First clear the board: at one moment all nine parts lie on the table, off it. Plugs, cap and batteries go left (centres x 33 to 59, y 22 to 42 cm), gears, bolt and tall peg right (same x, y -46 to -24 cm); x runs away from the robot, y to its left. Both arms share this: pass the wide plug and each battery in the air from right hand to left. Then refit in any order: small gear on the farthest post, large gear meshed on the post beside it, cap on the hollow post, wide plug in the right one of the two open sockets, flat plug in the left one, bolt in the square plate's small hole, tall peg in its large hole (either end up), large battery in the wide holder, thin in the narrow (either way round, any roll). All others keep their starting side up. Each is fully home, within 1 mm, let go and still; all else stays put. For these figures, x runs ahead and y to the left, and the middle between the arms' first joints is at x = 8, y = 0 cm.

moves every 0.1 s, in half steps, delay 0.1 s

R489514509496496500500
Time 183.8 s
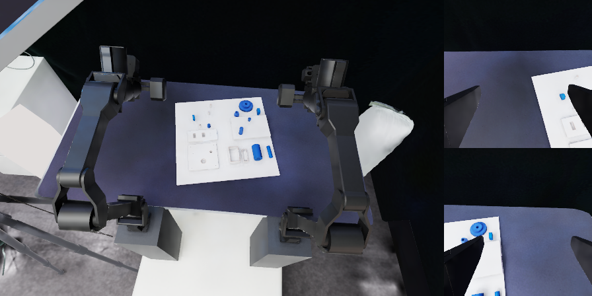C560 R564638379505561579600499494086 L439641387503566575600502494086

R462550529488488501500
R422600551476476502500
R385640558466468499500
R361668544462462497500
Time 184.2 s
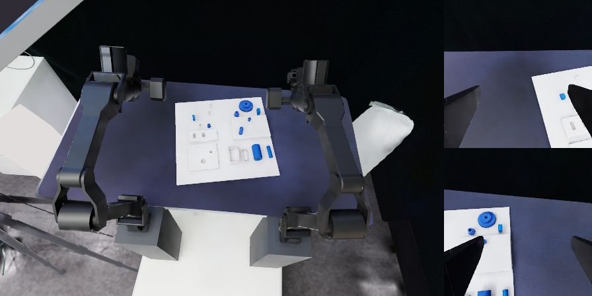C560 R557647384499567574600499502086 L439641387503566575600502494086

R355676519461462495500
R367668496463464493500
R394636481471472492500
R434586482482482496500
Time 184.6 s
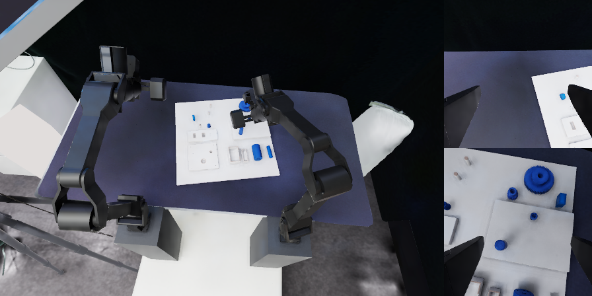C560 R527685387485586549595499531086 L439641387503566575600502494086

R473534490492492499500
R494504499
hold
hold
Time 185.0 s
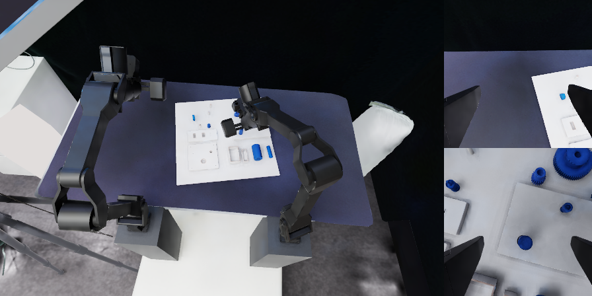C560 R522692385484589543593500536086 L439641387503566575600502494086

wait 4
R500510500502500500460
R496522498502500500460
R498528498500500500467
R498526500500500500489
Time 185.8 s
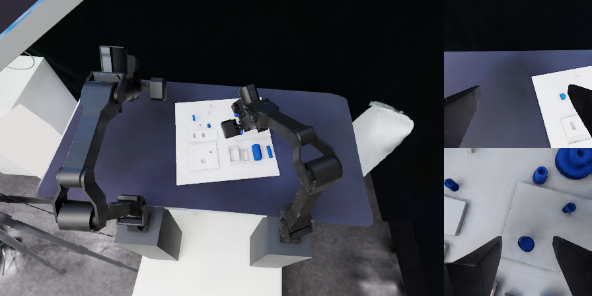C560 R521694385483588544593500536050 L439641387503566575600502494086

R500526502500500500508
R500526500
R500520500
R500516500
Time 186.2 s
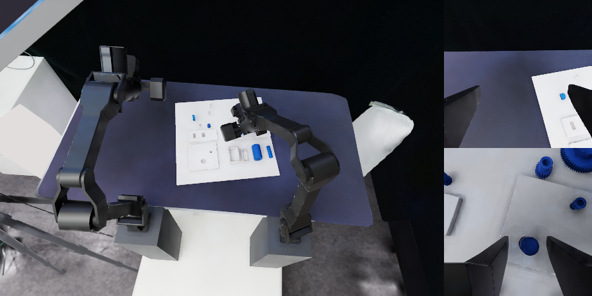C560 R521699385483588544593500536037 L439641387503566575600502494086

R500510500
R500504500
R500502498500500500473
R500502498500500500473
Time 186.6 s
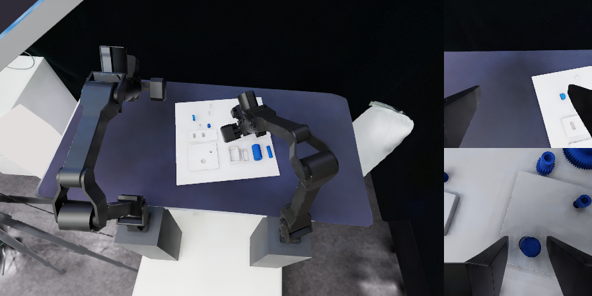C560 R521701385483588544593500536031 L439641387503566575600502494086

R502500500500500500486
hold
hold
hold
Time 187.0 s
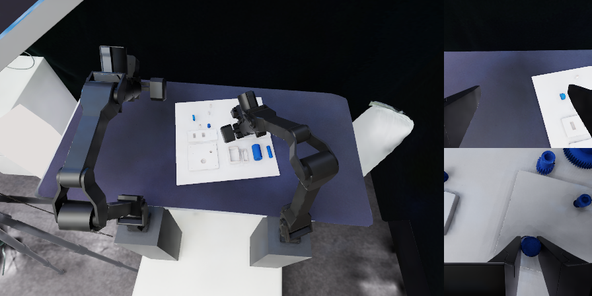C560 R521701385483588544593500536013 L439641387503566575600502494086

R500494500
R500488498
R500484500
R500484500
R500460498
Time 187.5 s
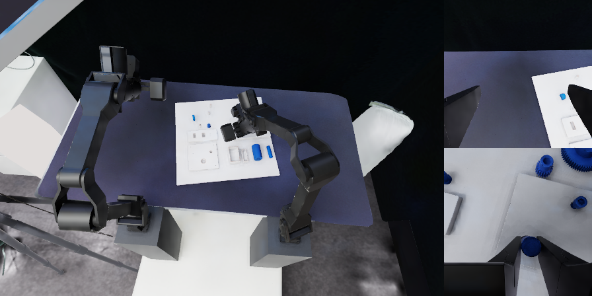C560 R521699385483588544593500536013 L439641387503566575600502494086

R502430500
R500446500
R500482500
hold
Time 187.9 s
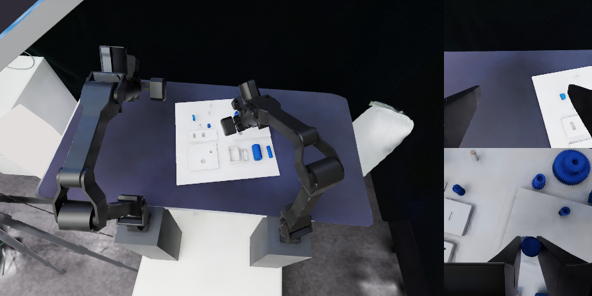C560 R521689385483588544593500536013 L439641387503566575600502494086

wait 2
R516502499498504500500
R560504493500516500500
R611508478500530500500
R651514459500540500500
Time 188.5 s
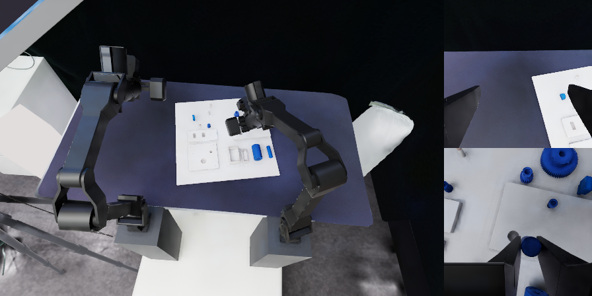C560 R529690384486588545595500530013 L439641387503566575600502494086

R667520437500548500500
R666530419500550500500
R647534409500550500500
R618534407498544500500
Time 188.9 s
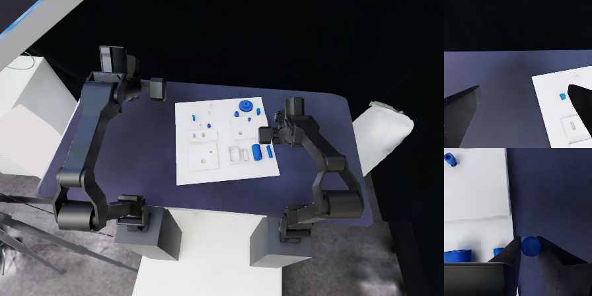C560 R561694371501588547600500497013 L439641387503566575600502494086

R584528422500536500500
R548520448500522500500
R518508480500508500500
R504500496
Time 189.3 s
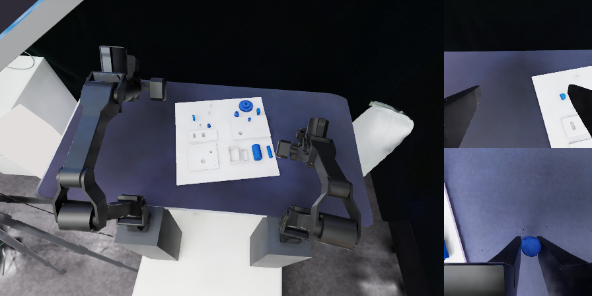C560 R575699358511589545597500476013 L439641387503566575600502494086

hold
hold
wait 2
R500510500
R500520500
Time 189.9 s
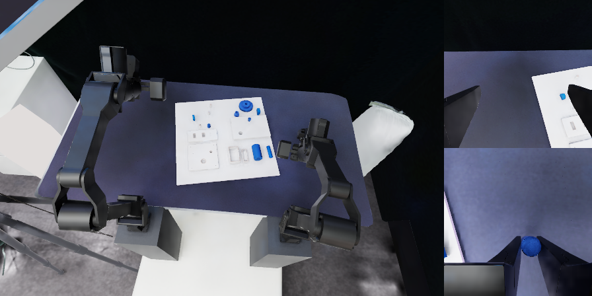C560 R576699357511589545597500476013 L439641387503566575600502494086

R500522500
R500516500
R500508500
R500504498
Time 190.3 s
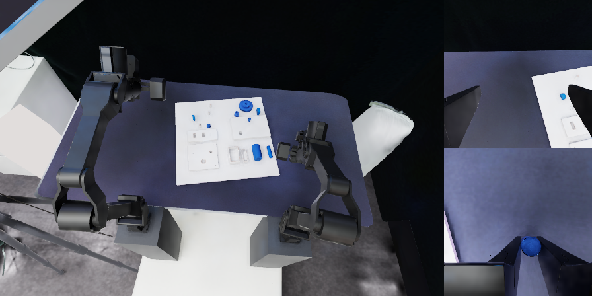C560 R576702357511589545597500476013 L439641387503566575600502494086

R500502500500500500516
R500502500500500500516
R500500500500500502509
hold
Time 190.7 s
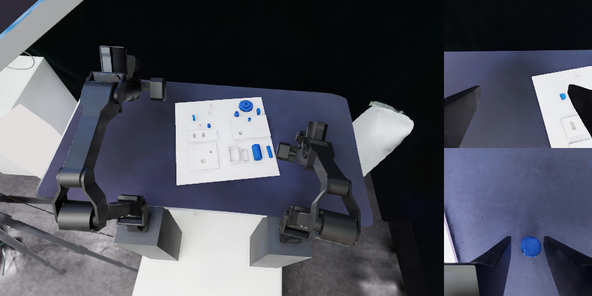C560 R576703358511588545597500476029 L439641387503566575600502494086

hold
hold
hold
R498484500
R500468500
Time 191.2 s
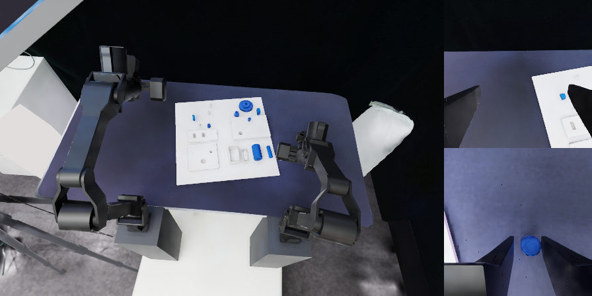C560 R576703357511589545597501476026 L439641387503566575600502494086

R500450500502500500508
R500440498500500500508
R500460498
R500486500
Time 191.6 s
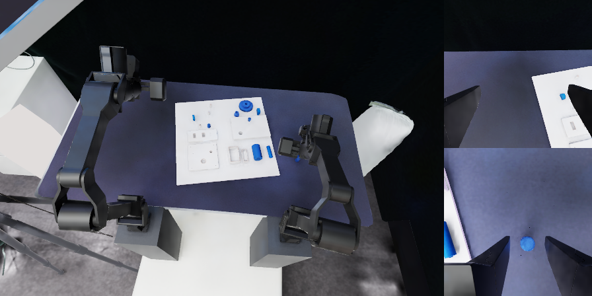C560 R576693357510589545597501476034 L439641387503566575600502494086

hold
hold
R495498507
R485492529502492500500
R469488559502484500500
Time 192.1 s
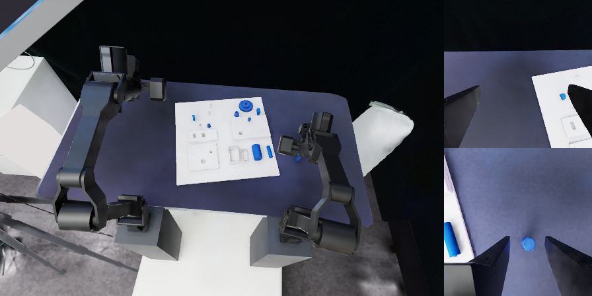C560 R575692359510589545597501477034 L439641387503566575600502494086

R451486587502476500500
R429490605500470500500
R409498612500468500500
R392506614500466500500
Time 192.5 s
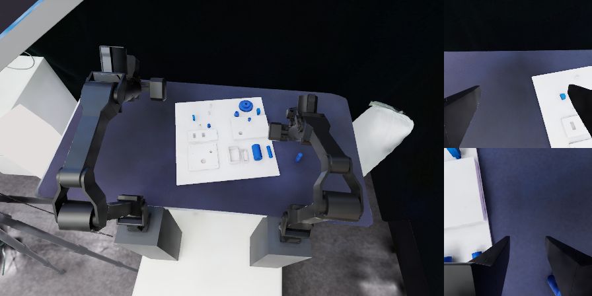C560 R564690376502588547600500494034 L439641387503566575600502494086

R383516607502468500500
R380522593502470500500
R388526572500474500500
R410524550500480500500
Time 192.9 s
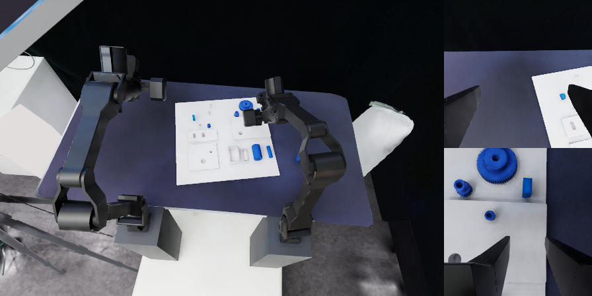C560 R543694394493588546599500514034 L439641387503566575600502494086

R444514529502488500500
R477508512
R496502502
hold
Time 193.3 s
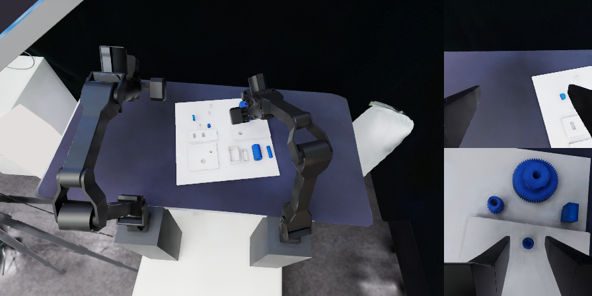C560 R530697401488588546597500524034 L439641387503566575600502494086

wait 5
R502508502
R502518502
R500522500
R500520500
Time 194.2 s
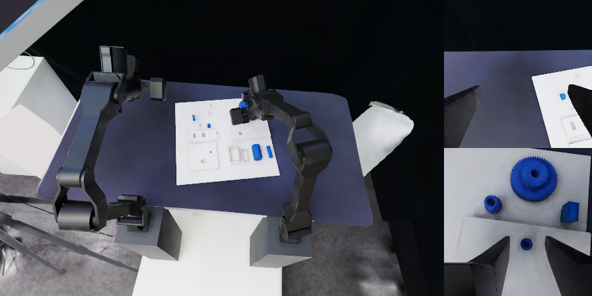C560 R531699401488588546597500524034 L439641387503566575600502494086

R500516500
R500512500
R500508500
R500504500
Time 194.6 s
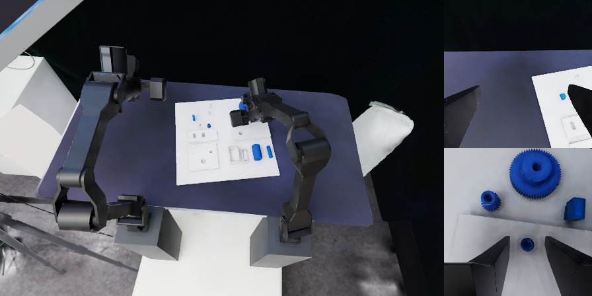C560 R531702401488588546597500524034 L439641387503566575600502494086

R500502500498500500474
R498500500500500500474
R498500500500498500487
hold
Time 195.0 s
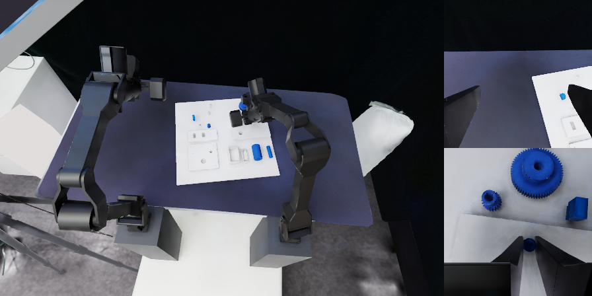C560 R531702401488588545597501524009 L439641387503566575600502494086

hold
hold
R500494500
R500488500
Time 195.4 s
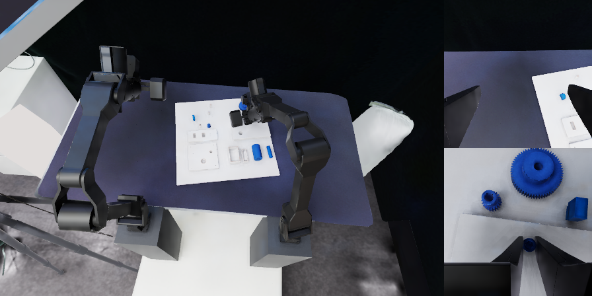C560 R531702401488588545597501524009 L439641387503566575600502494086

R500484500
R500484498
R500456498
R500428498
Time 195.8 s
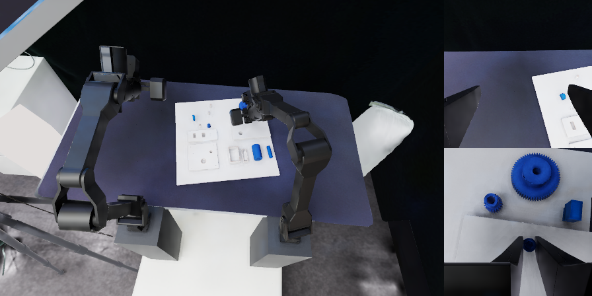C560 R531699401488588545597501524009 L439641387503566575600502494086

R500448500
R500482500
R500504498
hold
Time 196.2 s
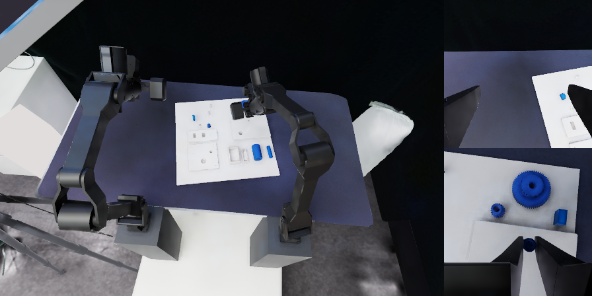C560 R531691401488588545597501524009 L439641387503566575600502494086

hold
R514502497500504500500
R551502489500512500500
R598504475500524500500
R639508456498534500500
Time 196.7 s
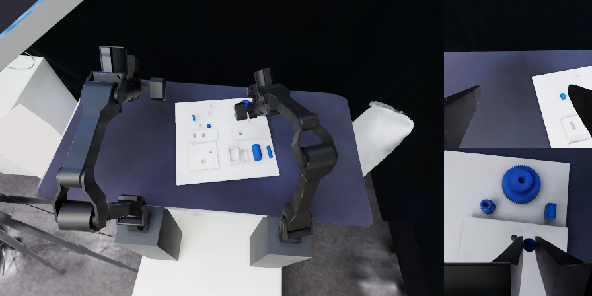C560 R538691399491588546598501519009 L439641387503566575600502494086

R661512434500542500500
R669518413500546500500
R659524396500548500500
R641528385500548500500
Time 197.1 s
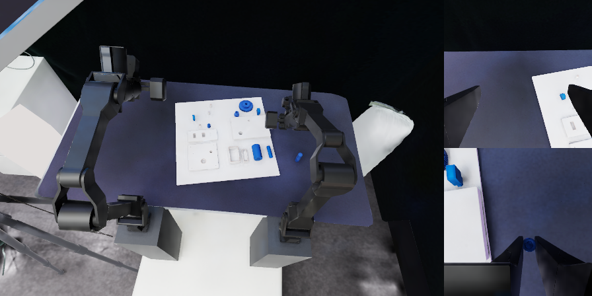C560 R569694385505589546599500489009 L439641387503566575600502494086

R614530384500546500500
R585528394500538500500
R559522417500530500500
R534514449500518500500
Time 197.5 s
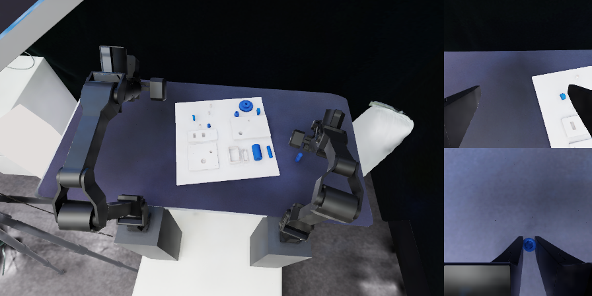C560 R590699363518589542592501461009 L439641387503566575600502494086

R512506479500506500500
hold
hold
hold
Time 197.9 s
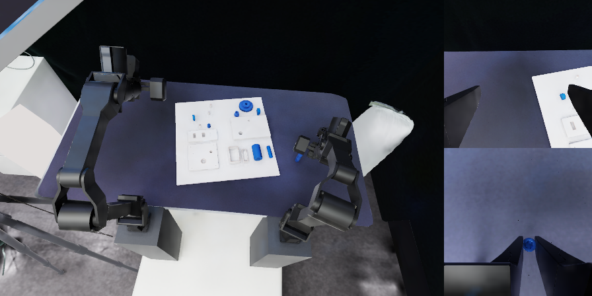C560 R593700359520589541590500456009 L439641387503566575600502494086

hold
R500510500
R500518500
R500516498
R498510500
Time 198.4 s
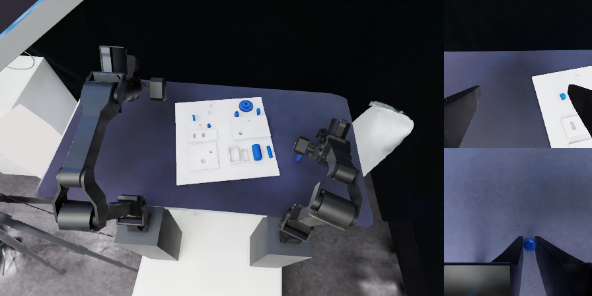C560 R593702359520589542590500456009 L439641387503566575600502494086

R500512500
R500508500
hold
R498500500500500500516
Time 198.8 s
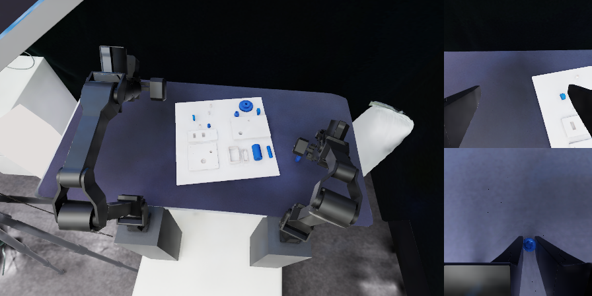C560 R593704359520588542590500456009 L439641387503566575600502494086

R500500500500502500516
R498502500500500500510
hold
hold
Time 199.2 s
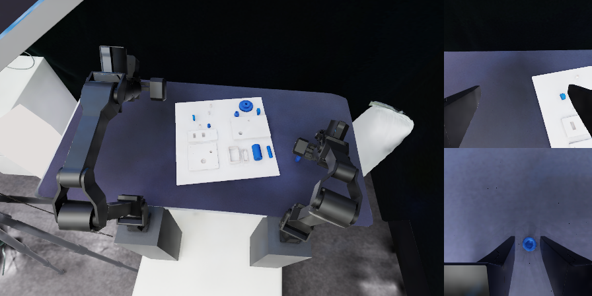C560 R593704359520589542590500456024 L439641387503566575600502494086

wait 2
R500484500
R500470500
R500456500502500500514
R500454500500500500514
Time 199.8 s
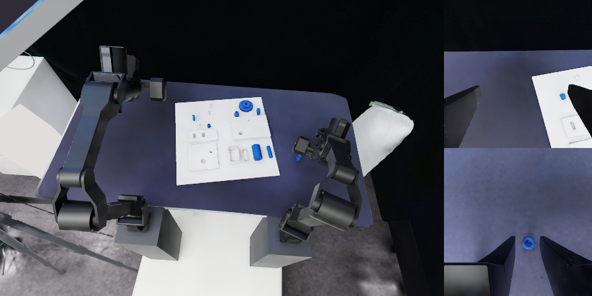C560 R593701359520589542590500456024 L439641387503566575600502494086

R502470500500500500507
R500490500
hold
hold
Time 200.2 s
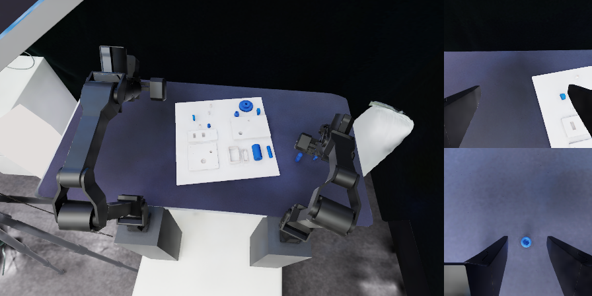C560 R593696359520589542590500456038 L439641387503566575600502494086

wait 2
R495496512500498500500
R480492544502488500500
R453486584504474498500
R420484619504462498500
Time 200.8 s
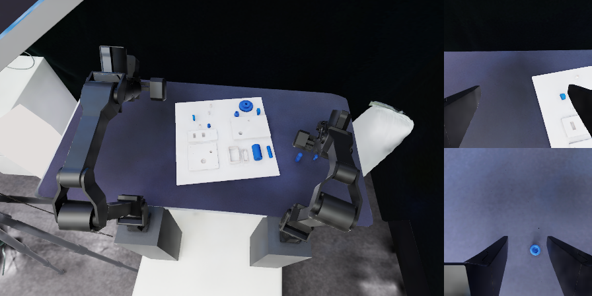C560 R590695364518588544592500462038 L439641387503566575600502494086

R386486643504454498500
R351490652506448499500
R318502642506446499500
R298510622506448499500
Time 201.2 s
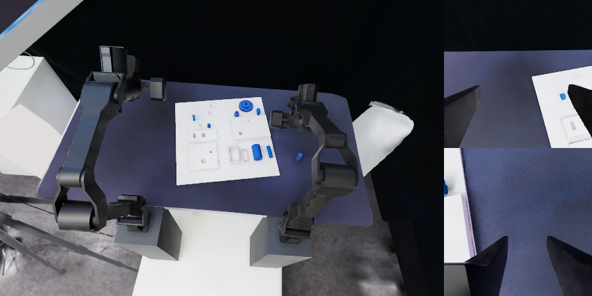C560 R565693392503587550600500493038 L439641387503566575600502494086

R291520595504452500500
R307522565504458502500
R345520538504466502500
R405514518502480500500
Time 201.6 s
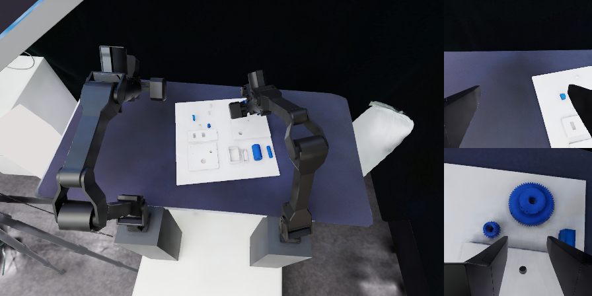C560 R526697409486585551597500526038 L439641387503566575600502494086

R462508505500492500500
R492500503
hold
hold
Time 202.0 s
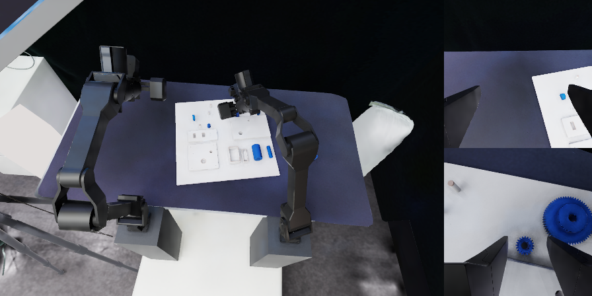C560 R518699410483585550595500531038 L439641387503566575600502494086

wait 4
R498512498
R498522498
R498522500
R500516502
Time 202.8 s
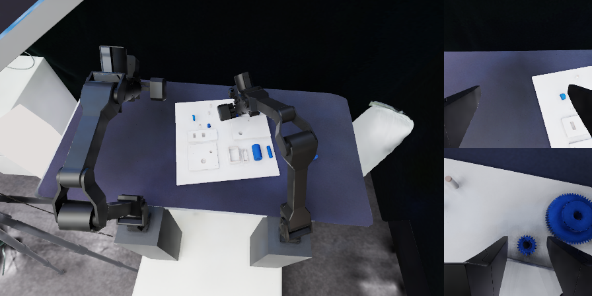C560 R518701410483585550595500532038 L439641387503566575600502494086

R500508500
hold
R500502500500500500472
R500500500500500500472
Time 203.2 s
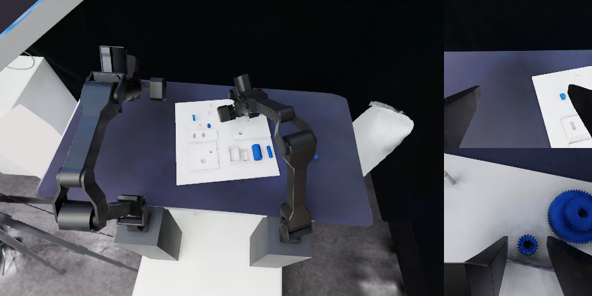C560 R518703410483585550595500532032 L439641387503566575600502494086

R500500500500500500485
hold
hold
hold
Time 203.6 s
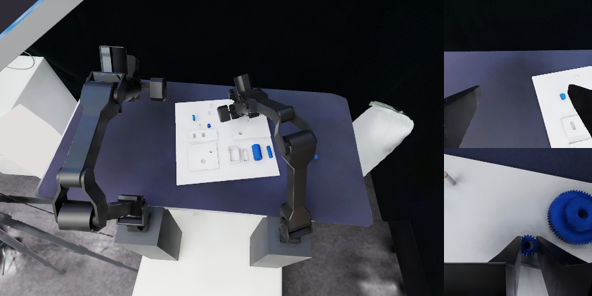C560 R518703410483585550595500532013 L439641387503566575600502494086

R500494500
R498488498
R500484500
R500484500
R502458498
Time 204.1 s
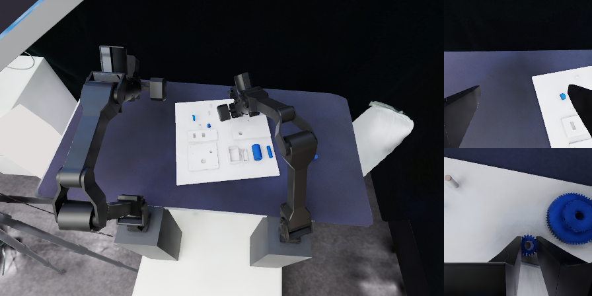C560 R518701410483585550595500532013 L439641387503566575600502494086

R502430498
R502448500
R500484500
hold
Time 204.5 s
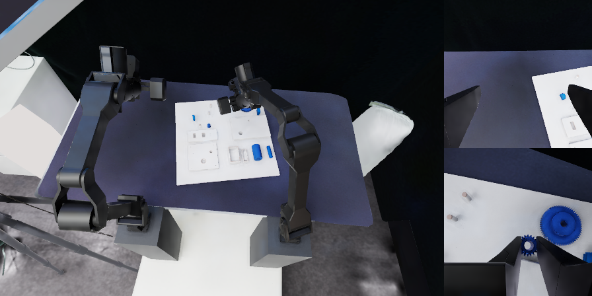C560 R518691410483585550595500532013 L439641387503566575600502494086

hold
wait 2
R522502500500504500500
R572508500500516500500
R634512494500530500500
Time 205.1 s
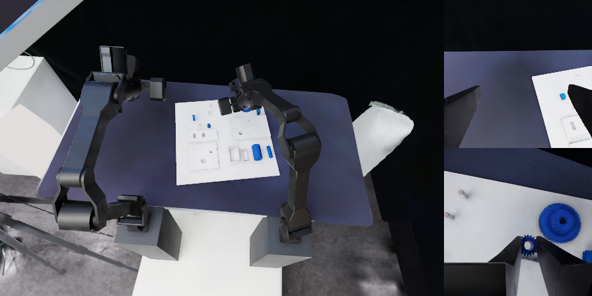C560 R521692410484585550595501530013 L439641387503566575600502494086

R685518482500542500500
R705522462500546498500
R702522440500548500500
R678524428498544500500
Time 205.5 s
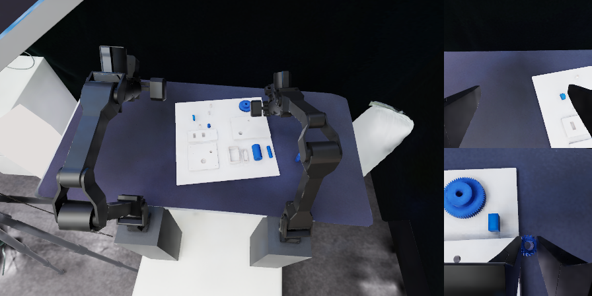C560 R557696405499585553600500501013 L439641387503566575600502494086

R635520432500536500500
R580512455500522500500
R530504481500510500500
R504498496
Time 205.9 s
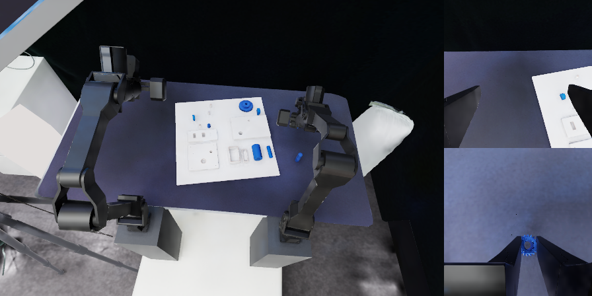C560 R580699394510585551598500480013 L439641387503566575600502494086

hold
hold
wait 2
R500510500
R500520502
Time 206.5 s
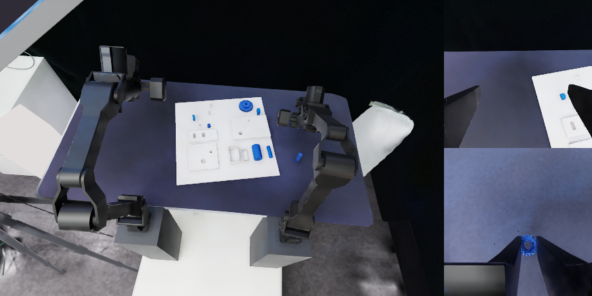C560 R580699394511585551598500480013 L439641387503566575600502494086

R500524500
R502526500
R502516500
R500510500
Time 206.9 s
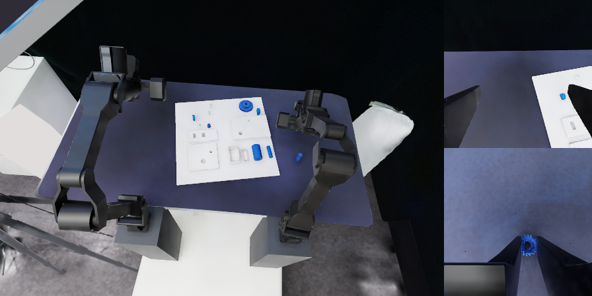C560 R580703394511585551598500480013 L439641387503566575600502494086

R500510500
R500510500
R502504500
R502500502500500500516
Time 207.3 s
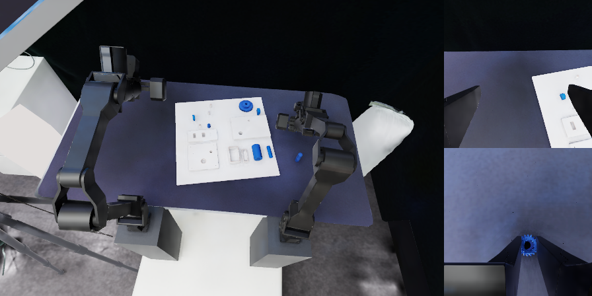C560 R580705394511585551598500480013 L439641387503566575600502494086

R500500500500500500516
R500498500500500500510
hold
hold
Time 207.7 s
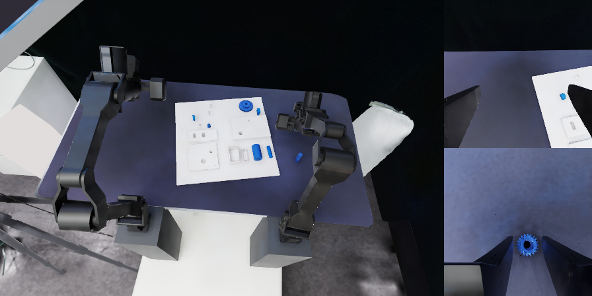C560 R580705394511585551598500480028 L439641387503566575600502494086

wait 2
R500486500
R500468502
R500454500500500500529
R502448498500500500529
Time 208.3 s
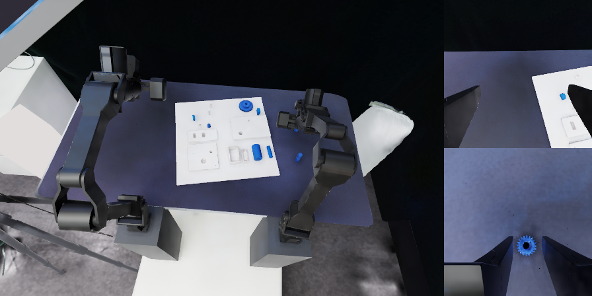C560 R580702394511585551598500480028 L439641387503566575600502494086

R500466498500500500516
R500488500
hold
hold
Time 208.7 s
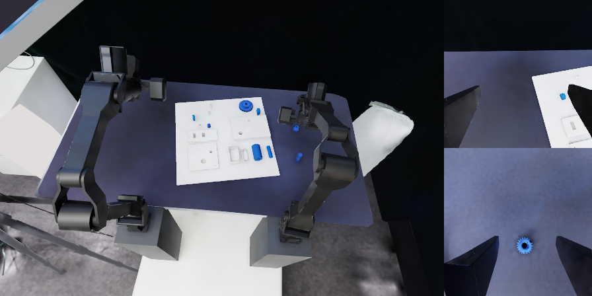C560 R580695394511585551598500479056 L439641387503566575600502494086

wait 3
R489500511500496500500
R459498540500488500500
R416496574502476500500
R376494597502466500500
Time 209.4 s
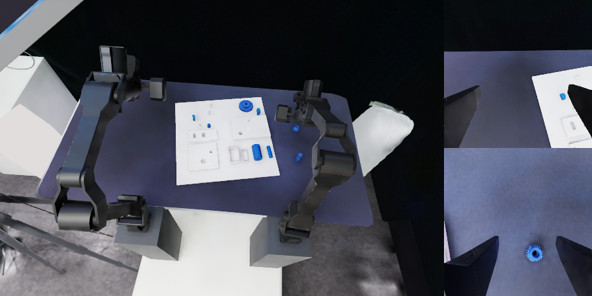C560 R575695399508585552599500485056 L439641387503566575600502494086

R344500600500462500500
R329504589500462500500
R331510569502464500500
R358512547500470500500
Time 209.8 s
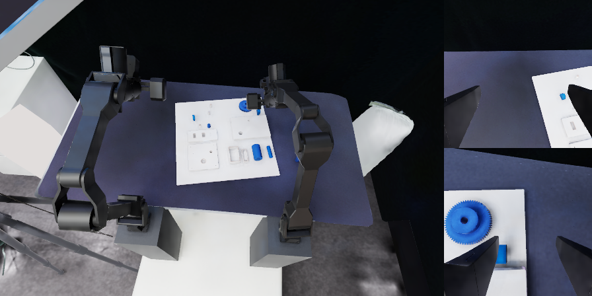C560 R544696417494585553599500511056 L439641387503566575600502494086

R408508526500482500500
R463504509500494500500
R494502501
hold
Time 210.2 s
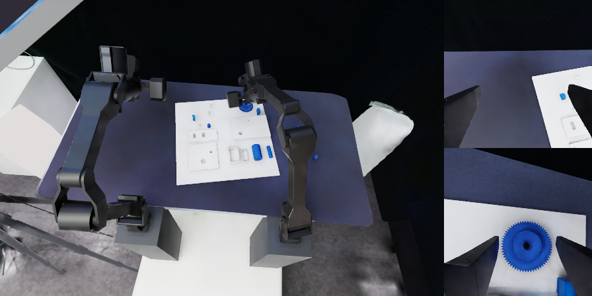C560 R528698422488585552598500522056 L439641387503566575600502494086

hold
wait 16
R500508500
R500516502
R500524500
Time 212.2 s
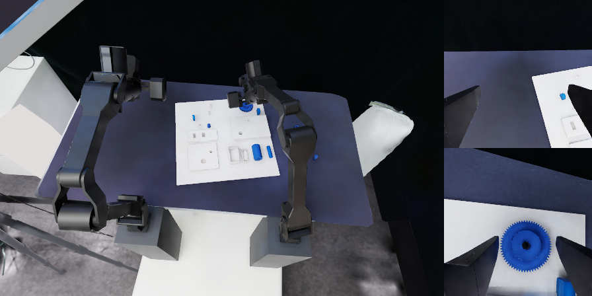C560 R529698422489585552598500522056 L439641387503566575600502494086

R500524500
R500518500
R500514500
R500508500
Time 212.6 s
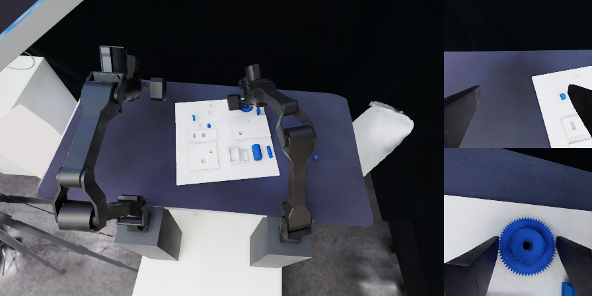C560 R529702422489585552598500522056 L439641387503566575600502494086

hold
R500502500500500500472
R498502500500498500472
R500502500500500500485
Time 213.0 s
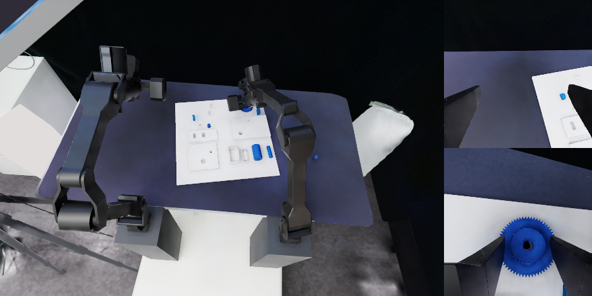C560 R529703422489585552598500522037 L439641387503566575600502494086

hold
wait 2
R500494500
R500488500
R502486500
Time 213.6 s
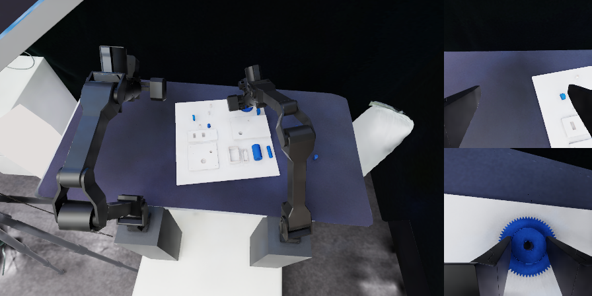C560 R529703422489585552598500522032 L439641387503566575600502494086

R500484500
R502454500
R500428498
R500444500
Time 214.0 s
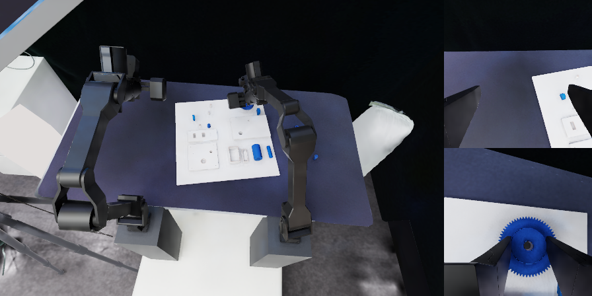C560 R529699422489585551598500521032 L439641387503566575600502494086

R500480500
hold
hold
hold
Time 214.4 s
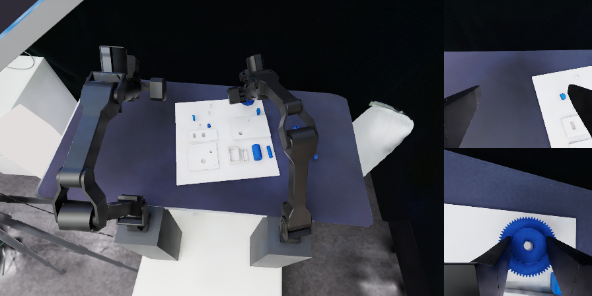C560 R529692422489585552598500521032 L439641387503566575600502494086

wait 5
R526502500500504500500
R596510498498520500500
R677522486498536500500
R730528466500548500500
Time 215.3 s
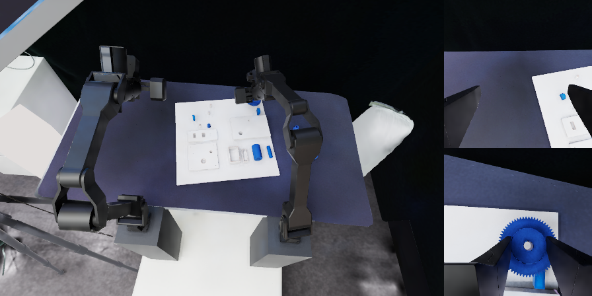C560 R541693421493585552599501513032 L439641387503566575600502494086

R730532442500550500500
R691528431498544500500
R620518445498530500500
R548506476500512500500
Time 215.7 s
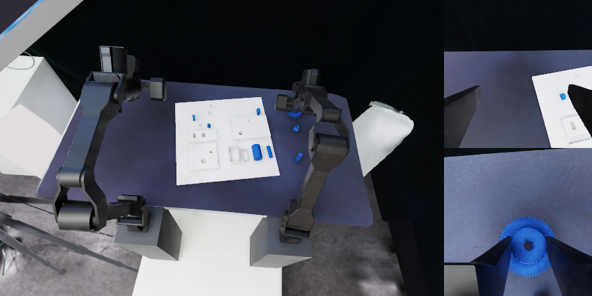C560 R582698411510585552598500481032 L439641387503566575600502494086

R508504495
hold
hold
hold
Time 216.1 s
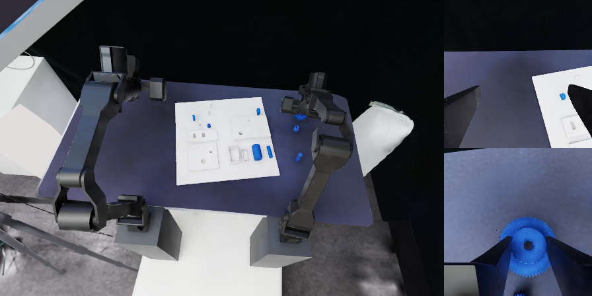C560 R585699409511585551598500478032 L439641387503566575600502494086

hold
R500508500
R502520500498500500500
R502526500
R500526500
R500516500
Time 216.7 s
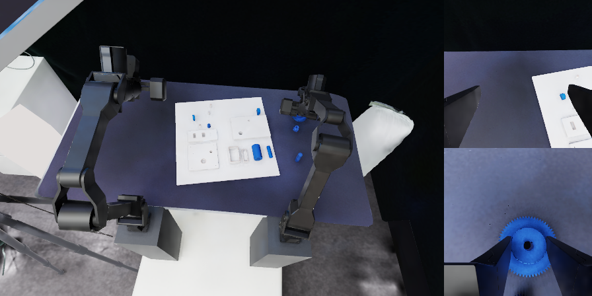C560 R585702409511585551598500478032 L439641387503566575600502494086

R500510502
R500510500
R500510500
hold
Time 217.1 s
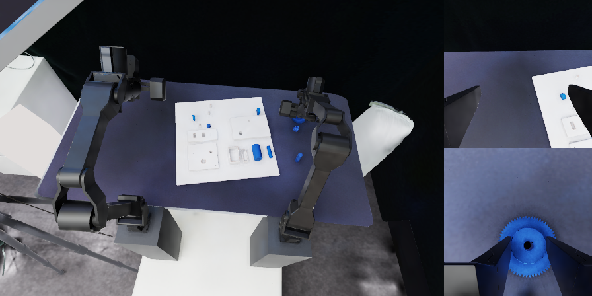C560 R585704409511585551598500478032 L439641387503566575600502494086

R500500500500500500516
R500502498498500500516
R500500500500500500510
hold
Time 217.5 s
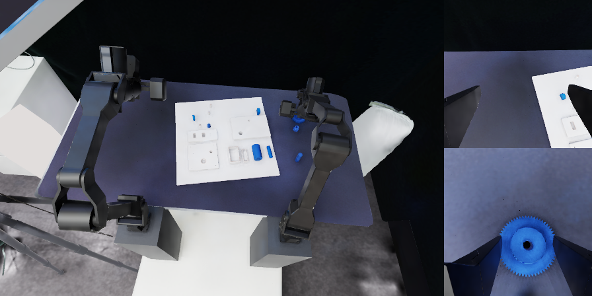C560 R585705409511585551598500478050 L439641387503566575600502494086

hold
hold
hold
R500486500
R500470498
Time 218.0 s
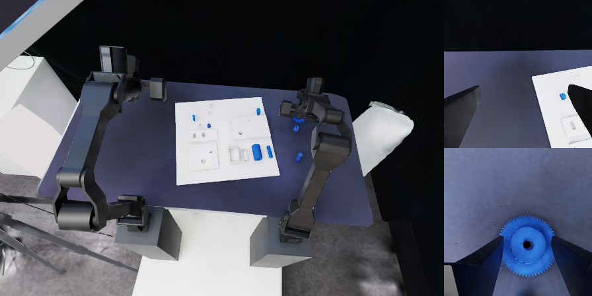C560 R585704409511585551598500478047 L439641387503566575600502494086

R500454498500500500488
R500448498500500500488
R500464500
R498488500500500500505
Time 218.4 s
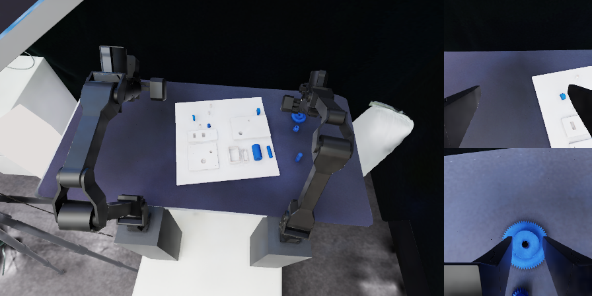C560 R585696409511585551598500478033 L439641387503566575600502494086

hold
hold
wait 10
L505506506498500498500
L516528523492496495500
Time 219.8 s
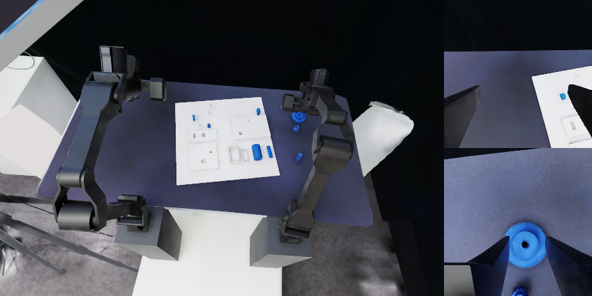C560 R585695409511585551598500478035 L439641387503566575600502494086

L532552543483494491500
L551580558475490490500
L568604564469486491500
L580624561467484493500
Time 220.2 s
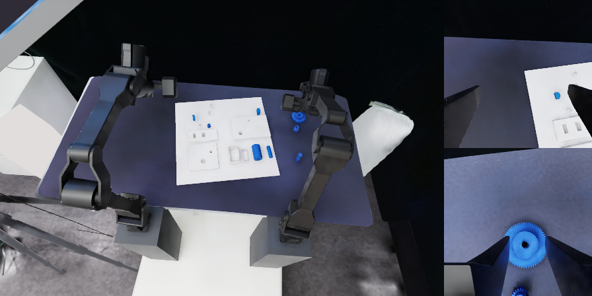C560 R585695409511585551598500478035 L447653396504575566600496499086

L587638553469484495500
L590644538470484499500
L586636525474484502500
L571620510480486504500
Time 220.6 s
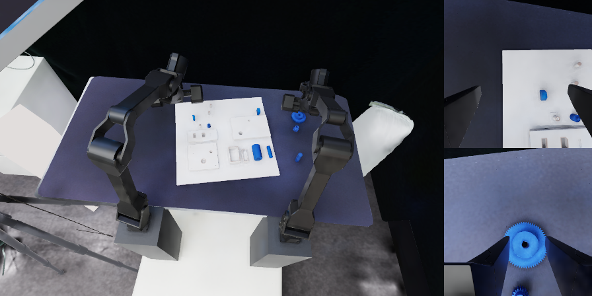C560 R585695409511585551598500478035 L464681404498588548599496511086

L554594501486488505500
L534558499492494503500
L512524501
L502504502
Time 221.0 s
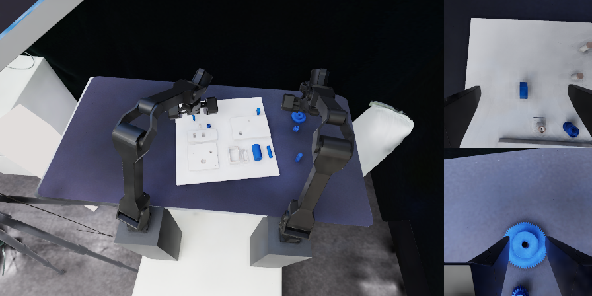C560 R585695409511585551598500478035 L473698404492591540598500518086

hold
hold
hold
hold
L500508500500502500460
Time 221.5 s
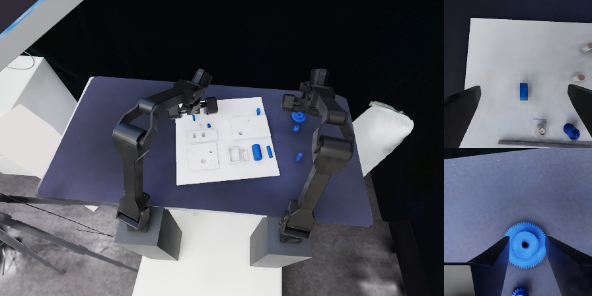C560 R585695409511585551598500478035 L473698405492591540598500518086

L500518498500506500460
L500522498500504500460
L500522500500502500481
L500516500
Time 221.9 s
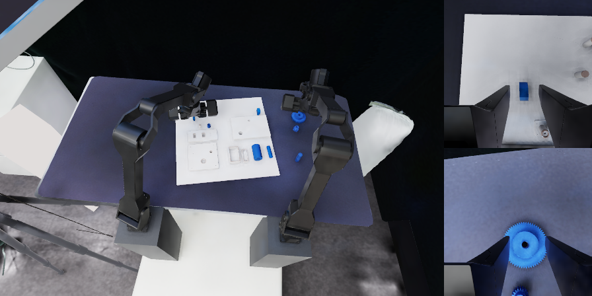C560 R585695409511585551598500478035 L473701404494591540599500515030

L498514500
L500506500
hold
L500500500500500500475
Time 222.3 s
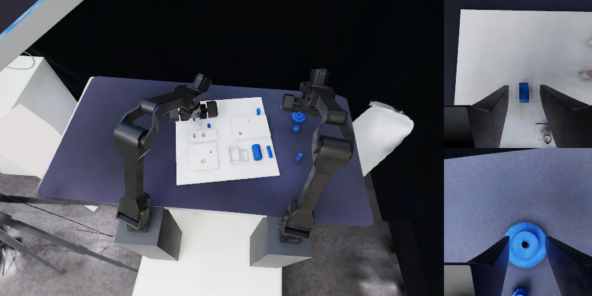C560 R585695409511585551598500478035 L473703404494591540599500515031

L500500500500500500475
L498500500500500500488
hold
hold
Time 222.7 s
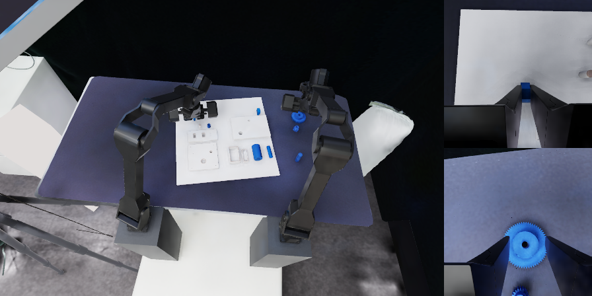C560 R585695409511585551598500478035 L473703404494591540599500515006

hold
L500496498500500500506
L500488500
L500484500
L500482502
L498456500
L500430500
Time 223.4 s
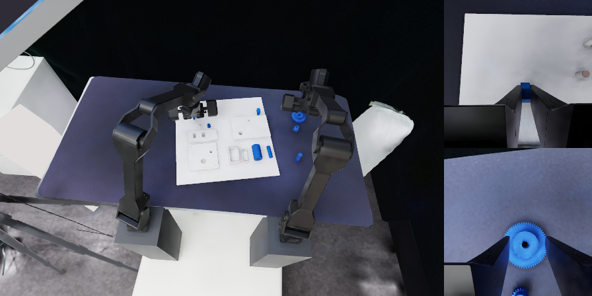C560 R585695409511585551598500478035 L473701404494591540599500515006

L498448500
L500482500
hold
hold
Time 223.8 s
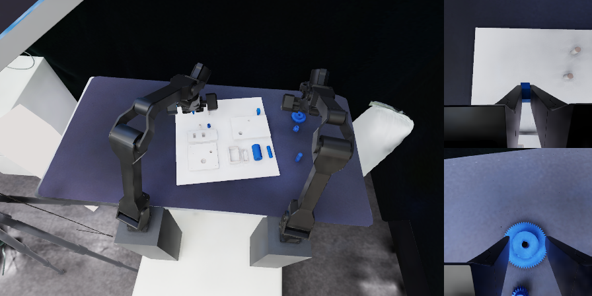C560 R585695409511585551598500478035 L473692404494591540599500515006

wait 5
L492502505
L469510517498506500500
L438522530496512500500
L411528538498518502500
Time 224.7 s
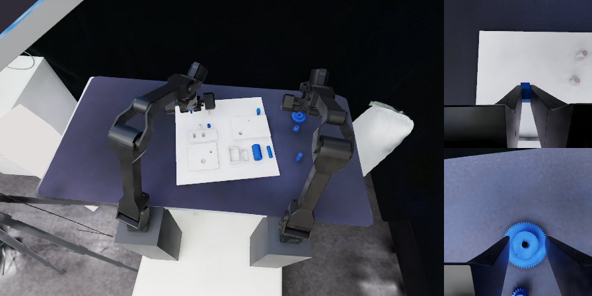C560 R585695409511585551598500478035 L469693406495591540599500513006

L397532539500520502500
L391530536502520502500
L398526527502520502500
L415518519504516502500
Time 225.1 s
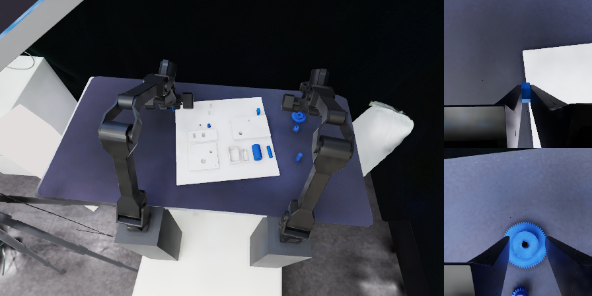C560 R585695409511585551598500478035 L449699414500592540600500500006

L447514509502510500500
L478506502
hold
hold
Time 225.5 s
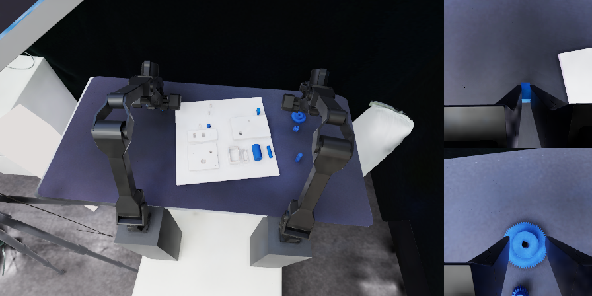C560 R585695409511585551598500478035 L439701415503591541600500494006

hold
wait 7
L500510500
L500520500
L502516500
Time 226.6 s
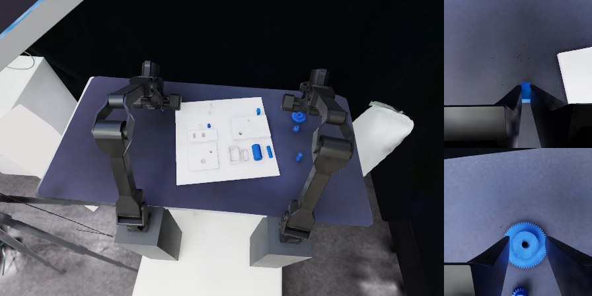C560 R585695409511585551598500478035 L440702415503591541600500494006

L500512498
L500510500
L500510500
hold
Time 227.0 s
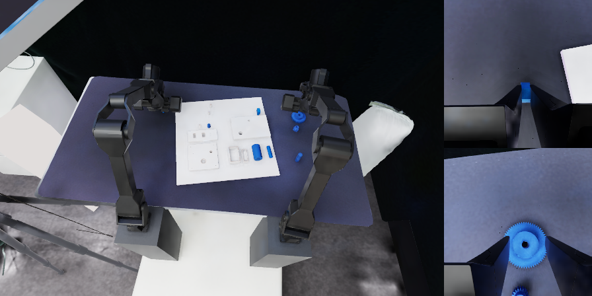C560 R585695409511585551598500478035 L440704415503591541600500494006

L500500500500500502515
L502500500500500502515
L500502498500500500510
hold
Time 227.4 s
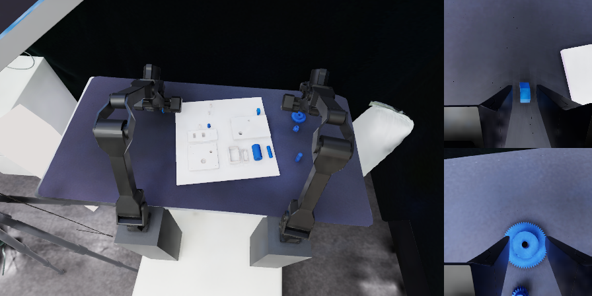C560 R585695409511585551598500478035 L440705415503591541600500494022

hold
hold
hold
L500484500
L500470500
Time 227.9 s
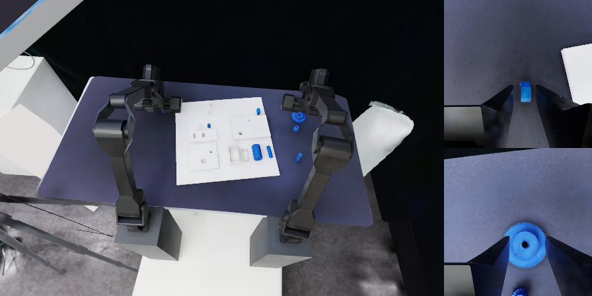C560 R585695409511585551598500478035 L440705415503591541600500494021

L500454500500500500514
L500444498500500500514
L500464498500500500507
L500490498
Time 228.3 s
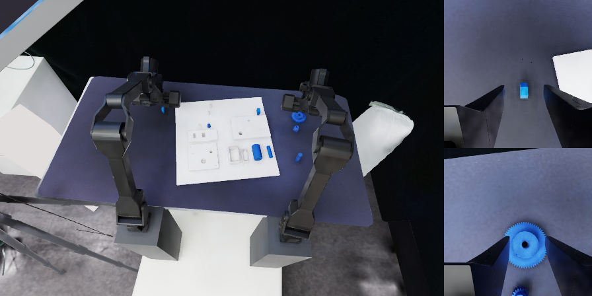C560 R585695409511585551598500478035 L440696415503591541600500494037

hold
hold
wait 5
L524500498500506500500
L587502484502520500500
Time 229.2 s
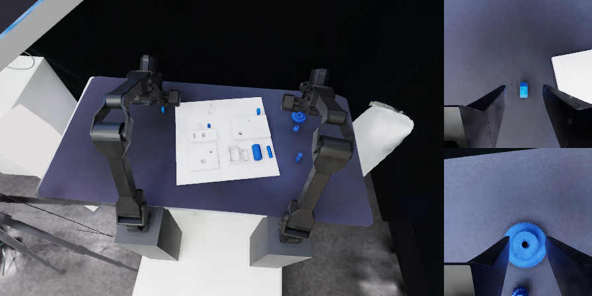C560 R585695409511585551598500478035 L440695415503591541600500493036

L659506462504538500500
L705508432506552499500
L703508412506554499500
L669506411506546497500
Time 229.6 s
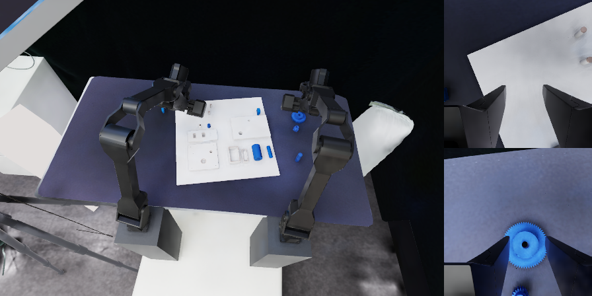C560 R585695409511585551598500478035 L466696408512590541596500471036

L605504435504530498500
L542502470502512500500
L507500493
hold
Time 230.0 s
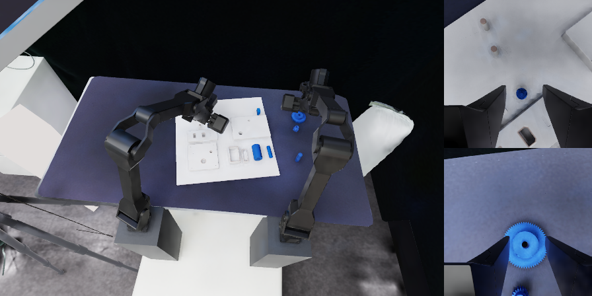C560 R585695409511585551598500478035 L490697395523589540586500450036

hold
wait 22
L500510500
L498520500
L498526498
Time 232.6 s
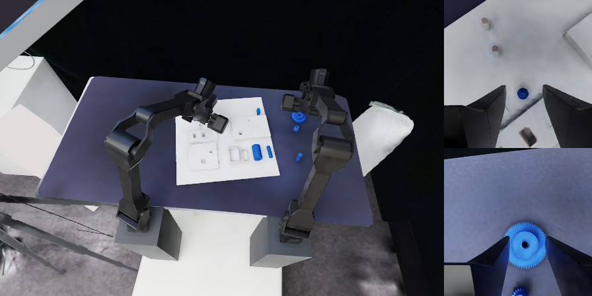C560 R585695409511585551598500478035 L490698395523589540587500450036

L500522500
L498522502
L500524500
L500520500
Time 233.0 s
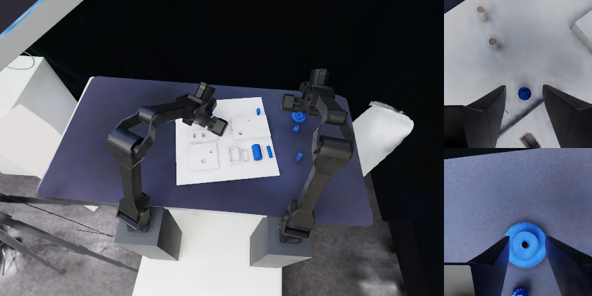C560 R585695409511585551598500478035 L490703395523589540587500450036

L500516498
L500506500
hold
L500500500498500500472
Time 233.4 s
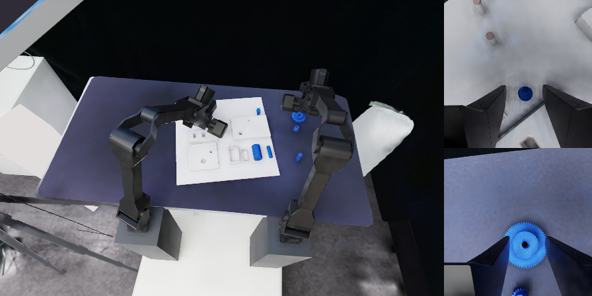C560 R585695409511585551598500478035 L490705395523589540587500450036

L500500502500500500472
L500500500500500500486
hold
hold
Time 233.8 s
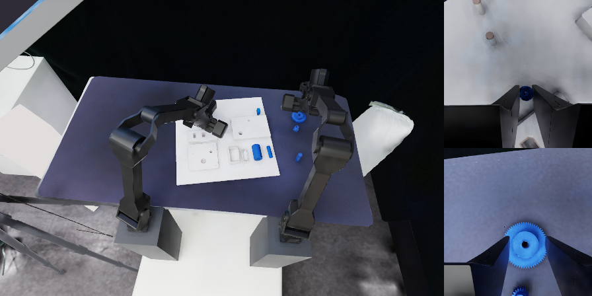C560 R585695409511585551598500478035 L490706395523589540587500450010

hold
L500494500
L498488500
L500484502
L498484500
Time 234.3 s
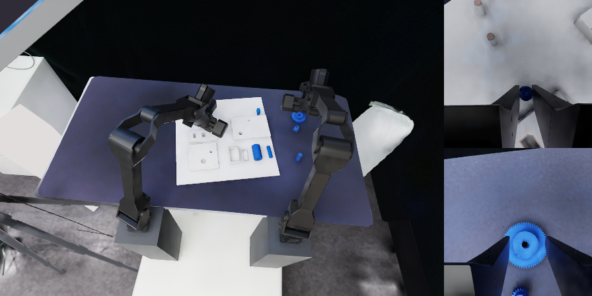C560 R585695409511585551598500478035 L490704395522589540587500450010

L500456500
L500428500
L500448500
L502482498
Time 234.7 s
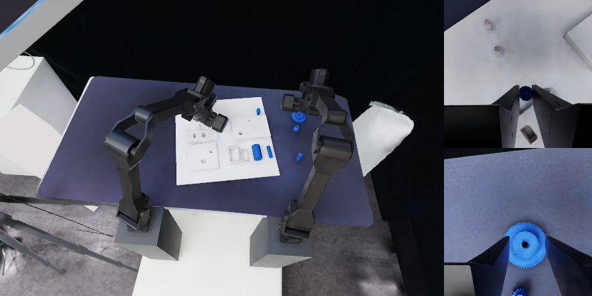C560 R585695409511585551598500478035 L490695395522589540587500450010

hold
hold
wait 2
L477504510500494500500
L420516527500478500500
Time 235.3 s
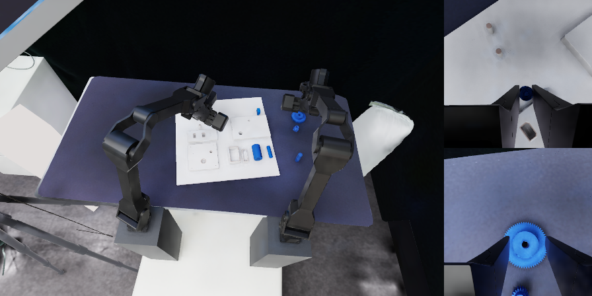C560 R585695409511585551598500478035 L489694395522589540587500451010

L349530543500460500500
L303538541500448500500
L291538522500446500500
L317534502498452500500
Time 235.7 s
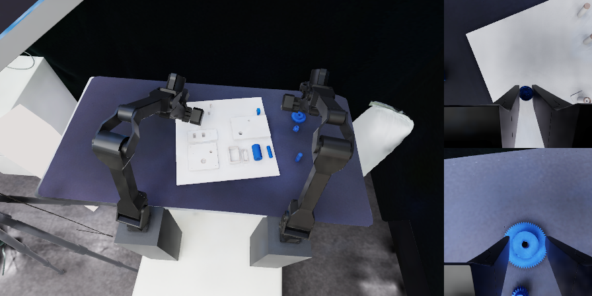C560 R585695409511585551598500478035 L459700402511589544597500477010

L383524494500470500500
L453508496500488500500
L494500499
hold
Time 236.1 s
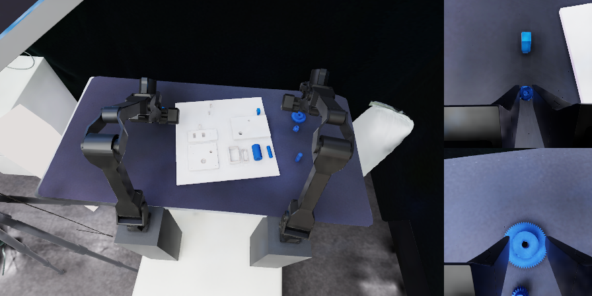C560 R585695409511585551598500478035 L439704402502589545600500495010

hold
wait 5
L500510500
L500520500
L500522500
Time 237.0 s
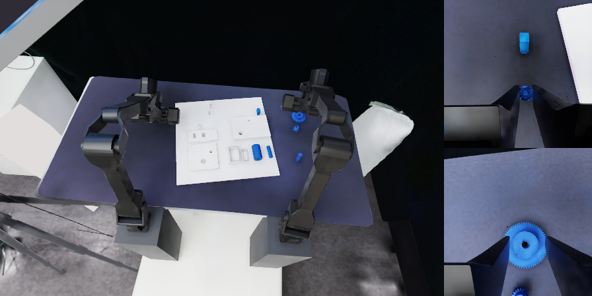C560 R585695409511585551598500478035 L439704402502589545600500495010

L500518500
L500510500
L498504498
L500504498500500500516
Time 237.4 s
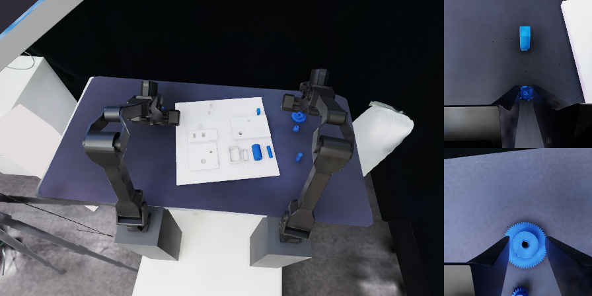C560 R585695409511585551598500478035 L439707402502589545600500495010

L500502500500500500516
L500502500500500500509
hold
hold
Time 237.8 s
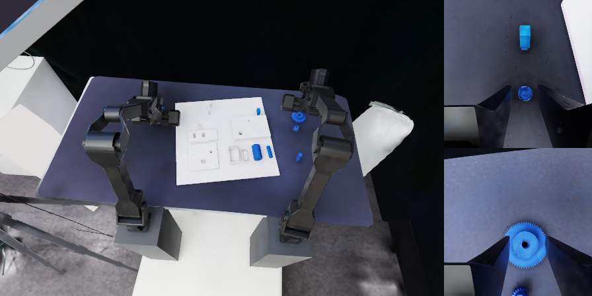C560 R585695409511585551598500478035 L439707402502589545600500495026

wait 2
L500484498
L500470498
L500440500502500500509
L500424500502500500509
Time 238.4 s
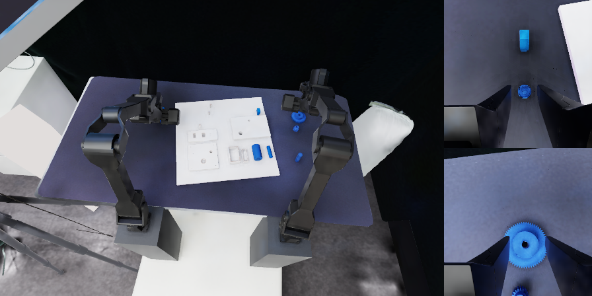C560 R585695409511585551598500478035 L439703401502589545600500495027

L500450502500500500505
L500484500
hold
hold
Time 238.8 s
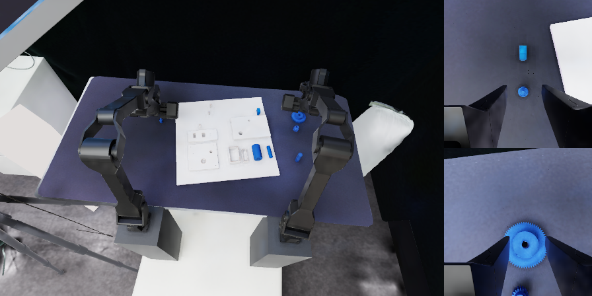C560 R585695409511585551598500478035 L439695402502589545600500495034

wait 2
R492500505502498500500
R465502511508492497500
R429506518514486497500
R397508519520480496500
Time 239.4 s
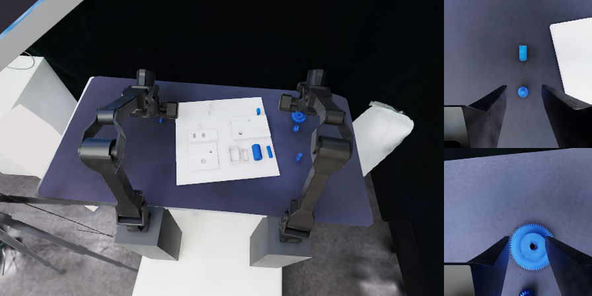C560 R580696411510584554598500482035 L439695402502589545600500495034

R381504514526476496500
R370502505528474498500
R375502495526476500500
R388496488524478502500
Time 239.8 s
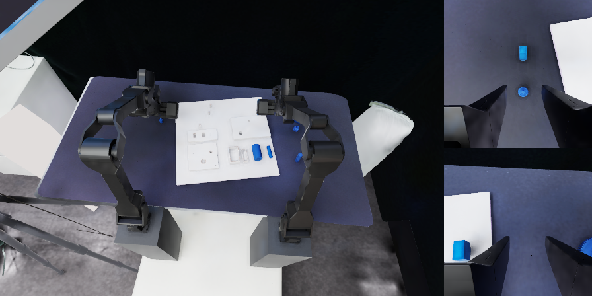C560 R557697413501573569600500499035 L439695402502589545600500495034

R412496486518482502500
R447500487510490501500
R477498494
hold
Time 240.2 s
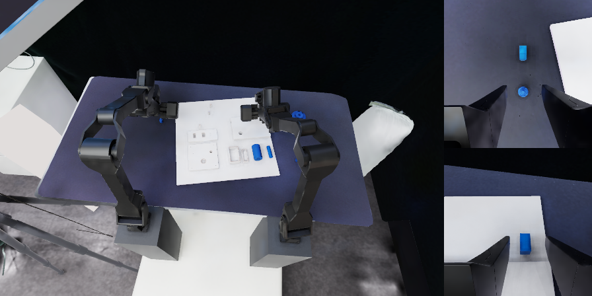C560 R542696411493565576600500509035 L439695402502589545600500495034

hold
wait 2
R502508502
R502518502
R500524500
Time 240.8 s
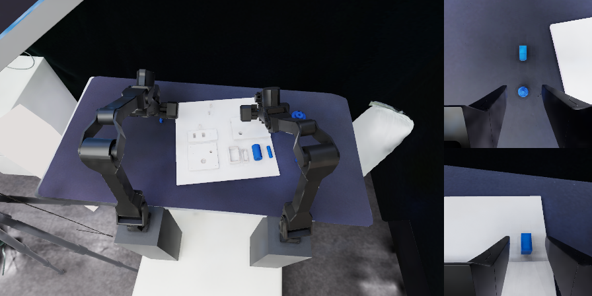C560 R541696410493564576600500509035 L439695402502589545600500495034

R500526500
R500524500
R500524500
R500520500
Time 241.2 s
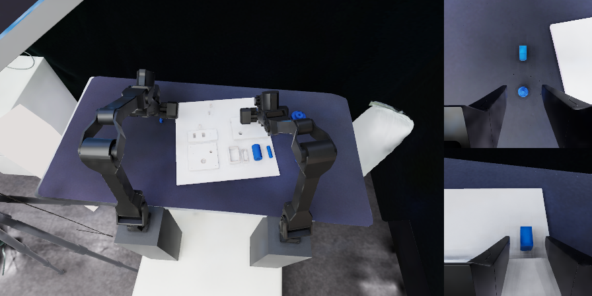C560 R542701411493564576600500509035 L439695402502589545600500495034

R498516498
R500508498
R500504498
R500502500500502500474
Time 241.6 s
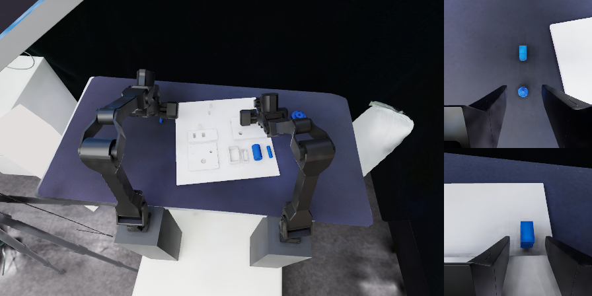C560 R542704411493564576600500509035 L439695402502589545600500495034

R500502500500502500474
R500504498500500500487
hold
hold
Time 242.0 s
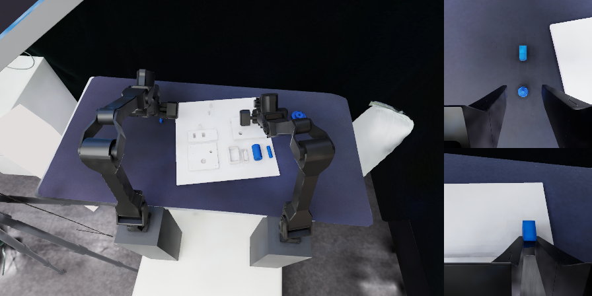C560 R542704411494564576600500508009 L439695402502589545600500495034

hold
R500494500
R500486500
R498482502
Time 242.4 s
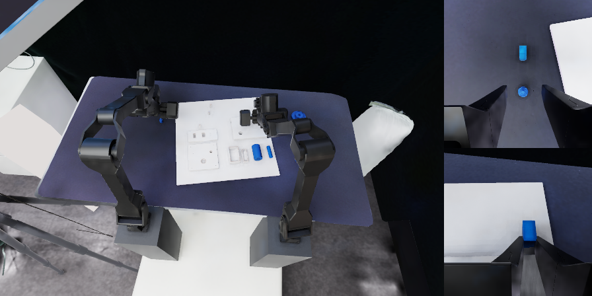C560 R542703410494564576600500508009 L439695402502589545600500495034

R498482502
R500454502
R500428500
R500446500
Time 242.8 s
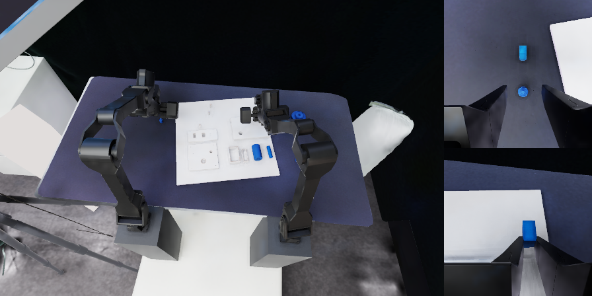C560 R542697410494565576600500508009 L439695402502589545600500495034

R498480500
hold
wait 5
R473496492500490498500
R405490466497464492500
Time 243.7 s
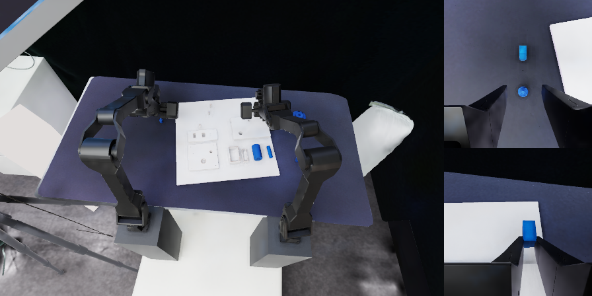C560 R541692410493564576600500509009 L439695402502589545600500495034

R327478427499432486500
R281472383498410482500
R291472358500406482500
R333476360503418486500
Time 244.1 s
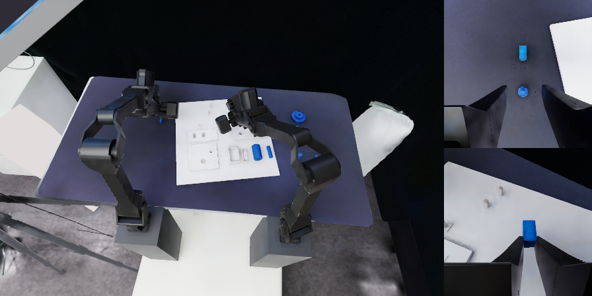C560 R508688393465567565584492554009 L439695402502589545600500495034

R399486400503446492500
R460492457502476496500
R493498493
hold
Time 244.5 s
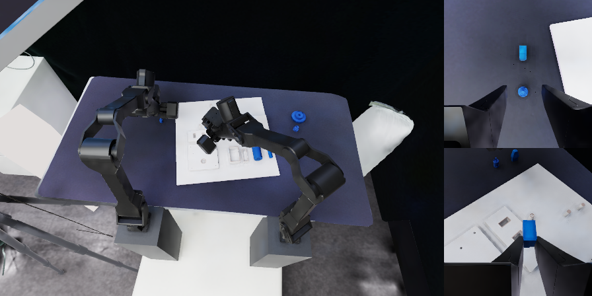C560 R490685377449569551561487578009 L439695402502589545600500495034

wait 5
L502500500
L512500499497496494500
L524498498493490487500
L540492497488486481500
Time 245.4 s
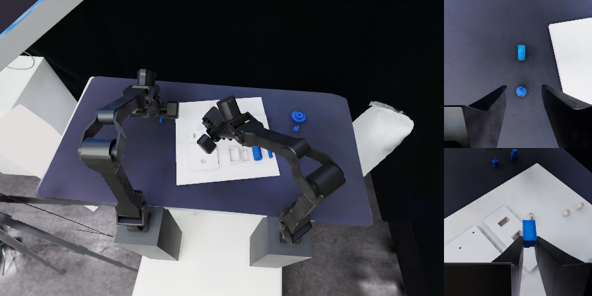C560 R491685377449569551561488578009 L440695402503590544600498497034

L550490496484482477500
L557488491480478474500
L563484486475474472500
L569482480473470472500
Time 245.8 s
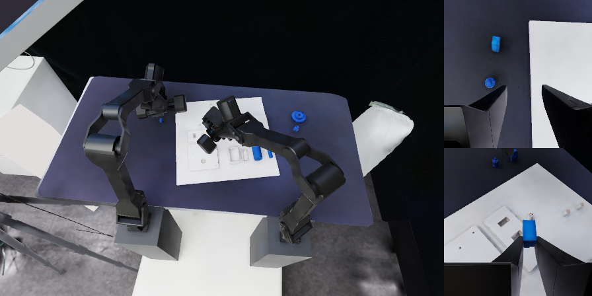C560 R490685377449569551561487578009 L450693400512593535598483512034

L572478476469468473500
L574476471466466473500
L573474467466464477500
L567474464464464481500
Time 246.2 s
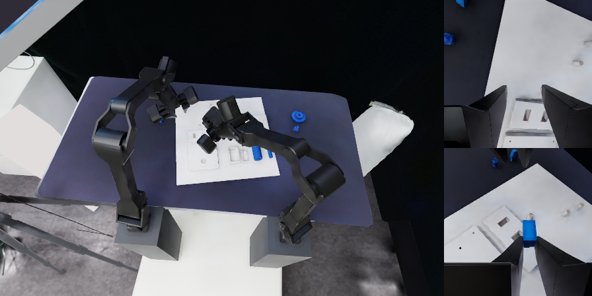C560 R490685377449569551561487578009 L464689395522596518587472540034

L563472462464466483500
L557474463465468487500
L551476463469470491500
L543478466471474494500
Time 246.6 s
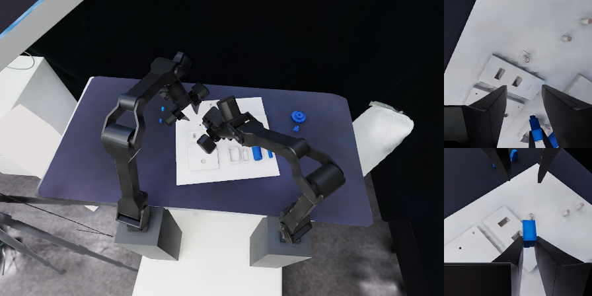C560 R490685377449569551561487578009 L476684388529596502572477565034

L534482471476478496500
L524484480484484497500
L513490489490490499500
L506496495
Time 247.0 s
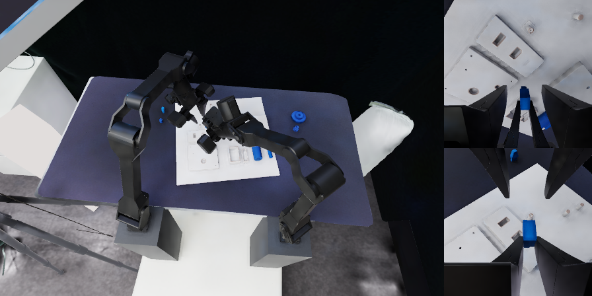C560 R490685377449569551561487578009 L482680383531595492562486578034

hold
hold
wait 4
L504504498
L508508495
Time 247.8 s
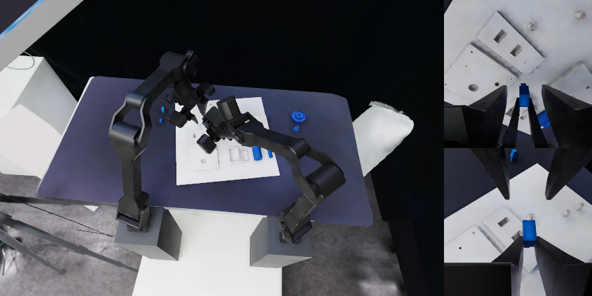C560 R490685377449569551561487578009 L483680382531595491561487578034

L510510495
L506506497
L506504495502500498500
L506506495
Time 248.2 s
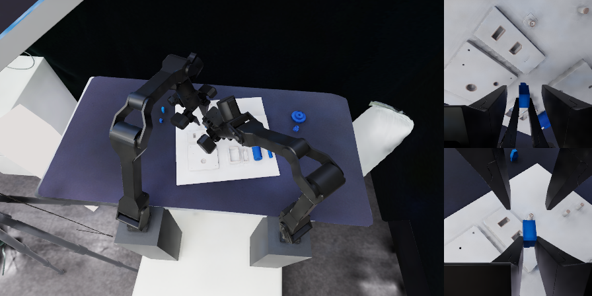C560 R490685377449569551561487578009 L484681382531595491561487578034

L506506495
L506504497
L506504497
L504504498
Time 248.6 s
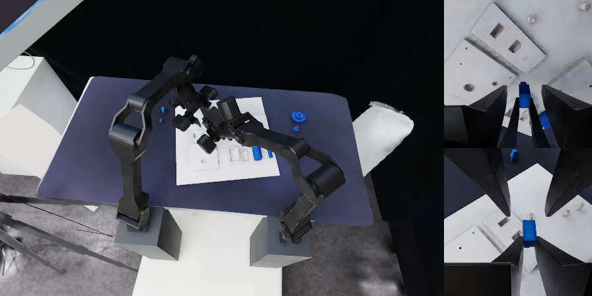C560 R490685377449569551561487578009 L485683381532595492561486578034

L504506498
L506506495
L508506497
L506506495
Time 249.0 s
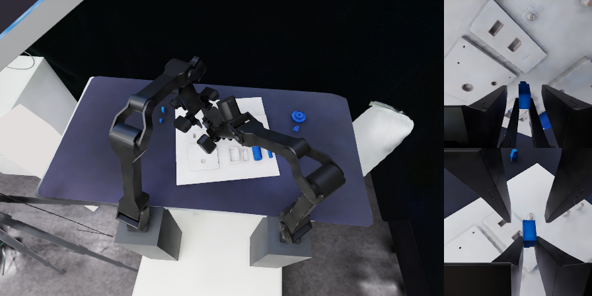C560 R490685377449569551561487578009 L486684380532595492561486578034

L504504498
L504506498
L504504500
hold
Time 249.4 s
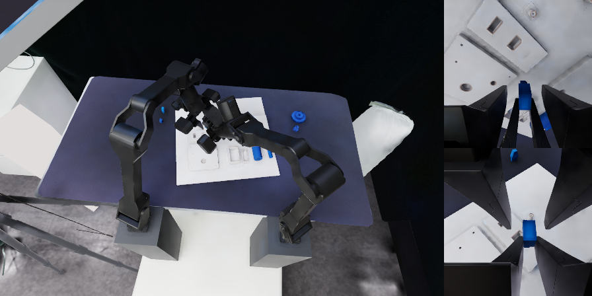C560 R490685377449569551561487578009 L487685380532595492561486578034

hold
L500502500500500500473
L500502500500500500473
L500500500500500500487
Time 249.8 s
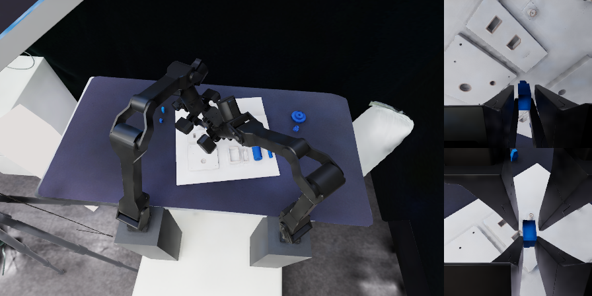C560 R491685377449569551562487578009 L488685380532595492561486578014

L500500500
hold
hold
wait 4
R500498498500500500540
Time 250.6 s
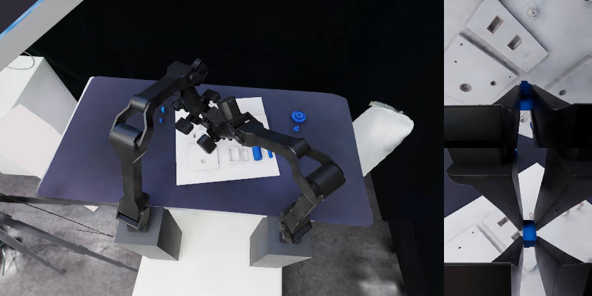C560 R491685377449569551562487578009 L487685380531595492561486578009

R502500500500502500540
R500500498500500500535
R502502500500500500513
hold
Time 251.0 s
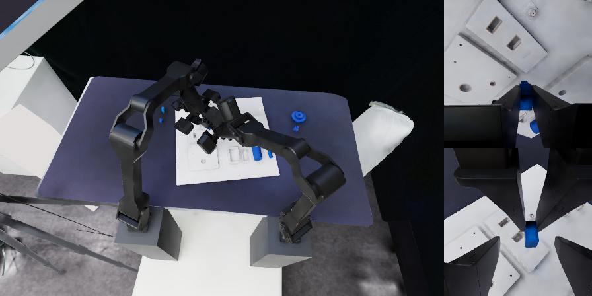C560 R490685377449569551561487578053 L488685380532595492561486578009

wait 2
L496494502
L492490503
L492488505
L492488505
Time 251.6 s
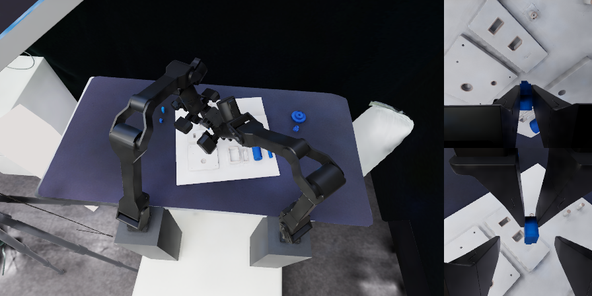C560 R490685377449569551561487578053 L487684380531595492561486578009

L496490504
L496494502
L496492504
L494492503
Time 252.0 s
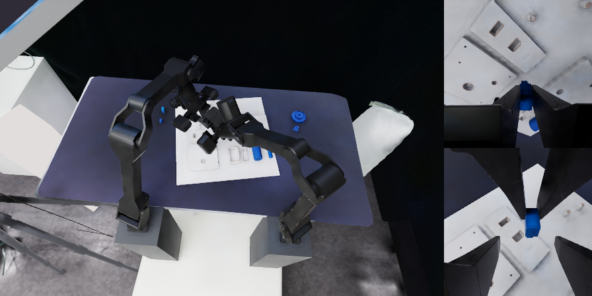C560 R490685377449569551561487578053 L486682381531595492561486578009

L494492503
L494492503
L494492503
L496492502
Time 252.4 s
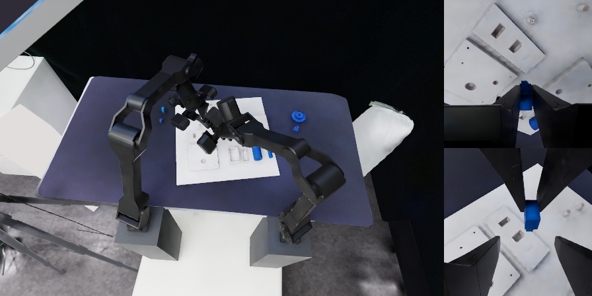C560 R490685377449569551561487578053 L485681381531595492561486578009

L496492502
L496492502
L494492503
L494492505
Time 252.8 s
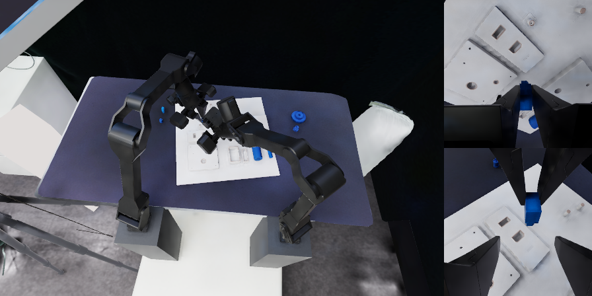C560 R490685377449569551561487578053 L484680382532595492561486578009

L498496502
hold
hold
hold
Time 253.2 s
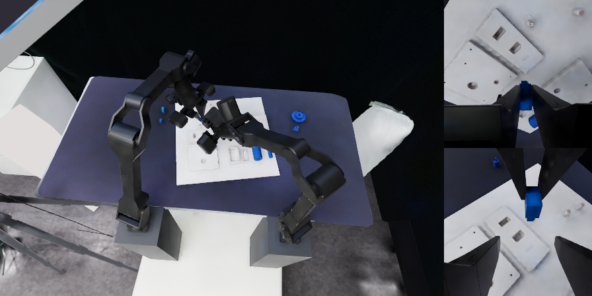C560 R490685377449569551561487578053 L483679382532595492561486578009

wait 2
L490504505
L461520515503506506500
L424540529503510512500
L393560534501516516500
L370566529500518518500
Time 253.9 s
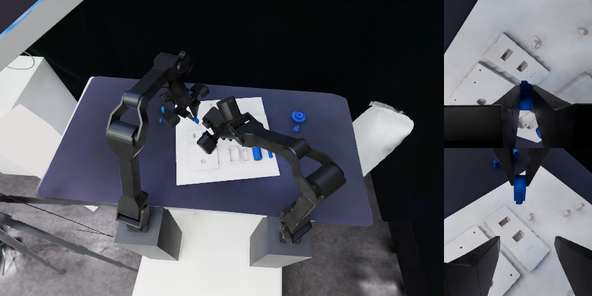C560 R490685377449569551561487578053 L473684386527596492565488575009

L363570518498522518500
L364566508495522516500
L377558499493520513500
L403544492493516509500
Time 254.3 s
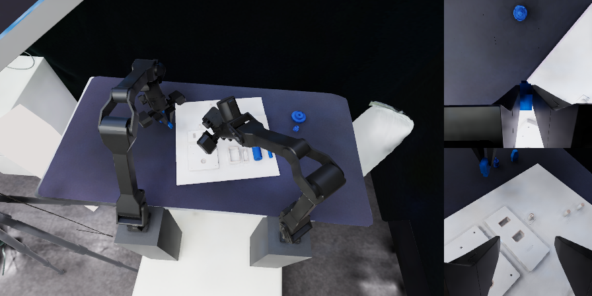C560 R490685377449569551561487578053 L447697389516598486577497564009

L441526491494510505500
L476512496
L496504498
hold
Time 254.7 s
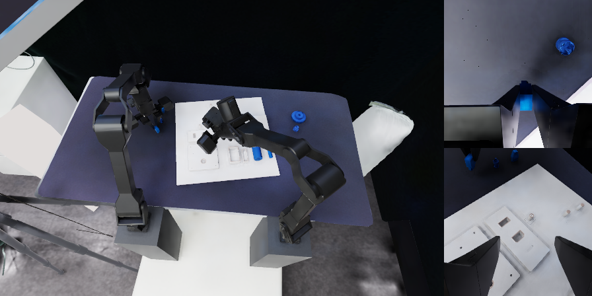C560 R490685377449569552561487578053 L436701387513598482580500559009

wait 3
L500510500
L500520500
L500516500
L502510500
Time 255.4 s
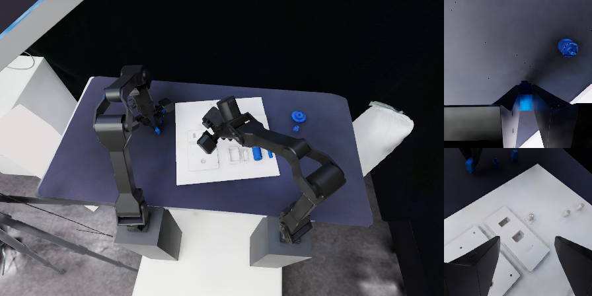C560 R490685377449569552561487578053 L436704387513598482580500559009

L500508502
L500508500
L498504500
L500500500500500498516
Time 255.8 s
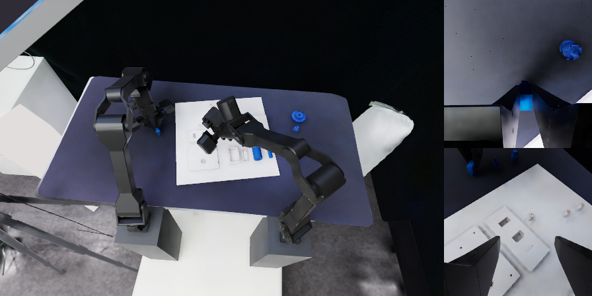C560 R490685377449569552561487578053 L437705387513598482581500559009

L498500500500500500516
L500500500500500500509
hold
hold
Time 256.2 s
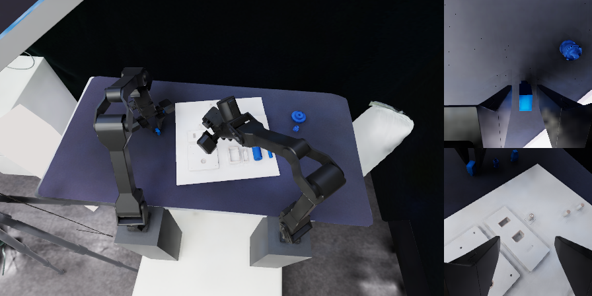C560 R490685377449569552561487578053 L437705387513597482580500560024

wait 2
L500484500
L500470500
L498456500500500500531
L500448498500500500531
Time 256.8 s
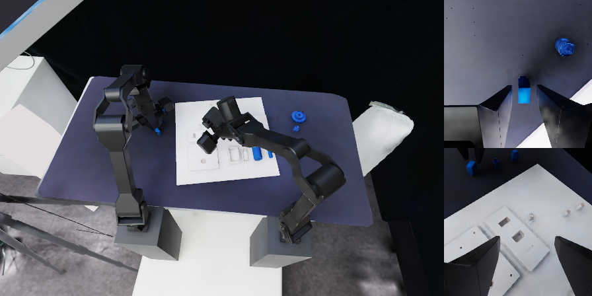C560 R490685377449569552561487578053 L437701388513598482580500560030

L500466498500500500518
L500488500
hold
hold
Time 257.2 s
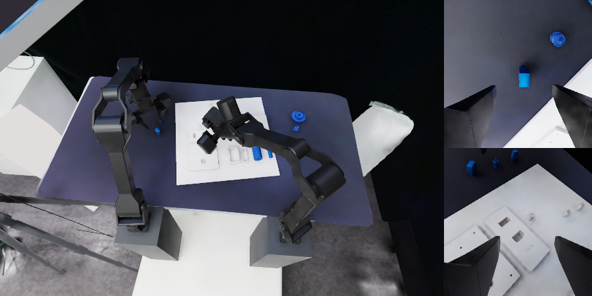C560 R490685377449569552561487578053 L436696387513598482580500560055

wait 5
R514500499498506500500
R551508491492524501500
R596518475482544502500
R631528460478562502500
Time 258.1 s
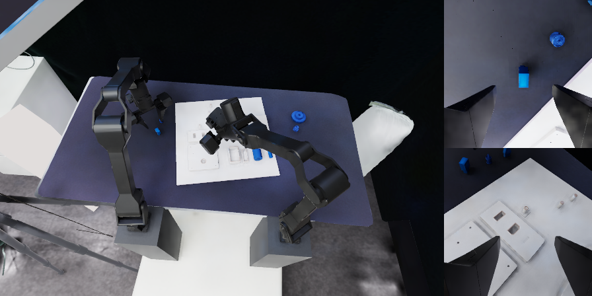C560 R497686376454570554569490572053 L436696387513598482580500560055

R650536445476570504500
R651542437480574504500
R635542434484568503500
R605536443488556503500
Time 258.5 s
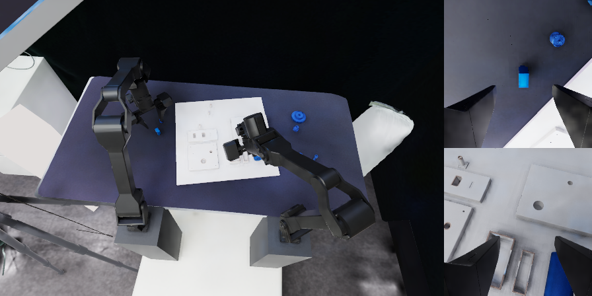C560 R525692365481578560595499532053 L437696387513598482580500560055

R567526462492536503500
R527510484498514500500
R506502495
hold
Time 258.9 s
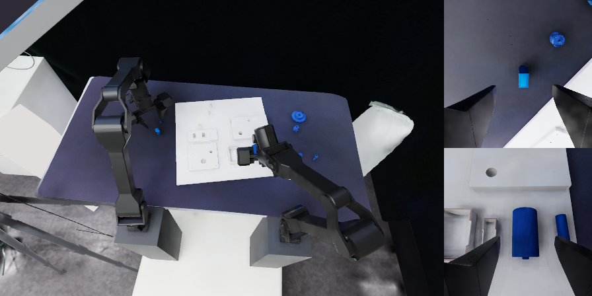C560 R537696359493580560599501510053 L437696387513598482580500560055

hold
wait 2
R500510502
R500522500
R500528500
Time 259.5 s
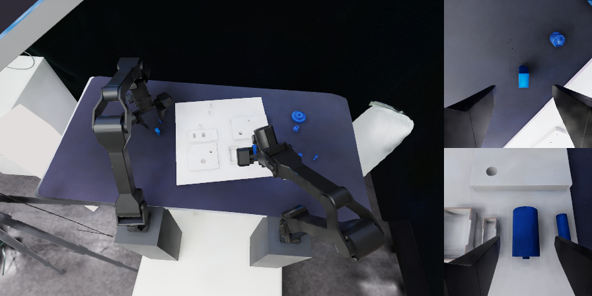C560 R537697359493580560599501511053 L437696387513598482580500560055

R500526500
R500526500
R500528500
R502522500
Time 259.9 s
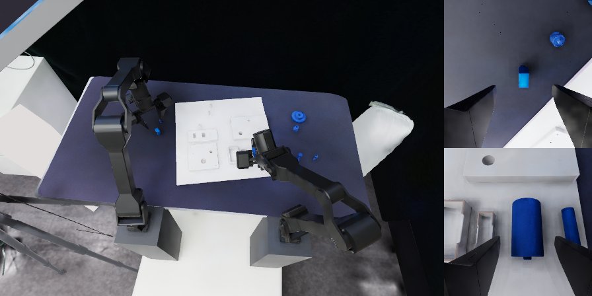C560 R537702359493580560599501511053 L437696387513598482580500560055

R500516500
R500508500
R500504500
R502502500498500500473
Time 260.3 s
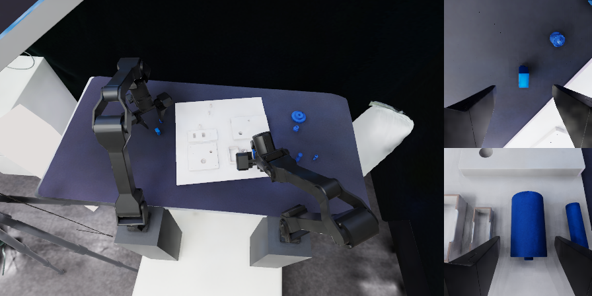C560 R537704359493580560599500511053 L437696387513598482580500560055

R500500500500500500473
R500500500500500500485
hold
hold
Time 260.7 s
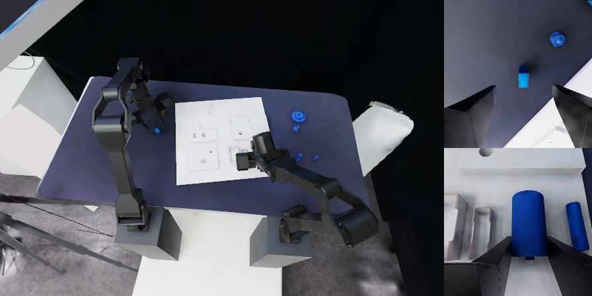C560 R537705358493580560599500511030 L437696387513598482580500560055

hold
R500494500500500500507
R500488500
R500484500
R498482502
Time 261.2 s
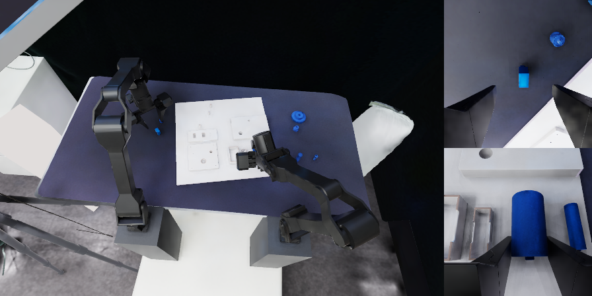C560 R537703358493580560599500511031 L437696387513598482580500560055

R500456500
R502428500
R500446500
R500482500
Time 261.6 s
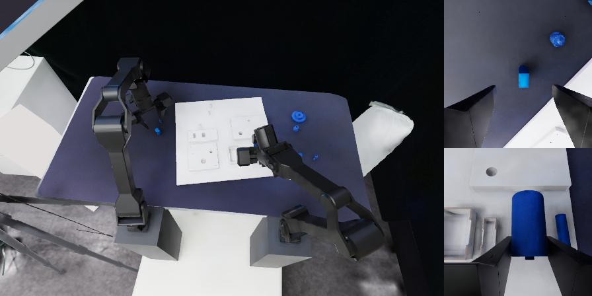C560 R537694358493580560599500511031 L437696387513598482580500560055

hold
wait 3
R485494509502492498500
R444480531505472493500
R386466552509448489500
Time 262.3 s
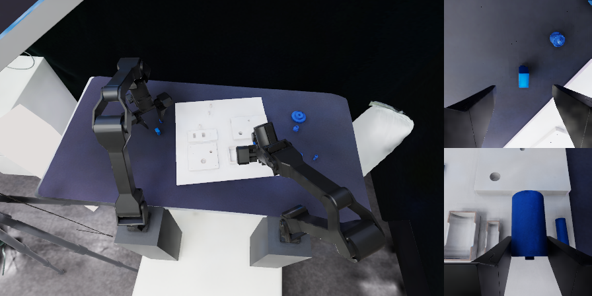C560 R535693360492580560599499515031 L436696387513598482580500560055

R343460562515432487500
R328468551517430486500
R343478536515440489500
R393488519509460493500
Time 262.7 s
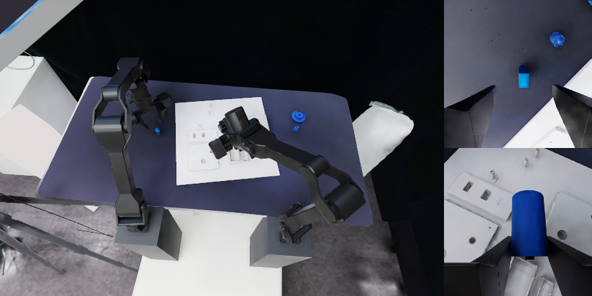C560 R505687370472576559583488555031 L436696387513598482580500560055

R453494508506482497500
R490500501
hold
hold
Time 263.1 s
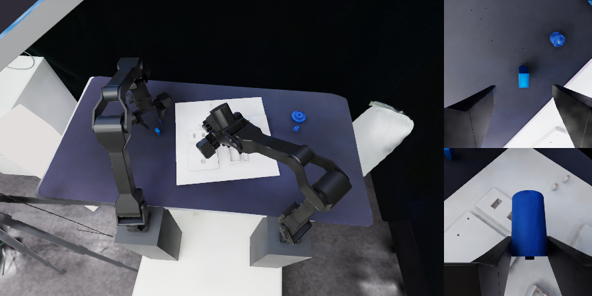C560 R496686372466575557575485565031 L436696387513598482580500560055

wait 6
L512494503
L551482506506498497500
L599466507510496495500
L641452500511492491500
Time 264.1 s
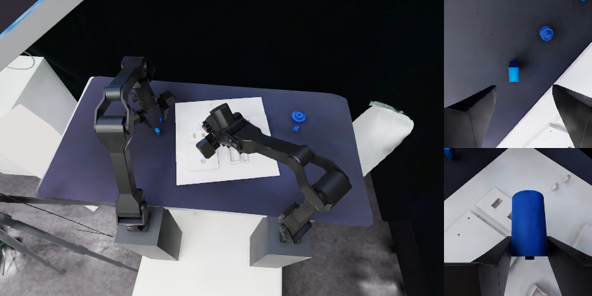C560 R495686372466575557575485565031 L443694388514598484580499560055

L659440486511492487500
L662438470509492483500
L649442459507494483500
L619452457503494486500
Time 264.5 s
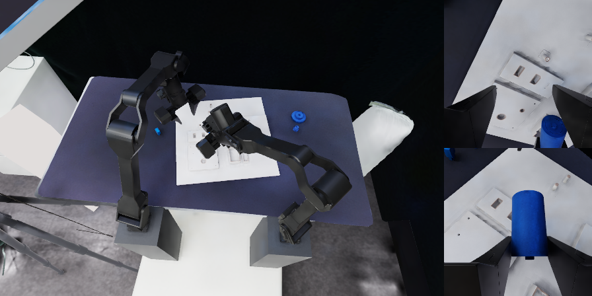C560 R495686372466575557575485565031 L474682385522597492576488564055

L572468470501496490500
L529486487
L504496498
hold
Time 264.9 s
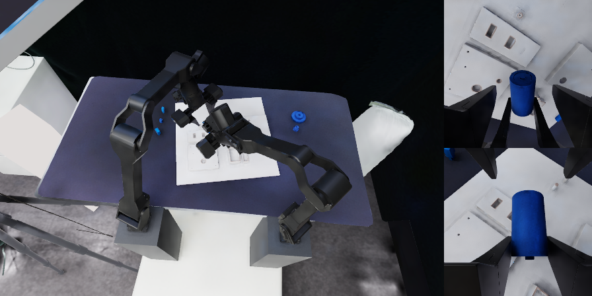C560 R495686372466575557575485565031 L487677380527596494574483565055

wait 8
L504506498
L508512495
L508514495
L504510498
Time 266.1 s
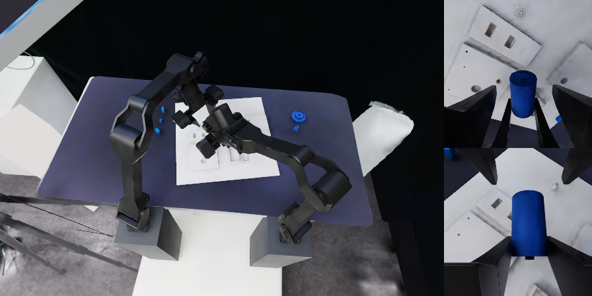C560 R495686372466575557575485565031 L487679380527596494574483565055

L504510498
L506508497
L506510497
L506508497
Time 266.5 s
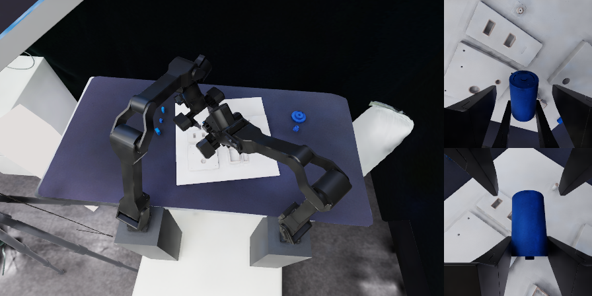C560 R495686372466575557575485565031 L488681379527596494574483565055

L504506498
L502506498
L504506498
L504510498
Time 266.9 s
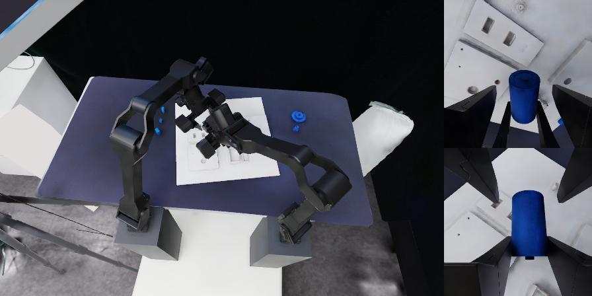C560 R495686372466575557575485565031 L489682378527596494574483565055

L506508497
L504506498
L504508498
L504504500
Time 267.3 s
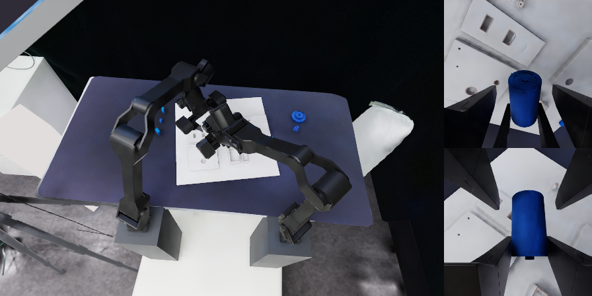C560 R495686372466575557575485565031 L490684378527596494574483565055

L502506500
L504506500
L504508498
L502504500
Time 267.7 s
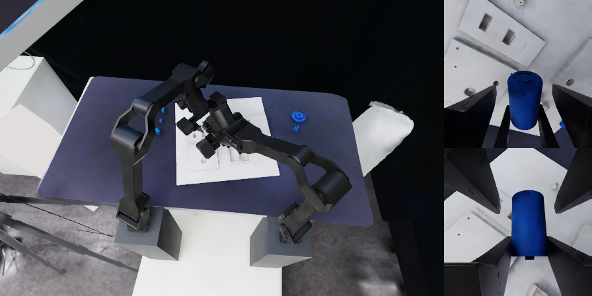C560 R495686372466575557575485565031 L490685378527596494574483565055

L502504498
hold
L500500500500500500470
L500498502500498500470
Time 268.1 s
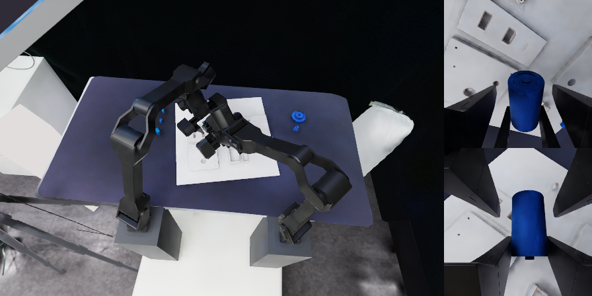C560 R495686372466575557575485565031 L491686377527596494574483565048

L502500502500500500485
hold
hold
hold
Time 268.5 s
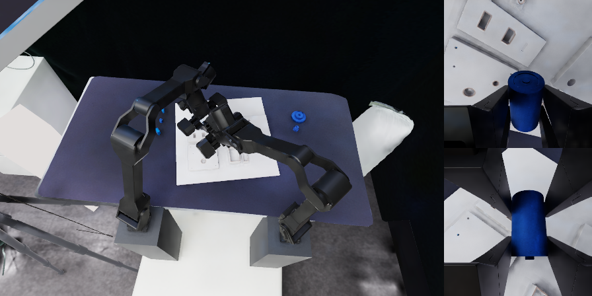C560 R496686372466575557575485565031 L491685377527596494574483565030

L498500498498500500506
hold
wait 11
R500500500500500500525
R500500500500500500525
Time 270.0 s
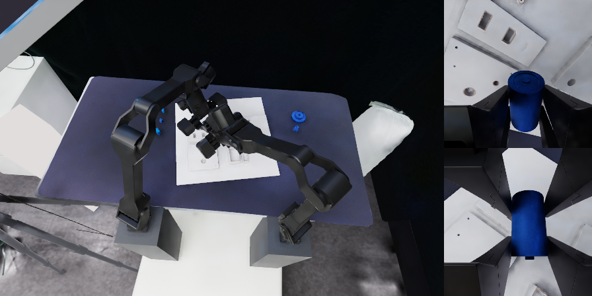C560 R496686372466575557575485565031 L491685377527596494574484565030

R500500500498500500516
hold
hold
hold
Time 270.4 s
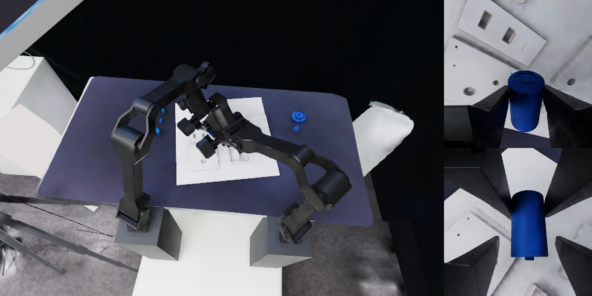C560 R496686372466575557575485565055 L491685377527596494574483565030

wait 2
L498494502
L492488505
L491484507
L494492503
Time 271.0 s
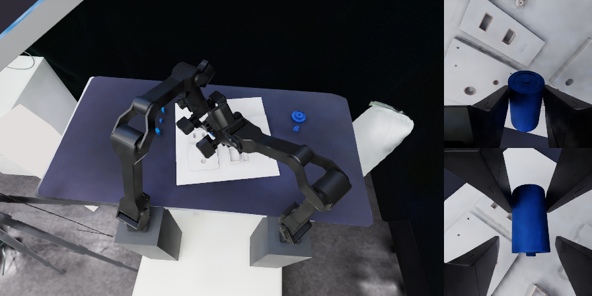C560 R496686372466575557575485565055 L490684378527596494574483566030

L494492503
L494490503
L494488503
L494490503
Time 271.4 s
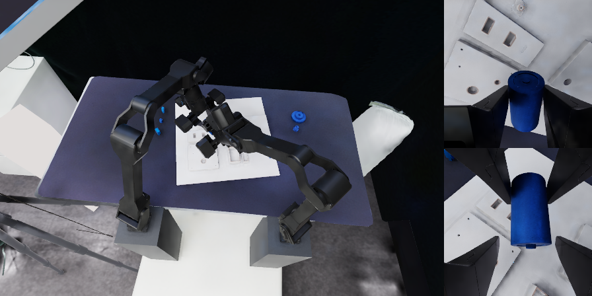C560 R495686372466575557575485565055 L489682379527596494574484566030

L494490505
L494492503
L496492502
L496492502
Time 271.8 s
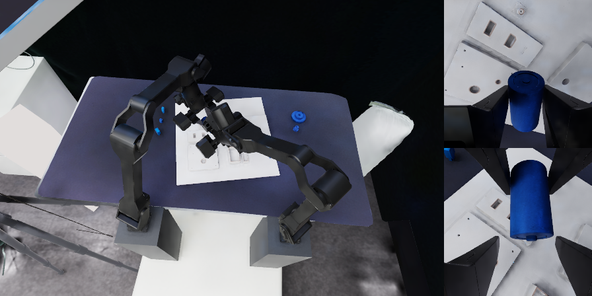C560 R495686372466575557575485565055 L488680379527596494573483566030

L494490505
L494492503
L496492502
L496494502
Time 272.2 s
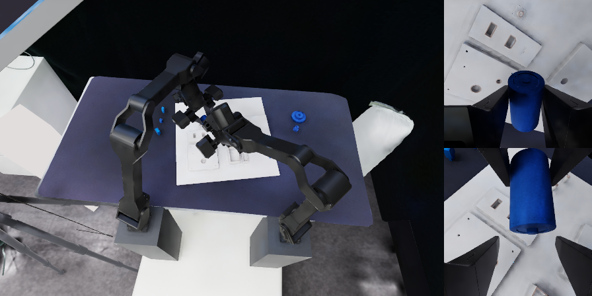C560 R495686372466575557575485565055 L487678380527596494574483566030

L496494502
L496492500
L496492502
L496496502
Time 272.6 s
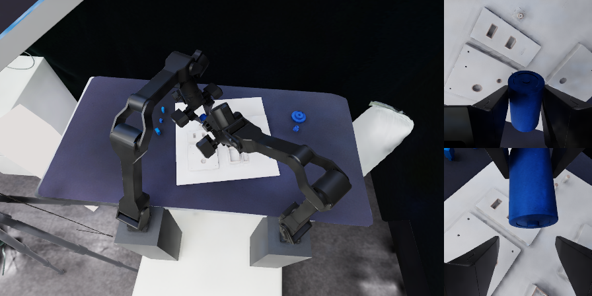C560 R496686372466575557575485565055 L486677380527596494574483566030

hold
hold
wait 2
L492504501500500502500
L468520505501504506500
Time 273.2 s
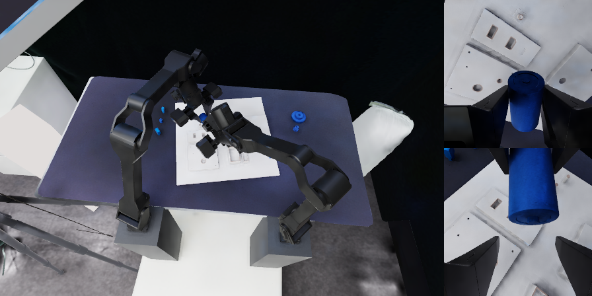C560 R496686372466575557575485565055 L486677380527596494574484566030

L435536510501510510500
L405552510497514512500
L386562504495516512500
L375566491493518513500
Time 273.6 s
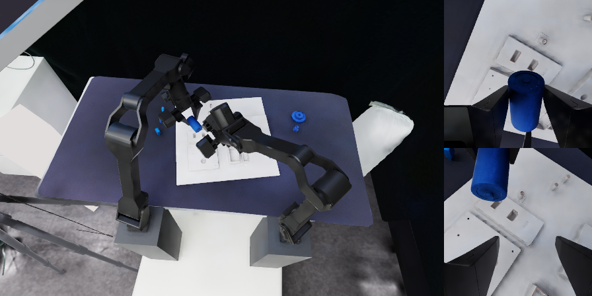C560 R496686372466575557575485565055 L472684382521597490579489560030

L372568479491522511500
L377564467489522509500
L390556459486520505500
L410546456488518503500
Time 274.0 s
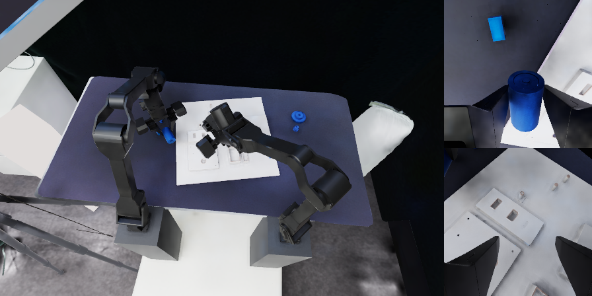C560 R496686372466575557575485565055 L447697377514597481587497549030

L435534464492514501500
L460520473494508501500
L483506491
hold
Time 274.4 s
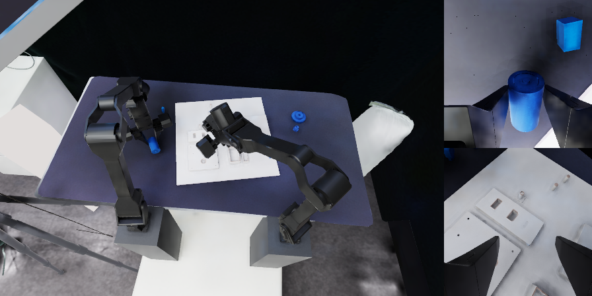C560 R496686372466575557575485565055 L435703370512596475591500542030

hold
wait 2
L500510500
L500520500
L500520498
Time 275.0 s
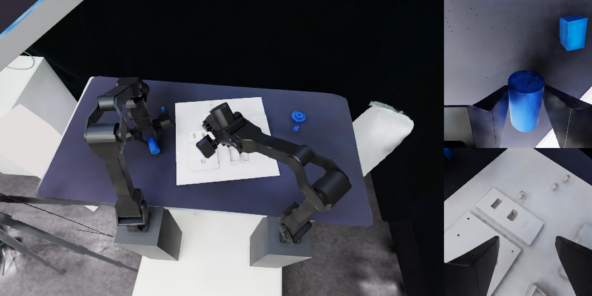C560 R496686372466575557575485565055 L435703370512596474591500542030

L500516500
L500508500
hold
L500502498500500500515
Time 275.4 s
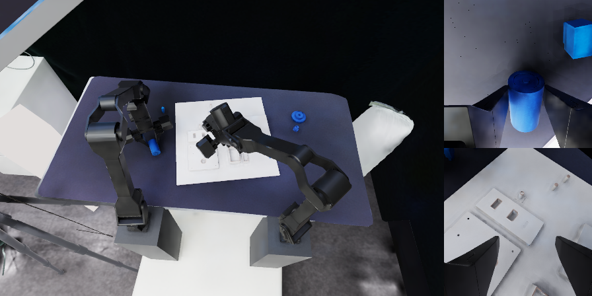C560 R496686372466575557575485565055 L435706370512596475591500542030

L500502496498500500515
L500500498500500500509
hold
hold
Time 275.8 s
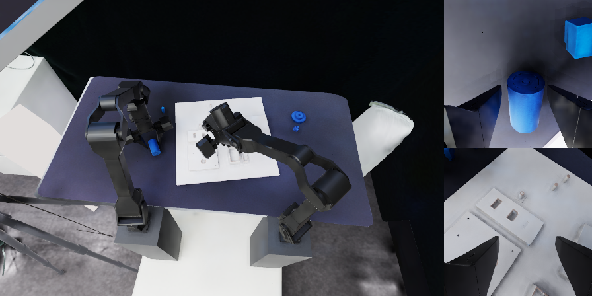C560 R496686372466575557575485565055 L436706370512596474591500542045

hold
hold
L500486500
L500470500
L500448500500500500491
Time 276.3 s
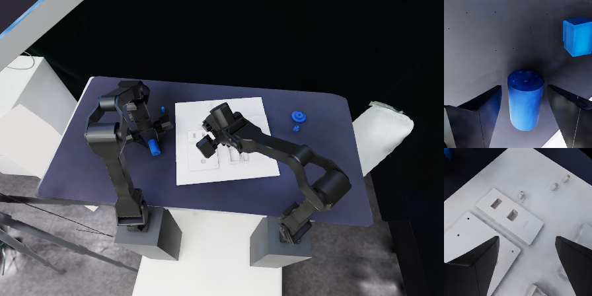C560 R496686372466575557575485565055 L436705370512596475591499542045

L500438500500500500491
L500460498
L500486500
hold
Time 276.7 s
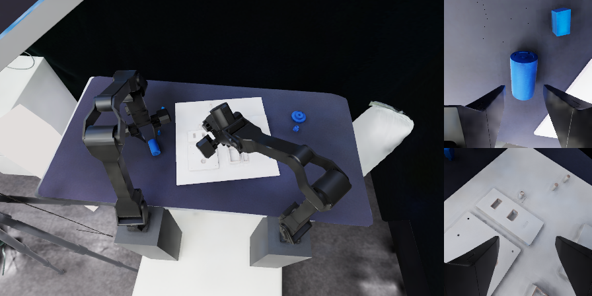C560 R496686372466575557575485565055 L436696370512596474591500542037

hold
hold
R518504500500504500500
R565512506496516502500
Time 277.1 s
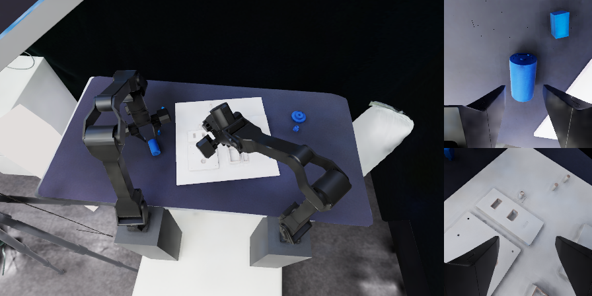C560 R496686372466575557575485564055 L435696370512596475591499542036

R623524505492532505500
R666534493489544507500
R683544476489550509500
R675548459489552511500
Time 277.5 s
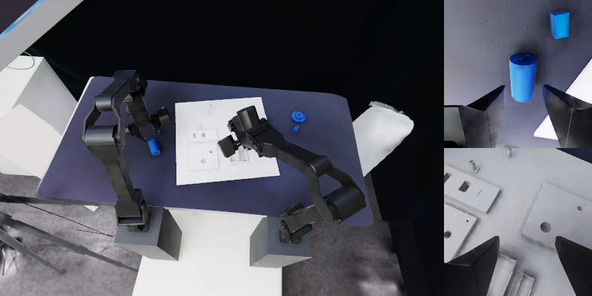C560 R517690372475577559586490549055 L435696370512596475591499542036

R648548445491548511500
R612542448493540509500
R567528464495524507500
R525510486498510504500
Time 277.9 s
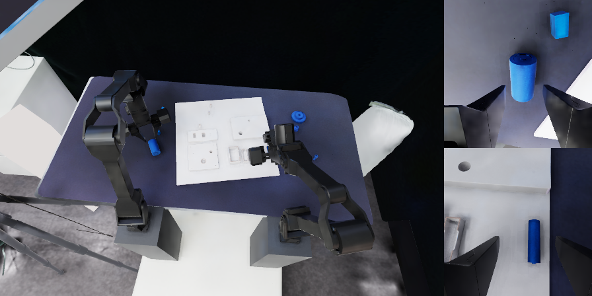C560 R548700362491580559599499517055 L435696370512596475591499542036

R504500498
hold
hold
hold
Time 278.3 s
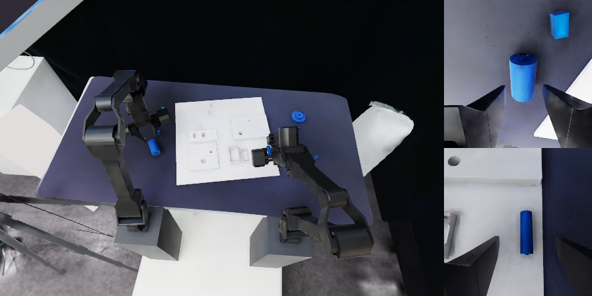C560 R550701361491580559599501515055 L435696370512596475591499542036

hold
R502508500500500500482
R500518500500500500482
R500524500500500500493
R498520502500500500508
R500518500
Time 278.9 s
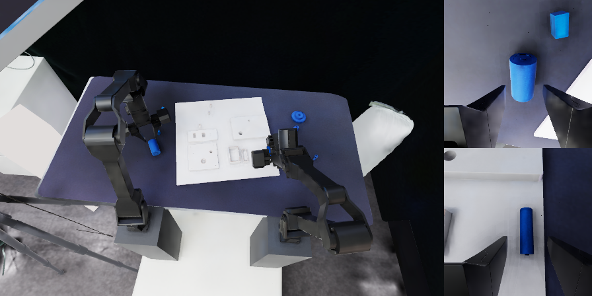C560 R550704361491580559599501514038 L435696370512596475591499542036

R500514500
R500508500
hold
R500500498500500500474
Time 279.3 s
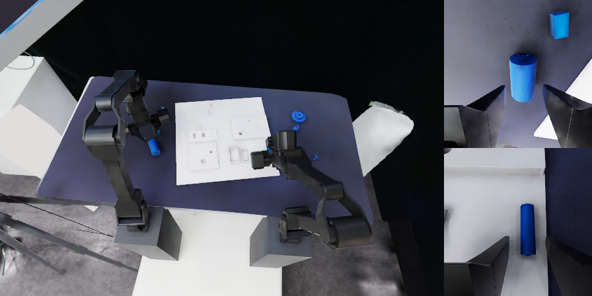C560 R550706361491580559599501514035 L435696370512596475591499542036

R500498500500500500474
R500500500500500498486
hold
hold
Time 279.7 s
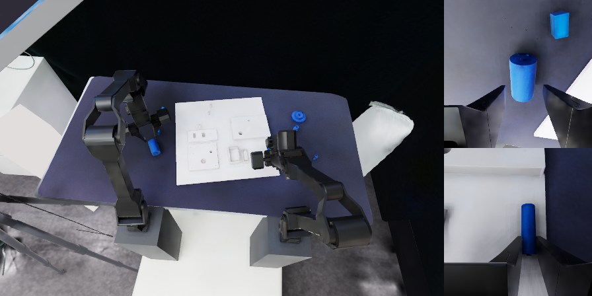C560 R550706361491580559599500514012 L435696370512596475591499542036

hold
R502494500
R500488500
R500484500
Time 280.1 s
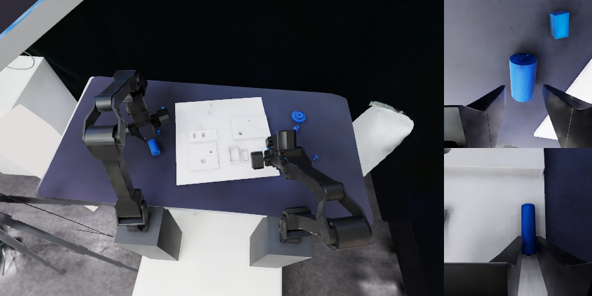C560 R550705361491580559599500514012 L435696370512596475591499542036

R500484500
R500458498
R500430498
R500446502
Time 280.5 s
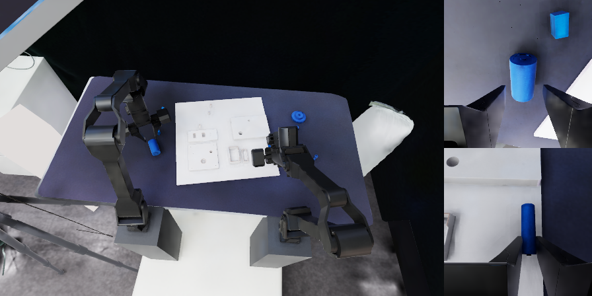C560 R550699361491580559599500514012 L435696370512596475591499542036

R500482500
hold
hold
hold
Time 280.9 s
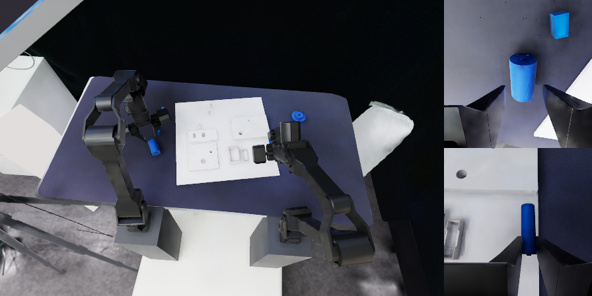C560 R550694361491580559599500514012 L435696370512596475591499542036

hold
R483494510502490500500
R431478538506466497500
R363466562510438495500
R305460565513420493500
R281468545515416493500
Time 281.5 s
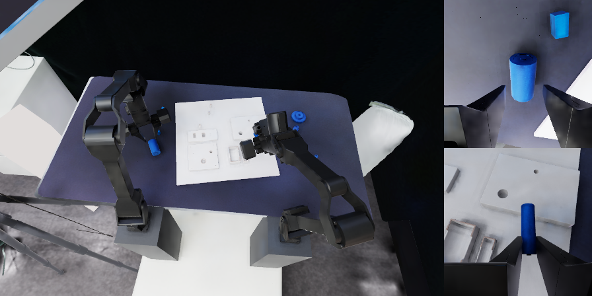C560 R531690369476578558591497542012 L435696370512596475591499542036

R299480522516426495500
R364492504510450497500
R444498501504480500500
R490502501
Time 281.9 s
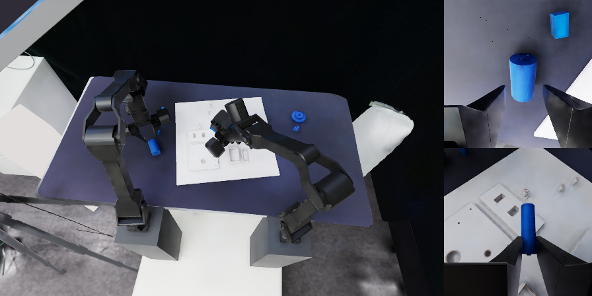C560 R498687373454574548564490576012 L435696370512596475591499542036

hold
hold
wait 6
L504500504
L519496510502496500500
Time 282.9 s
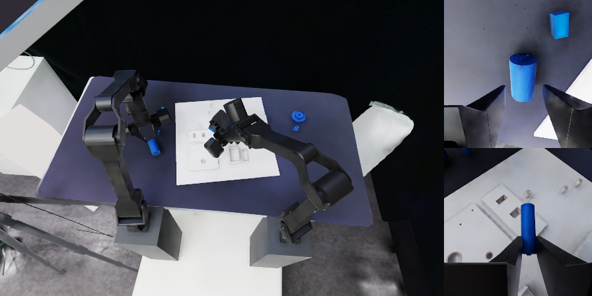C560 R498687373454574548564490576012 L436696370512596475591499542036

L536490519504490502500
L553486528506484503500
L571480534508480501500
L585476535510476501500
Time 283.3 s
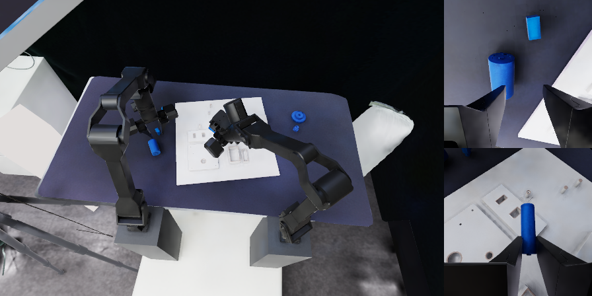C560 R498687373454574548564490576012 L443694374511597478588500548036

L597472532510474499500
L605472525510474495500
L610468516507474493500
L609468508505476492500
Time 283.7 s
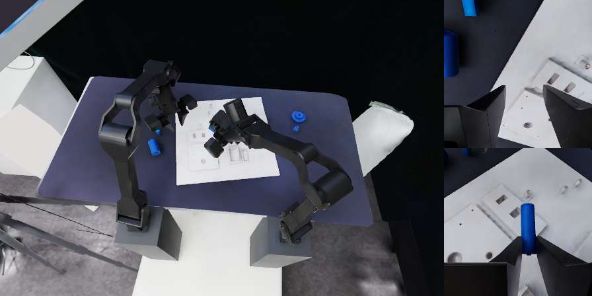C560 R498687373454574548564490576012 L463689380515598487578496562036

L603468503505478492500
L594472496503480492500
L580474493501482492500
L560482493499486494500
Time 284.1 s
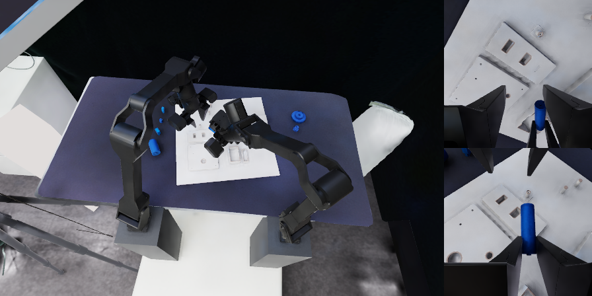C560 R498687373454574548564490576012 L481684381520598493569491572036

L534490495500492496500
L514494497
hold
hold
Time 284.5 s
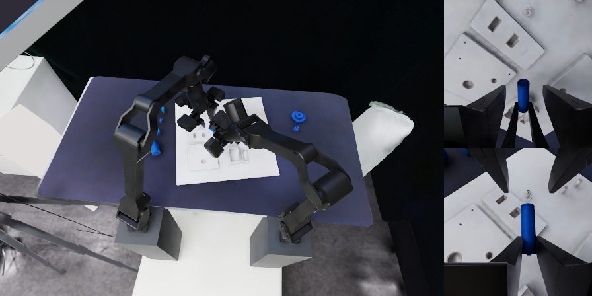C560 R498687373454574548564490576012 L489681380523597495563489577036

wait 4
L502506498
L506510497
L508512495
L506508495
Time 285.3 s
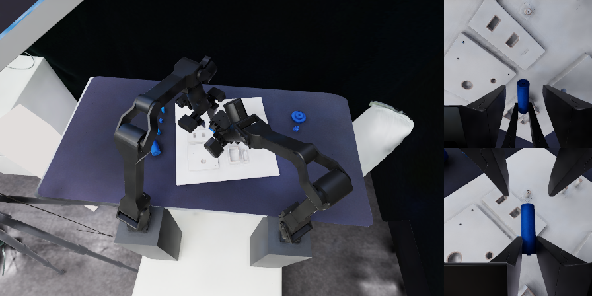C560 R498687373454574548564490576012 L490682379523597495564489576036

L504508496
L504508498
L504508498
L504508498
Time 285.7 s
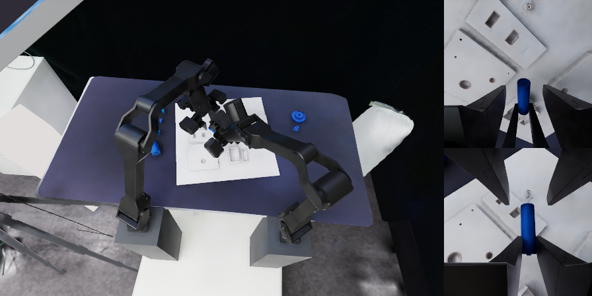C560 R498687373454574548564490576012 L491684379523597495564489576036

L506508497
L506508495
L506508495
L504506498
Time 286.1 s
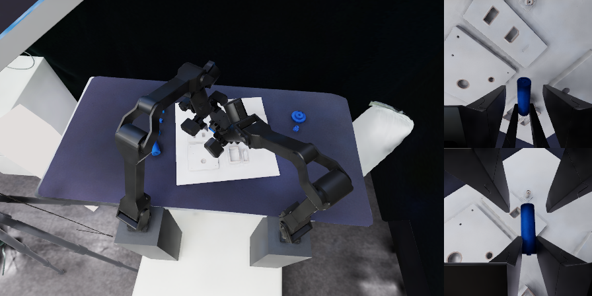C560 R498687373454574548564490576012 L492685378523597495564489576036

L504506498
L502508498
L504510498
L504508498
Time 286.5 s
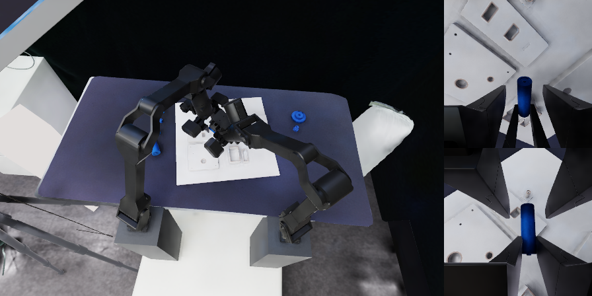C560 R498687373454574548564490576012 L493686377523597495564489576036

L502504498
hold
L500502500500498500472
L500502500500498500472
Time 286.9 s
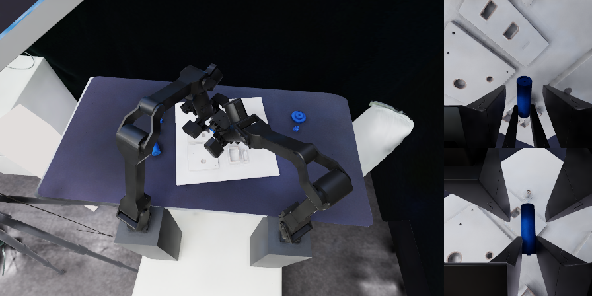C560 R498687373454574548564490576012 L493687377523597495564489576029

L498502500500498500486
hold
hold
hold
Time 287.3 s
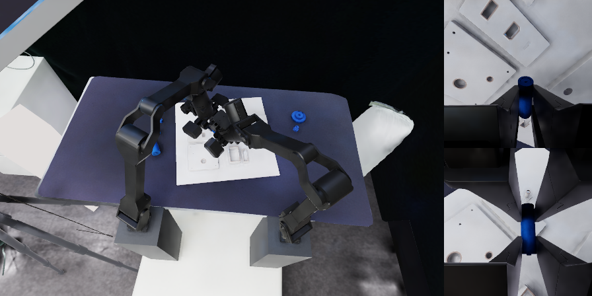C560 R498687373454574548564490576012 L493687377523597495563489577011

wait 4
R500498500500500500527
R498498500500500500527
R500500502500500500517
hold
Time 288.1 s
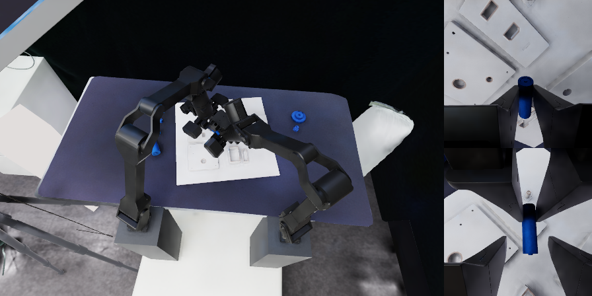C560 R498687373454574548564490576040 L493687377523597495563489577011

hold
hold
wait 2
L498494500
L494490503
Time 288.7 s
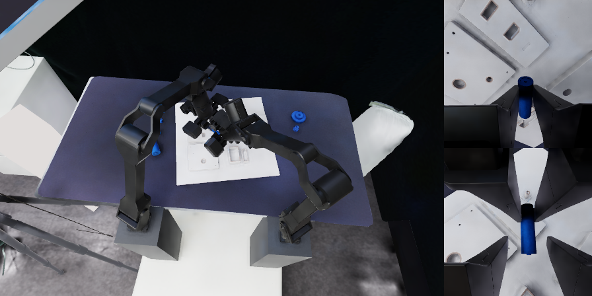C560 R498687373454574548564490576038 L493687377523597495563489577011

L494488503
L494490503
L496490502
L498492502
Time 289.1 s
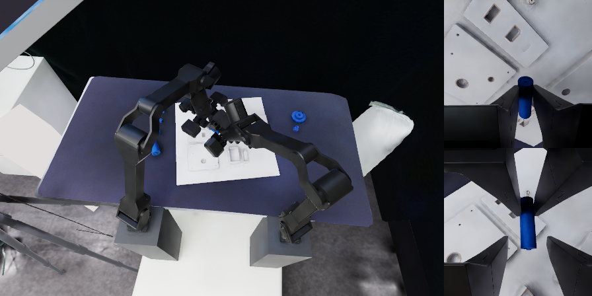C560 R498687373454574548564490576038 L492685378523597495562490577011

L498494502
L496494502
L496490502
L494492503
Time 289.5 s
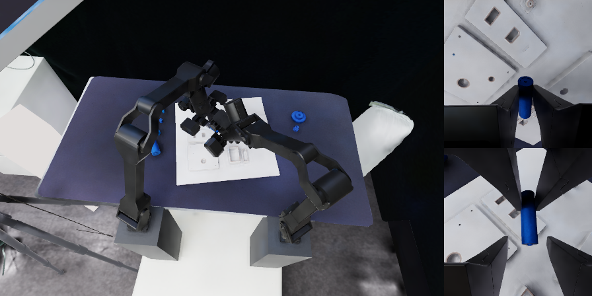C560 R498687373454574548564490576038 L491684378523597495562489577011

L496490502
L494492503
L496492502
L496490502
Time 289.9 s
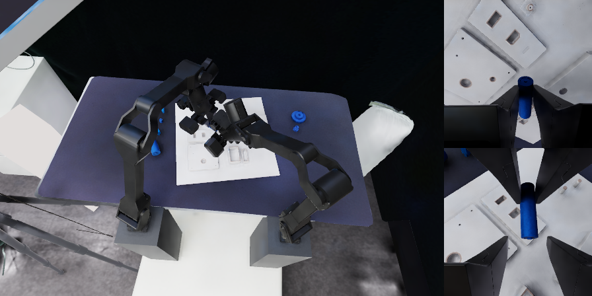C560 R498687373454574548564490576038 L490683379523597495562489577011

L496490502
L498494500
hold
hold
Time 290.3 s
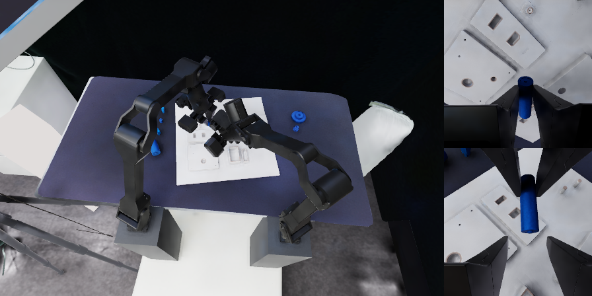C560 R498687373454574548564490576038 L490681379523597495562489577011

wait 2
L494502503
L481506508500504502500
L461510513500508504500
L441516519501510506500
L424520521501512508500
L409524518501514510500
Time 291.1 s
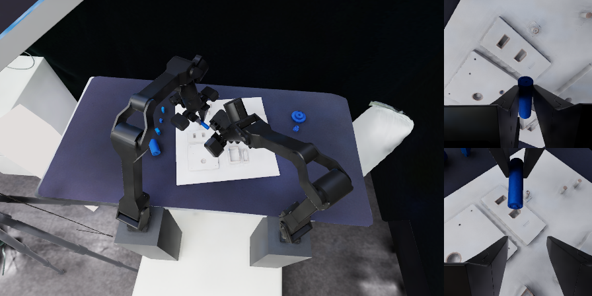C560 R498687373454574548564490576038 L481683382521598494567491574011

L397528515499516510500
L388530510497518508500
L382528502495520507500
L381530494493522507500
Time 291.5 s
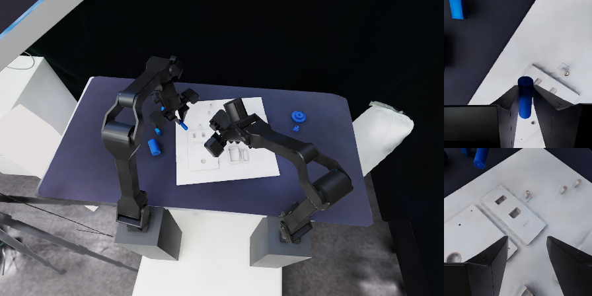C560 R498687373454574548564490576038 L460688384515598490575495566011

L382530486490520505500
L388526478492520503500
L397524471492520501500
L405520468492520499500
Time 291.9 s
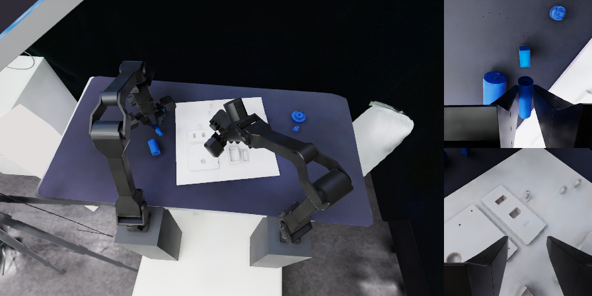C560 R498687373454574548564490576038 L440693382512598484583499556011

L417518465492518499500
L429516466492516497500
L443512471494512497500
L460508477496510498500
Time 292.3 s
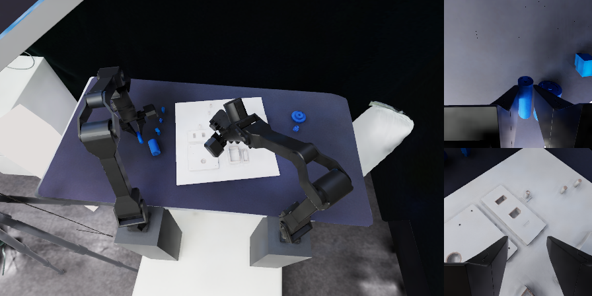C560 R498687373454574548564490576038 L421697375512597477590500544011

L479506486498506498500
L493504495
hold
hold
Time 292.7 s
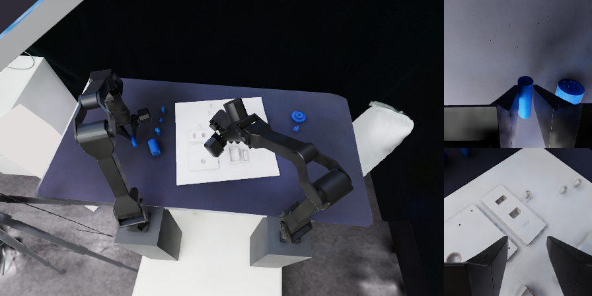C560 R498687373454574548564490576038 L417698372512596475591499541011

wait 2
L500510498
L500522500
L500528500
L500528500
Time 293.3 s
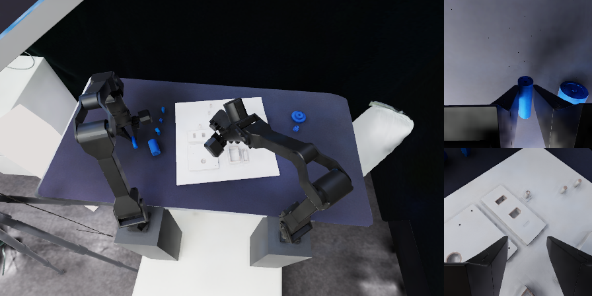C560 R498687373454574548564490576038 L418701372512596475591499541011

L500528502
L500528500
L498524500
L500518500
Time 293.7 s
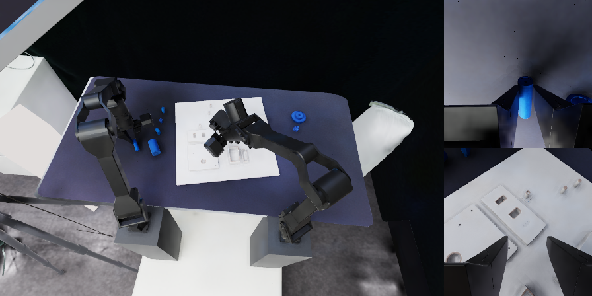C560 R498687373454574548564490576038 L418706372512596475591499541011

L500508500
hold
L498502500500500500516
L498502500500500502516
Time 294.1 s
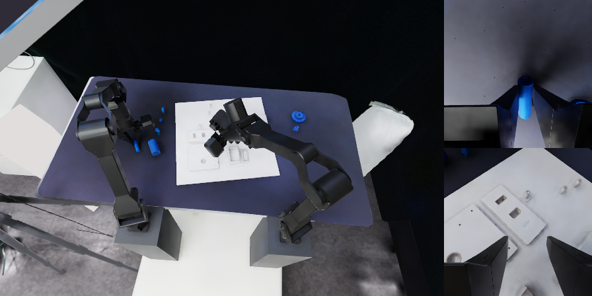C560 R498687373454574548564490576038 L418708372512596475591499541014

L500500500500500502509
hold
hold
hold
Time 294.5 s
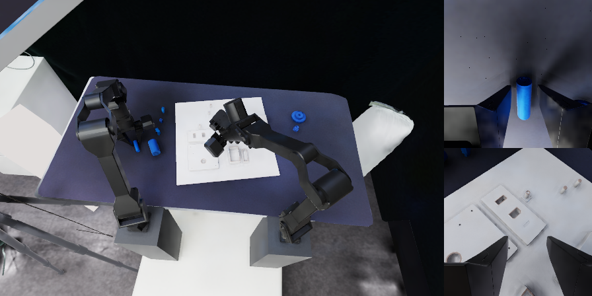C560 R498687373454574548564490576038 L418708372512596475591499541026

hold
L500486500
L500472500
L498442500500500500509
L500424498500500500509
L500448500500500500506
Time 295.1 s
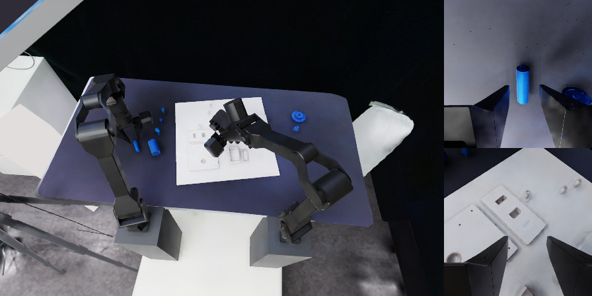C560 R498687373454574548564490576038 L418700372512596475591499541033

L502484500
hold
hold
hold
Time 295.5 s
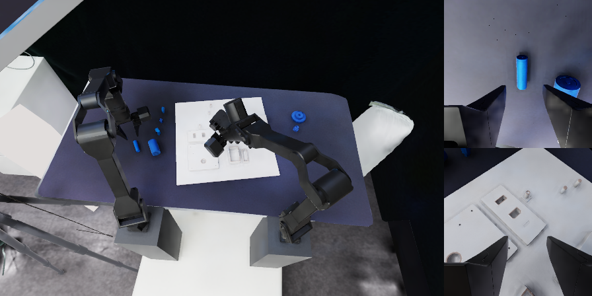C560 R498687373454574548564490576038 L418696372512596475591499541036

hold
R509502507500504500500
R541508531496518498500
R587516557492536499500
R631524579490554501500
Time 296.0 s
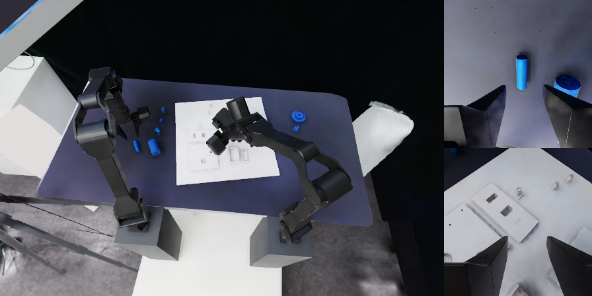C560 R503688377458575550570491571038 L418696372512596475591499541036

R668528582488566501500
R693532573486572503500
R710532558486576503500
R712532536486574505500
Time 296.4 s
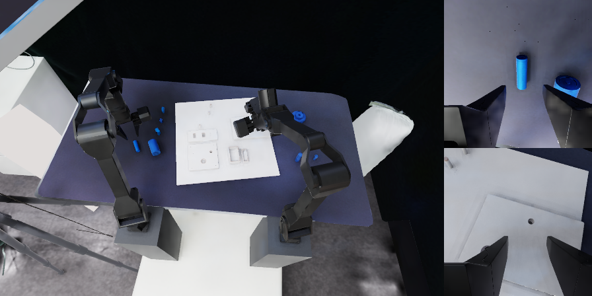C560 R537694392482580558594497533038 L418696372512596475591499541036

R700530513488570505500
R674528495490562505500
R633520486492546505500
R581512489494528503500
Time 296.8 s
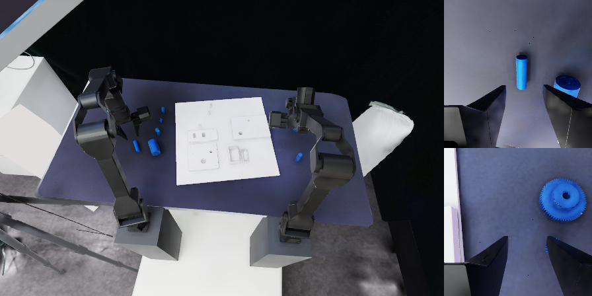C560 R574699395507584554599500487038 L418696372512596475591499541036

R530504497498510500500
R504502500
hold
hold
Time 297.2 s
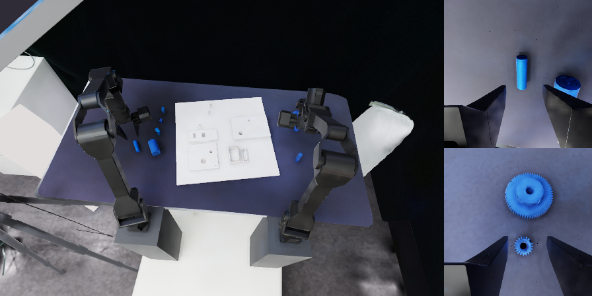C560 R581700394510585552598501480038 L418696372512596475591499541036

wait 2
R498510500
R496520500
R496522500
R498518500
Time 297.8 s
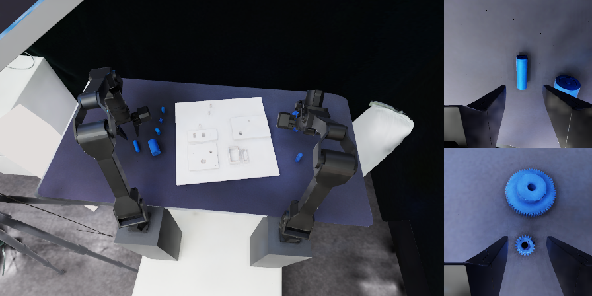C560 R580703394510585552598500480038 L418696372512596475591499541036

R502510500
hold
R498500500500500500472
R500500500500500500472
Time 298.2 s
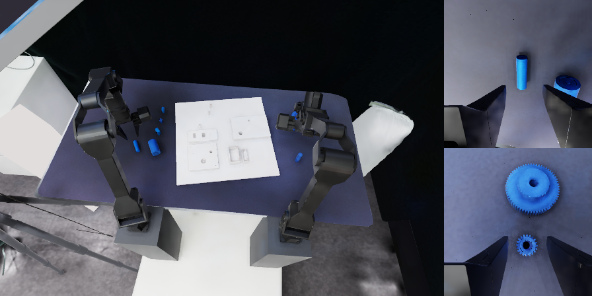C560 R580705394510585552598500480038 L418696372512596475591499541036

R500500500500500500485
hold
hold
hold
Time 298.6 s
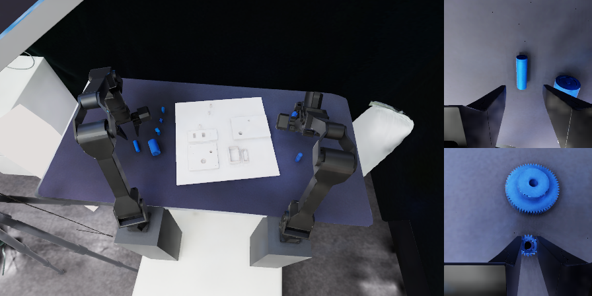C560 R580705394511585552598500480012 L418696372512596475591499541036

R500494500
R500488500
R500486498
R500484500
R500450500
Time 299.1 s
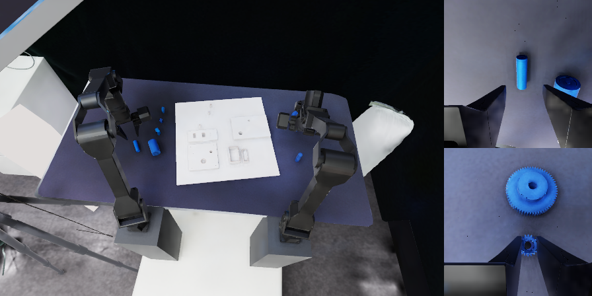C560 R580703394511585552598500480012 L418696372512596475591499541036

R500416498
R500438498
R500480500
hold
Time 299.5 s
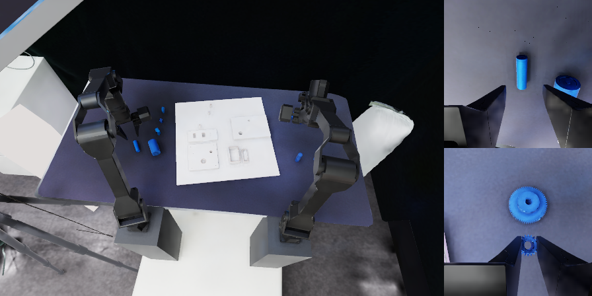C560 R580691394511585552598500480012 L418696372512596475591499541036

hold
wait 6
R491500507500496500500
R461498532500488500500
R419492561500478500500
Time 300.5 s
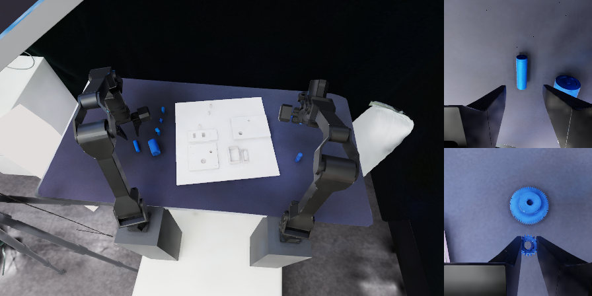C560 R579692395510585552598500481012 L418696372512596475591499541036

R375494583500468500500
R337496589500460500500
R303498584502454500500
R281504567500452502500
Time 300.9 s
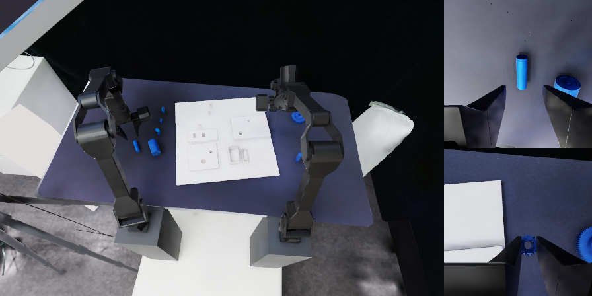C560 R557691409499585553600500501012 L418696372512596475591499541036

R273510544500454500500
R281514519500458500500
R305516499500462500500
R350514489500472500500
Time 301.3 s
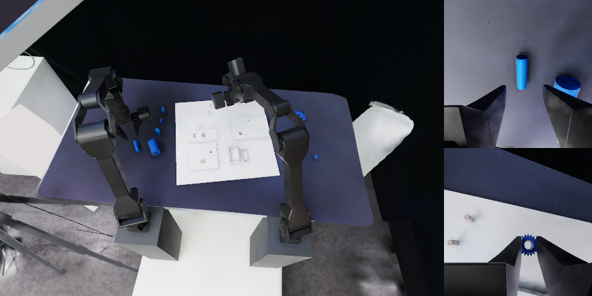C560 R508694418480584550593501536012 L418696372512596475591499541036

R411510490500482500500
R466504497500494500500
hold
hold
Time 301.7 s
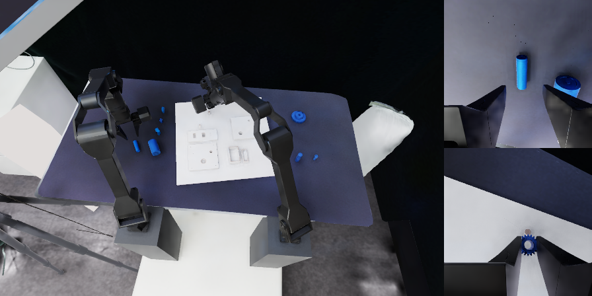C560 R492695417475585547589501546012 L418696372512596475591499541036

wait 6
R498498502
R497500506
R497504508
R497504506
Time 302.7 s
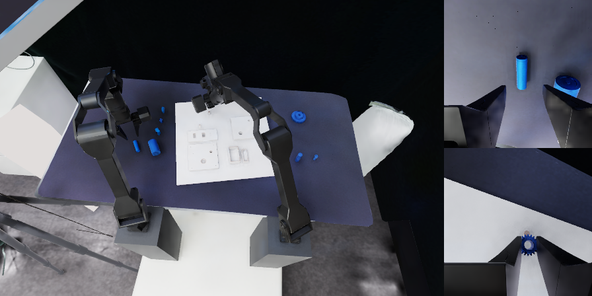C560 R492696417475585547589501546012 L418696372512596475591499541036

R497502508
R497502508
R497502508
R497502508
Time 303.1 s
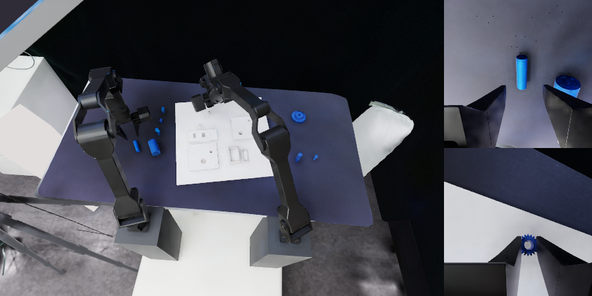C560 R491696419475585547589501546012 L418696372512596475591499541036

R496506504
R496508504
R498508502
R500508502
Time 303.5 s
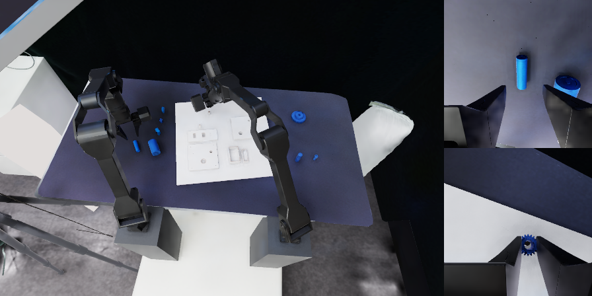C560 R490697420475585547589501546012 L418696372512596475591499541036

R500508502
R500510500
R500510500
R500508500
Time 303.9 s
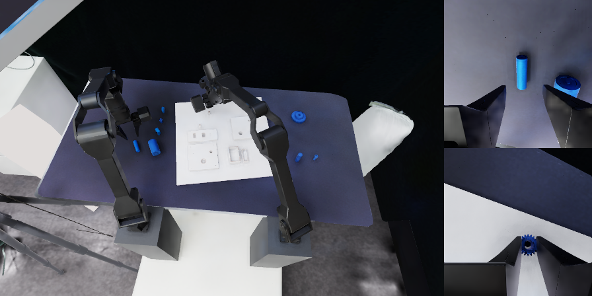C560 R490699420475585547589501546012 L418696372512596475591499541036

R500510500
R500512500
R500514498
R500512498
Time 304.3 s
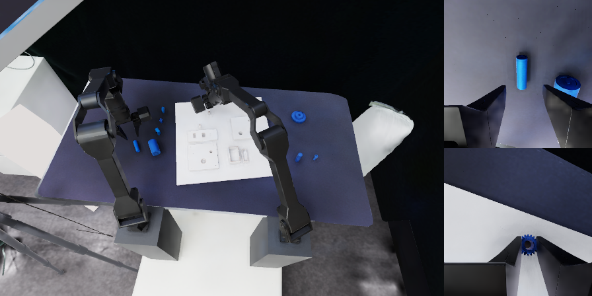C560 R490700420475584547589501546012 L418696372512596475591499541036

R500512500
R500512500
R500512500
R498510500
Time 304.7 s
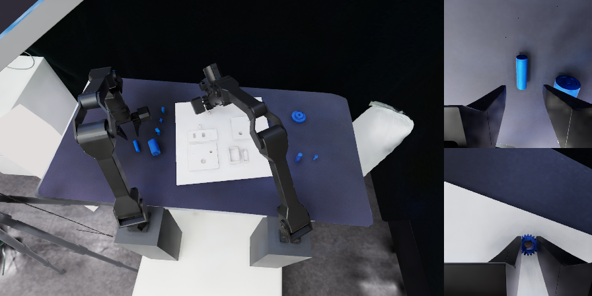C560 R490702420475584547589501546012 L418696372512596475591499541036

R498512498
R500506500
R500504498
hold
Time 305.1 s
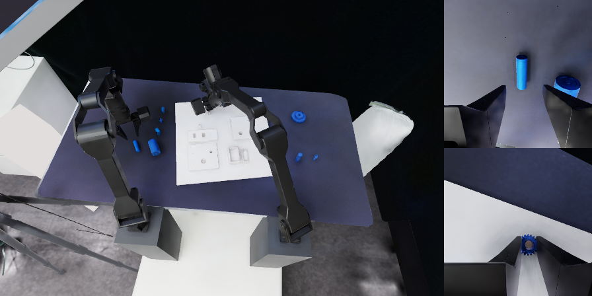C560 R490703420475584547589501546012 L418696372512596475591499541036

R502504498
hold
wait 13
R498502500500500500512
R498500500500500500512
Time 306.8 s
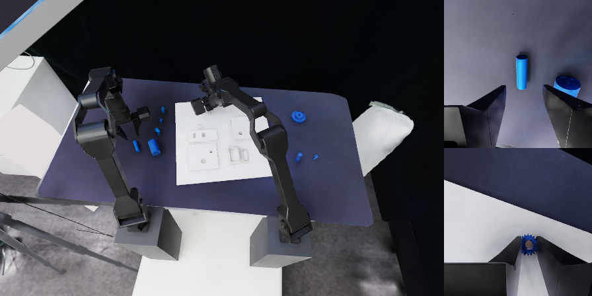C560 R490703420475584548589501546014 L418696372512596475591499541036

R500500500500500500507
R498494504
R500494504
R500494502
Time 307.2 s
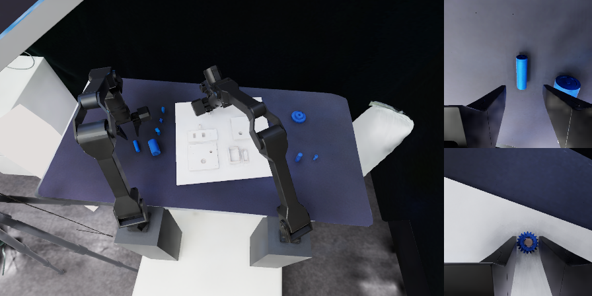C560 R490704420475585547589501546021 L418696372512596475591499541036

hold
hold
R500486498
R500472500
R502454500500500500536
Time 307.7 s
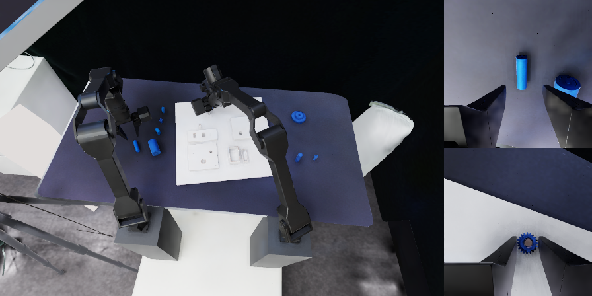C560 R490702420475585547589501546021 L418696372512596475591499541036

R502446500500500500536
R500464498500500500522
R500488498
hold
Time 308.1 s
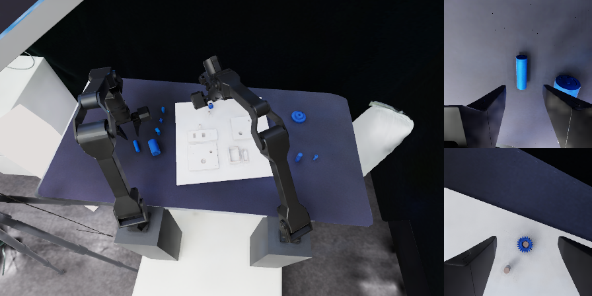C560 R490694420475585547589501546058 L418696372512596475591499541036

hold
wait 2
R517500507500504500500
R560502517500512500500
R621506528500524500500
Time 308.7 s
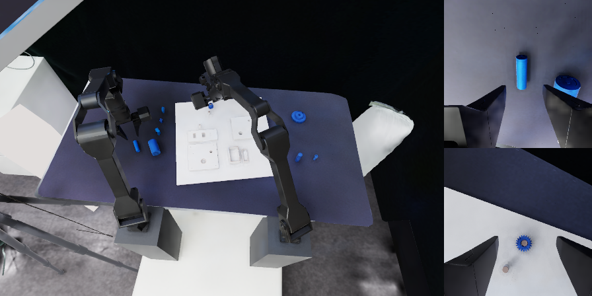C560 R493694421476585547590501544057 L418696372512596475591499541036

R677506531500534500500
R717510519498542500500
R739512501500546500500
R743514475500548500500
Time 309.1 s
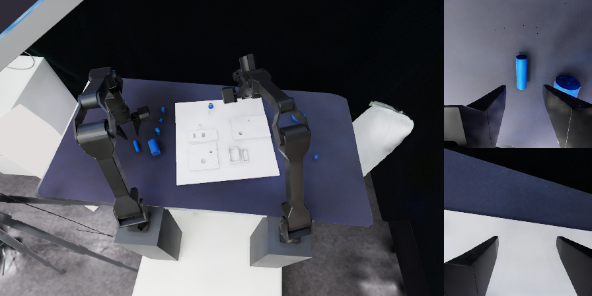C560 R529696425489585552598501521057 L418696372512596475591499541036

R733516451500548500500
R705516436500544500500
R670516429500538500500
R623512439500528500500
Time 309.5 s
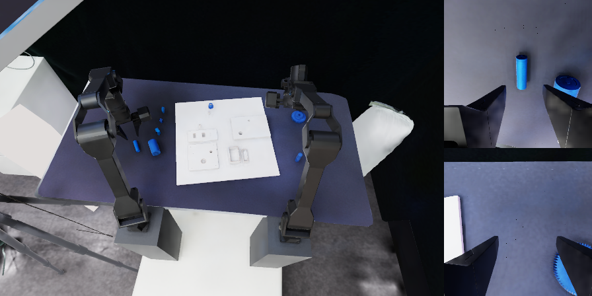C560 R573698416506585553599501488057 L418696372512596475591499541036

R571506460500518500500
R525502484500506500500
R504500498
hold
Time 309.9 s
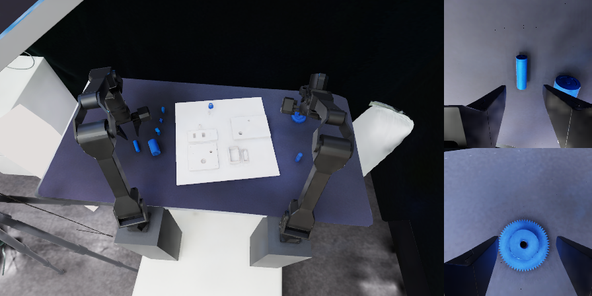C560 R586699409511585552597501478057 L418696372512596475591499541036

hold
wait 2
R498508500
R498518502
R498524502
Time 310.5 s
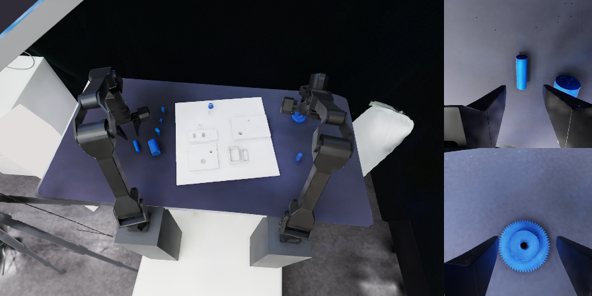C560 R586700409511585552598501478057 L418696372512596475591499541036

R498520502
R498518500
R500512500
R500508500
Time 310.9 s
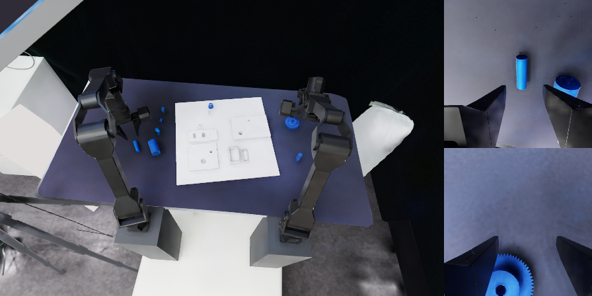C560 R585704410511585552598501478057 L418696372512596475591499541036

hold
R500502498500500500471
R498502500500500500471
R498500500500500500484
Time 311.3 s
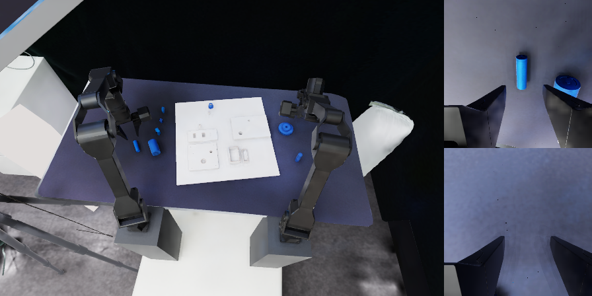C560 R585705409511585552598501478034 L418696372512596475591499541036

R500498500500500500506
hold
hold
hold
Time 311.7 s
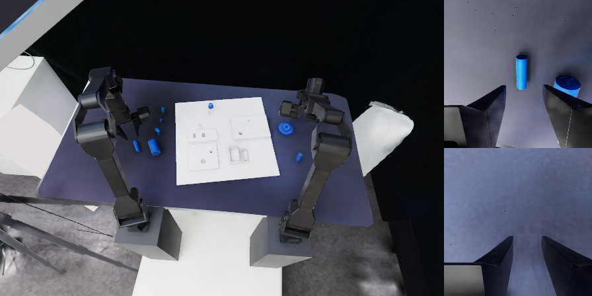C560 R585705409511585552598501478028 L418696372512596475591499541036

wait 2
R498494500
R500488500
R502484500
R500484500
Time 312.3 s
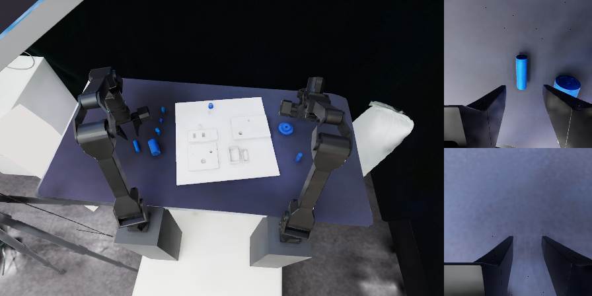C560 R585703409511585552598501478028 L418696372512596475591499541036

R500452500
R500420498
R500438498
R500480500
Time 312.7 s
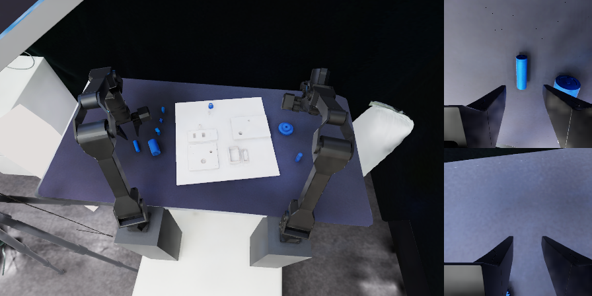C560 R585693410511585552598501478028 L418696372512596475591499541036

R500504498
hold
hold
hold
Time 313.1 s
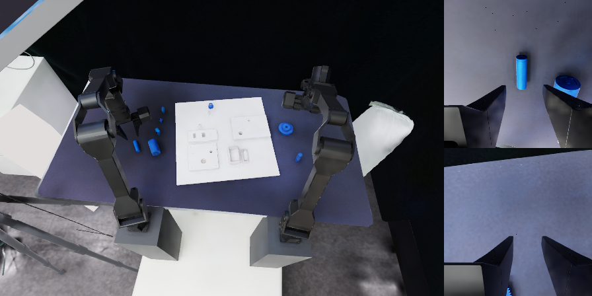C560 R585692409511585552598501478028 L418696372512596475591499541036

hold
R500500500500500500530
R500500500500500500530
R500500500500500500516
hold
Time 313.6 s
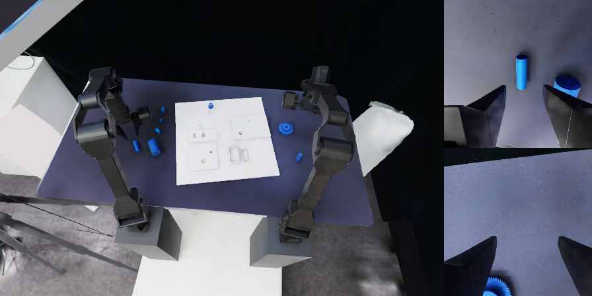C560 R585692409511585552598501478060 L418696372512596475591499541036

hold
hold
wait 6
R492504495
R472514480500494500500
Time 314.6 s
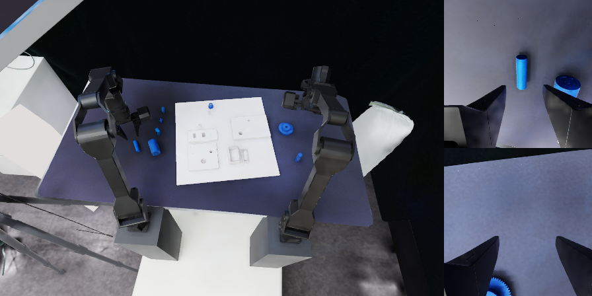C560 R585692409511585552598501478055 L418696372512596475591499541036

R448528460500490500500
R435538443500488500500
R434540436500486500500
R447534442500488500500
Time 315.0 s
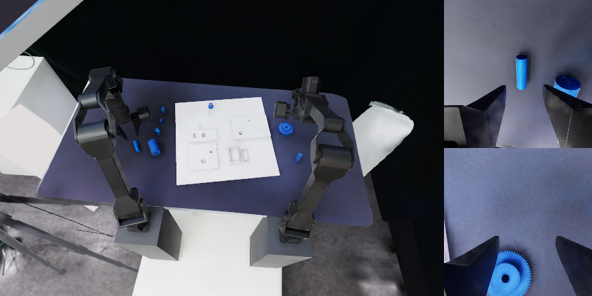C560 R575697400507585552599501485055 L418696372512596475591499541036

R466524459498492500500
R486510483
R498500496
hold
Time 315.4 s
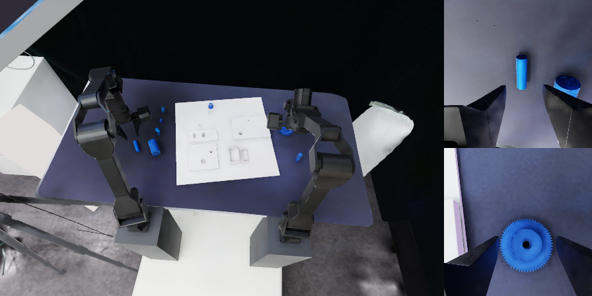C560 R569701393505585552599501490055 L418696372512596475591499541036

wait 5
R500510502
R502522502
R500522502
R500518500
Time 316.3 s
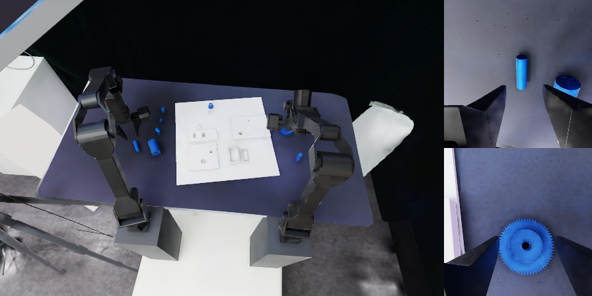C560 R569702394505585552599501490055 L418696372512596475591499541036

R500510500
R500504500
R500502500500500500473
R500500500502500500473
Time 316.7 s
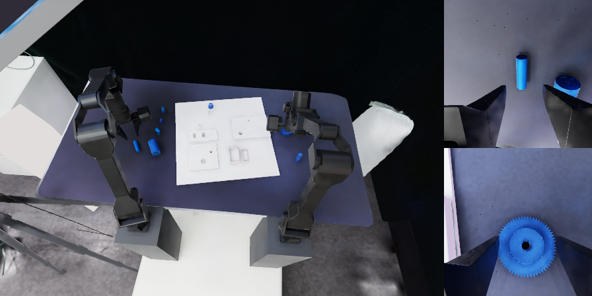C560 R569705394505585552599501490050 L418696372512596475591499541036

R500502500500500500485
hold
hold
hold
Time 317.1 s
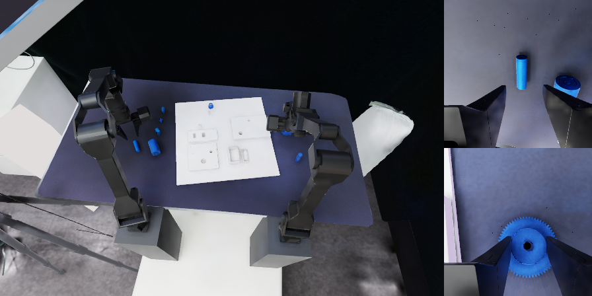C560 R569705394505585553599501490032 L418696372512596475591499541036

R500494500
R500488500
R500486498
R500482500
R500448500
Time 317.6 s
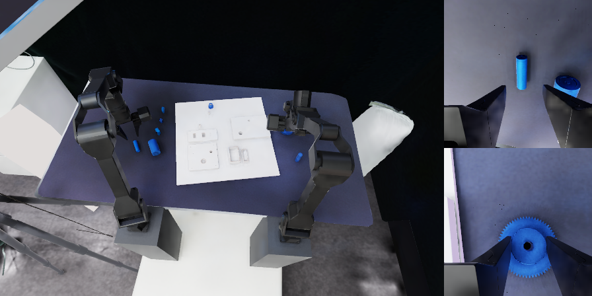C560 R569703394505585552599501490032 L418696372512596475591499541036

R500414500
R500436502
R500478502
hold
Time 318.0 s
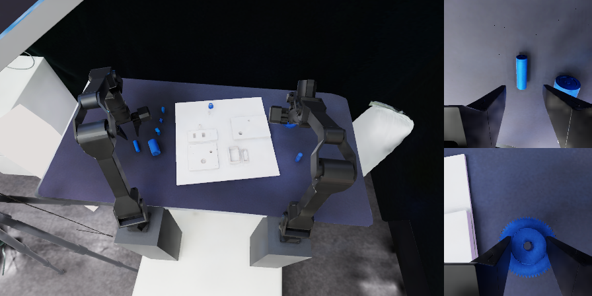C560 R569692394505585553599501490032 L418696372512596475591499541036

hold
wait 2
R489498507500498500500
R460496526500490500500
R422494551502480500500
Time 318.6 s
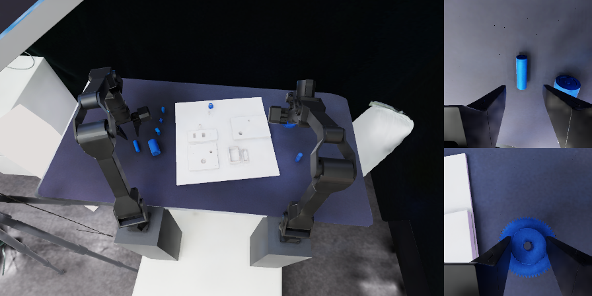C560 R569692394505585552600501490032 L418696372512596475591499541036

R383492566502470500500
R348494572500464500500
R317498566498458500500
R300504554500458500500
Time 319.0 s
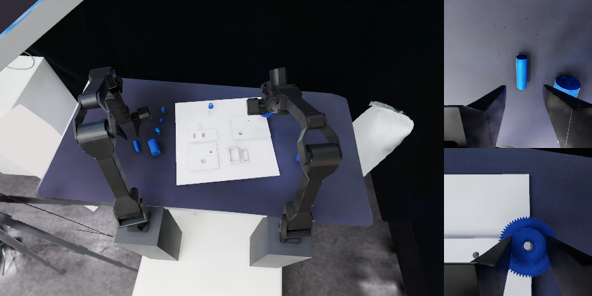C560 R543691408493585552599501513032 L418696372512596475591499541036

R292508532500458500500
R300514512500460500500
R325514495500466500500
R364514488500474500500
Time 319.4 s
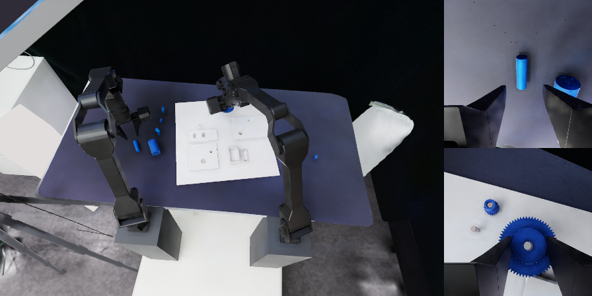C560 R503694413478585548591501541032 L418696372512596475591499541036

R421508491500484500500
R467504495500494500500
R496500500
hold
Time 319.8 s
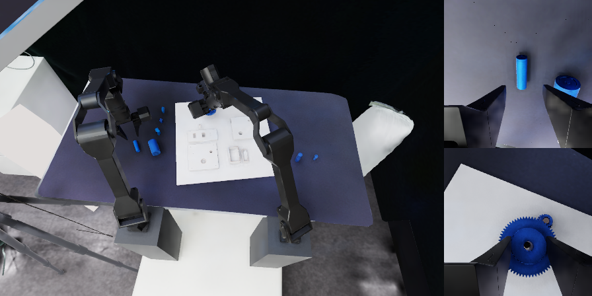C560 R488696411474585545587501550032 L418696372512596475591499541036

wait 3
R500502500
R498508500
R502508500
R502508500
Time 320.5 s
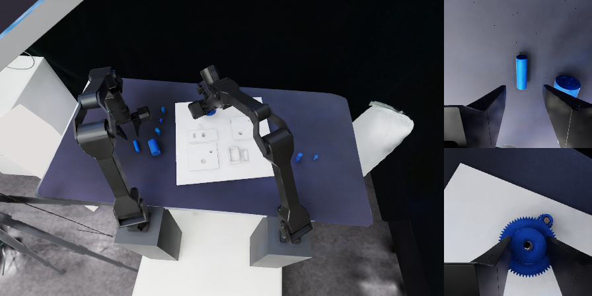C560 R488696411473585545587501550032 L418696372512596475591499541036

R502510500
R500510500
R500508498
R500508498
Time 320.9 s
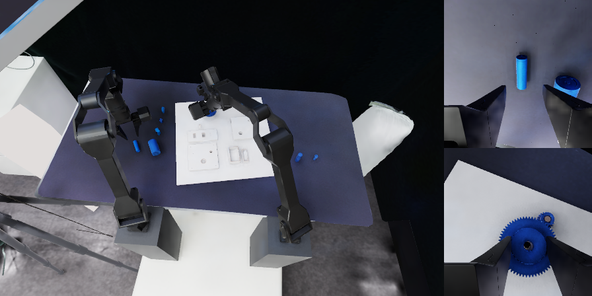C560 R488698411473585545587501550032 L418696372512596475591499541036

R498508500
R500510500
R500510500
R500512500
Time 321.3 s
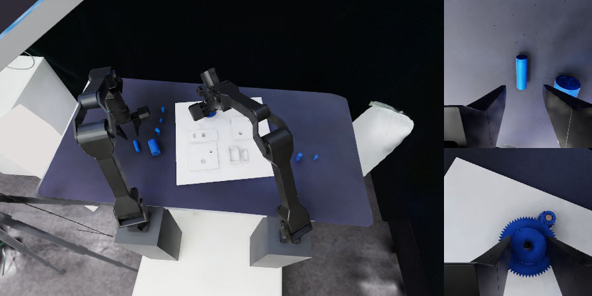C560 R488699411473585545587501550032 L418696372512596475591499541036

R500508500
R500506500
R502508502
R500510500
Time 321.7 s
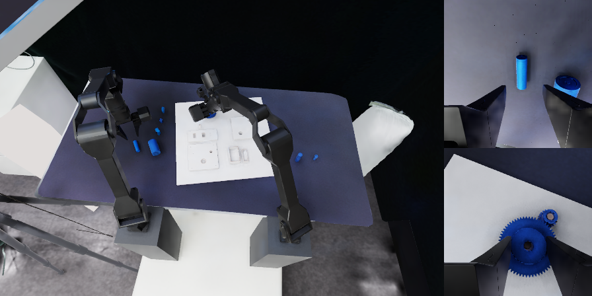C560 R488701411473585545587501550032 L418696372512596475591499541036

R500508498
R500508500
R500508500
R502512500
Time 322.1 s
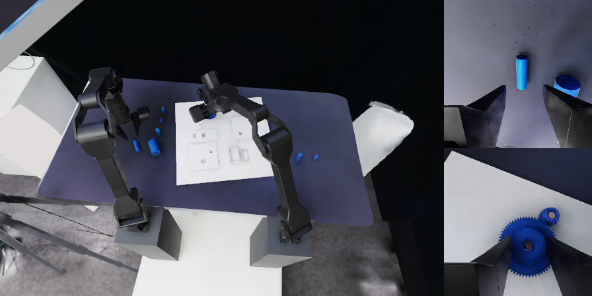C560 R488702411473585545587501550032 L418696372512596475591499541036

R500506500
hold
hold
hold
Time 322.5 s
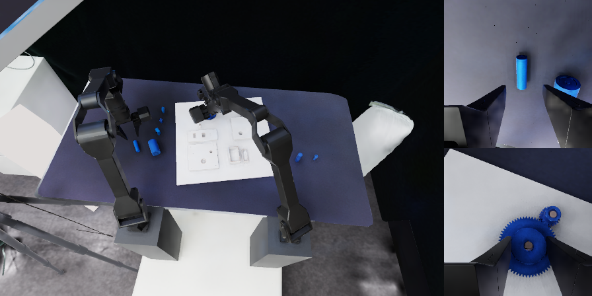C560 R488703411473585545587501550032 L418696372512596475591499541036

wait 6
R500502500500500500511
R500498500500500500511
R502502500500500500508
hold
hold
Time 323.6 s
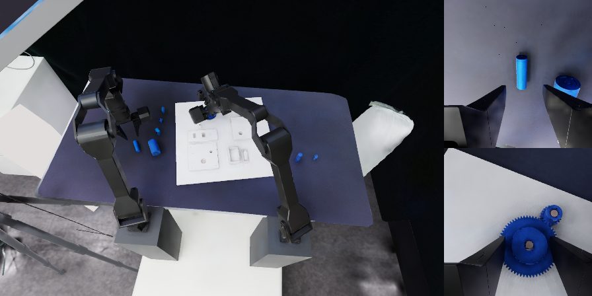C560 R488704411473585545587501550043 L418696372512596475591499541036

hold
R500482502
R500466500
R500452500500500500492
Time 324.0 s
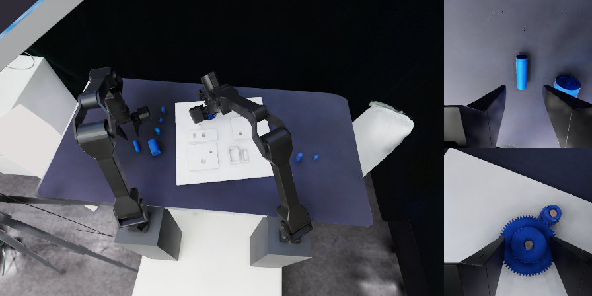C560 R489702411474585545587501550043 L418696372512596475591499541036

R500444500502500502492
R500464500
R498486500
hold
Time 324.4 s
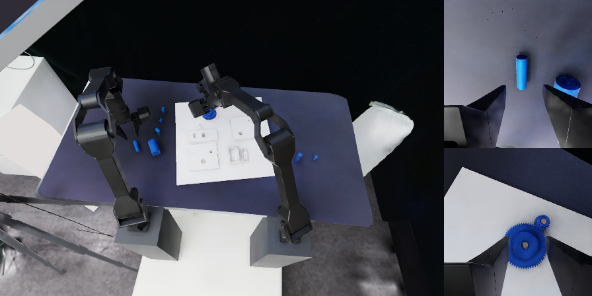C560 R489694411473585546587501549035 L418696372512596475591499541036

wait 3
R516500503498502498500
R557502507496510496500
R615504508490522495500
R669508501485532493500
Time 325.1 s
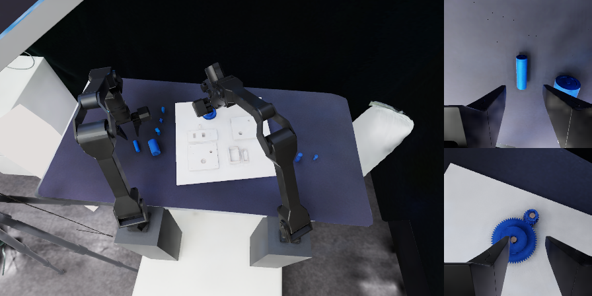C560 R496694412477586545589501545035 L418696372512596475591499541036

R707510484479540494500
R731512458477548494500
R739514427473552494500
R730516398472554496500
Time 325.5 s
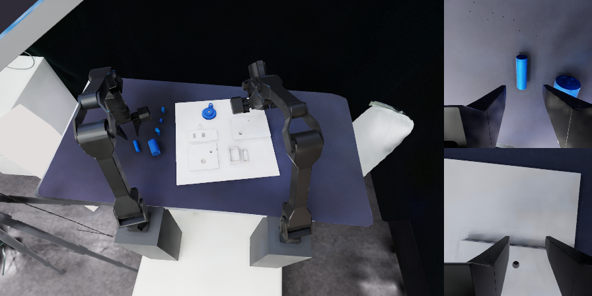C560 R532695409491592539598501521035 L418696372512596475591499541036

R712514375472554500500
R682514358472552502500
R648516351474550504500
R610512358478544506500
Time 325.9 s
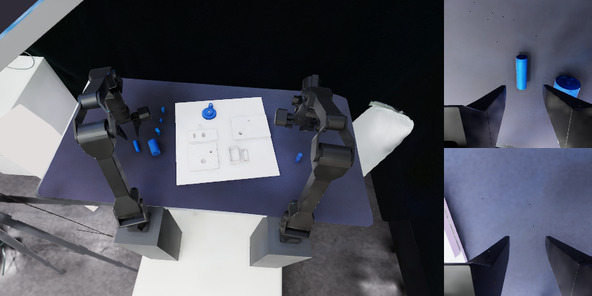C560 R578697382504598519598501479035 L418696372512596475591499541036

R575510375482538506500
R548508403486528505500
R525506442492516503500
R510502477498506502500
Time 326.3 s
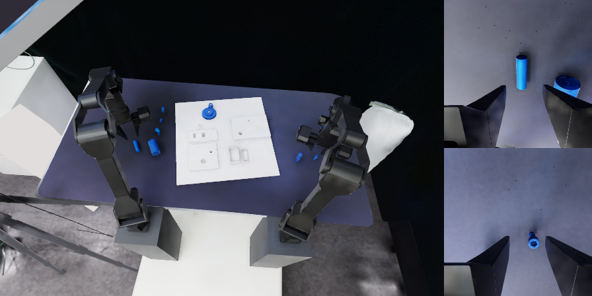C560 R592699360503600507590500457035 L418696372512596475591499541036

R499502494
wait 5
L500502504502500500500
L505506514508504501500
L510512527518510504500
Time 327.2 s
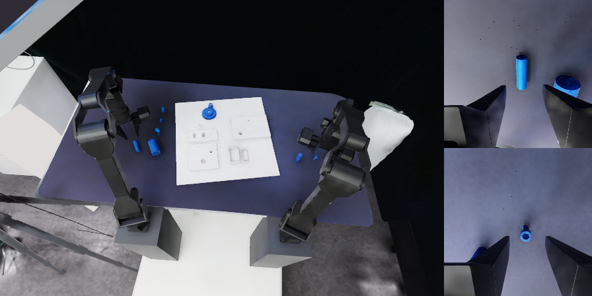C560 R593699358503600507589501455035 L418696373512596475591499541036

L518516541527518508500
L522518550533522509500
L529518558537524509500
L535514561541524508500
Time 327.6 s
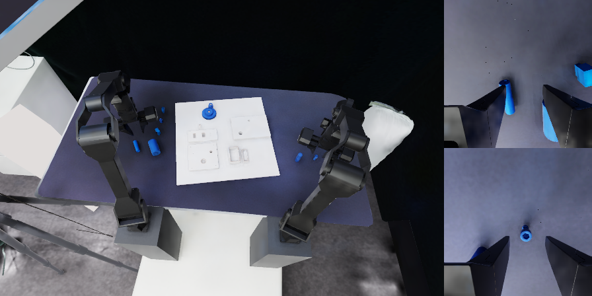C560 R593699358503600507589501455035 L422700381505600493596497529036

L542508563541526508500
L543500560543526508500
L547494556541524506500
L547490550539522507500
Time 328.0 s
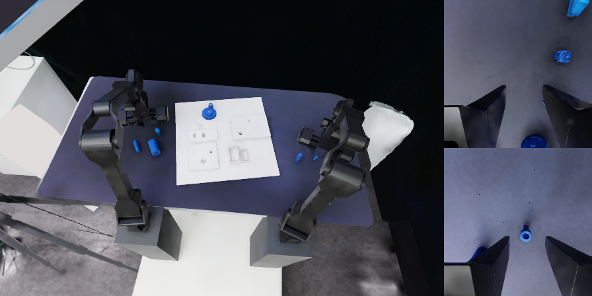C560 R593699358503600507589501455035 L430701393501598521599496511036

L546486542537520505500
L539484533531518505500
L530488523522514504500
L517490515514508503500
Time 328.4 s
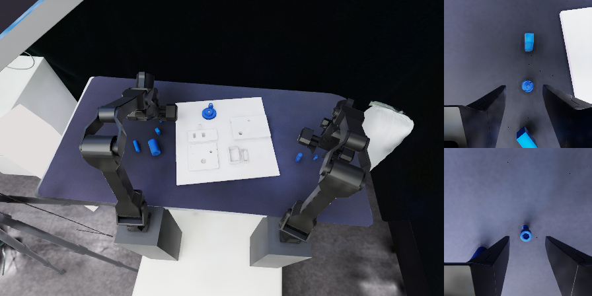C560 R593699358503600507589501455035 L438699401502591542600499497036

L505496506506502499500
hold
hold
hold
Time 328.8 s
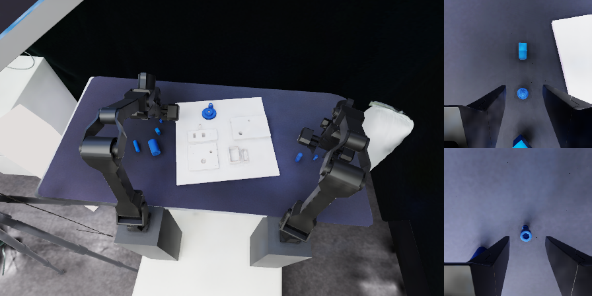C560 R593699358503600507589501455035 L439699402502589546600500495036

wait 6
L500510500
L498520500
L498524498
L500524500
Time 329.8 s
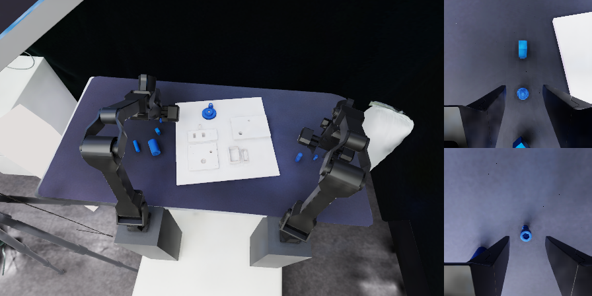C560 R593699358503600507589501455035 L439701402503589546600500495036

L500524500
L500524500
L500520500
L500514502
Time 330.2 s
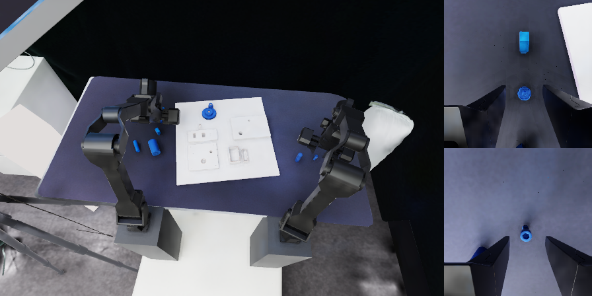C560 R593699358503600507589501455035 L439705402503589546600500495036

L500506502
hold
L500500500500500500472
L498500500500500502472
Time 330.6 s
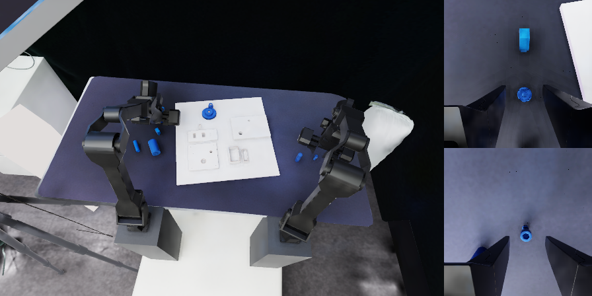C560 R593699358503600507589501455035 L439707402503589546600500495029

L500500500500500500486
hold
hold
hold
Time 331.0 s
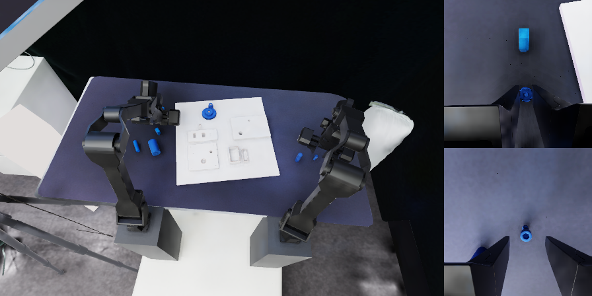C560 R593699358503600507589501455035 L439707402503589546600500495010

L500494500
L500488500
L500484500
L500482500
L500450500
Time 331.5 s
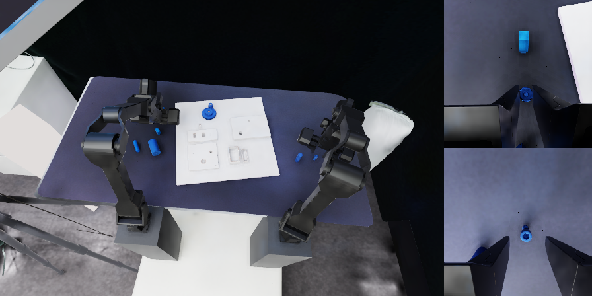C560 R593699358503600507589501455035 L439705402503589546600500495010

L498416500
L500438500
L500480498
hold
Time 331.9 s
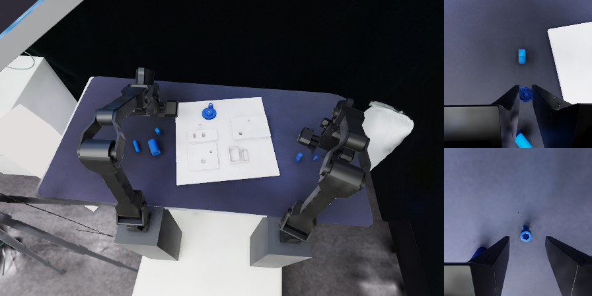C560 R593699358503600507589501455035 L439694402503589546600500495010

hold
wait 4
L524504498500506500500
L588508492500524500500
L657512476500542500500
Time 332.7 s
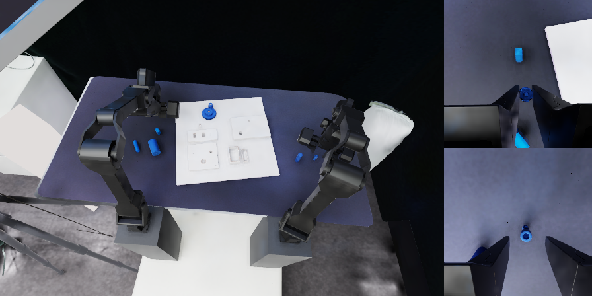C560 R593699358503600507589501455035 L440694402503589546600500494010

L689516455500552500500
L672518445500550500500
L617512456500534500500
L548504480500514500500
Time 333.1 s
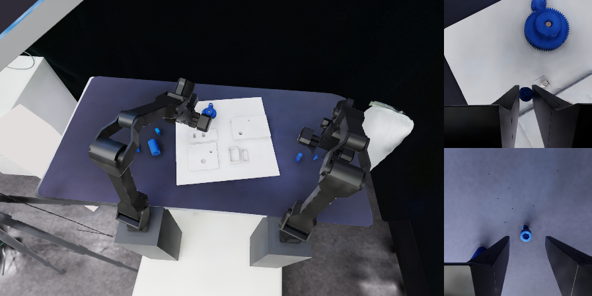C560 R593699358503600507589501455035 L476697393519589542592500460010

L508502495
hold
hold
hold
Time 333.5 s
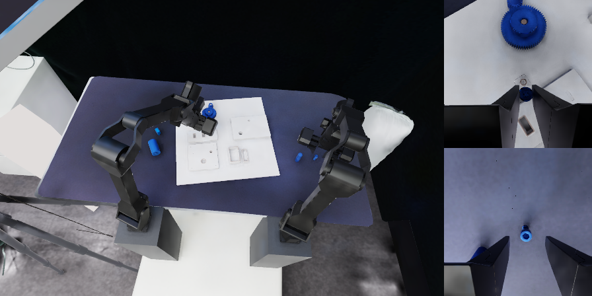C560 R593699358503600507589501455035 L479698392520589541590499457010

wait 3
L503500506
L503502508
L503502510
L501502508
L503502506
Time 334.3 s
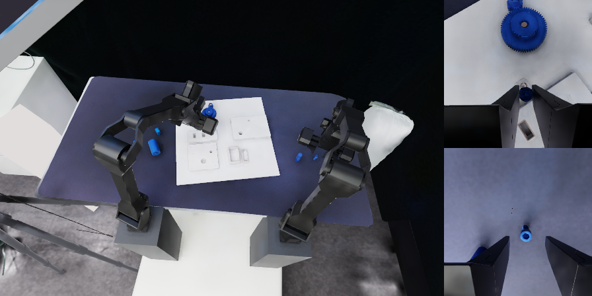C560 R593699358503600507589501455035 L480698393520589541590500457010

L503504506
L505506506
L503504506
L502504502
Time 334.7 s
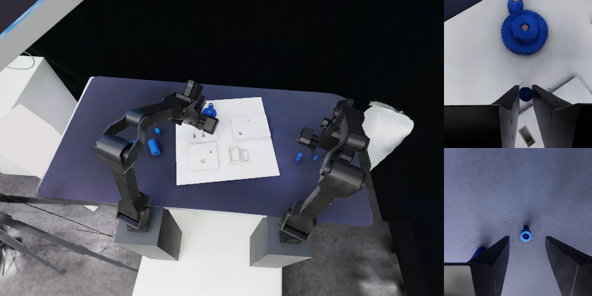C560 R593699358503600507589501455035 L480699394520589541590500457010

L500506502
L500506500
L500506500
L500508498
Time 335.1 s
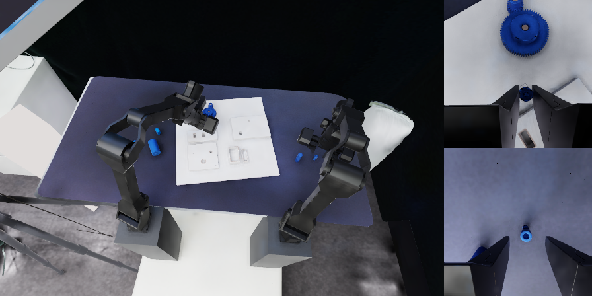C560 R593699358503600507589501455035 L481700395520589541590500457010

L498510498
L498508500
L500508500
L500508500
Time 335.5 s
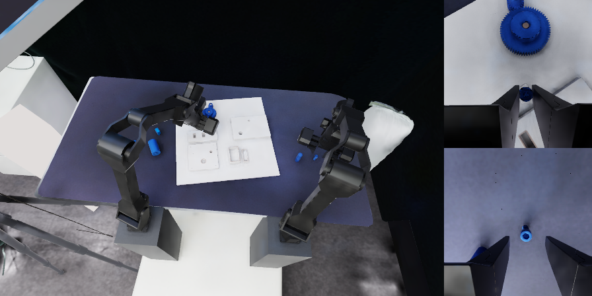C560 R593699358503600507589501455035 L480701395520589542590500457010

L500508500
L500510500
L500506500
L500504498
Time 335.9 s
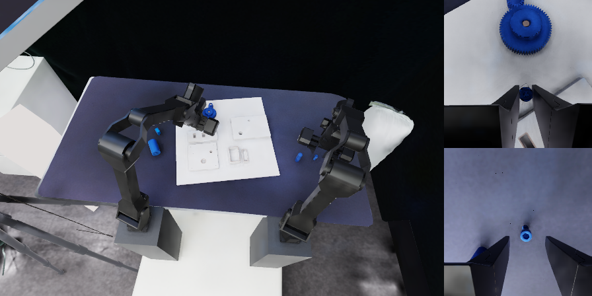C560 R593699358503600507589501455035 L481702395520589542590500457010

L500500500
L500500500
hold
hold
hold
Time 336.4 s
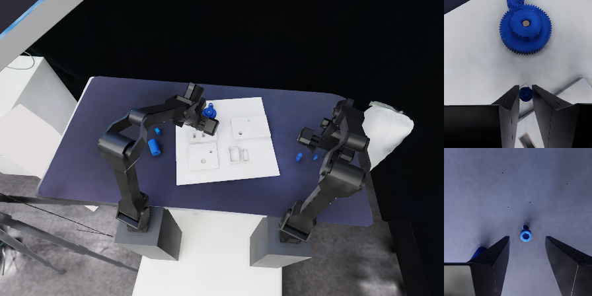C560 R593699358503600507589501455035 L481702395520589542590500457010

L500502500500500500511
L500500498500500500511
L498500500500500500507
hold
hold
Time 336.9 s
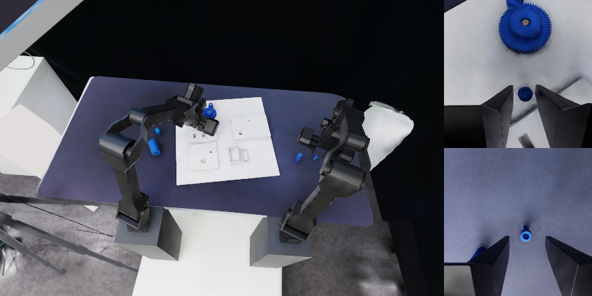C560 R593699358503600507589501455035 L481703395520589541590500457021

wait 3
L500486500
L500470500
L500456500502500500513
L500452498502500500513
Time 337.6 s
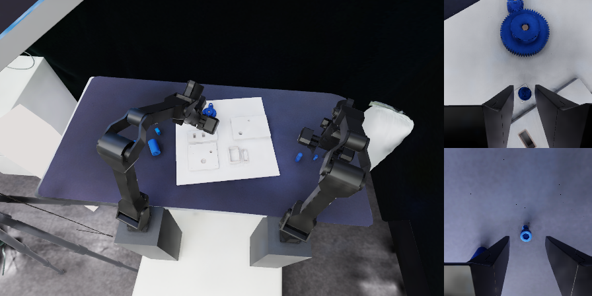C560 R593699358503600507589501455035 L481699395520589541590500457024

L502470500500500500507
L500490500
hold
hold
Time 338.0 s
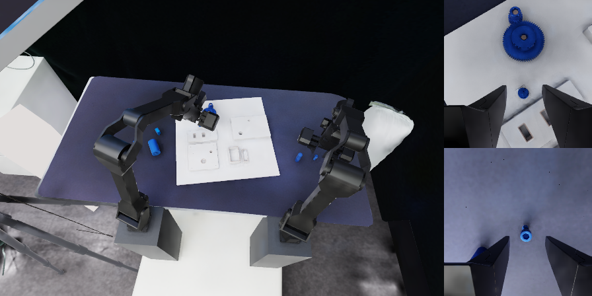C560 R593699358503600507589501455035 L481694395520589541590500457035

hold
L494502501500496500500
L474506500498482500500
L448508501494464499500
L426510498490446497500
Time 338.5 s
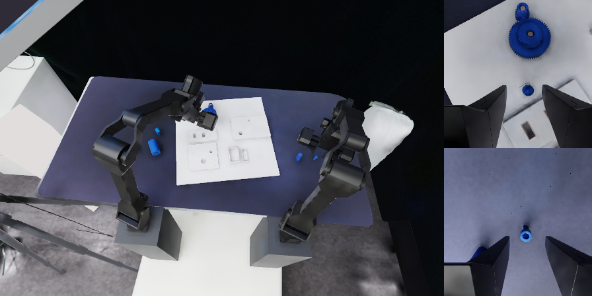C560 R593699358503600507589501455035 L477695395517589542593499464035

L407512494490434499500
L396514487492426499500
L394512481494424499500
L398510477496426498500
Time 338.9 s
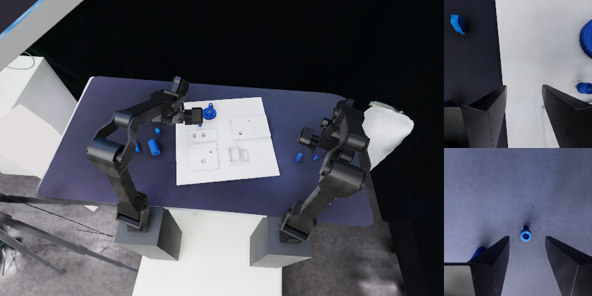C560 R593699358503600507589501455035 L459697393498592540600498510035

L405508474498432500500
L420504475500440502500
L440504477502454502500
L465502487502472502500
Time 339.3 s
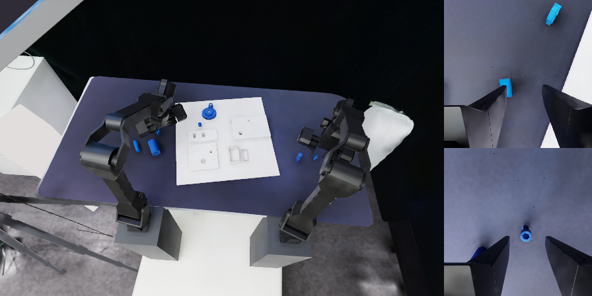C560 R593699358503600507589501455035 L441698388479592534585500552035

L483502493500488500500
hold
hold
hold
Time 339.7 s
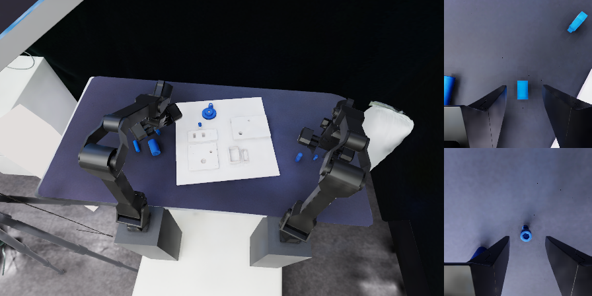C560 R593699358503600507589501455035 L438698386476591533580500560035

hold
L498510502
L496520502
L496528500
L498530500
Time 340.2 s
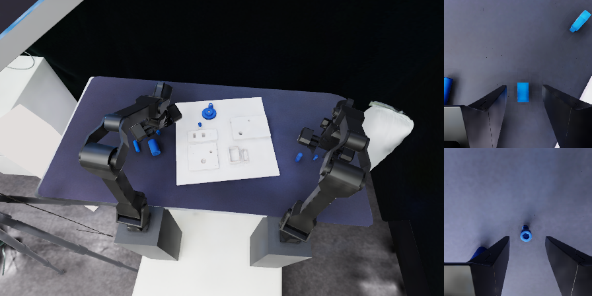C560 R593699358503600507589501455035 L437700387476591533580499560035

L498524500
L500518500
L500508500
hold
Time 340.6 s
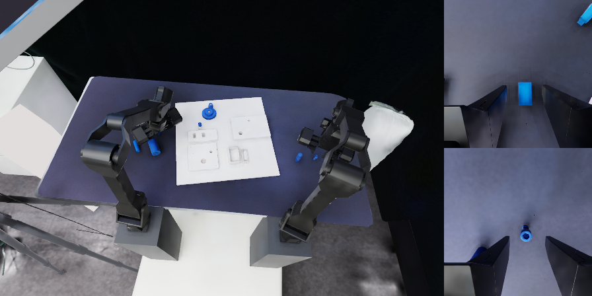C560 R593699358503600507589501455035 L437704387476591533580499560035

L500502500500500500473
L500502500500500500473
L500502498500500500487
hold
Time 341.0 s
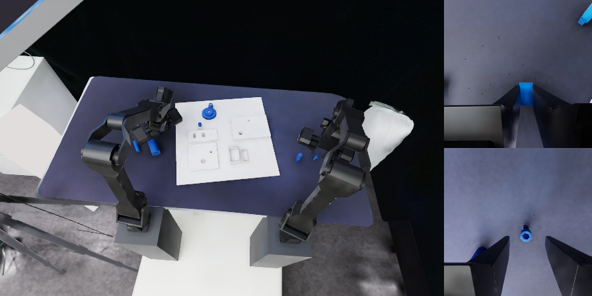C560 R593699358503600507589501455035 L437705387476591533580499560009

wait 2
L500496500
L500490500
L500484500
L500482500
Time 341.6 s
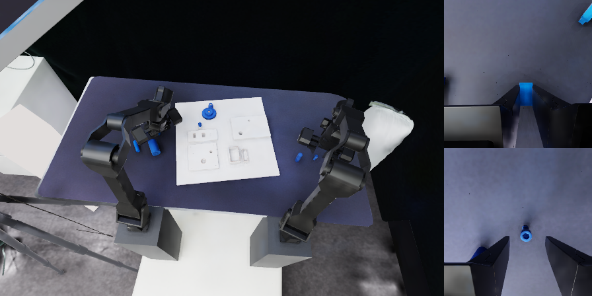C560 R593699358503600507589501455035 L437704386476591533580500560009

L500448500
L500414500
L500436502
L500480500
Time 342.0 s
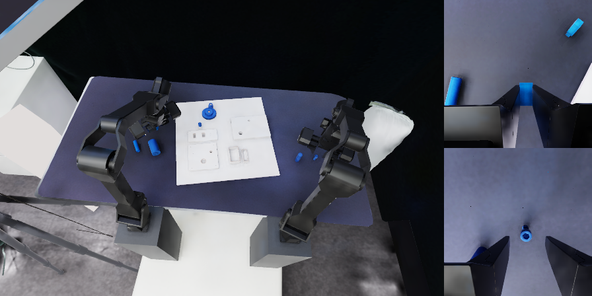C560 R593699358503600507589501455035 L437695386476591533580500560009

hold
hold
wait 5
L514500503500504500500
L549504504500516500500
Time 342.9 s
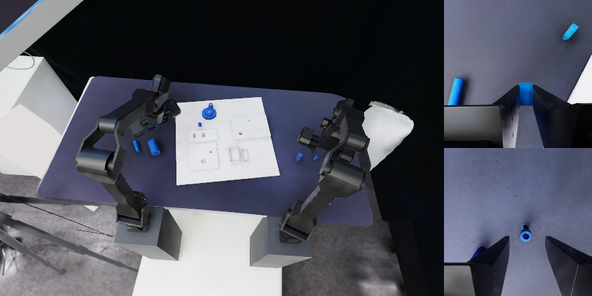C560 R593699358503600507589501455035 L438692386476591533580499559009

L595512502500530500500
L630516495500542500500
L649520481500546500500
L652520469500546500500
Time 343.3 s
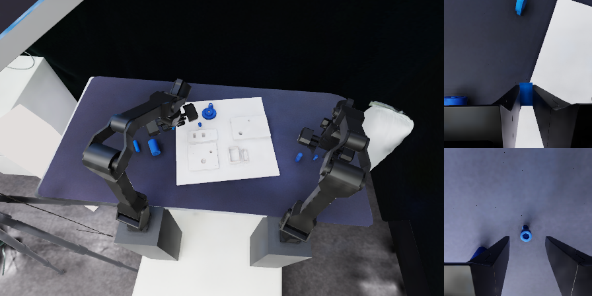C560 R593699358503600507589501455035 L457694386484591538591499540009

L641522460498544502500
L613514462500536500500
L568510472500522500500
L527504488500510500500
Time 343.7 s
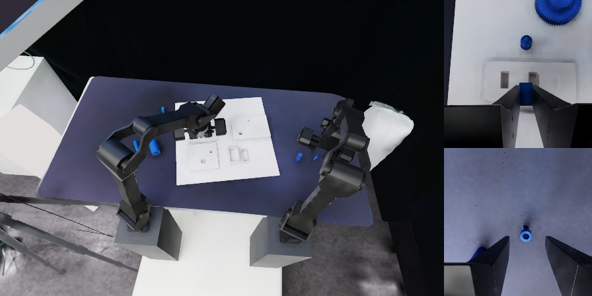C560 R593699358503600507589501455035 L481697380494591540599500515009

L506502495
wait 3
L498502502
L499502506
L499502510
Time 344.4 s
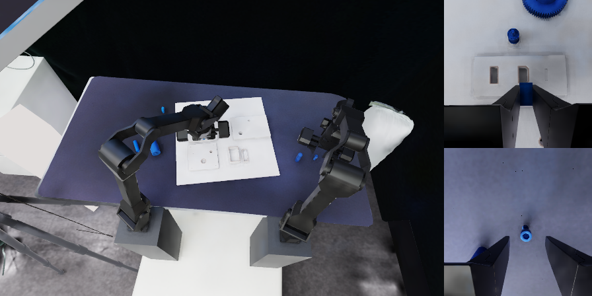C560 R593699358503600507589501455035 L484698379496591541599499511009

L499502510
L499502508
L501500508
L497502510
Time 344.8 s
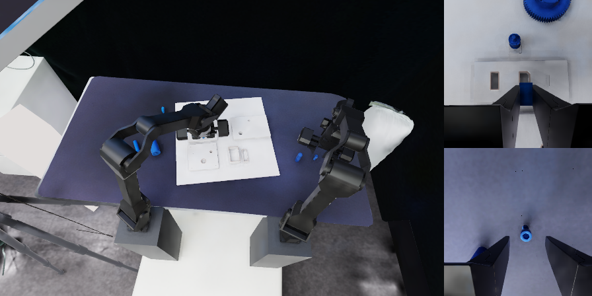C560 R593699358503600507589501455035 L484699380496591541599499511009

L499502510
L499502510
L501500510
L499500510502500502500
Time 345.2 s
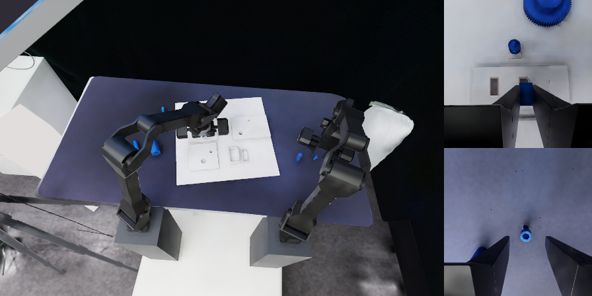C560 R593699358503600507589501455035 L484699382496591540599499511009

L499502508
L499504506
L502506502
L500506500
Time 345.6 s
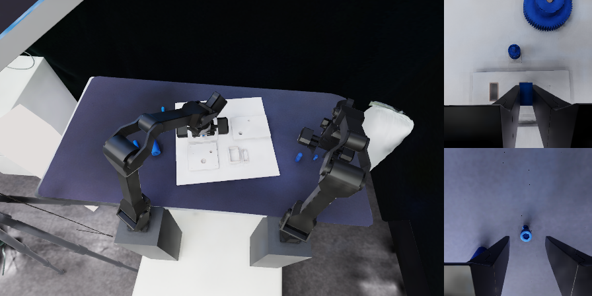C560 R593699358503600507589501455035 L484700384496591541599500511009

L500506500
L498508500
L500508502
L500508502
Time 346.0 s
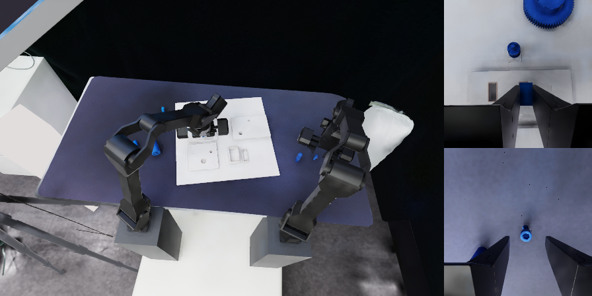C560 R593699358503600507589501455035 L484701383496591541599500511009

L500506502
L500508500
L500510500
L498510500
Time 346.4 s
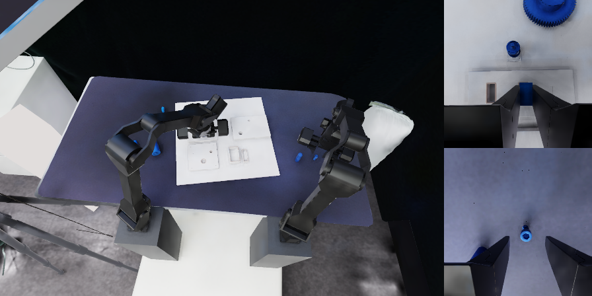C560 R593699358503600507589501455035 L484702384496591541599500511009

L498506500
hold
L500504498
hold
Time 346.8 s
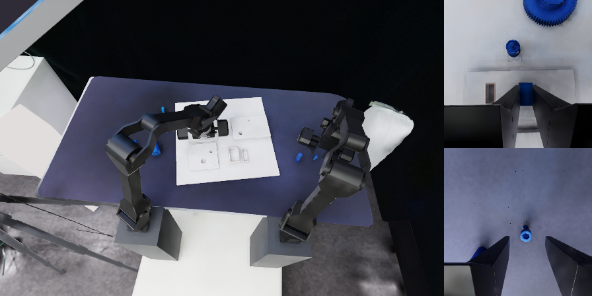C560 R593699358503600507589501455035 L484703384496591542599500511009

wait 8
L500502500500500500510
L498502500498500500510
L498502500498500500507
hold
hold
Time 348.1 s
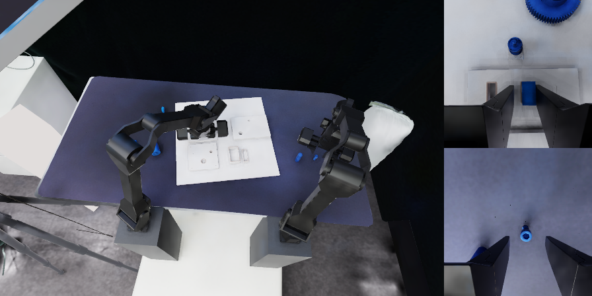C560 R593699358503600507589501455035 L483704384495591541599500511020

hold
L500484500
L498468500
L500452500502500500511
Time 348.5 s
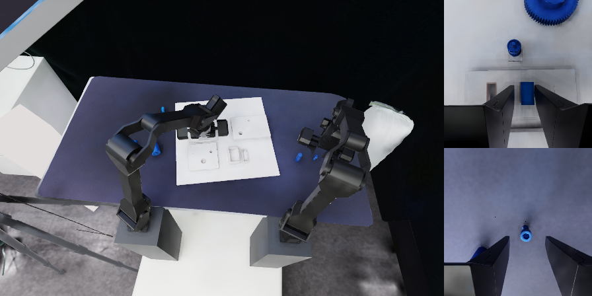C560 R593699358503600507589501455035 L484702384496591541599500511020

L500448498500500500511
L500466498500500500506
L500488500
hold
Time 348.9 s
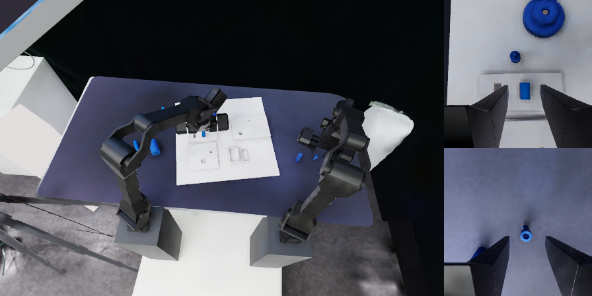C560 R593699358503600507589501455035 L484694384496591541599500511031

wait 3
L497502506
L482504524498504500500
L460504544496506500500
L441502563496508500500
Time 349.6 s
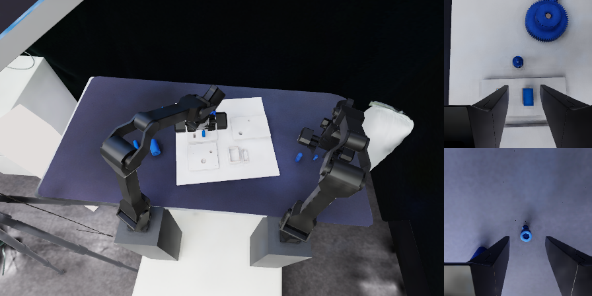C560 R593699358503600507589501455035 L481694387496591540600500510031

L422504577498510502500
L407504582500512502500
L393504582500512502500
L388502576502512500500
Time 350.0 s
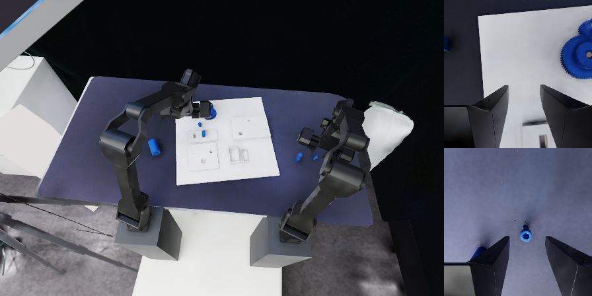C560 R593699358503600507589501455035 L468695400499592539600500503031

L389500566504512502500
L398500551504510502500
L419500537504508502500
L450502520504506502500
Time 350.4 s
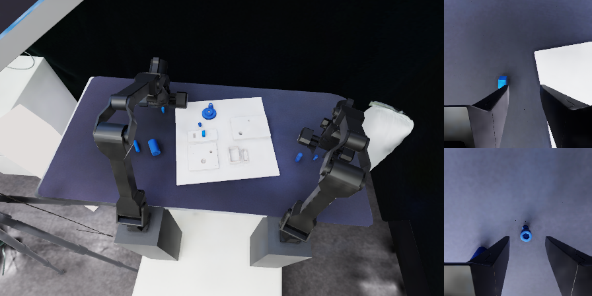C560 R593699358503600507589501455035 L444696414502591541600500495031

L481500508
hold
hold
hold
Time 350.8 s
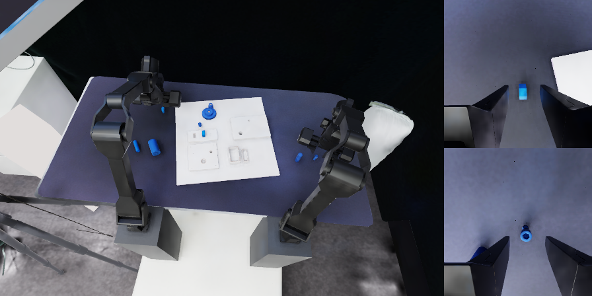C560 R593699358503600507589501455035 L440696416502591542600501493031

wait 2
L500510500498498498500
L500518500500496500500
L498526500
L498526502
L498522502
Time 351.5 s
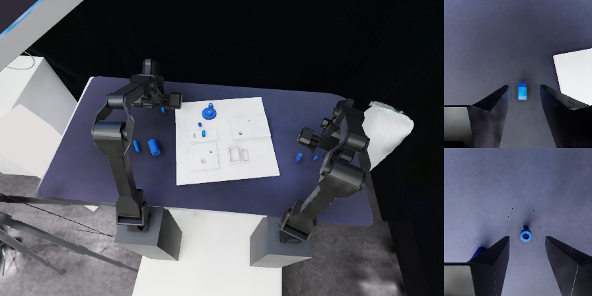C560 R593699358503600507589501455035 L440700415502591542600500494031

L498524500
L498518502
L500514502
L500508500
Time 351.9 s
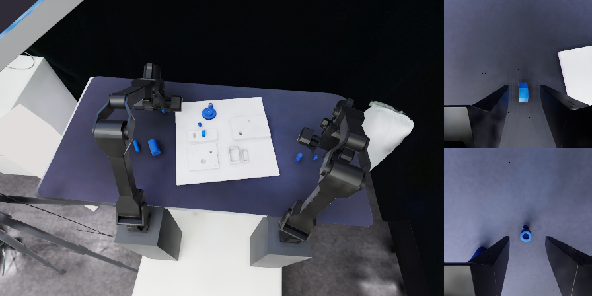C560 R593699358503600507589501455035 L440704415502591542600500495031

hold
L498502500500500500475
L500500502500500500475
L500500502500500500489
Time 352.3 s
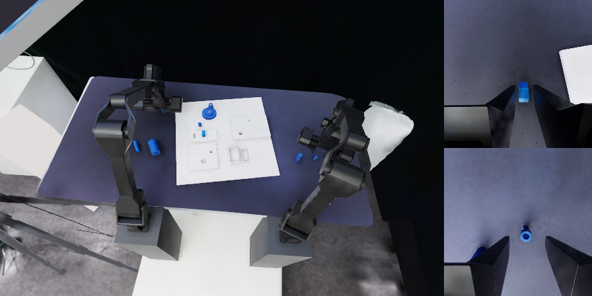C560 R593699358503600507589501455035 L440704415502591542600500495017

hold
hold
hold
L500494500500500500506
L500486500
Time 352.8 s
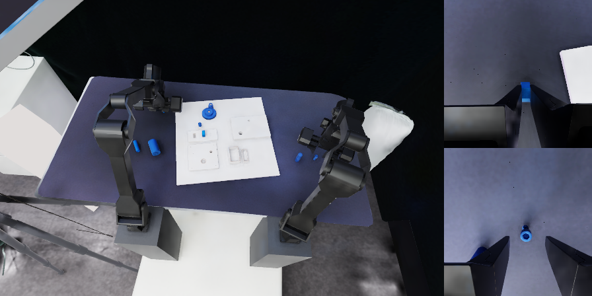C560 R593699358503600507589501455035 L440704415502591542600500495006

L500482500
L500484500
L500452498
L500418498
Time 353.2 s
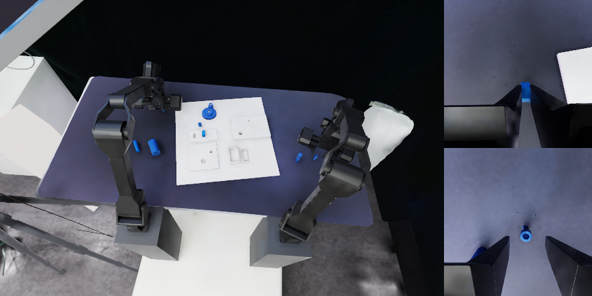C560 R593699358503600507589501455035 L440701415502591541600500495006

L500440500
L500478500
hold
hold
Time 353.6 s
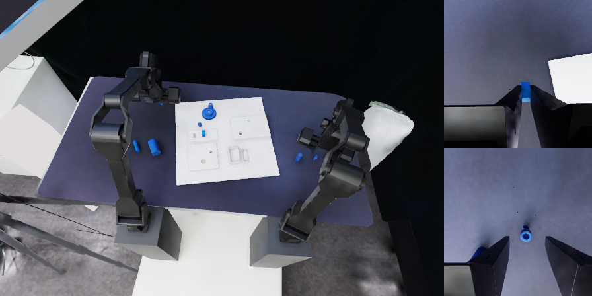C560 R593699358503600507589501455035 L440691415502591542600500495006

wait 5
L514502495498498498500
L544506476498496498500
L582512449496492498500
L605518420494488499500
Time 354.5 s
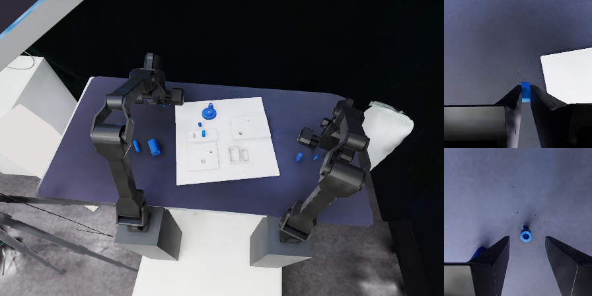C560 R593699358503600507589501455035 L446692412502591541600500496006

L616520400496486498500
L606524384498486498500
L590524384500486498500
L567522394500488498500
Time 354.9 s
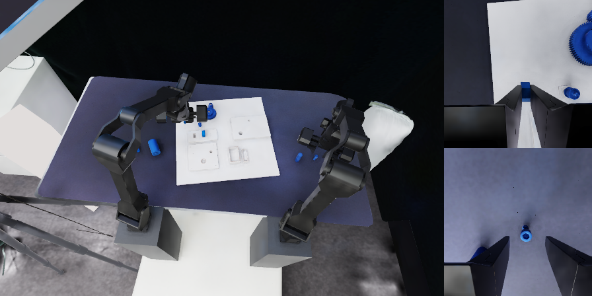C560 R593699358503600507589501455035 L467696392498592539600500505006

L545516416502490500500
L524512448502494500500
L508504479
L502500496
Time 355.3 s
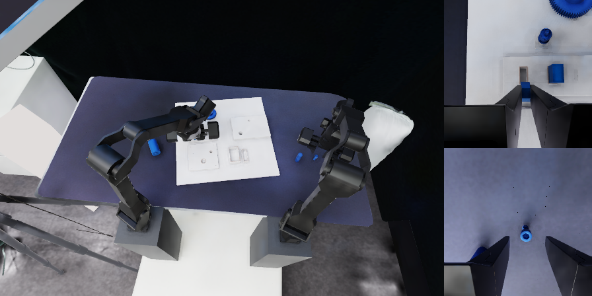C560 R593699358503600507589501455035 L475698378496591540599500511006

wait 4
L498500502
L499502506
L499502510
L499502510
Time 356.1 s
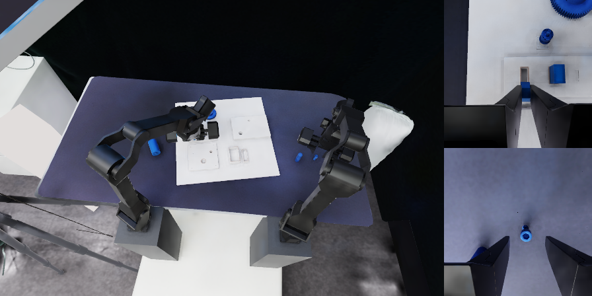C560 R593699358503600507589501455035 L475698378496591541599500512006

L499500510
L499502508
L501500510
L501500510
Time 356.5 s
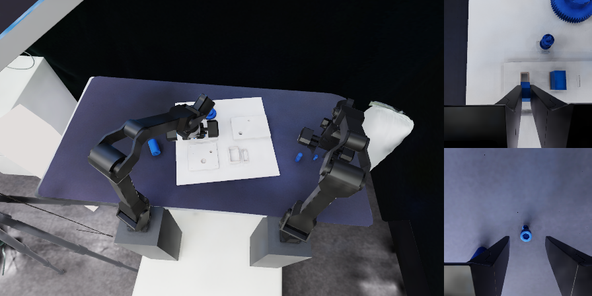C560 R593699358503600507589501455035 L475699380496591541599500512006

L499500510
L499504508
L501502510
L501502508
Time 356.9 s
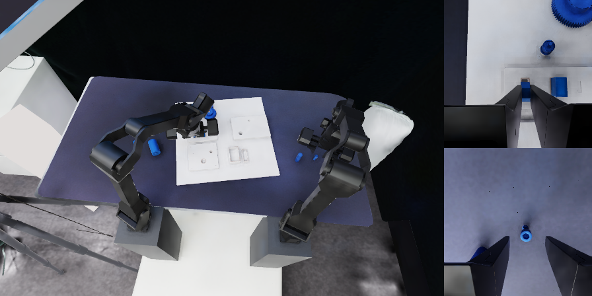C560 R593699358503600507589501455035 L475699382496591541599500512006

L500506504
L500506502
L500508500
L502506500
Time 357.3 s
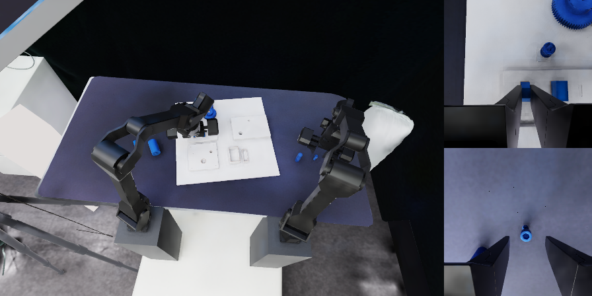C560 R593699358503600507589501455035 L475700382496591541599499512006

L502506500
L502508500
L500510502
L500510500
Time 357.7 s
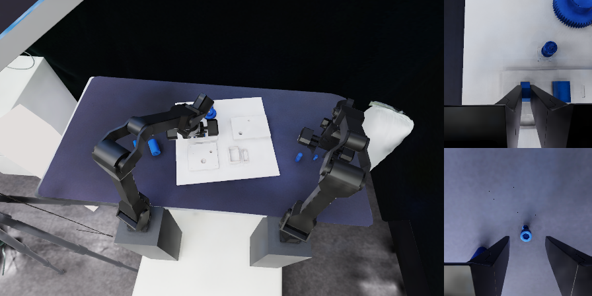C560 R593699358503600507589501455035 L475701382496591541599499512006

L500508500
L500510500
L502510500
L500506500
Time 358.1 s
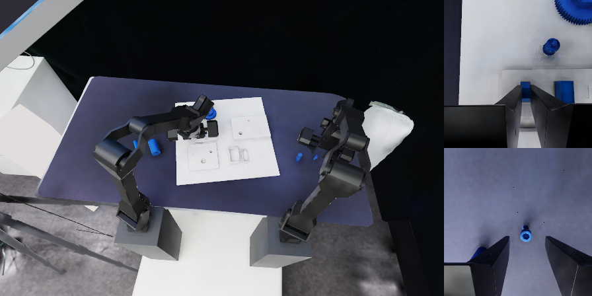C560 R593699358503600507589501455035 L475703382496591541599499512006

L500500500
hold
hold
hold
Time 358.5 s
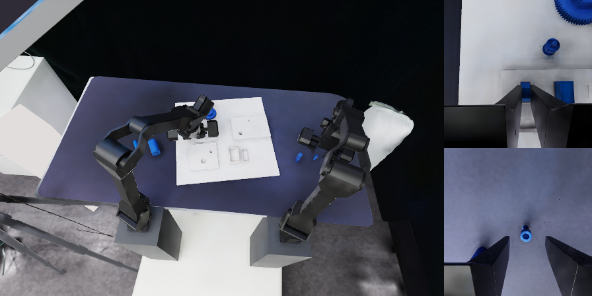C560 R593699358503600507589501455035 L475703382496591541599499512006

hold
L500502500500500500514
L500502500500500500510
L500500500500500500505
hold
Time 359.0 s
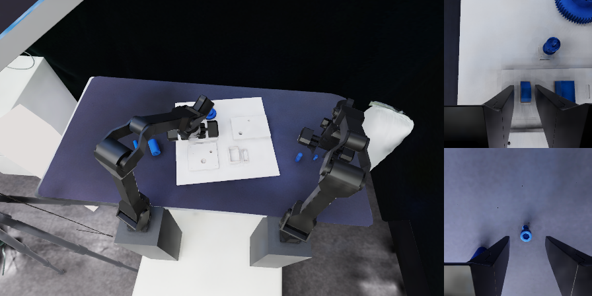C560 R593699358503600507589501455035 L475703382496591541599500511016

hold
hold
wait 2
L500486498
L500470498
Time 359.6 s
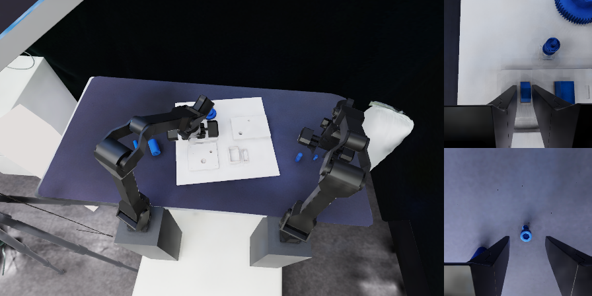C560 R593699358503600507589501455035 L475703382496591541599500511015

L500456500500500500521
L500450500500500500521
L500470500500500500510
L500490500
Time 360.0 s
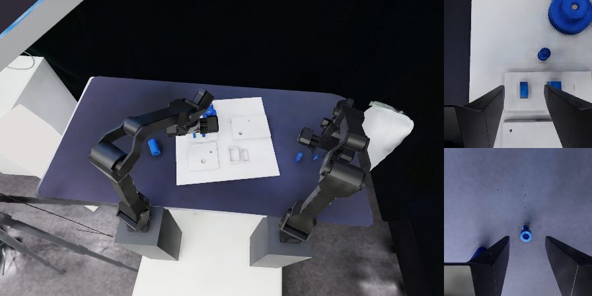C560 R593699358503600507589501455035 L475695382496591541599500511038

hold
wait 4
L490500501
L460504505496494502500
L422506509490490503500
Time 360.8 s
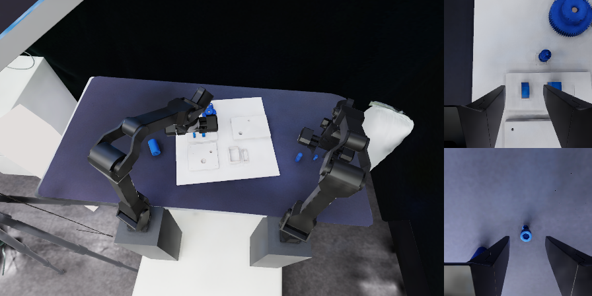C560 R593699358503600507589501455035 L473695383495591540599500512037

L390508504484486503500
L369508493480482502500
L358508482480478498500
L359508468480478496500
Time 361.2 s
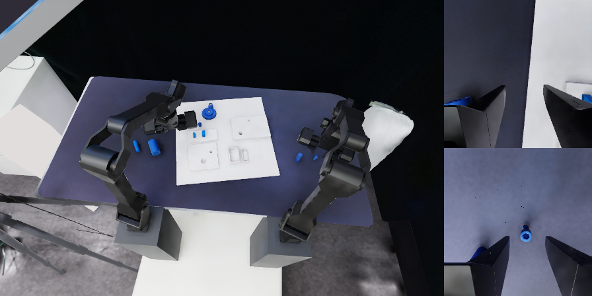C560 R593699358503600507589501455035 L451696383491595529597503523037

L368508457481480494500
L385506452483482493500
L407504452485482491500
L434502460489486493500
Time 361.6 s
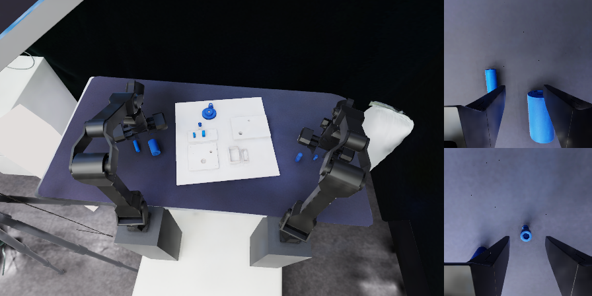C560 R593699358503600507589501455035 L428697375492598517593502536037

L462502473493492495500
L487500489
hold
hold
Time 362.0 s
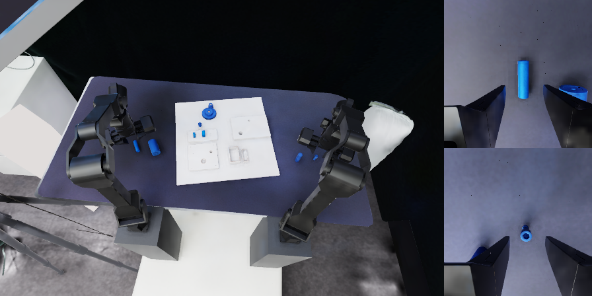C560 R593699358503600507589501455035 L419697370494599511591500542037

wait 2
L500510502
L498520502
L500528500
L500528500
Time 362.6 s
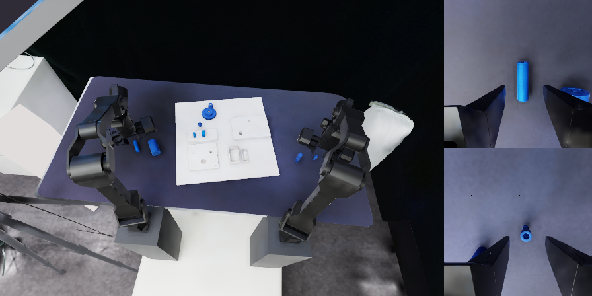C560 R593699358503600507589501455035 L419700370495599512591500542037

L500528500
L500530500
L500526498
L500520498
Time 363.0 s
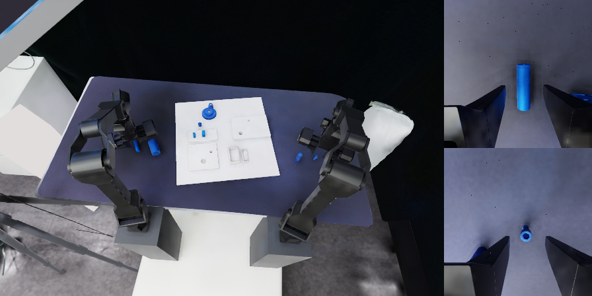C560 R593699358503600507589501455035 L419705370495599512591500542037

L500510500
L500504498
L500502498500500500472
L500502498500498500472
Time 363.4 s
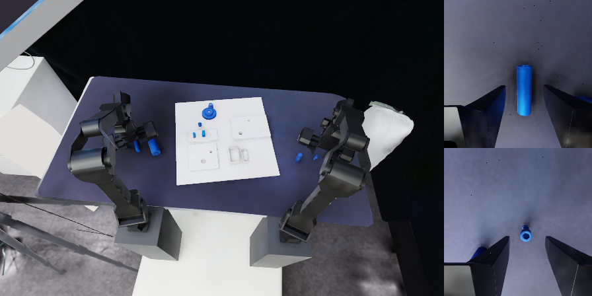C560 R593699358503600507589501455035 L419707370495599512591500542030

L500502498500498500486
hold
hold
hold
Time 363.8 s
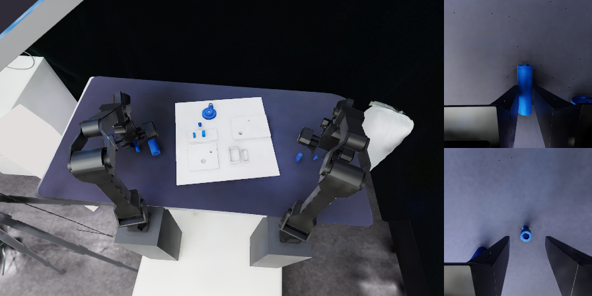C560 R593699358503600507589501455035 L419707370495599512591500542011

L502494498
L500488500
L500484502
L500484502
L500452500
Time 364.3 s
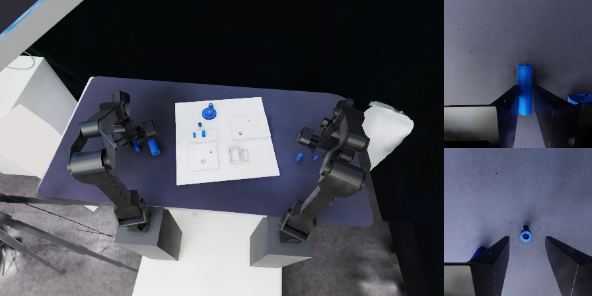C560 R593699358503600507589501455035 L419705370495599512591500542011

L500416498
L500438500
L500480498
hold
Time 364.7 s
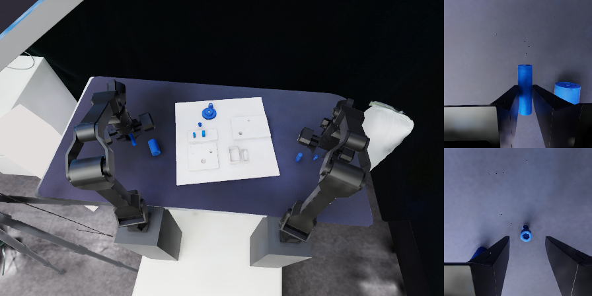C560 R593699358503600507589501455035 L419694370495599512591500542011

hold
hold
L504500504
L521500514500504500500
L541496529500506500500
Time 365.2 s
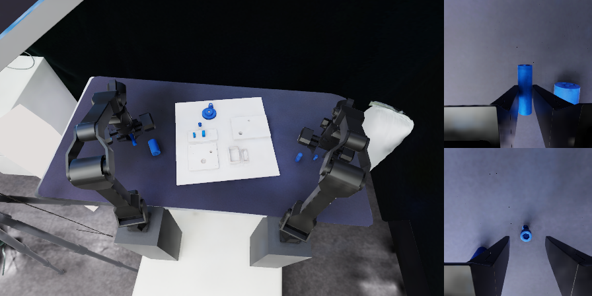C560 R593699358503600507589501455035 L420694370495599512591500542011

L566494538500508498500
L588494542500508498500
L610494545500510498500
L630494543500512500500
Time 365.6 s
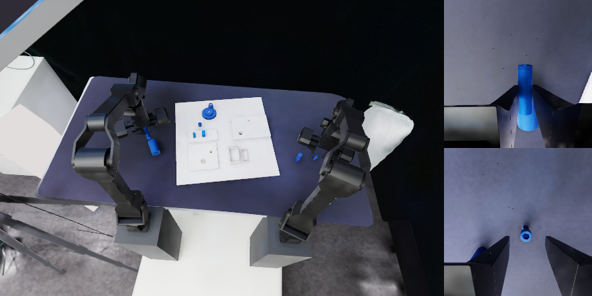C560 R593699358503600507589501455035 L434693378496599512593499536011

L649498533498512500500
L666500520500512498500
L677504501500514498500
L681508480500514498500
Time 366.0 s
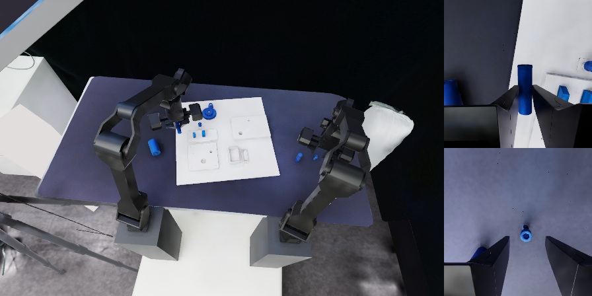C560 R593699358503600507589501455035 L465694383497599511596500528011

L677508462500514500500
L672510447500512500500
L659512434502512498500
L640514423500512498500
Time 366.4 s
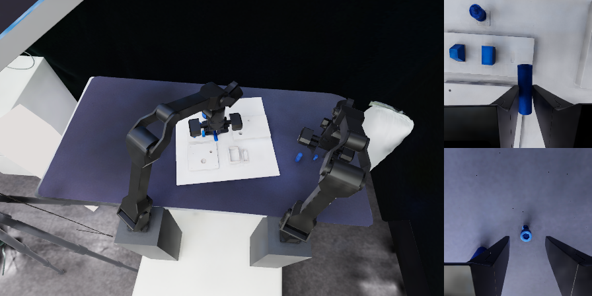C560 R593699358503600507589501455035 L500696375498599512598500518011

L618512423500510498500
L594510431502508500500
L568508446
L539504468
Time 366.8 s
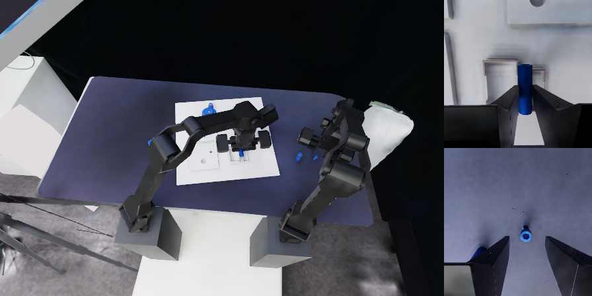C560 R593699358503600507589501455035 L522699361499599513599500511011

L513500489
hold
hold
hold
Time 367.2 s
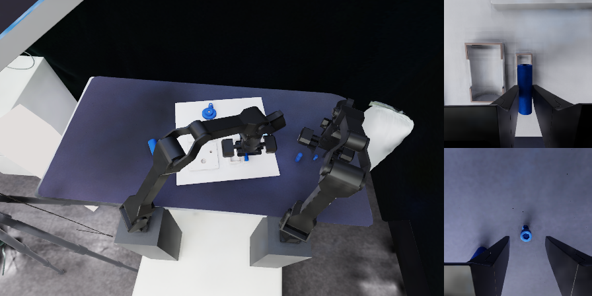C560 R593699358503600507589501455035 L525699358498599513599500512011

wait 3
L500502504496502498500
L501504506494502499500
L499504508492502499500
L501504506492500499500
L498508504
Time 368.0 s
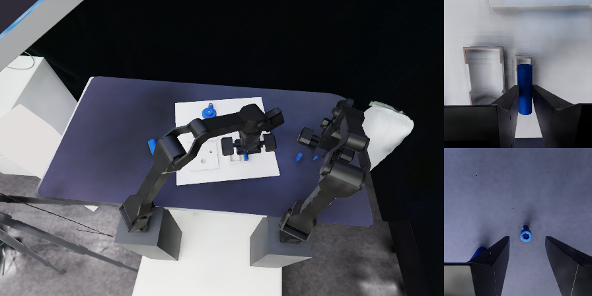C560 R593699358503600507589501455035 L525700359500600509599499511011

L500508504
L500506502
L500506500
L500508500
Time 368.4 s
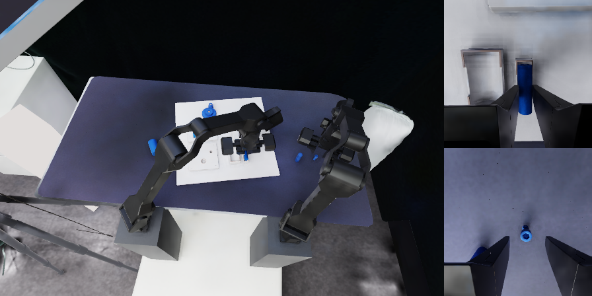C560 R593699358503600507589501455035 L525701360500600507599500511011

L500506500
L500506502
L498508502
L498508502
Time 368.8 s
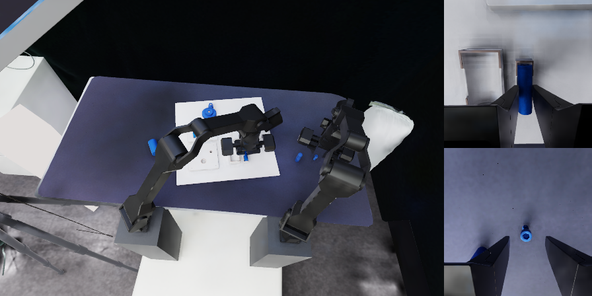C560 R593699358503600507589501455035 L525702360500600507599499511011

L500508500
L500508502
L500508500
L500510500
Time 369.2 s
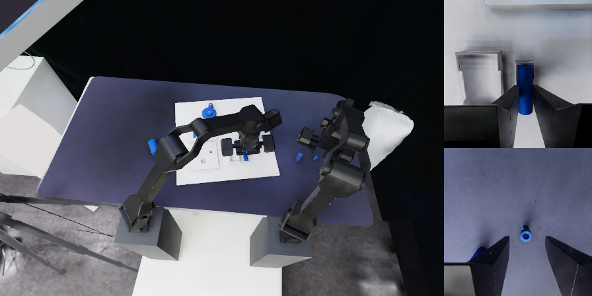C560 R593699358503600507589501455035 L525703360500600507599499511011

L500508498
hold
hold
hold
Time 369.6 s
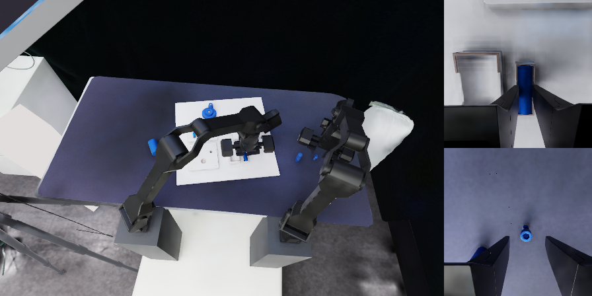C560 R593699358503600507589501455035 L525705360500600508599499511011

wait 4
L500502500500500500510
L500500500500502500510
L500500500500500500507
hold
hold
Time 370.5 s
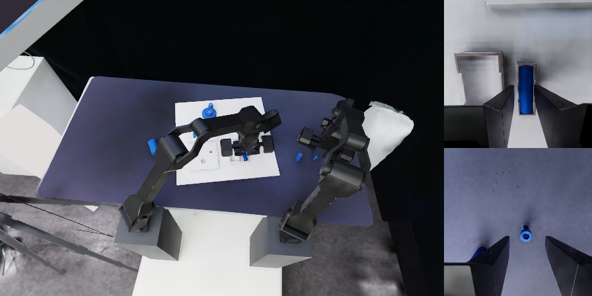C560 R593699358503600507589501455035 L524705360500600507599500511020

hold
L500486500
L500472498
L500450498500500500534
L502434500500500500534
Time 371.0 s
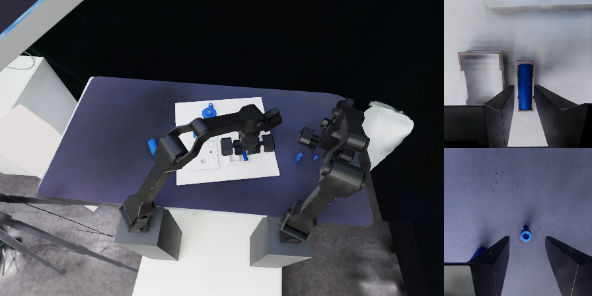C560 R593699358503600507589501455035 L524702360499600507599500511027

L502454502500500500521
L500482500
hold
hold
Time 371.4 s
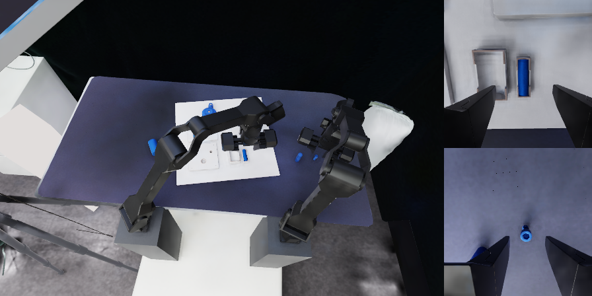C560 R593699358503600507589501455035 L525695360499600507599500511056

L502496500
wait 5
L493498507
L466496525502496498500
L432494548502494500500
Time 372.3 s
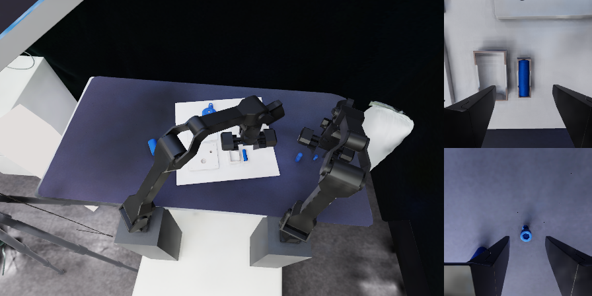C560 R593699358503600507589501455035 L523694361499600507599500511056

L395494563504490500500
L365494568504488500500
L341498562504486502500
L325500547504484502500
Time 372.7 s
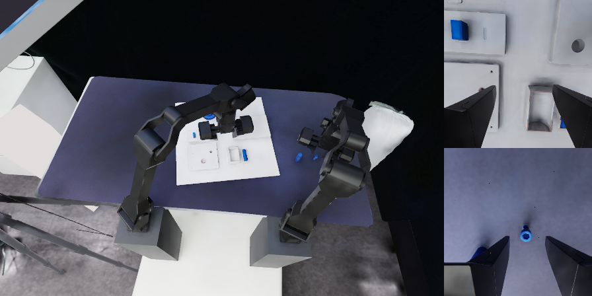C560 R593699358503600507589501455035 L501692373500600509598498519056

L316506526504482504500
L316510506506482503500
L328518485506484503500
L343522472504484504500
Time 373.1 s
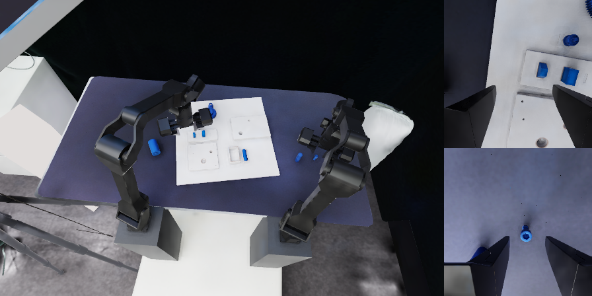C560 R593699358503600507589501455035 L465693377497599512595499531056

L368522461502486504500
L396520459502488504500
L429518464502492504500
L458512476
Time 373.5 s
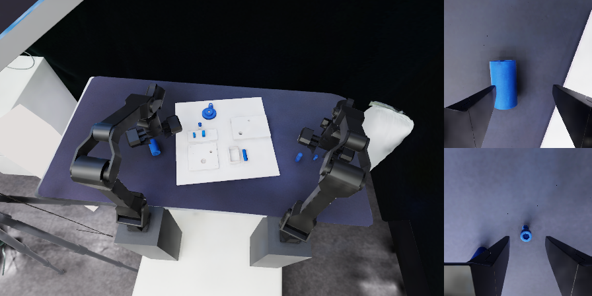C560 R593699358503600507589501455035 L441697369494599514592499540056

L483506489
hold
hold
hold
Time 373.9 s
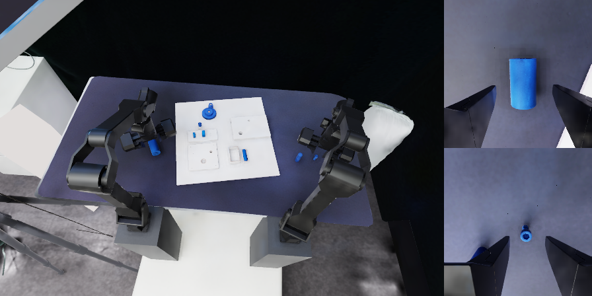C560 R593699358503600507589501455035 L437698367493599515591500541056

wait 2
L500510502
L498522504
L498528502
L498528502
L500524500
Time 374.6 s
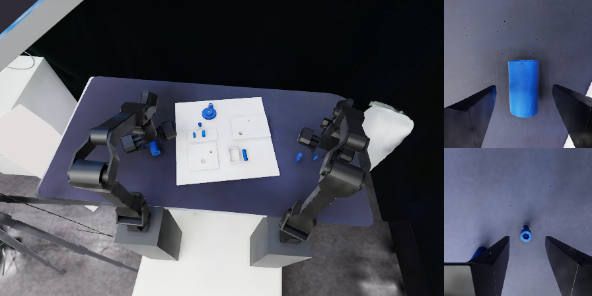C560 R593699358503600507589501455035 L437702368493599515591500541056

L500518498
L500508500
L500504500
L500502500500500500470
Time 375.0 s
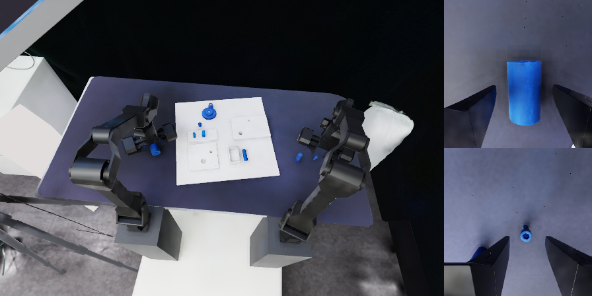C560 R593699358503600507589501455035 L437704368493599515591500541056

L500502500500500500470
L500500500500500500484
hold
hold
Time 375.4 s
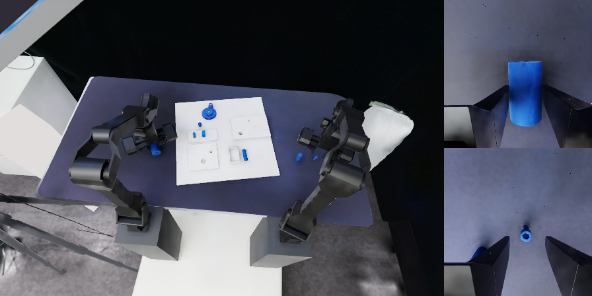C560 R593699358503600507589501455035 L437705368494599515591500541030

hold
L500494500500500500506
L500488498
L500484500
L500484500
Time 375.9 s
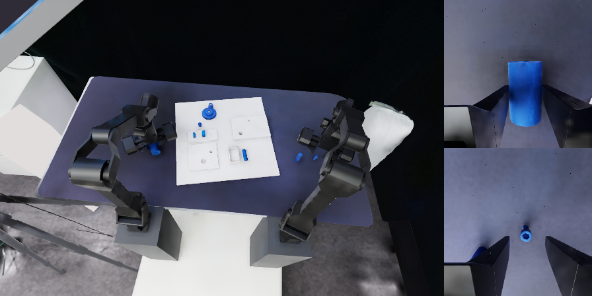C560 R593699358503600507589501455035 L437703367493599514591500541030

L500450500
L500418498
L500438500
L500480498
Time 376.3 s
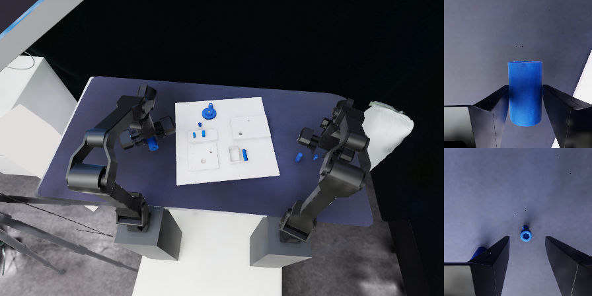C560 R593699358503600507589501455035 L437693367494599514591500541030

hold
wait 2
L508500503
L533498513500504500500
L569494526500510498500
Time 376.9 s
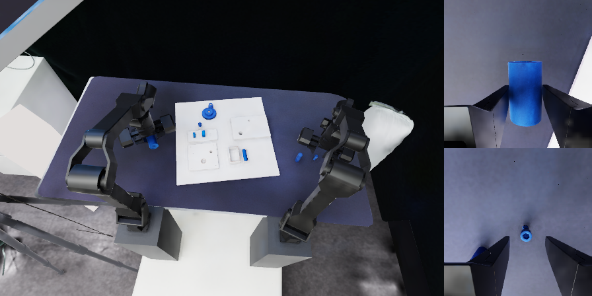C560 R593699358503600507589501455035 L438692368494599515592500540030

L605492531500514498500
L637494528500516498500
L664498516500518498500
L679500498500520498500
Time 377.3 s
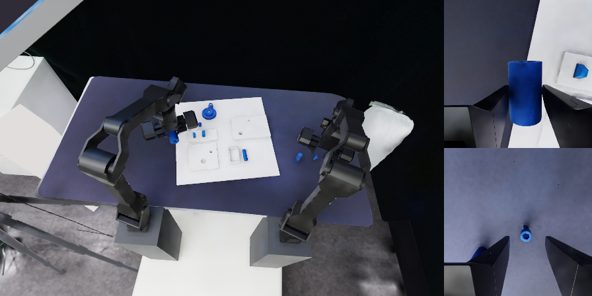C560 R593699358503600507589501455035 L456691373495599515595500532030

L685506476498520498500
L681510456500518500500
L664514441500518500500
L637512436500516500500
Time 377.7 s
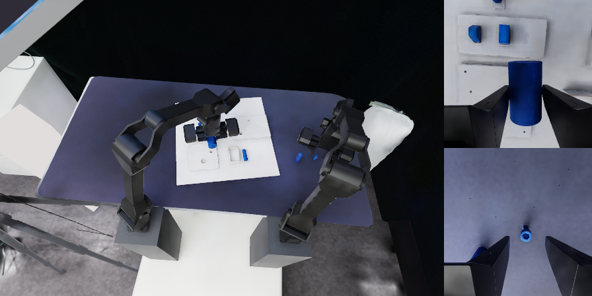C560 R593699358503600507589501455035 L496693368498599515599500517030

L601510443500510498500
L561506463500506500500
L525504486
L504500500
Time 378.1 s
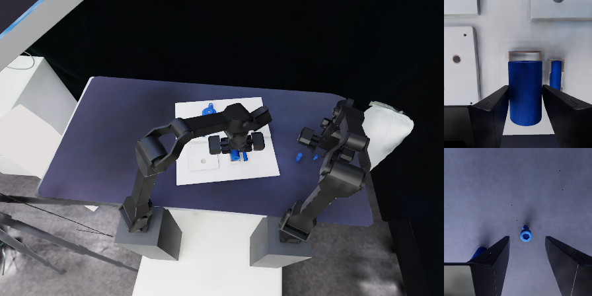C560 R593699358503600507589501455035 L514695358499599515599500511030

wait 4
L500502504
L501506506
L499506506
L499504506
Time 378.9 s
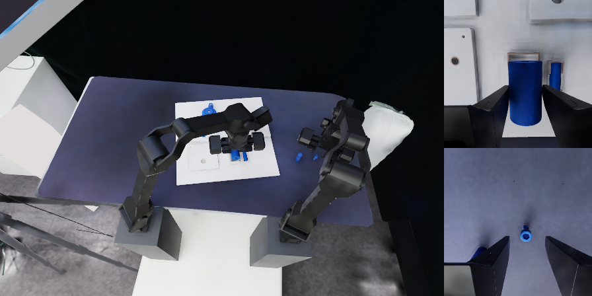C560 R593699358503600507589501455035 L514696359498599515599500511030

L498506504
L500508502
L502508500
L500508500
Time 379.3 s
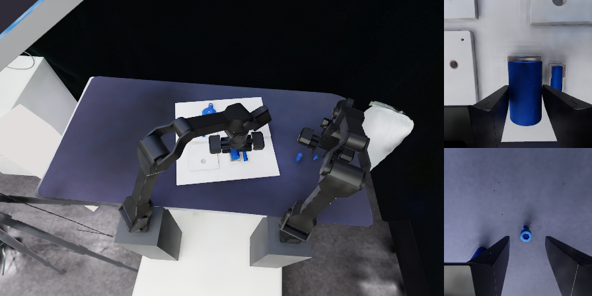C560 R593699358503600507589501455035 L514697360498599515599500511030

L498508500
L500506500
L500506500
L500506500
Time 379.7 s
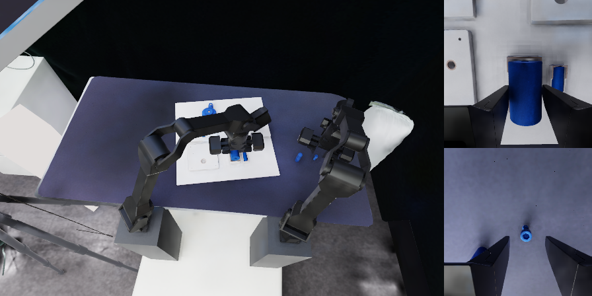C560 R593699358503600507589501455035 L514698360498599515599500511030

L500508502
L500506502
L500508502
L500508500
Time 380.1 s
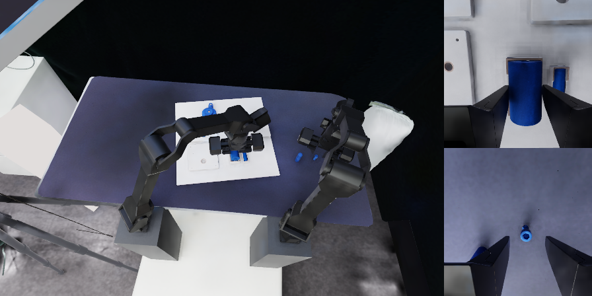C560 R593699358503600507589501455035 L514700361498599515599500511030

L500508500
L500508500
L500508500
L500508498
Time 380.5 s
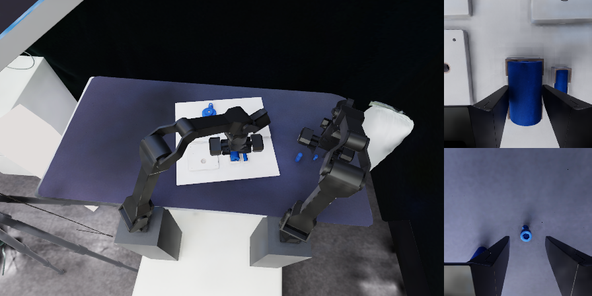C560 R593699358503600507589501455035 L514701361498599515599500511030

L500508500
L500508500
L500508500
L500506500
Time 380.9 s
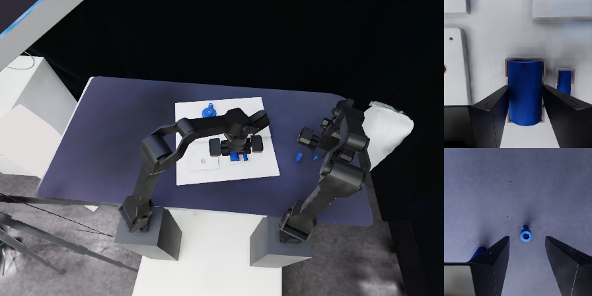C560 R593699358503600507589501455035 L514703361498599515599500511030

hold
L500500500
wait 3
L502500500500500500514
L500500500500500500510
L498500500500500500505
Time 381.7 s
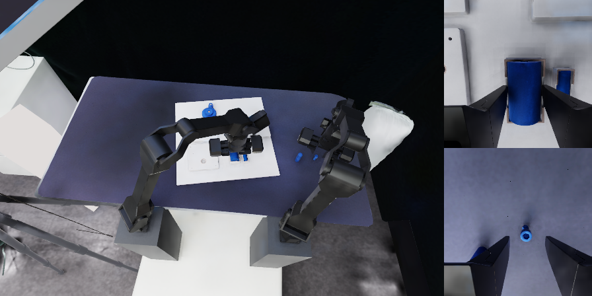C560 R593699358503600507589501455035 L514703361498599515599500511034

hold
hold
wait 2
L500484498
L500468498
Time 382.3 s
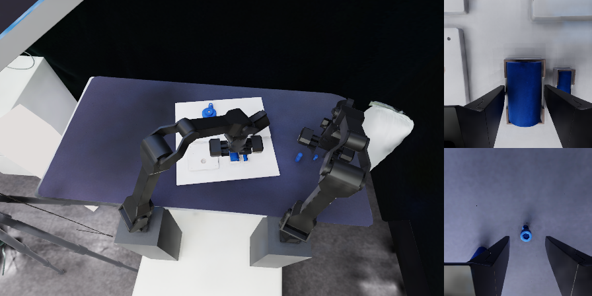C560 R593699358503600507589501455035 L514703361498599515599500511038

L502456500500500500540
L500450500500500500540
L500470500500500500533
L500488502502500498511
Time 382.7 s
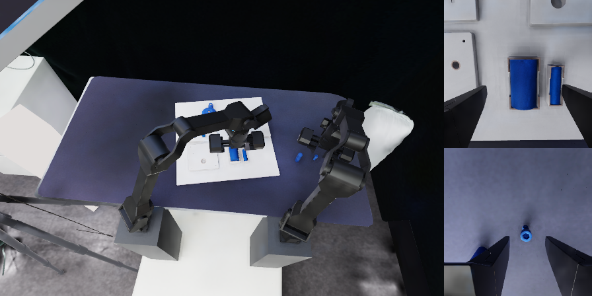C560 R593699358503600507589501455035 L514696360498599515599501511074

hold
hold
hold
hold
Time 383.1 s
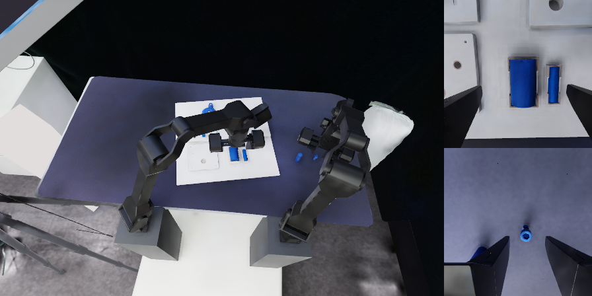C560 R593699358503600507589501455035 L514694360499599515599500511084

L493498507
L470488523
L438478544504500496500
L405468559505500493500
L377464565507500493500
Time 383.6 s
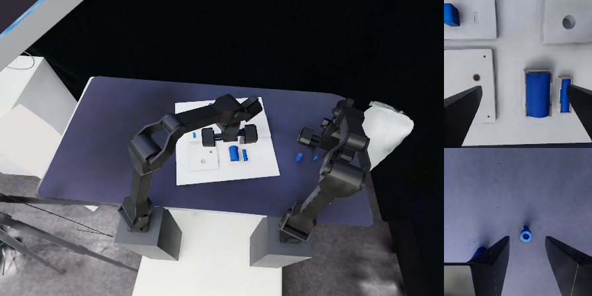C560 R593699358503600507589501455035 L506691366500599517599498510084

L355460561512500495500
L336462551516498497500
L324464535518498498500
L325470515518500500500
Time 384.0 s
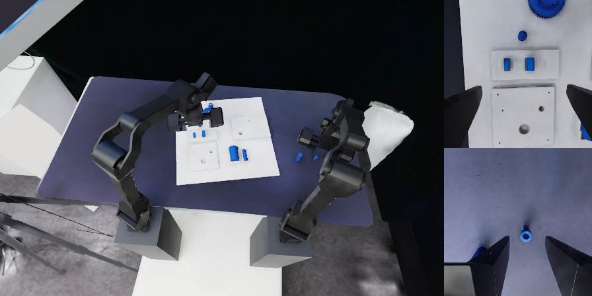C560 R593699358503600507589501455035 L476683377504597525599493511084

L331476497520500504500
L346482479521498508500
L363490468519498510500
L384494464517498513500
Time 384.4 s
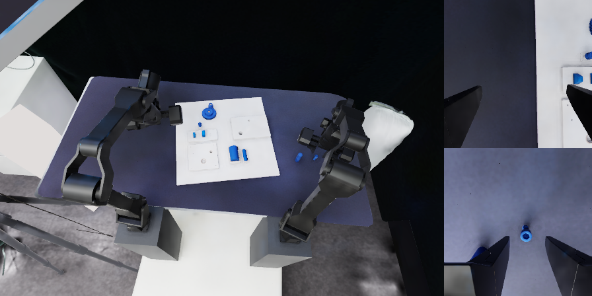C560 R593699358503600507589501455035 L443678376501593537599494511084

L409498466515498513500
L435500472509500511500
L462500481505500506500
L487500491
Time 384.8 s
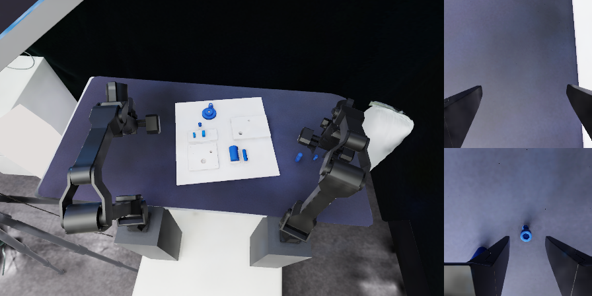C560 R593699358503600507589501455035 L427678370495589545599500511084

hold
hold
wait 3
R500508500
R500516502
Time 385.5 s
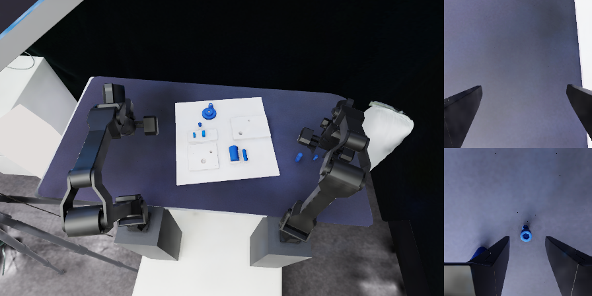C560 R593699358503600507589501455035 L426678369495589545599501511084

R500522500
R500522500
R500516500
R500512500
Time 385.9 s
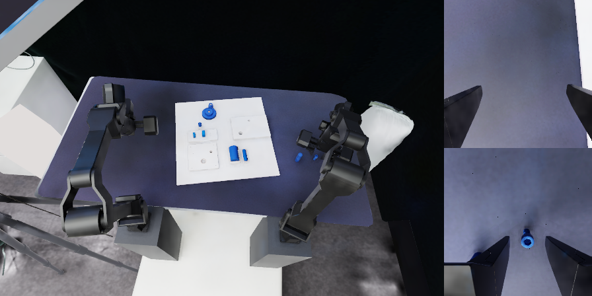C560 R593703358503600507589501455035 L426678369495589545599501511084

R498506502
hold
R500500500498500500474
R500502500498500500474
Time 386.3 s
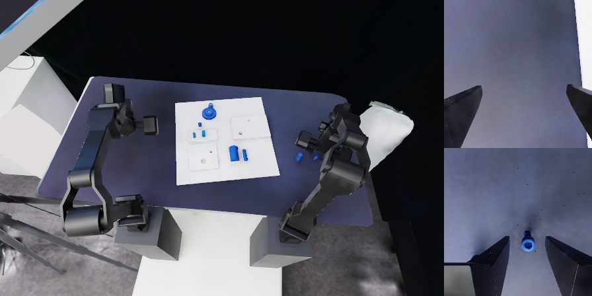C560 R593704358503600507589501455028 L426678369495589545599501511084

R502500500500500500488
hold
hold
hold
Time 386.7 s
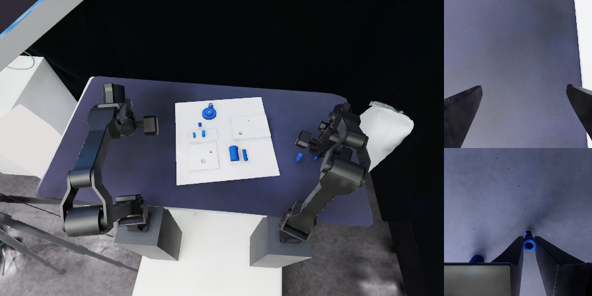C560 R593704358503600506589501455009 L426678369495589545599501511084

R500494500
R500488500
R500484500
R500482502
R500450500
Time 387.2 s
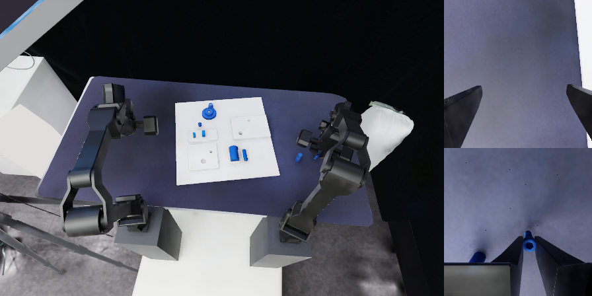C560 R593702358502600506589501455009 L426678369495589545599501511084

R500418500
R500440500
R500480498
hold
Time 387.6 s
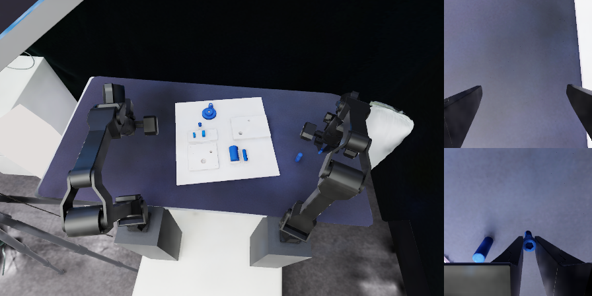C560 R593691358502600506589501455009 L426678369495589545599500511084

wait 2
R494500505500498500500
R479500516500490500500
R455500534500480500500
R432500546500472500500
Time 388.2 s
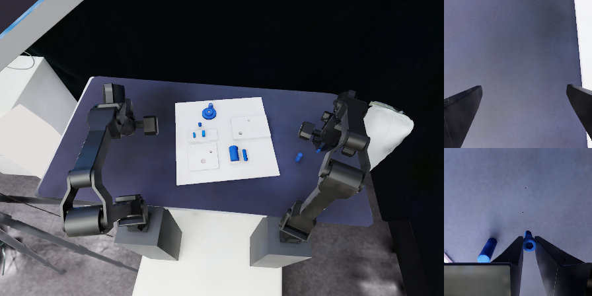C560 R591691359502600506590501457009 L426678369495589545599500511084

R408502554500464500500
R387502558500456500500
R366502556500452500500
R347504546500448500500
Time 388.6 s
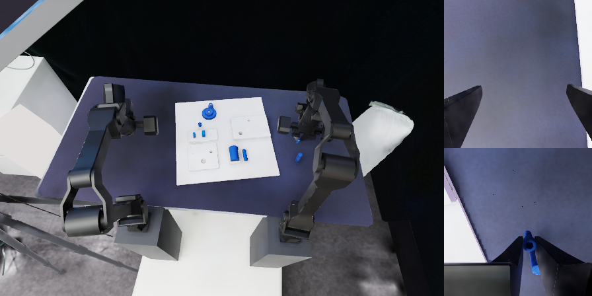C560 R574692369501600507598501481009 L426678369495589545599500511084

R332506533500446500500
R323506518500444502500
R321506498500446502500
R326508479500446500500
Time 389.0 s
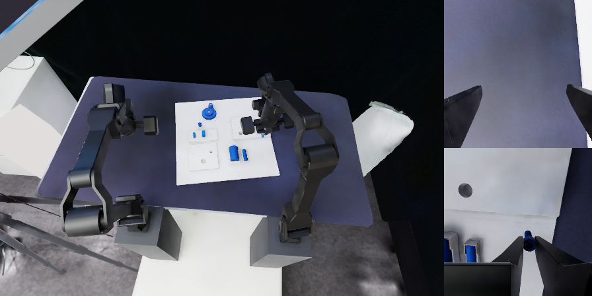C560 R537693376498600506597501523009 L426678369495589545599500511084

R336508466500450500500
R351508455500454500500
R371508449500460500500
R395506451500466500500
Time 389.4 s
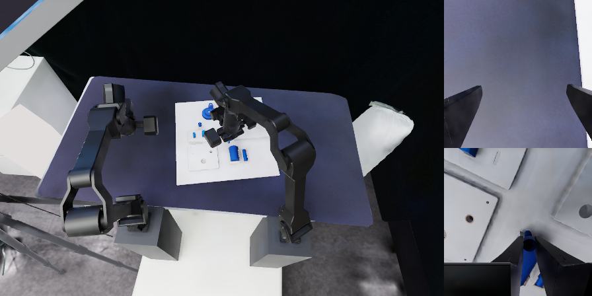C560 R506695368496600505584501554009 L426678369495589545599500511084

R424504460500476500500
R458502476500486500500
R483502489
hold
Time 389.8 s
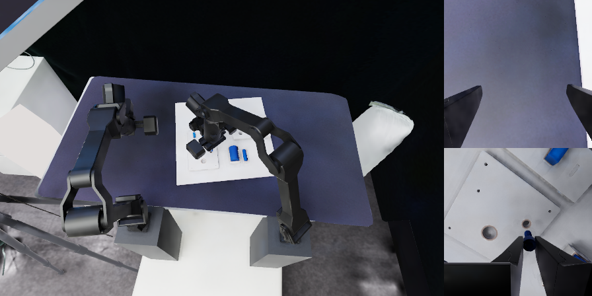C560 R493696361495600504575501566009 L426678369495589545599500511084

hold
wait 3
R498502502
R498506504
R496508504
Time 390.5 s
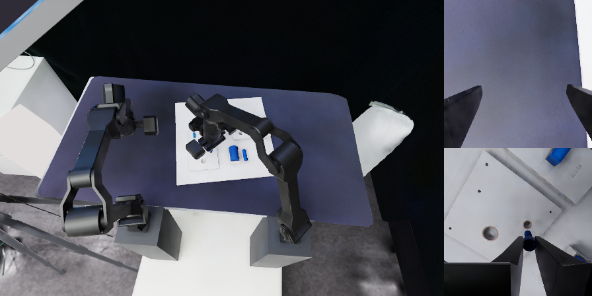C560 R493697362495600504575501566009 L426678369495589545599500511084

R498506502502500502500
R498508502
R498508504
R498508504
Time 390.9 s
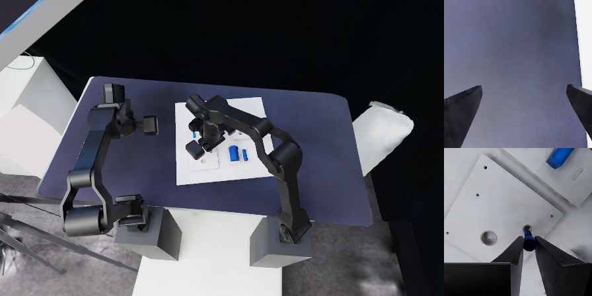C560 R492698362494600505575501566009 L426678369495589545599500511084

R500508502
R498508500
R500508500
R500508500
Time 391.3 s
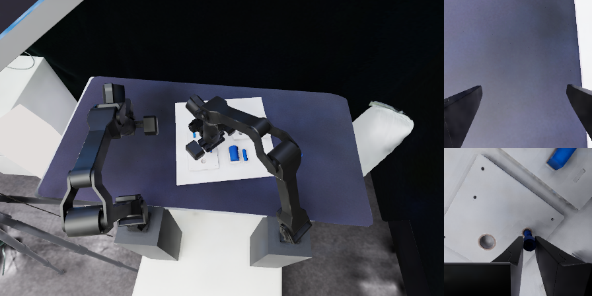C560 R492700363494600505575501566009 L426678369495589545599500511084

R500510500
R500510500
R500508500
R500506500
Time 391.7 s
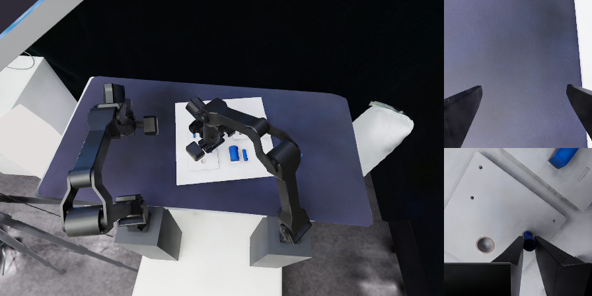C560 R492702363494600505575501566009 L426678369495589545599500511084

R500508498
R500508500
R500504500
hold
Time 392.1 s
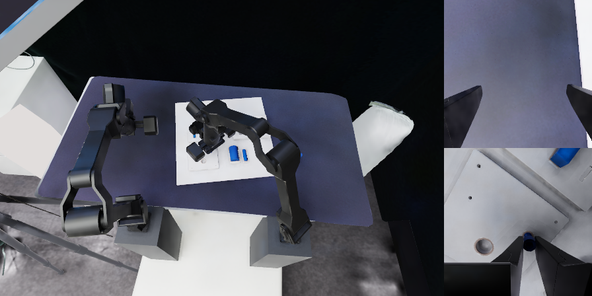C560 R492703363494600505575501566009 L426678369495589545599500511084

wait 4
R500502500500500500511
R500504500500500500511
R500502500500500500507
hold
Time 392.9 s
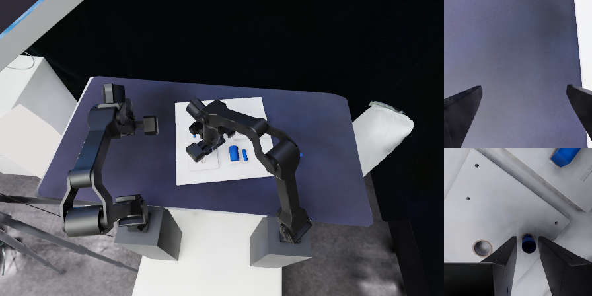C560 R492703363494600505575501566021 L426678369495589545599500511084

hold
hold
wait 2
R500486500
R500470500
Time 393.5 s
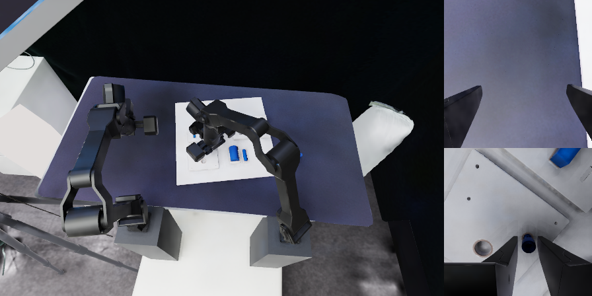C560 R492703363494600505575501566019 L426678369495589545599500511084

R500458500500500500519
R502454498500500500519
R502470500500500500509
R502490500
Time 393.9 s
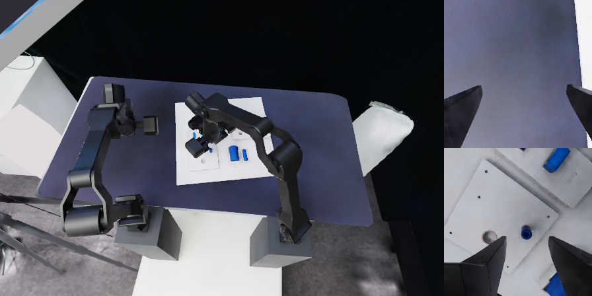C560 R492695363494600505575501566040 L426678369495589545599500511084

hold
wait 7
R508500503500504500500
R536498517500512500500
R573494530500522500500
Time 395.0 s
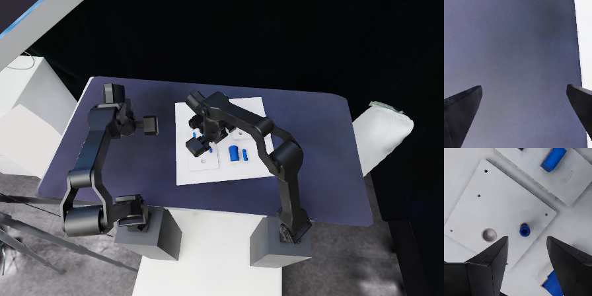C560 R494695363494600505576501565037 L426678369495589545599500511084

R610492539500532500500
R638494536500540500500
R659494530500548500500
R672494515500552500500
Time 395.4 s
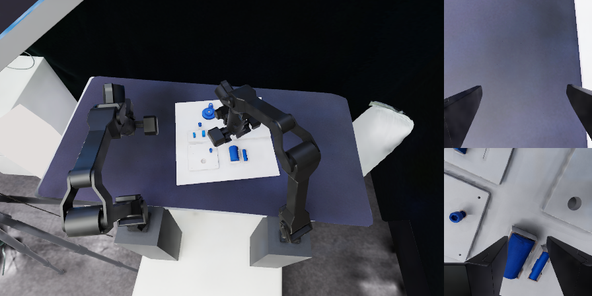C560 R516693370496600506589501545037 L426678369495589545599500511084

R676496497500554498500
R675498477500554498500
R659500462500554500500
R640506450500550500500
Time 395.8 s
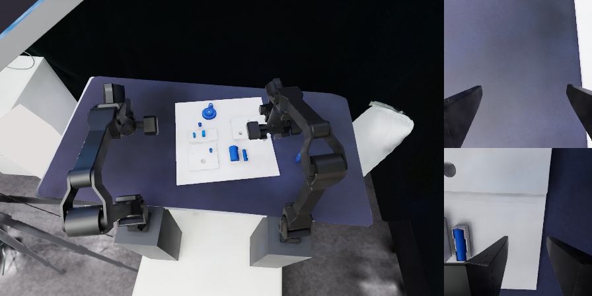C560 R551693369499600507600501509037 L426678369495589545599500511084

R618506446500544500500
R592506448500536500500
R565504458500528500500
R536502473500516500500
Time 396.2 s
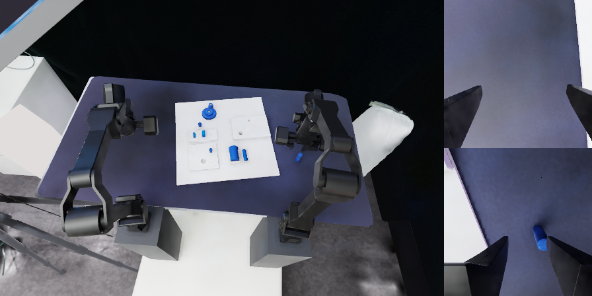C560 R573694359501600507598501480037 L426678369495589545599500511084

R513500489500506500500
hold
hold
hold
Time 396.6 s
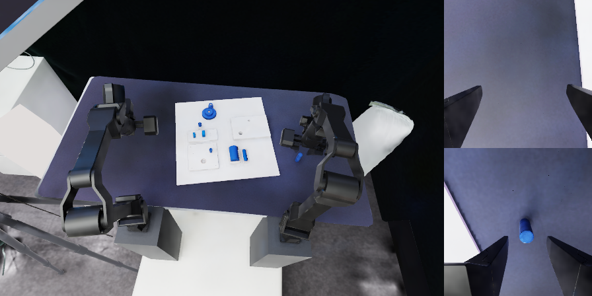C560 R576694357501600507597501475037 L426678369495589545599500511084

hold
R500508500
R500518500
R500524498
R500526500
R500524500
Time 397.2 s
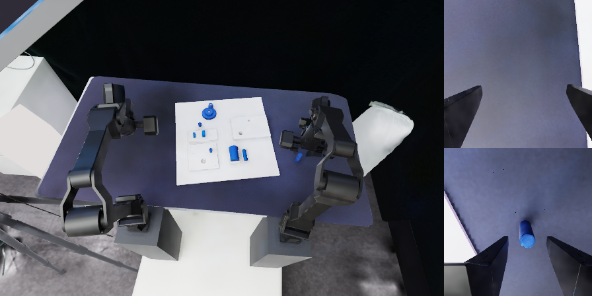C560 R576697357501600507597501475037 L426678369495589545599500511084

R500524500
R500518500
R500514500
R500508500
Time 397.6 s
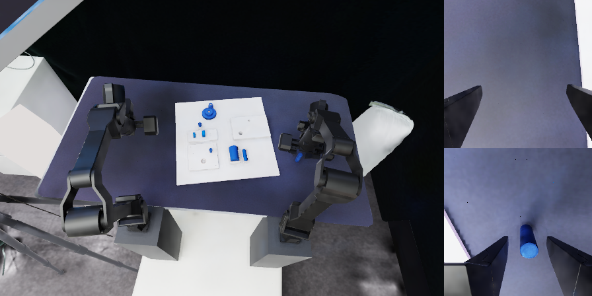C560 R576701357501600507597501475037 L426678369495589545599500511084

R500504498
R500500500500502500472
R498502498500500500472
R500500500500500500485
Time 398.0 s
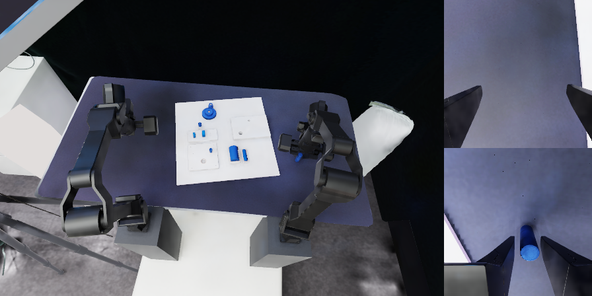C560 R576702357501600507597501475019 L426678369495589545599500511084

hold
hold
hold
R500494498
R500488498
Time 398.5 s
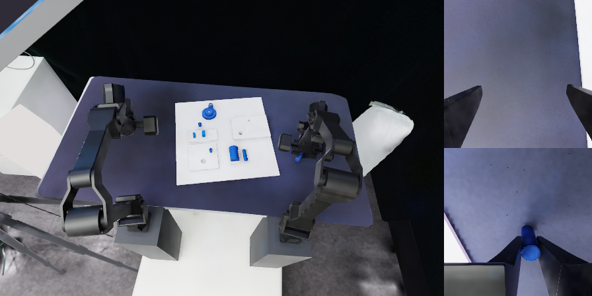C560 R575702357501600507597501475013 L426678369495589545599500511084

R500486500
R500486500
R500452500
R500418500
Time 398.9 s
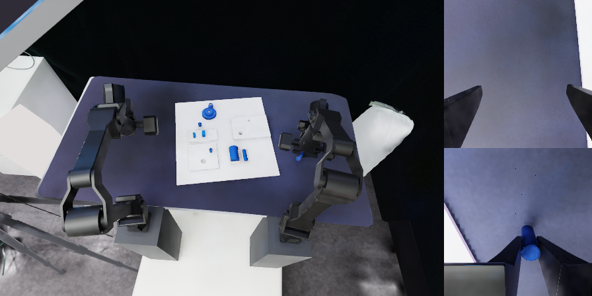C560 R576698357501600507597501475013 L426678369495589545599500511084

R500438498
R498480498
hold
hold
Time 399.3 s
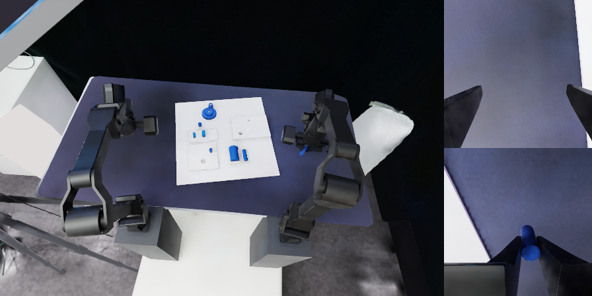C560 R576689357501600507597501475013 L426678369495589545599500511084

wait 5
R494500503500498500500
R477498514500490500500
R448498529500478500500
R421498539500468500500
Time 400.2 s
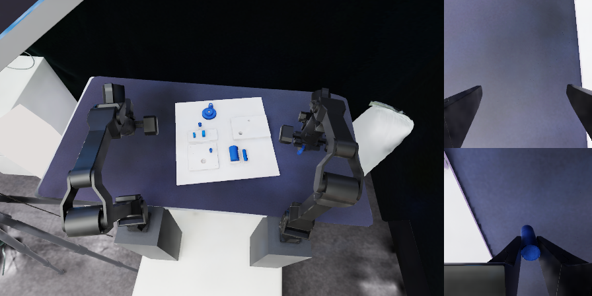C560 R572689359501600507598501480013 L426678369495589545599500511084

R395498541500460500500
R371498539500452500500
R348500529500446500500
R335500515500444502500
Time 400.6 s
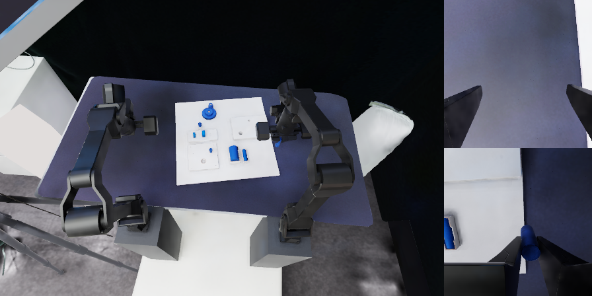C560 R550689366499600507600501510013 L426678369495589545599500511084

R327502497500442502500
R326504479500442500500
R330506463500444500500
R345506447500450500500
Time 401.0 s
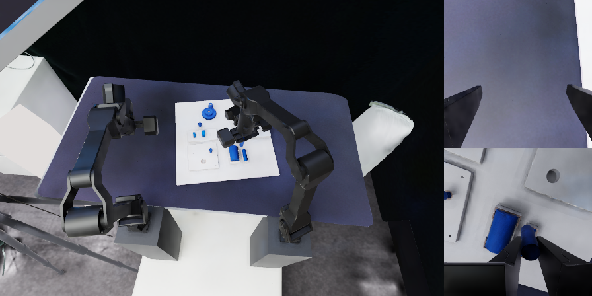C560 R516690364496600506588501548013 L426678369495589545599500511084

R364506442500456500500
R388504442500464500500
R419504451500472500500
R453502468500484502500
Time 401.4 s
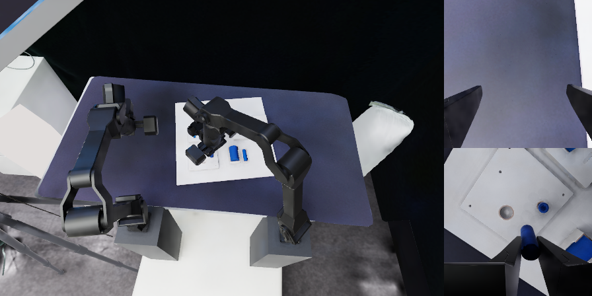C560 R493691354495600504571501570013 L426678369495589545599500511084

R483500487500494500500
hold
hold
hold
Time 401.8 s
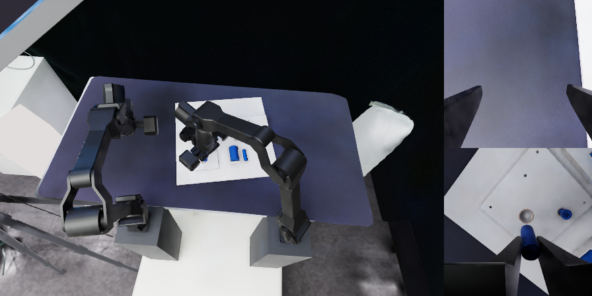C560 R487692350494600504566501575013 L426678369495589545599500511084

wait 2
R498502502
R496506504
R496508504
R496510502
R496508502
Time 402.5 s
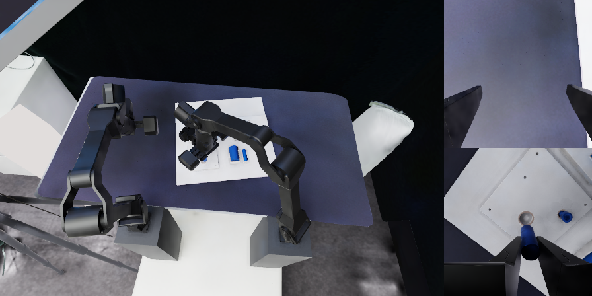C560 R487692351494600504566501575013 L426678369495589545599500511084

R498510502500500502500
R498510502
R496508504
R496508502
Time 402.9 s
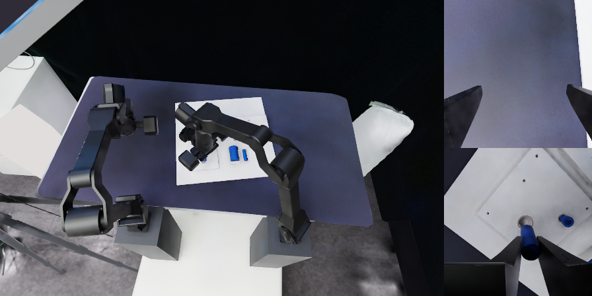C560 R487694352494600504567501575013 L426678369495589545599500511084

R496510502
R496508502
R498506502
R498508502
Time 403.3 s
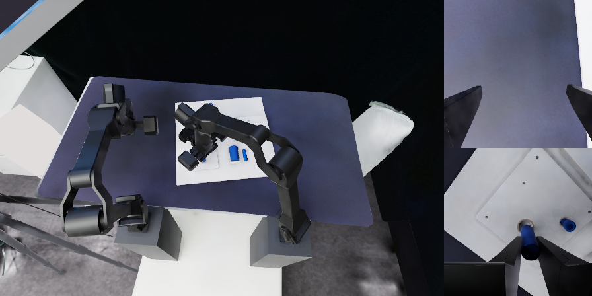C560 R486696352494600504567501575013 L426678369495589545599500511084

R500510500
R500510500
R502508500
R500508500
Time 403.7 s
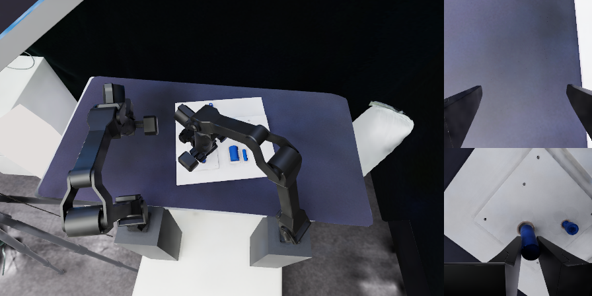C560 R486697352494600504567501575013 L426678369495589545599500511084

R500510500
R500510500
R500508498
R500500500
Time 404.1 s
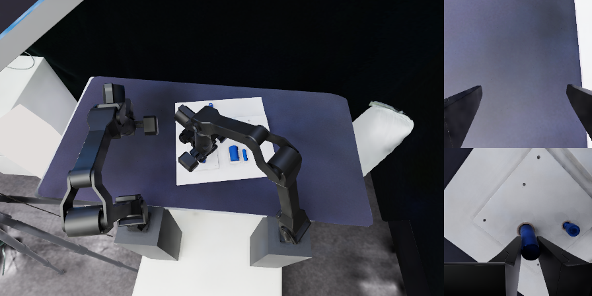C560 R486698353493600505567501575013 L426678369495589545599500511084

R500500500
hold
hold
hold
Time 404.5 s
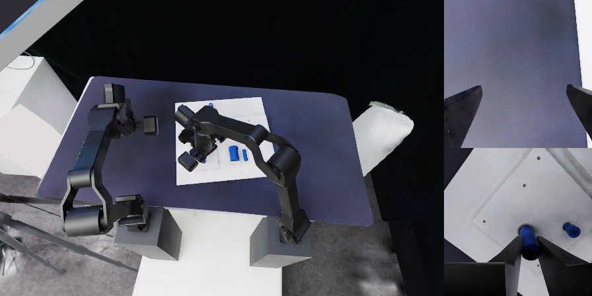C560 R485698353494600504567501575013 L426678369495589545599500511084

R500496498
R500488498
R500490500
R502496502
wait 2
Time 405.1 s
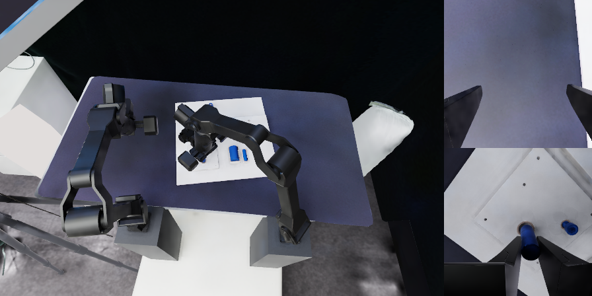C560 R486697353494600504566501575013 L426678369495589545599500511084

R500504498
R500506498502500502500
R500506498
R500504498
R500506502
R500508500
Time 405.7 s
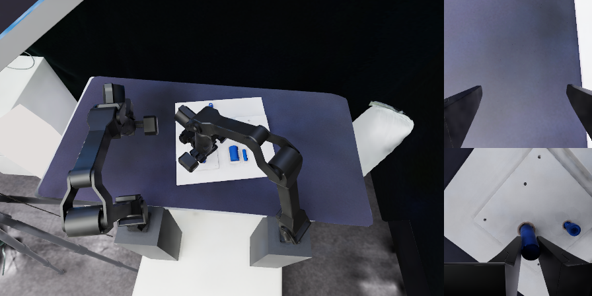C560 R486698352493600505566501575013 L426678369495589545599500511084

R500510500
R500500500
R500500500
hold
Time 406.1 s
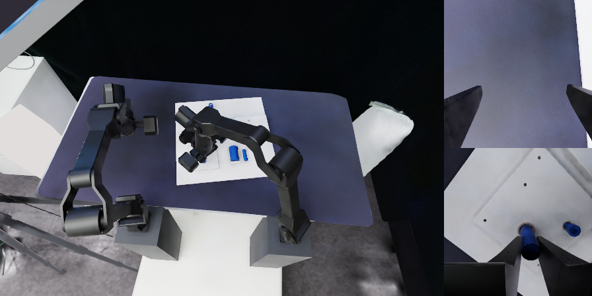C560 R486698352493600505566501575013 L426678369495589545599500511084

hold
R500496500
R500488500
R500490500
R498494500
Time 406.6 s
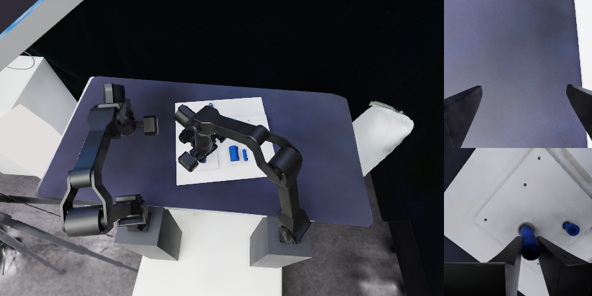C560 R486697352493600505566501575013 L426678369495589545599500511084

hold
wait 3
R500504500502500502500
R498508500
R498506500
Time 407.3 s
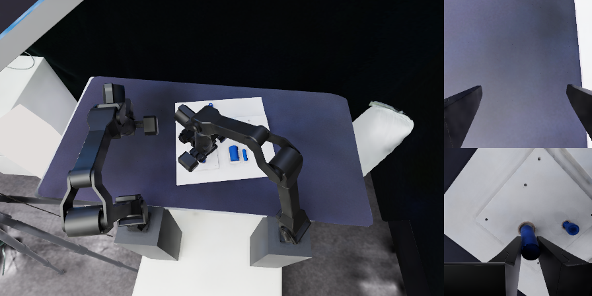C560 R485697352492600506566501575013 L426678369495589545599500511084

R500506500
R500506500
R500510500
R500512500
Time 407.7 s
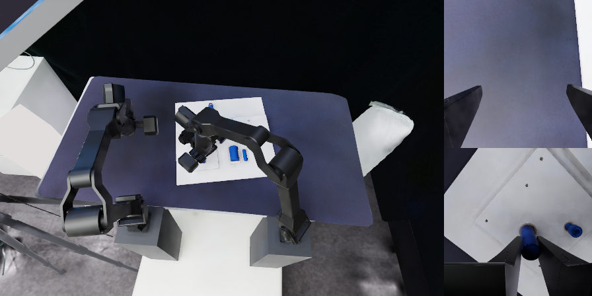C560 R485698352492599506566501575013 L426678369495589545599500511084

R500500500
R500500500
hold
hold
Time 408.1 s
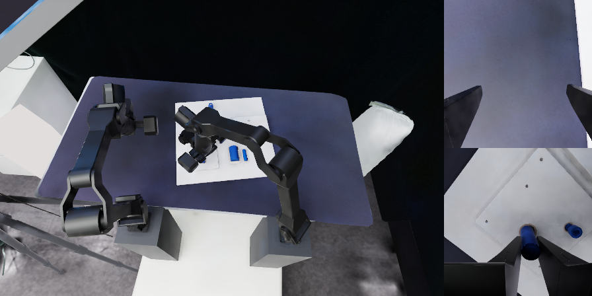C560 R485698352492599506566501575013 L426678369495589545599500511084

hold
R500498500
R500490500
R500492500
R500496500
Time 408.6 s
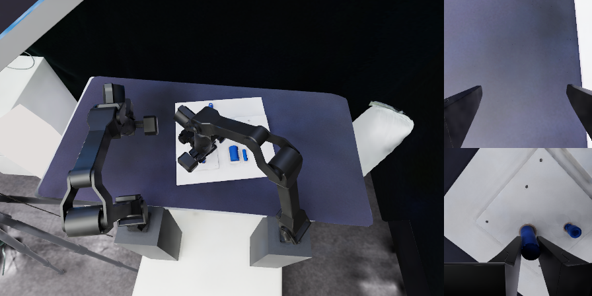C560 R485698352492600506566501575013 L426678369495589545599500511084

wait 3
R502502502
R502506502
R504508502
R502506502
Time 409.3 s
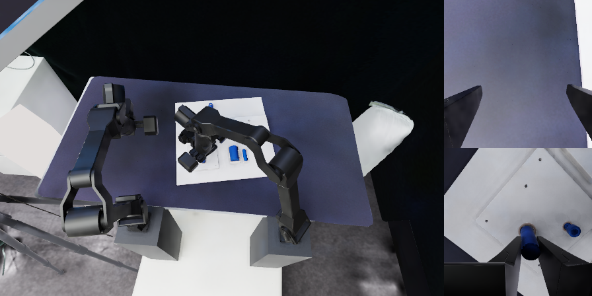C560 R485698352492600506566501575013 L426678369495589545599500511084

R500506500
R498510500
R500512500
R500500500
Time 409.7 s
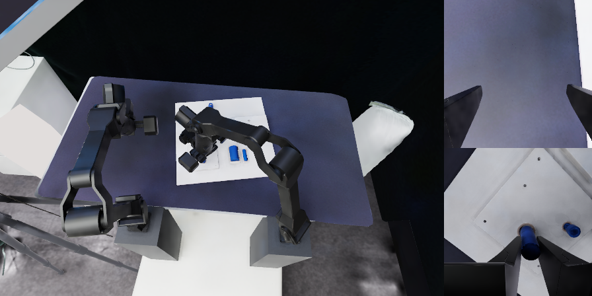C560 R485698353491599506566501575013 L426678369495589545599500511084

R500500500
hold
hold
hold
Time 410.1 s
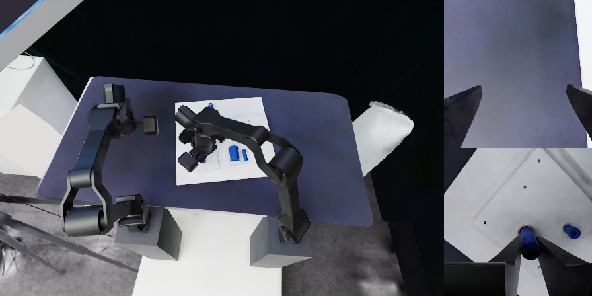C560 R485698353492599506566501575013 L426678369495589545599500511084

R500496500
R500488500
R500488500
R500494500
hold
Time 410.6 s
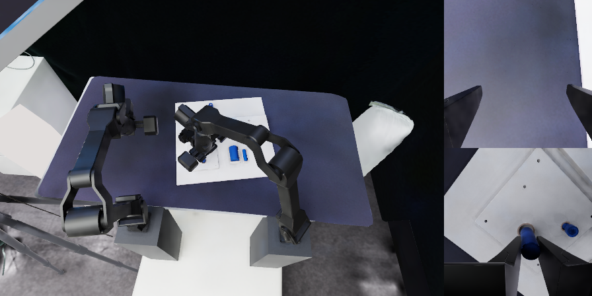C560 R485697353492600506566501575013 L426678369495589545599500511084

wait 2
R500502500507500505500
R500508500509502509500
R500508500507502505500
R500508498
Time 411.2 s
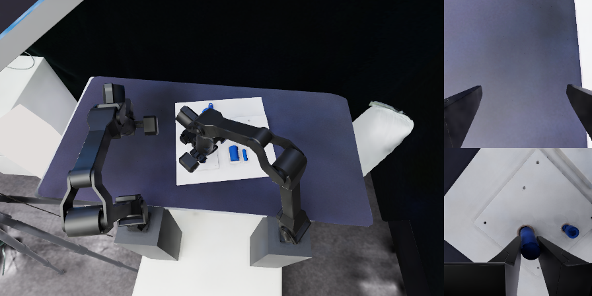C560 R485698353489599509566501575013 L426678369495589545599500511084

R498506500
R498508500
R500506500
R502508500
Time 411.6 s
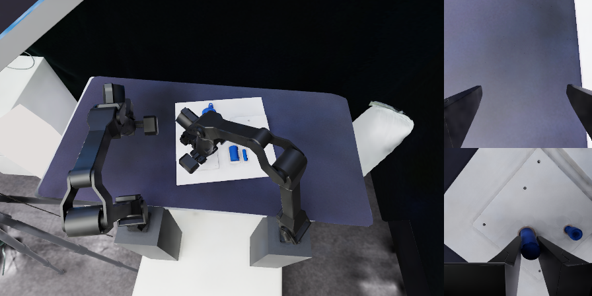C560 R485700353489599510567500575013 L426678369495589545599500511084

R500508502
R500510500
R500506500
hold
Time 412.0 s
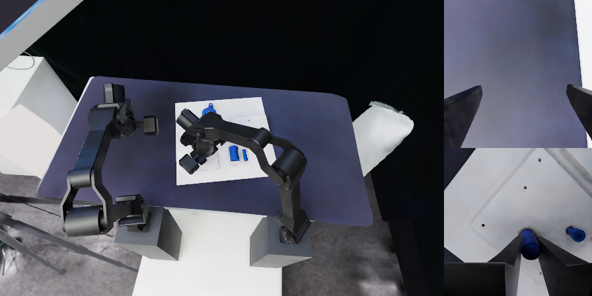C560 R485701353488599510567500575013 L426678369495589545599500511084

R500500500
hold
hold
hold
hold
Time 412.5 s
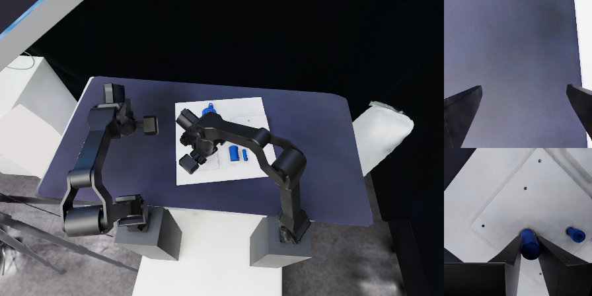C560 R485701353488599510567500575013 L426678369495589545599500511084

R500500500500500500511
R500500500500500500511
R500500500500500500507
hold
hold
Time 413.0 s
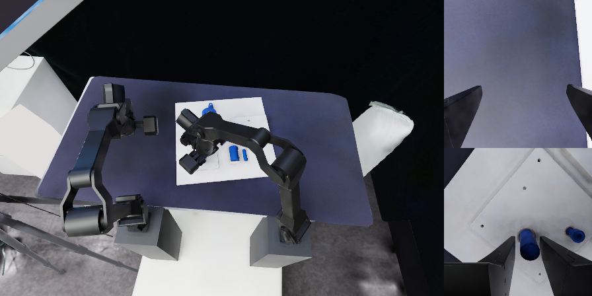C560 R485701353489599510567500574023 L426678369495589545599500511084

hold
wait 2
R500486500
R500470500
R500456500500500502540
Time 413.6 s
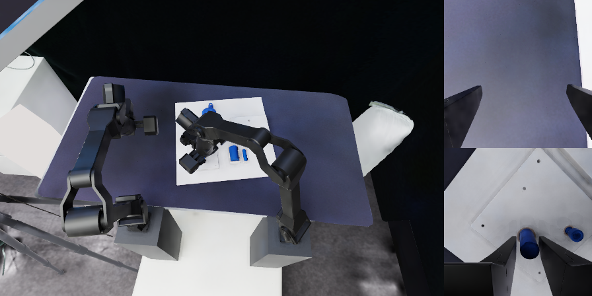C560 R485700353489599510567500574022 L426678369495589545599500511084

R502452500500500502540
R502470500502500500540
R500492500500500500529
R500500500500500500516
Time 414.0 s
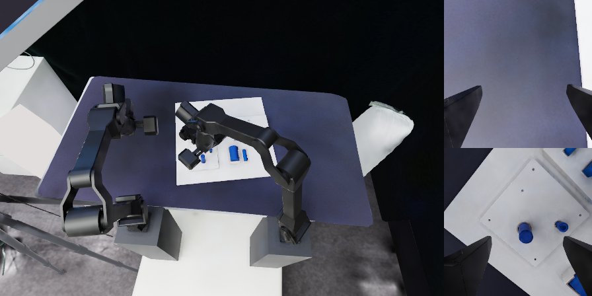C560 R485692353488599510567500574077 L426678369495589545599500511084

hold
hold
hold
R508498505500502500500
R530492521502510502500
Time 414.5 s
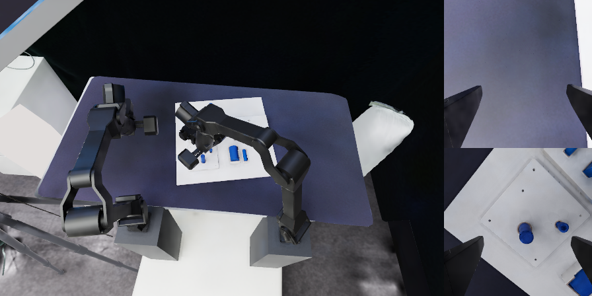C560 R485692353488599510567500574086 L426678369495589545599500511084

R564482543504522504500
R597474556509532507500
R626468561511542509500
R652468557511548509500
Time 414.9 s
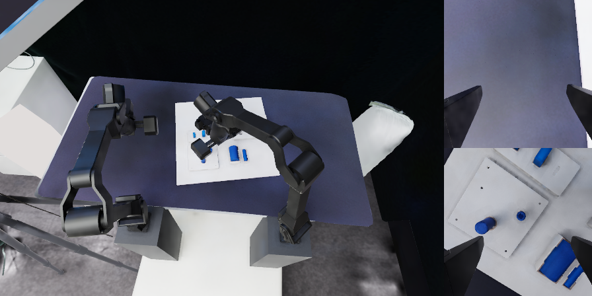C560 R500688362487598516578500562086 L426678369495589545599500511084

R669468547513552507500
R679468528515554507500
R682472510516556505500
R674478491518558504500
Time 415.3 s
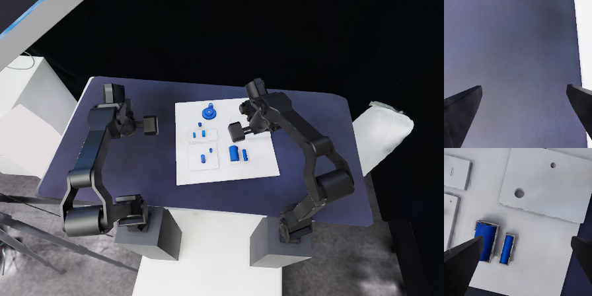C560 R533682370491595530596500529086 L426678369495589545599500511084

R660482474518554502500
R643488461516550501500
R621492457514544499500
R595496458510536499500
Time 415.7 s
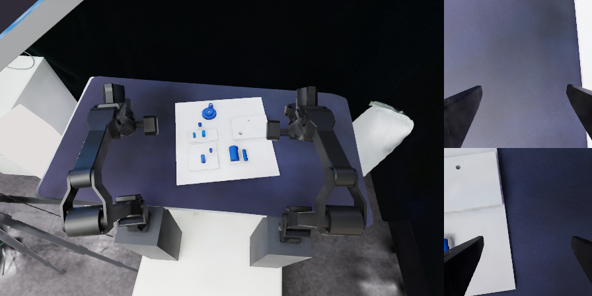C560 R564679365503591542600500492086 L426678369495589545599500511084

R567496466508528499500
R538498479506516499500
R515500491502506500500
hold
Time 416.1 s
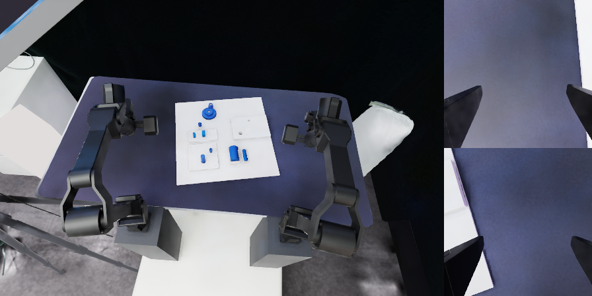C560 R576678359511588545597500476086 L426678369495589545599500511084

hold
hold
hold
hold
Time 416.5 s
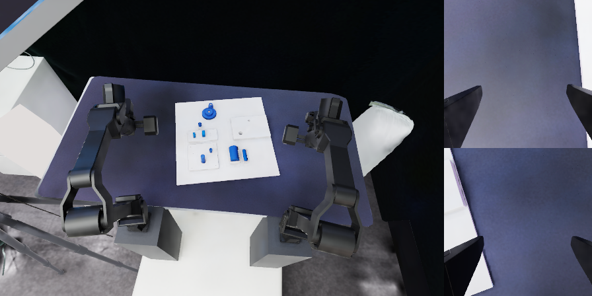C560 R576678359511588545597501476086 L426678369495589545599500511084

hold
hold
hold
hold
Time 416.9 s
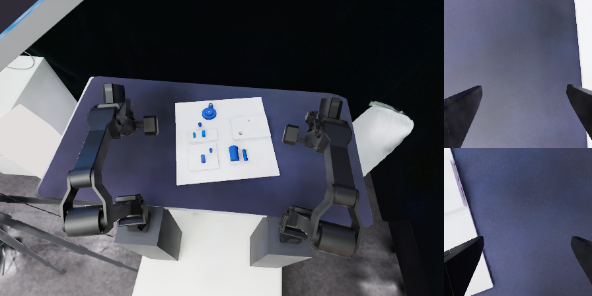C560 R576678359511588545597501476086 L426678369495589545599500511084

hold
hold
hold
hold
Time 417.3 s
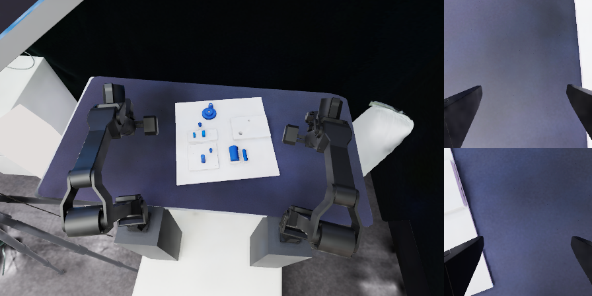C560 R576678359511588545597501476086 L426678369495589545599500511084

done
